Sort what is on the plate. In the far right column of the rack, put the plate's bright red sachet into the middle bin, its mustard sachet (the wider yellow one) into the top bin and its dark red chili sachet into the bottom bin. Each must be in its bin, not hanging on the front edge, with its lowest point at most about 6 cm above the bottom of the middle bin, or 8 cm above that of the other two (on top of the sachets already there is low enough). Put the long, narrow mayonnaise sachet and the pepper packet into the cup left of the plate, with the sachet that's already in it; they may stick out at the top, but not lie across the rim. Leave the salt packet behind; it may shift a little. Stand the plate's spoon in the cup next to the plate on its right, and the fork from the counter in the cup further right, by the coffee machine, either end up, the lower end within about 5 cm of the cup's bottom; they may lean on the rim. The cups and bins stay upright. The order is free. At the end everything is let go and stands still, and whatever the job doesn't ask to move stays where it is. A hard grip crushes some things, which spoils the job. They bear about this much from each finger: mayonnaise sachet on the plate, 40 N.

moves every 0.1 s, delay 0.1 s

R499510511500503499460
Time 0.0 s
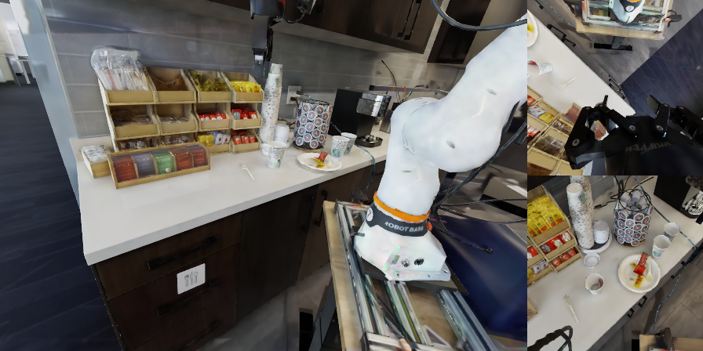C526 R501511387501600492489492401087e615445358

R498521522500507498460
R496530532501510498460
R496525529501509498460
R495527531502510498464
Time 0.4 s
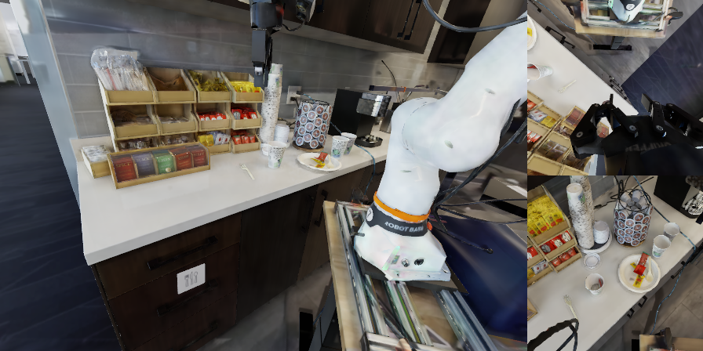C526 R501515391501600491484491402061e614445358

R494528533502511497473
R494532538502512497482
R495525530502509498491
R495526532502510497500
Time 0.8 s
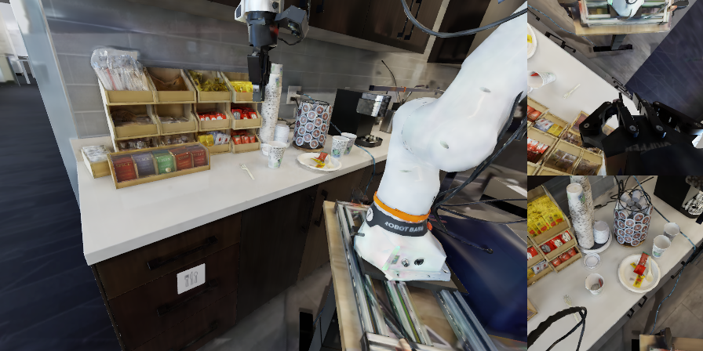C526 R500523399503599490475491403030e608443359

R495527533503511497500
R495531538503512497500
R496524531503509498500
R496526532502510497500
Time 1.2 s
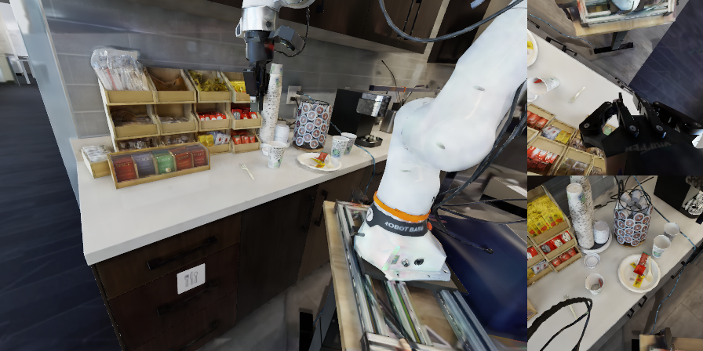C526 R499531407504599490466492406030e602442361

R495528534502511497500
R495531539502512497500
R495524532502509497500
R495525533502509497500
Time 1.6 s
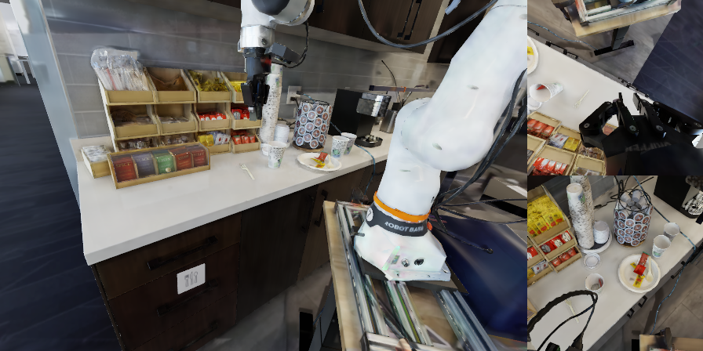C526 R499539415505599490458493410030e596441363

R493526535502510497500
R492529540502512497500
R492522533501510497500
R492524534501510497500
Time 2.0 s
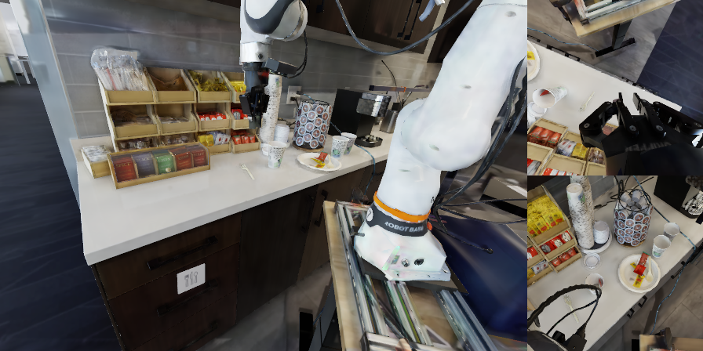C526 R499547423507599490450494413030e589441366

R490525535500511497500
R489529538500513497500
R490522530500510498500
R489525532500511498500
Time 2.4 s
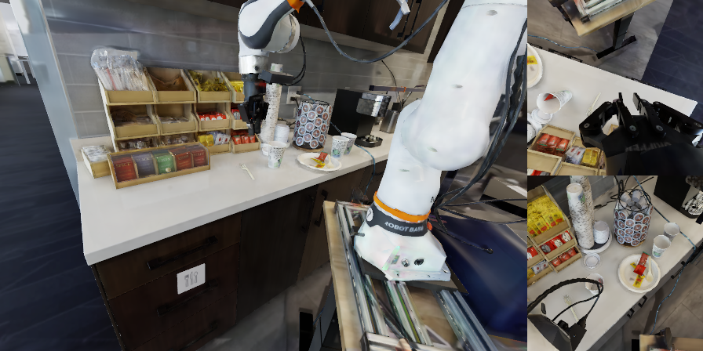C526 R498555431509599489443496418030e580442370

R489527534499511498500
R489530538499513498500
R490523532500510498500
R490526534500511498500
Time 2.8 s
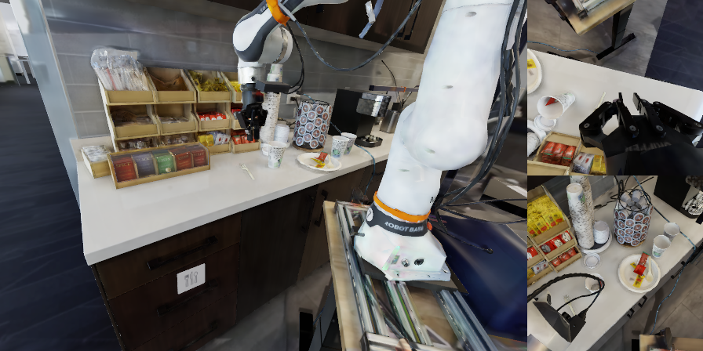C526 R497562439510599487436497424030e571444375

R489527535500511498500
R488531539499513498500
R490524532499510498500
R490527534500510498500
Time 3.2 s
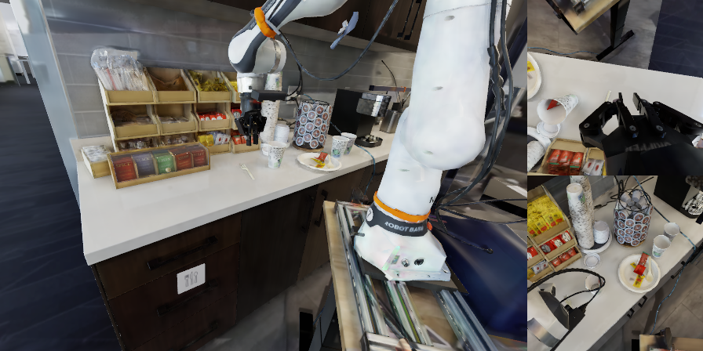C526 R496570447511598485429497430030e563448380

R489528536500511498500
R489531540499513498500
R490525533500510499500
R491527535500510498500
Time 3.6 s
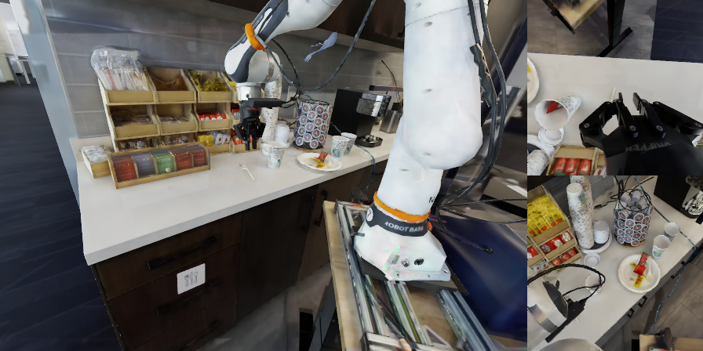C526 R495577455511598483423498437030e555453385

R490529536499511498500
R489530538499512498500
R491525533499510498500
R492523529499509498500
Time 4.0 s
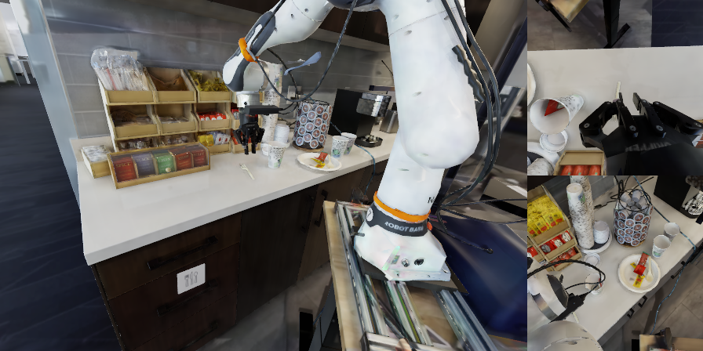C526 R494585463511598482418499443030e548459391

R492519525499508498500
R492516522498508499500
R492513519498507499500
R494511516498507499500
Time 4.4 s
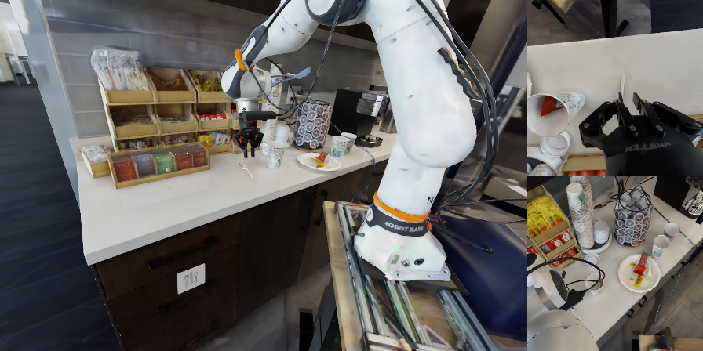C526 R493591470511598481414500448030e543465396

R494509513498506498500
R494507511498505499500
R494506510498505499500
R495506510497505499500
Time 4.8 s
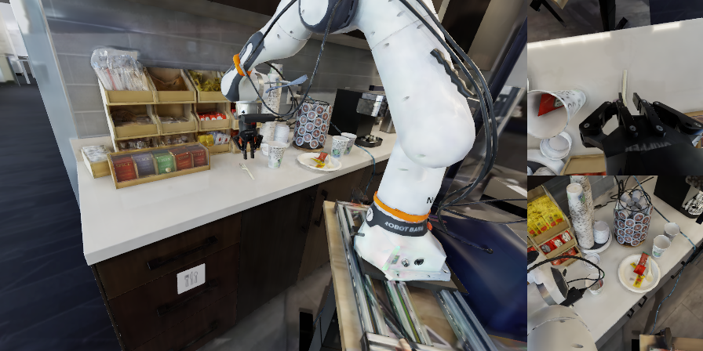C526 R493594473511598481413500451030e541468398

R496506510497505499500
R496505508498504499500
R496503506498504499500
R495501503498503499500
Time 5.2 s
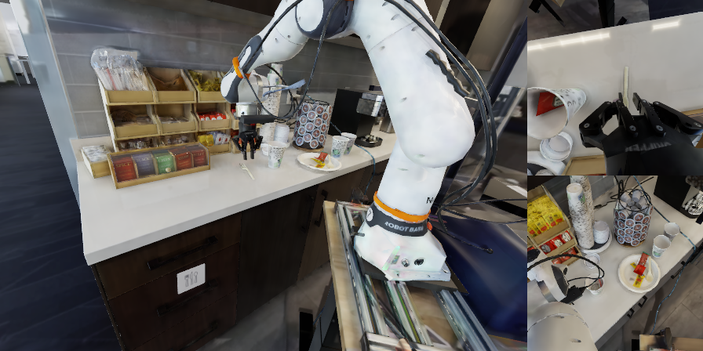C526 R493596475511597480412501453030e540470400

R495500502498503500500
R496499502498503500500
R496499501498503500500
R497500501
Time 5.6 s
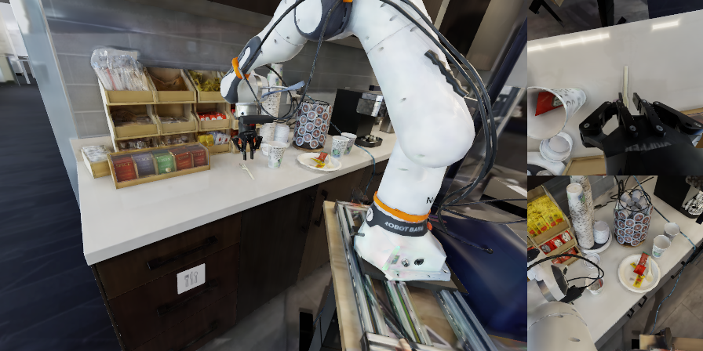C526 R492596475511597480411501454030e540471400

R497500501
R499501501
hold
hold
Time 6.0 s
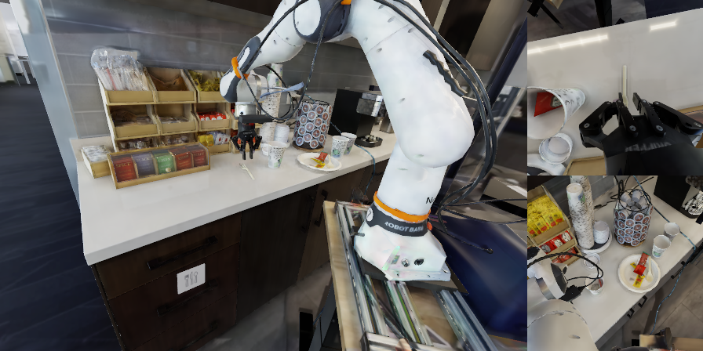C526 R492596476511597478410500456030e539472401

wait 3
R501510498
R501519496
R502525495
R502525497
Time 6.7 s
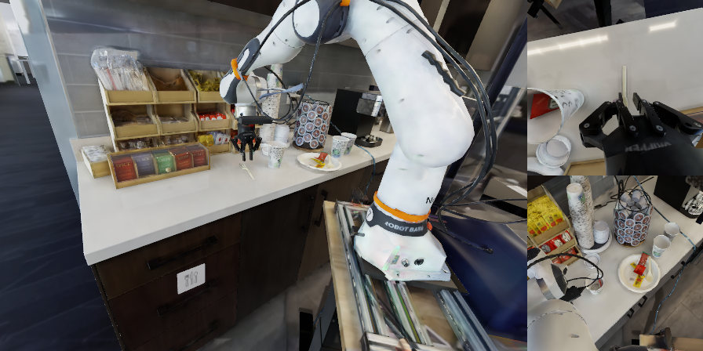C526 R492598475511597477410500456030e539473402

R502523499
R501520501
R501516502
R501514502
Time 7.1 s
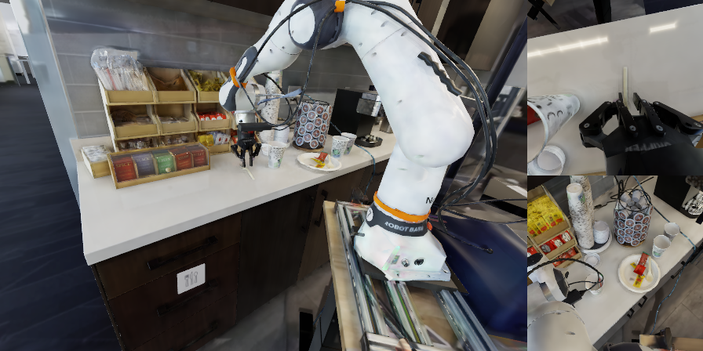C526 R492604473512596476410501456030e537475403

R501513502502499502500
R501513502502499502500
R501513502502499502500
R501511502503499502500
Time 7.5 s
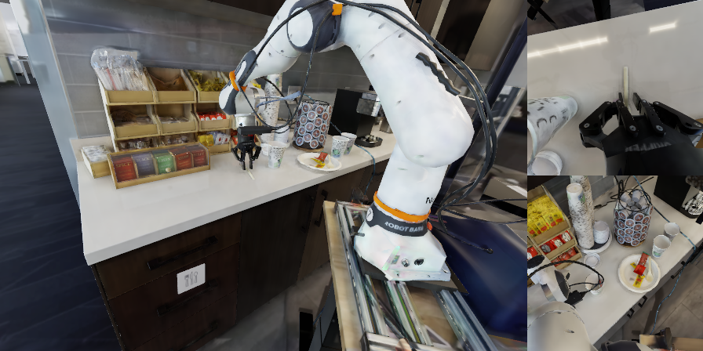C526 R492607473512596476410500457030e537477404

R501508503503498502500
R501505502503498502500
R501503502503498502500
R501503502502498502500
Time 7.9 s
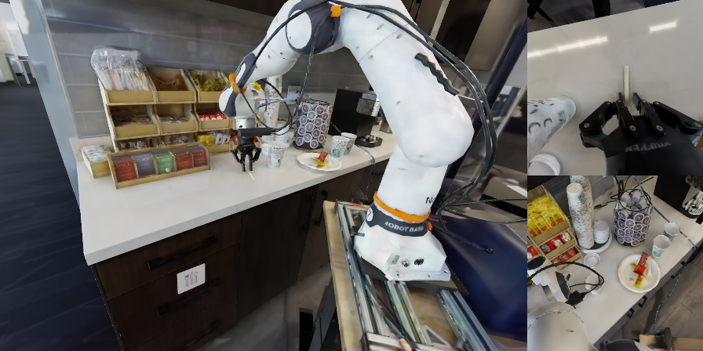C526 R492609473512596476410500457030e536478404

R502503502502498502500
R502502501
R502501500
hold
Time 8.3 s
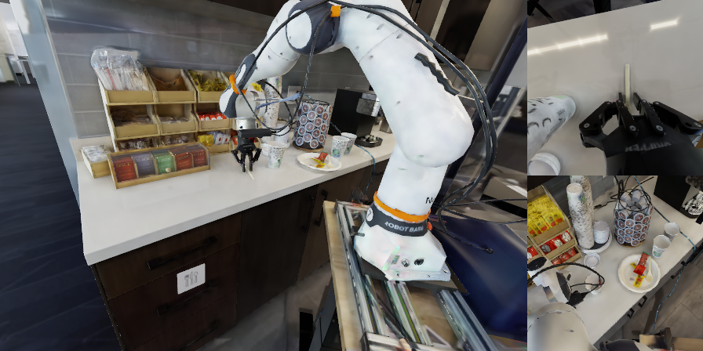C526 R492610474511597478410500456030e536478404

R500498498
R500498498
R500498498
R500498498
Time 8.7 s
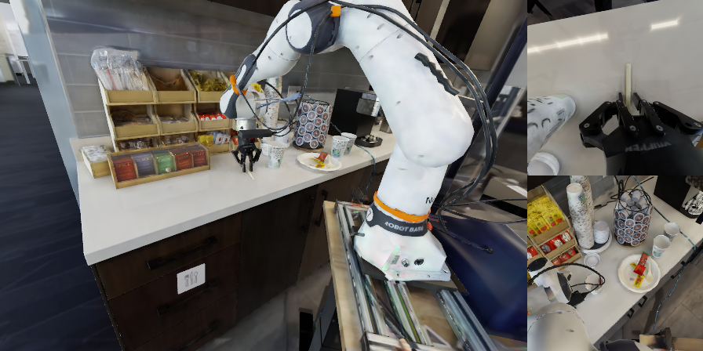C526 R493610474511597478411500455030e536477404

R500498498
R500498499
R500498500
hold
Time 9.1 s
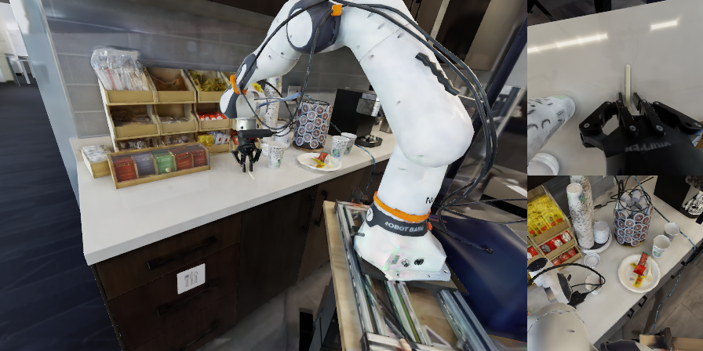C526 R492610473510597478411500455030e536477404

hold
hold
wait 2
R501500500500501499470
R501500500500501499470
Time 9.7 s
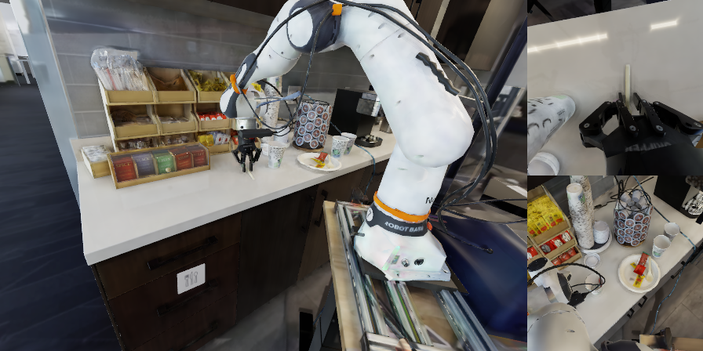C526 R492610473510597478411499455028e537477404

R501500500500501499473
R501500500500501499482
R501500500500501499491
R501500500500501499491
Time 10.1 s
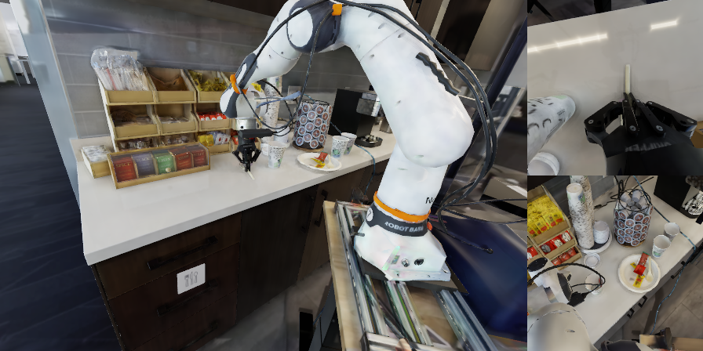C526 R492610473510597478411499455008e537477404

R501500500500501499491
hold
hold
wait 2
R500492500
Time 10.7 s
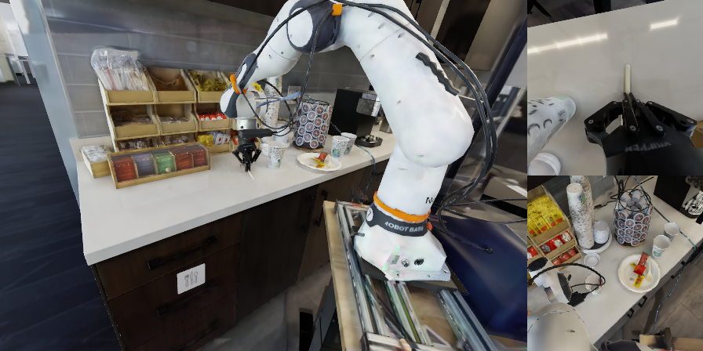C526 R493610474510597478410500456008e537477404

R500483500
R503461501501500500491
R506440502503501501491
R518428506507505502491
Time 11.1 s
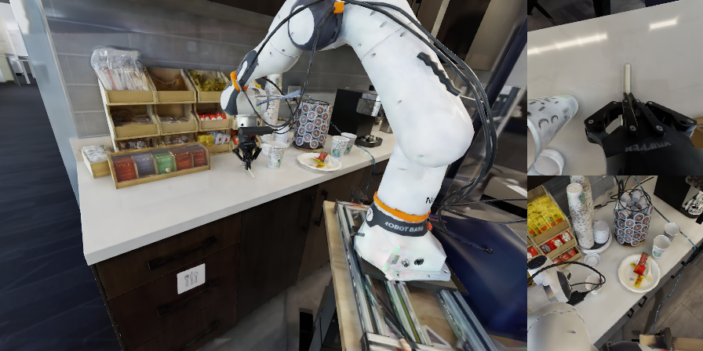C526 R493605474510597478410500457008e538474402

R530424507510509503491
R544430510512512504491
R551438513514513505491
R550454515514512505491
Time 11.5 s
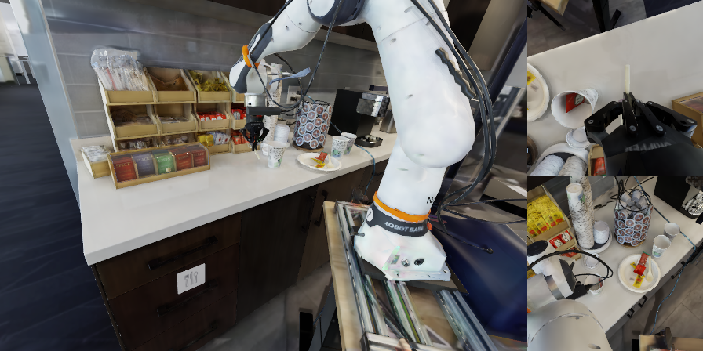C526 R500584480505599487406501466008e547462396

R546467514513511504491
R541475514512509503491
R527485509510506502491
R526488512509506501491
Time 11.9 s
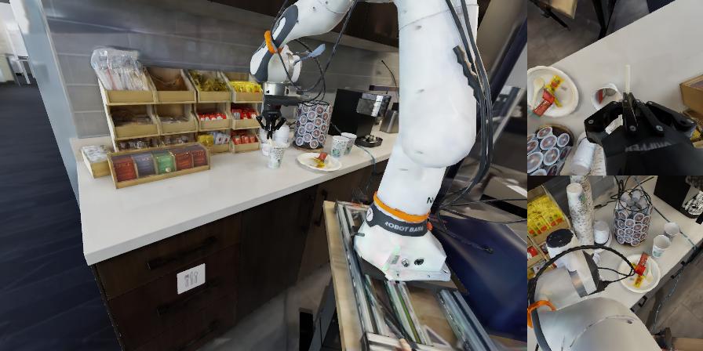C526 R515573486500600497402500478008e558453391

R528488516510506501491
R533487522511507501491
R526489518509505501491
R528489518509505501491
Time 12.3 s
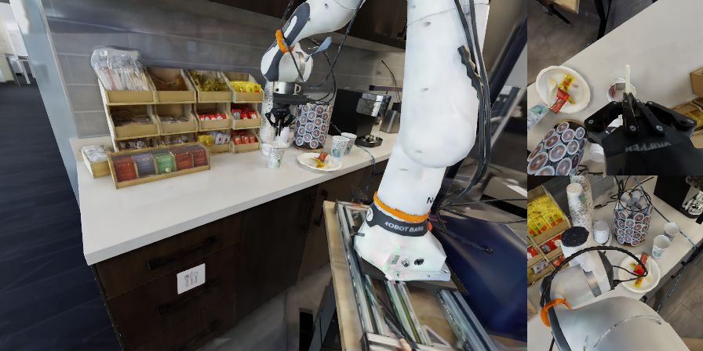C526 R524570491500600505401500486008e563450389

R530489520510506501491
R536489524511507501491
R529491519509505501491
R530492520508505500491
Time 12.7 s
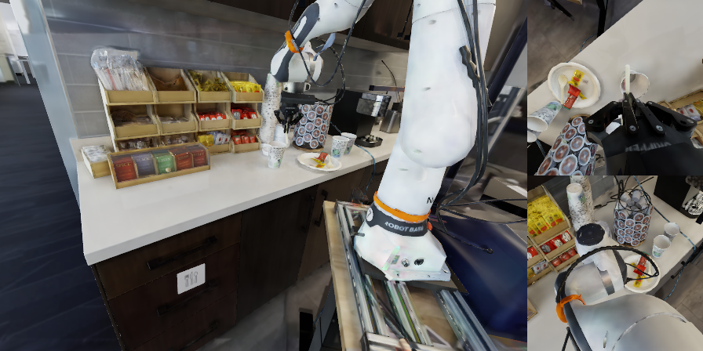C526 R533568497499599512400500494008e566449388

R531492523509506500491
R536491527510507500491
R528493522508505500491
R530493522508505499491
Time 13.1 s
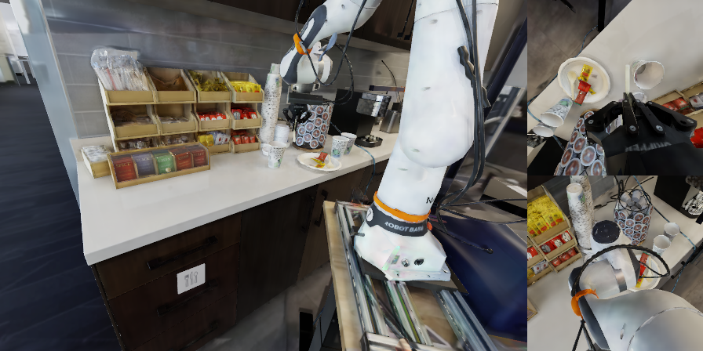C526 R543566503500598518400500502008e569448388

R531492524509505499491
R536492528510506499491
R529494522508504499491
R531495524508505498491
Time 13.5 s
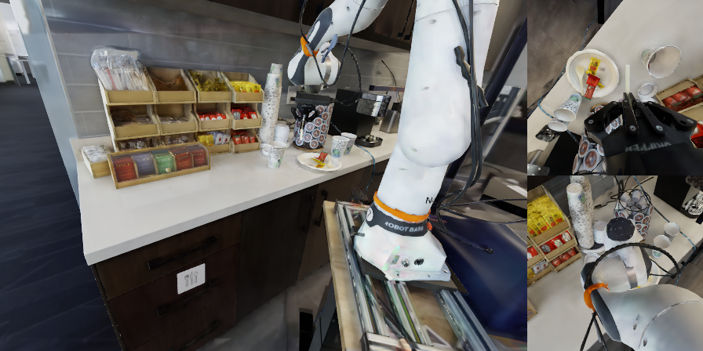C526 R552564508501597524400499509008e570448389

R533495526509505498491
R537495531510506497491
R531497526508504497491
R532498527508505496491
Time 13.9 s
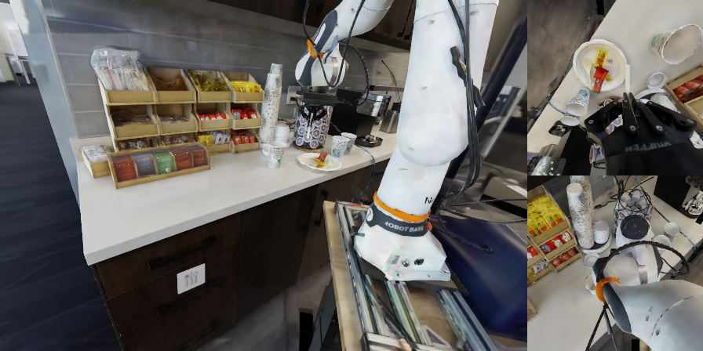C526 R562563514503595530401498516008e572448390

R533497530508506496491
R537496534509507496491
R530497531508505496491
R532496533508505496491
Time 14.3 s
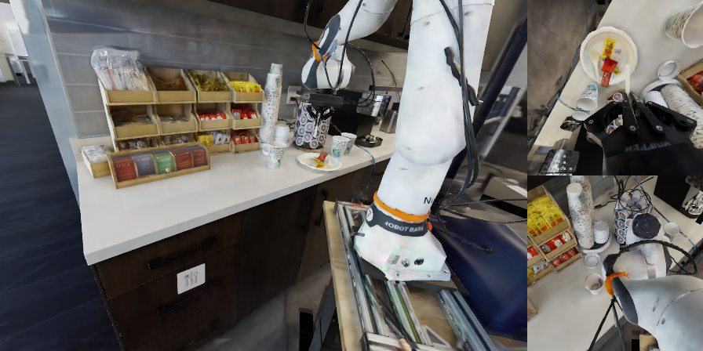C526 R572562519507594535403498523008e572449392

R533496536508506496491
R537495539509507496491
R529497534508506496491
R531497535508506495491
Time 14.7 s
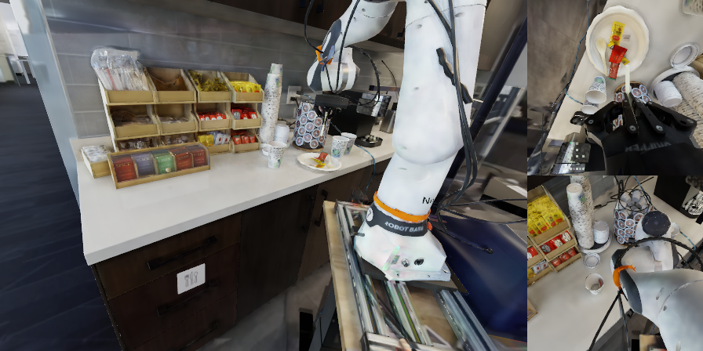C526 R582561525511591540404499529008e571451395

R532497537508507495491
R537496540509508495491
R530497535508506496491
R532498536508506495491
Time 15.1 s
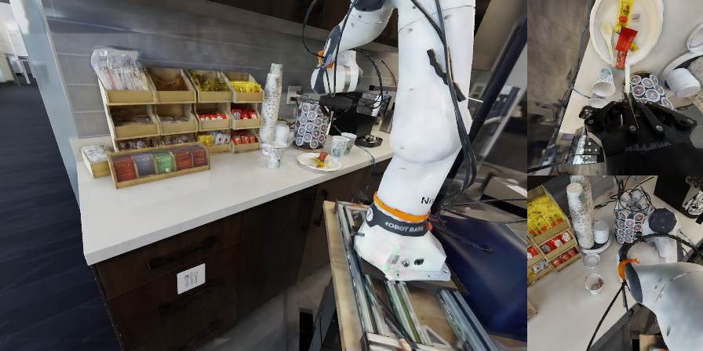C526 R592559532516589544407499536008e570453400

R533498538508506495491
R537497541509508494491
R530498536508506495491
R531499537508506494491
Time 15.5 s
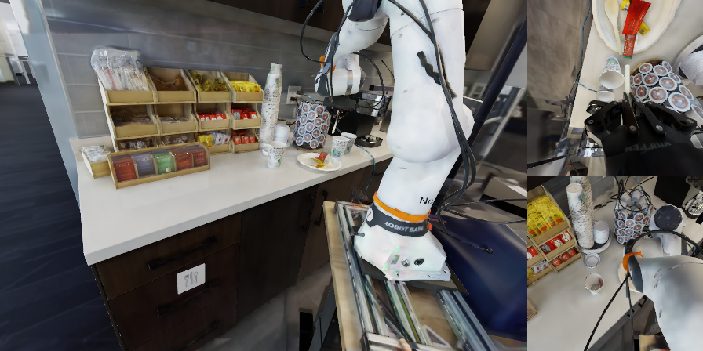C526 R601559538522585547410499543008e568457405

R533500539509507494491
R538499542509508493491
R531500536508506494491
R532501538508506493491
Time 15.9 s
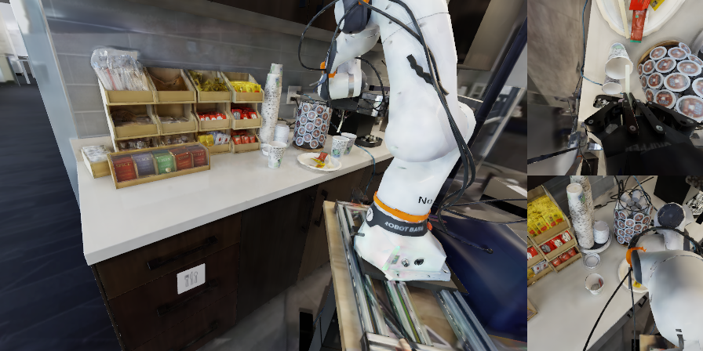C526 R611558545529582550414499551008e567462410

R533502540508507493491
R536502542509507493491
R530502538508506493491
R528504536507505493491
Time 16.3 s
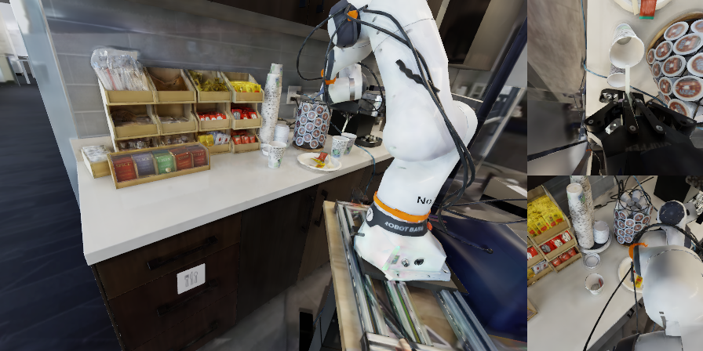C526 R620558552536578552418499558008e565468416

R523504534507504494491
R520503532507503494491
R519503530506502495491
R516502526505502495491
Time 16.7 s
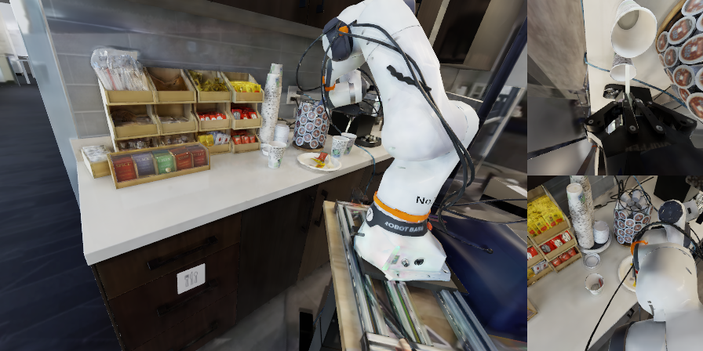C526 R627559557542574553422500562008e564474421

R514502524505501495491
R512501522504501496491
R510502521504501496491
R510502520504501496491
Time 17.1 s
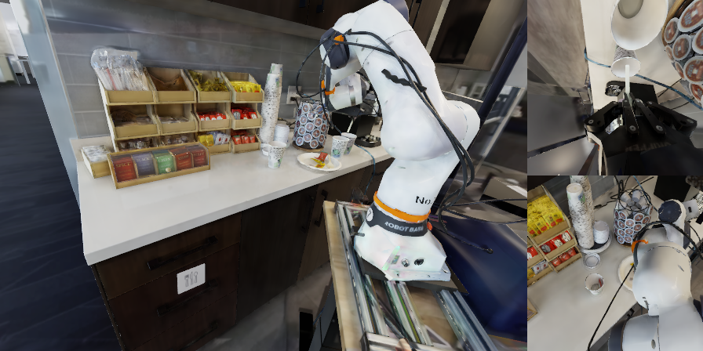C526 R630560560545572553424500565008e564478424

R510502520504501496491
R508502518503500497491
R506502516503499497491
R504501514502498498491
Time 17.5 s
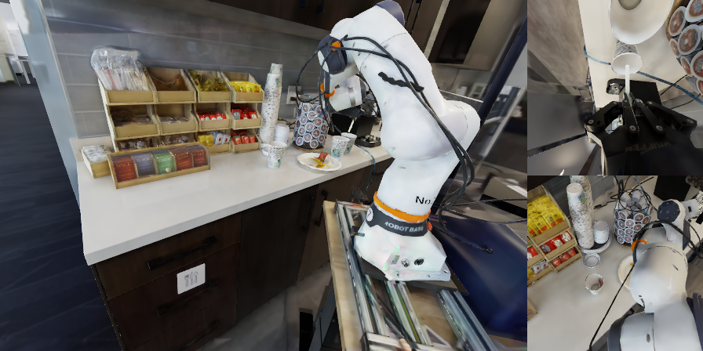C526 R632560562547570553425500566008e564481426

R503501513502498498491
R503501512502498498491
R502501512502498498491
R502502511
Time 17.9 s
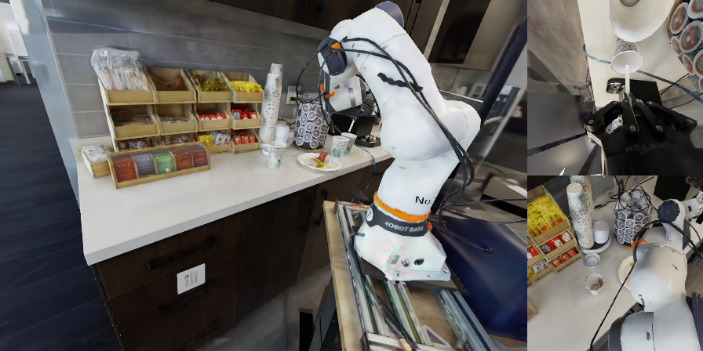C526 R633560563548569554425500566008e564482427

R501502508
R500502505
R499500502
hold
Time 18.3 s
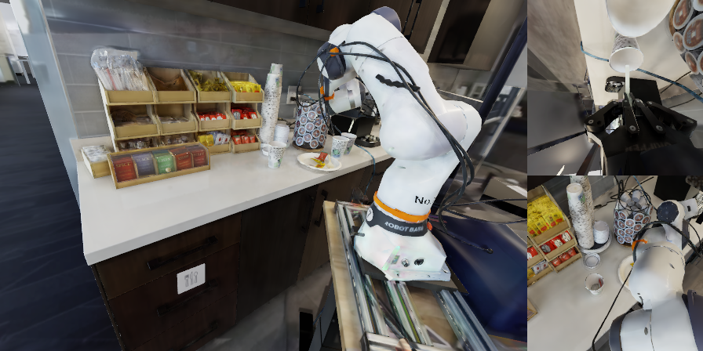C526 R633560566548568555425500566008e564484428

R499498499
R499498498
R500499498
R499499498
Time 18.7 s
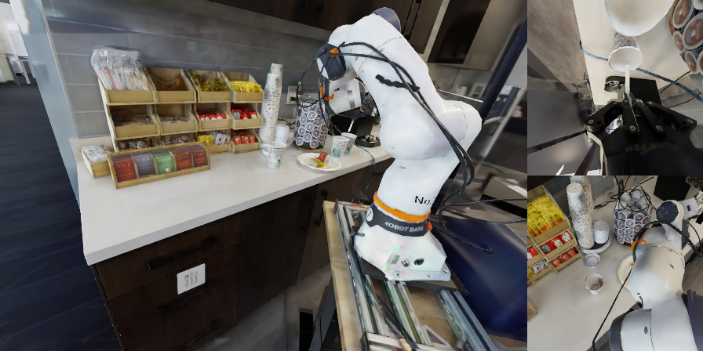C526 R633560566548568556424500565008e564485428

R499499498
R499499498
R499499498
R499499498
R499514498
R499530498
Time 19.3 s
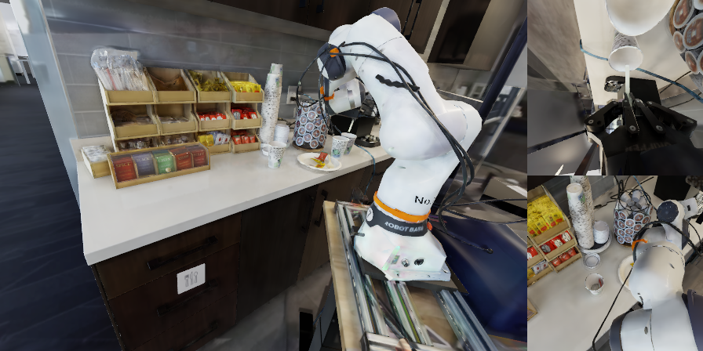C526 R633560566548568556424500565008e564485429

R500531498
R503536499
R505537500
R505537500
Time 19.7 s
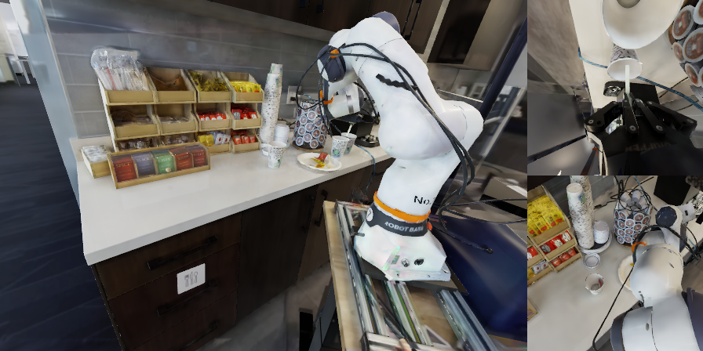C526 R632568565546569555424499565008e565487430

R504528501
R504524502
R503520503
R503519504
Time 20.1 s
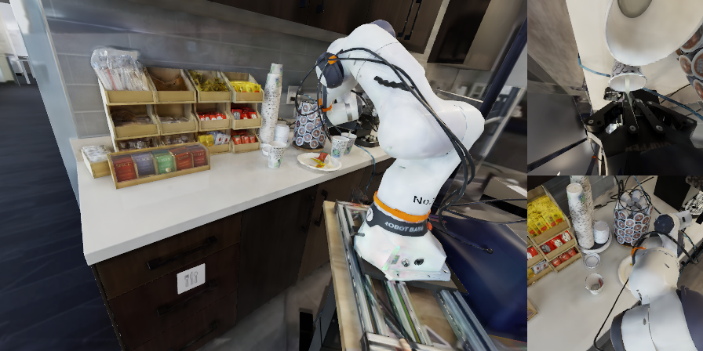C526 R633576565546569555423500564008e565491432

R503518505
R504516505
R504515506
R504515506
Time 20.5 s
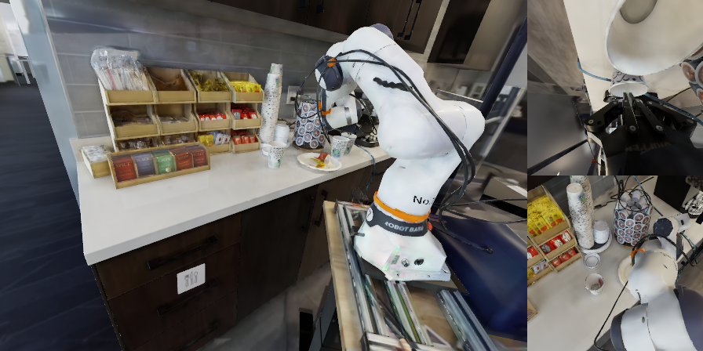C526 R633580564546570555423501564008e565493433

R503515506
R503513506
R503510506502502499491
R503507506502502499491
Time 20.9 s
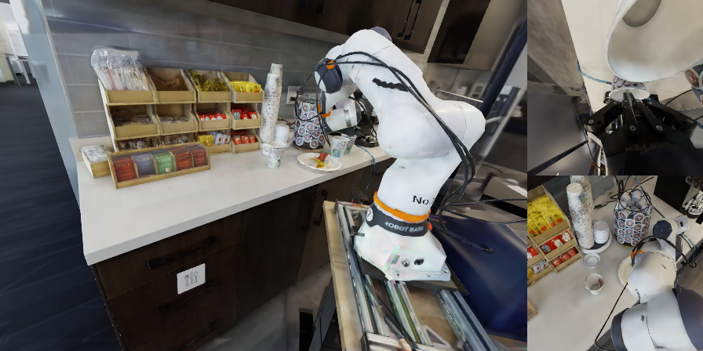C526 R633583564546570555423501564008e565494433

R503505506502502500525
R503505506502502500525
R503505505502502500525
R502505504502502499516
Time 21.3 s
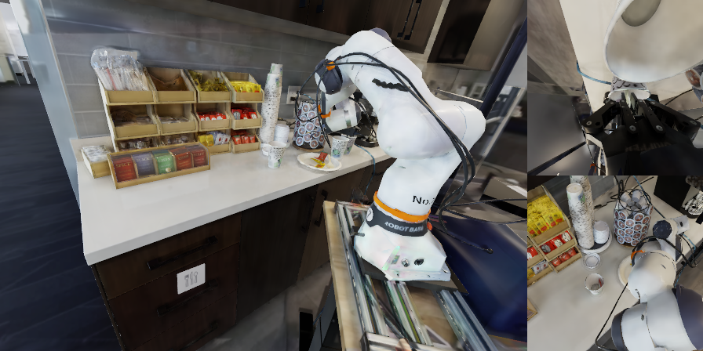C526 R633583565547569555423501564022e565495434

R501505503501501499507
R501502502
R502499502
R502496501
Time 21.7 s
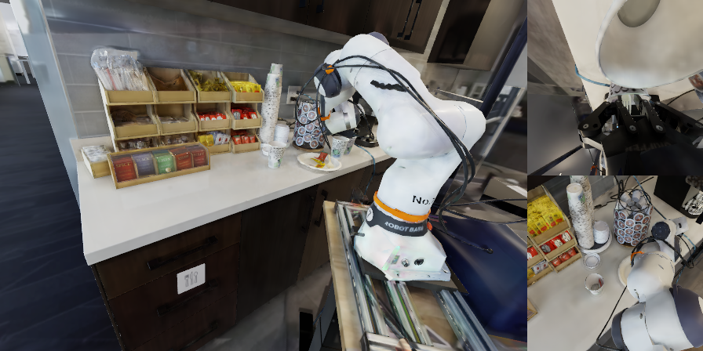C526 R633585566547569555424500565033e565497434

R501496500
R500497499
R499499498
R499500498
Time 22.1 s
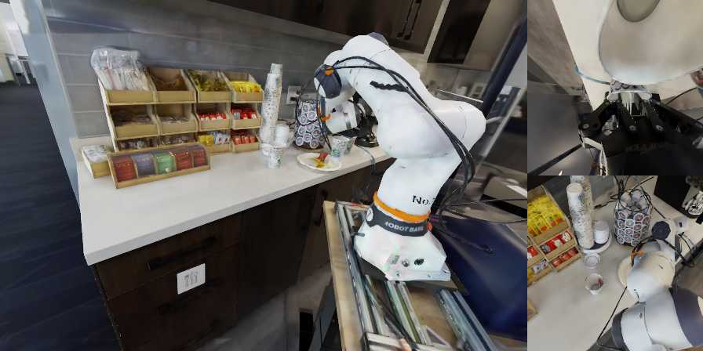C526 R634584566548568555424500565033e565498435

R499500498
R499500498
R499500498
R499500498
R499500498
R499500497
R500500497
R500500497
R500500497
R500500498
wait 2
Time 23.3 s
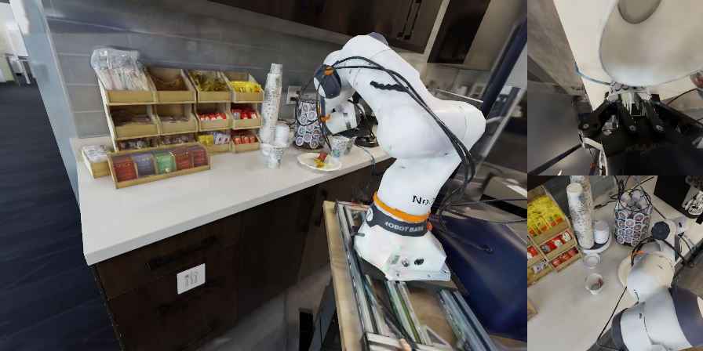C526 R633585566548568555424501565033e565497434

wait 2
R491479488
R481460477499500501500
R472459467497498504500
R466467458494496507500
R466480452491495508500
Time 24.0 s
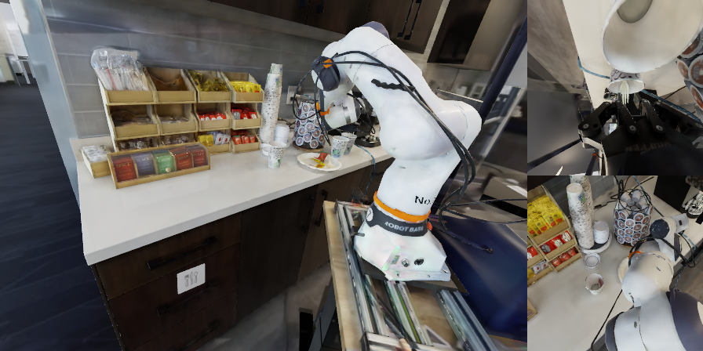C526 R629576562548568556424500565033e561490430

R475490458491495507500
R474497458489495507500
R470501458488494508500
R466501457487494508500
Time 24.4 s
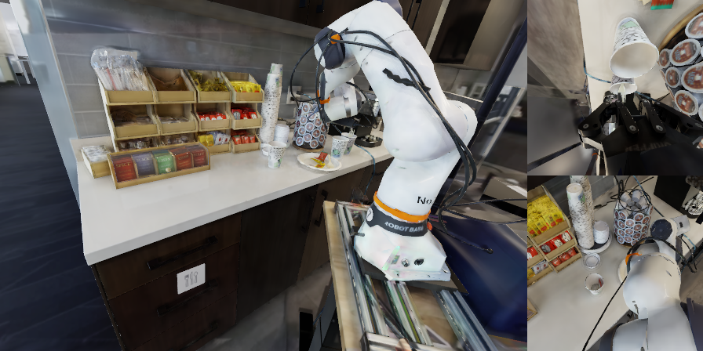C526 R622572551542574553422500562033e560477422

R470500464489494507500
R468501465489495508532
R467504464488495509532
R464506463487496509530
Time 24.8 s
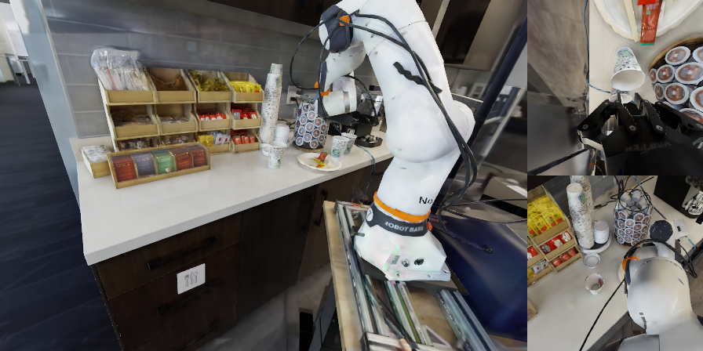C526 R613572541535581547420500560040e560469415

R470504470489496508521
R468506471489496508512
R467510471488497508500
R465514469487497509500
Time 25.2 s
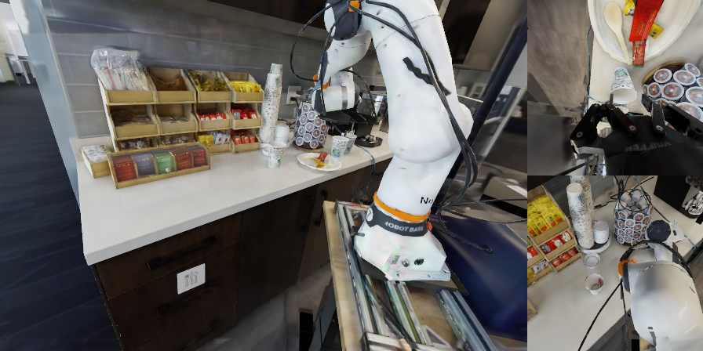C526 R604575533528587539419500558066e561464410

R471511475489498507500
R470512476490498508500
R469515475489498508500
R467517473488498509500
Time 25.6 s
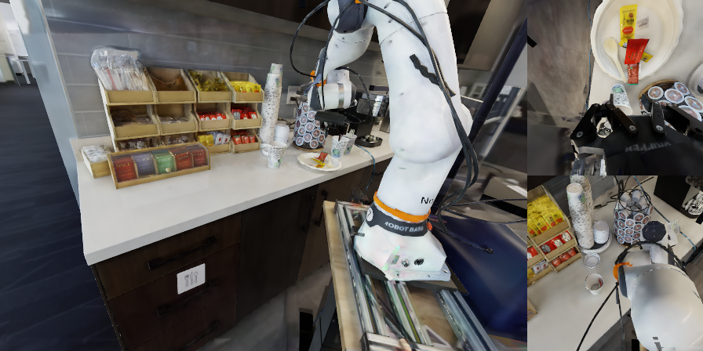C526 R596580525523593530418501557065e562461407

R471514478490498509500
R474512481491499509500
R477510484492499508500
R480508486493498508500
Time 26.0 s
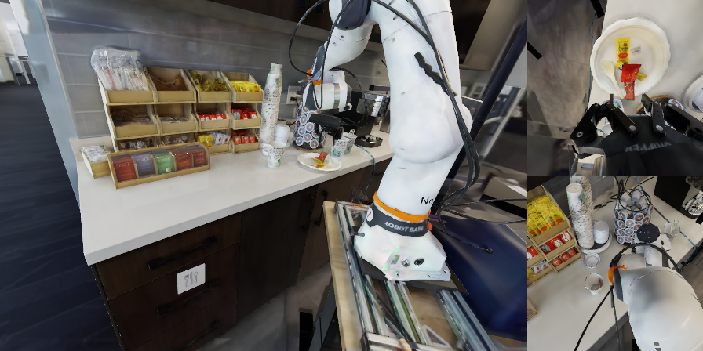C526 R587585517517596521418502557065e562460406

R483507488494498507500
R485505490495498507500
R488504492495499506500
R489503494496499506500
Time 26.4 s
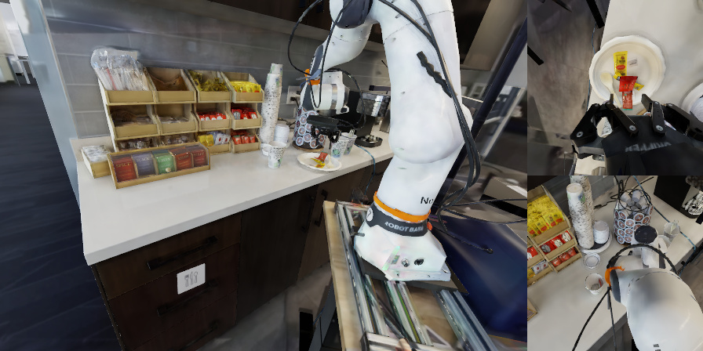C526 R583588513514598517417502556065e562460406

R489502495496499506500
R489502495496499506500
R490502495496499506500
R491501497497499505500
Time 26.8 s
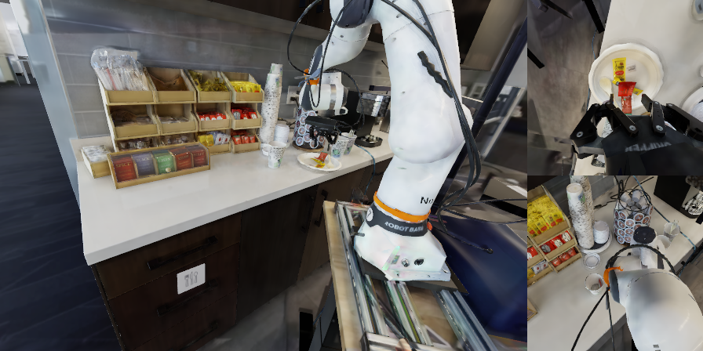C526 R581590512513598514417502556065e562460406

R493499499497499505500
R495498500498499505500
R496498501498499504500
R496498502499499504500
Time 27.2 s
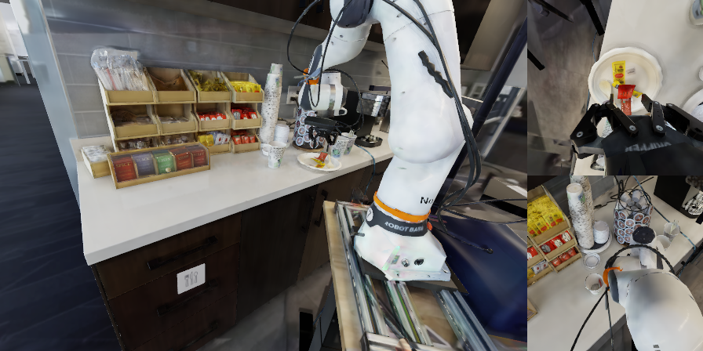C526 R580590510512599513417503556065e562460406

R496498501499499504500
R497498502499499504500
R498497503
R499498503
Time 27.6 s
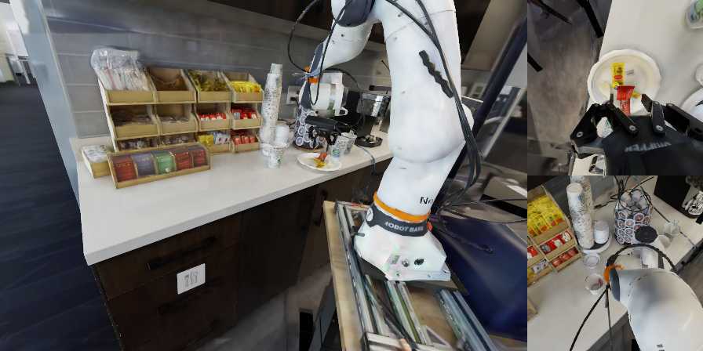C526 R579590510508599512417500555065e563460406

R499499503
R499501502
R499502501
R500502501
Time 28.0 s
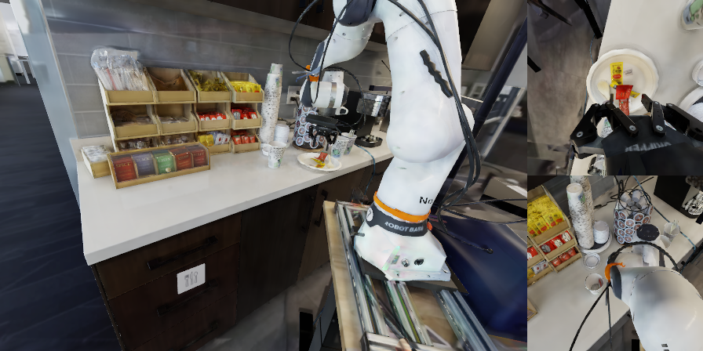C526 R579589511507599512416499555065e564459406

R501502501
R502502501
R502502501
R502502501
R502502501
R502502501
R502501501
R501501501
hold
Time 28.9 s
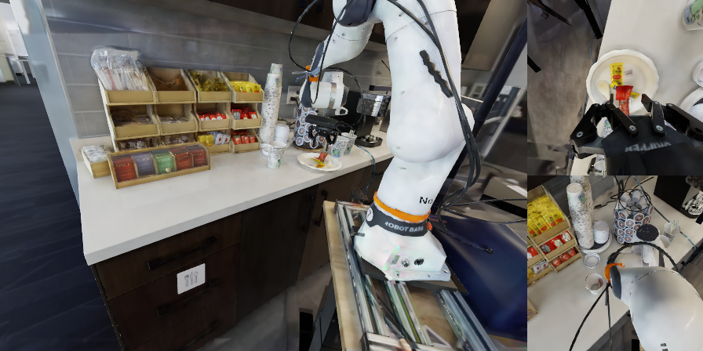C526 R579590510507599511416500555065e564460406

hold
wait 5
R500511499
R500520499
R500526498
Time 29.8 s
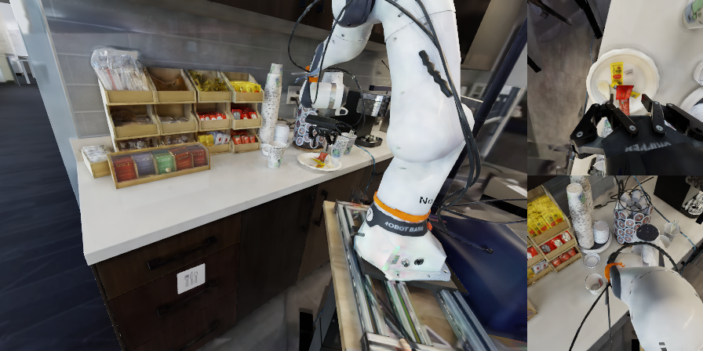C526 R579591510507599511417500555065e563460407

R501525500
R501522502
R502518504
R501514505
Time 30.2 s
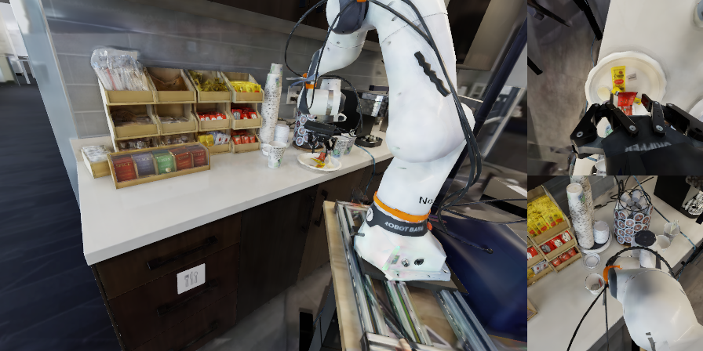C526 R579598509508599510417501556065e561463409

R501512505
R500510505
R500510505
R500510505
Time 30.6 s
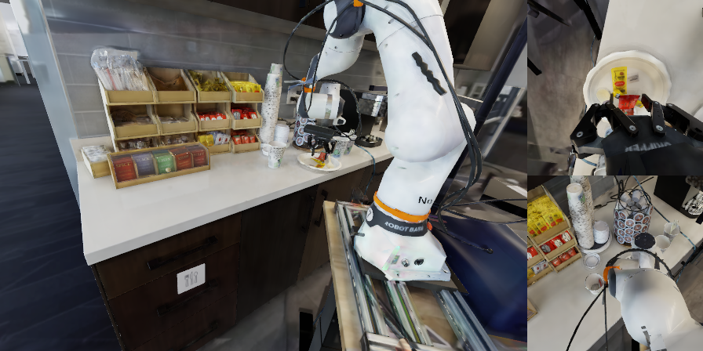C526 R579601509508599510418501557065e561465411

R500508505
R500506505
R500503504
R500501504
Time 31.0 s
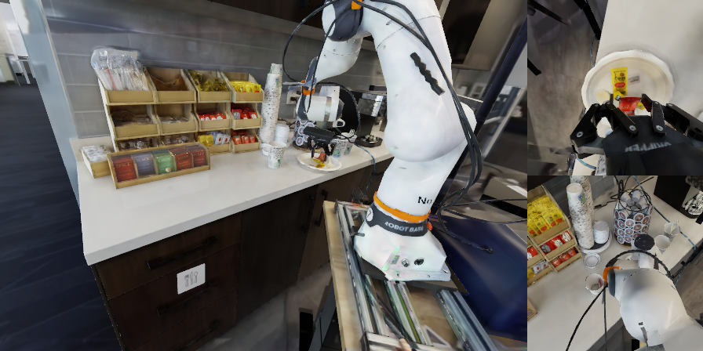C526 R579603509508599510417501556065e561466413

R499500504
R499500504
R500500503
hold
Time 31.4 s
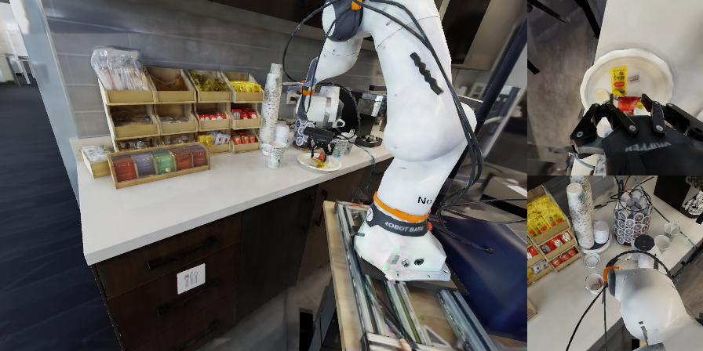C526 R579604510508599511417500556065e561467413

hold
hold
hold
hold
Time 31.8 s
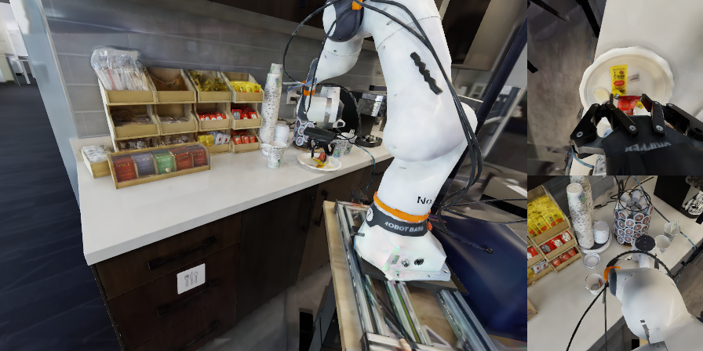C526 R580604511507599512416500555065e561467413

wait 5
R499499499500500500460
R499499499500500500460
R499499499500500500460
R499499499500500500460
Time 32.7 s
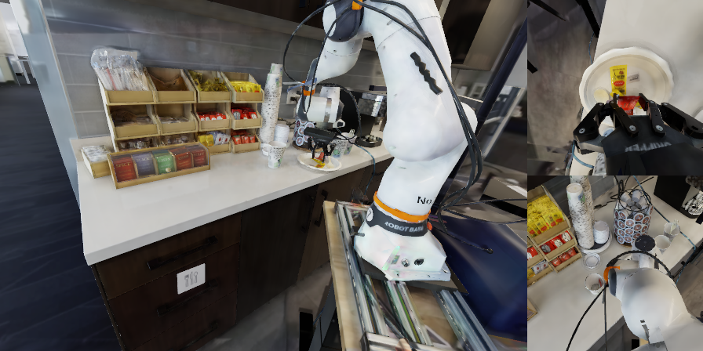C526 R579604511507599512416500555050e561467413

R499499499500500500460
R499499499500500500460
R499499499500500500460
hold
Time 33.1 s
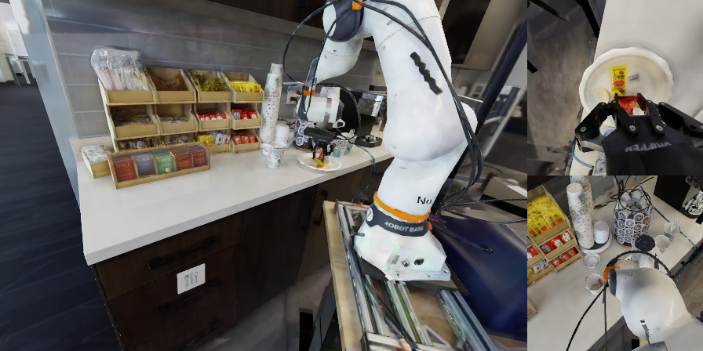C526 R579604511507599512416500555046e561467413

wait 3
R498497494
R495494490
R491484482
R488474477
R481459480502497498490
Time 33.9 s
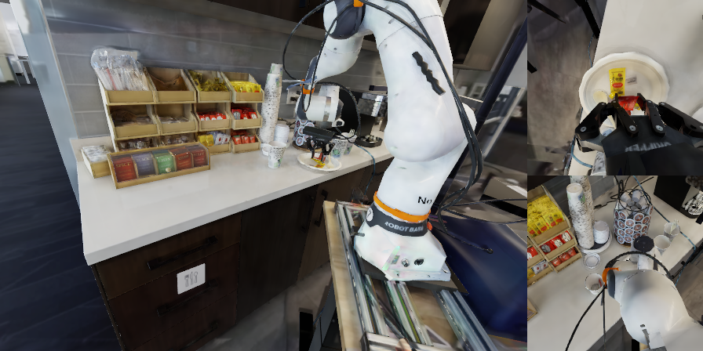C526 R577602509507599512416499554046e561465411

R475447484504494496490
R467451491506489495490
R462461495508486495490
R470475497507488496490
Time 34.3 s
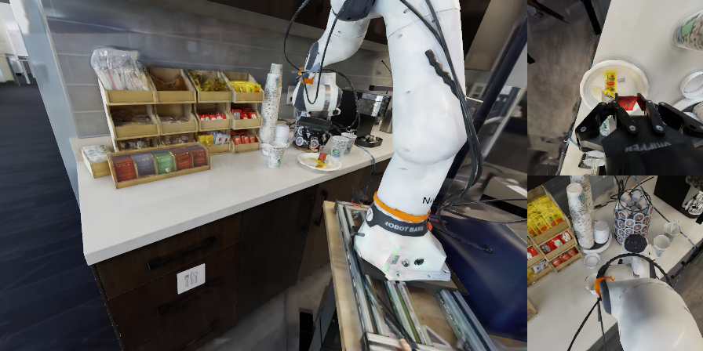C526 R568588507509598518411499546046e561457401

R472482501509487495490
R472484505510486495490
R475486506509487495490
R471484507509486496490
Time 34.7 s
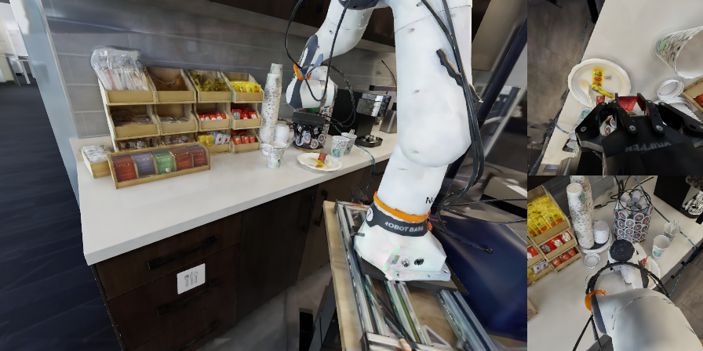C526 R557582508508596528405499531046e561454395

R468482508510484496490
R473484507509486497490
R470483507510484497490
R468483507510482497490
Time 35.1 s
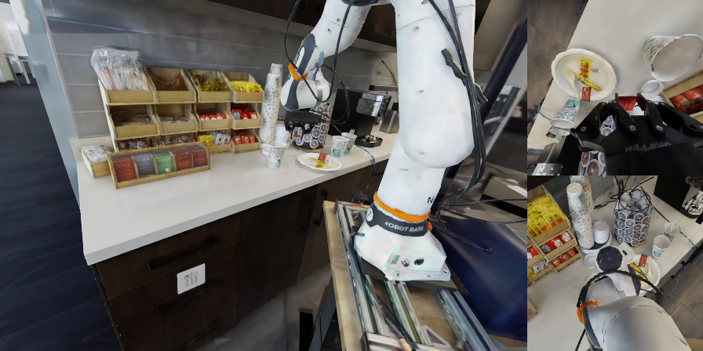C526 R546578510505592538401498517046e559454393

R473485506509484497490
R469485506509483498490
R465484507510481498490
R470486506509483498490
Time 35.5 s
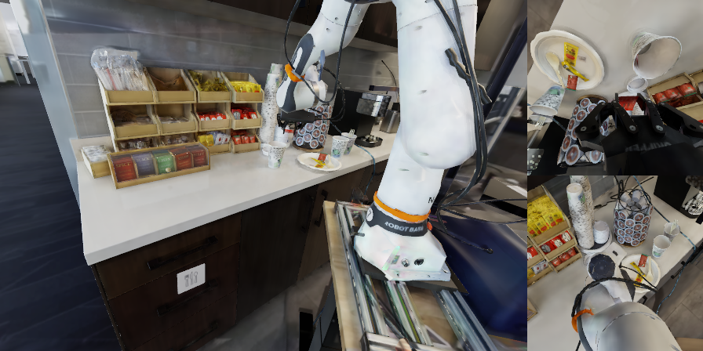C526 R536573512499588548400498501045e559453391

R467486506510482499490
R466486507510481500490
R471488507509484500490
R470487508509483500490
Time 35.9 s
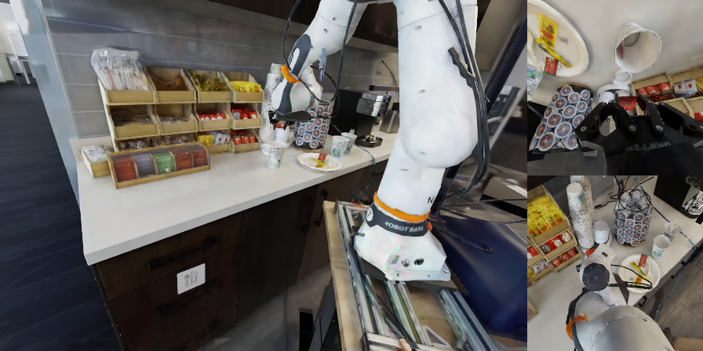C526 R524569514489582556401498484045e559453392

R466485509510481500490
R470486509509483500490
R467486511509483501490
R464485514510482502490
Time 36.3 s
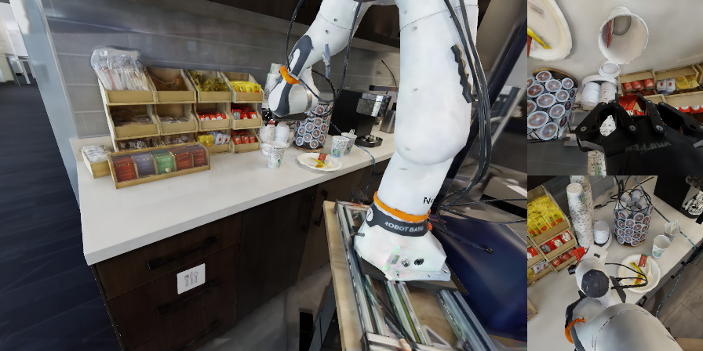C526 R513565514478577560405498468045e561454395

R467487514509484502490
R466489519509484502490
R464492524509485503490
R470498524507488502490
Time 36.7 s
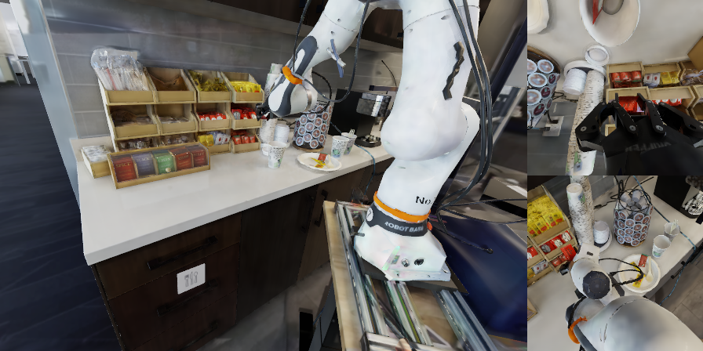C526 R503559515466570562412499453045e566454399

R473505533506493502490
R474510540505496502490
R471511546505497502490
R469512550505497502490
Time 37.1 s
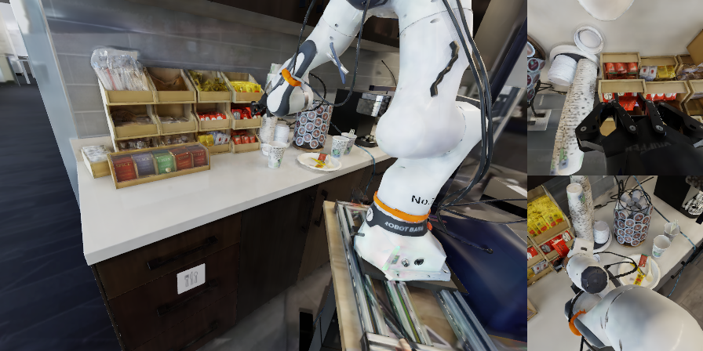C526 R496557521460566563415499447045e566458405

R471513551505498502490
R475513548505498502490
R478513543504499501490
R484512532503499501490
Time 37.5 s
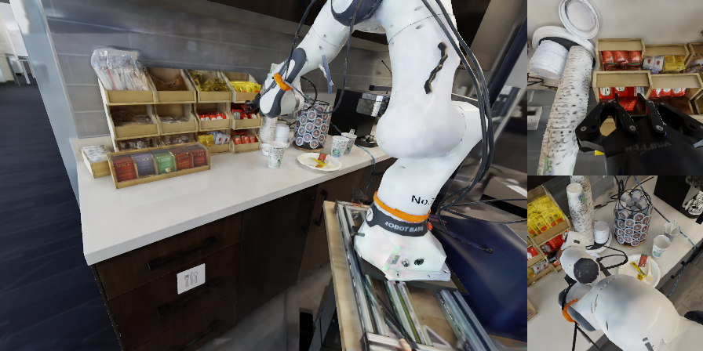C526 R488558531458563565416499446045e563464411

R486511528503499500490
R487510524
R488509523
R488510521502499500490
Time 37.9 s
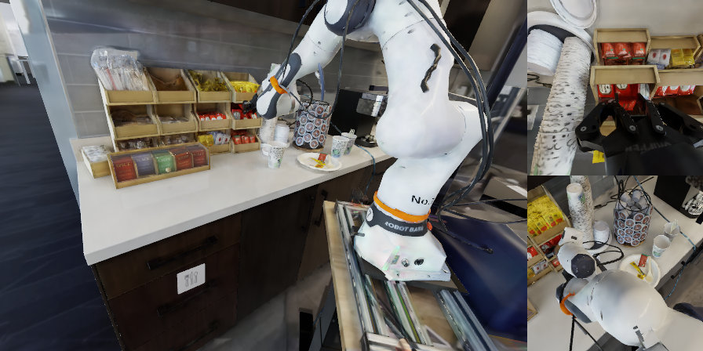C526 R486558537457561567416499446045e561469415

R489511520
R489512519
R490512518
R491511518501499499490
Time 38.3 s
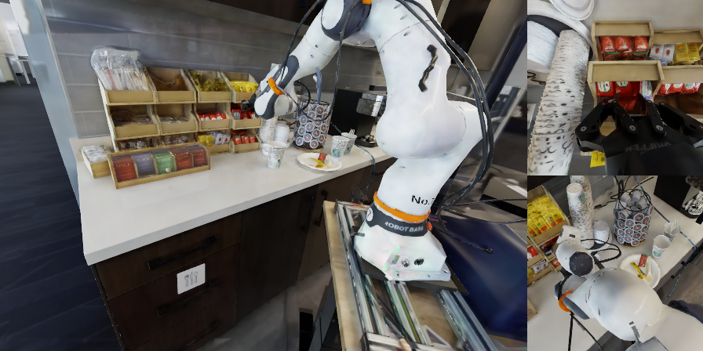C526 R483558540456559568416499446045e560471417

R493511515
R495511513
R496512510
R497511509
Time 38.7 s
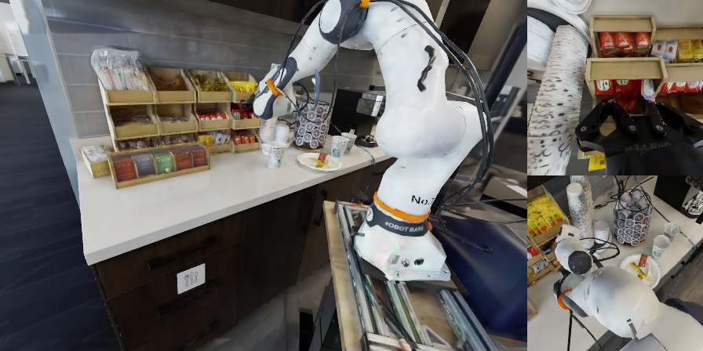C526 R482558542455558568416499446045e559473418

R497511509500499498514
R497511509500499498511
R497510508500499499511
R498508506499500499506
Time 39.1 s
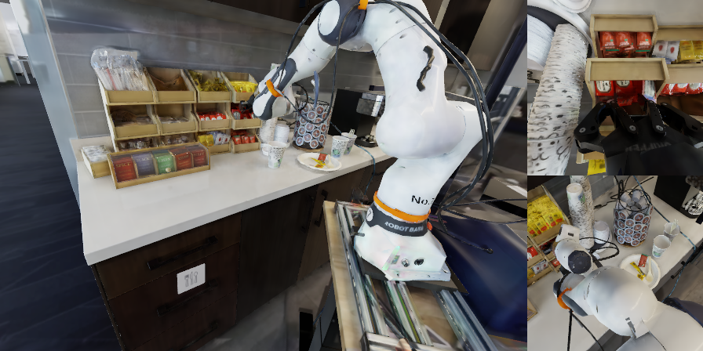C526 R482559543456558568416500446054e559474419

R499504504
hold
R501498500
R501498498
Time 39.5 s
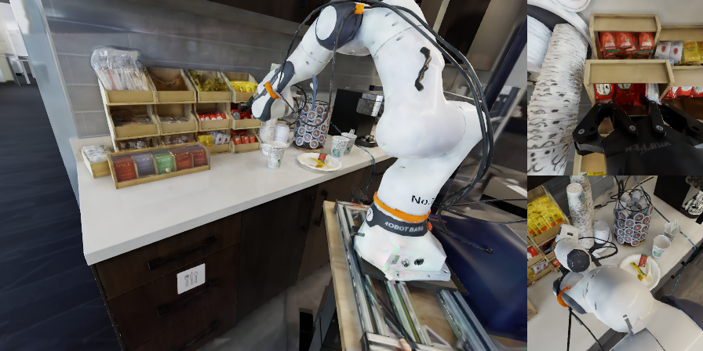C526 R481561545456559568416500446056e558476421

R502499497
R502500497
R502500497
R502500497
R501500497
R501500497
R501500497
R501500497
R502499497
R501499498
R501498498
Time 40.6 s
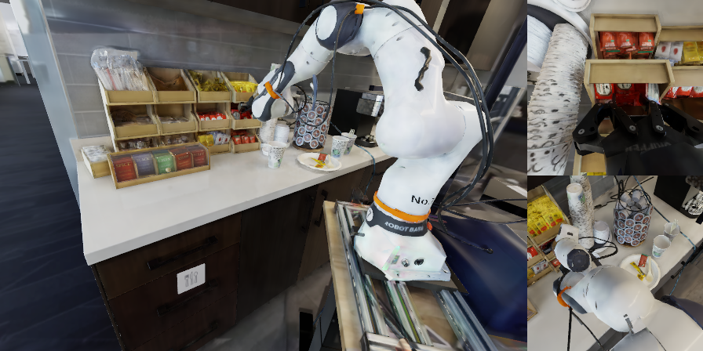C526 R481561545456559568416500445056e558476421

R501498499
R501499499
hold
hold
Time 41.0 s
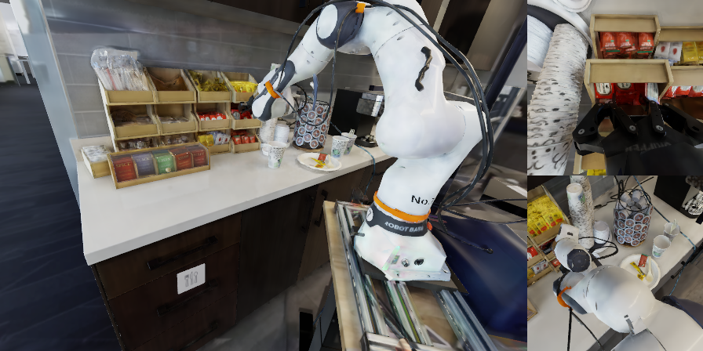C526 R481561544456559568416500445056e559476420

hold
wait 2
R508497488
R516494476
R523490465
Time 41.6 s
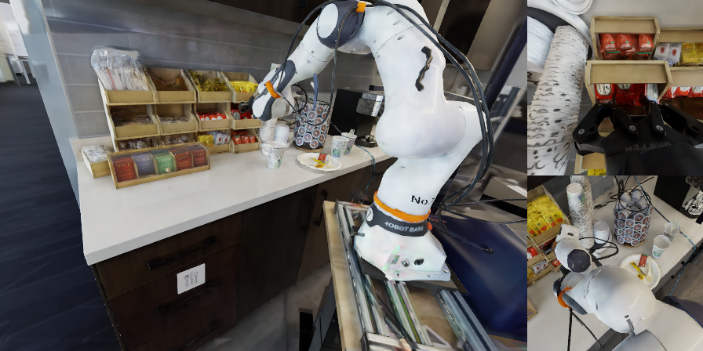C526 R482561543456560567416500445056e559475419

R521489470
R530494474498503499500
R538500479496505497500
R545504482494507496500
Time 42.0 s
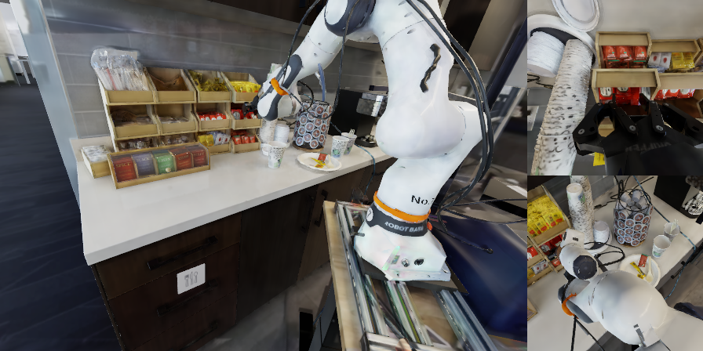C526 R488560535458562566416500446056e562468415

R549508485491508495500
R550510488489510495500
R550511490488510495500
R536507493492508497500
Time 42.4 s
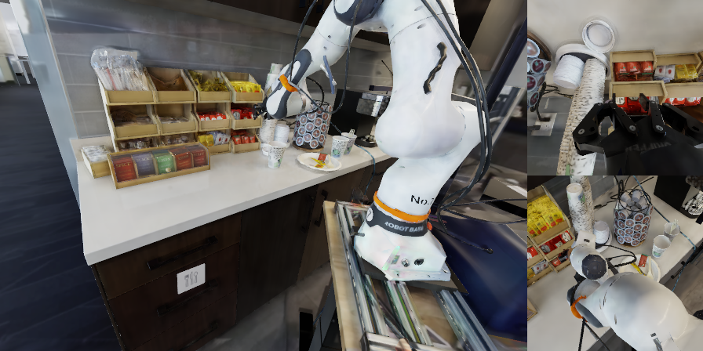C526 R502563532466569563412500452056e565463411

R535507494491508497500
R536510494490509497500
R541512495489510496500
R531507497492508498500
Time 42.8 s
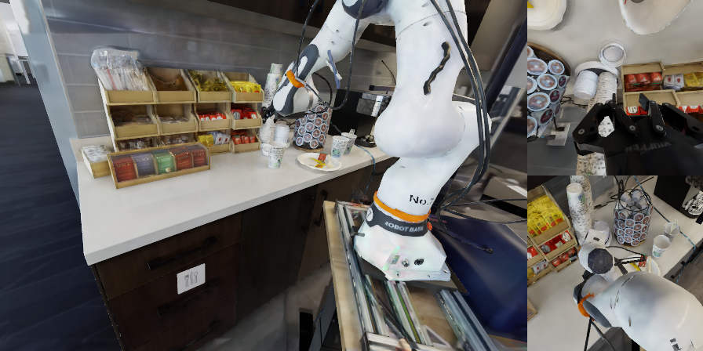C526 R514567530475577558409501459056e569460408

R532507496492508498471
R535509496490509498471
R540512495488510497474
R530507497491508499483
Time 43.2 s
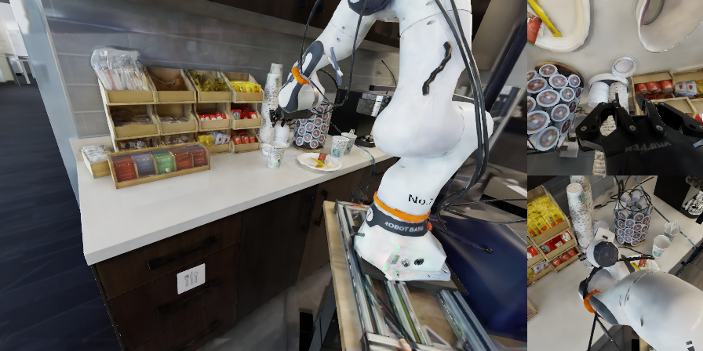C526 R526570528483583552406501467040e572458407

R530507497491507499493
R532509496490508499500
R537512496489509499500
R527508499492506499500
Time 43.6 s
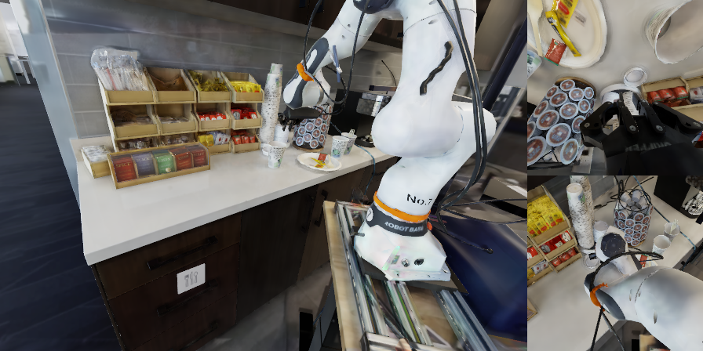C526 R537574527490589544403501475027e574457407

R528508500491506500500
R531509500490506500500
R536510501489507499500
R526506504492505500500
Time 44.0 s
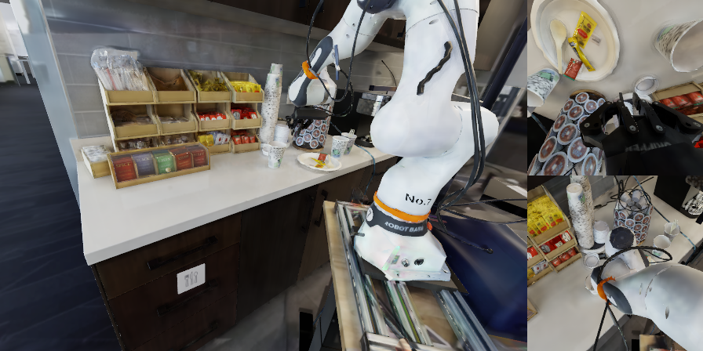C526 R549578524495593535401501484028e577457407

R527507505491505500500
R529510504490505501500
R535513504488506500500
R526510508492504501500
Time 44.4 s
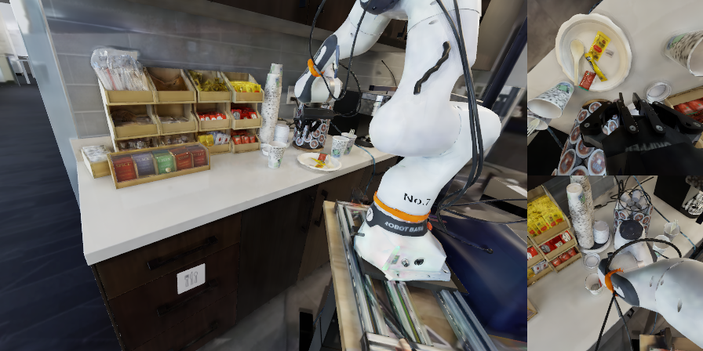C526 R559580522499597525400501492028e579457408

R527513510492505501500
R528516510490506502500
R534519509488507502500
R525516512492504502500
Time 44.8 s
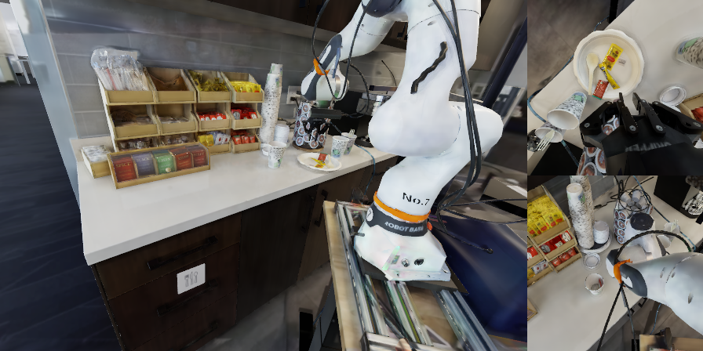C526 R571582519502599515400502500028e582457409

R527516513492504502500
R528518511490505503500
R531518510489506503500
R525516513492505503500
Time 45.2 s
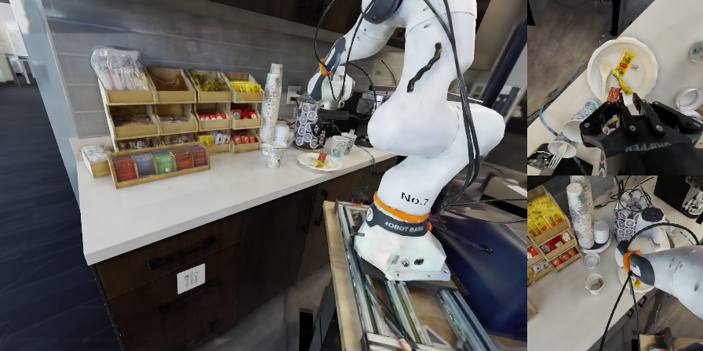C526 R581586518503600504400502507028e584460413

R522515514493504504500
R516515514494503504500
R513514514494502504500
R511513514495502504500
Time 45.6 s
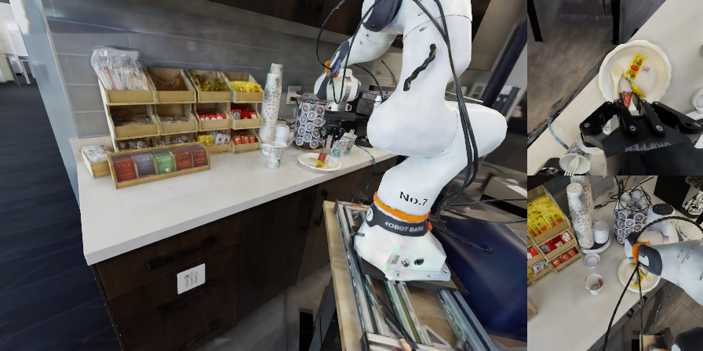C526 R591588517502600495401503513028e586463416

R509512514496501504500
R506511514497501504500
R504510514498500503500
R503509514498500503500
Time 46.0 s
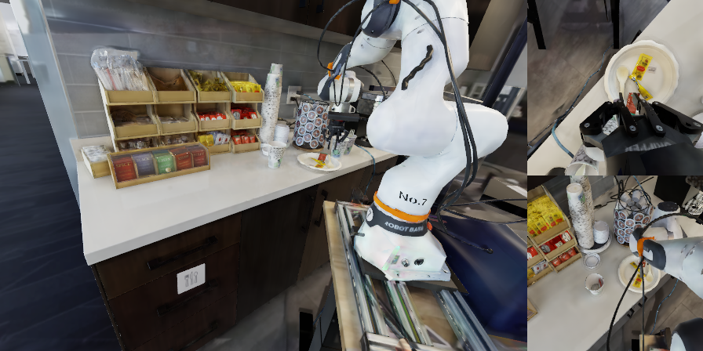C526 R595590517501600490401503517028e588465419

R503509514498500503500
R504509514498500504500
R501508514499500504500
R499508514500499503500
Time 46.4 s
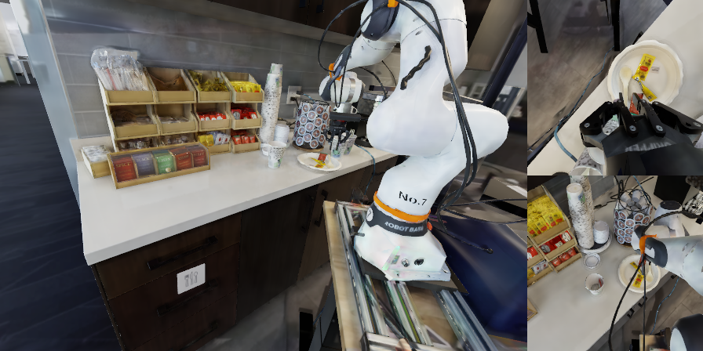C526 R598591517501599488402503518028e589467420

R496507514501498503500
R494507514501498503500
R494506514501498503500
R494506514501498503500
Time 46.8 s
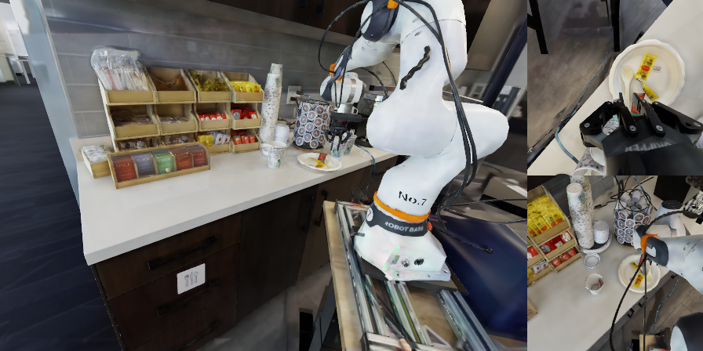C526 R598591517500599487402503519028e589468421

R495506512501498502500
R497505509
R499502505
R499500502
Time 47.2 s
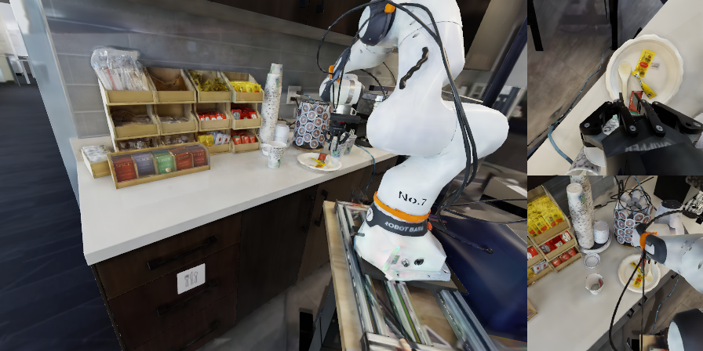C526 R597593520498599488402500517028e589470423

hold
R500498499
R500498498
R501498498
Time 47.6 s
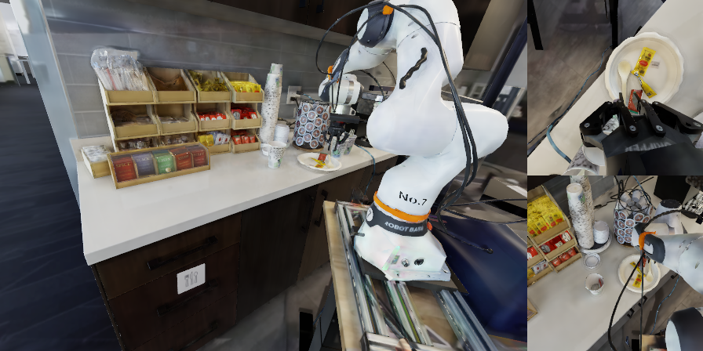C526 R597593521498599488401500517028e588470423

R501499498
R500499498
R500499498
R499499498
R499499498
R499509497
R499518496
R499525496
R499526498
R500526502
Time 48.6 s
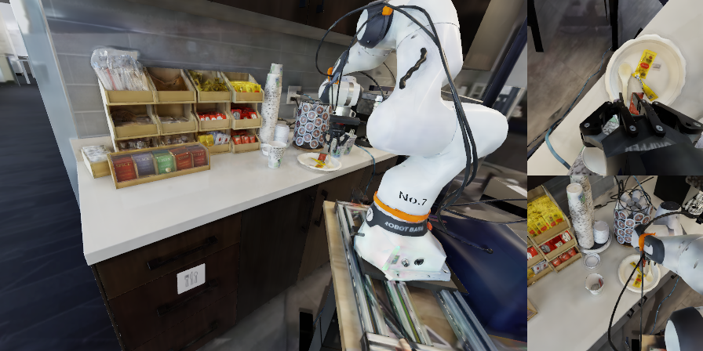C526 R597596519498599486401500517028e588471424

R500523504
R500520505
R500518505
R500517505
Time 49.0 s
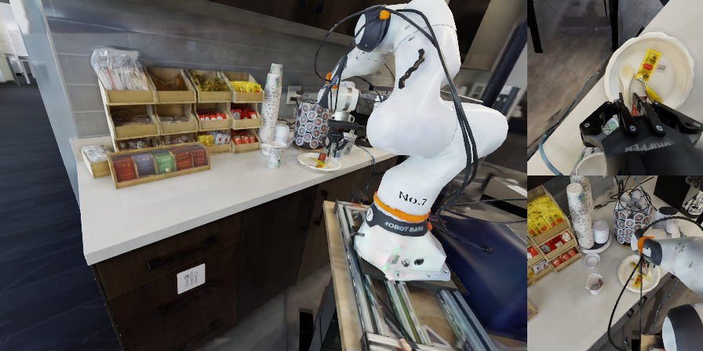C526 R597601518498599486402501517028e588473425

R500516505
R500517505
R500514505
R500512505
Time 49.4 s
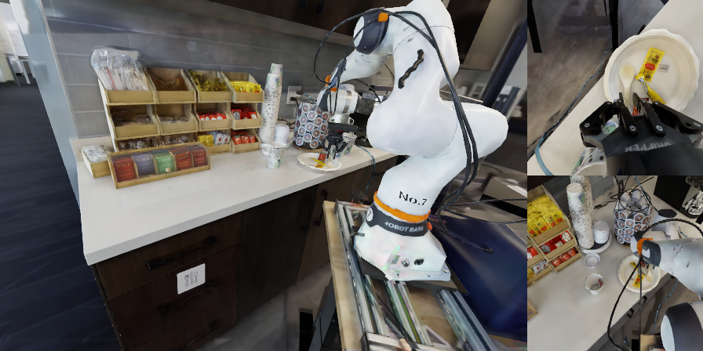C526 R597604518498599486402501518028e588474426

R500509506
R500507506
R500507506
R500506506
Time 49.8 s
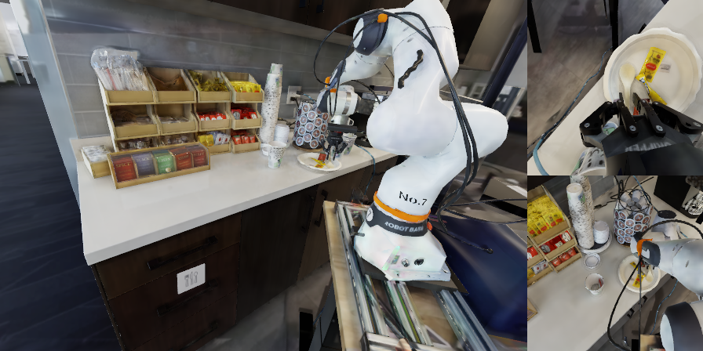C526 R597605518498599486402501517028e588475427

R500506504
R500505502
R500503500
hold
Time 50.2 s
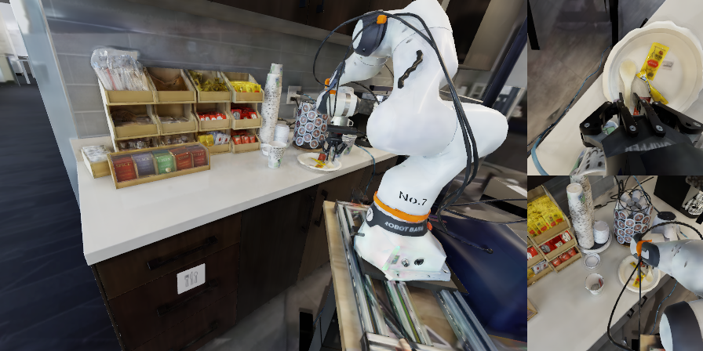C526 R597606519498599488401500517028e588476427

hold
hold
hold
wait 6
R500498500499500501472
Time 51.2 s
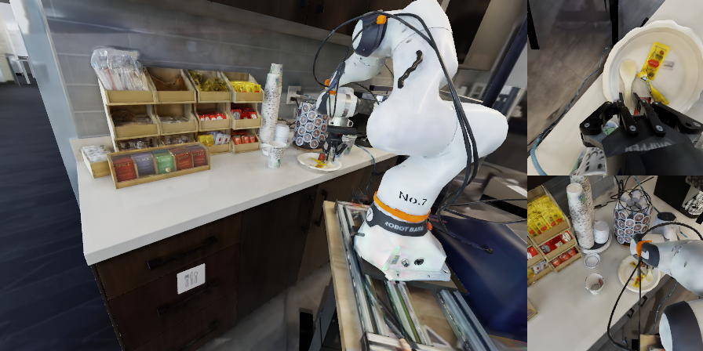C526 R597607519498599488401500517028e588476427

R500498500499500501472
R500498500499500500475
R500498500499500500484
R500498500499500500488
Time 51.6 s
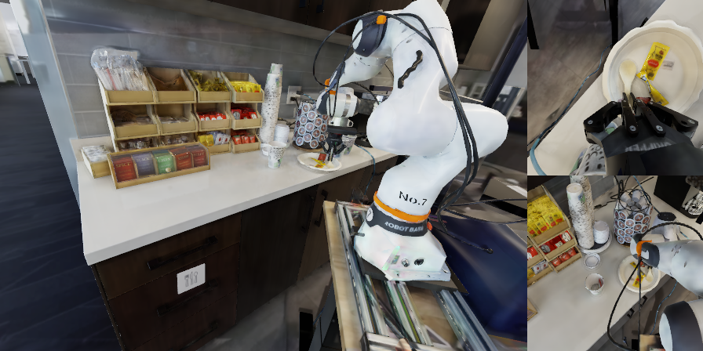C526 R597607519498599488401500517011e588476427

R500498500499500500488
R500499500499500500488
hold
hold
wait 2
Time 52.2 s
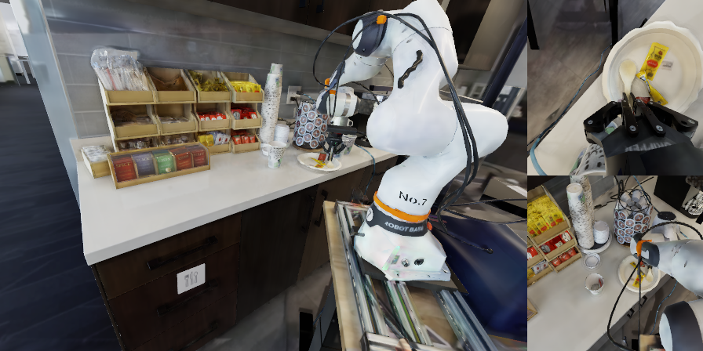C526 R597606519498599488401500517011e588476427

R500493498
R498486496
R493466490503500499490
R488448484506500499490
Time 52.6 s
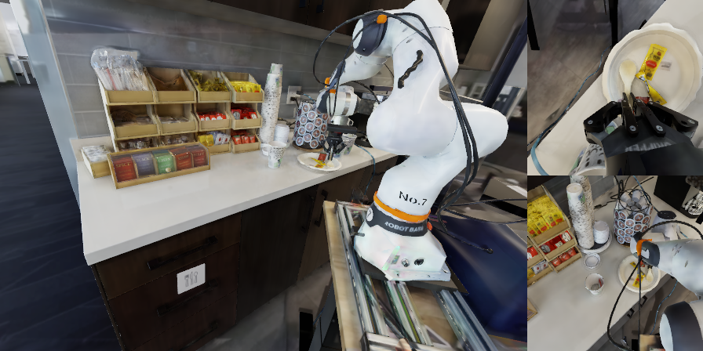C526 R596605519498599488401500517011e588474426

R488441486513500497490
R491441491519501496490
R499449498524503494490
R507458502526505493490
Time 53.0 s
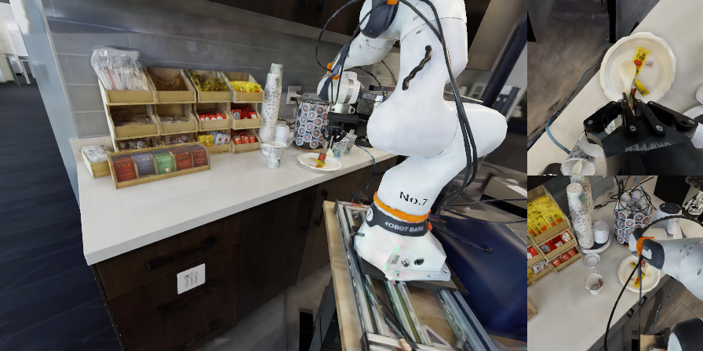C526 R593588521498600500401498516011e587464418

R514465507526507492490
R518468511526509493490
R520468515526510493490
R521466517525511493490
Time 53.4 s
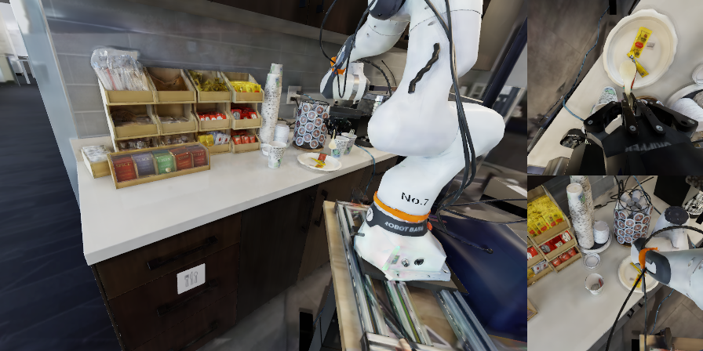C526 R597577526505597525402500521011e586457408

R521464519525511492490
R519462520525511493490
R517463522526510493490
R516465522525510493490
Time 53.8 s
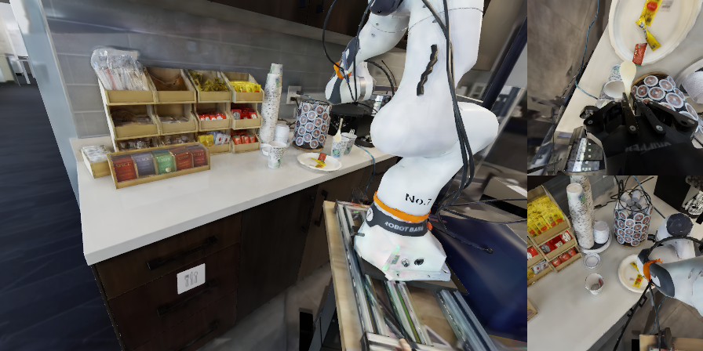C526 R605565534517587546405502531011e583455405

R513473522524508493490
R510482522522507493490
R507490521519505494490
R503497516514502495490
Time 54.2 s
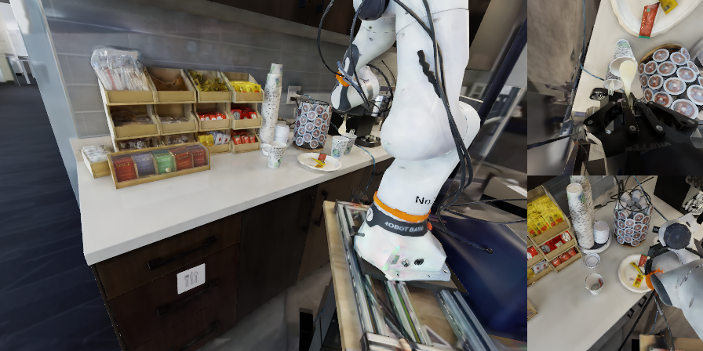C526 R611556540528574561409501541011e574456405

R503501515512501495490
R504502514511501496490
R505501515511502496490
R504500515511502497490
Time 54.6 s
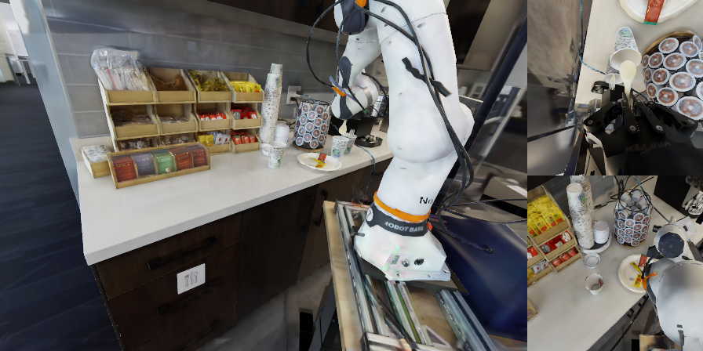C526 R613556542533567567410501543011e566461409

R502500515511501497490
R502499515510501496490
R502499515510501496490
R501497513509501497490
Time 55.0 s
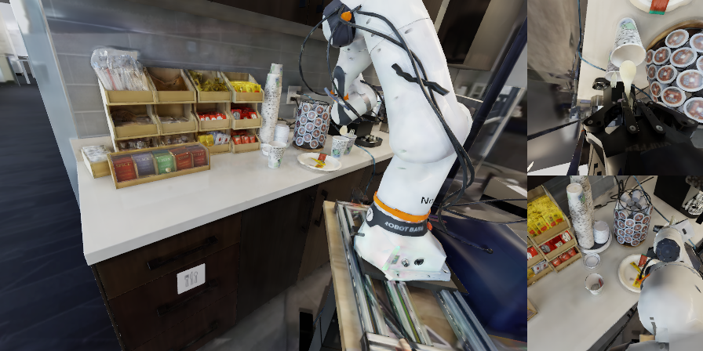C526 R615558545536562570411501545011e560467413

R498496511508500498490
R497495508506499499490
R497494507505499500490
R497493506505499500490
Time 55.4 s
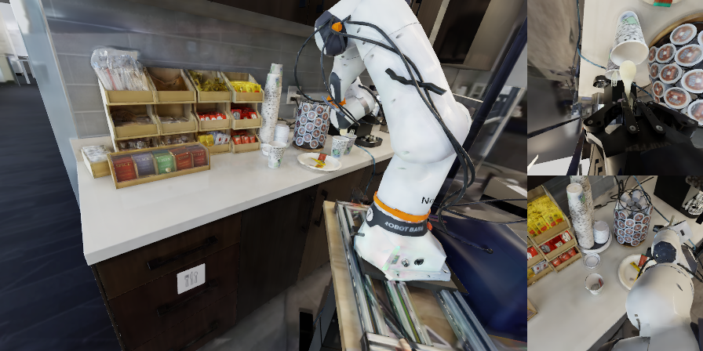C526 R616559546538559571411502546011e557471415

R497493505505499500490
R498496504504499500490
R498499502
hold
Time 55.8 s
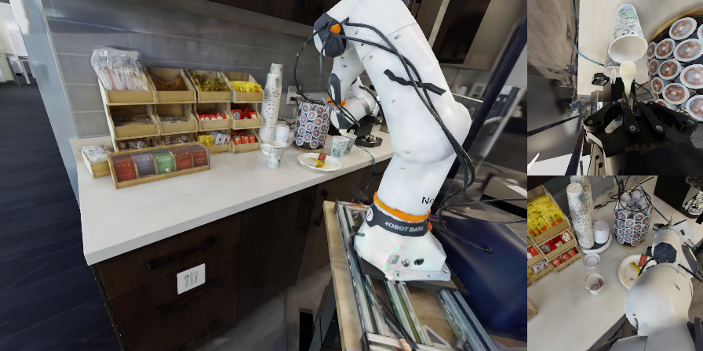C526 R615557548537556574411500545011e556471415

hold
hold
hold
hold
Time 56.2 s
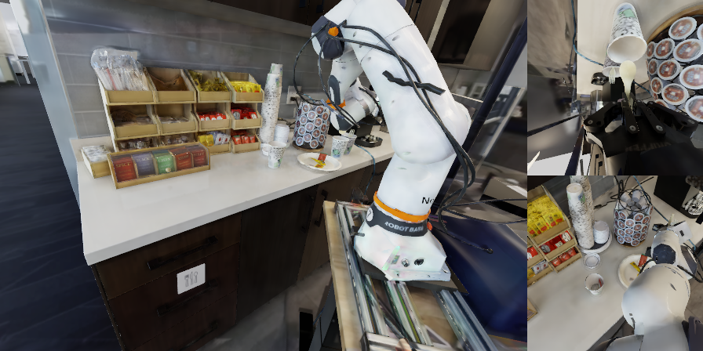C526 R615557548537556574411500545011e555473416

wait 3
R499512497
R498525495
R498540495
R499549496
R501549498
R503537499
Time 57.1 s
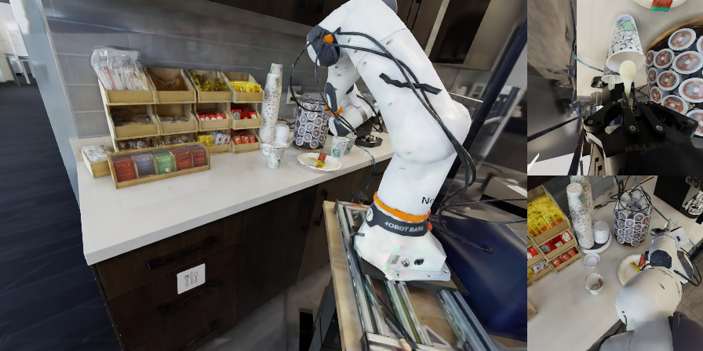C526 R614566547537556574411500545011e553477418

R504529501
R503523504
R502521505
R502519505
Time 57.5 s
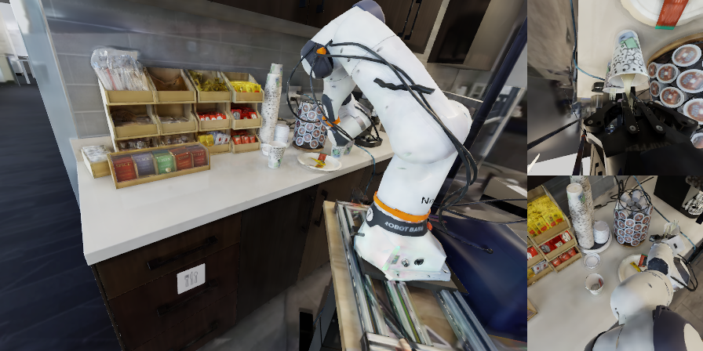C526 R614575545538556574411501545011e550484421

R502517505
R502516505
R502514504
R501514504
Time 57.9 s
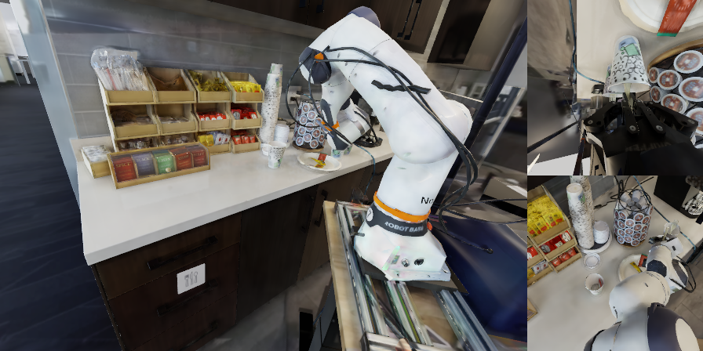C526 R615579546538556574411501545011e550487423

R501514504
R501512504
R501509504
R502506504
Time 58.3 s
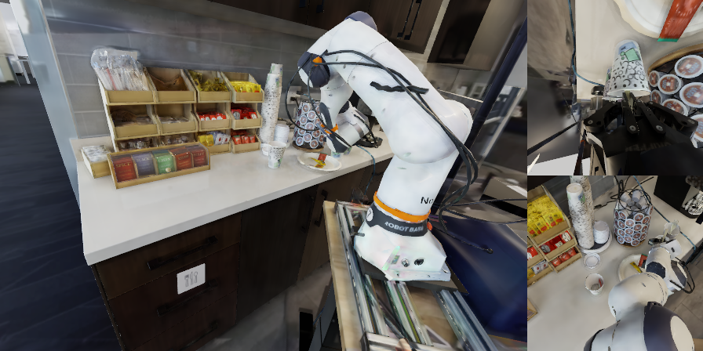C526 R614582546538556574411501545011e550490424

R502504504500500501522
R501503504500500501522
R501503503500500501522
R501502502500500501513
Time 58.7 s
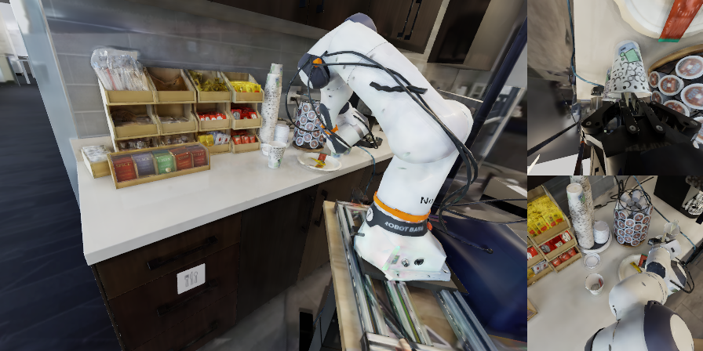C526 R615582546538556574411500545024e550490425

R500501501500500500505
R500500500
hold
hold
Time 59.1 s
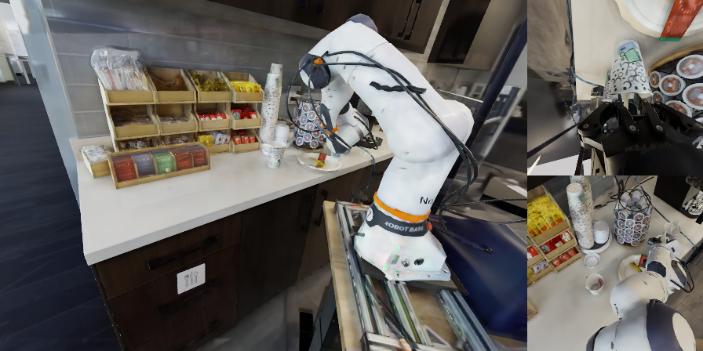C526 R615583547537556574411500545033e551490425

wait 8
R493483487499499500500
R487466474
R481462462496494502500
R476464451493490504500
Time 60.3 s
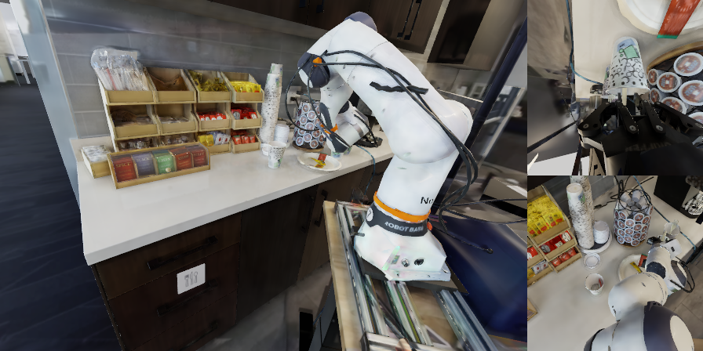C526 R613579546537554575410501544033e550488423

R478475451491489505500
R478483449488485507500
R475488448487482507500
R472494449486479507500
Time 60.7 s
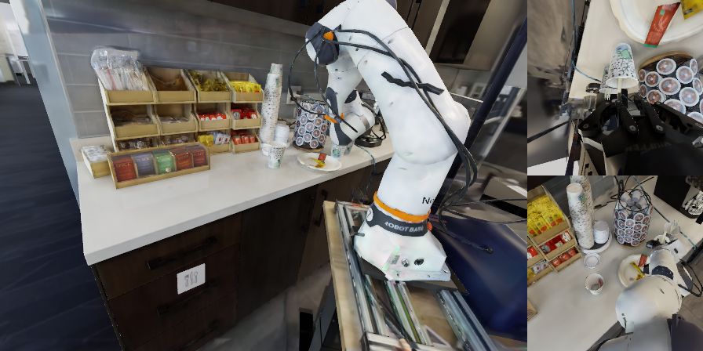C526 R608572536528560575406503533033e554474416

R470496451486477507500
R470500456486476506500
R471503461487476505500
R474508466487476503506
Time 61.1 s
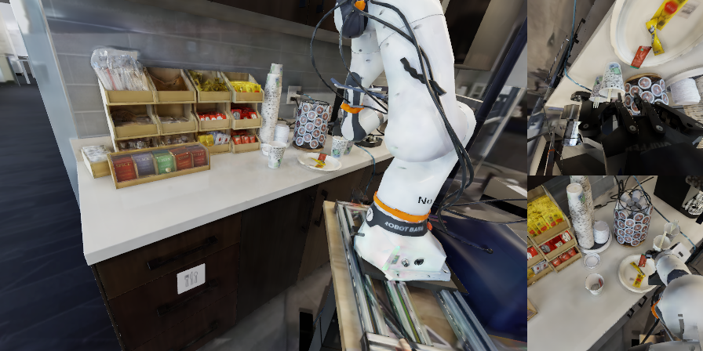C526 R600574525509571570401502511033e570461411

R477513471487477501506e565483489
R480519478488478500500
R484523486489480499500
R492516494493487498500
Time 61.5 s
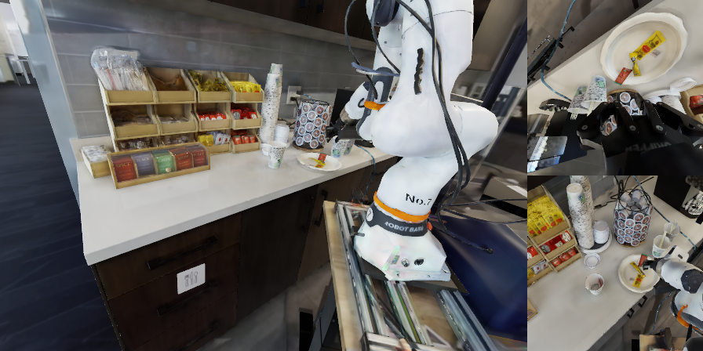C526 R591580515490579560401499484039e587458410

R493519499493489497500e525512513
R491522501493489497500e516516518
R491523501493489497500
R498518505496493497500
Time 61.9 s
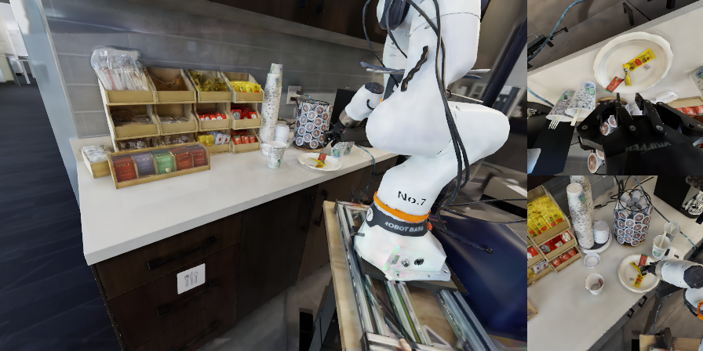C526 R587585512482584552405499469039e595460413

R498516504496494498500
R496514500496494499500
R496511498496494499500
R496509498496494499500
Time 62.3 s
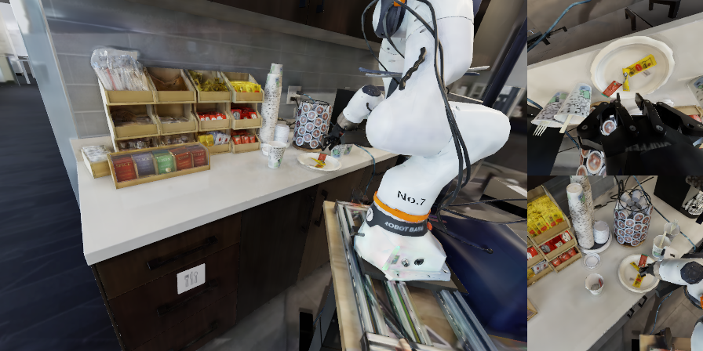C526 R586590512481586548408500462039e595464417

R496508497496494499500e500510510
R497508497496494499500e501510509
R497507498496495499500
R500505499497497500500
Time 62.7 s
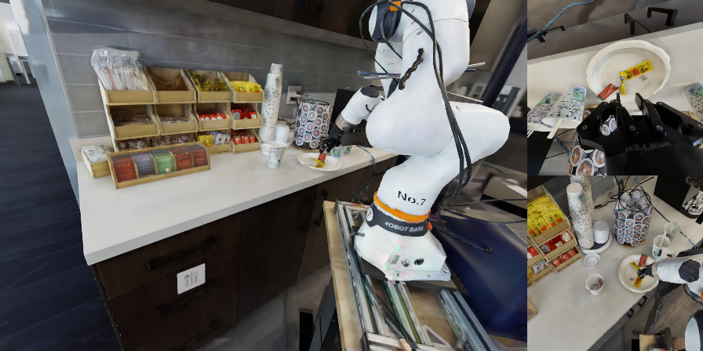C526 R584593511479587544410501456039e594466419

R502503500
R502501500
R502500499
R503499499
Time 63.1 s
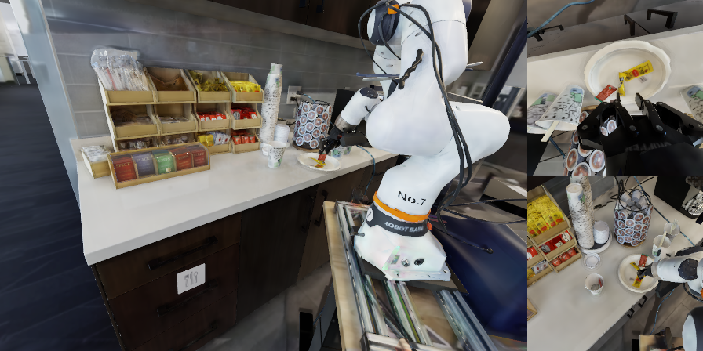C526 R583594511478588543411500454039e594467420

R503499499
R503499499
R502500500
hold
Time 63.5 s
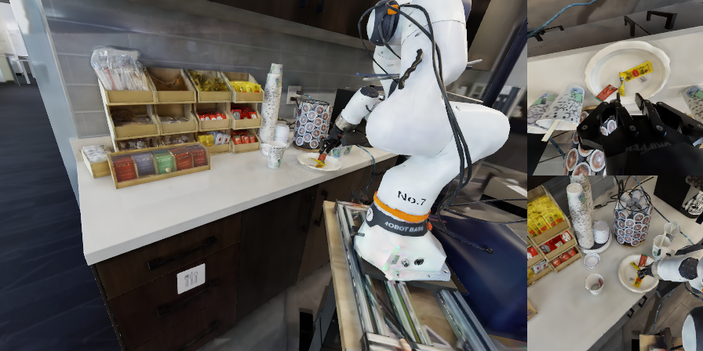C526 R584593511478588542411500453039e594468421

hold
hold
hold
hold
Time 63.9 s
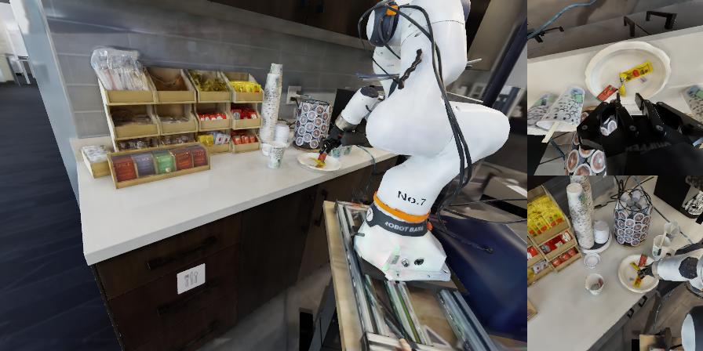C526 R584594511478588541411499454039e594468421

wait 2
R501509503500497500500
R502518505500496500500
R502524507500494500500
R501525507501494500500
R500522508501495500500e517517511
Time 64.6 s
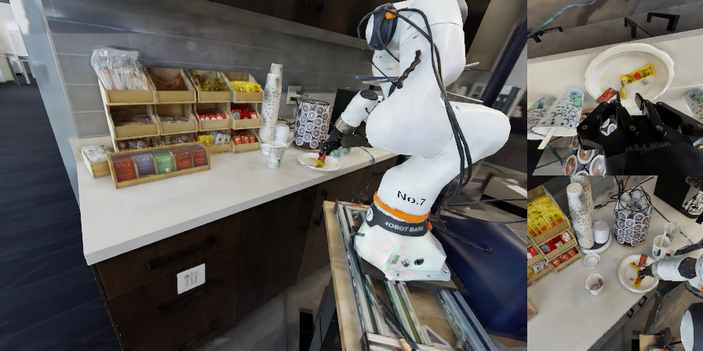C526 R584598511477589540412499452039e596471423

R499518508502496500500
R500514509502497499500
R502513508502498498500
R502512508502498497500
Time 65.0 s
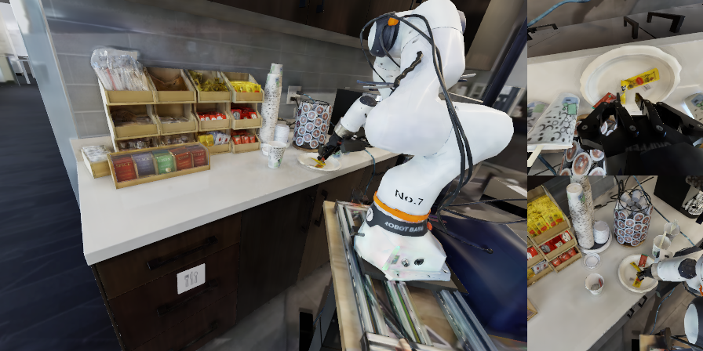C526 R584603512474588539413497450039e599475426

R501512507502498497500
R501512507502498497500
R502510507502498497500e511505502
R503507506502498497500e511503500
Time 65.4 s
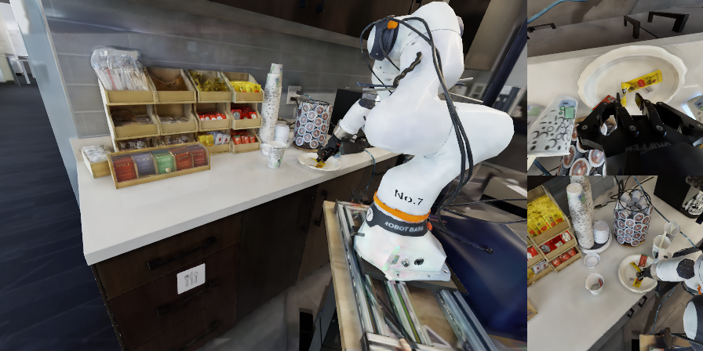C526 R583606513474589538414497449039e600477427

R504504506502499497500
R504502506502501498500
R503502505502501498500
R501502504502501498500
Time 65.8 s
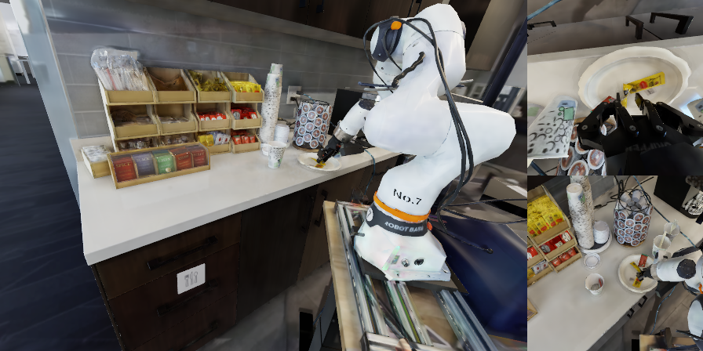C526 R583607514474588539415497448039e603478427

R501502502
hold
R501501498
R501501497
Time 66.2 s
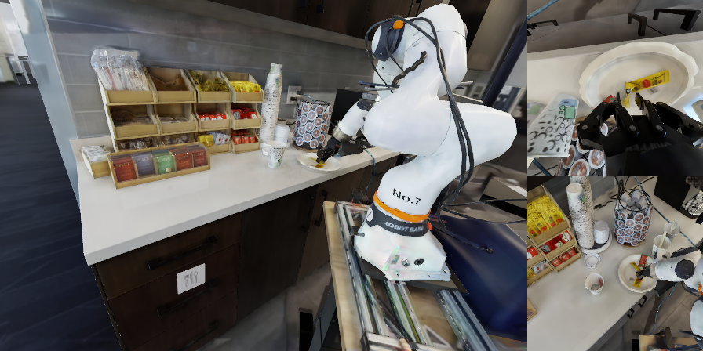C526 R584607515475588540414499449039e603478427

R501501497
R500500497
R500500498
hold
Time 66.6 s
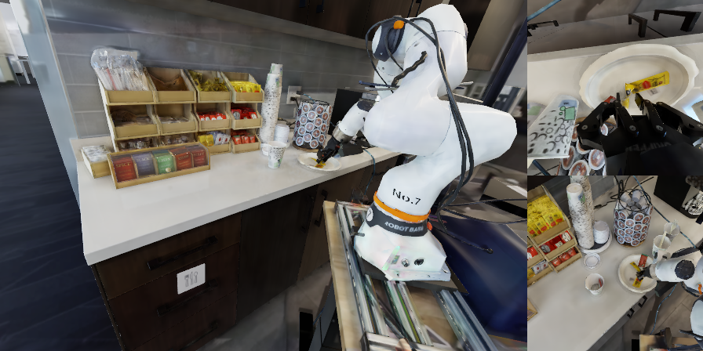C526 R584607515475588540414499449039e604478427

hold
hold
hold
R500498500500501500460
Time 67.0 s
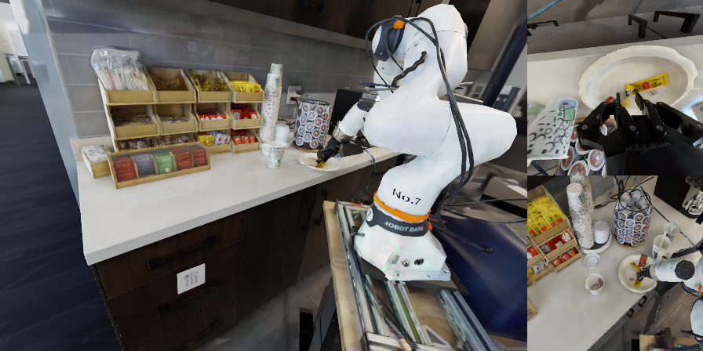C526 R584608514475588540415500448039e604478427

R500498500500501500460
R500498500500501500463
R500498500500501500473
R500498500500501500482
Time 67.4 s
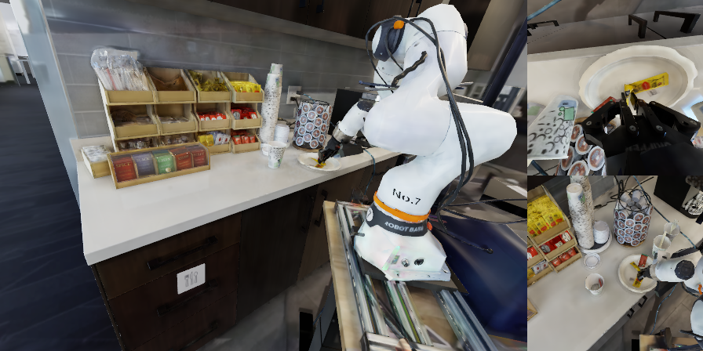C526 R584608514475588540415500448014e604478427

R500499500500501500490
R500499500500500500491
R500499500500500500491
hold
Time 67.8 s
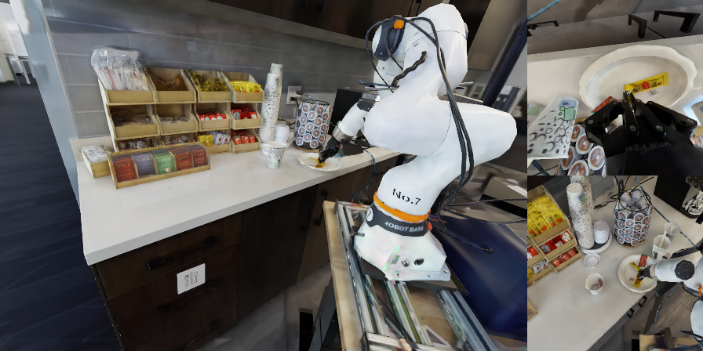C526 R584607514476588540414500448009e603477427

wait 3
R500491500
R500482500
R496462499497503499491
R490445498494506498491
R481443498490511495491
R474448501487514493491
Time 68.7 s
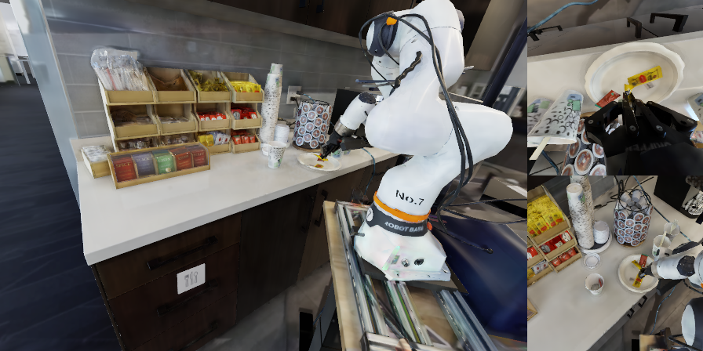C526 R584598513478590538412499452009e596474425

R470461500489517493491
R481479501491515495491
R493489504493512497491e500506505
R500496505495508498491e506508507
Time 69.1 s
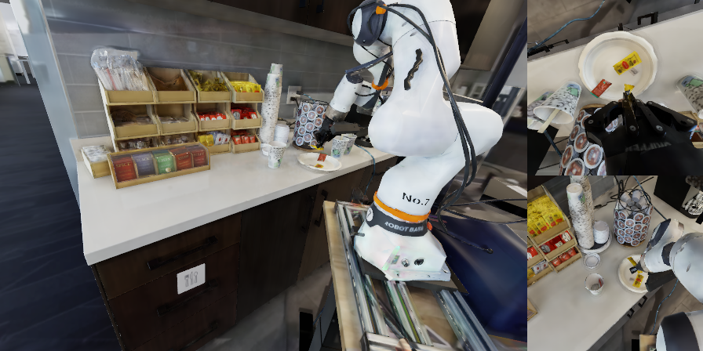C526 R576587512488593534408502462009e584469422

R505500505496504500491
R510502503496503500491
R510504502496502500491
R508504501496502500491
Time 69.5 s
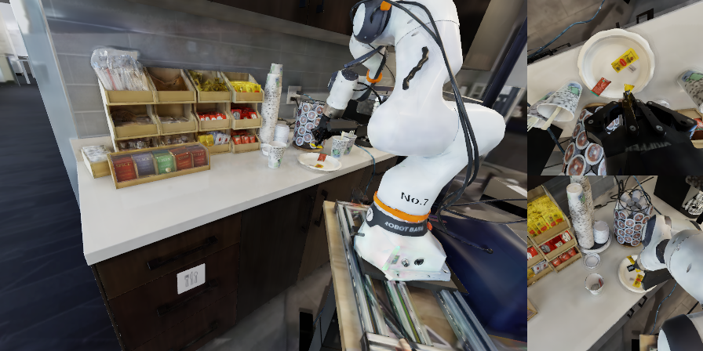C526 R575585513490594534406502466009e585469422

R503504502497501500491
R500504502
R500504499497498499491
R501503495497498499491
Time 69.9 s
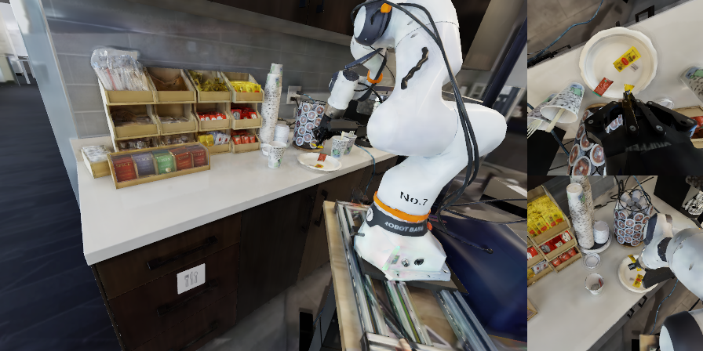C526 R576586515490594534405501469009e586470423

R503501492497498499491
R505499490497498498491
R505498490497498498491
R505498490497498498491
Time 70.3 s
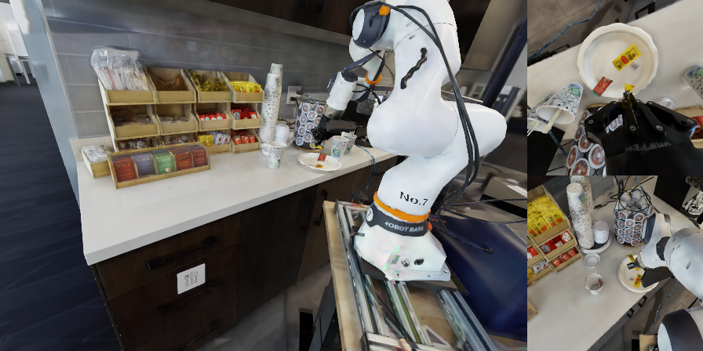C526 R575587516489594534405500469009e586471424

R505499490497498498491
R504499490497498498491
R504499490497498499491
R504499490497498499491
R504499491497498499491
R504499491498498499491
R503499492498498499491
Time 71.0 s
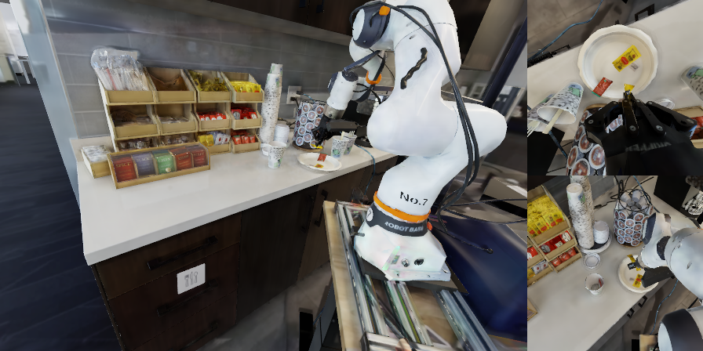C526 R576586515489594533405500469008e586471424

R503499492498498498491
R502499493498498498491
R502500493498498498491
R503501493498498498491
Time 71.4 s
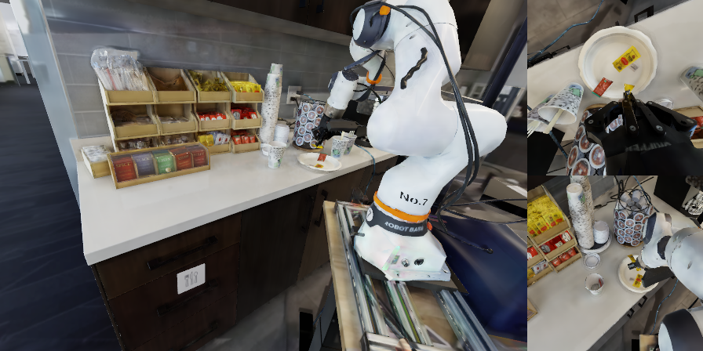C526 R576586515489594532405500469008e586471424

R503501494499498498491
R503501495
R502501496
R503501497
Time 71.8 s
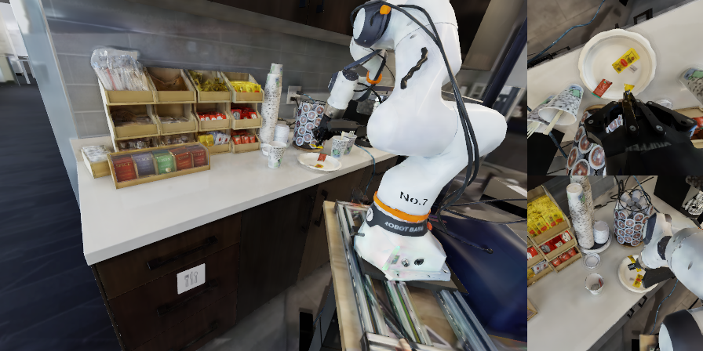C526 R576586514489594532405500468008e586471424

R503500498
R504500500
R505500500
R505501501
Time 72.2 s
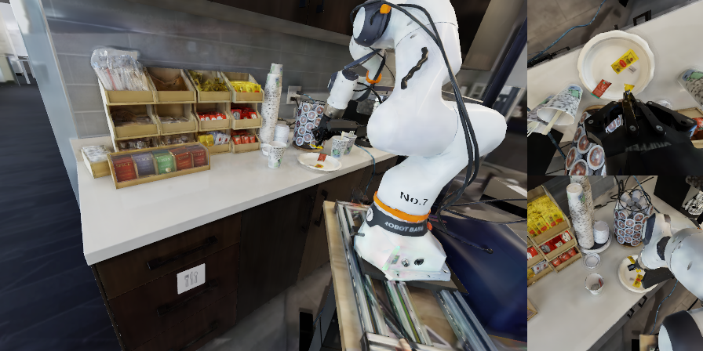C526 R575586513489594531405500468008e586470423

R505501500
R504501500
R503501500
R502501500
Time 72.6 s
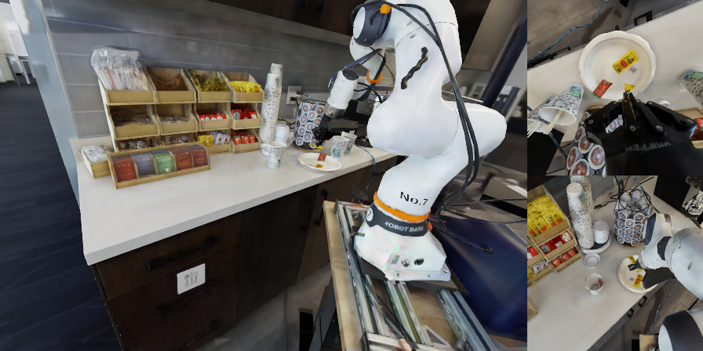C526 R576586513490594531405501468008e586470423

R502501500
R499498496507503500491
R496495492515507502491
R493490494523511503491
R492484509535515503491
R492479522542519504491
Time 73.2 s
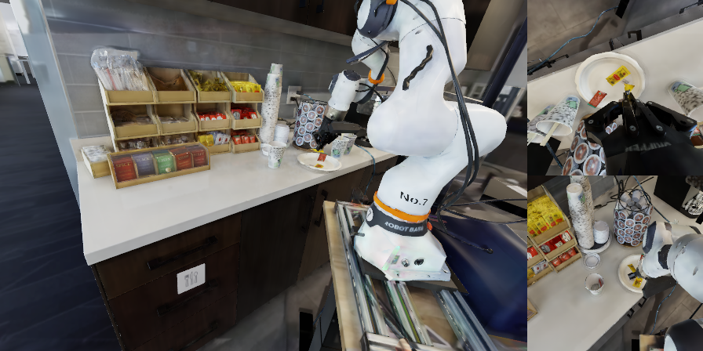C526 R574588502489595529405499468008e586465418

R492475526545522505491
R494470526545525506491e524463444
R496467527545527506491e515469448
R495461528536532508491e506475455
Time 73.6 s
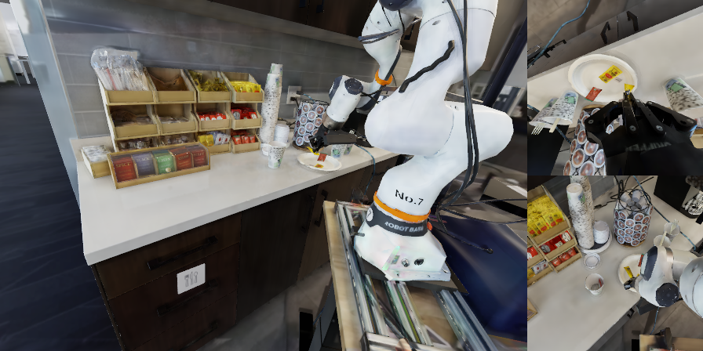C526 R568587497488585551404503473008e590454405

R495457527526537510491
R495455533512538512491
R498457540504536510491
R507463545503532509491
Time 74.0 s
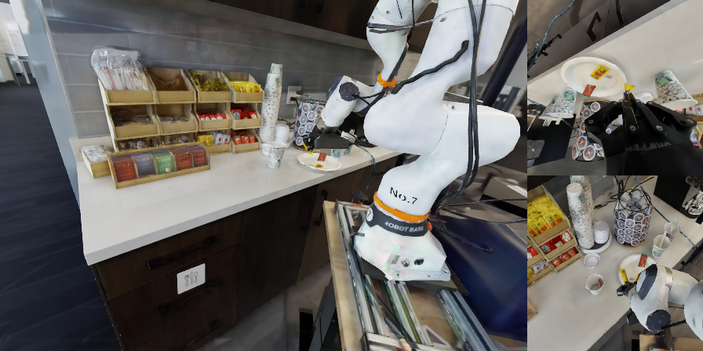C526 R560583491489580559402500482008e591449396

R513471546500531507491
R518477548499530506492
R519481547497530504492
R525486543494531502492
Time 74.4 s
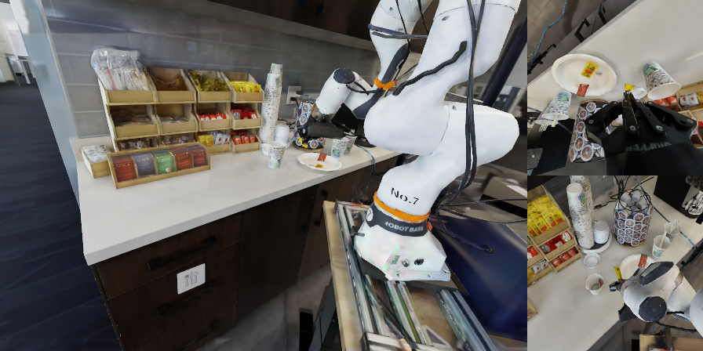C526 R552576493485583554401491486008e590448394

R530490539493531500492
R536494533489531499492
R541500525487531498492
R544503519481532498492
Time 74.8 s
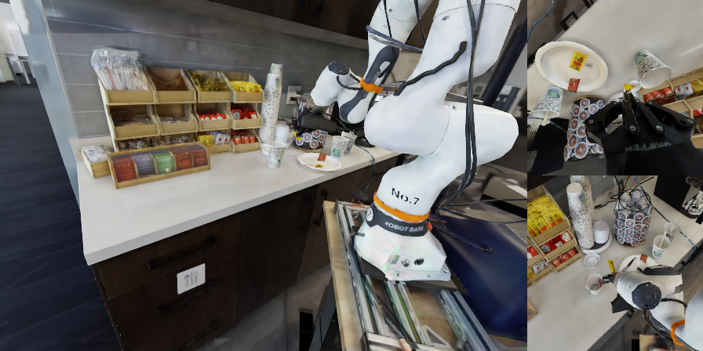C526 R545570499481582554402485488008e590448393

R548510511478531497492
R547514503469531498492
R541517495461531500492
R532519486453530503492
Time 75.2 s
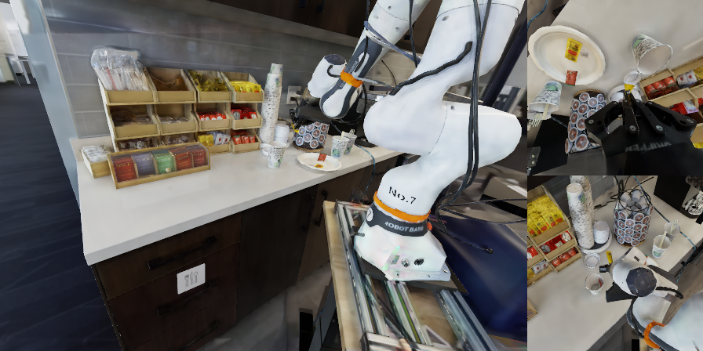C526 R545565507484583554401485494008e589447392

R521518480448528506492
R507516474445526510492
R493517470445523515492
R484519466446521518492
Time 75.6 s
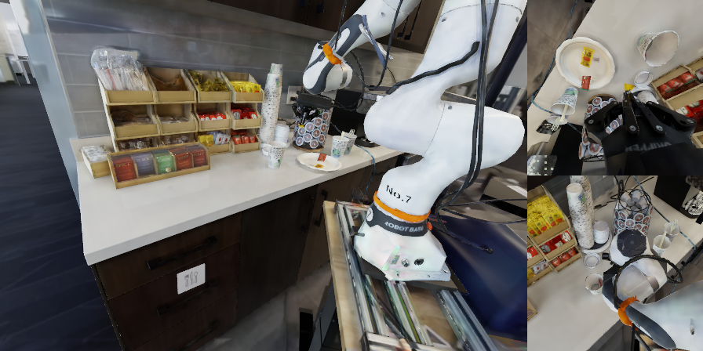C526 R551561512495593535401490512008e590448392

R477520462445520521492e526531553
R471518458445519522492e524536556
R463513455444518523492
R456508452444517523492
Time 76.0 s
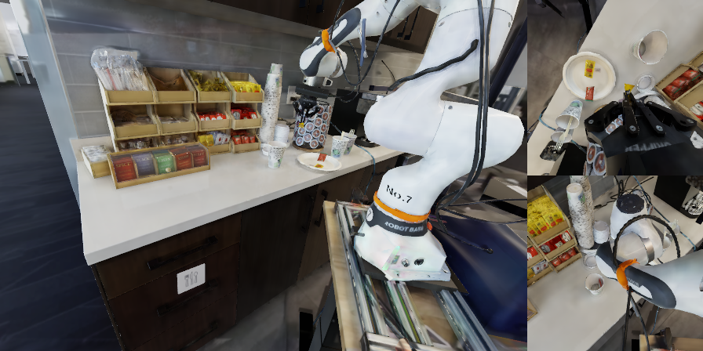C526 R552561515493599512404490525008e595453403

R452502451443517524492
R448497450443516524492
R446491449443515525492
R444485448443514526492
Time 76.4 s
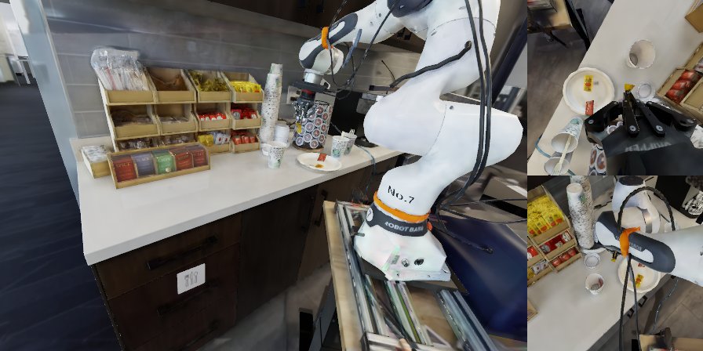C526 R549563516485598487408491537008e598463416

R448483448450511524492
R447477449451510524492
R451473447457507522492
R454470446462505520492
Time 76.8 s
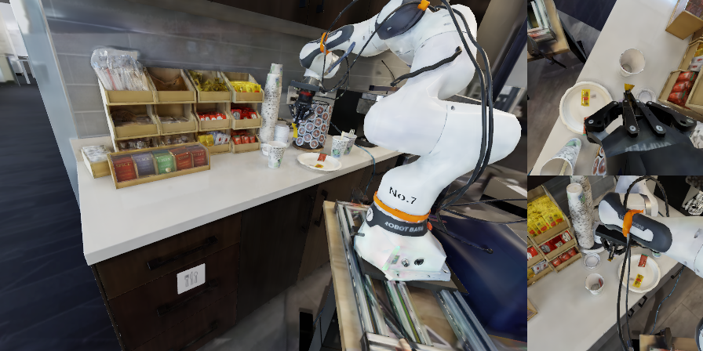C526 R544566516476592468413493548008e599475426

R459468446466503519492
R461466444468502518492
R463465443469502518492
R463466442470501518492
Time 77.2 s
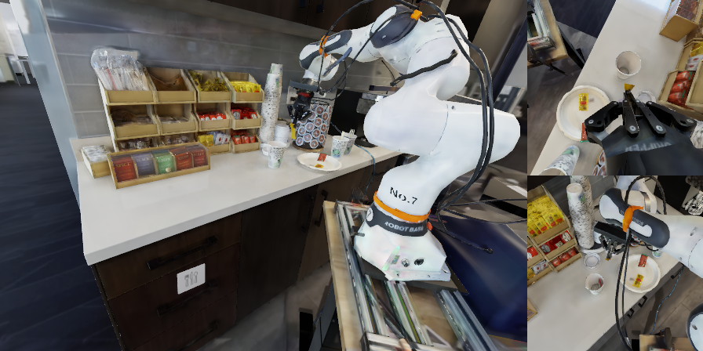C526 R542567517472589464414494551008e598481430

R466468444472500517492
R463466446466501518492
R461465448460502519492
R465468454465501517492
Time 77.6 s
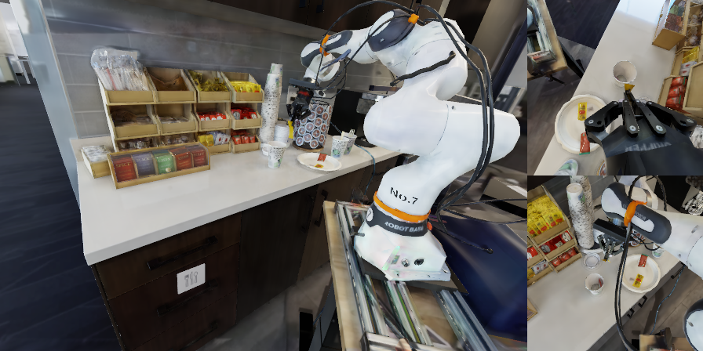C526 R539564514466583456417495555008e598484432

R470472460472499516492
R475472461478497514492
R478468460480496513492
R479464458481496513492
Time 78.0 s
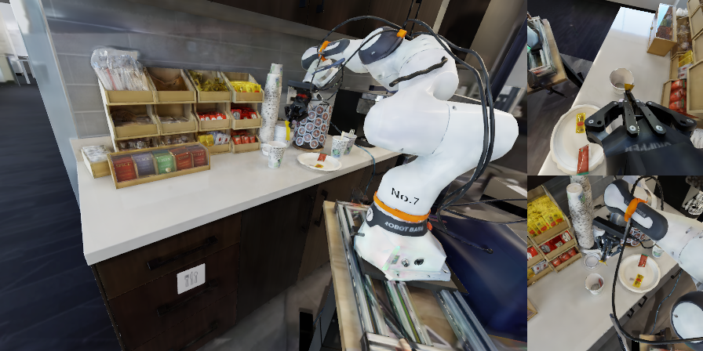C526 R536566513460576448419498559008e595492436

R479463457482495512492
R481467460483495511492
R484473464486495510492
R487478469488496508492
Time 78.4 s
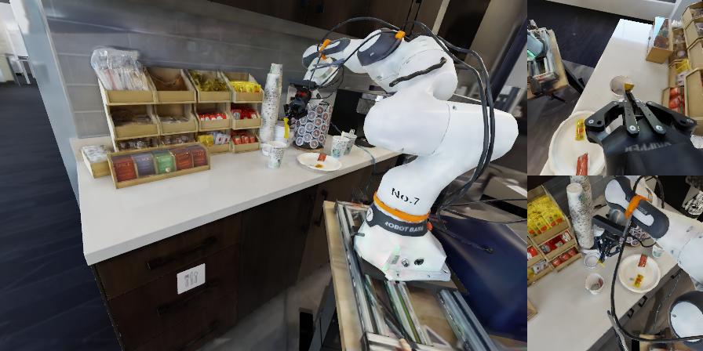C526 R533561510458570443419498558008e595493436

R491484475490497506492
R494488481493498505492
R497493488496499503492
R499497493
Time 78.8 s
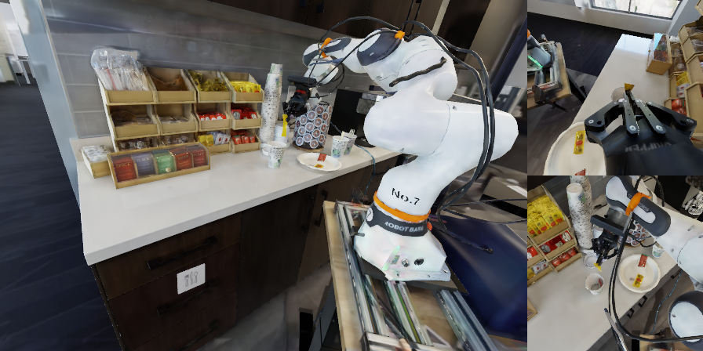C526 R531557504455563437417498556008e595493436

R501500496
R502500497
R502500499
R502499499
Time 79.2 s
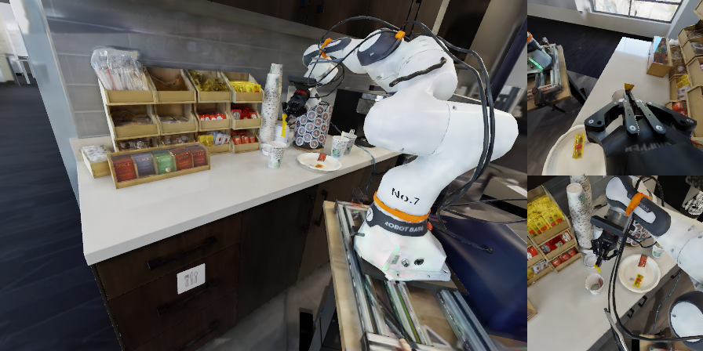C526 R530557503455562435417498556008e595493436

R501498500
hold
hold
hold
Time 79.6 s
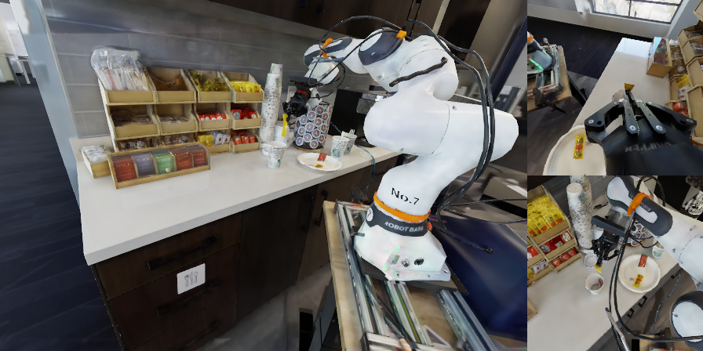C526 R531556502455561435417498556008e596493436

hold
R500502502
R500502502
R500503502
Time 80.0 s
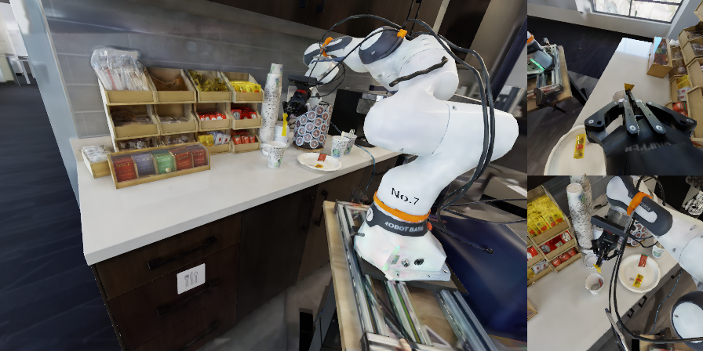C526 R531556502455562435417498556007e596492436

R500503502
R500502502
R500502501
R501501501
hold
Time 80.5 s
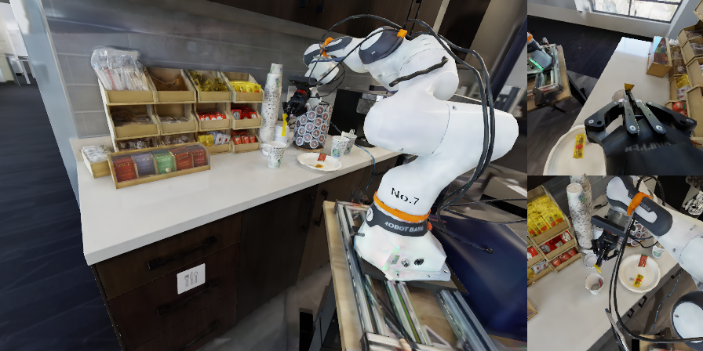C526 R531556503455562436417498556007e596492436

hold
R490502490500500499492
R479503479501500498492
R474503473501500497492
R475512471501500497492
R480522473500501497492
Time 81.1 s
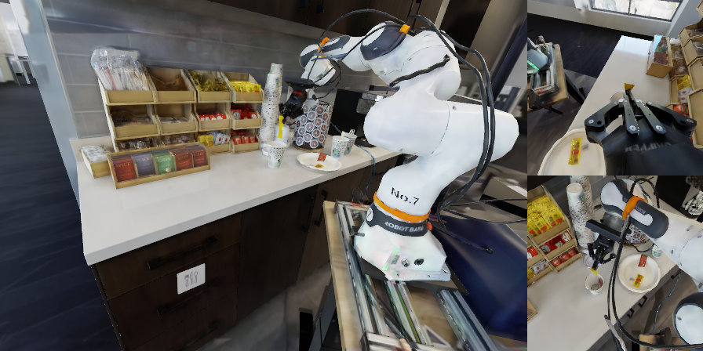C526 R525559499456563437417498556007e596489435

R486523479
R493531485
R497534491
R499534495e498506503
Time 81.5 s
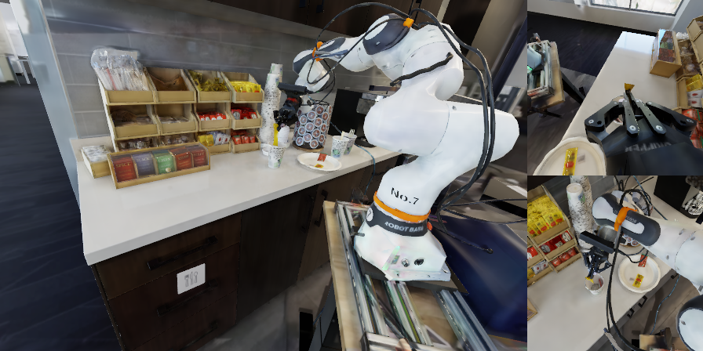C526 R521567494457565437418500557007e596485433

R499525498e496506503
R496522500
R493519501
R491519502
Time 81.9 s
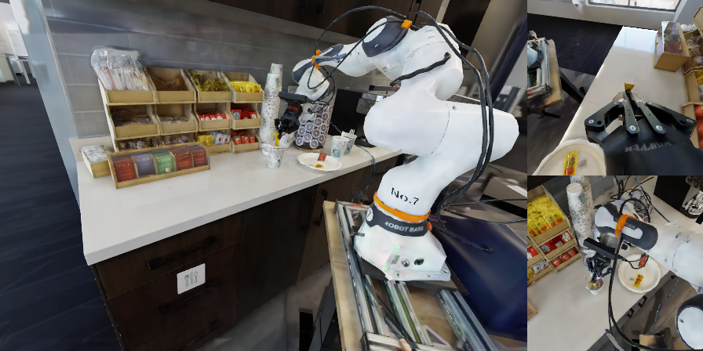C526 R523575493457565437419502558007e596486433

R491518501
R492516502
R492515502
R493513502
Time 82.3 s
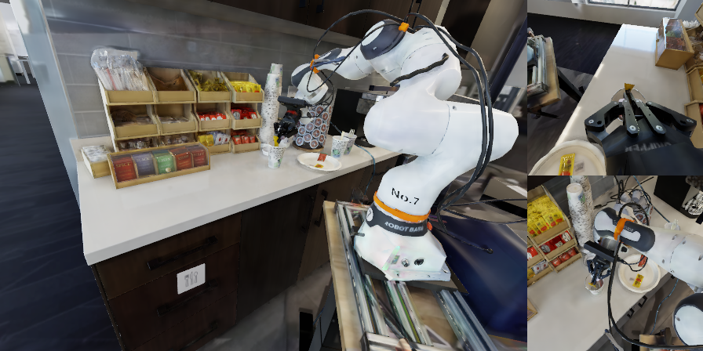C526 R523580492457565437419502558007e596488434

R493513502
R493513502
R493511502
R493509502
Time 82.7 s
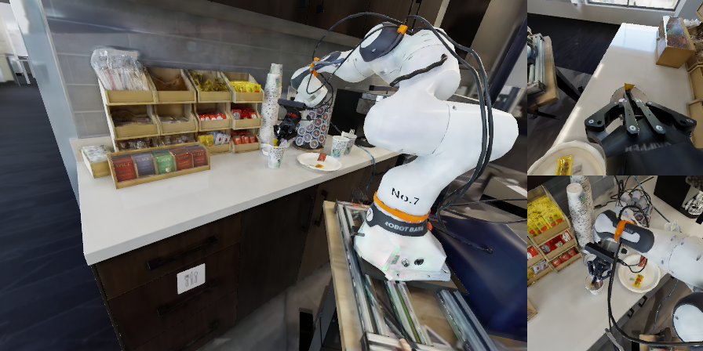C526 R523582492456564437419502559007e596489435

R493506502
R493505502501498501527
R494503503501498501527
R496502503501499501525
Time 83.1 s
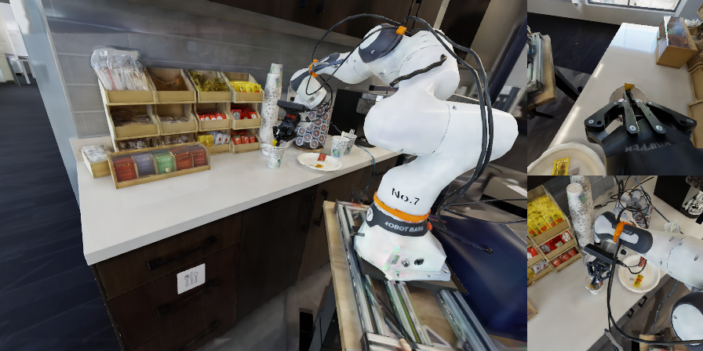C526 R522584492456564437418501558012e595490435

R499501504501499500517
R501501503500500500508
R502500502
hold
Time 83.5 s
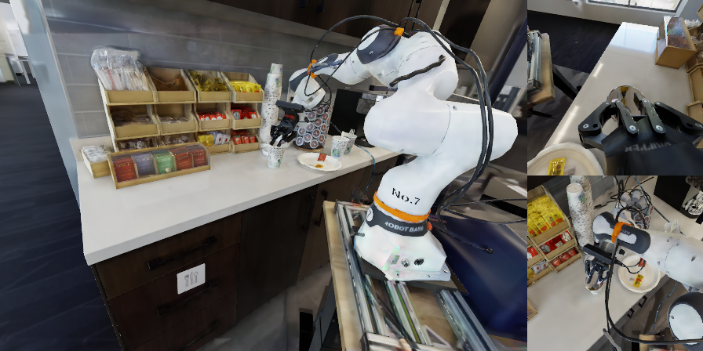C526 R521584493456565438418500557033e594491436

hold
R501499498
R501499498
R501499498
R501499498
R500498498
R500498498
R500498499
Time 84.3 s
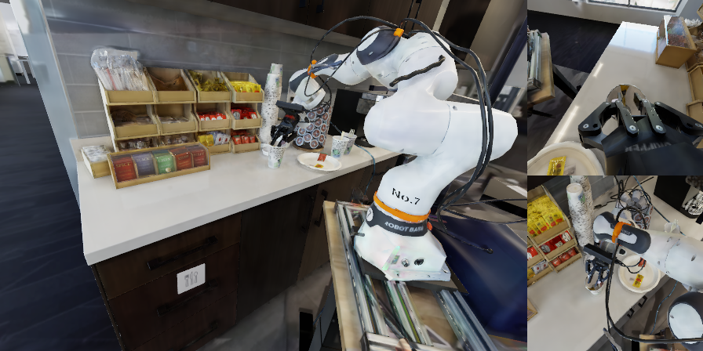C526 R521585493456565437418500557033e594491436

hold
hold
hold
hold
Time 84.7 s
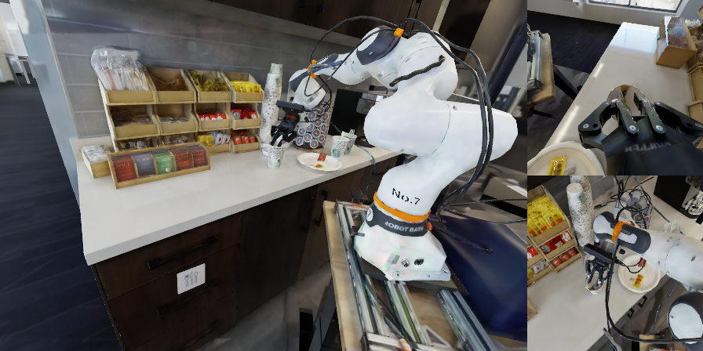C526 R521584493456564437418500557033e594491436

hold
R510481510501500499500
R520462521502501498500
R532461526506501496500
R541468525509503493500
R547478520511503491500
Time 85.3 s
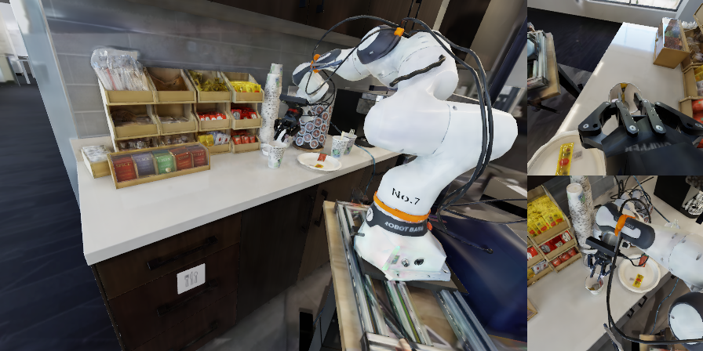C526 R526577499457567439418499557033e595490435

R539487511509502492500
R540496507510502491500
R542503505512501490500
R547507506515501489500e503458474
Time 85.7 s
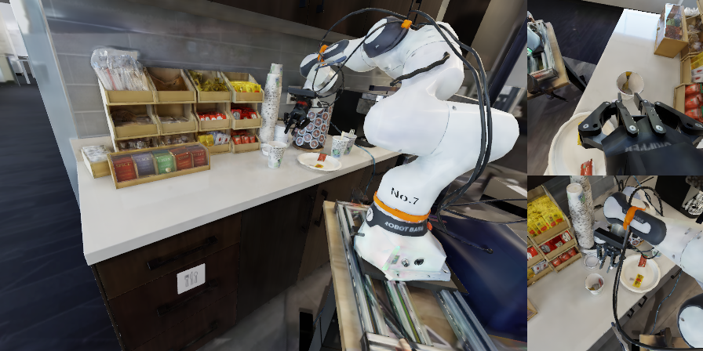C526 R538572505462575446419500559033e597485432

R537505502512501492500e501463477
R540508500514500491500
R542512499516499490500
R545516499517498489500
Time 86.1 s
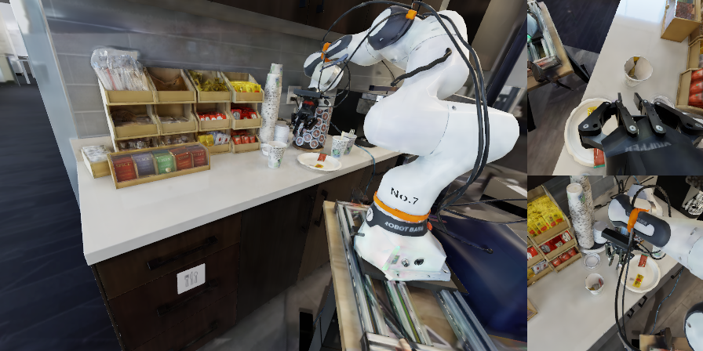C526 R548574508468584456420501560033e598478428

R548521495517497488516
R549525492517496488516
R546526490517496489514
R546528487517495489505
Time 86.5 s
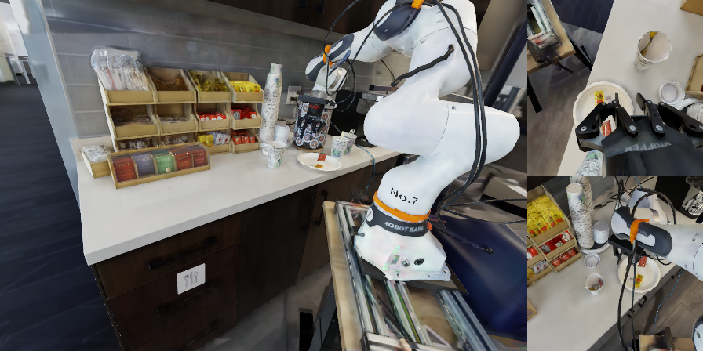C526 R559580511479593469419501558047e598472424

R546528486517494489500
R544526485516494490500
R533517485512495493500
R529513486511496494500
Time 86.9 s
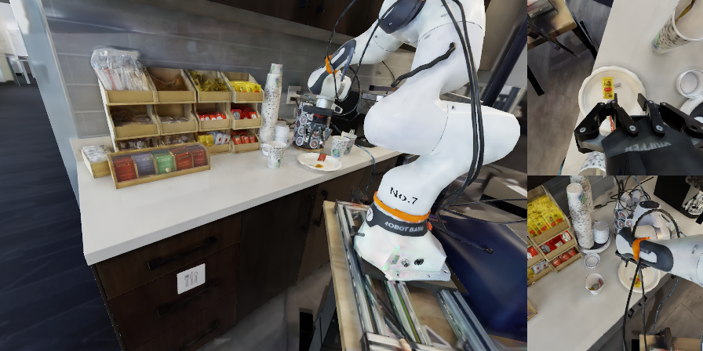C526 R570589511490598482416501555050e599467420

R526510488510497495500
R525510489510497495500
R523510489509497496500
R521509489507498496500
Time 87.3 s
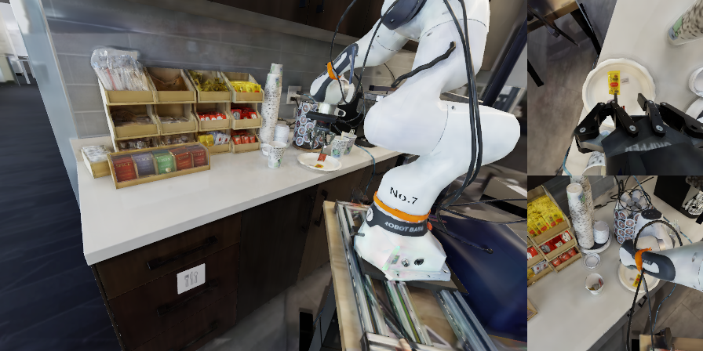C526 R576593511495599490415501552050e599465417

R518507489506498497500
R517505490506499497500
R515504491506499498500
R515504490506499498500
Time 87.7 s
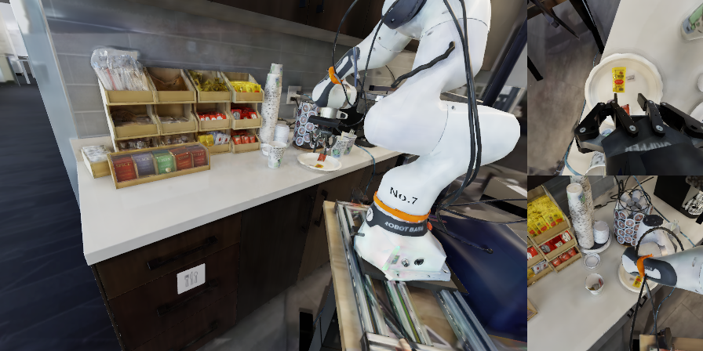C526 R579596511498600495414501550050e599464417

R514504490505500498500e495489489
R512502490504500498500e494490490
R509500490504500498500
R506498491503500499500
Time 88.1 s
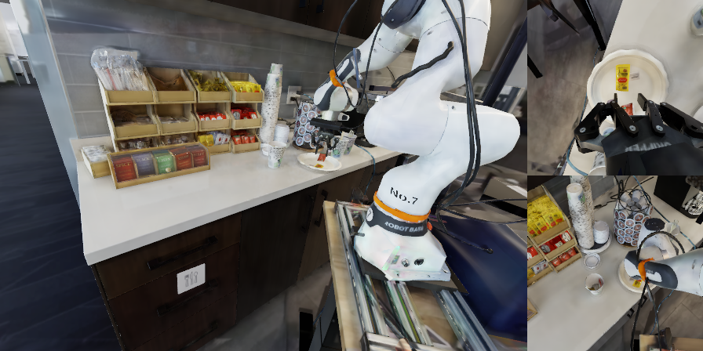C526 R582597511500600497413501550050e599464416

R505498491
R506498491
R506498491
R505499490
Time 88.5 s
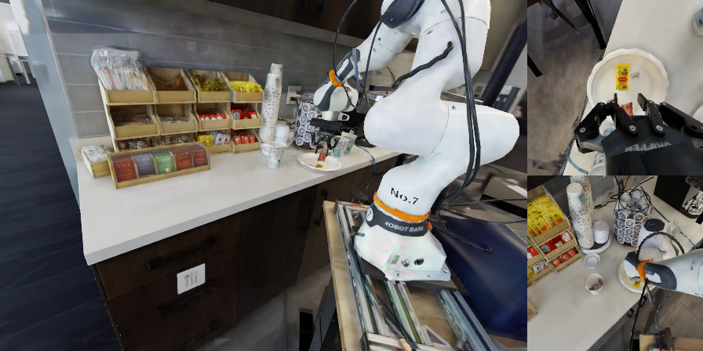C526 R582597511501600499413501550050e598463416

R503500490
R500501493
R499501496
R498501499
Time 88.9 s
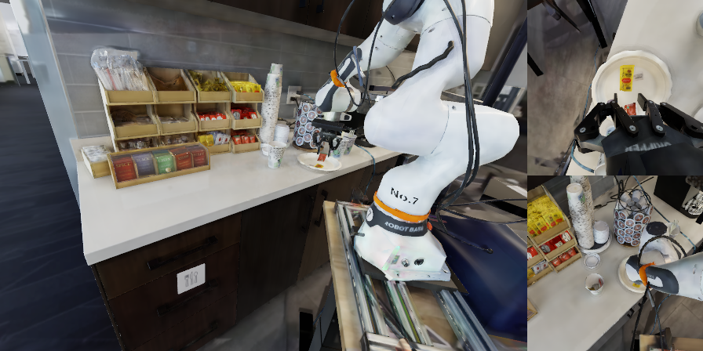C526 R584597508502600500413501550050e598461414

R498501501
R498501502
R499501502
R499501502
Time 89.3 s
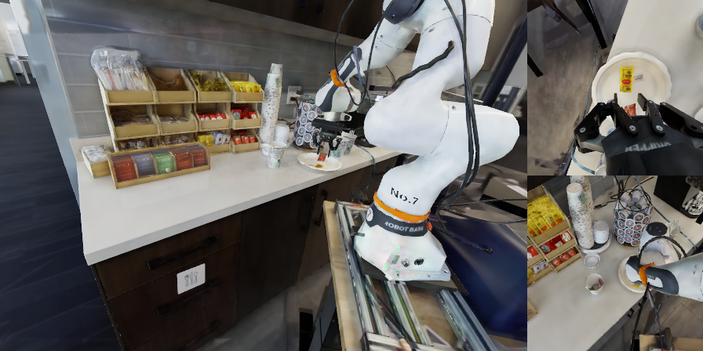C526 R583597508501600500414501550050e597461413

R499501502
R500501502
R500501502
R500501502
R500501502
R498513502
R497522502
R497527502
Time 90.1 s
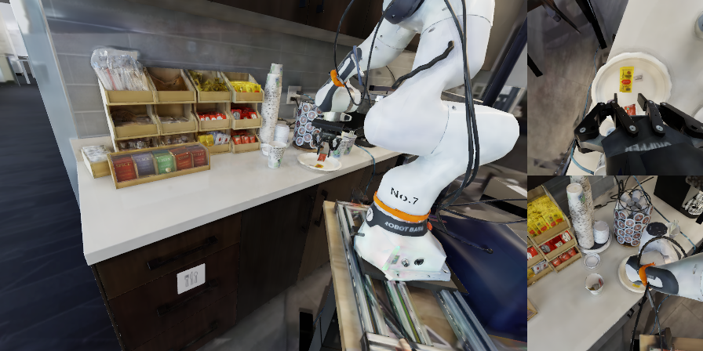C526 R583597508501600500413501550050e597461414

R498530502
R499527503
R501523504
R502518505
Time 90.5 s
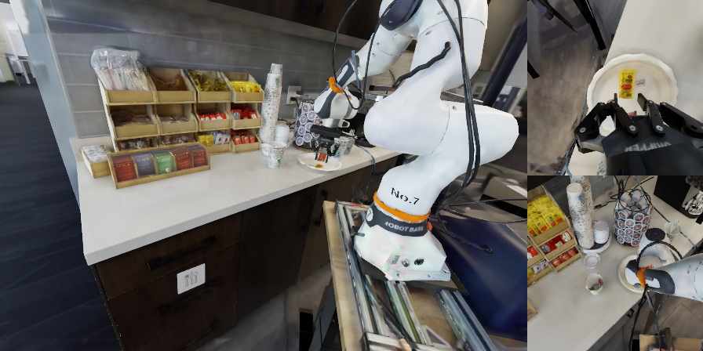C526 R582604507499600499413500550050e598464417

R502515505
R502514505
R501513505
R501513505
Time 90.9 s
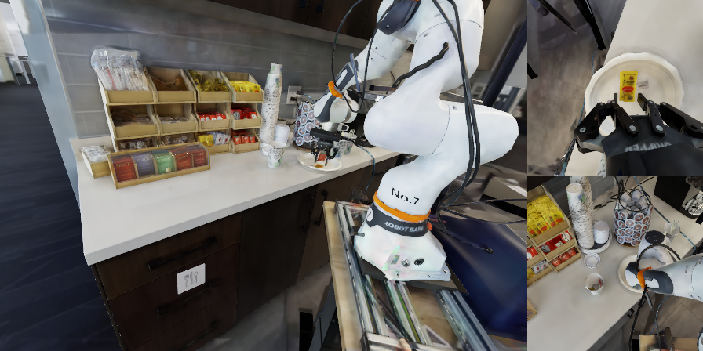C526 R582608507499600499413500550050e598466419

R501512505
R502510504
R502508504
R502505504
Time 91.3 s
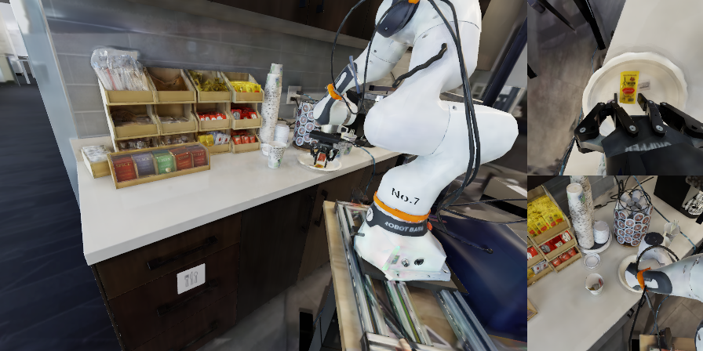C526 R582610507499600499413500549050e598468420

R502504504
R502504504
R502504504
R501504504
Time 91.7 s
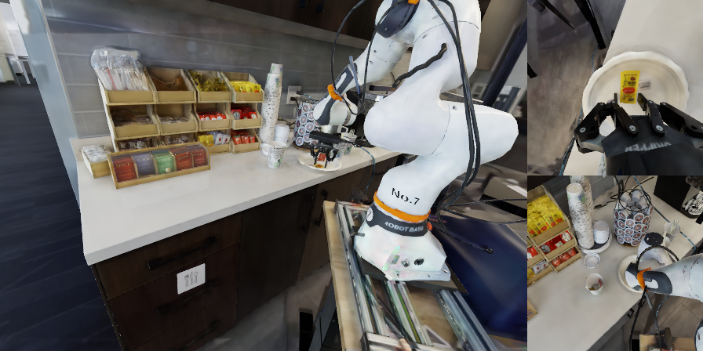C526 R582611507500600499413500549050e598468420

R500504503
R500504501
R500504500
R500504499
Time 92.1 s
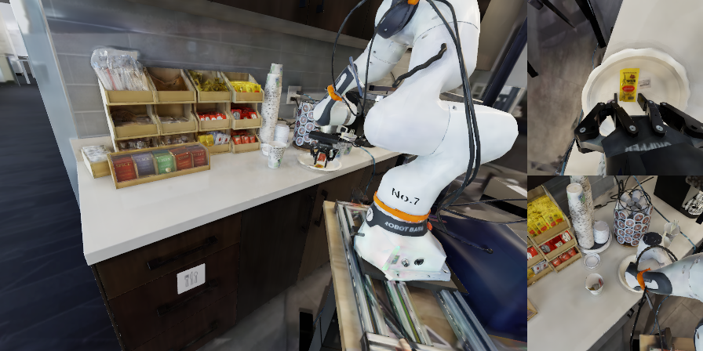C526 R583611508501600500413501550050e598468421

R500504499
R500504499
R500504499
R500504499
R500504499
R500504499
R500502499
R500500499
R500500499500500500460
R500500499500500500460
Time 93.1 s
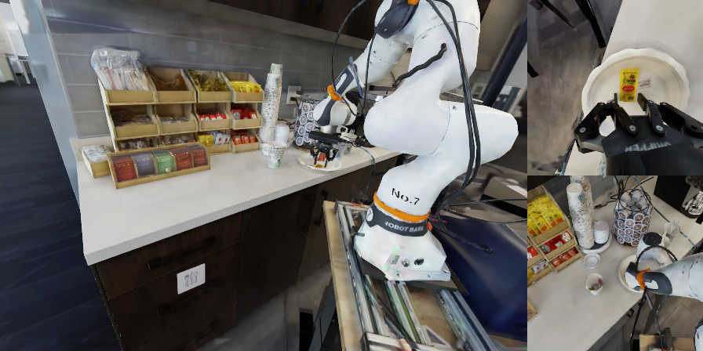C526 R582611508501600500414501550049e598468421

R500500498499500500460
R501501496499500500462
R501502495499500500465
R501502495499500500466
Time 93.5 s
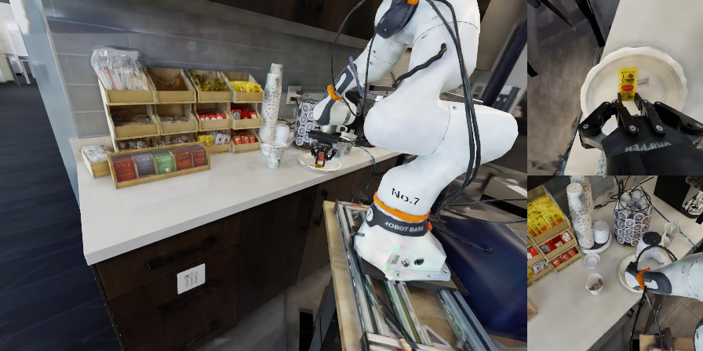C526 R582610509501600501414500550034e598468421

R501502495499500500466
R501502495
R501502495
R501502495
R501502496
R501488496
R501475496
R491455499502496499490
R482435502505493497490
R467423507510488495490
R473435502508490495490
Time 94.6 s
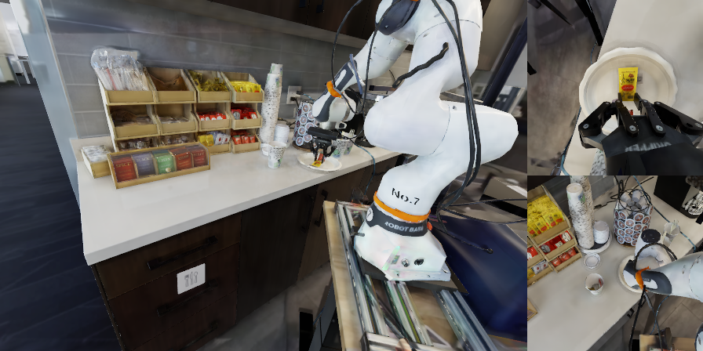C526 R579604511501600504412499548033e597466419

R468438502510487493490
R463441504512486492490
R455438509515484492490
R448434513518483494490
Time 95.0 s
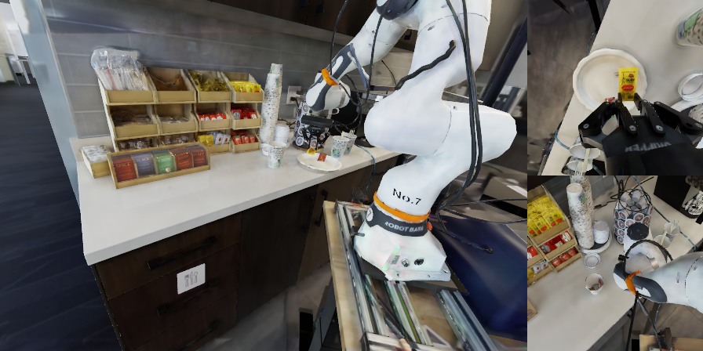C526 R569589515506599514407500536032e591459412

R446432514519483495490
R448431514520483495490e478477464
R449431514521483496490e480479465
R450430513521483497490
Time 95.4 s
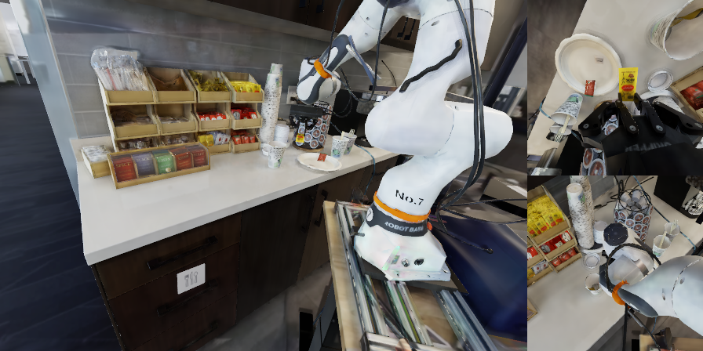C526 R551574520506594532402500519032e585455406

R451429512521484498490
R453428512521484499490
R454427512521484499490
R454426512521484500490
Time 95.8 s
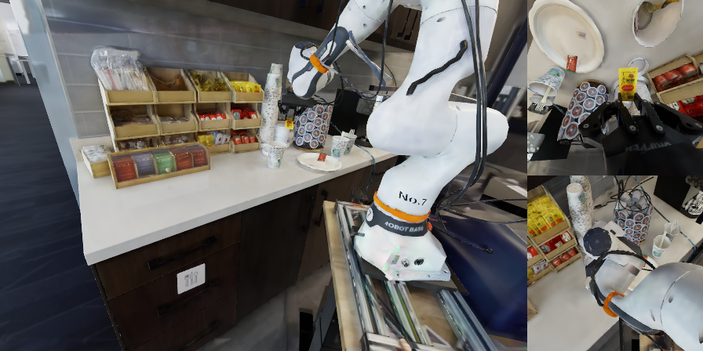C526 R535558525500586551400500501032e581452400

R454424513521484501490
R452423515521484503490
R451423516521483503490
R449425518521483504490
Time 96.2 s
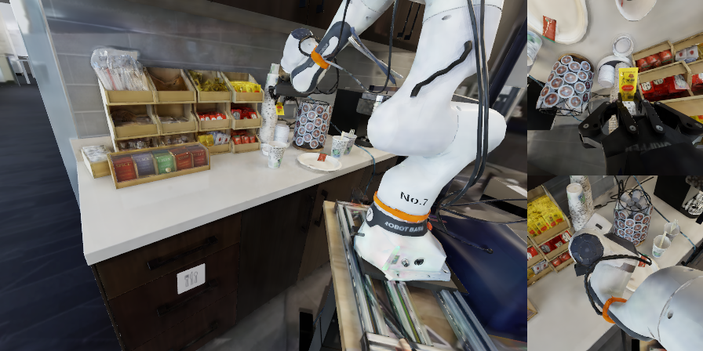C526 R521541529489575565401499484032e580450397

R447427519520483505490
R443432522519482506490
R438438527518481506490
R440453530515483506490
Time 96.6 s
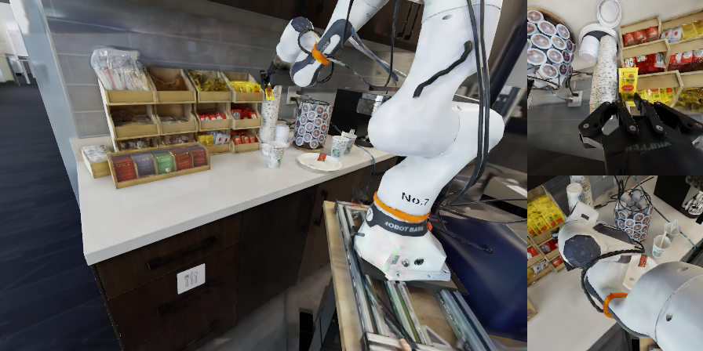C526 R506524533474562574405499467032e578451397

R443465532513484505490
R446473533511485505490
R460477526509488503490
R465482525508490502490e490521527
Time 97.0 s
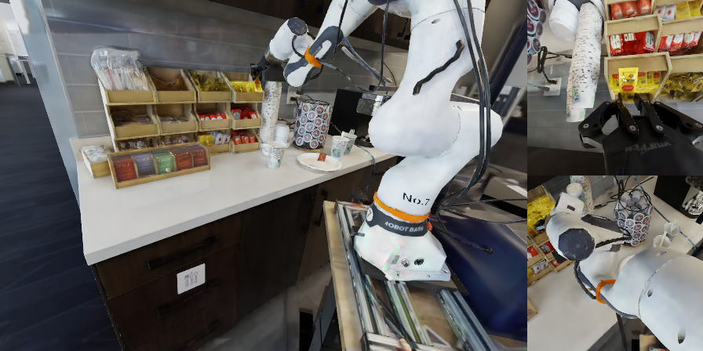C526 R492518539461554575411498455032e576456405

R469485523508491502490e491520524
R471486521507492502490
R475485518507493502490
R481486514506495502490
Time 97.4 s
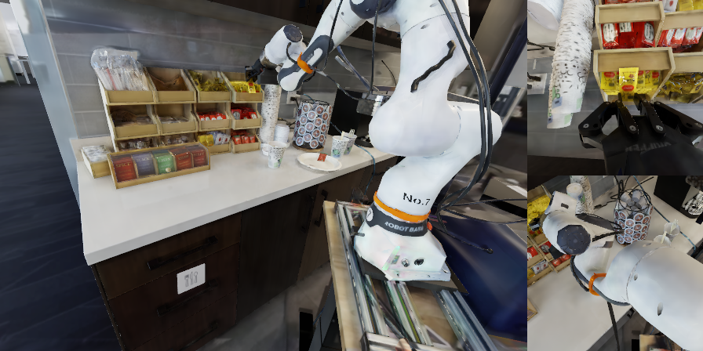C526 R485521544456551573414499449032e574461412

R486486511506496502490
R489488508505496501490
R489490507505497501490
R490491506504497501490e489505502
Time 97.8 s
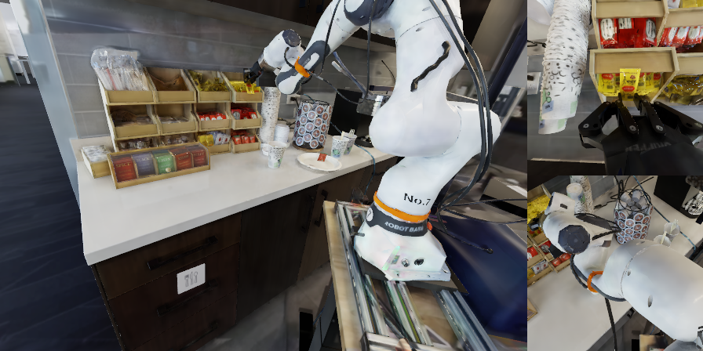C526 R483523546454550573415499447032e572464415

R491492506504498501490
R491493505504498501490
R492493504504498501490
R493491503504498501490
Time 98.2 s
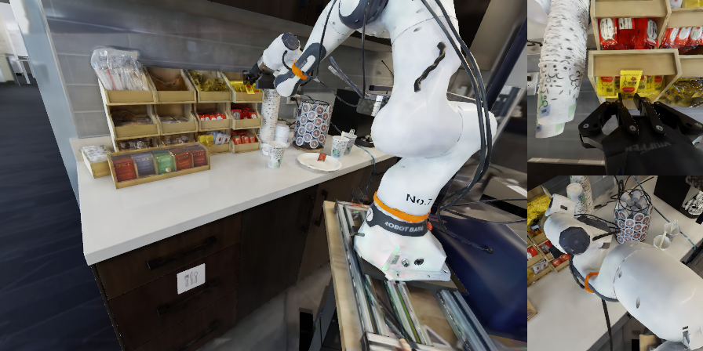C526 R482525547453549573416499447032e569465415

R494489504503498501490
R494487504503499502490e500502502
R495486504503499502490
R495485504502499502515
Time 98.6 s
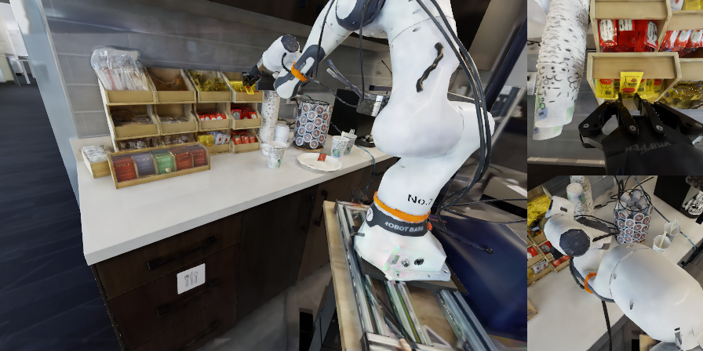C526 R482526547453549573416500446032e568466415

R495485505502499502515
R496486505502499502515e500501501
R499487505503500500509e499500499
R499489502
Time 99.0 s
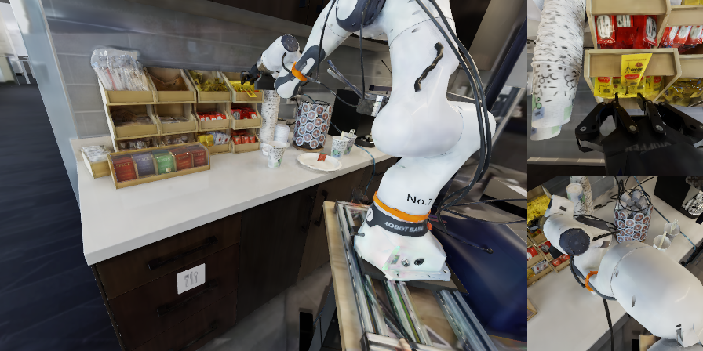C526 R480525547452548573416499446046e569466416

R499492500
R499496499
R500499498
R501500498
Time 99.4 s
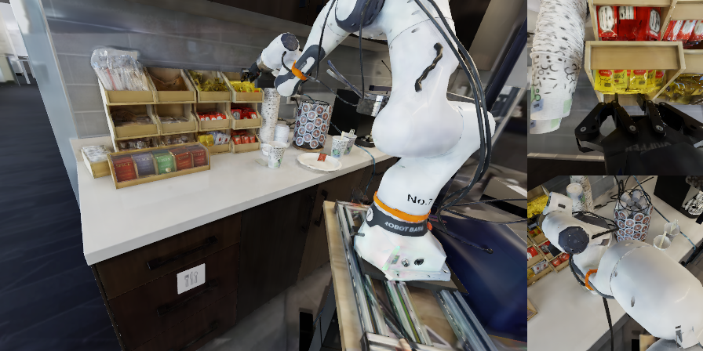C526 R480522548452547574416501445047e568467416

R501500498
R501499498
R501499498
R501499498
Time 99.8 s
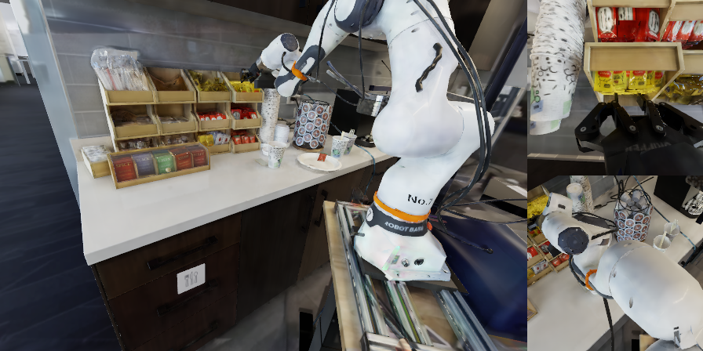C526 R480523548452547574416500445047e568467416

R501499499
R501499499
R501499499
R501499499
hold
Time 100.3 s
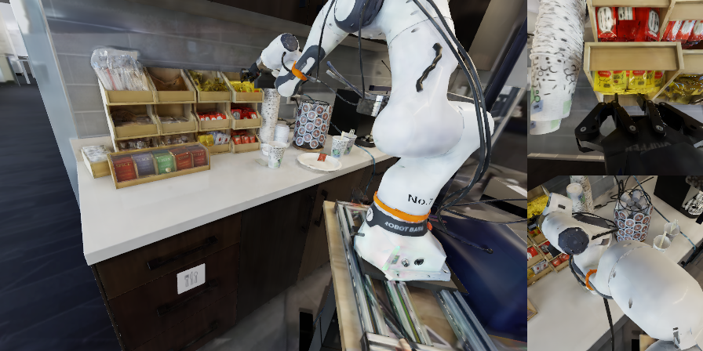C526 R480522548452546574416500445047e568466416

hold
R501501499
R501501499
R501501499
R501501499
R501501499
R513488483
R524475466498501500500
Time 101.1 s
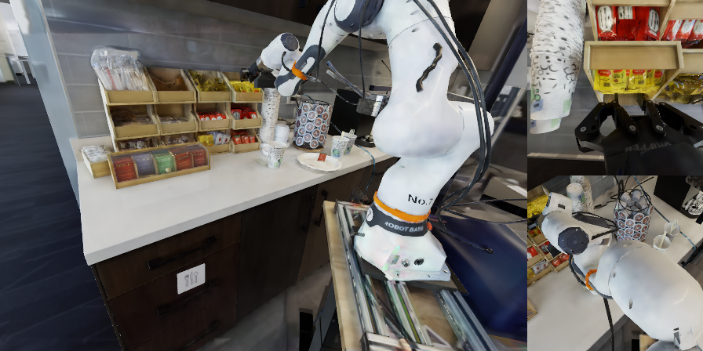C526 R480522548452546574416500445047e568465415

R535484462495504498500
R543498463492507496500
R547517467490509493500
R535522475491508494500
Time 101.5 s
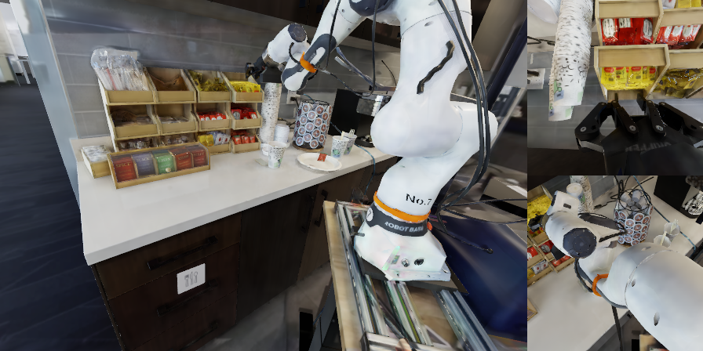C526 R488517541454549574414499448047e573458408

R532528479490508494500
R532531483489509494500
R535534484488511494500
R530527487490508494500
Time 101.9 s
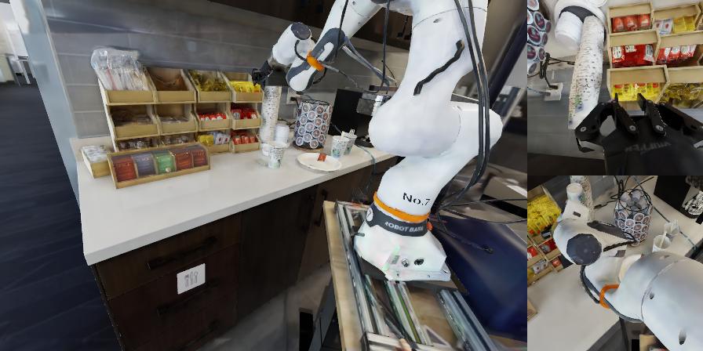C526 R498525535463558573410498456047e577454403

R531527486490508494500
R532528486489508494500
R536531485488509494500
R529525487490507495500
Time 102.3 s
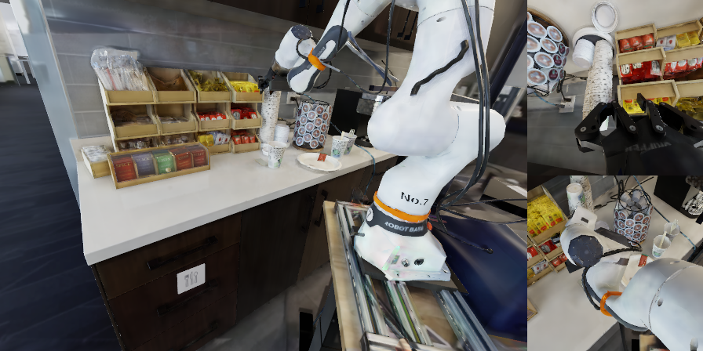C526 R506534532473567569406498465047e579452401

R530526486490508495500
R531528485489508495500
R534532484487509495500
R528526486489507496500
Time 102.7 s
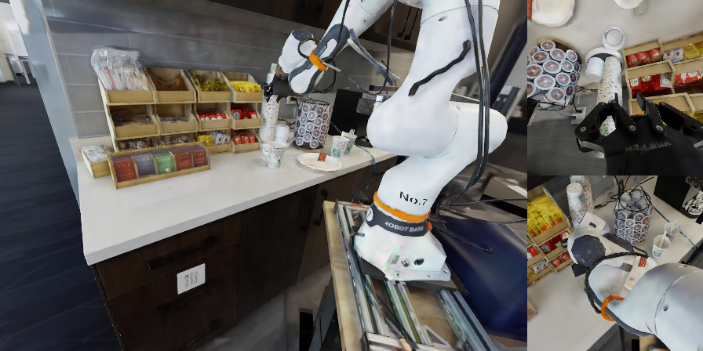C526 R515542529482574565403499474047e580451399

R528526486489507496500
R530528486488508496500
R533531484487509496500
R526525487489507497500
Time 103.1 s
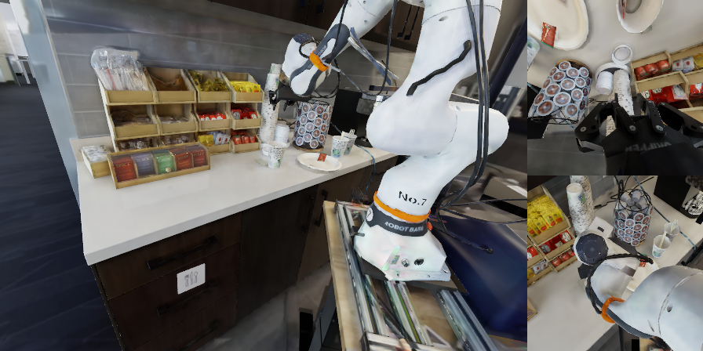C526 R524550526490581558401499484047e581451399

R527526486488506498500
R528528486487507499500
R531533485486508499500
R524527487488506499500
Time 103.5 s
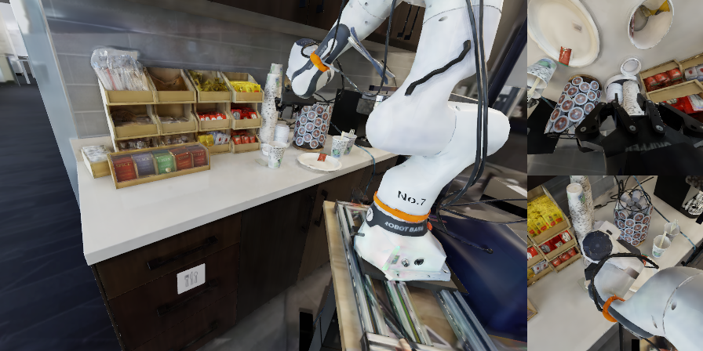C526 R534558523497587550400500493047e582451399

R523530487488506500500e500504507
R524532487487507500500
R528537487485508500500
R521532490488505501500
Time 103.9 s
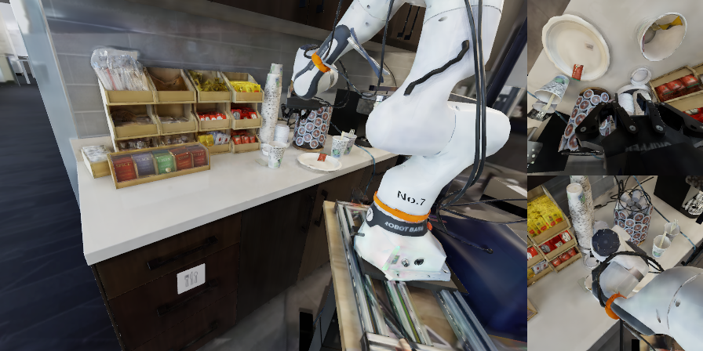C526 R543565519502591541400501503047e583451399

R520533490487505502500
R523534490487506502500
R528537488485508502500
R522531492488506502500
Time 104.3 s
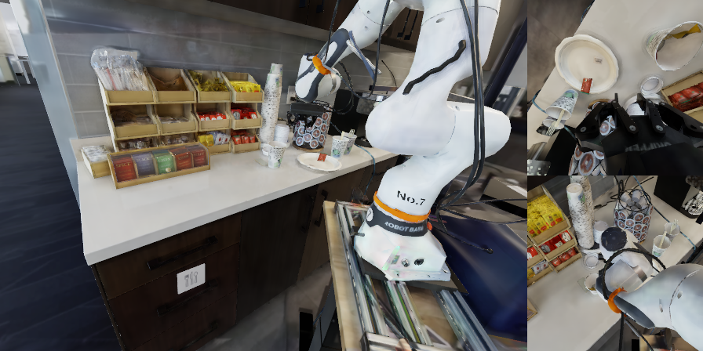C526 R551574515505595530401501511047e584452402

R522532492487506503500
R522533492487507504500
R524535491486507504500
R520530495488506504500
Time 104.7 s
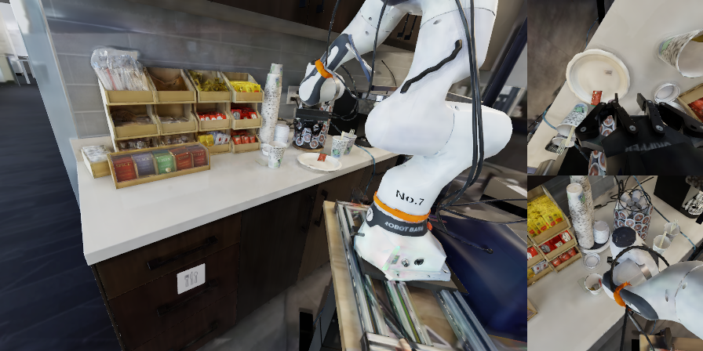C526 R560582511506598520402502521047e586454405

R517528497489505504500
R513525498490504505500
R510523499490503505500
R508520499491503505500
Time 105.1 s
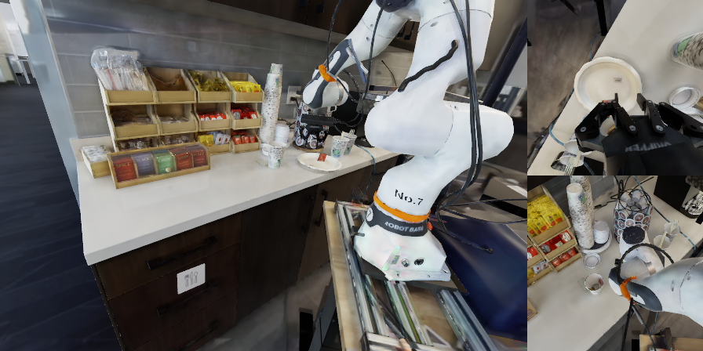C526 R567589508506599511404502528047e589456408

R505518500492502504500
R503515501493501504500
R501514501494501504500
R501513501494500504500
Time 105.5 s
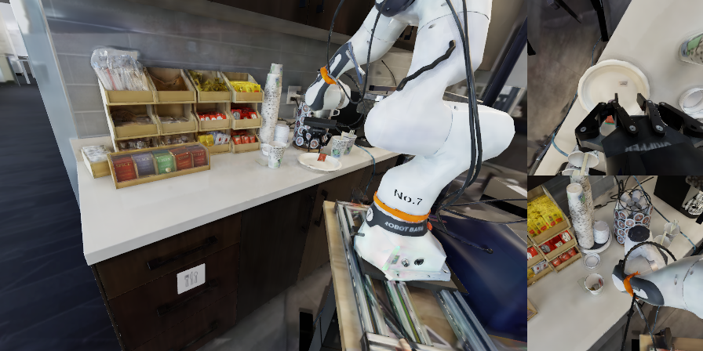C526 R571593507505600506405503532047e590458411

R501512501494500504500
R501512501494500504500
R500510502495500504500
R498509503496499504500
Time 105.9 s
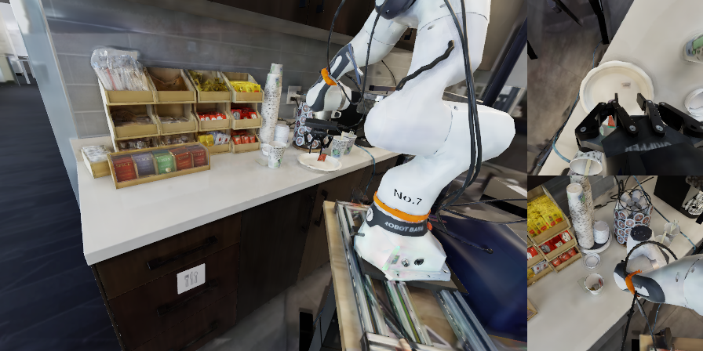C526 R573595507504600503406503534047e591459412

R496507503496499504500
R495506503497499504500
R494505503497498504500e497506507
R495505503497498503500e497506507
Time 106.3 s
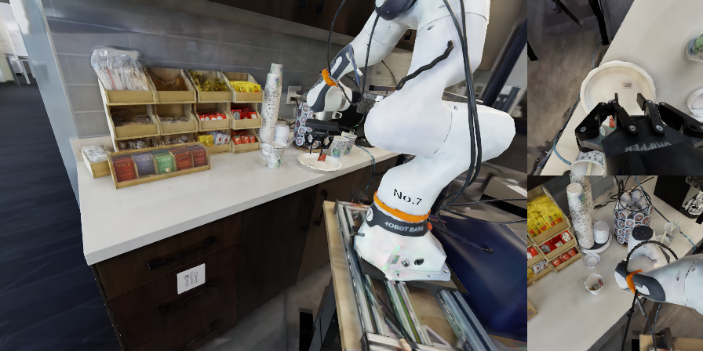C526 R573595506503600502406502534047e591460412

R496505503497498502500
R496504503
R496503502
R498501501
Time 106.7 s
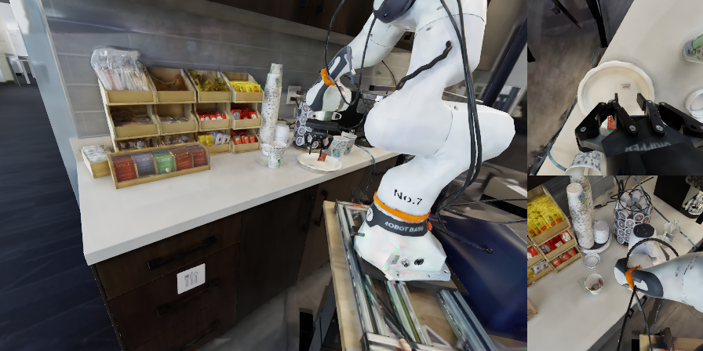C526 R572597507501600500406501533047e591461414

hold
hold
R501498499
R501499499
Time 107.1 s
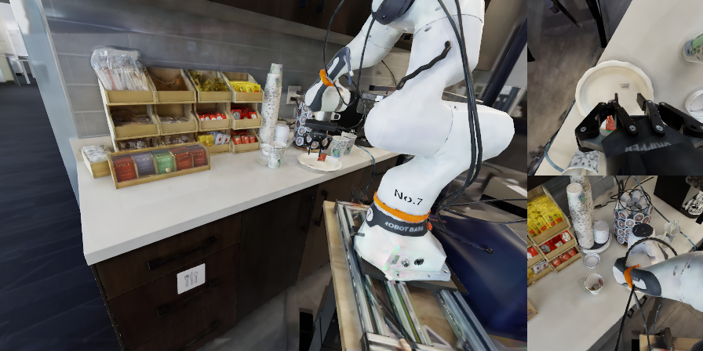C526 R572597508501600500405501533047e591462415

R501499499
R500499499
R500499499
R500499499
R500499499
R500510498
R500518498
R500524498
R500527499
R499526502
R499523504
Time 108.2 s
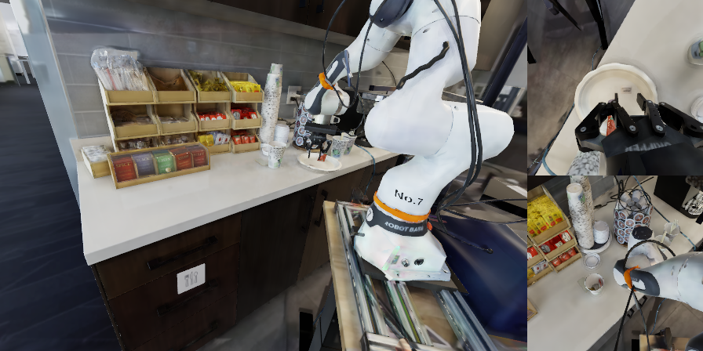C526 R572602506501600497405502533047e591463416

R500520506503500500500
R500517507503500500500
R500516507504500500500
R500514508504500499500
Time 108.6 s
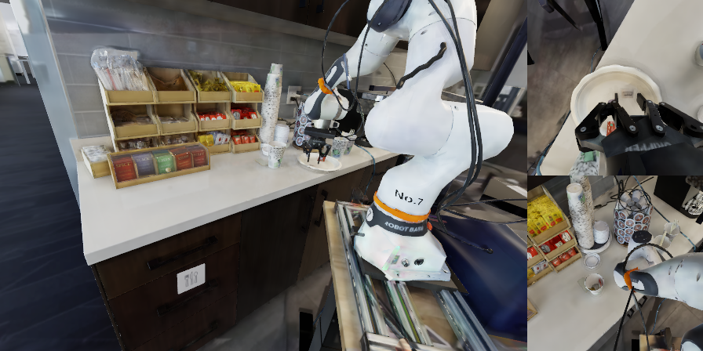C526 R572606505500600497406501533047e591465419

R500514508503500499500
R500514507503500499500
R500511508503500499500
R500509508504500499500
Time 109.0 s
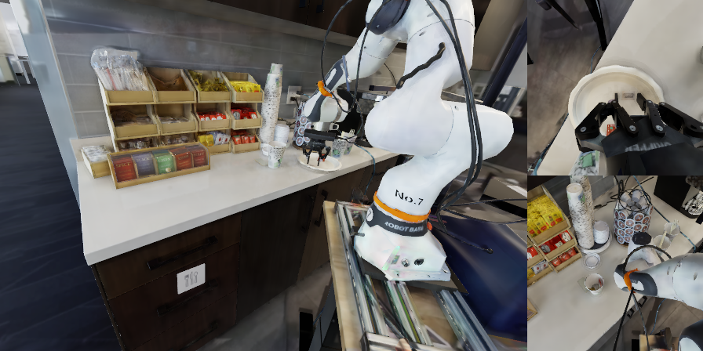C526 R572609505500600497405501532047e591466420

R500507509504500499500
R500506508504501499500
R500506508503501499500
R500506508503501499500
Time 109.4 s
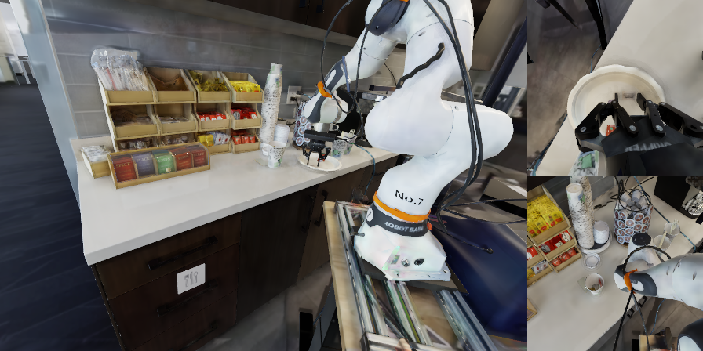C526 R572609505501600497405501532047e591467420

R499505506
R499504504
R499502503
hold
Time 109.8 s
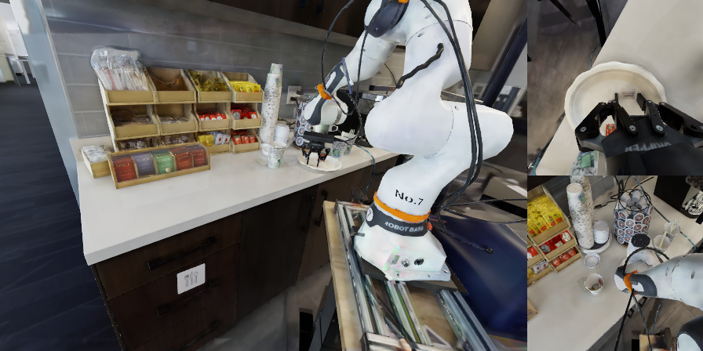C526 R572610507501600500405501533047e591468421

hold
hold
hold
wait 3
R500501499500500500460
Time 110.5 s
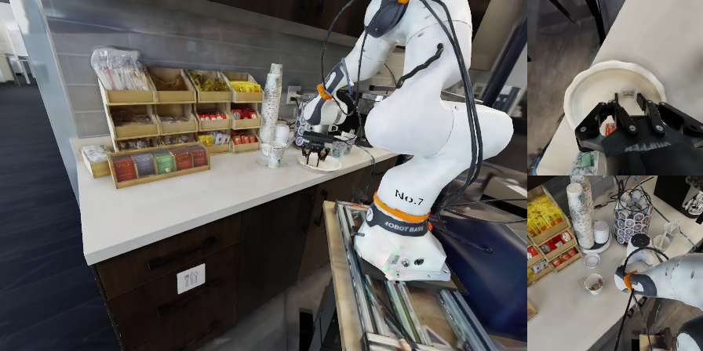C526 R572610507501600500406501533047e591468421

R500501499500500500460
R501501498500500500460
R503502496499500500465
R504502496499500500471
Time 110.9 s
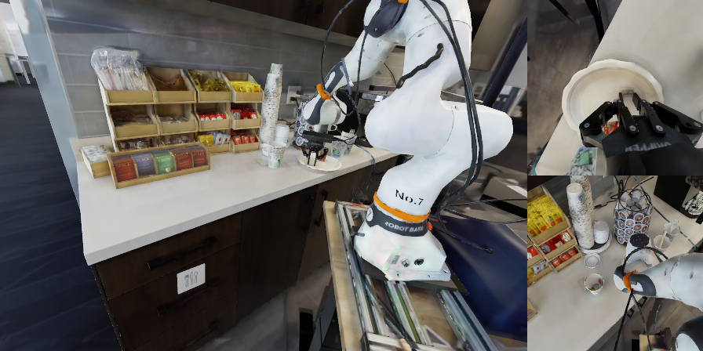C526 R571610508501600501406501533028e590468421

R504502496499500500472
R504502496499500500472
R504502496
R503502496
R503502496
R503502496
R503495496
R503487496
R500466496
R497444497498500501490
R480429498494500503490
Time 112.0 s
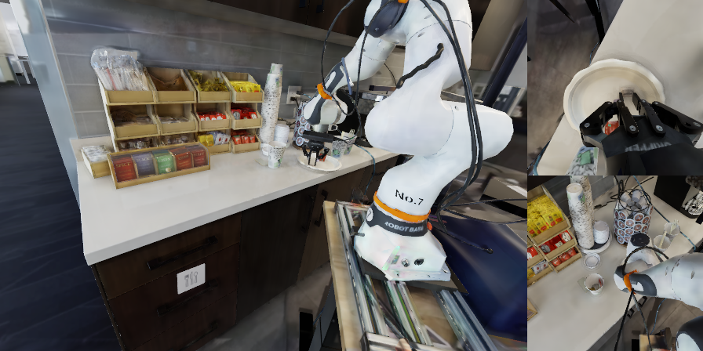C526 R572609508502600500406501533027e590467420

R463421500491500504490
R465437500493499504490
R462439502493498505490
R461440503492499505490
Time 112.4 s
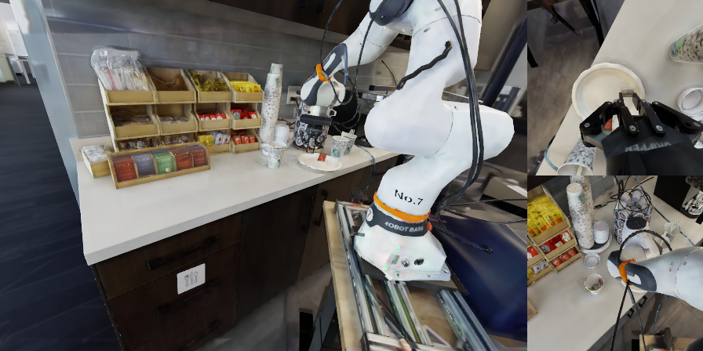C526 R566592509500600495406502535027e589462415

R450440502494499505490
R439440502497499504490
R435453496501498502490
R435467490502499501490
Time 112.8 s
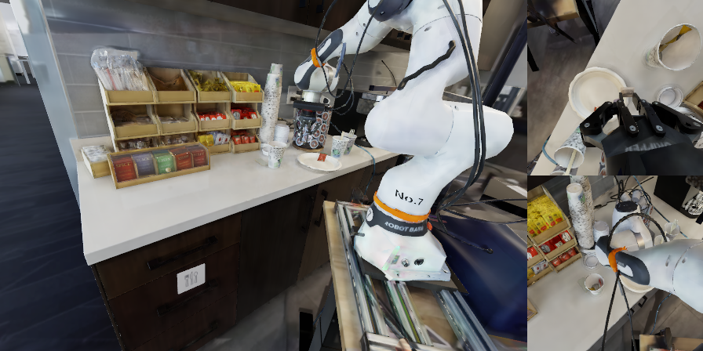C526 R554580511498600491406501535027e587461414

R442477487503499500490
R459483489e481491487
R468486491504500500490e484491487
R474488494505500500490
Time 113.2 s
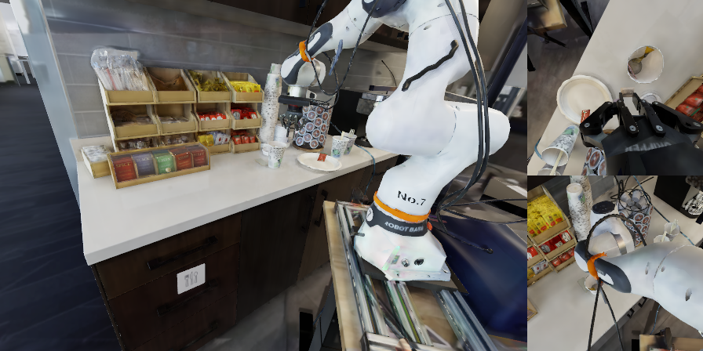C526 R539577508499600492406501534027e582460413

R475488493505500500490
R477489492505500500490
R481489493505500500490
R484488494505500499490
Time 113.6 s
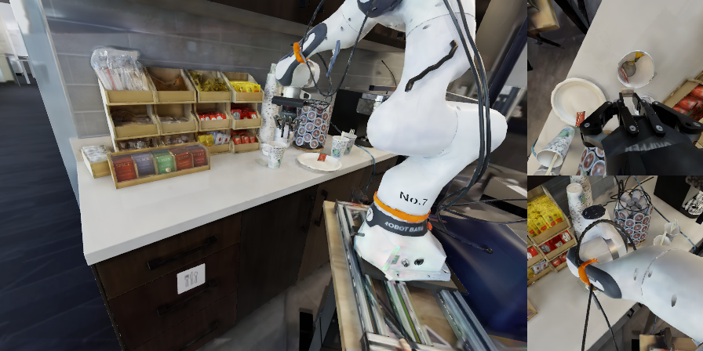C526 R533578507499600495406501534027e579460412

R487488494504500499490
R487487494504499499490
R487487494504499500490
R487487494504499500490
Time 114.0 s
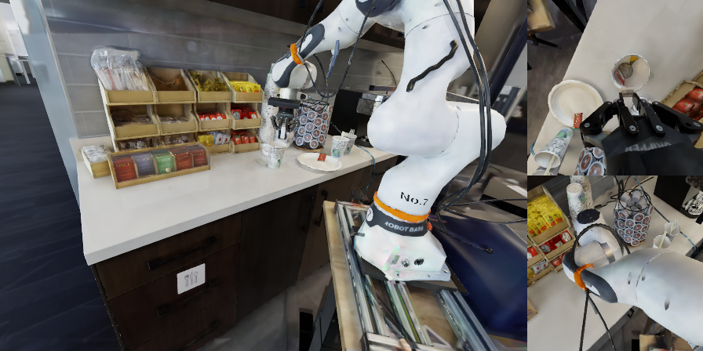C526 R529579506500600497406501534027e577460412

R490487495504500500490
R493486496503500500490
R495486496503499500490
R496485497503499500490
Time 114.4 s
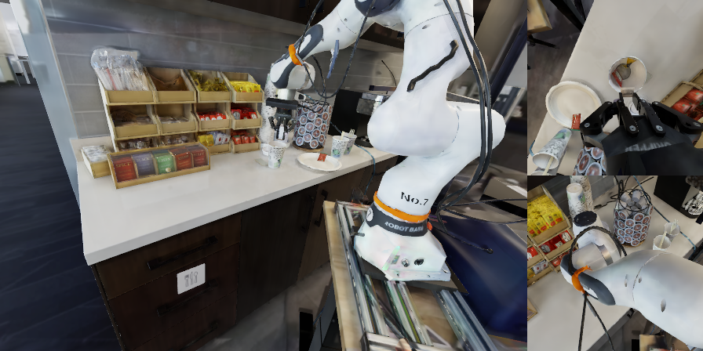C526 R528579506500600498406501534027e577460412

R496485496503499500490
R496485496
R497487496
R498490496
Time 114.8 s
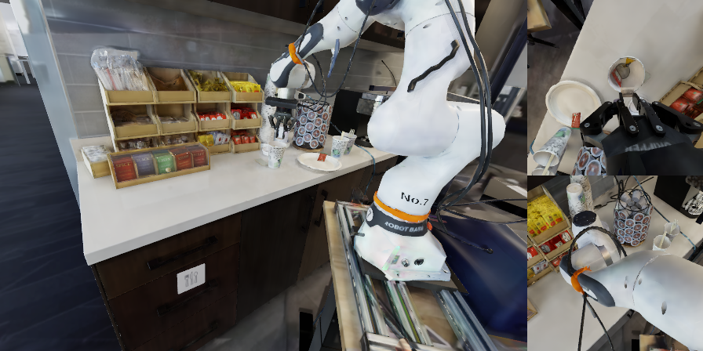C526 R527577506500600499406500534027e577459411

R499495497
hold
R500502500
R500503501
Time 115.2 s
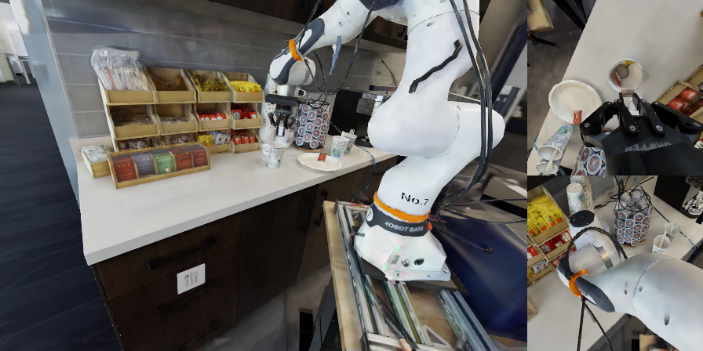C526 R527575505500600501406500533027e576457408

R499502501
R498502502
R497501502
R497501502
R497501502
R497501501
R497501501
R493503487
R488505473
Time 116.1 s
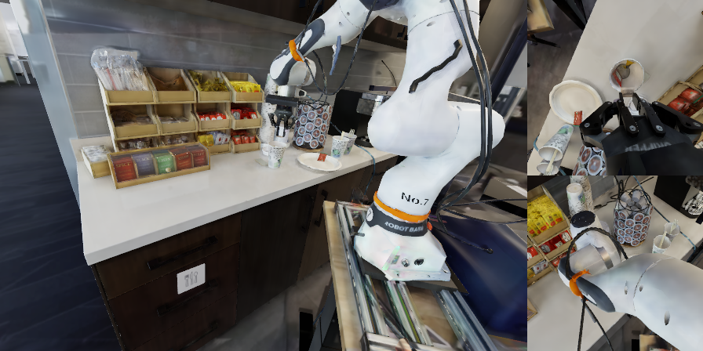C526 R527575505500600501406500534027e576457408

R489505473
R494514476
R500518481
R504522486
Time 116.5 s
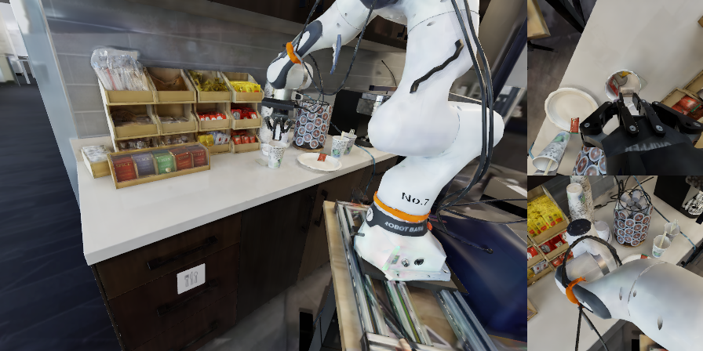C526 R523579499499600500406499533027e575457408

R505516490
R505516494
R505515497
R504515499
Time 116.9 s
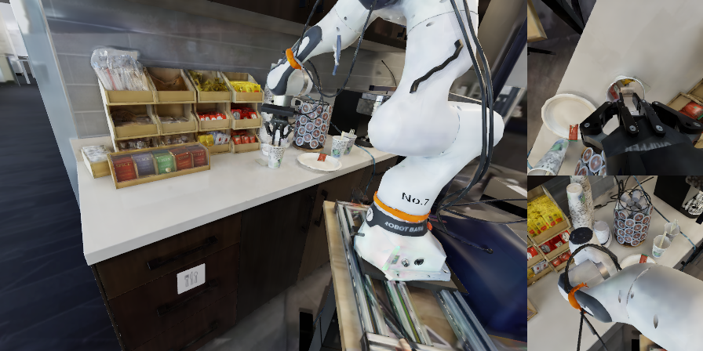C526 R523584497498600499406499534027e575458408

R504515499
R504514500
R505512500501499497490
R505512500501499497490
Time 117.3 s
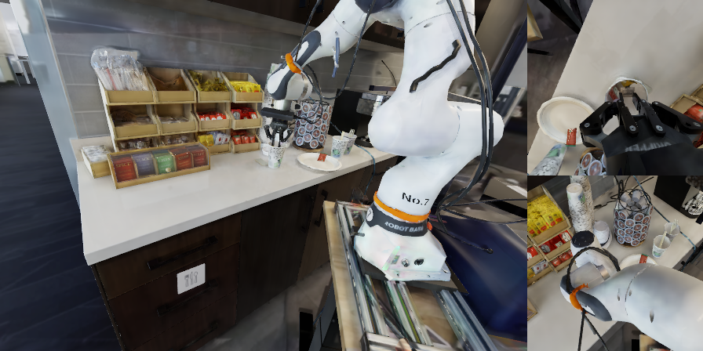C526 R523588496498600499406498534027e575459410

R505511500502499497490
R504509501502499498490
R504506501
R505503500
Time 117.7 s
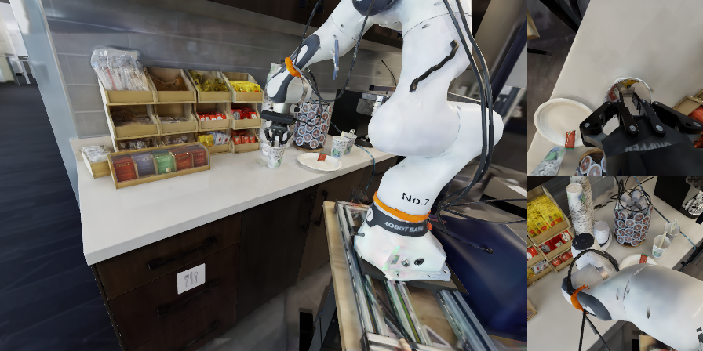C526 R523591496498600499406498534027e575460411

R505502500501499497514
R505501500501499497507
R504501499501500498507
R503501499
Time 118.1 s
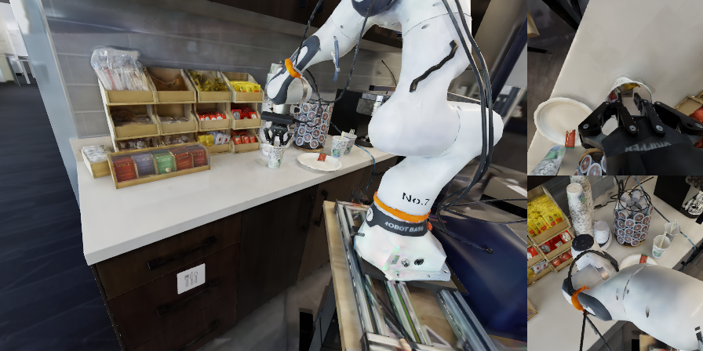C526 R523592497499600500406499534034e574460411

R503500499
R502499500
hold
hold
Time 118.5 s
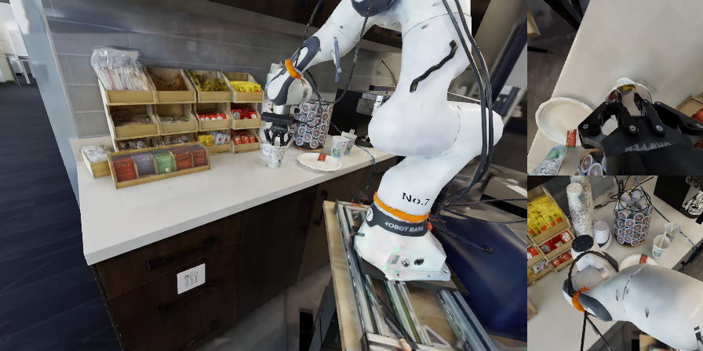C526 R524592496500600500406500534034e574460411

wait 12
R503477501
R505454502501501500500
R517449508502503499500
R529453510502505498500
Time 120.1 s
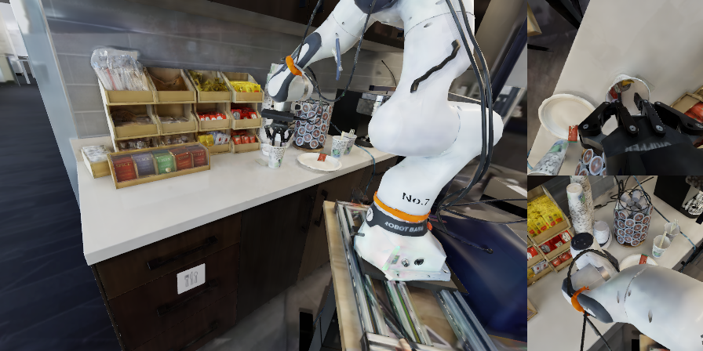C526 R524586498500600503406499534034e575458409

R537464512502507498500
R530480507500506499500
R532490507501506498500
R534495509502506498500
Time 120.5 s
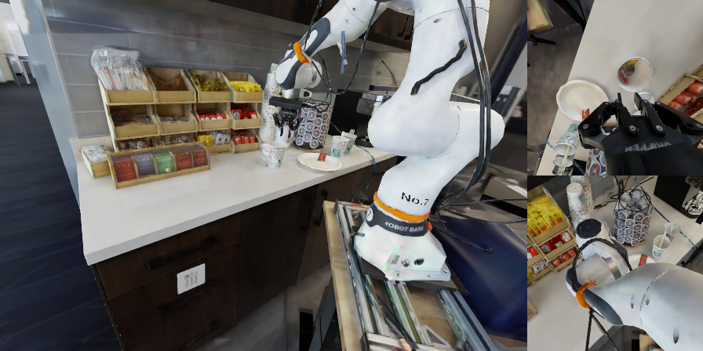C526 R534575503503600508408499540034e578454403

R540496513504507497500
R532497512504506497500
R533503513506505497500
R534509513507504496500
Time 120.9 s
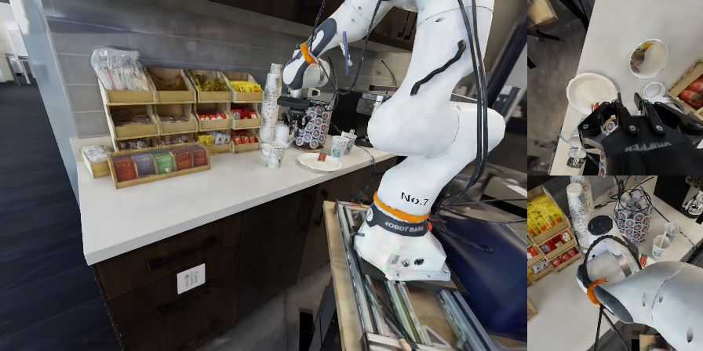C526 R544573507506599512411500546034e579453402

R539514515509504495500
R531512511507503496500
R530518510508502496517
R529523511509501495517
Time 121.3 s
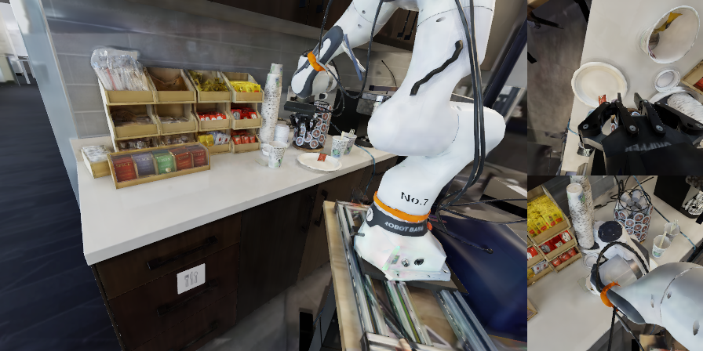C526 R555576511512597520413501550036e581453402

R532529512510501494514
R524527509507501496506
R524529511508500496500e492511516
R526528514509499495500e490513518
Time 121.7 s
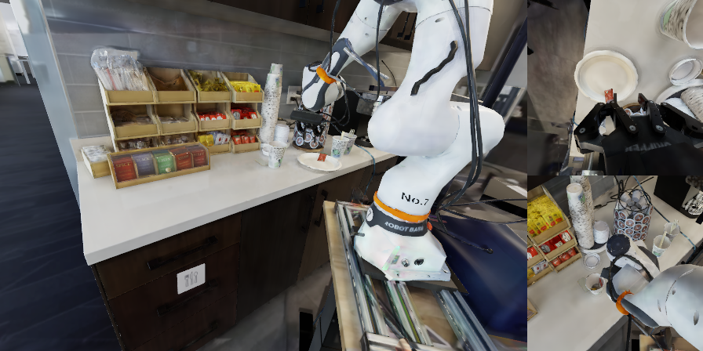C526 R565581513518594529414501551052e581453403

R530529516510499493500
R524526514508499495500
R521525513507500495500
R518523513506500496500
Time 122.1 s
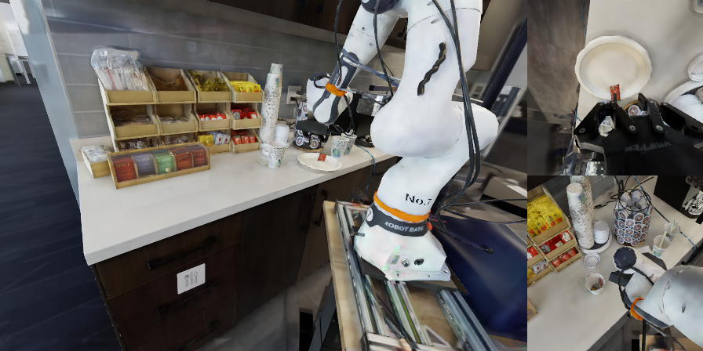C526 R574587516523590538414500551052e579456406

R516521514505500496500
R514519514505499497500
R511517515504499497500
R509515516504499497500
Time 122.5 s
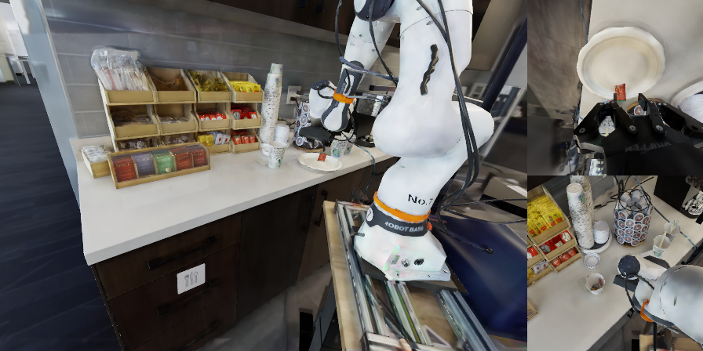C526 R580592516525587542414500551052e577458409

R508514516503499497500
R507513516503499497500
R507513516503499497500
R507513516503499497500
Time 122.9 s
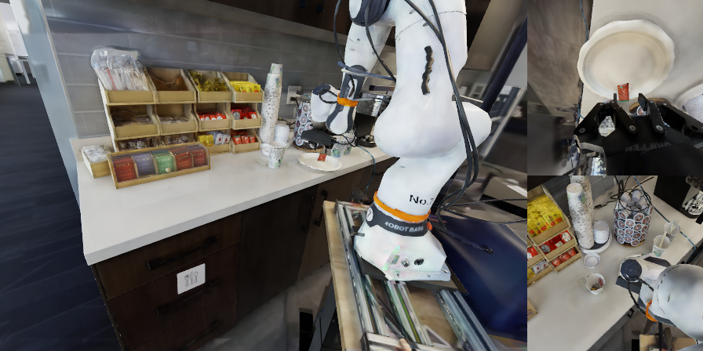C526 R582594517527585544414500552052e575460411

R505511516503498498500
R502510515502498498500
R501508514
R500507513
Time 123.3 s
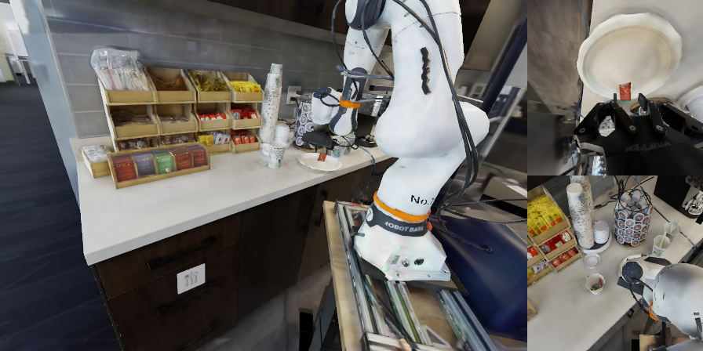C526 R584595517528584546414500552052e574461412

R499507513
R500507512
R500507511
R500505508
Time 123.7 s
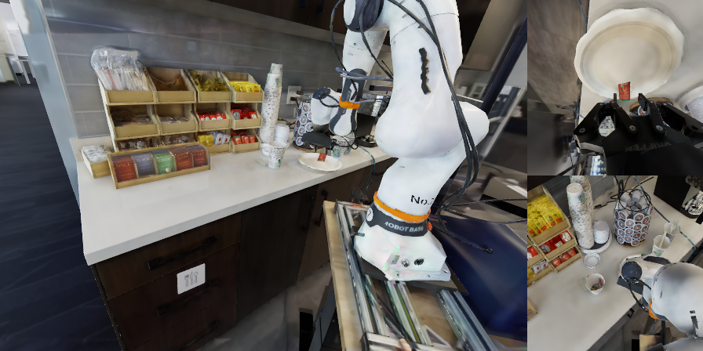C526 R584596519528584547414501551052e573462413

R500503505
hold
hold
R500498498
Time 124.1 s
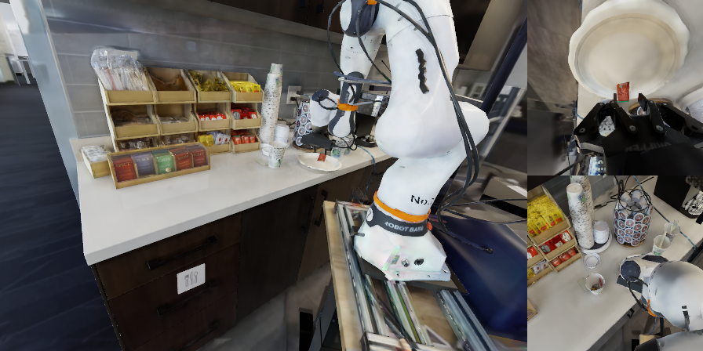C526 R584597521528584547414501550052e572464415

R500498498
R500498497
R500498497
R500498497
R500498497
R500498497
R500498497
R503509499500497500500
R505518500500493500500
R507523501499493500500
R507528505499495500500
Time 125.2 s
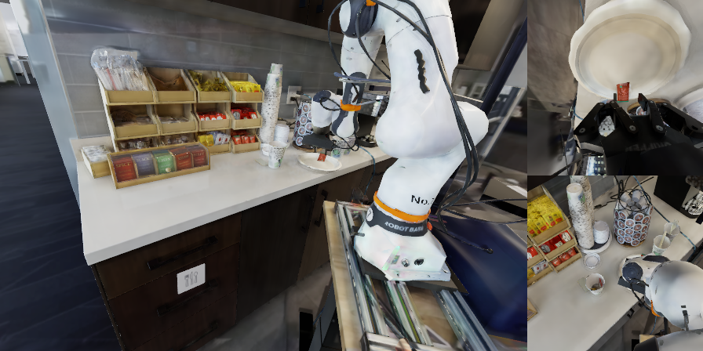C526 R584598520526583549412501547052e572465416

R505527510499496500500
R502524514
R500521515
R500519514
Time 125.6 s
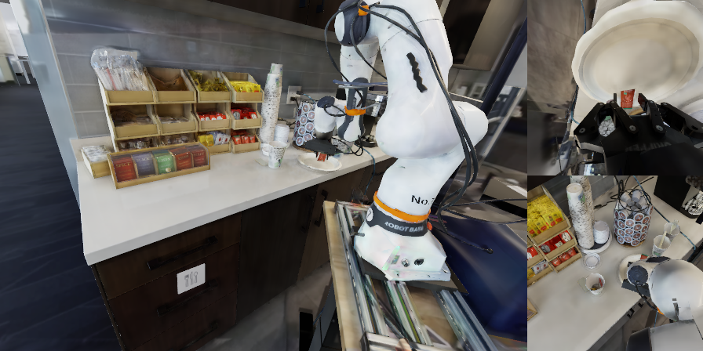C526 R586604520524584548410501544052e571468419

R500517513
R500516512
R500515511
R499515510
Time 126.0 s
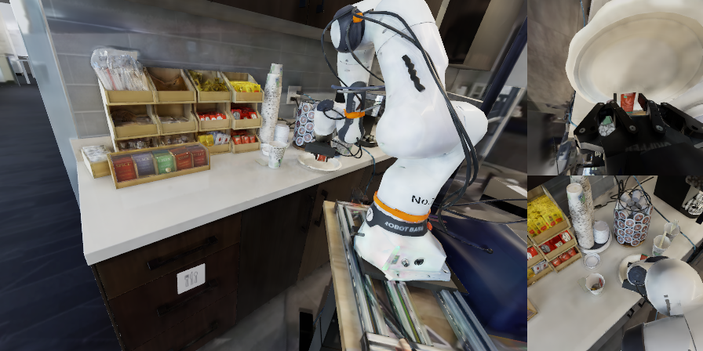C526 R587607521524584548410501544052e570471421

R499512509e489517510
R499510509
R499508509
R499507509
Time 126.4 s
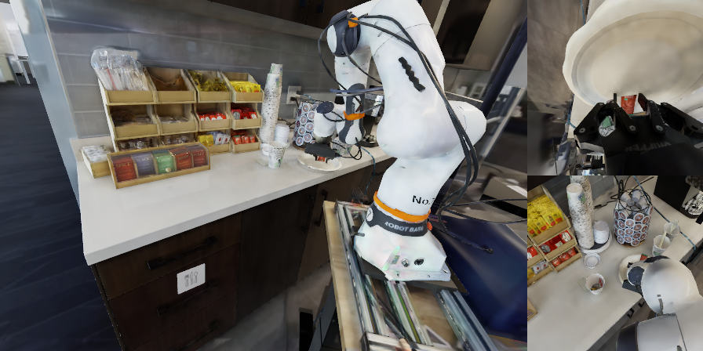C526 R587609521524584548410501543052e568473422

R499507508
R499507508
R499506507
R499505505
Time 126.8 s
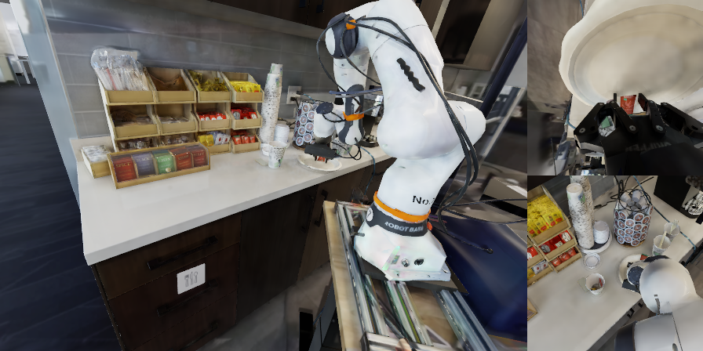C526 R587609523524584549410501543052e567474423

R499504502
R500504500
R500504499
R500504499
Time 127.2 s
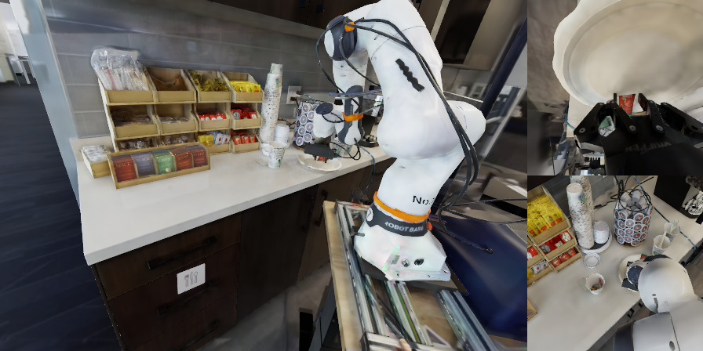C526 R587610524524584549410501543052e567475423

R500504499
R500504499
R500504499
R500504498
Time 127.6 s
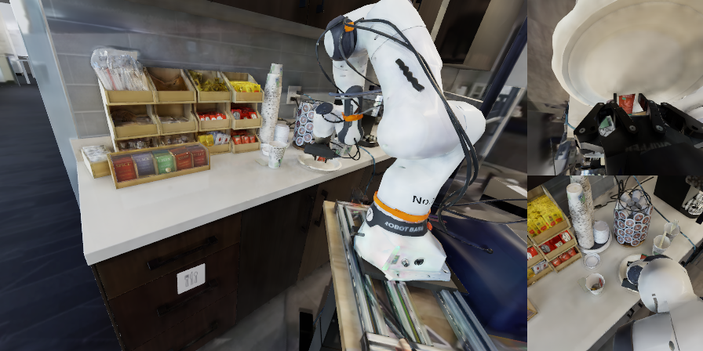C526 R587610524524584549410500543052e567475423

R500504498
R500504498
R500502498
R500500498
R500500498500499499460
R500500498500499499460
R500501498500499500460
R500502497499499500460
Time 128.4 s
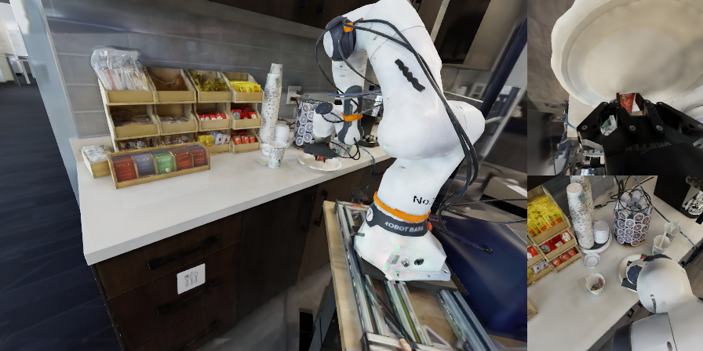C526 R586609524524583550410500543037e566476423

R501502497499499500466
R501502496499499500466
R501502496499499500466
R501502496
R501502496
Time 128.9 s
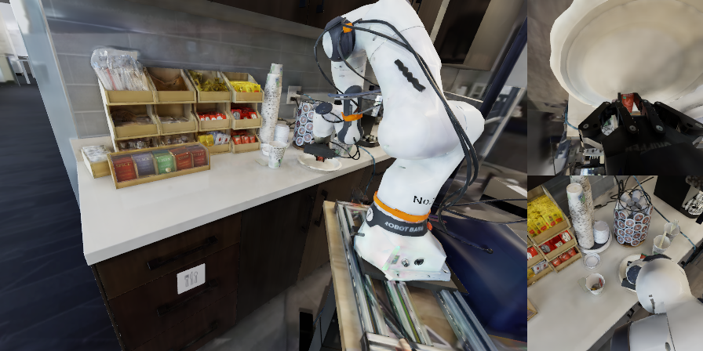C526 R586609524524583550410501543033e566476423

R501502497
R501502497
R501489497
R501476497
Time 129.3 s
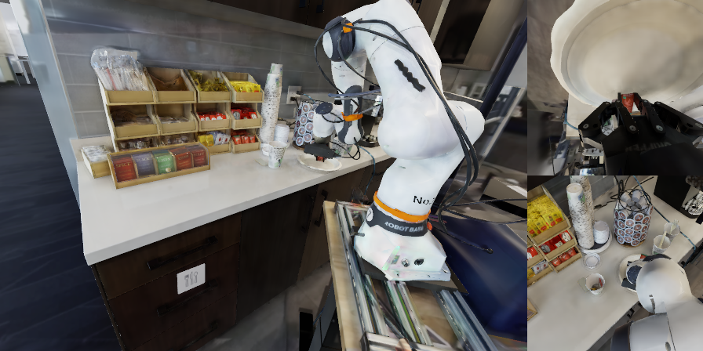C526 R586609524524583550409501542033e567475423

R488459497497496501490
R475442498495492501490
R465438498494489501490
R462441495494486500490
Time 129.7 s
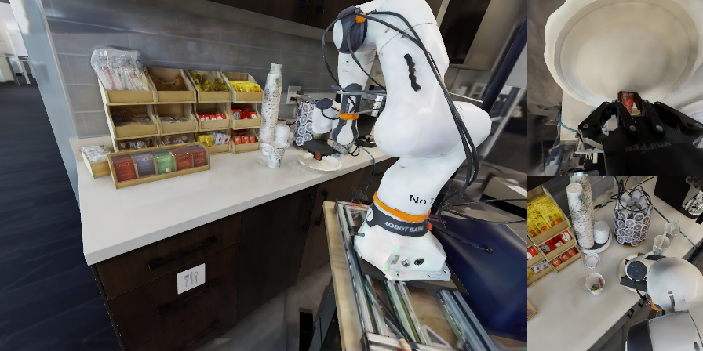C526 R581605526518586548408498538033e573471422

R462450491493485499490
R475465488494489498490
R474473489493489497490
R471477491492488497490
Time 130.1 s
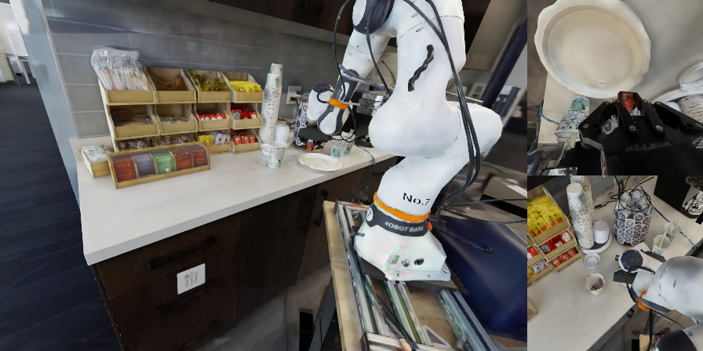C526 R568594527509588546403497525033e581464417

R465477493491486498490
R475477494493489497490
R474475497493489497490
R472475499492487496490
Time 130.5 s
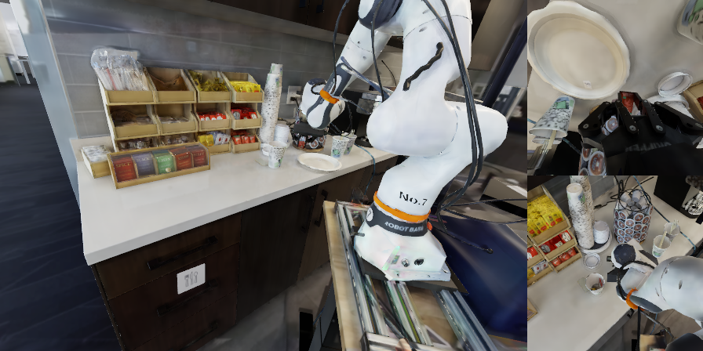C526 R557592526503591541401497514033e584463416

R468474499490486497490
R462473499491484497490
R459475499491483497490
R459477498492482497490
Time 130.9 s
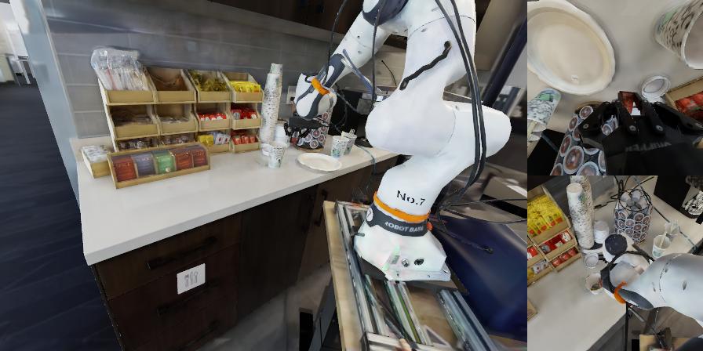C526 R546587526498594535400498501033e585463416

R456483497494481497490
R455487496497481498490e488501500
R454490494499481498490e486501500
R453494492502481498490
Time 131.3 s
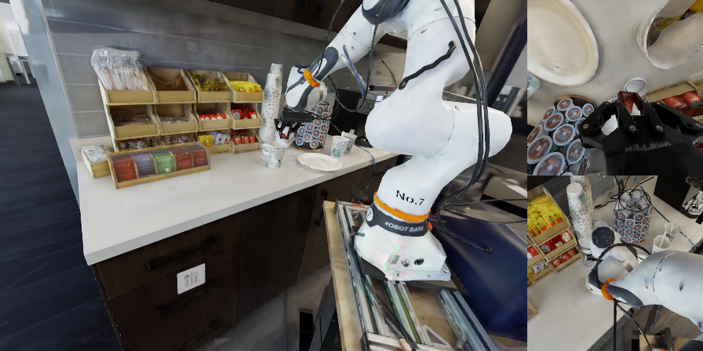C526 R532583526493595532401498485033e584464417

R450496492505481499490
R453497493506482500490
R454500493509482501490
R459502493510482501490
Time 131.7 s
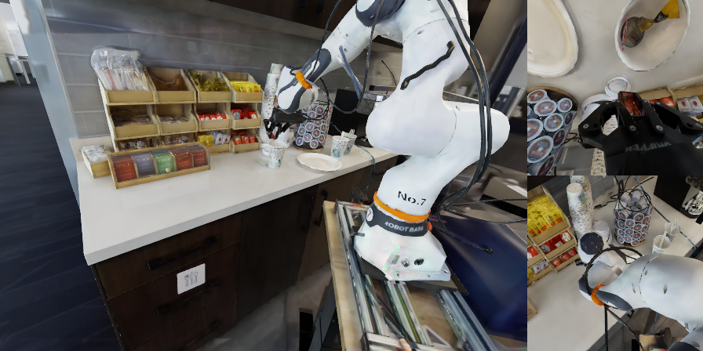C526 R518584523486593534405497469033e580465418

R464503493510484501490
R476502493507488500490
R481500494507490500490
R484497495507492500490
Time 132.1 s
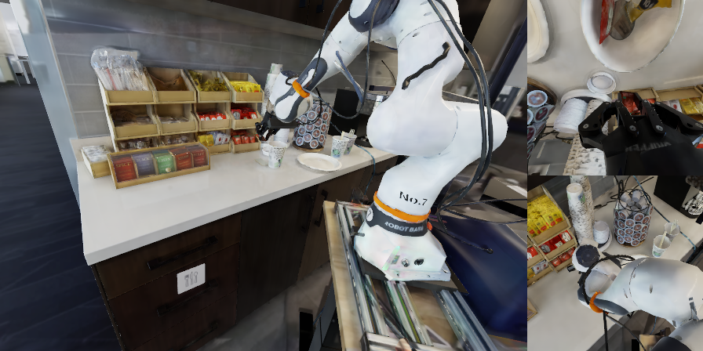C526 R507587522477589539410496456033e578468420

R485496495507492500490
R486496495506494499490
R488496495505495499490
R490495496505496499490
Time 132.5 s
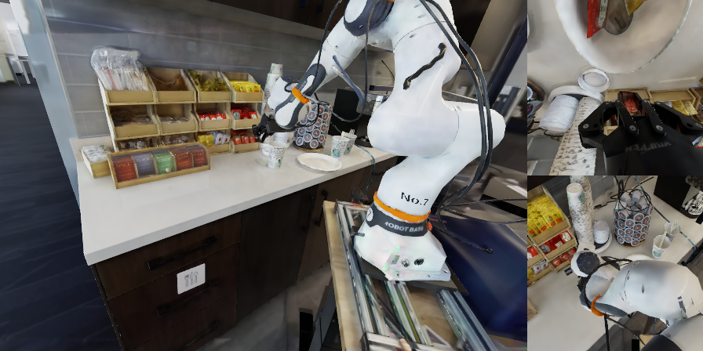C526 R502589521472586542414497450033e575470421

R490494497505497499490
R491493497504497499490
R491493497504497499490
R493492498504498499490
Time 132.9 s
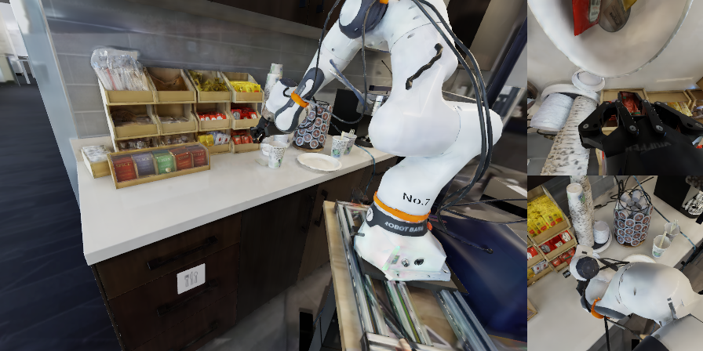C526 R499590520470585544415498447033e573471422

R497491500503499499490
R499490500
R500489501
R500489501
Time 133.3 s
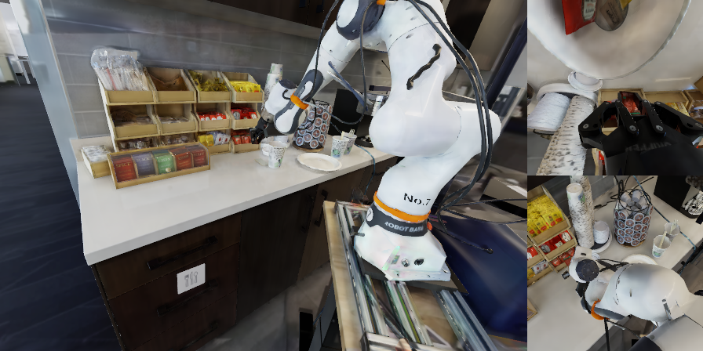C526 R498591519469584544416498446033e571471422

R500489501
R500490501
R500490501
R501492500
R502495499
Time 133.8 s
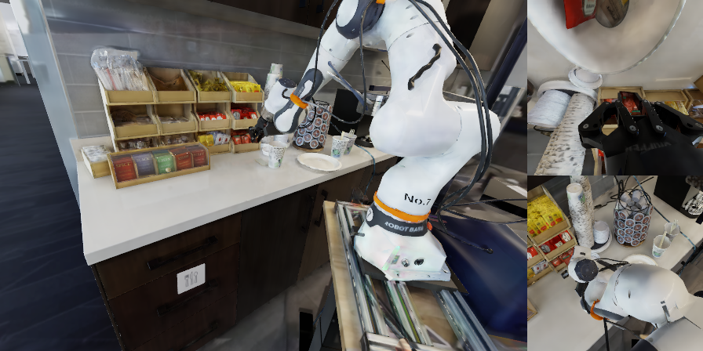C526 R497589520469583546416499445033e571471421

R503499498
R503502497
R503503497
R503503497
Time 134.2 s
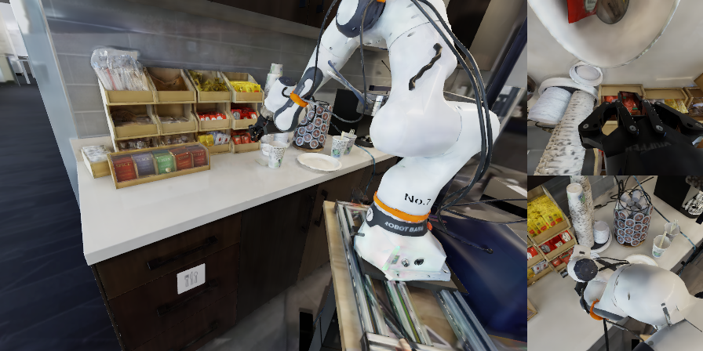C526 R497587520469583546416499445033e570470420

R502502498
hold
hold
hold
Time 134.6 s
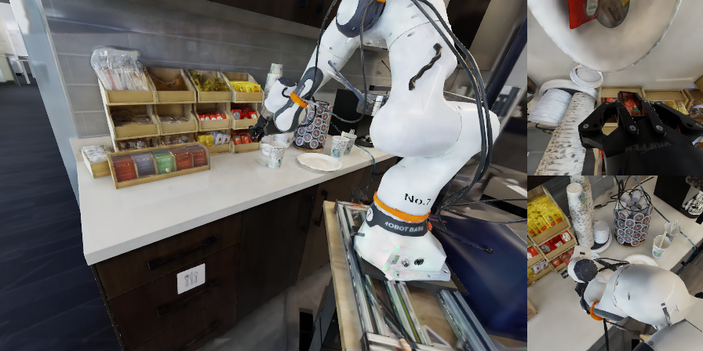C526 R498588520470584546416500445033e570470420

hold
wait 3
R499499504506499504490
R498498508512499508490
R491500517513499509490
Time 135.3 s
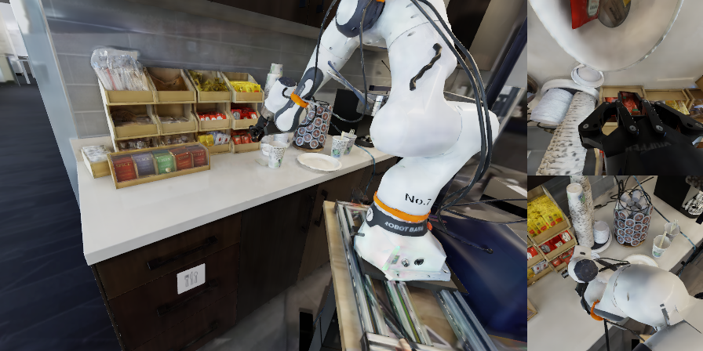C526 R499588520470582548416500446033e569470420

R482503524512498509490
R473507532509498507490
R471510539506498505490
R472512542504499504490
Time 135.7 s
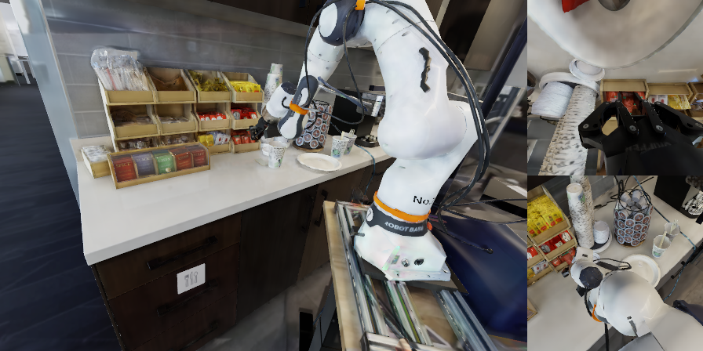C526 R496587524465576555416501446033e560473418

R479511535503499503490
R483511532502499503490
R485511529502499502490
R486510527
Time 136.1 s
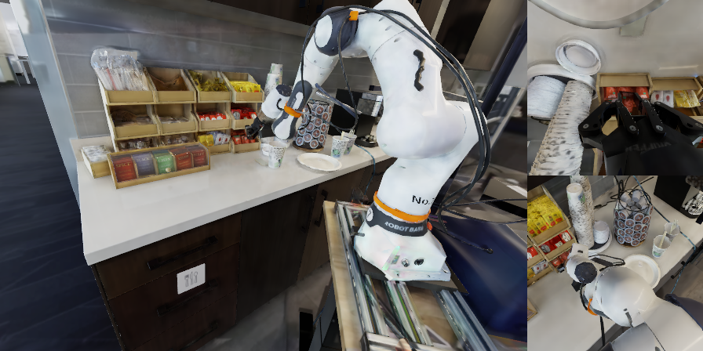C526 R491588531464574556416499446033e559478422

R487509525502498500490
R488509522502497500490
R490509521503497500490
R491509521503497500490
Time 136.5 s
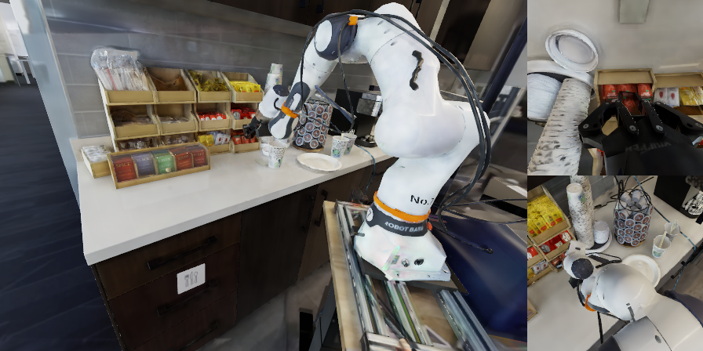C526 R488589535464574556415498447033e560482425

R491510520503497500490
R491510518502497500490
R493509515502497500490
R495508513502497499490
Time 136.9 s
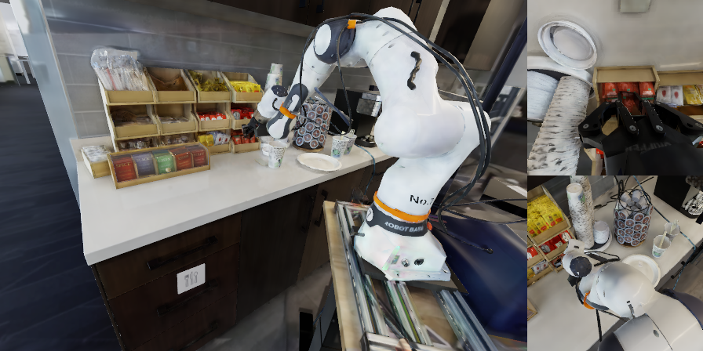C526 R487589537464574557415498447033e560484427

R497508512503497499514
R497507511502497499511
R496507510502496499511
R497507509502497500506
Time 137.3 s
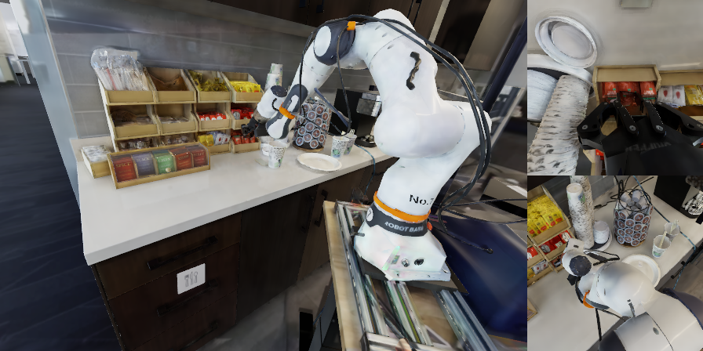C526 R486590539464574557415499447041e561485427

R498505507
R498503504
R497500501
R497497499
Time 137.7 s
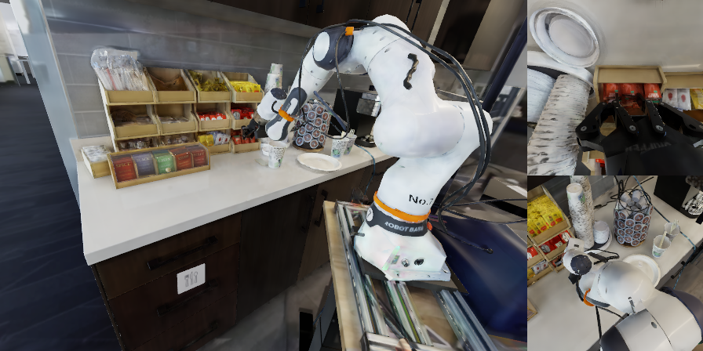C526 R486592541463574557416500445044e561488429

R498496498
R499497498
R500498497
R501499497
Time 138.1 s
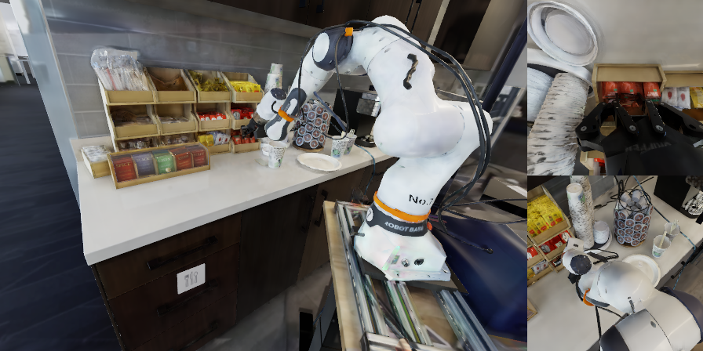C526 R485591541462573557416500445044e561489429

R502500497
R502500497
R502501497
R503501497
R503500498
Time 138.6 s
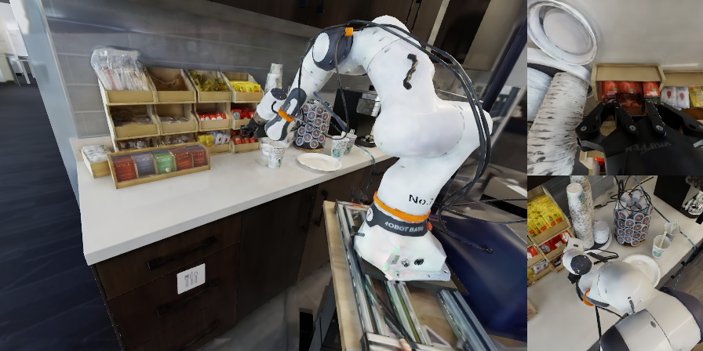C526 R485591541462573557417500445044e561489429

R502499498
R501498499
R501498499
R501498499
R501498499
R501498499
hold
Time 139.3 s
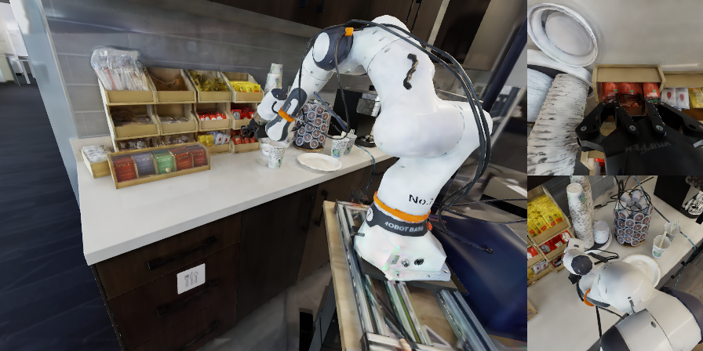C526 R486591541462573557417500445044e561488429

hold
hold
hold
hold
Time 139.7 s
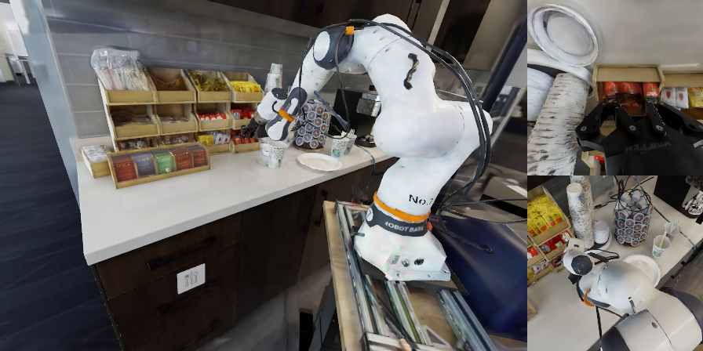C526 R486591540462573557417500445044e561488429

hold
R507501488497500498500
R514502477495500497500
R515501477495500496500
R516505477492500494500
R515510479489501492500
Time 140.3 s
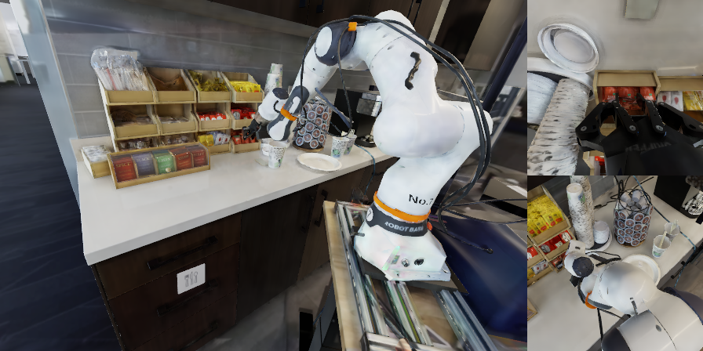C526 R488592536463575555417500445044e562485428

R511508485491500494471
R508504492494499496471
R505502496497499497474
R504502498498499498483
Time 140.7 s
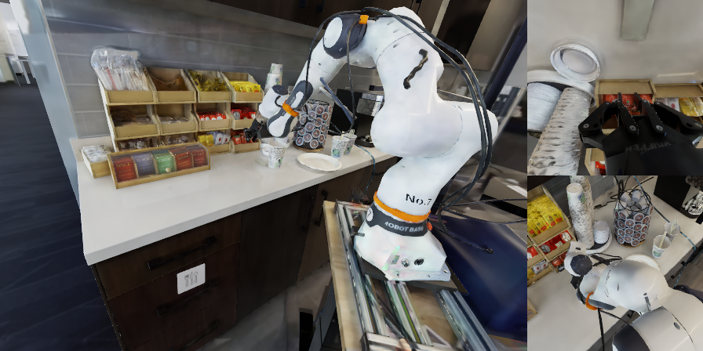C526 R491594532467581549416499446028e567482428

R502501499499499498493
hold
hold
R502499501
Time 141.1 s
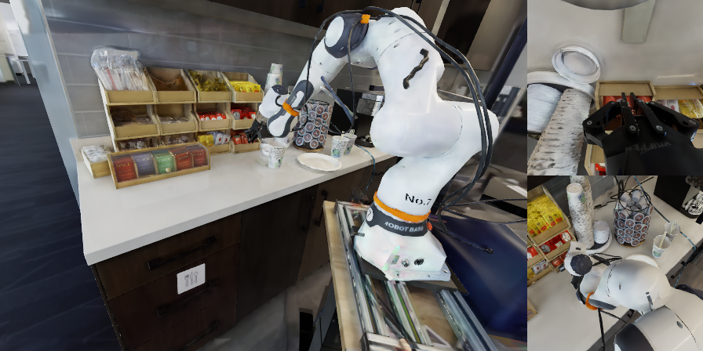C526 R491595531468582548417500445015e568482428

hold
hold
hold
hold
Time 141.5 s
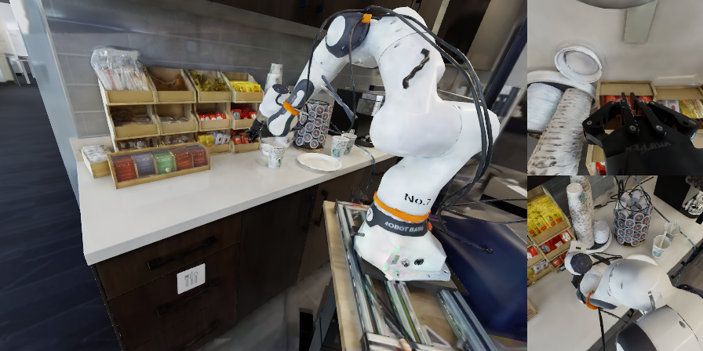C526 R492594532468582548417500445016e568482428

R495501505
R493501510
R491500514
R491500514
R491502516
R490505516
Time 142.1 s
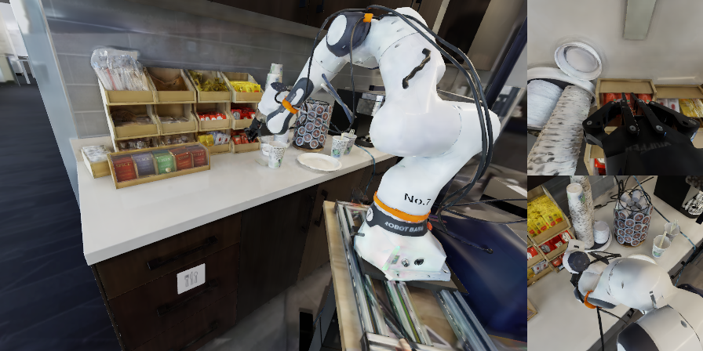C526 R491593533469582548417501444016e569482428

R489507517
R488508518
R488508518
R489507516
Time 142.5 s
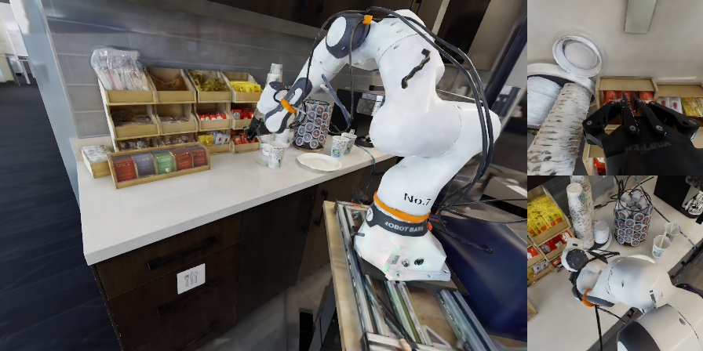C526 R490593535470582548417502444016e569483429

R491507514
R493507512
R494507510
R494506509
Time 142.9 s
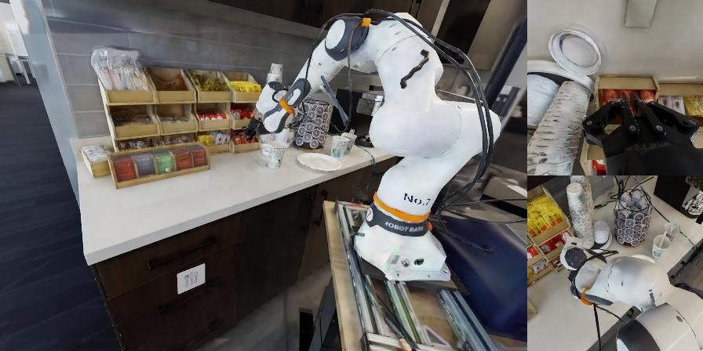C526 R489593536469582548417501444016e568485430

R494506509
R494505508
R496505506
R497503503
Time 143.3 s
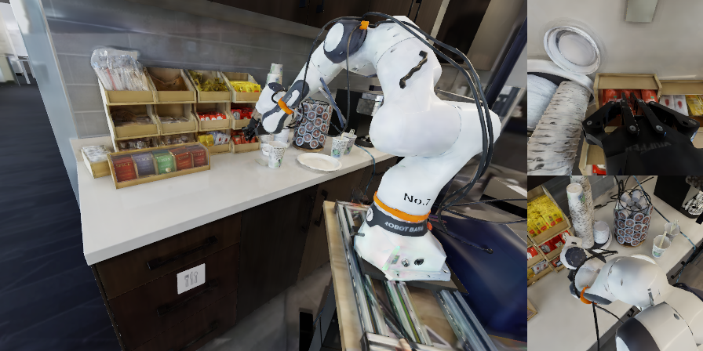C526 R488594538469582548417500445016e568487431

R498500501
R499498500
R499497499
R500498499
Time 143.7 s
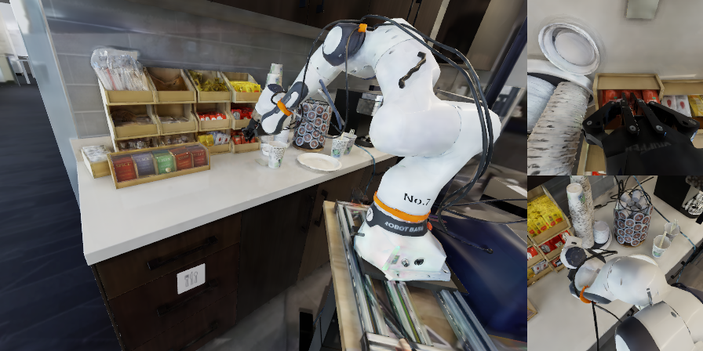C526 R487595539468582548417500445016e568488431

R500498499
R500498499
R500498499
R500498499
R500498499
R500498499
R510485483
R521472467
R527471457494500496500
R534475451488501492500
R535490452482501488500
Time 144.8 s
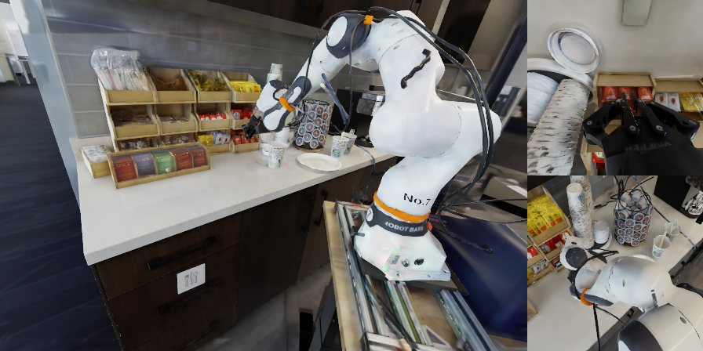C526 R489589534468583547417500444016e570482429

R533503454479500485500
R529514457477499484534
R524520461477498485534
R517516473483498489532
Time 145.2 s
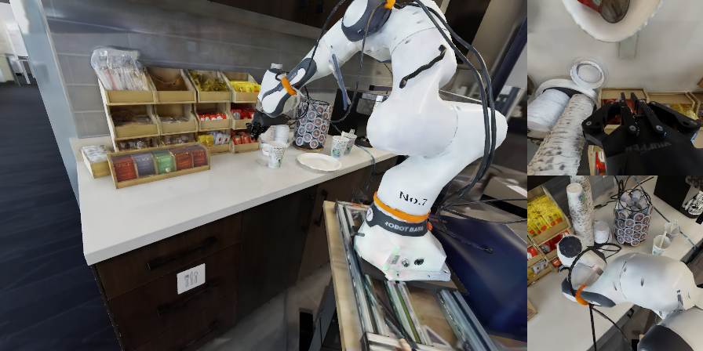C526 R497589522481594529417500445023e576475426

R514513480485499490523
R513513485486500491514
R512514486486500491506
R508513492489500494500
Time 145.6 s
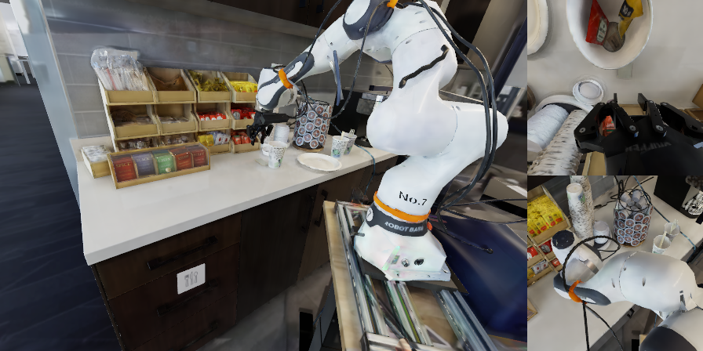C526 R501592515491599514417501444050e576475426

R505512494490500495500
R504512495491500495500
R504512495491500495500
R504511495492500494500
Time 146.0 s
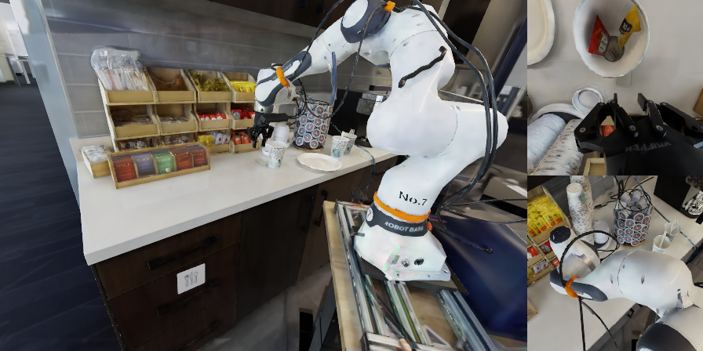C526 R503594512497600504418500443050e575477427

R504511496492501494500e489514507
R504510496492501494500
R504508499494501496500
R504507502496501497500
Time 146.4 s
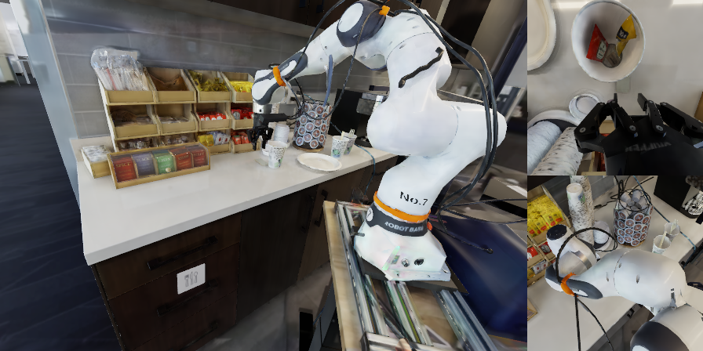C526 R503596509501600497418499443050e573480428

R504506503498501498500
R505505504
R505505503
R505504503
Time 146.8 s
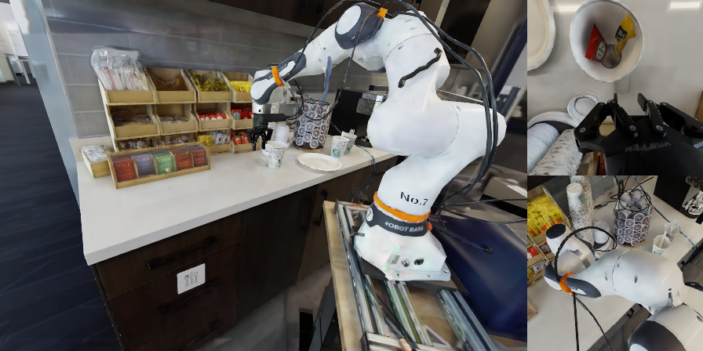C526 R503597509502600495418499443050e572481429

R504504503
R502503502
hold
hold
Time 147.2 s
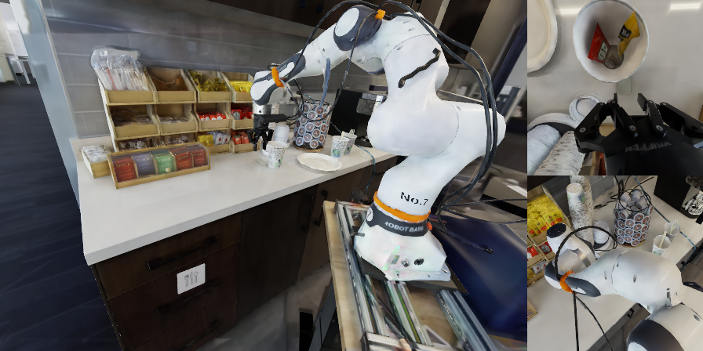C526 R504598510503600494417499444050e572482429

hold
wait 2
R501511499
R502520499500499499500
R501525499
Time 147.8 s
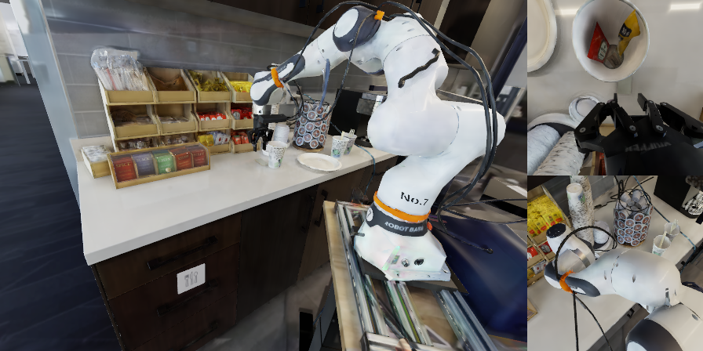C526 R504599510503600494417499444050e571483430

R500527500
R499524503
R498520506503499501500
R498516507504499501500
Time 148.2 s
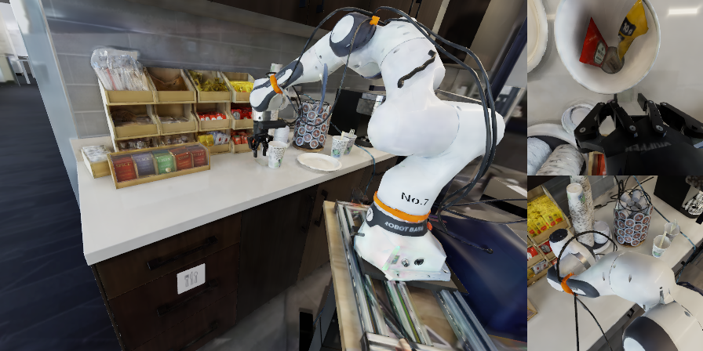C526 R505606508505599491417499444050e571486431

R498514508504499501500
R498513508504499501500
R498511507504499501500
R497511507504499501500
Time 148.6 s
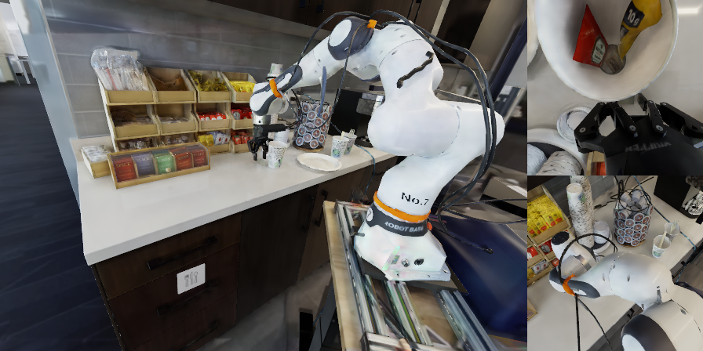C526 R505609508505599491417499444050e570488432

R497510507504499501500
R497508507504499501500
R497506507504499501500
R498506507504499501500
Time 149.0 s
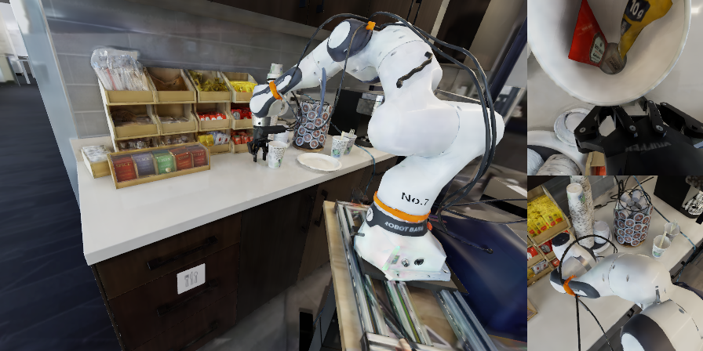C526 R505611508505599491418499443050e570489432

R498506507504499501500
R498506507504499501500
R498506505
R499505502
R500505500
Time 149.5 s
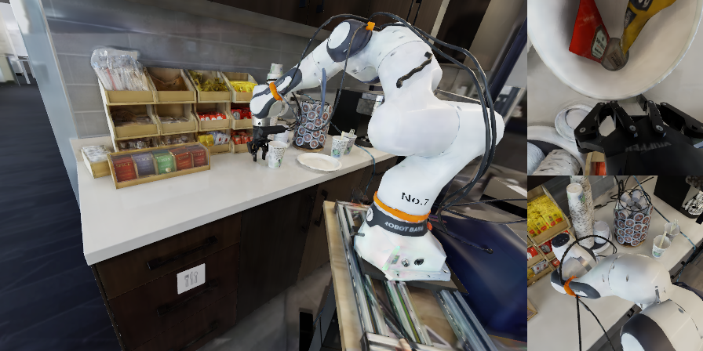C526 R505611509504600494419500442050e570489432

R500505499
R500505499
R500505498
R500505498
R500505498
R500505498
R500505498
R501505498
R500502498
R500500498
R500500498500501500460
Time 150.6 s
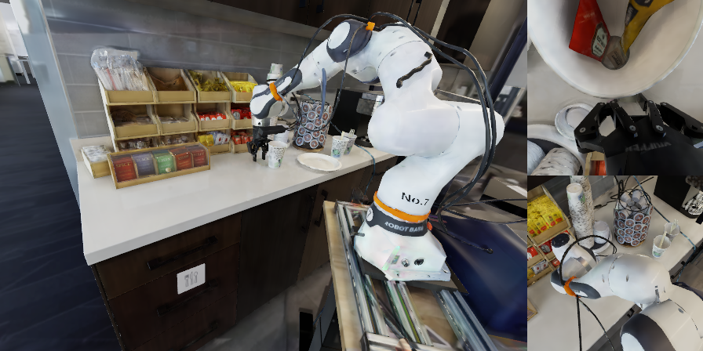C526 R505611510504600495419500442050e570489432

R500500498500501500460
R500500497499501500460
R501501496499501500462
R501502495499501500466
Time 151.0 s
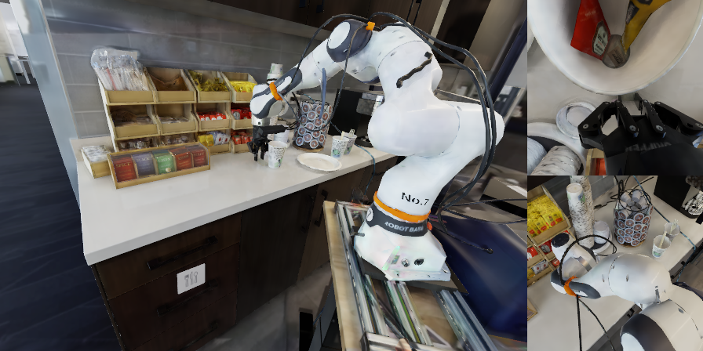C526 R504611511504600495419500442034e570489432

R501502495499501500466
R501502495499501500467
R501502495
R501502495
R501502495
R501502495
R495489498
R488476501
R480457506504502504490
R474439510509503507490
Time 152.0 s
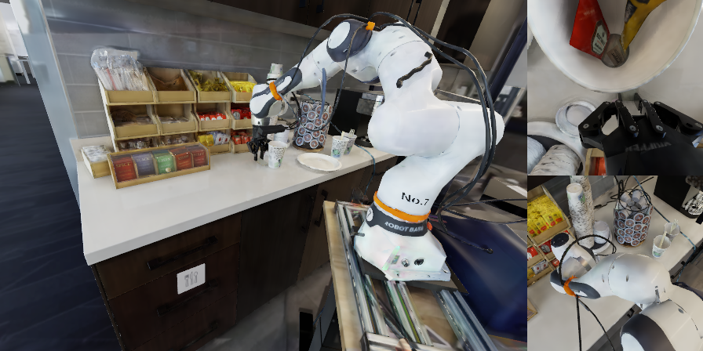C526 R503610511503600496419500442033e570488432

R476428511514504510490
R482423509518505512490
R491422504520505512490
R498423500521505512490e515436456
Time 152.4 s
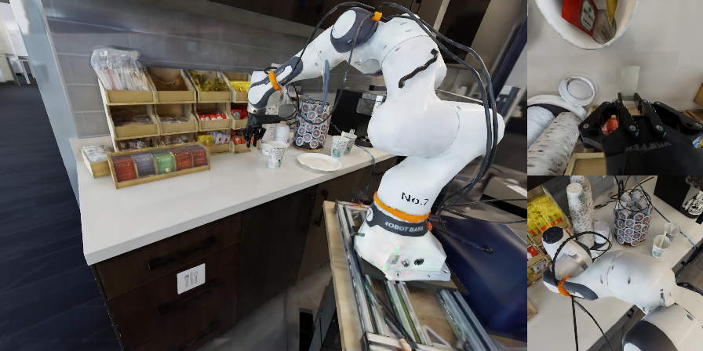C526 R492594518491599511417498444033e570482429

R504421497522504512490e514437452
R508419496522503511490
R514416496522502511490
R518414497522502511490
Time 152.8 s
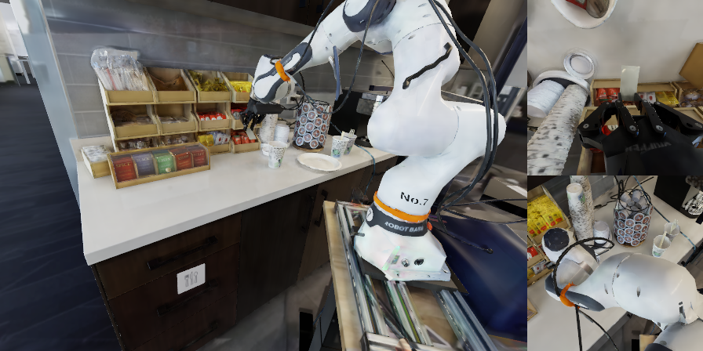C526 R487573522476591533416497446033e573469420

R520413498522502511490
R521414499522501511490
R519415500522501511490
R517416502522501511490
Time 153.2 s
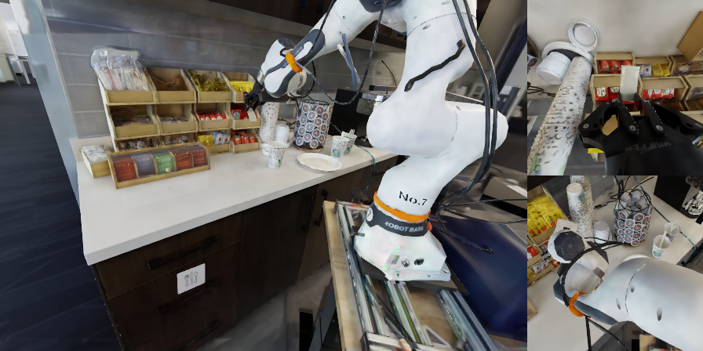C526 R488549526463576553417497445033e577459410

R512417506522501511490
R507418510522501511490
R497424519519501510490
R488429527516501510490
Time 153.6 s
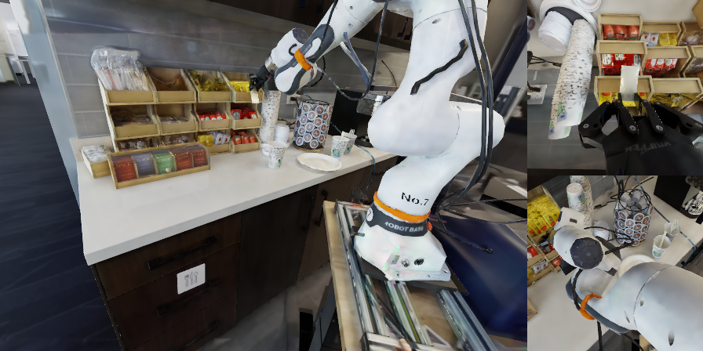C526 R490527531454557568417499444033e576454404

R485449531509501506490
R486468532504501503490
R489485531500502500490
R493494529498502499490
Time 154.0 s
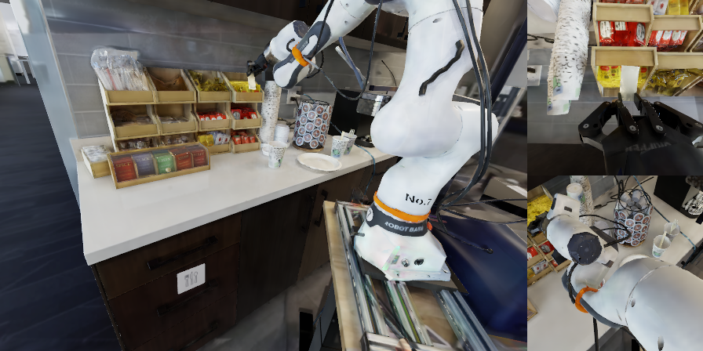C526 R486514536450547573417500444033e573455404

R496495526498502498490
R497493522499501498490
R499492519499501497490
R499491517499500496490
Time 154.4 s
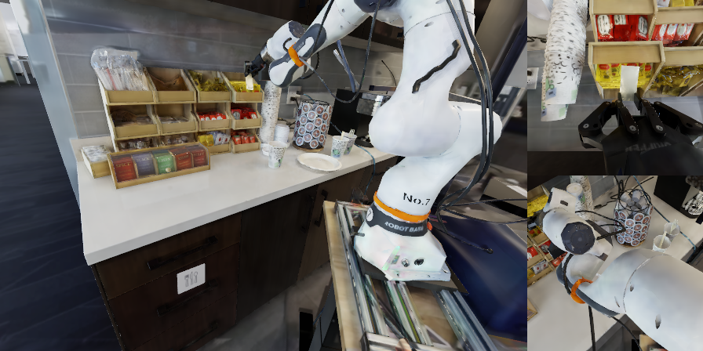C526 R483515542451549572417497445033e574459409

R499491516499500496490
R499491516500500496490e500505506
R501491513500501497490e498503504
R501492510
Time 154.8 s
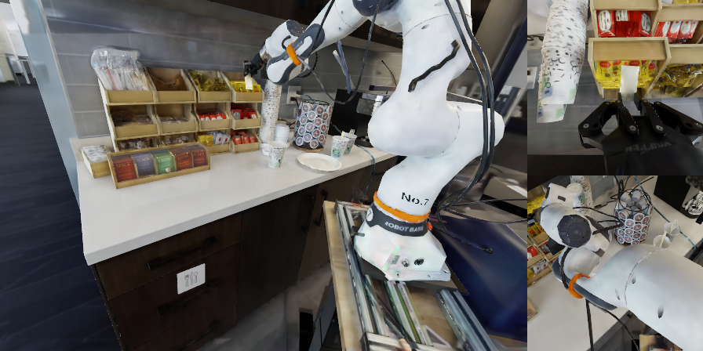C526 R482515545451550571417498444032e575461412

R500492506
R500491505
R501491505
R502491505
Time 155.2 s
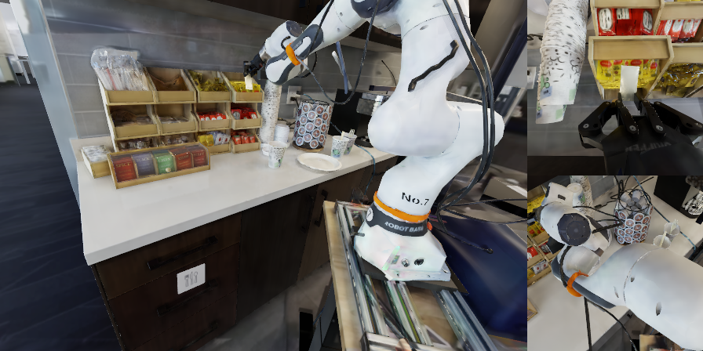C526 R482516546451550571417498445032e574461413

R501492504
R500494501
R500497499
R501499498
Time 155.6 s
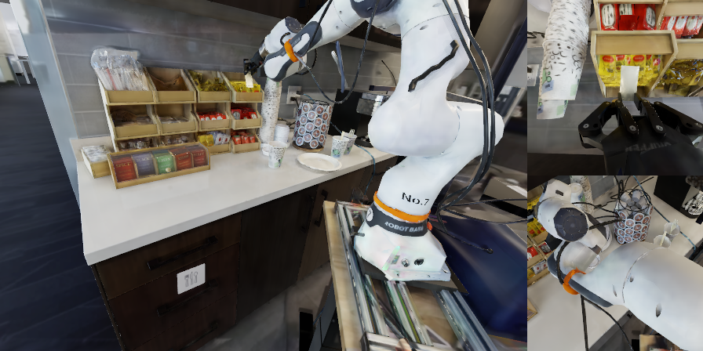C526 R482513547453551572416500445032e574461413

R502500498
R502500498
R502500498
R502500498
R502500498
R502500498
R502500498
R502500498
R501506500
R500511501
R499515502
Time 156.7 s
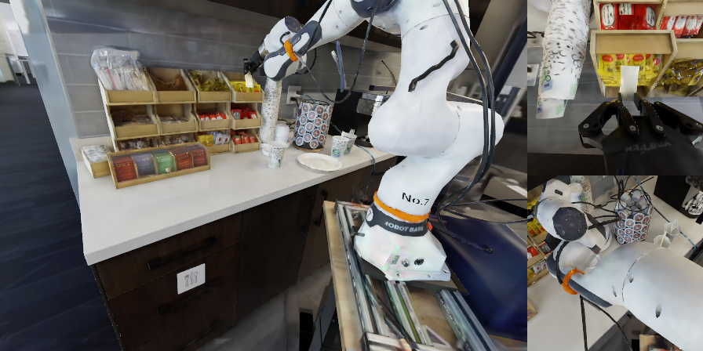C526 R482514547453551572416500445032e574461412

R499512503
R497512503
R495511503
R495512503
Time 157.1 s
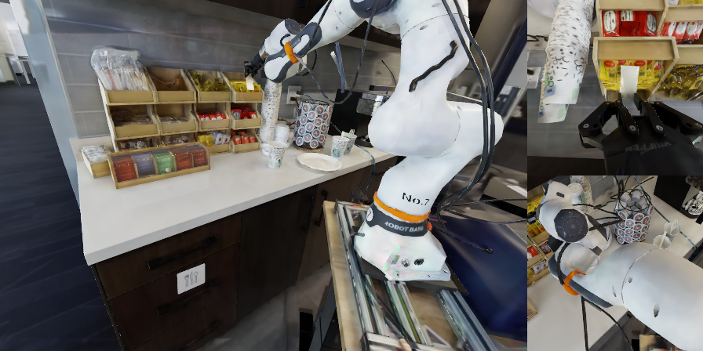C526 R483516547454553571416501446032e573461412

R494513503
R493513503
R493510503502499503490
R493507502502499503490
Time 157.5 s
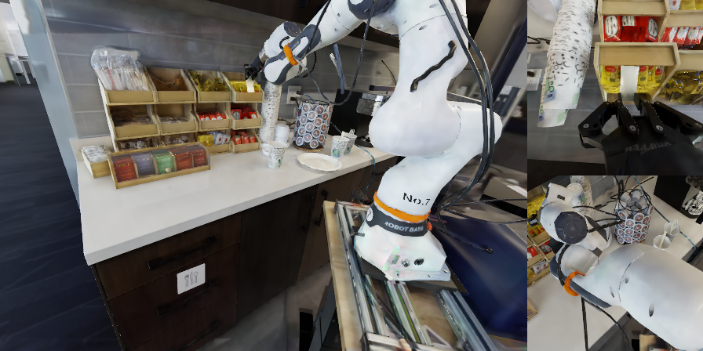C526 R484519547455554571416502446032e573462413

R493504502502499504490
R493503502502499504490
R493502503501499504490
R494503503501499503490
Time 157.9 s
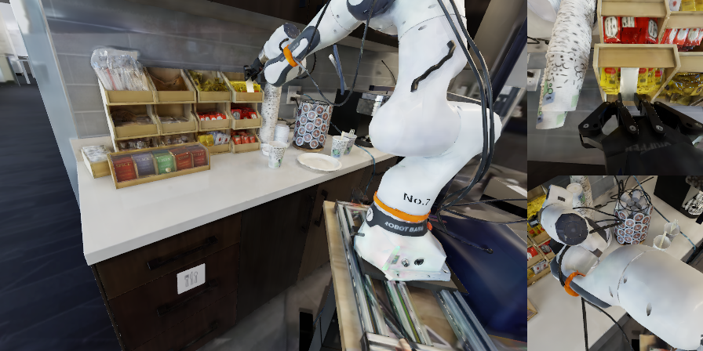C526 R483520547454554571416502445032e572462413

R495503503501500503490
R495501503
R497500503
R498498503
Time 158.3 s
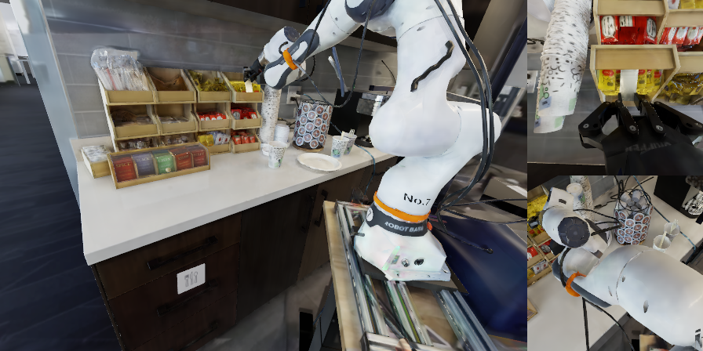C526 R482522547453552571416499445032e572463414

R499497503
R500497503
R500498502
hold
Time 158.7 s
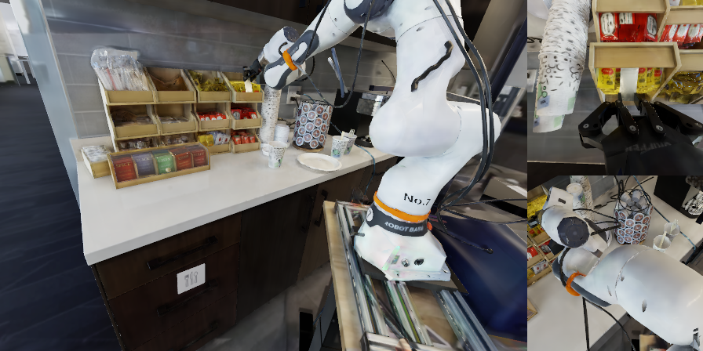C526 R482521548453551572416499445032e571464414

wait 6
R501504499
R501507499
R500507499
R500506499
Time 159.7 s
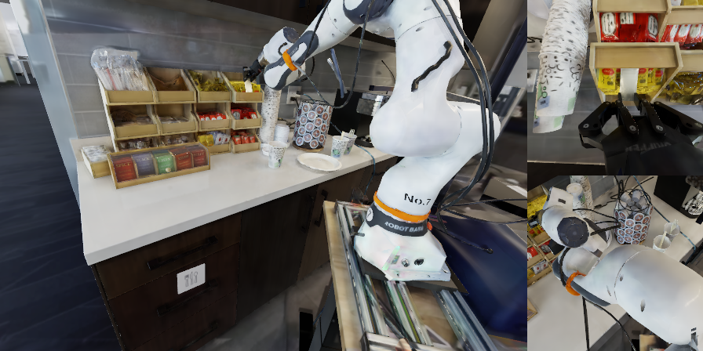C526 R482522548453551572416500445032e571464414

R500503499
R500501499500500500514
R500500499500500501514
R500499499500500501514
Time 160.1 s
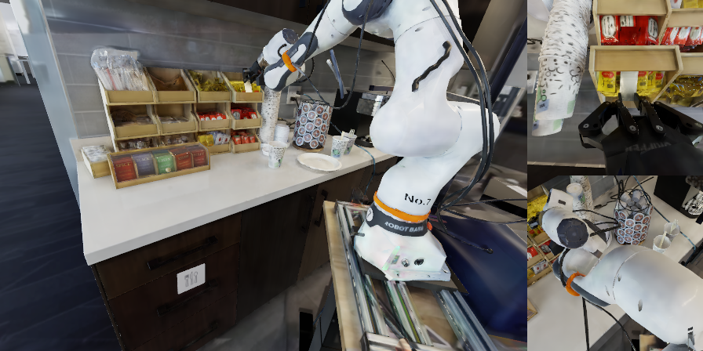C526 R482523548453552572416500445035e571464415

R500499499500499501509
hold
hold
hold
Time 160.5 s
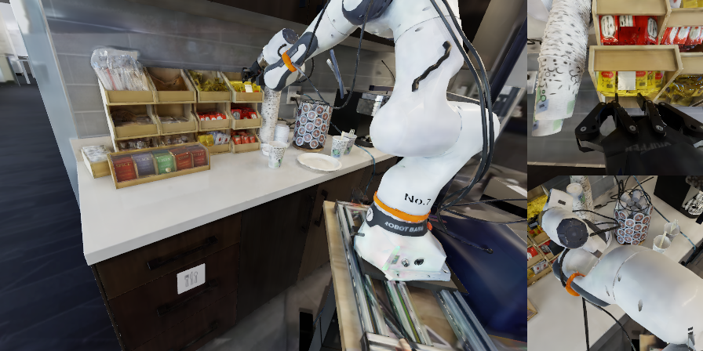C526 R482523548453552571416500445046e571464415

hold
hold
hold
hold
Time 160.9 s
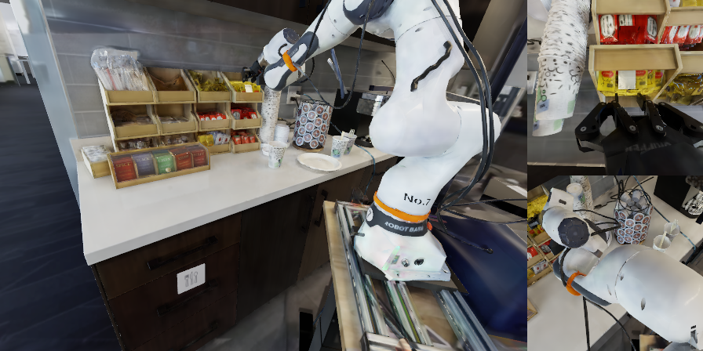C526 R482522548453552571416499445046e571464415

hold
hold
hold
hold
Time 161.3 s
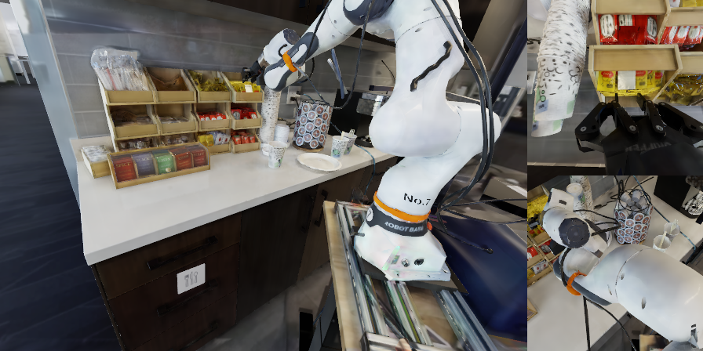C526 R482523548452551571417499445046e572464415

hold
R510490484500501499540
R520479470500501499540
R529480458498501498539
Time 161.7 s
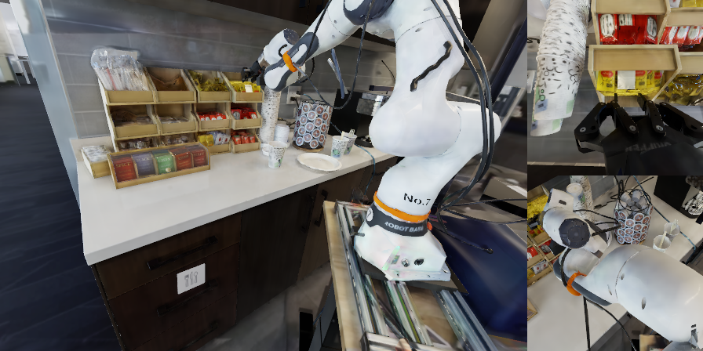C526 R482522547452551571417499444053e572463414

R536484451496501497530
R537492450495502496521
R530499460496502495512
R526504464496502495500
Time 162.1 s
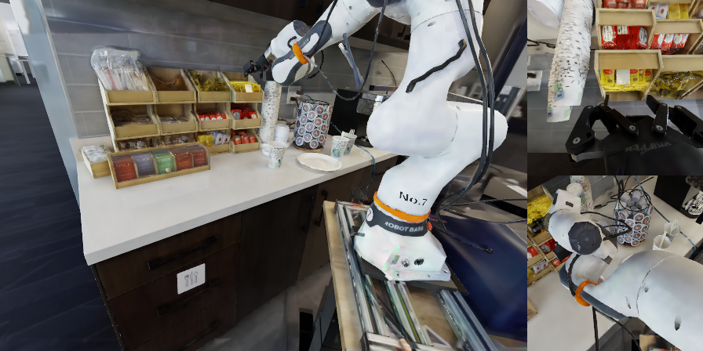C526 R489517537451552570417498444085e578456407

R521506469496502496500
R520505473496502496500
R519504477496502497500
R517503480497502497500
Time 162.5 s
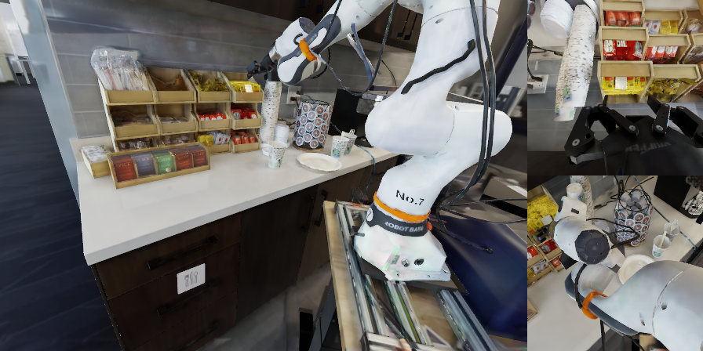C526 R493518530452555569418499443087e581452401

R516503483497502497500
R514503484497503497500
R514503485497503497500
R513502486497503497500
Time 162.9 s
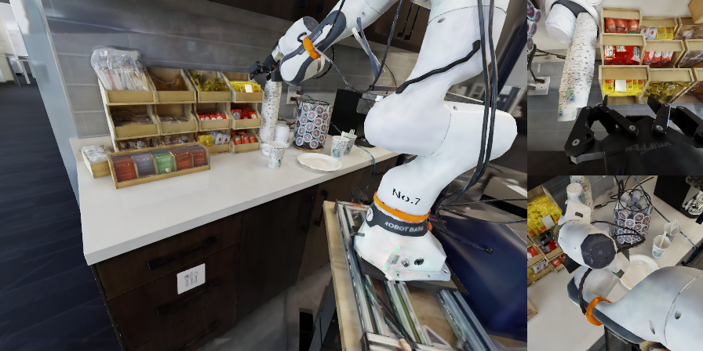C526 R495518526452556568418499443087e584450398

R513502487497503497500
R512502490497503497500
R510503492498503497500
R509503494498503497500
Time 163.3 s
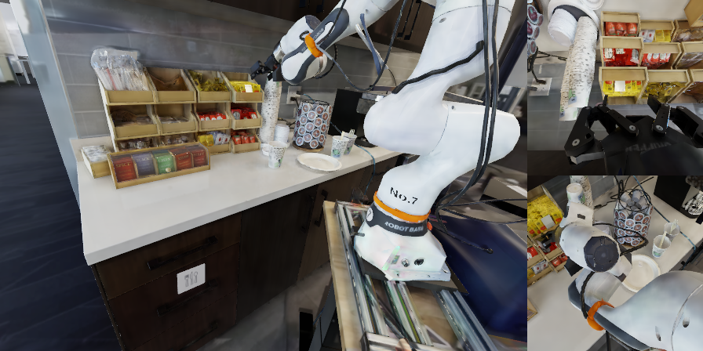C526 R497518524452556568418499443087e585449396

R508503495498503497500
R507502496498503497500
R507502497498503498500
R507502497498503498500
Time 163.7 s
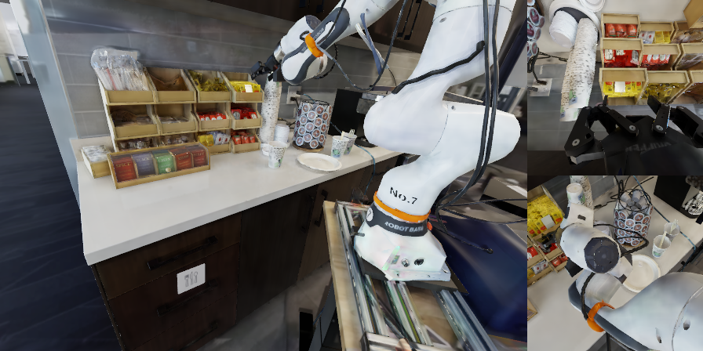C526 R497518524453557567418499443087e585449395

R505501497499502498500
R504501498
hold
hold
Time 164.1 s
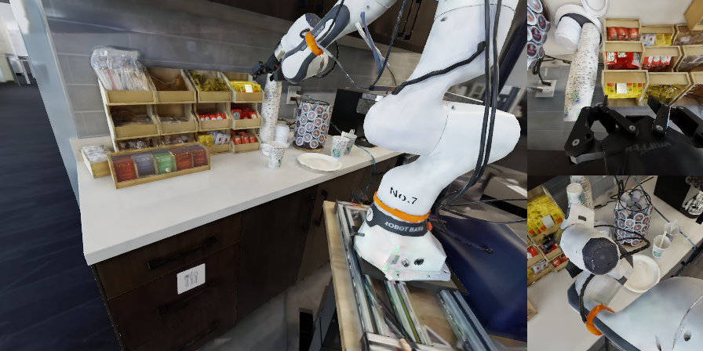C526 R499518523455558568417500445087e584448393

R498501501
R497501501
R497500501
R497500501
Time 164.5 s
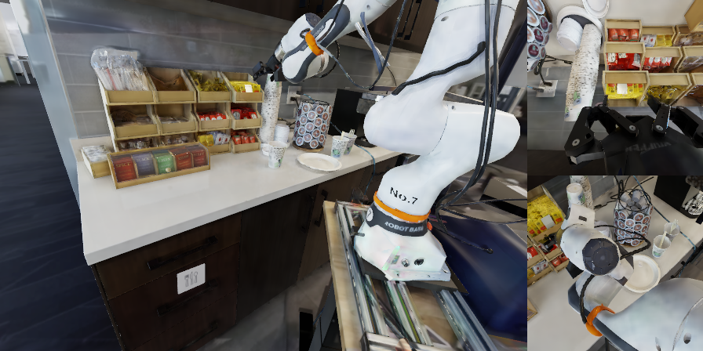C526 R499519522456559568416500445087e584448392

R498500502
R498500502
R498500502
R498499502
R498499502
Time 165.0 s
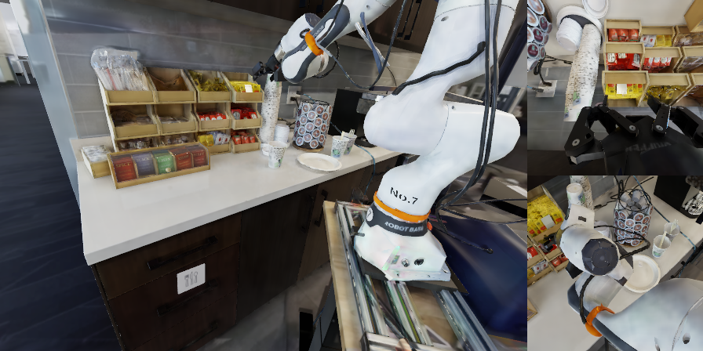C526 R499519522456559568416500445087e584448393

R499499502
R499499502
R499499502
R499500502
R499500501
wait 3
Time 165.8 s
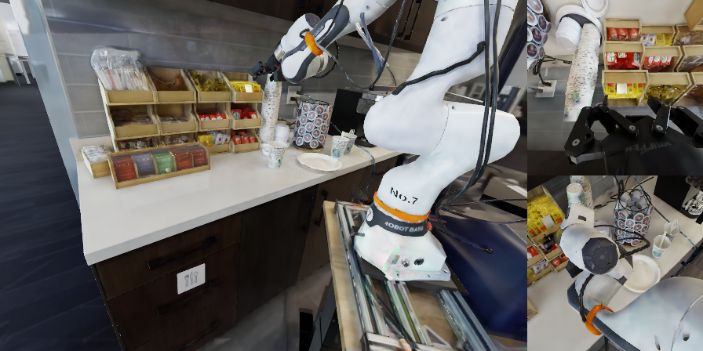C526 R499519523455558568416500445087e584448393

hold
hold
hold
hold
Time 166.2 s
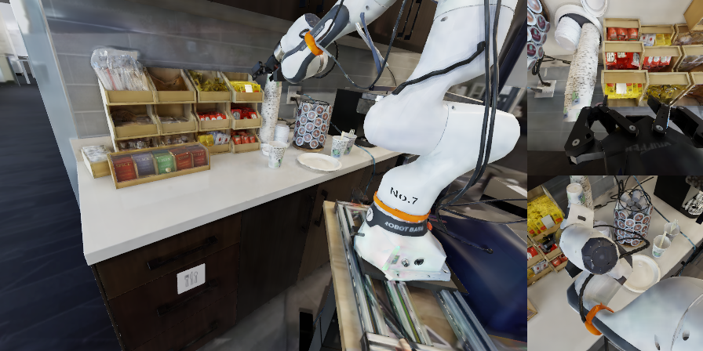C526 R498519523455558568417500445087e584448393

done
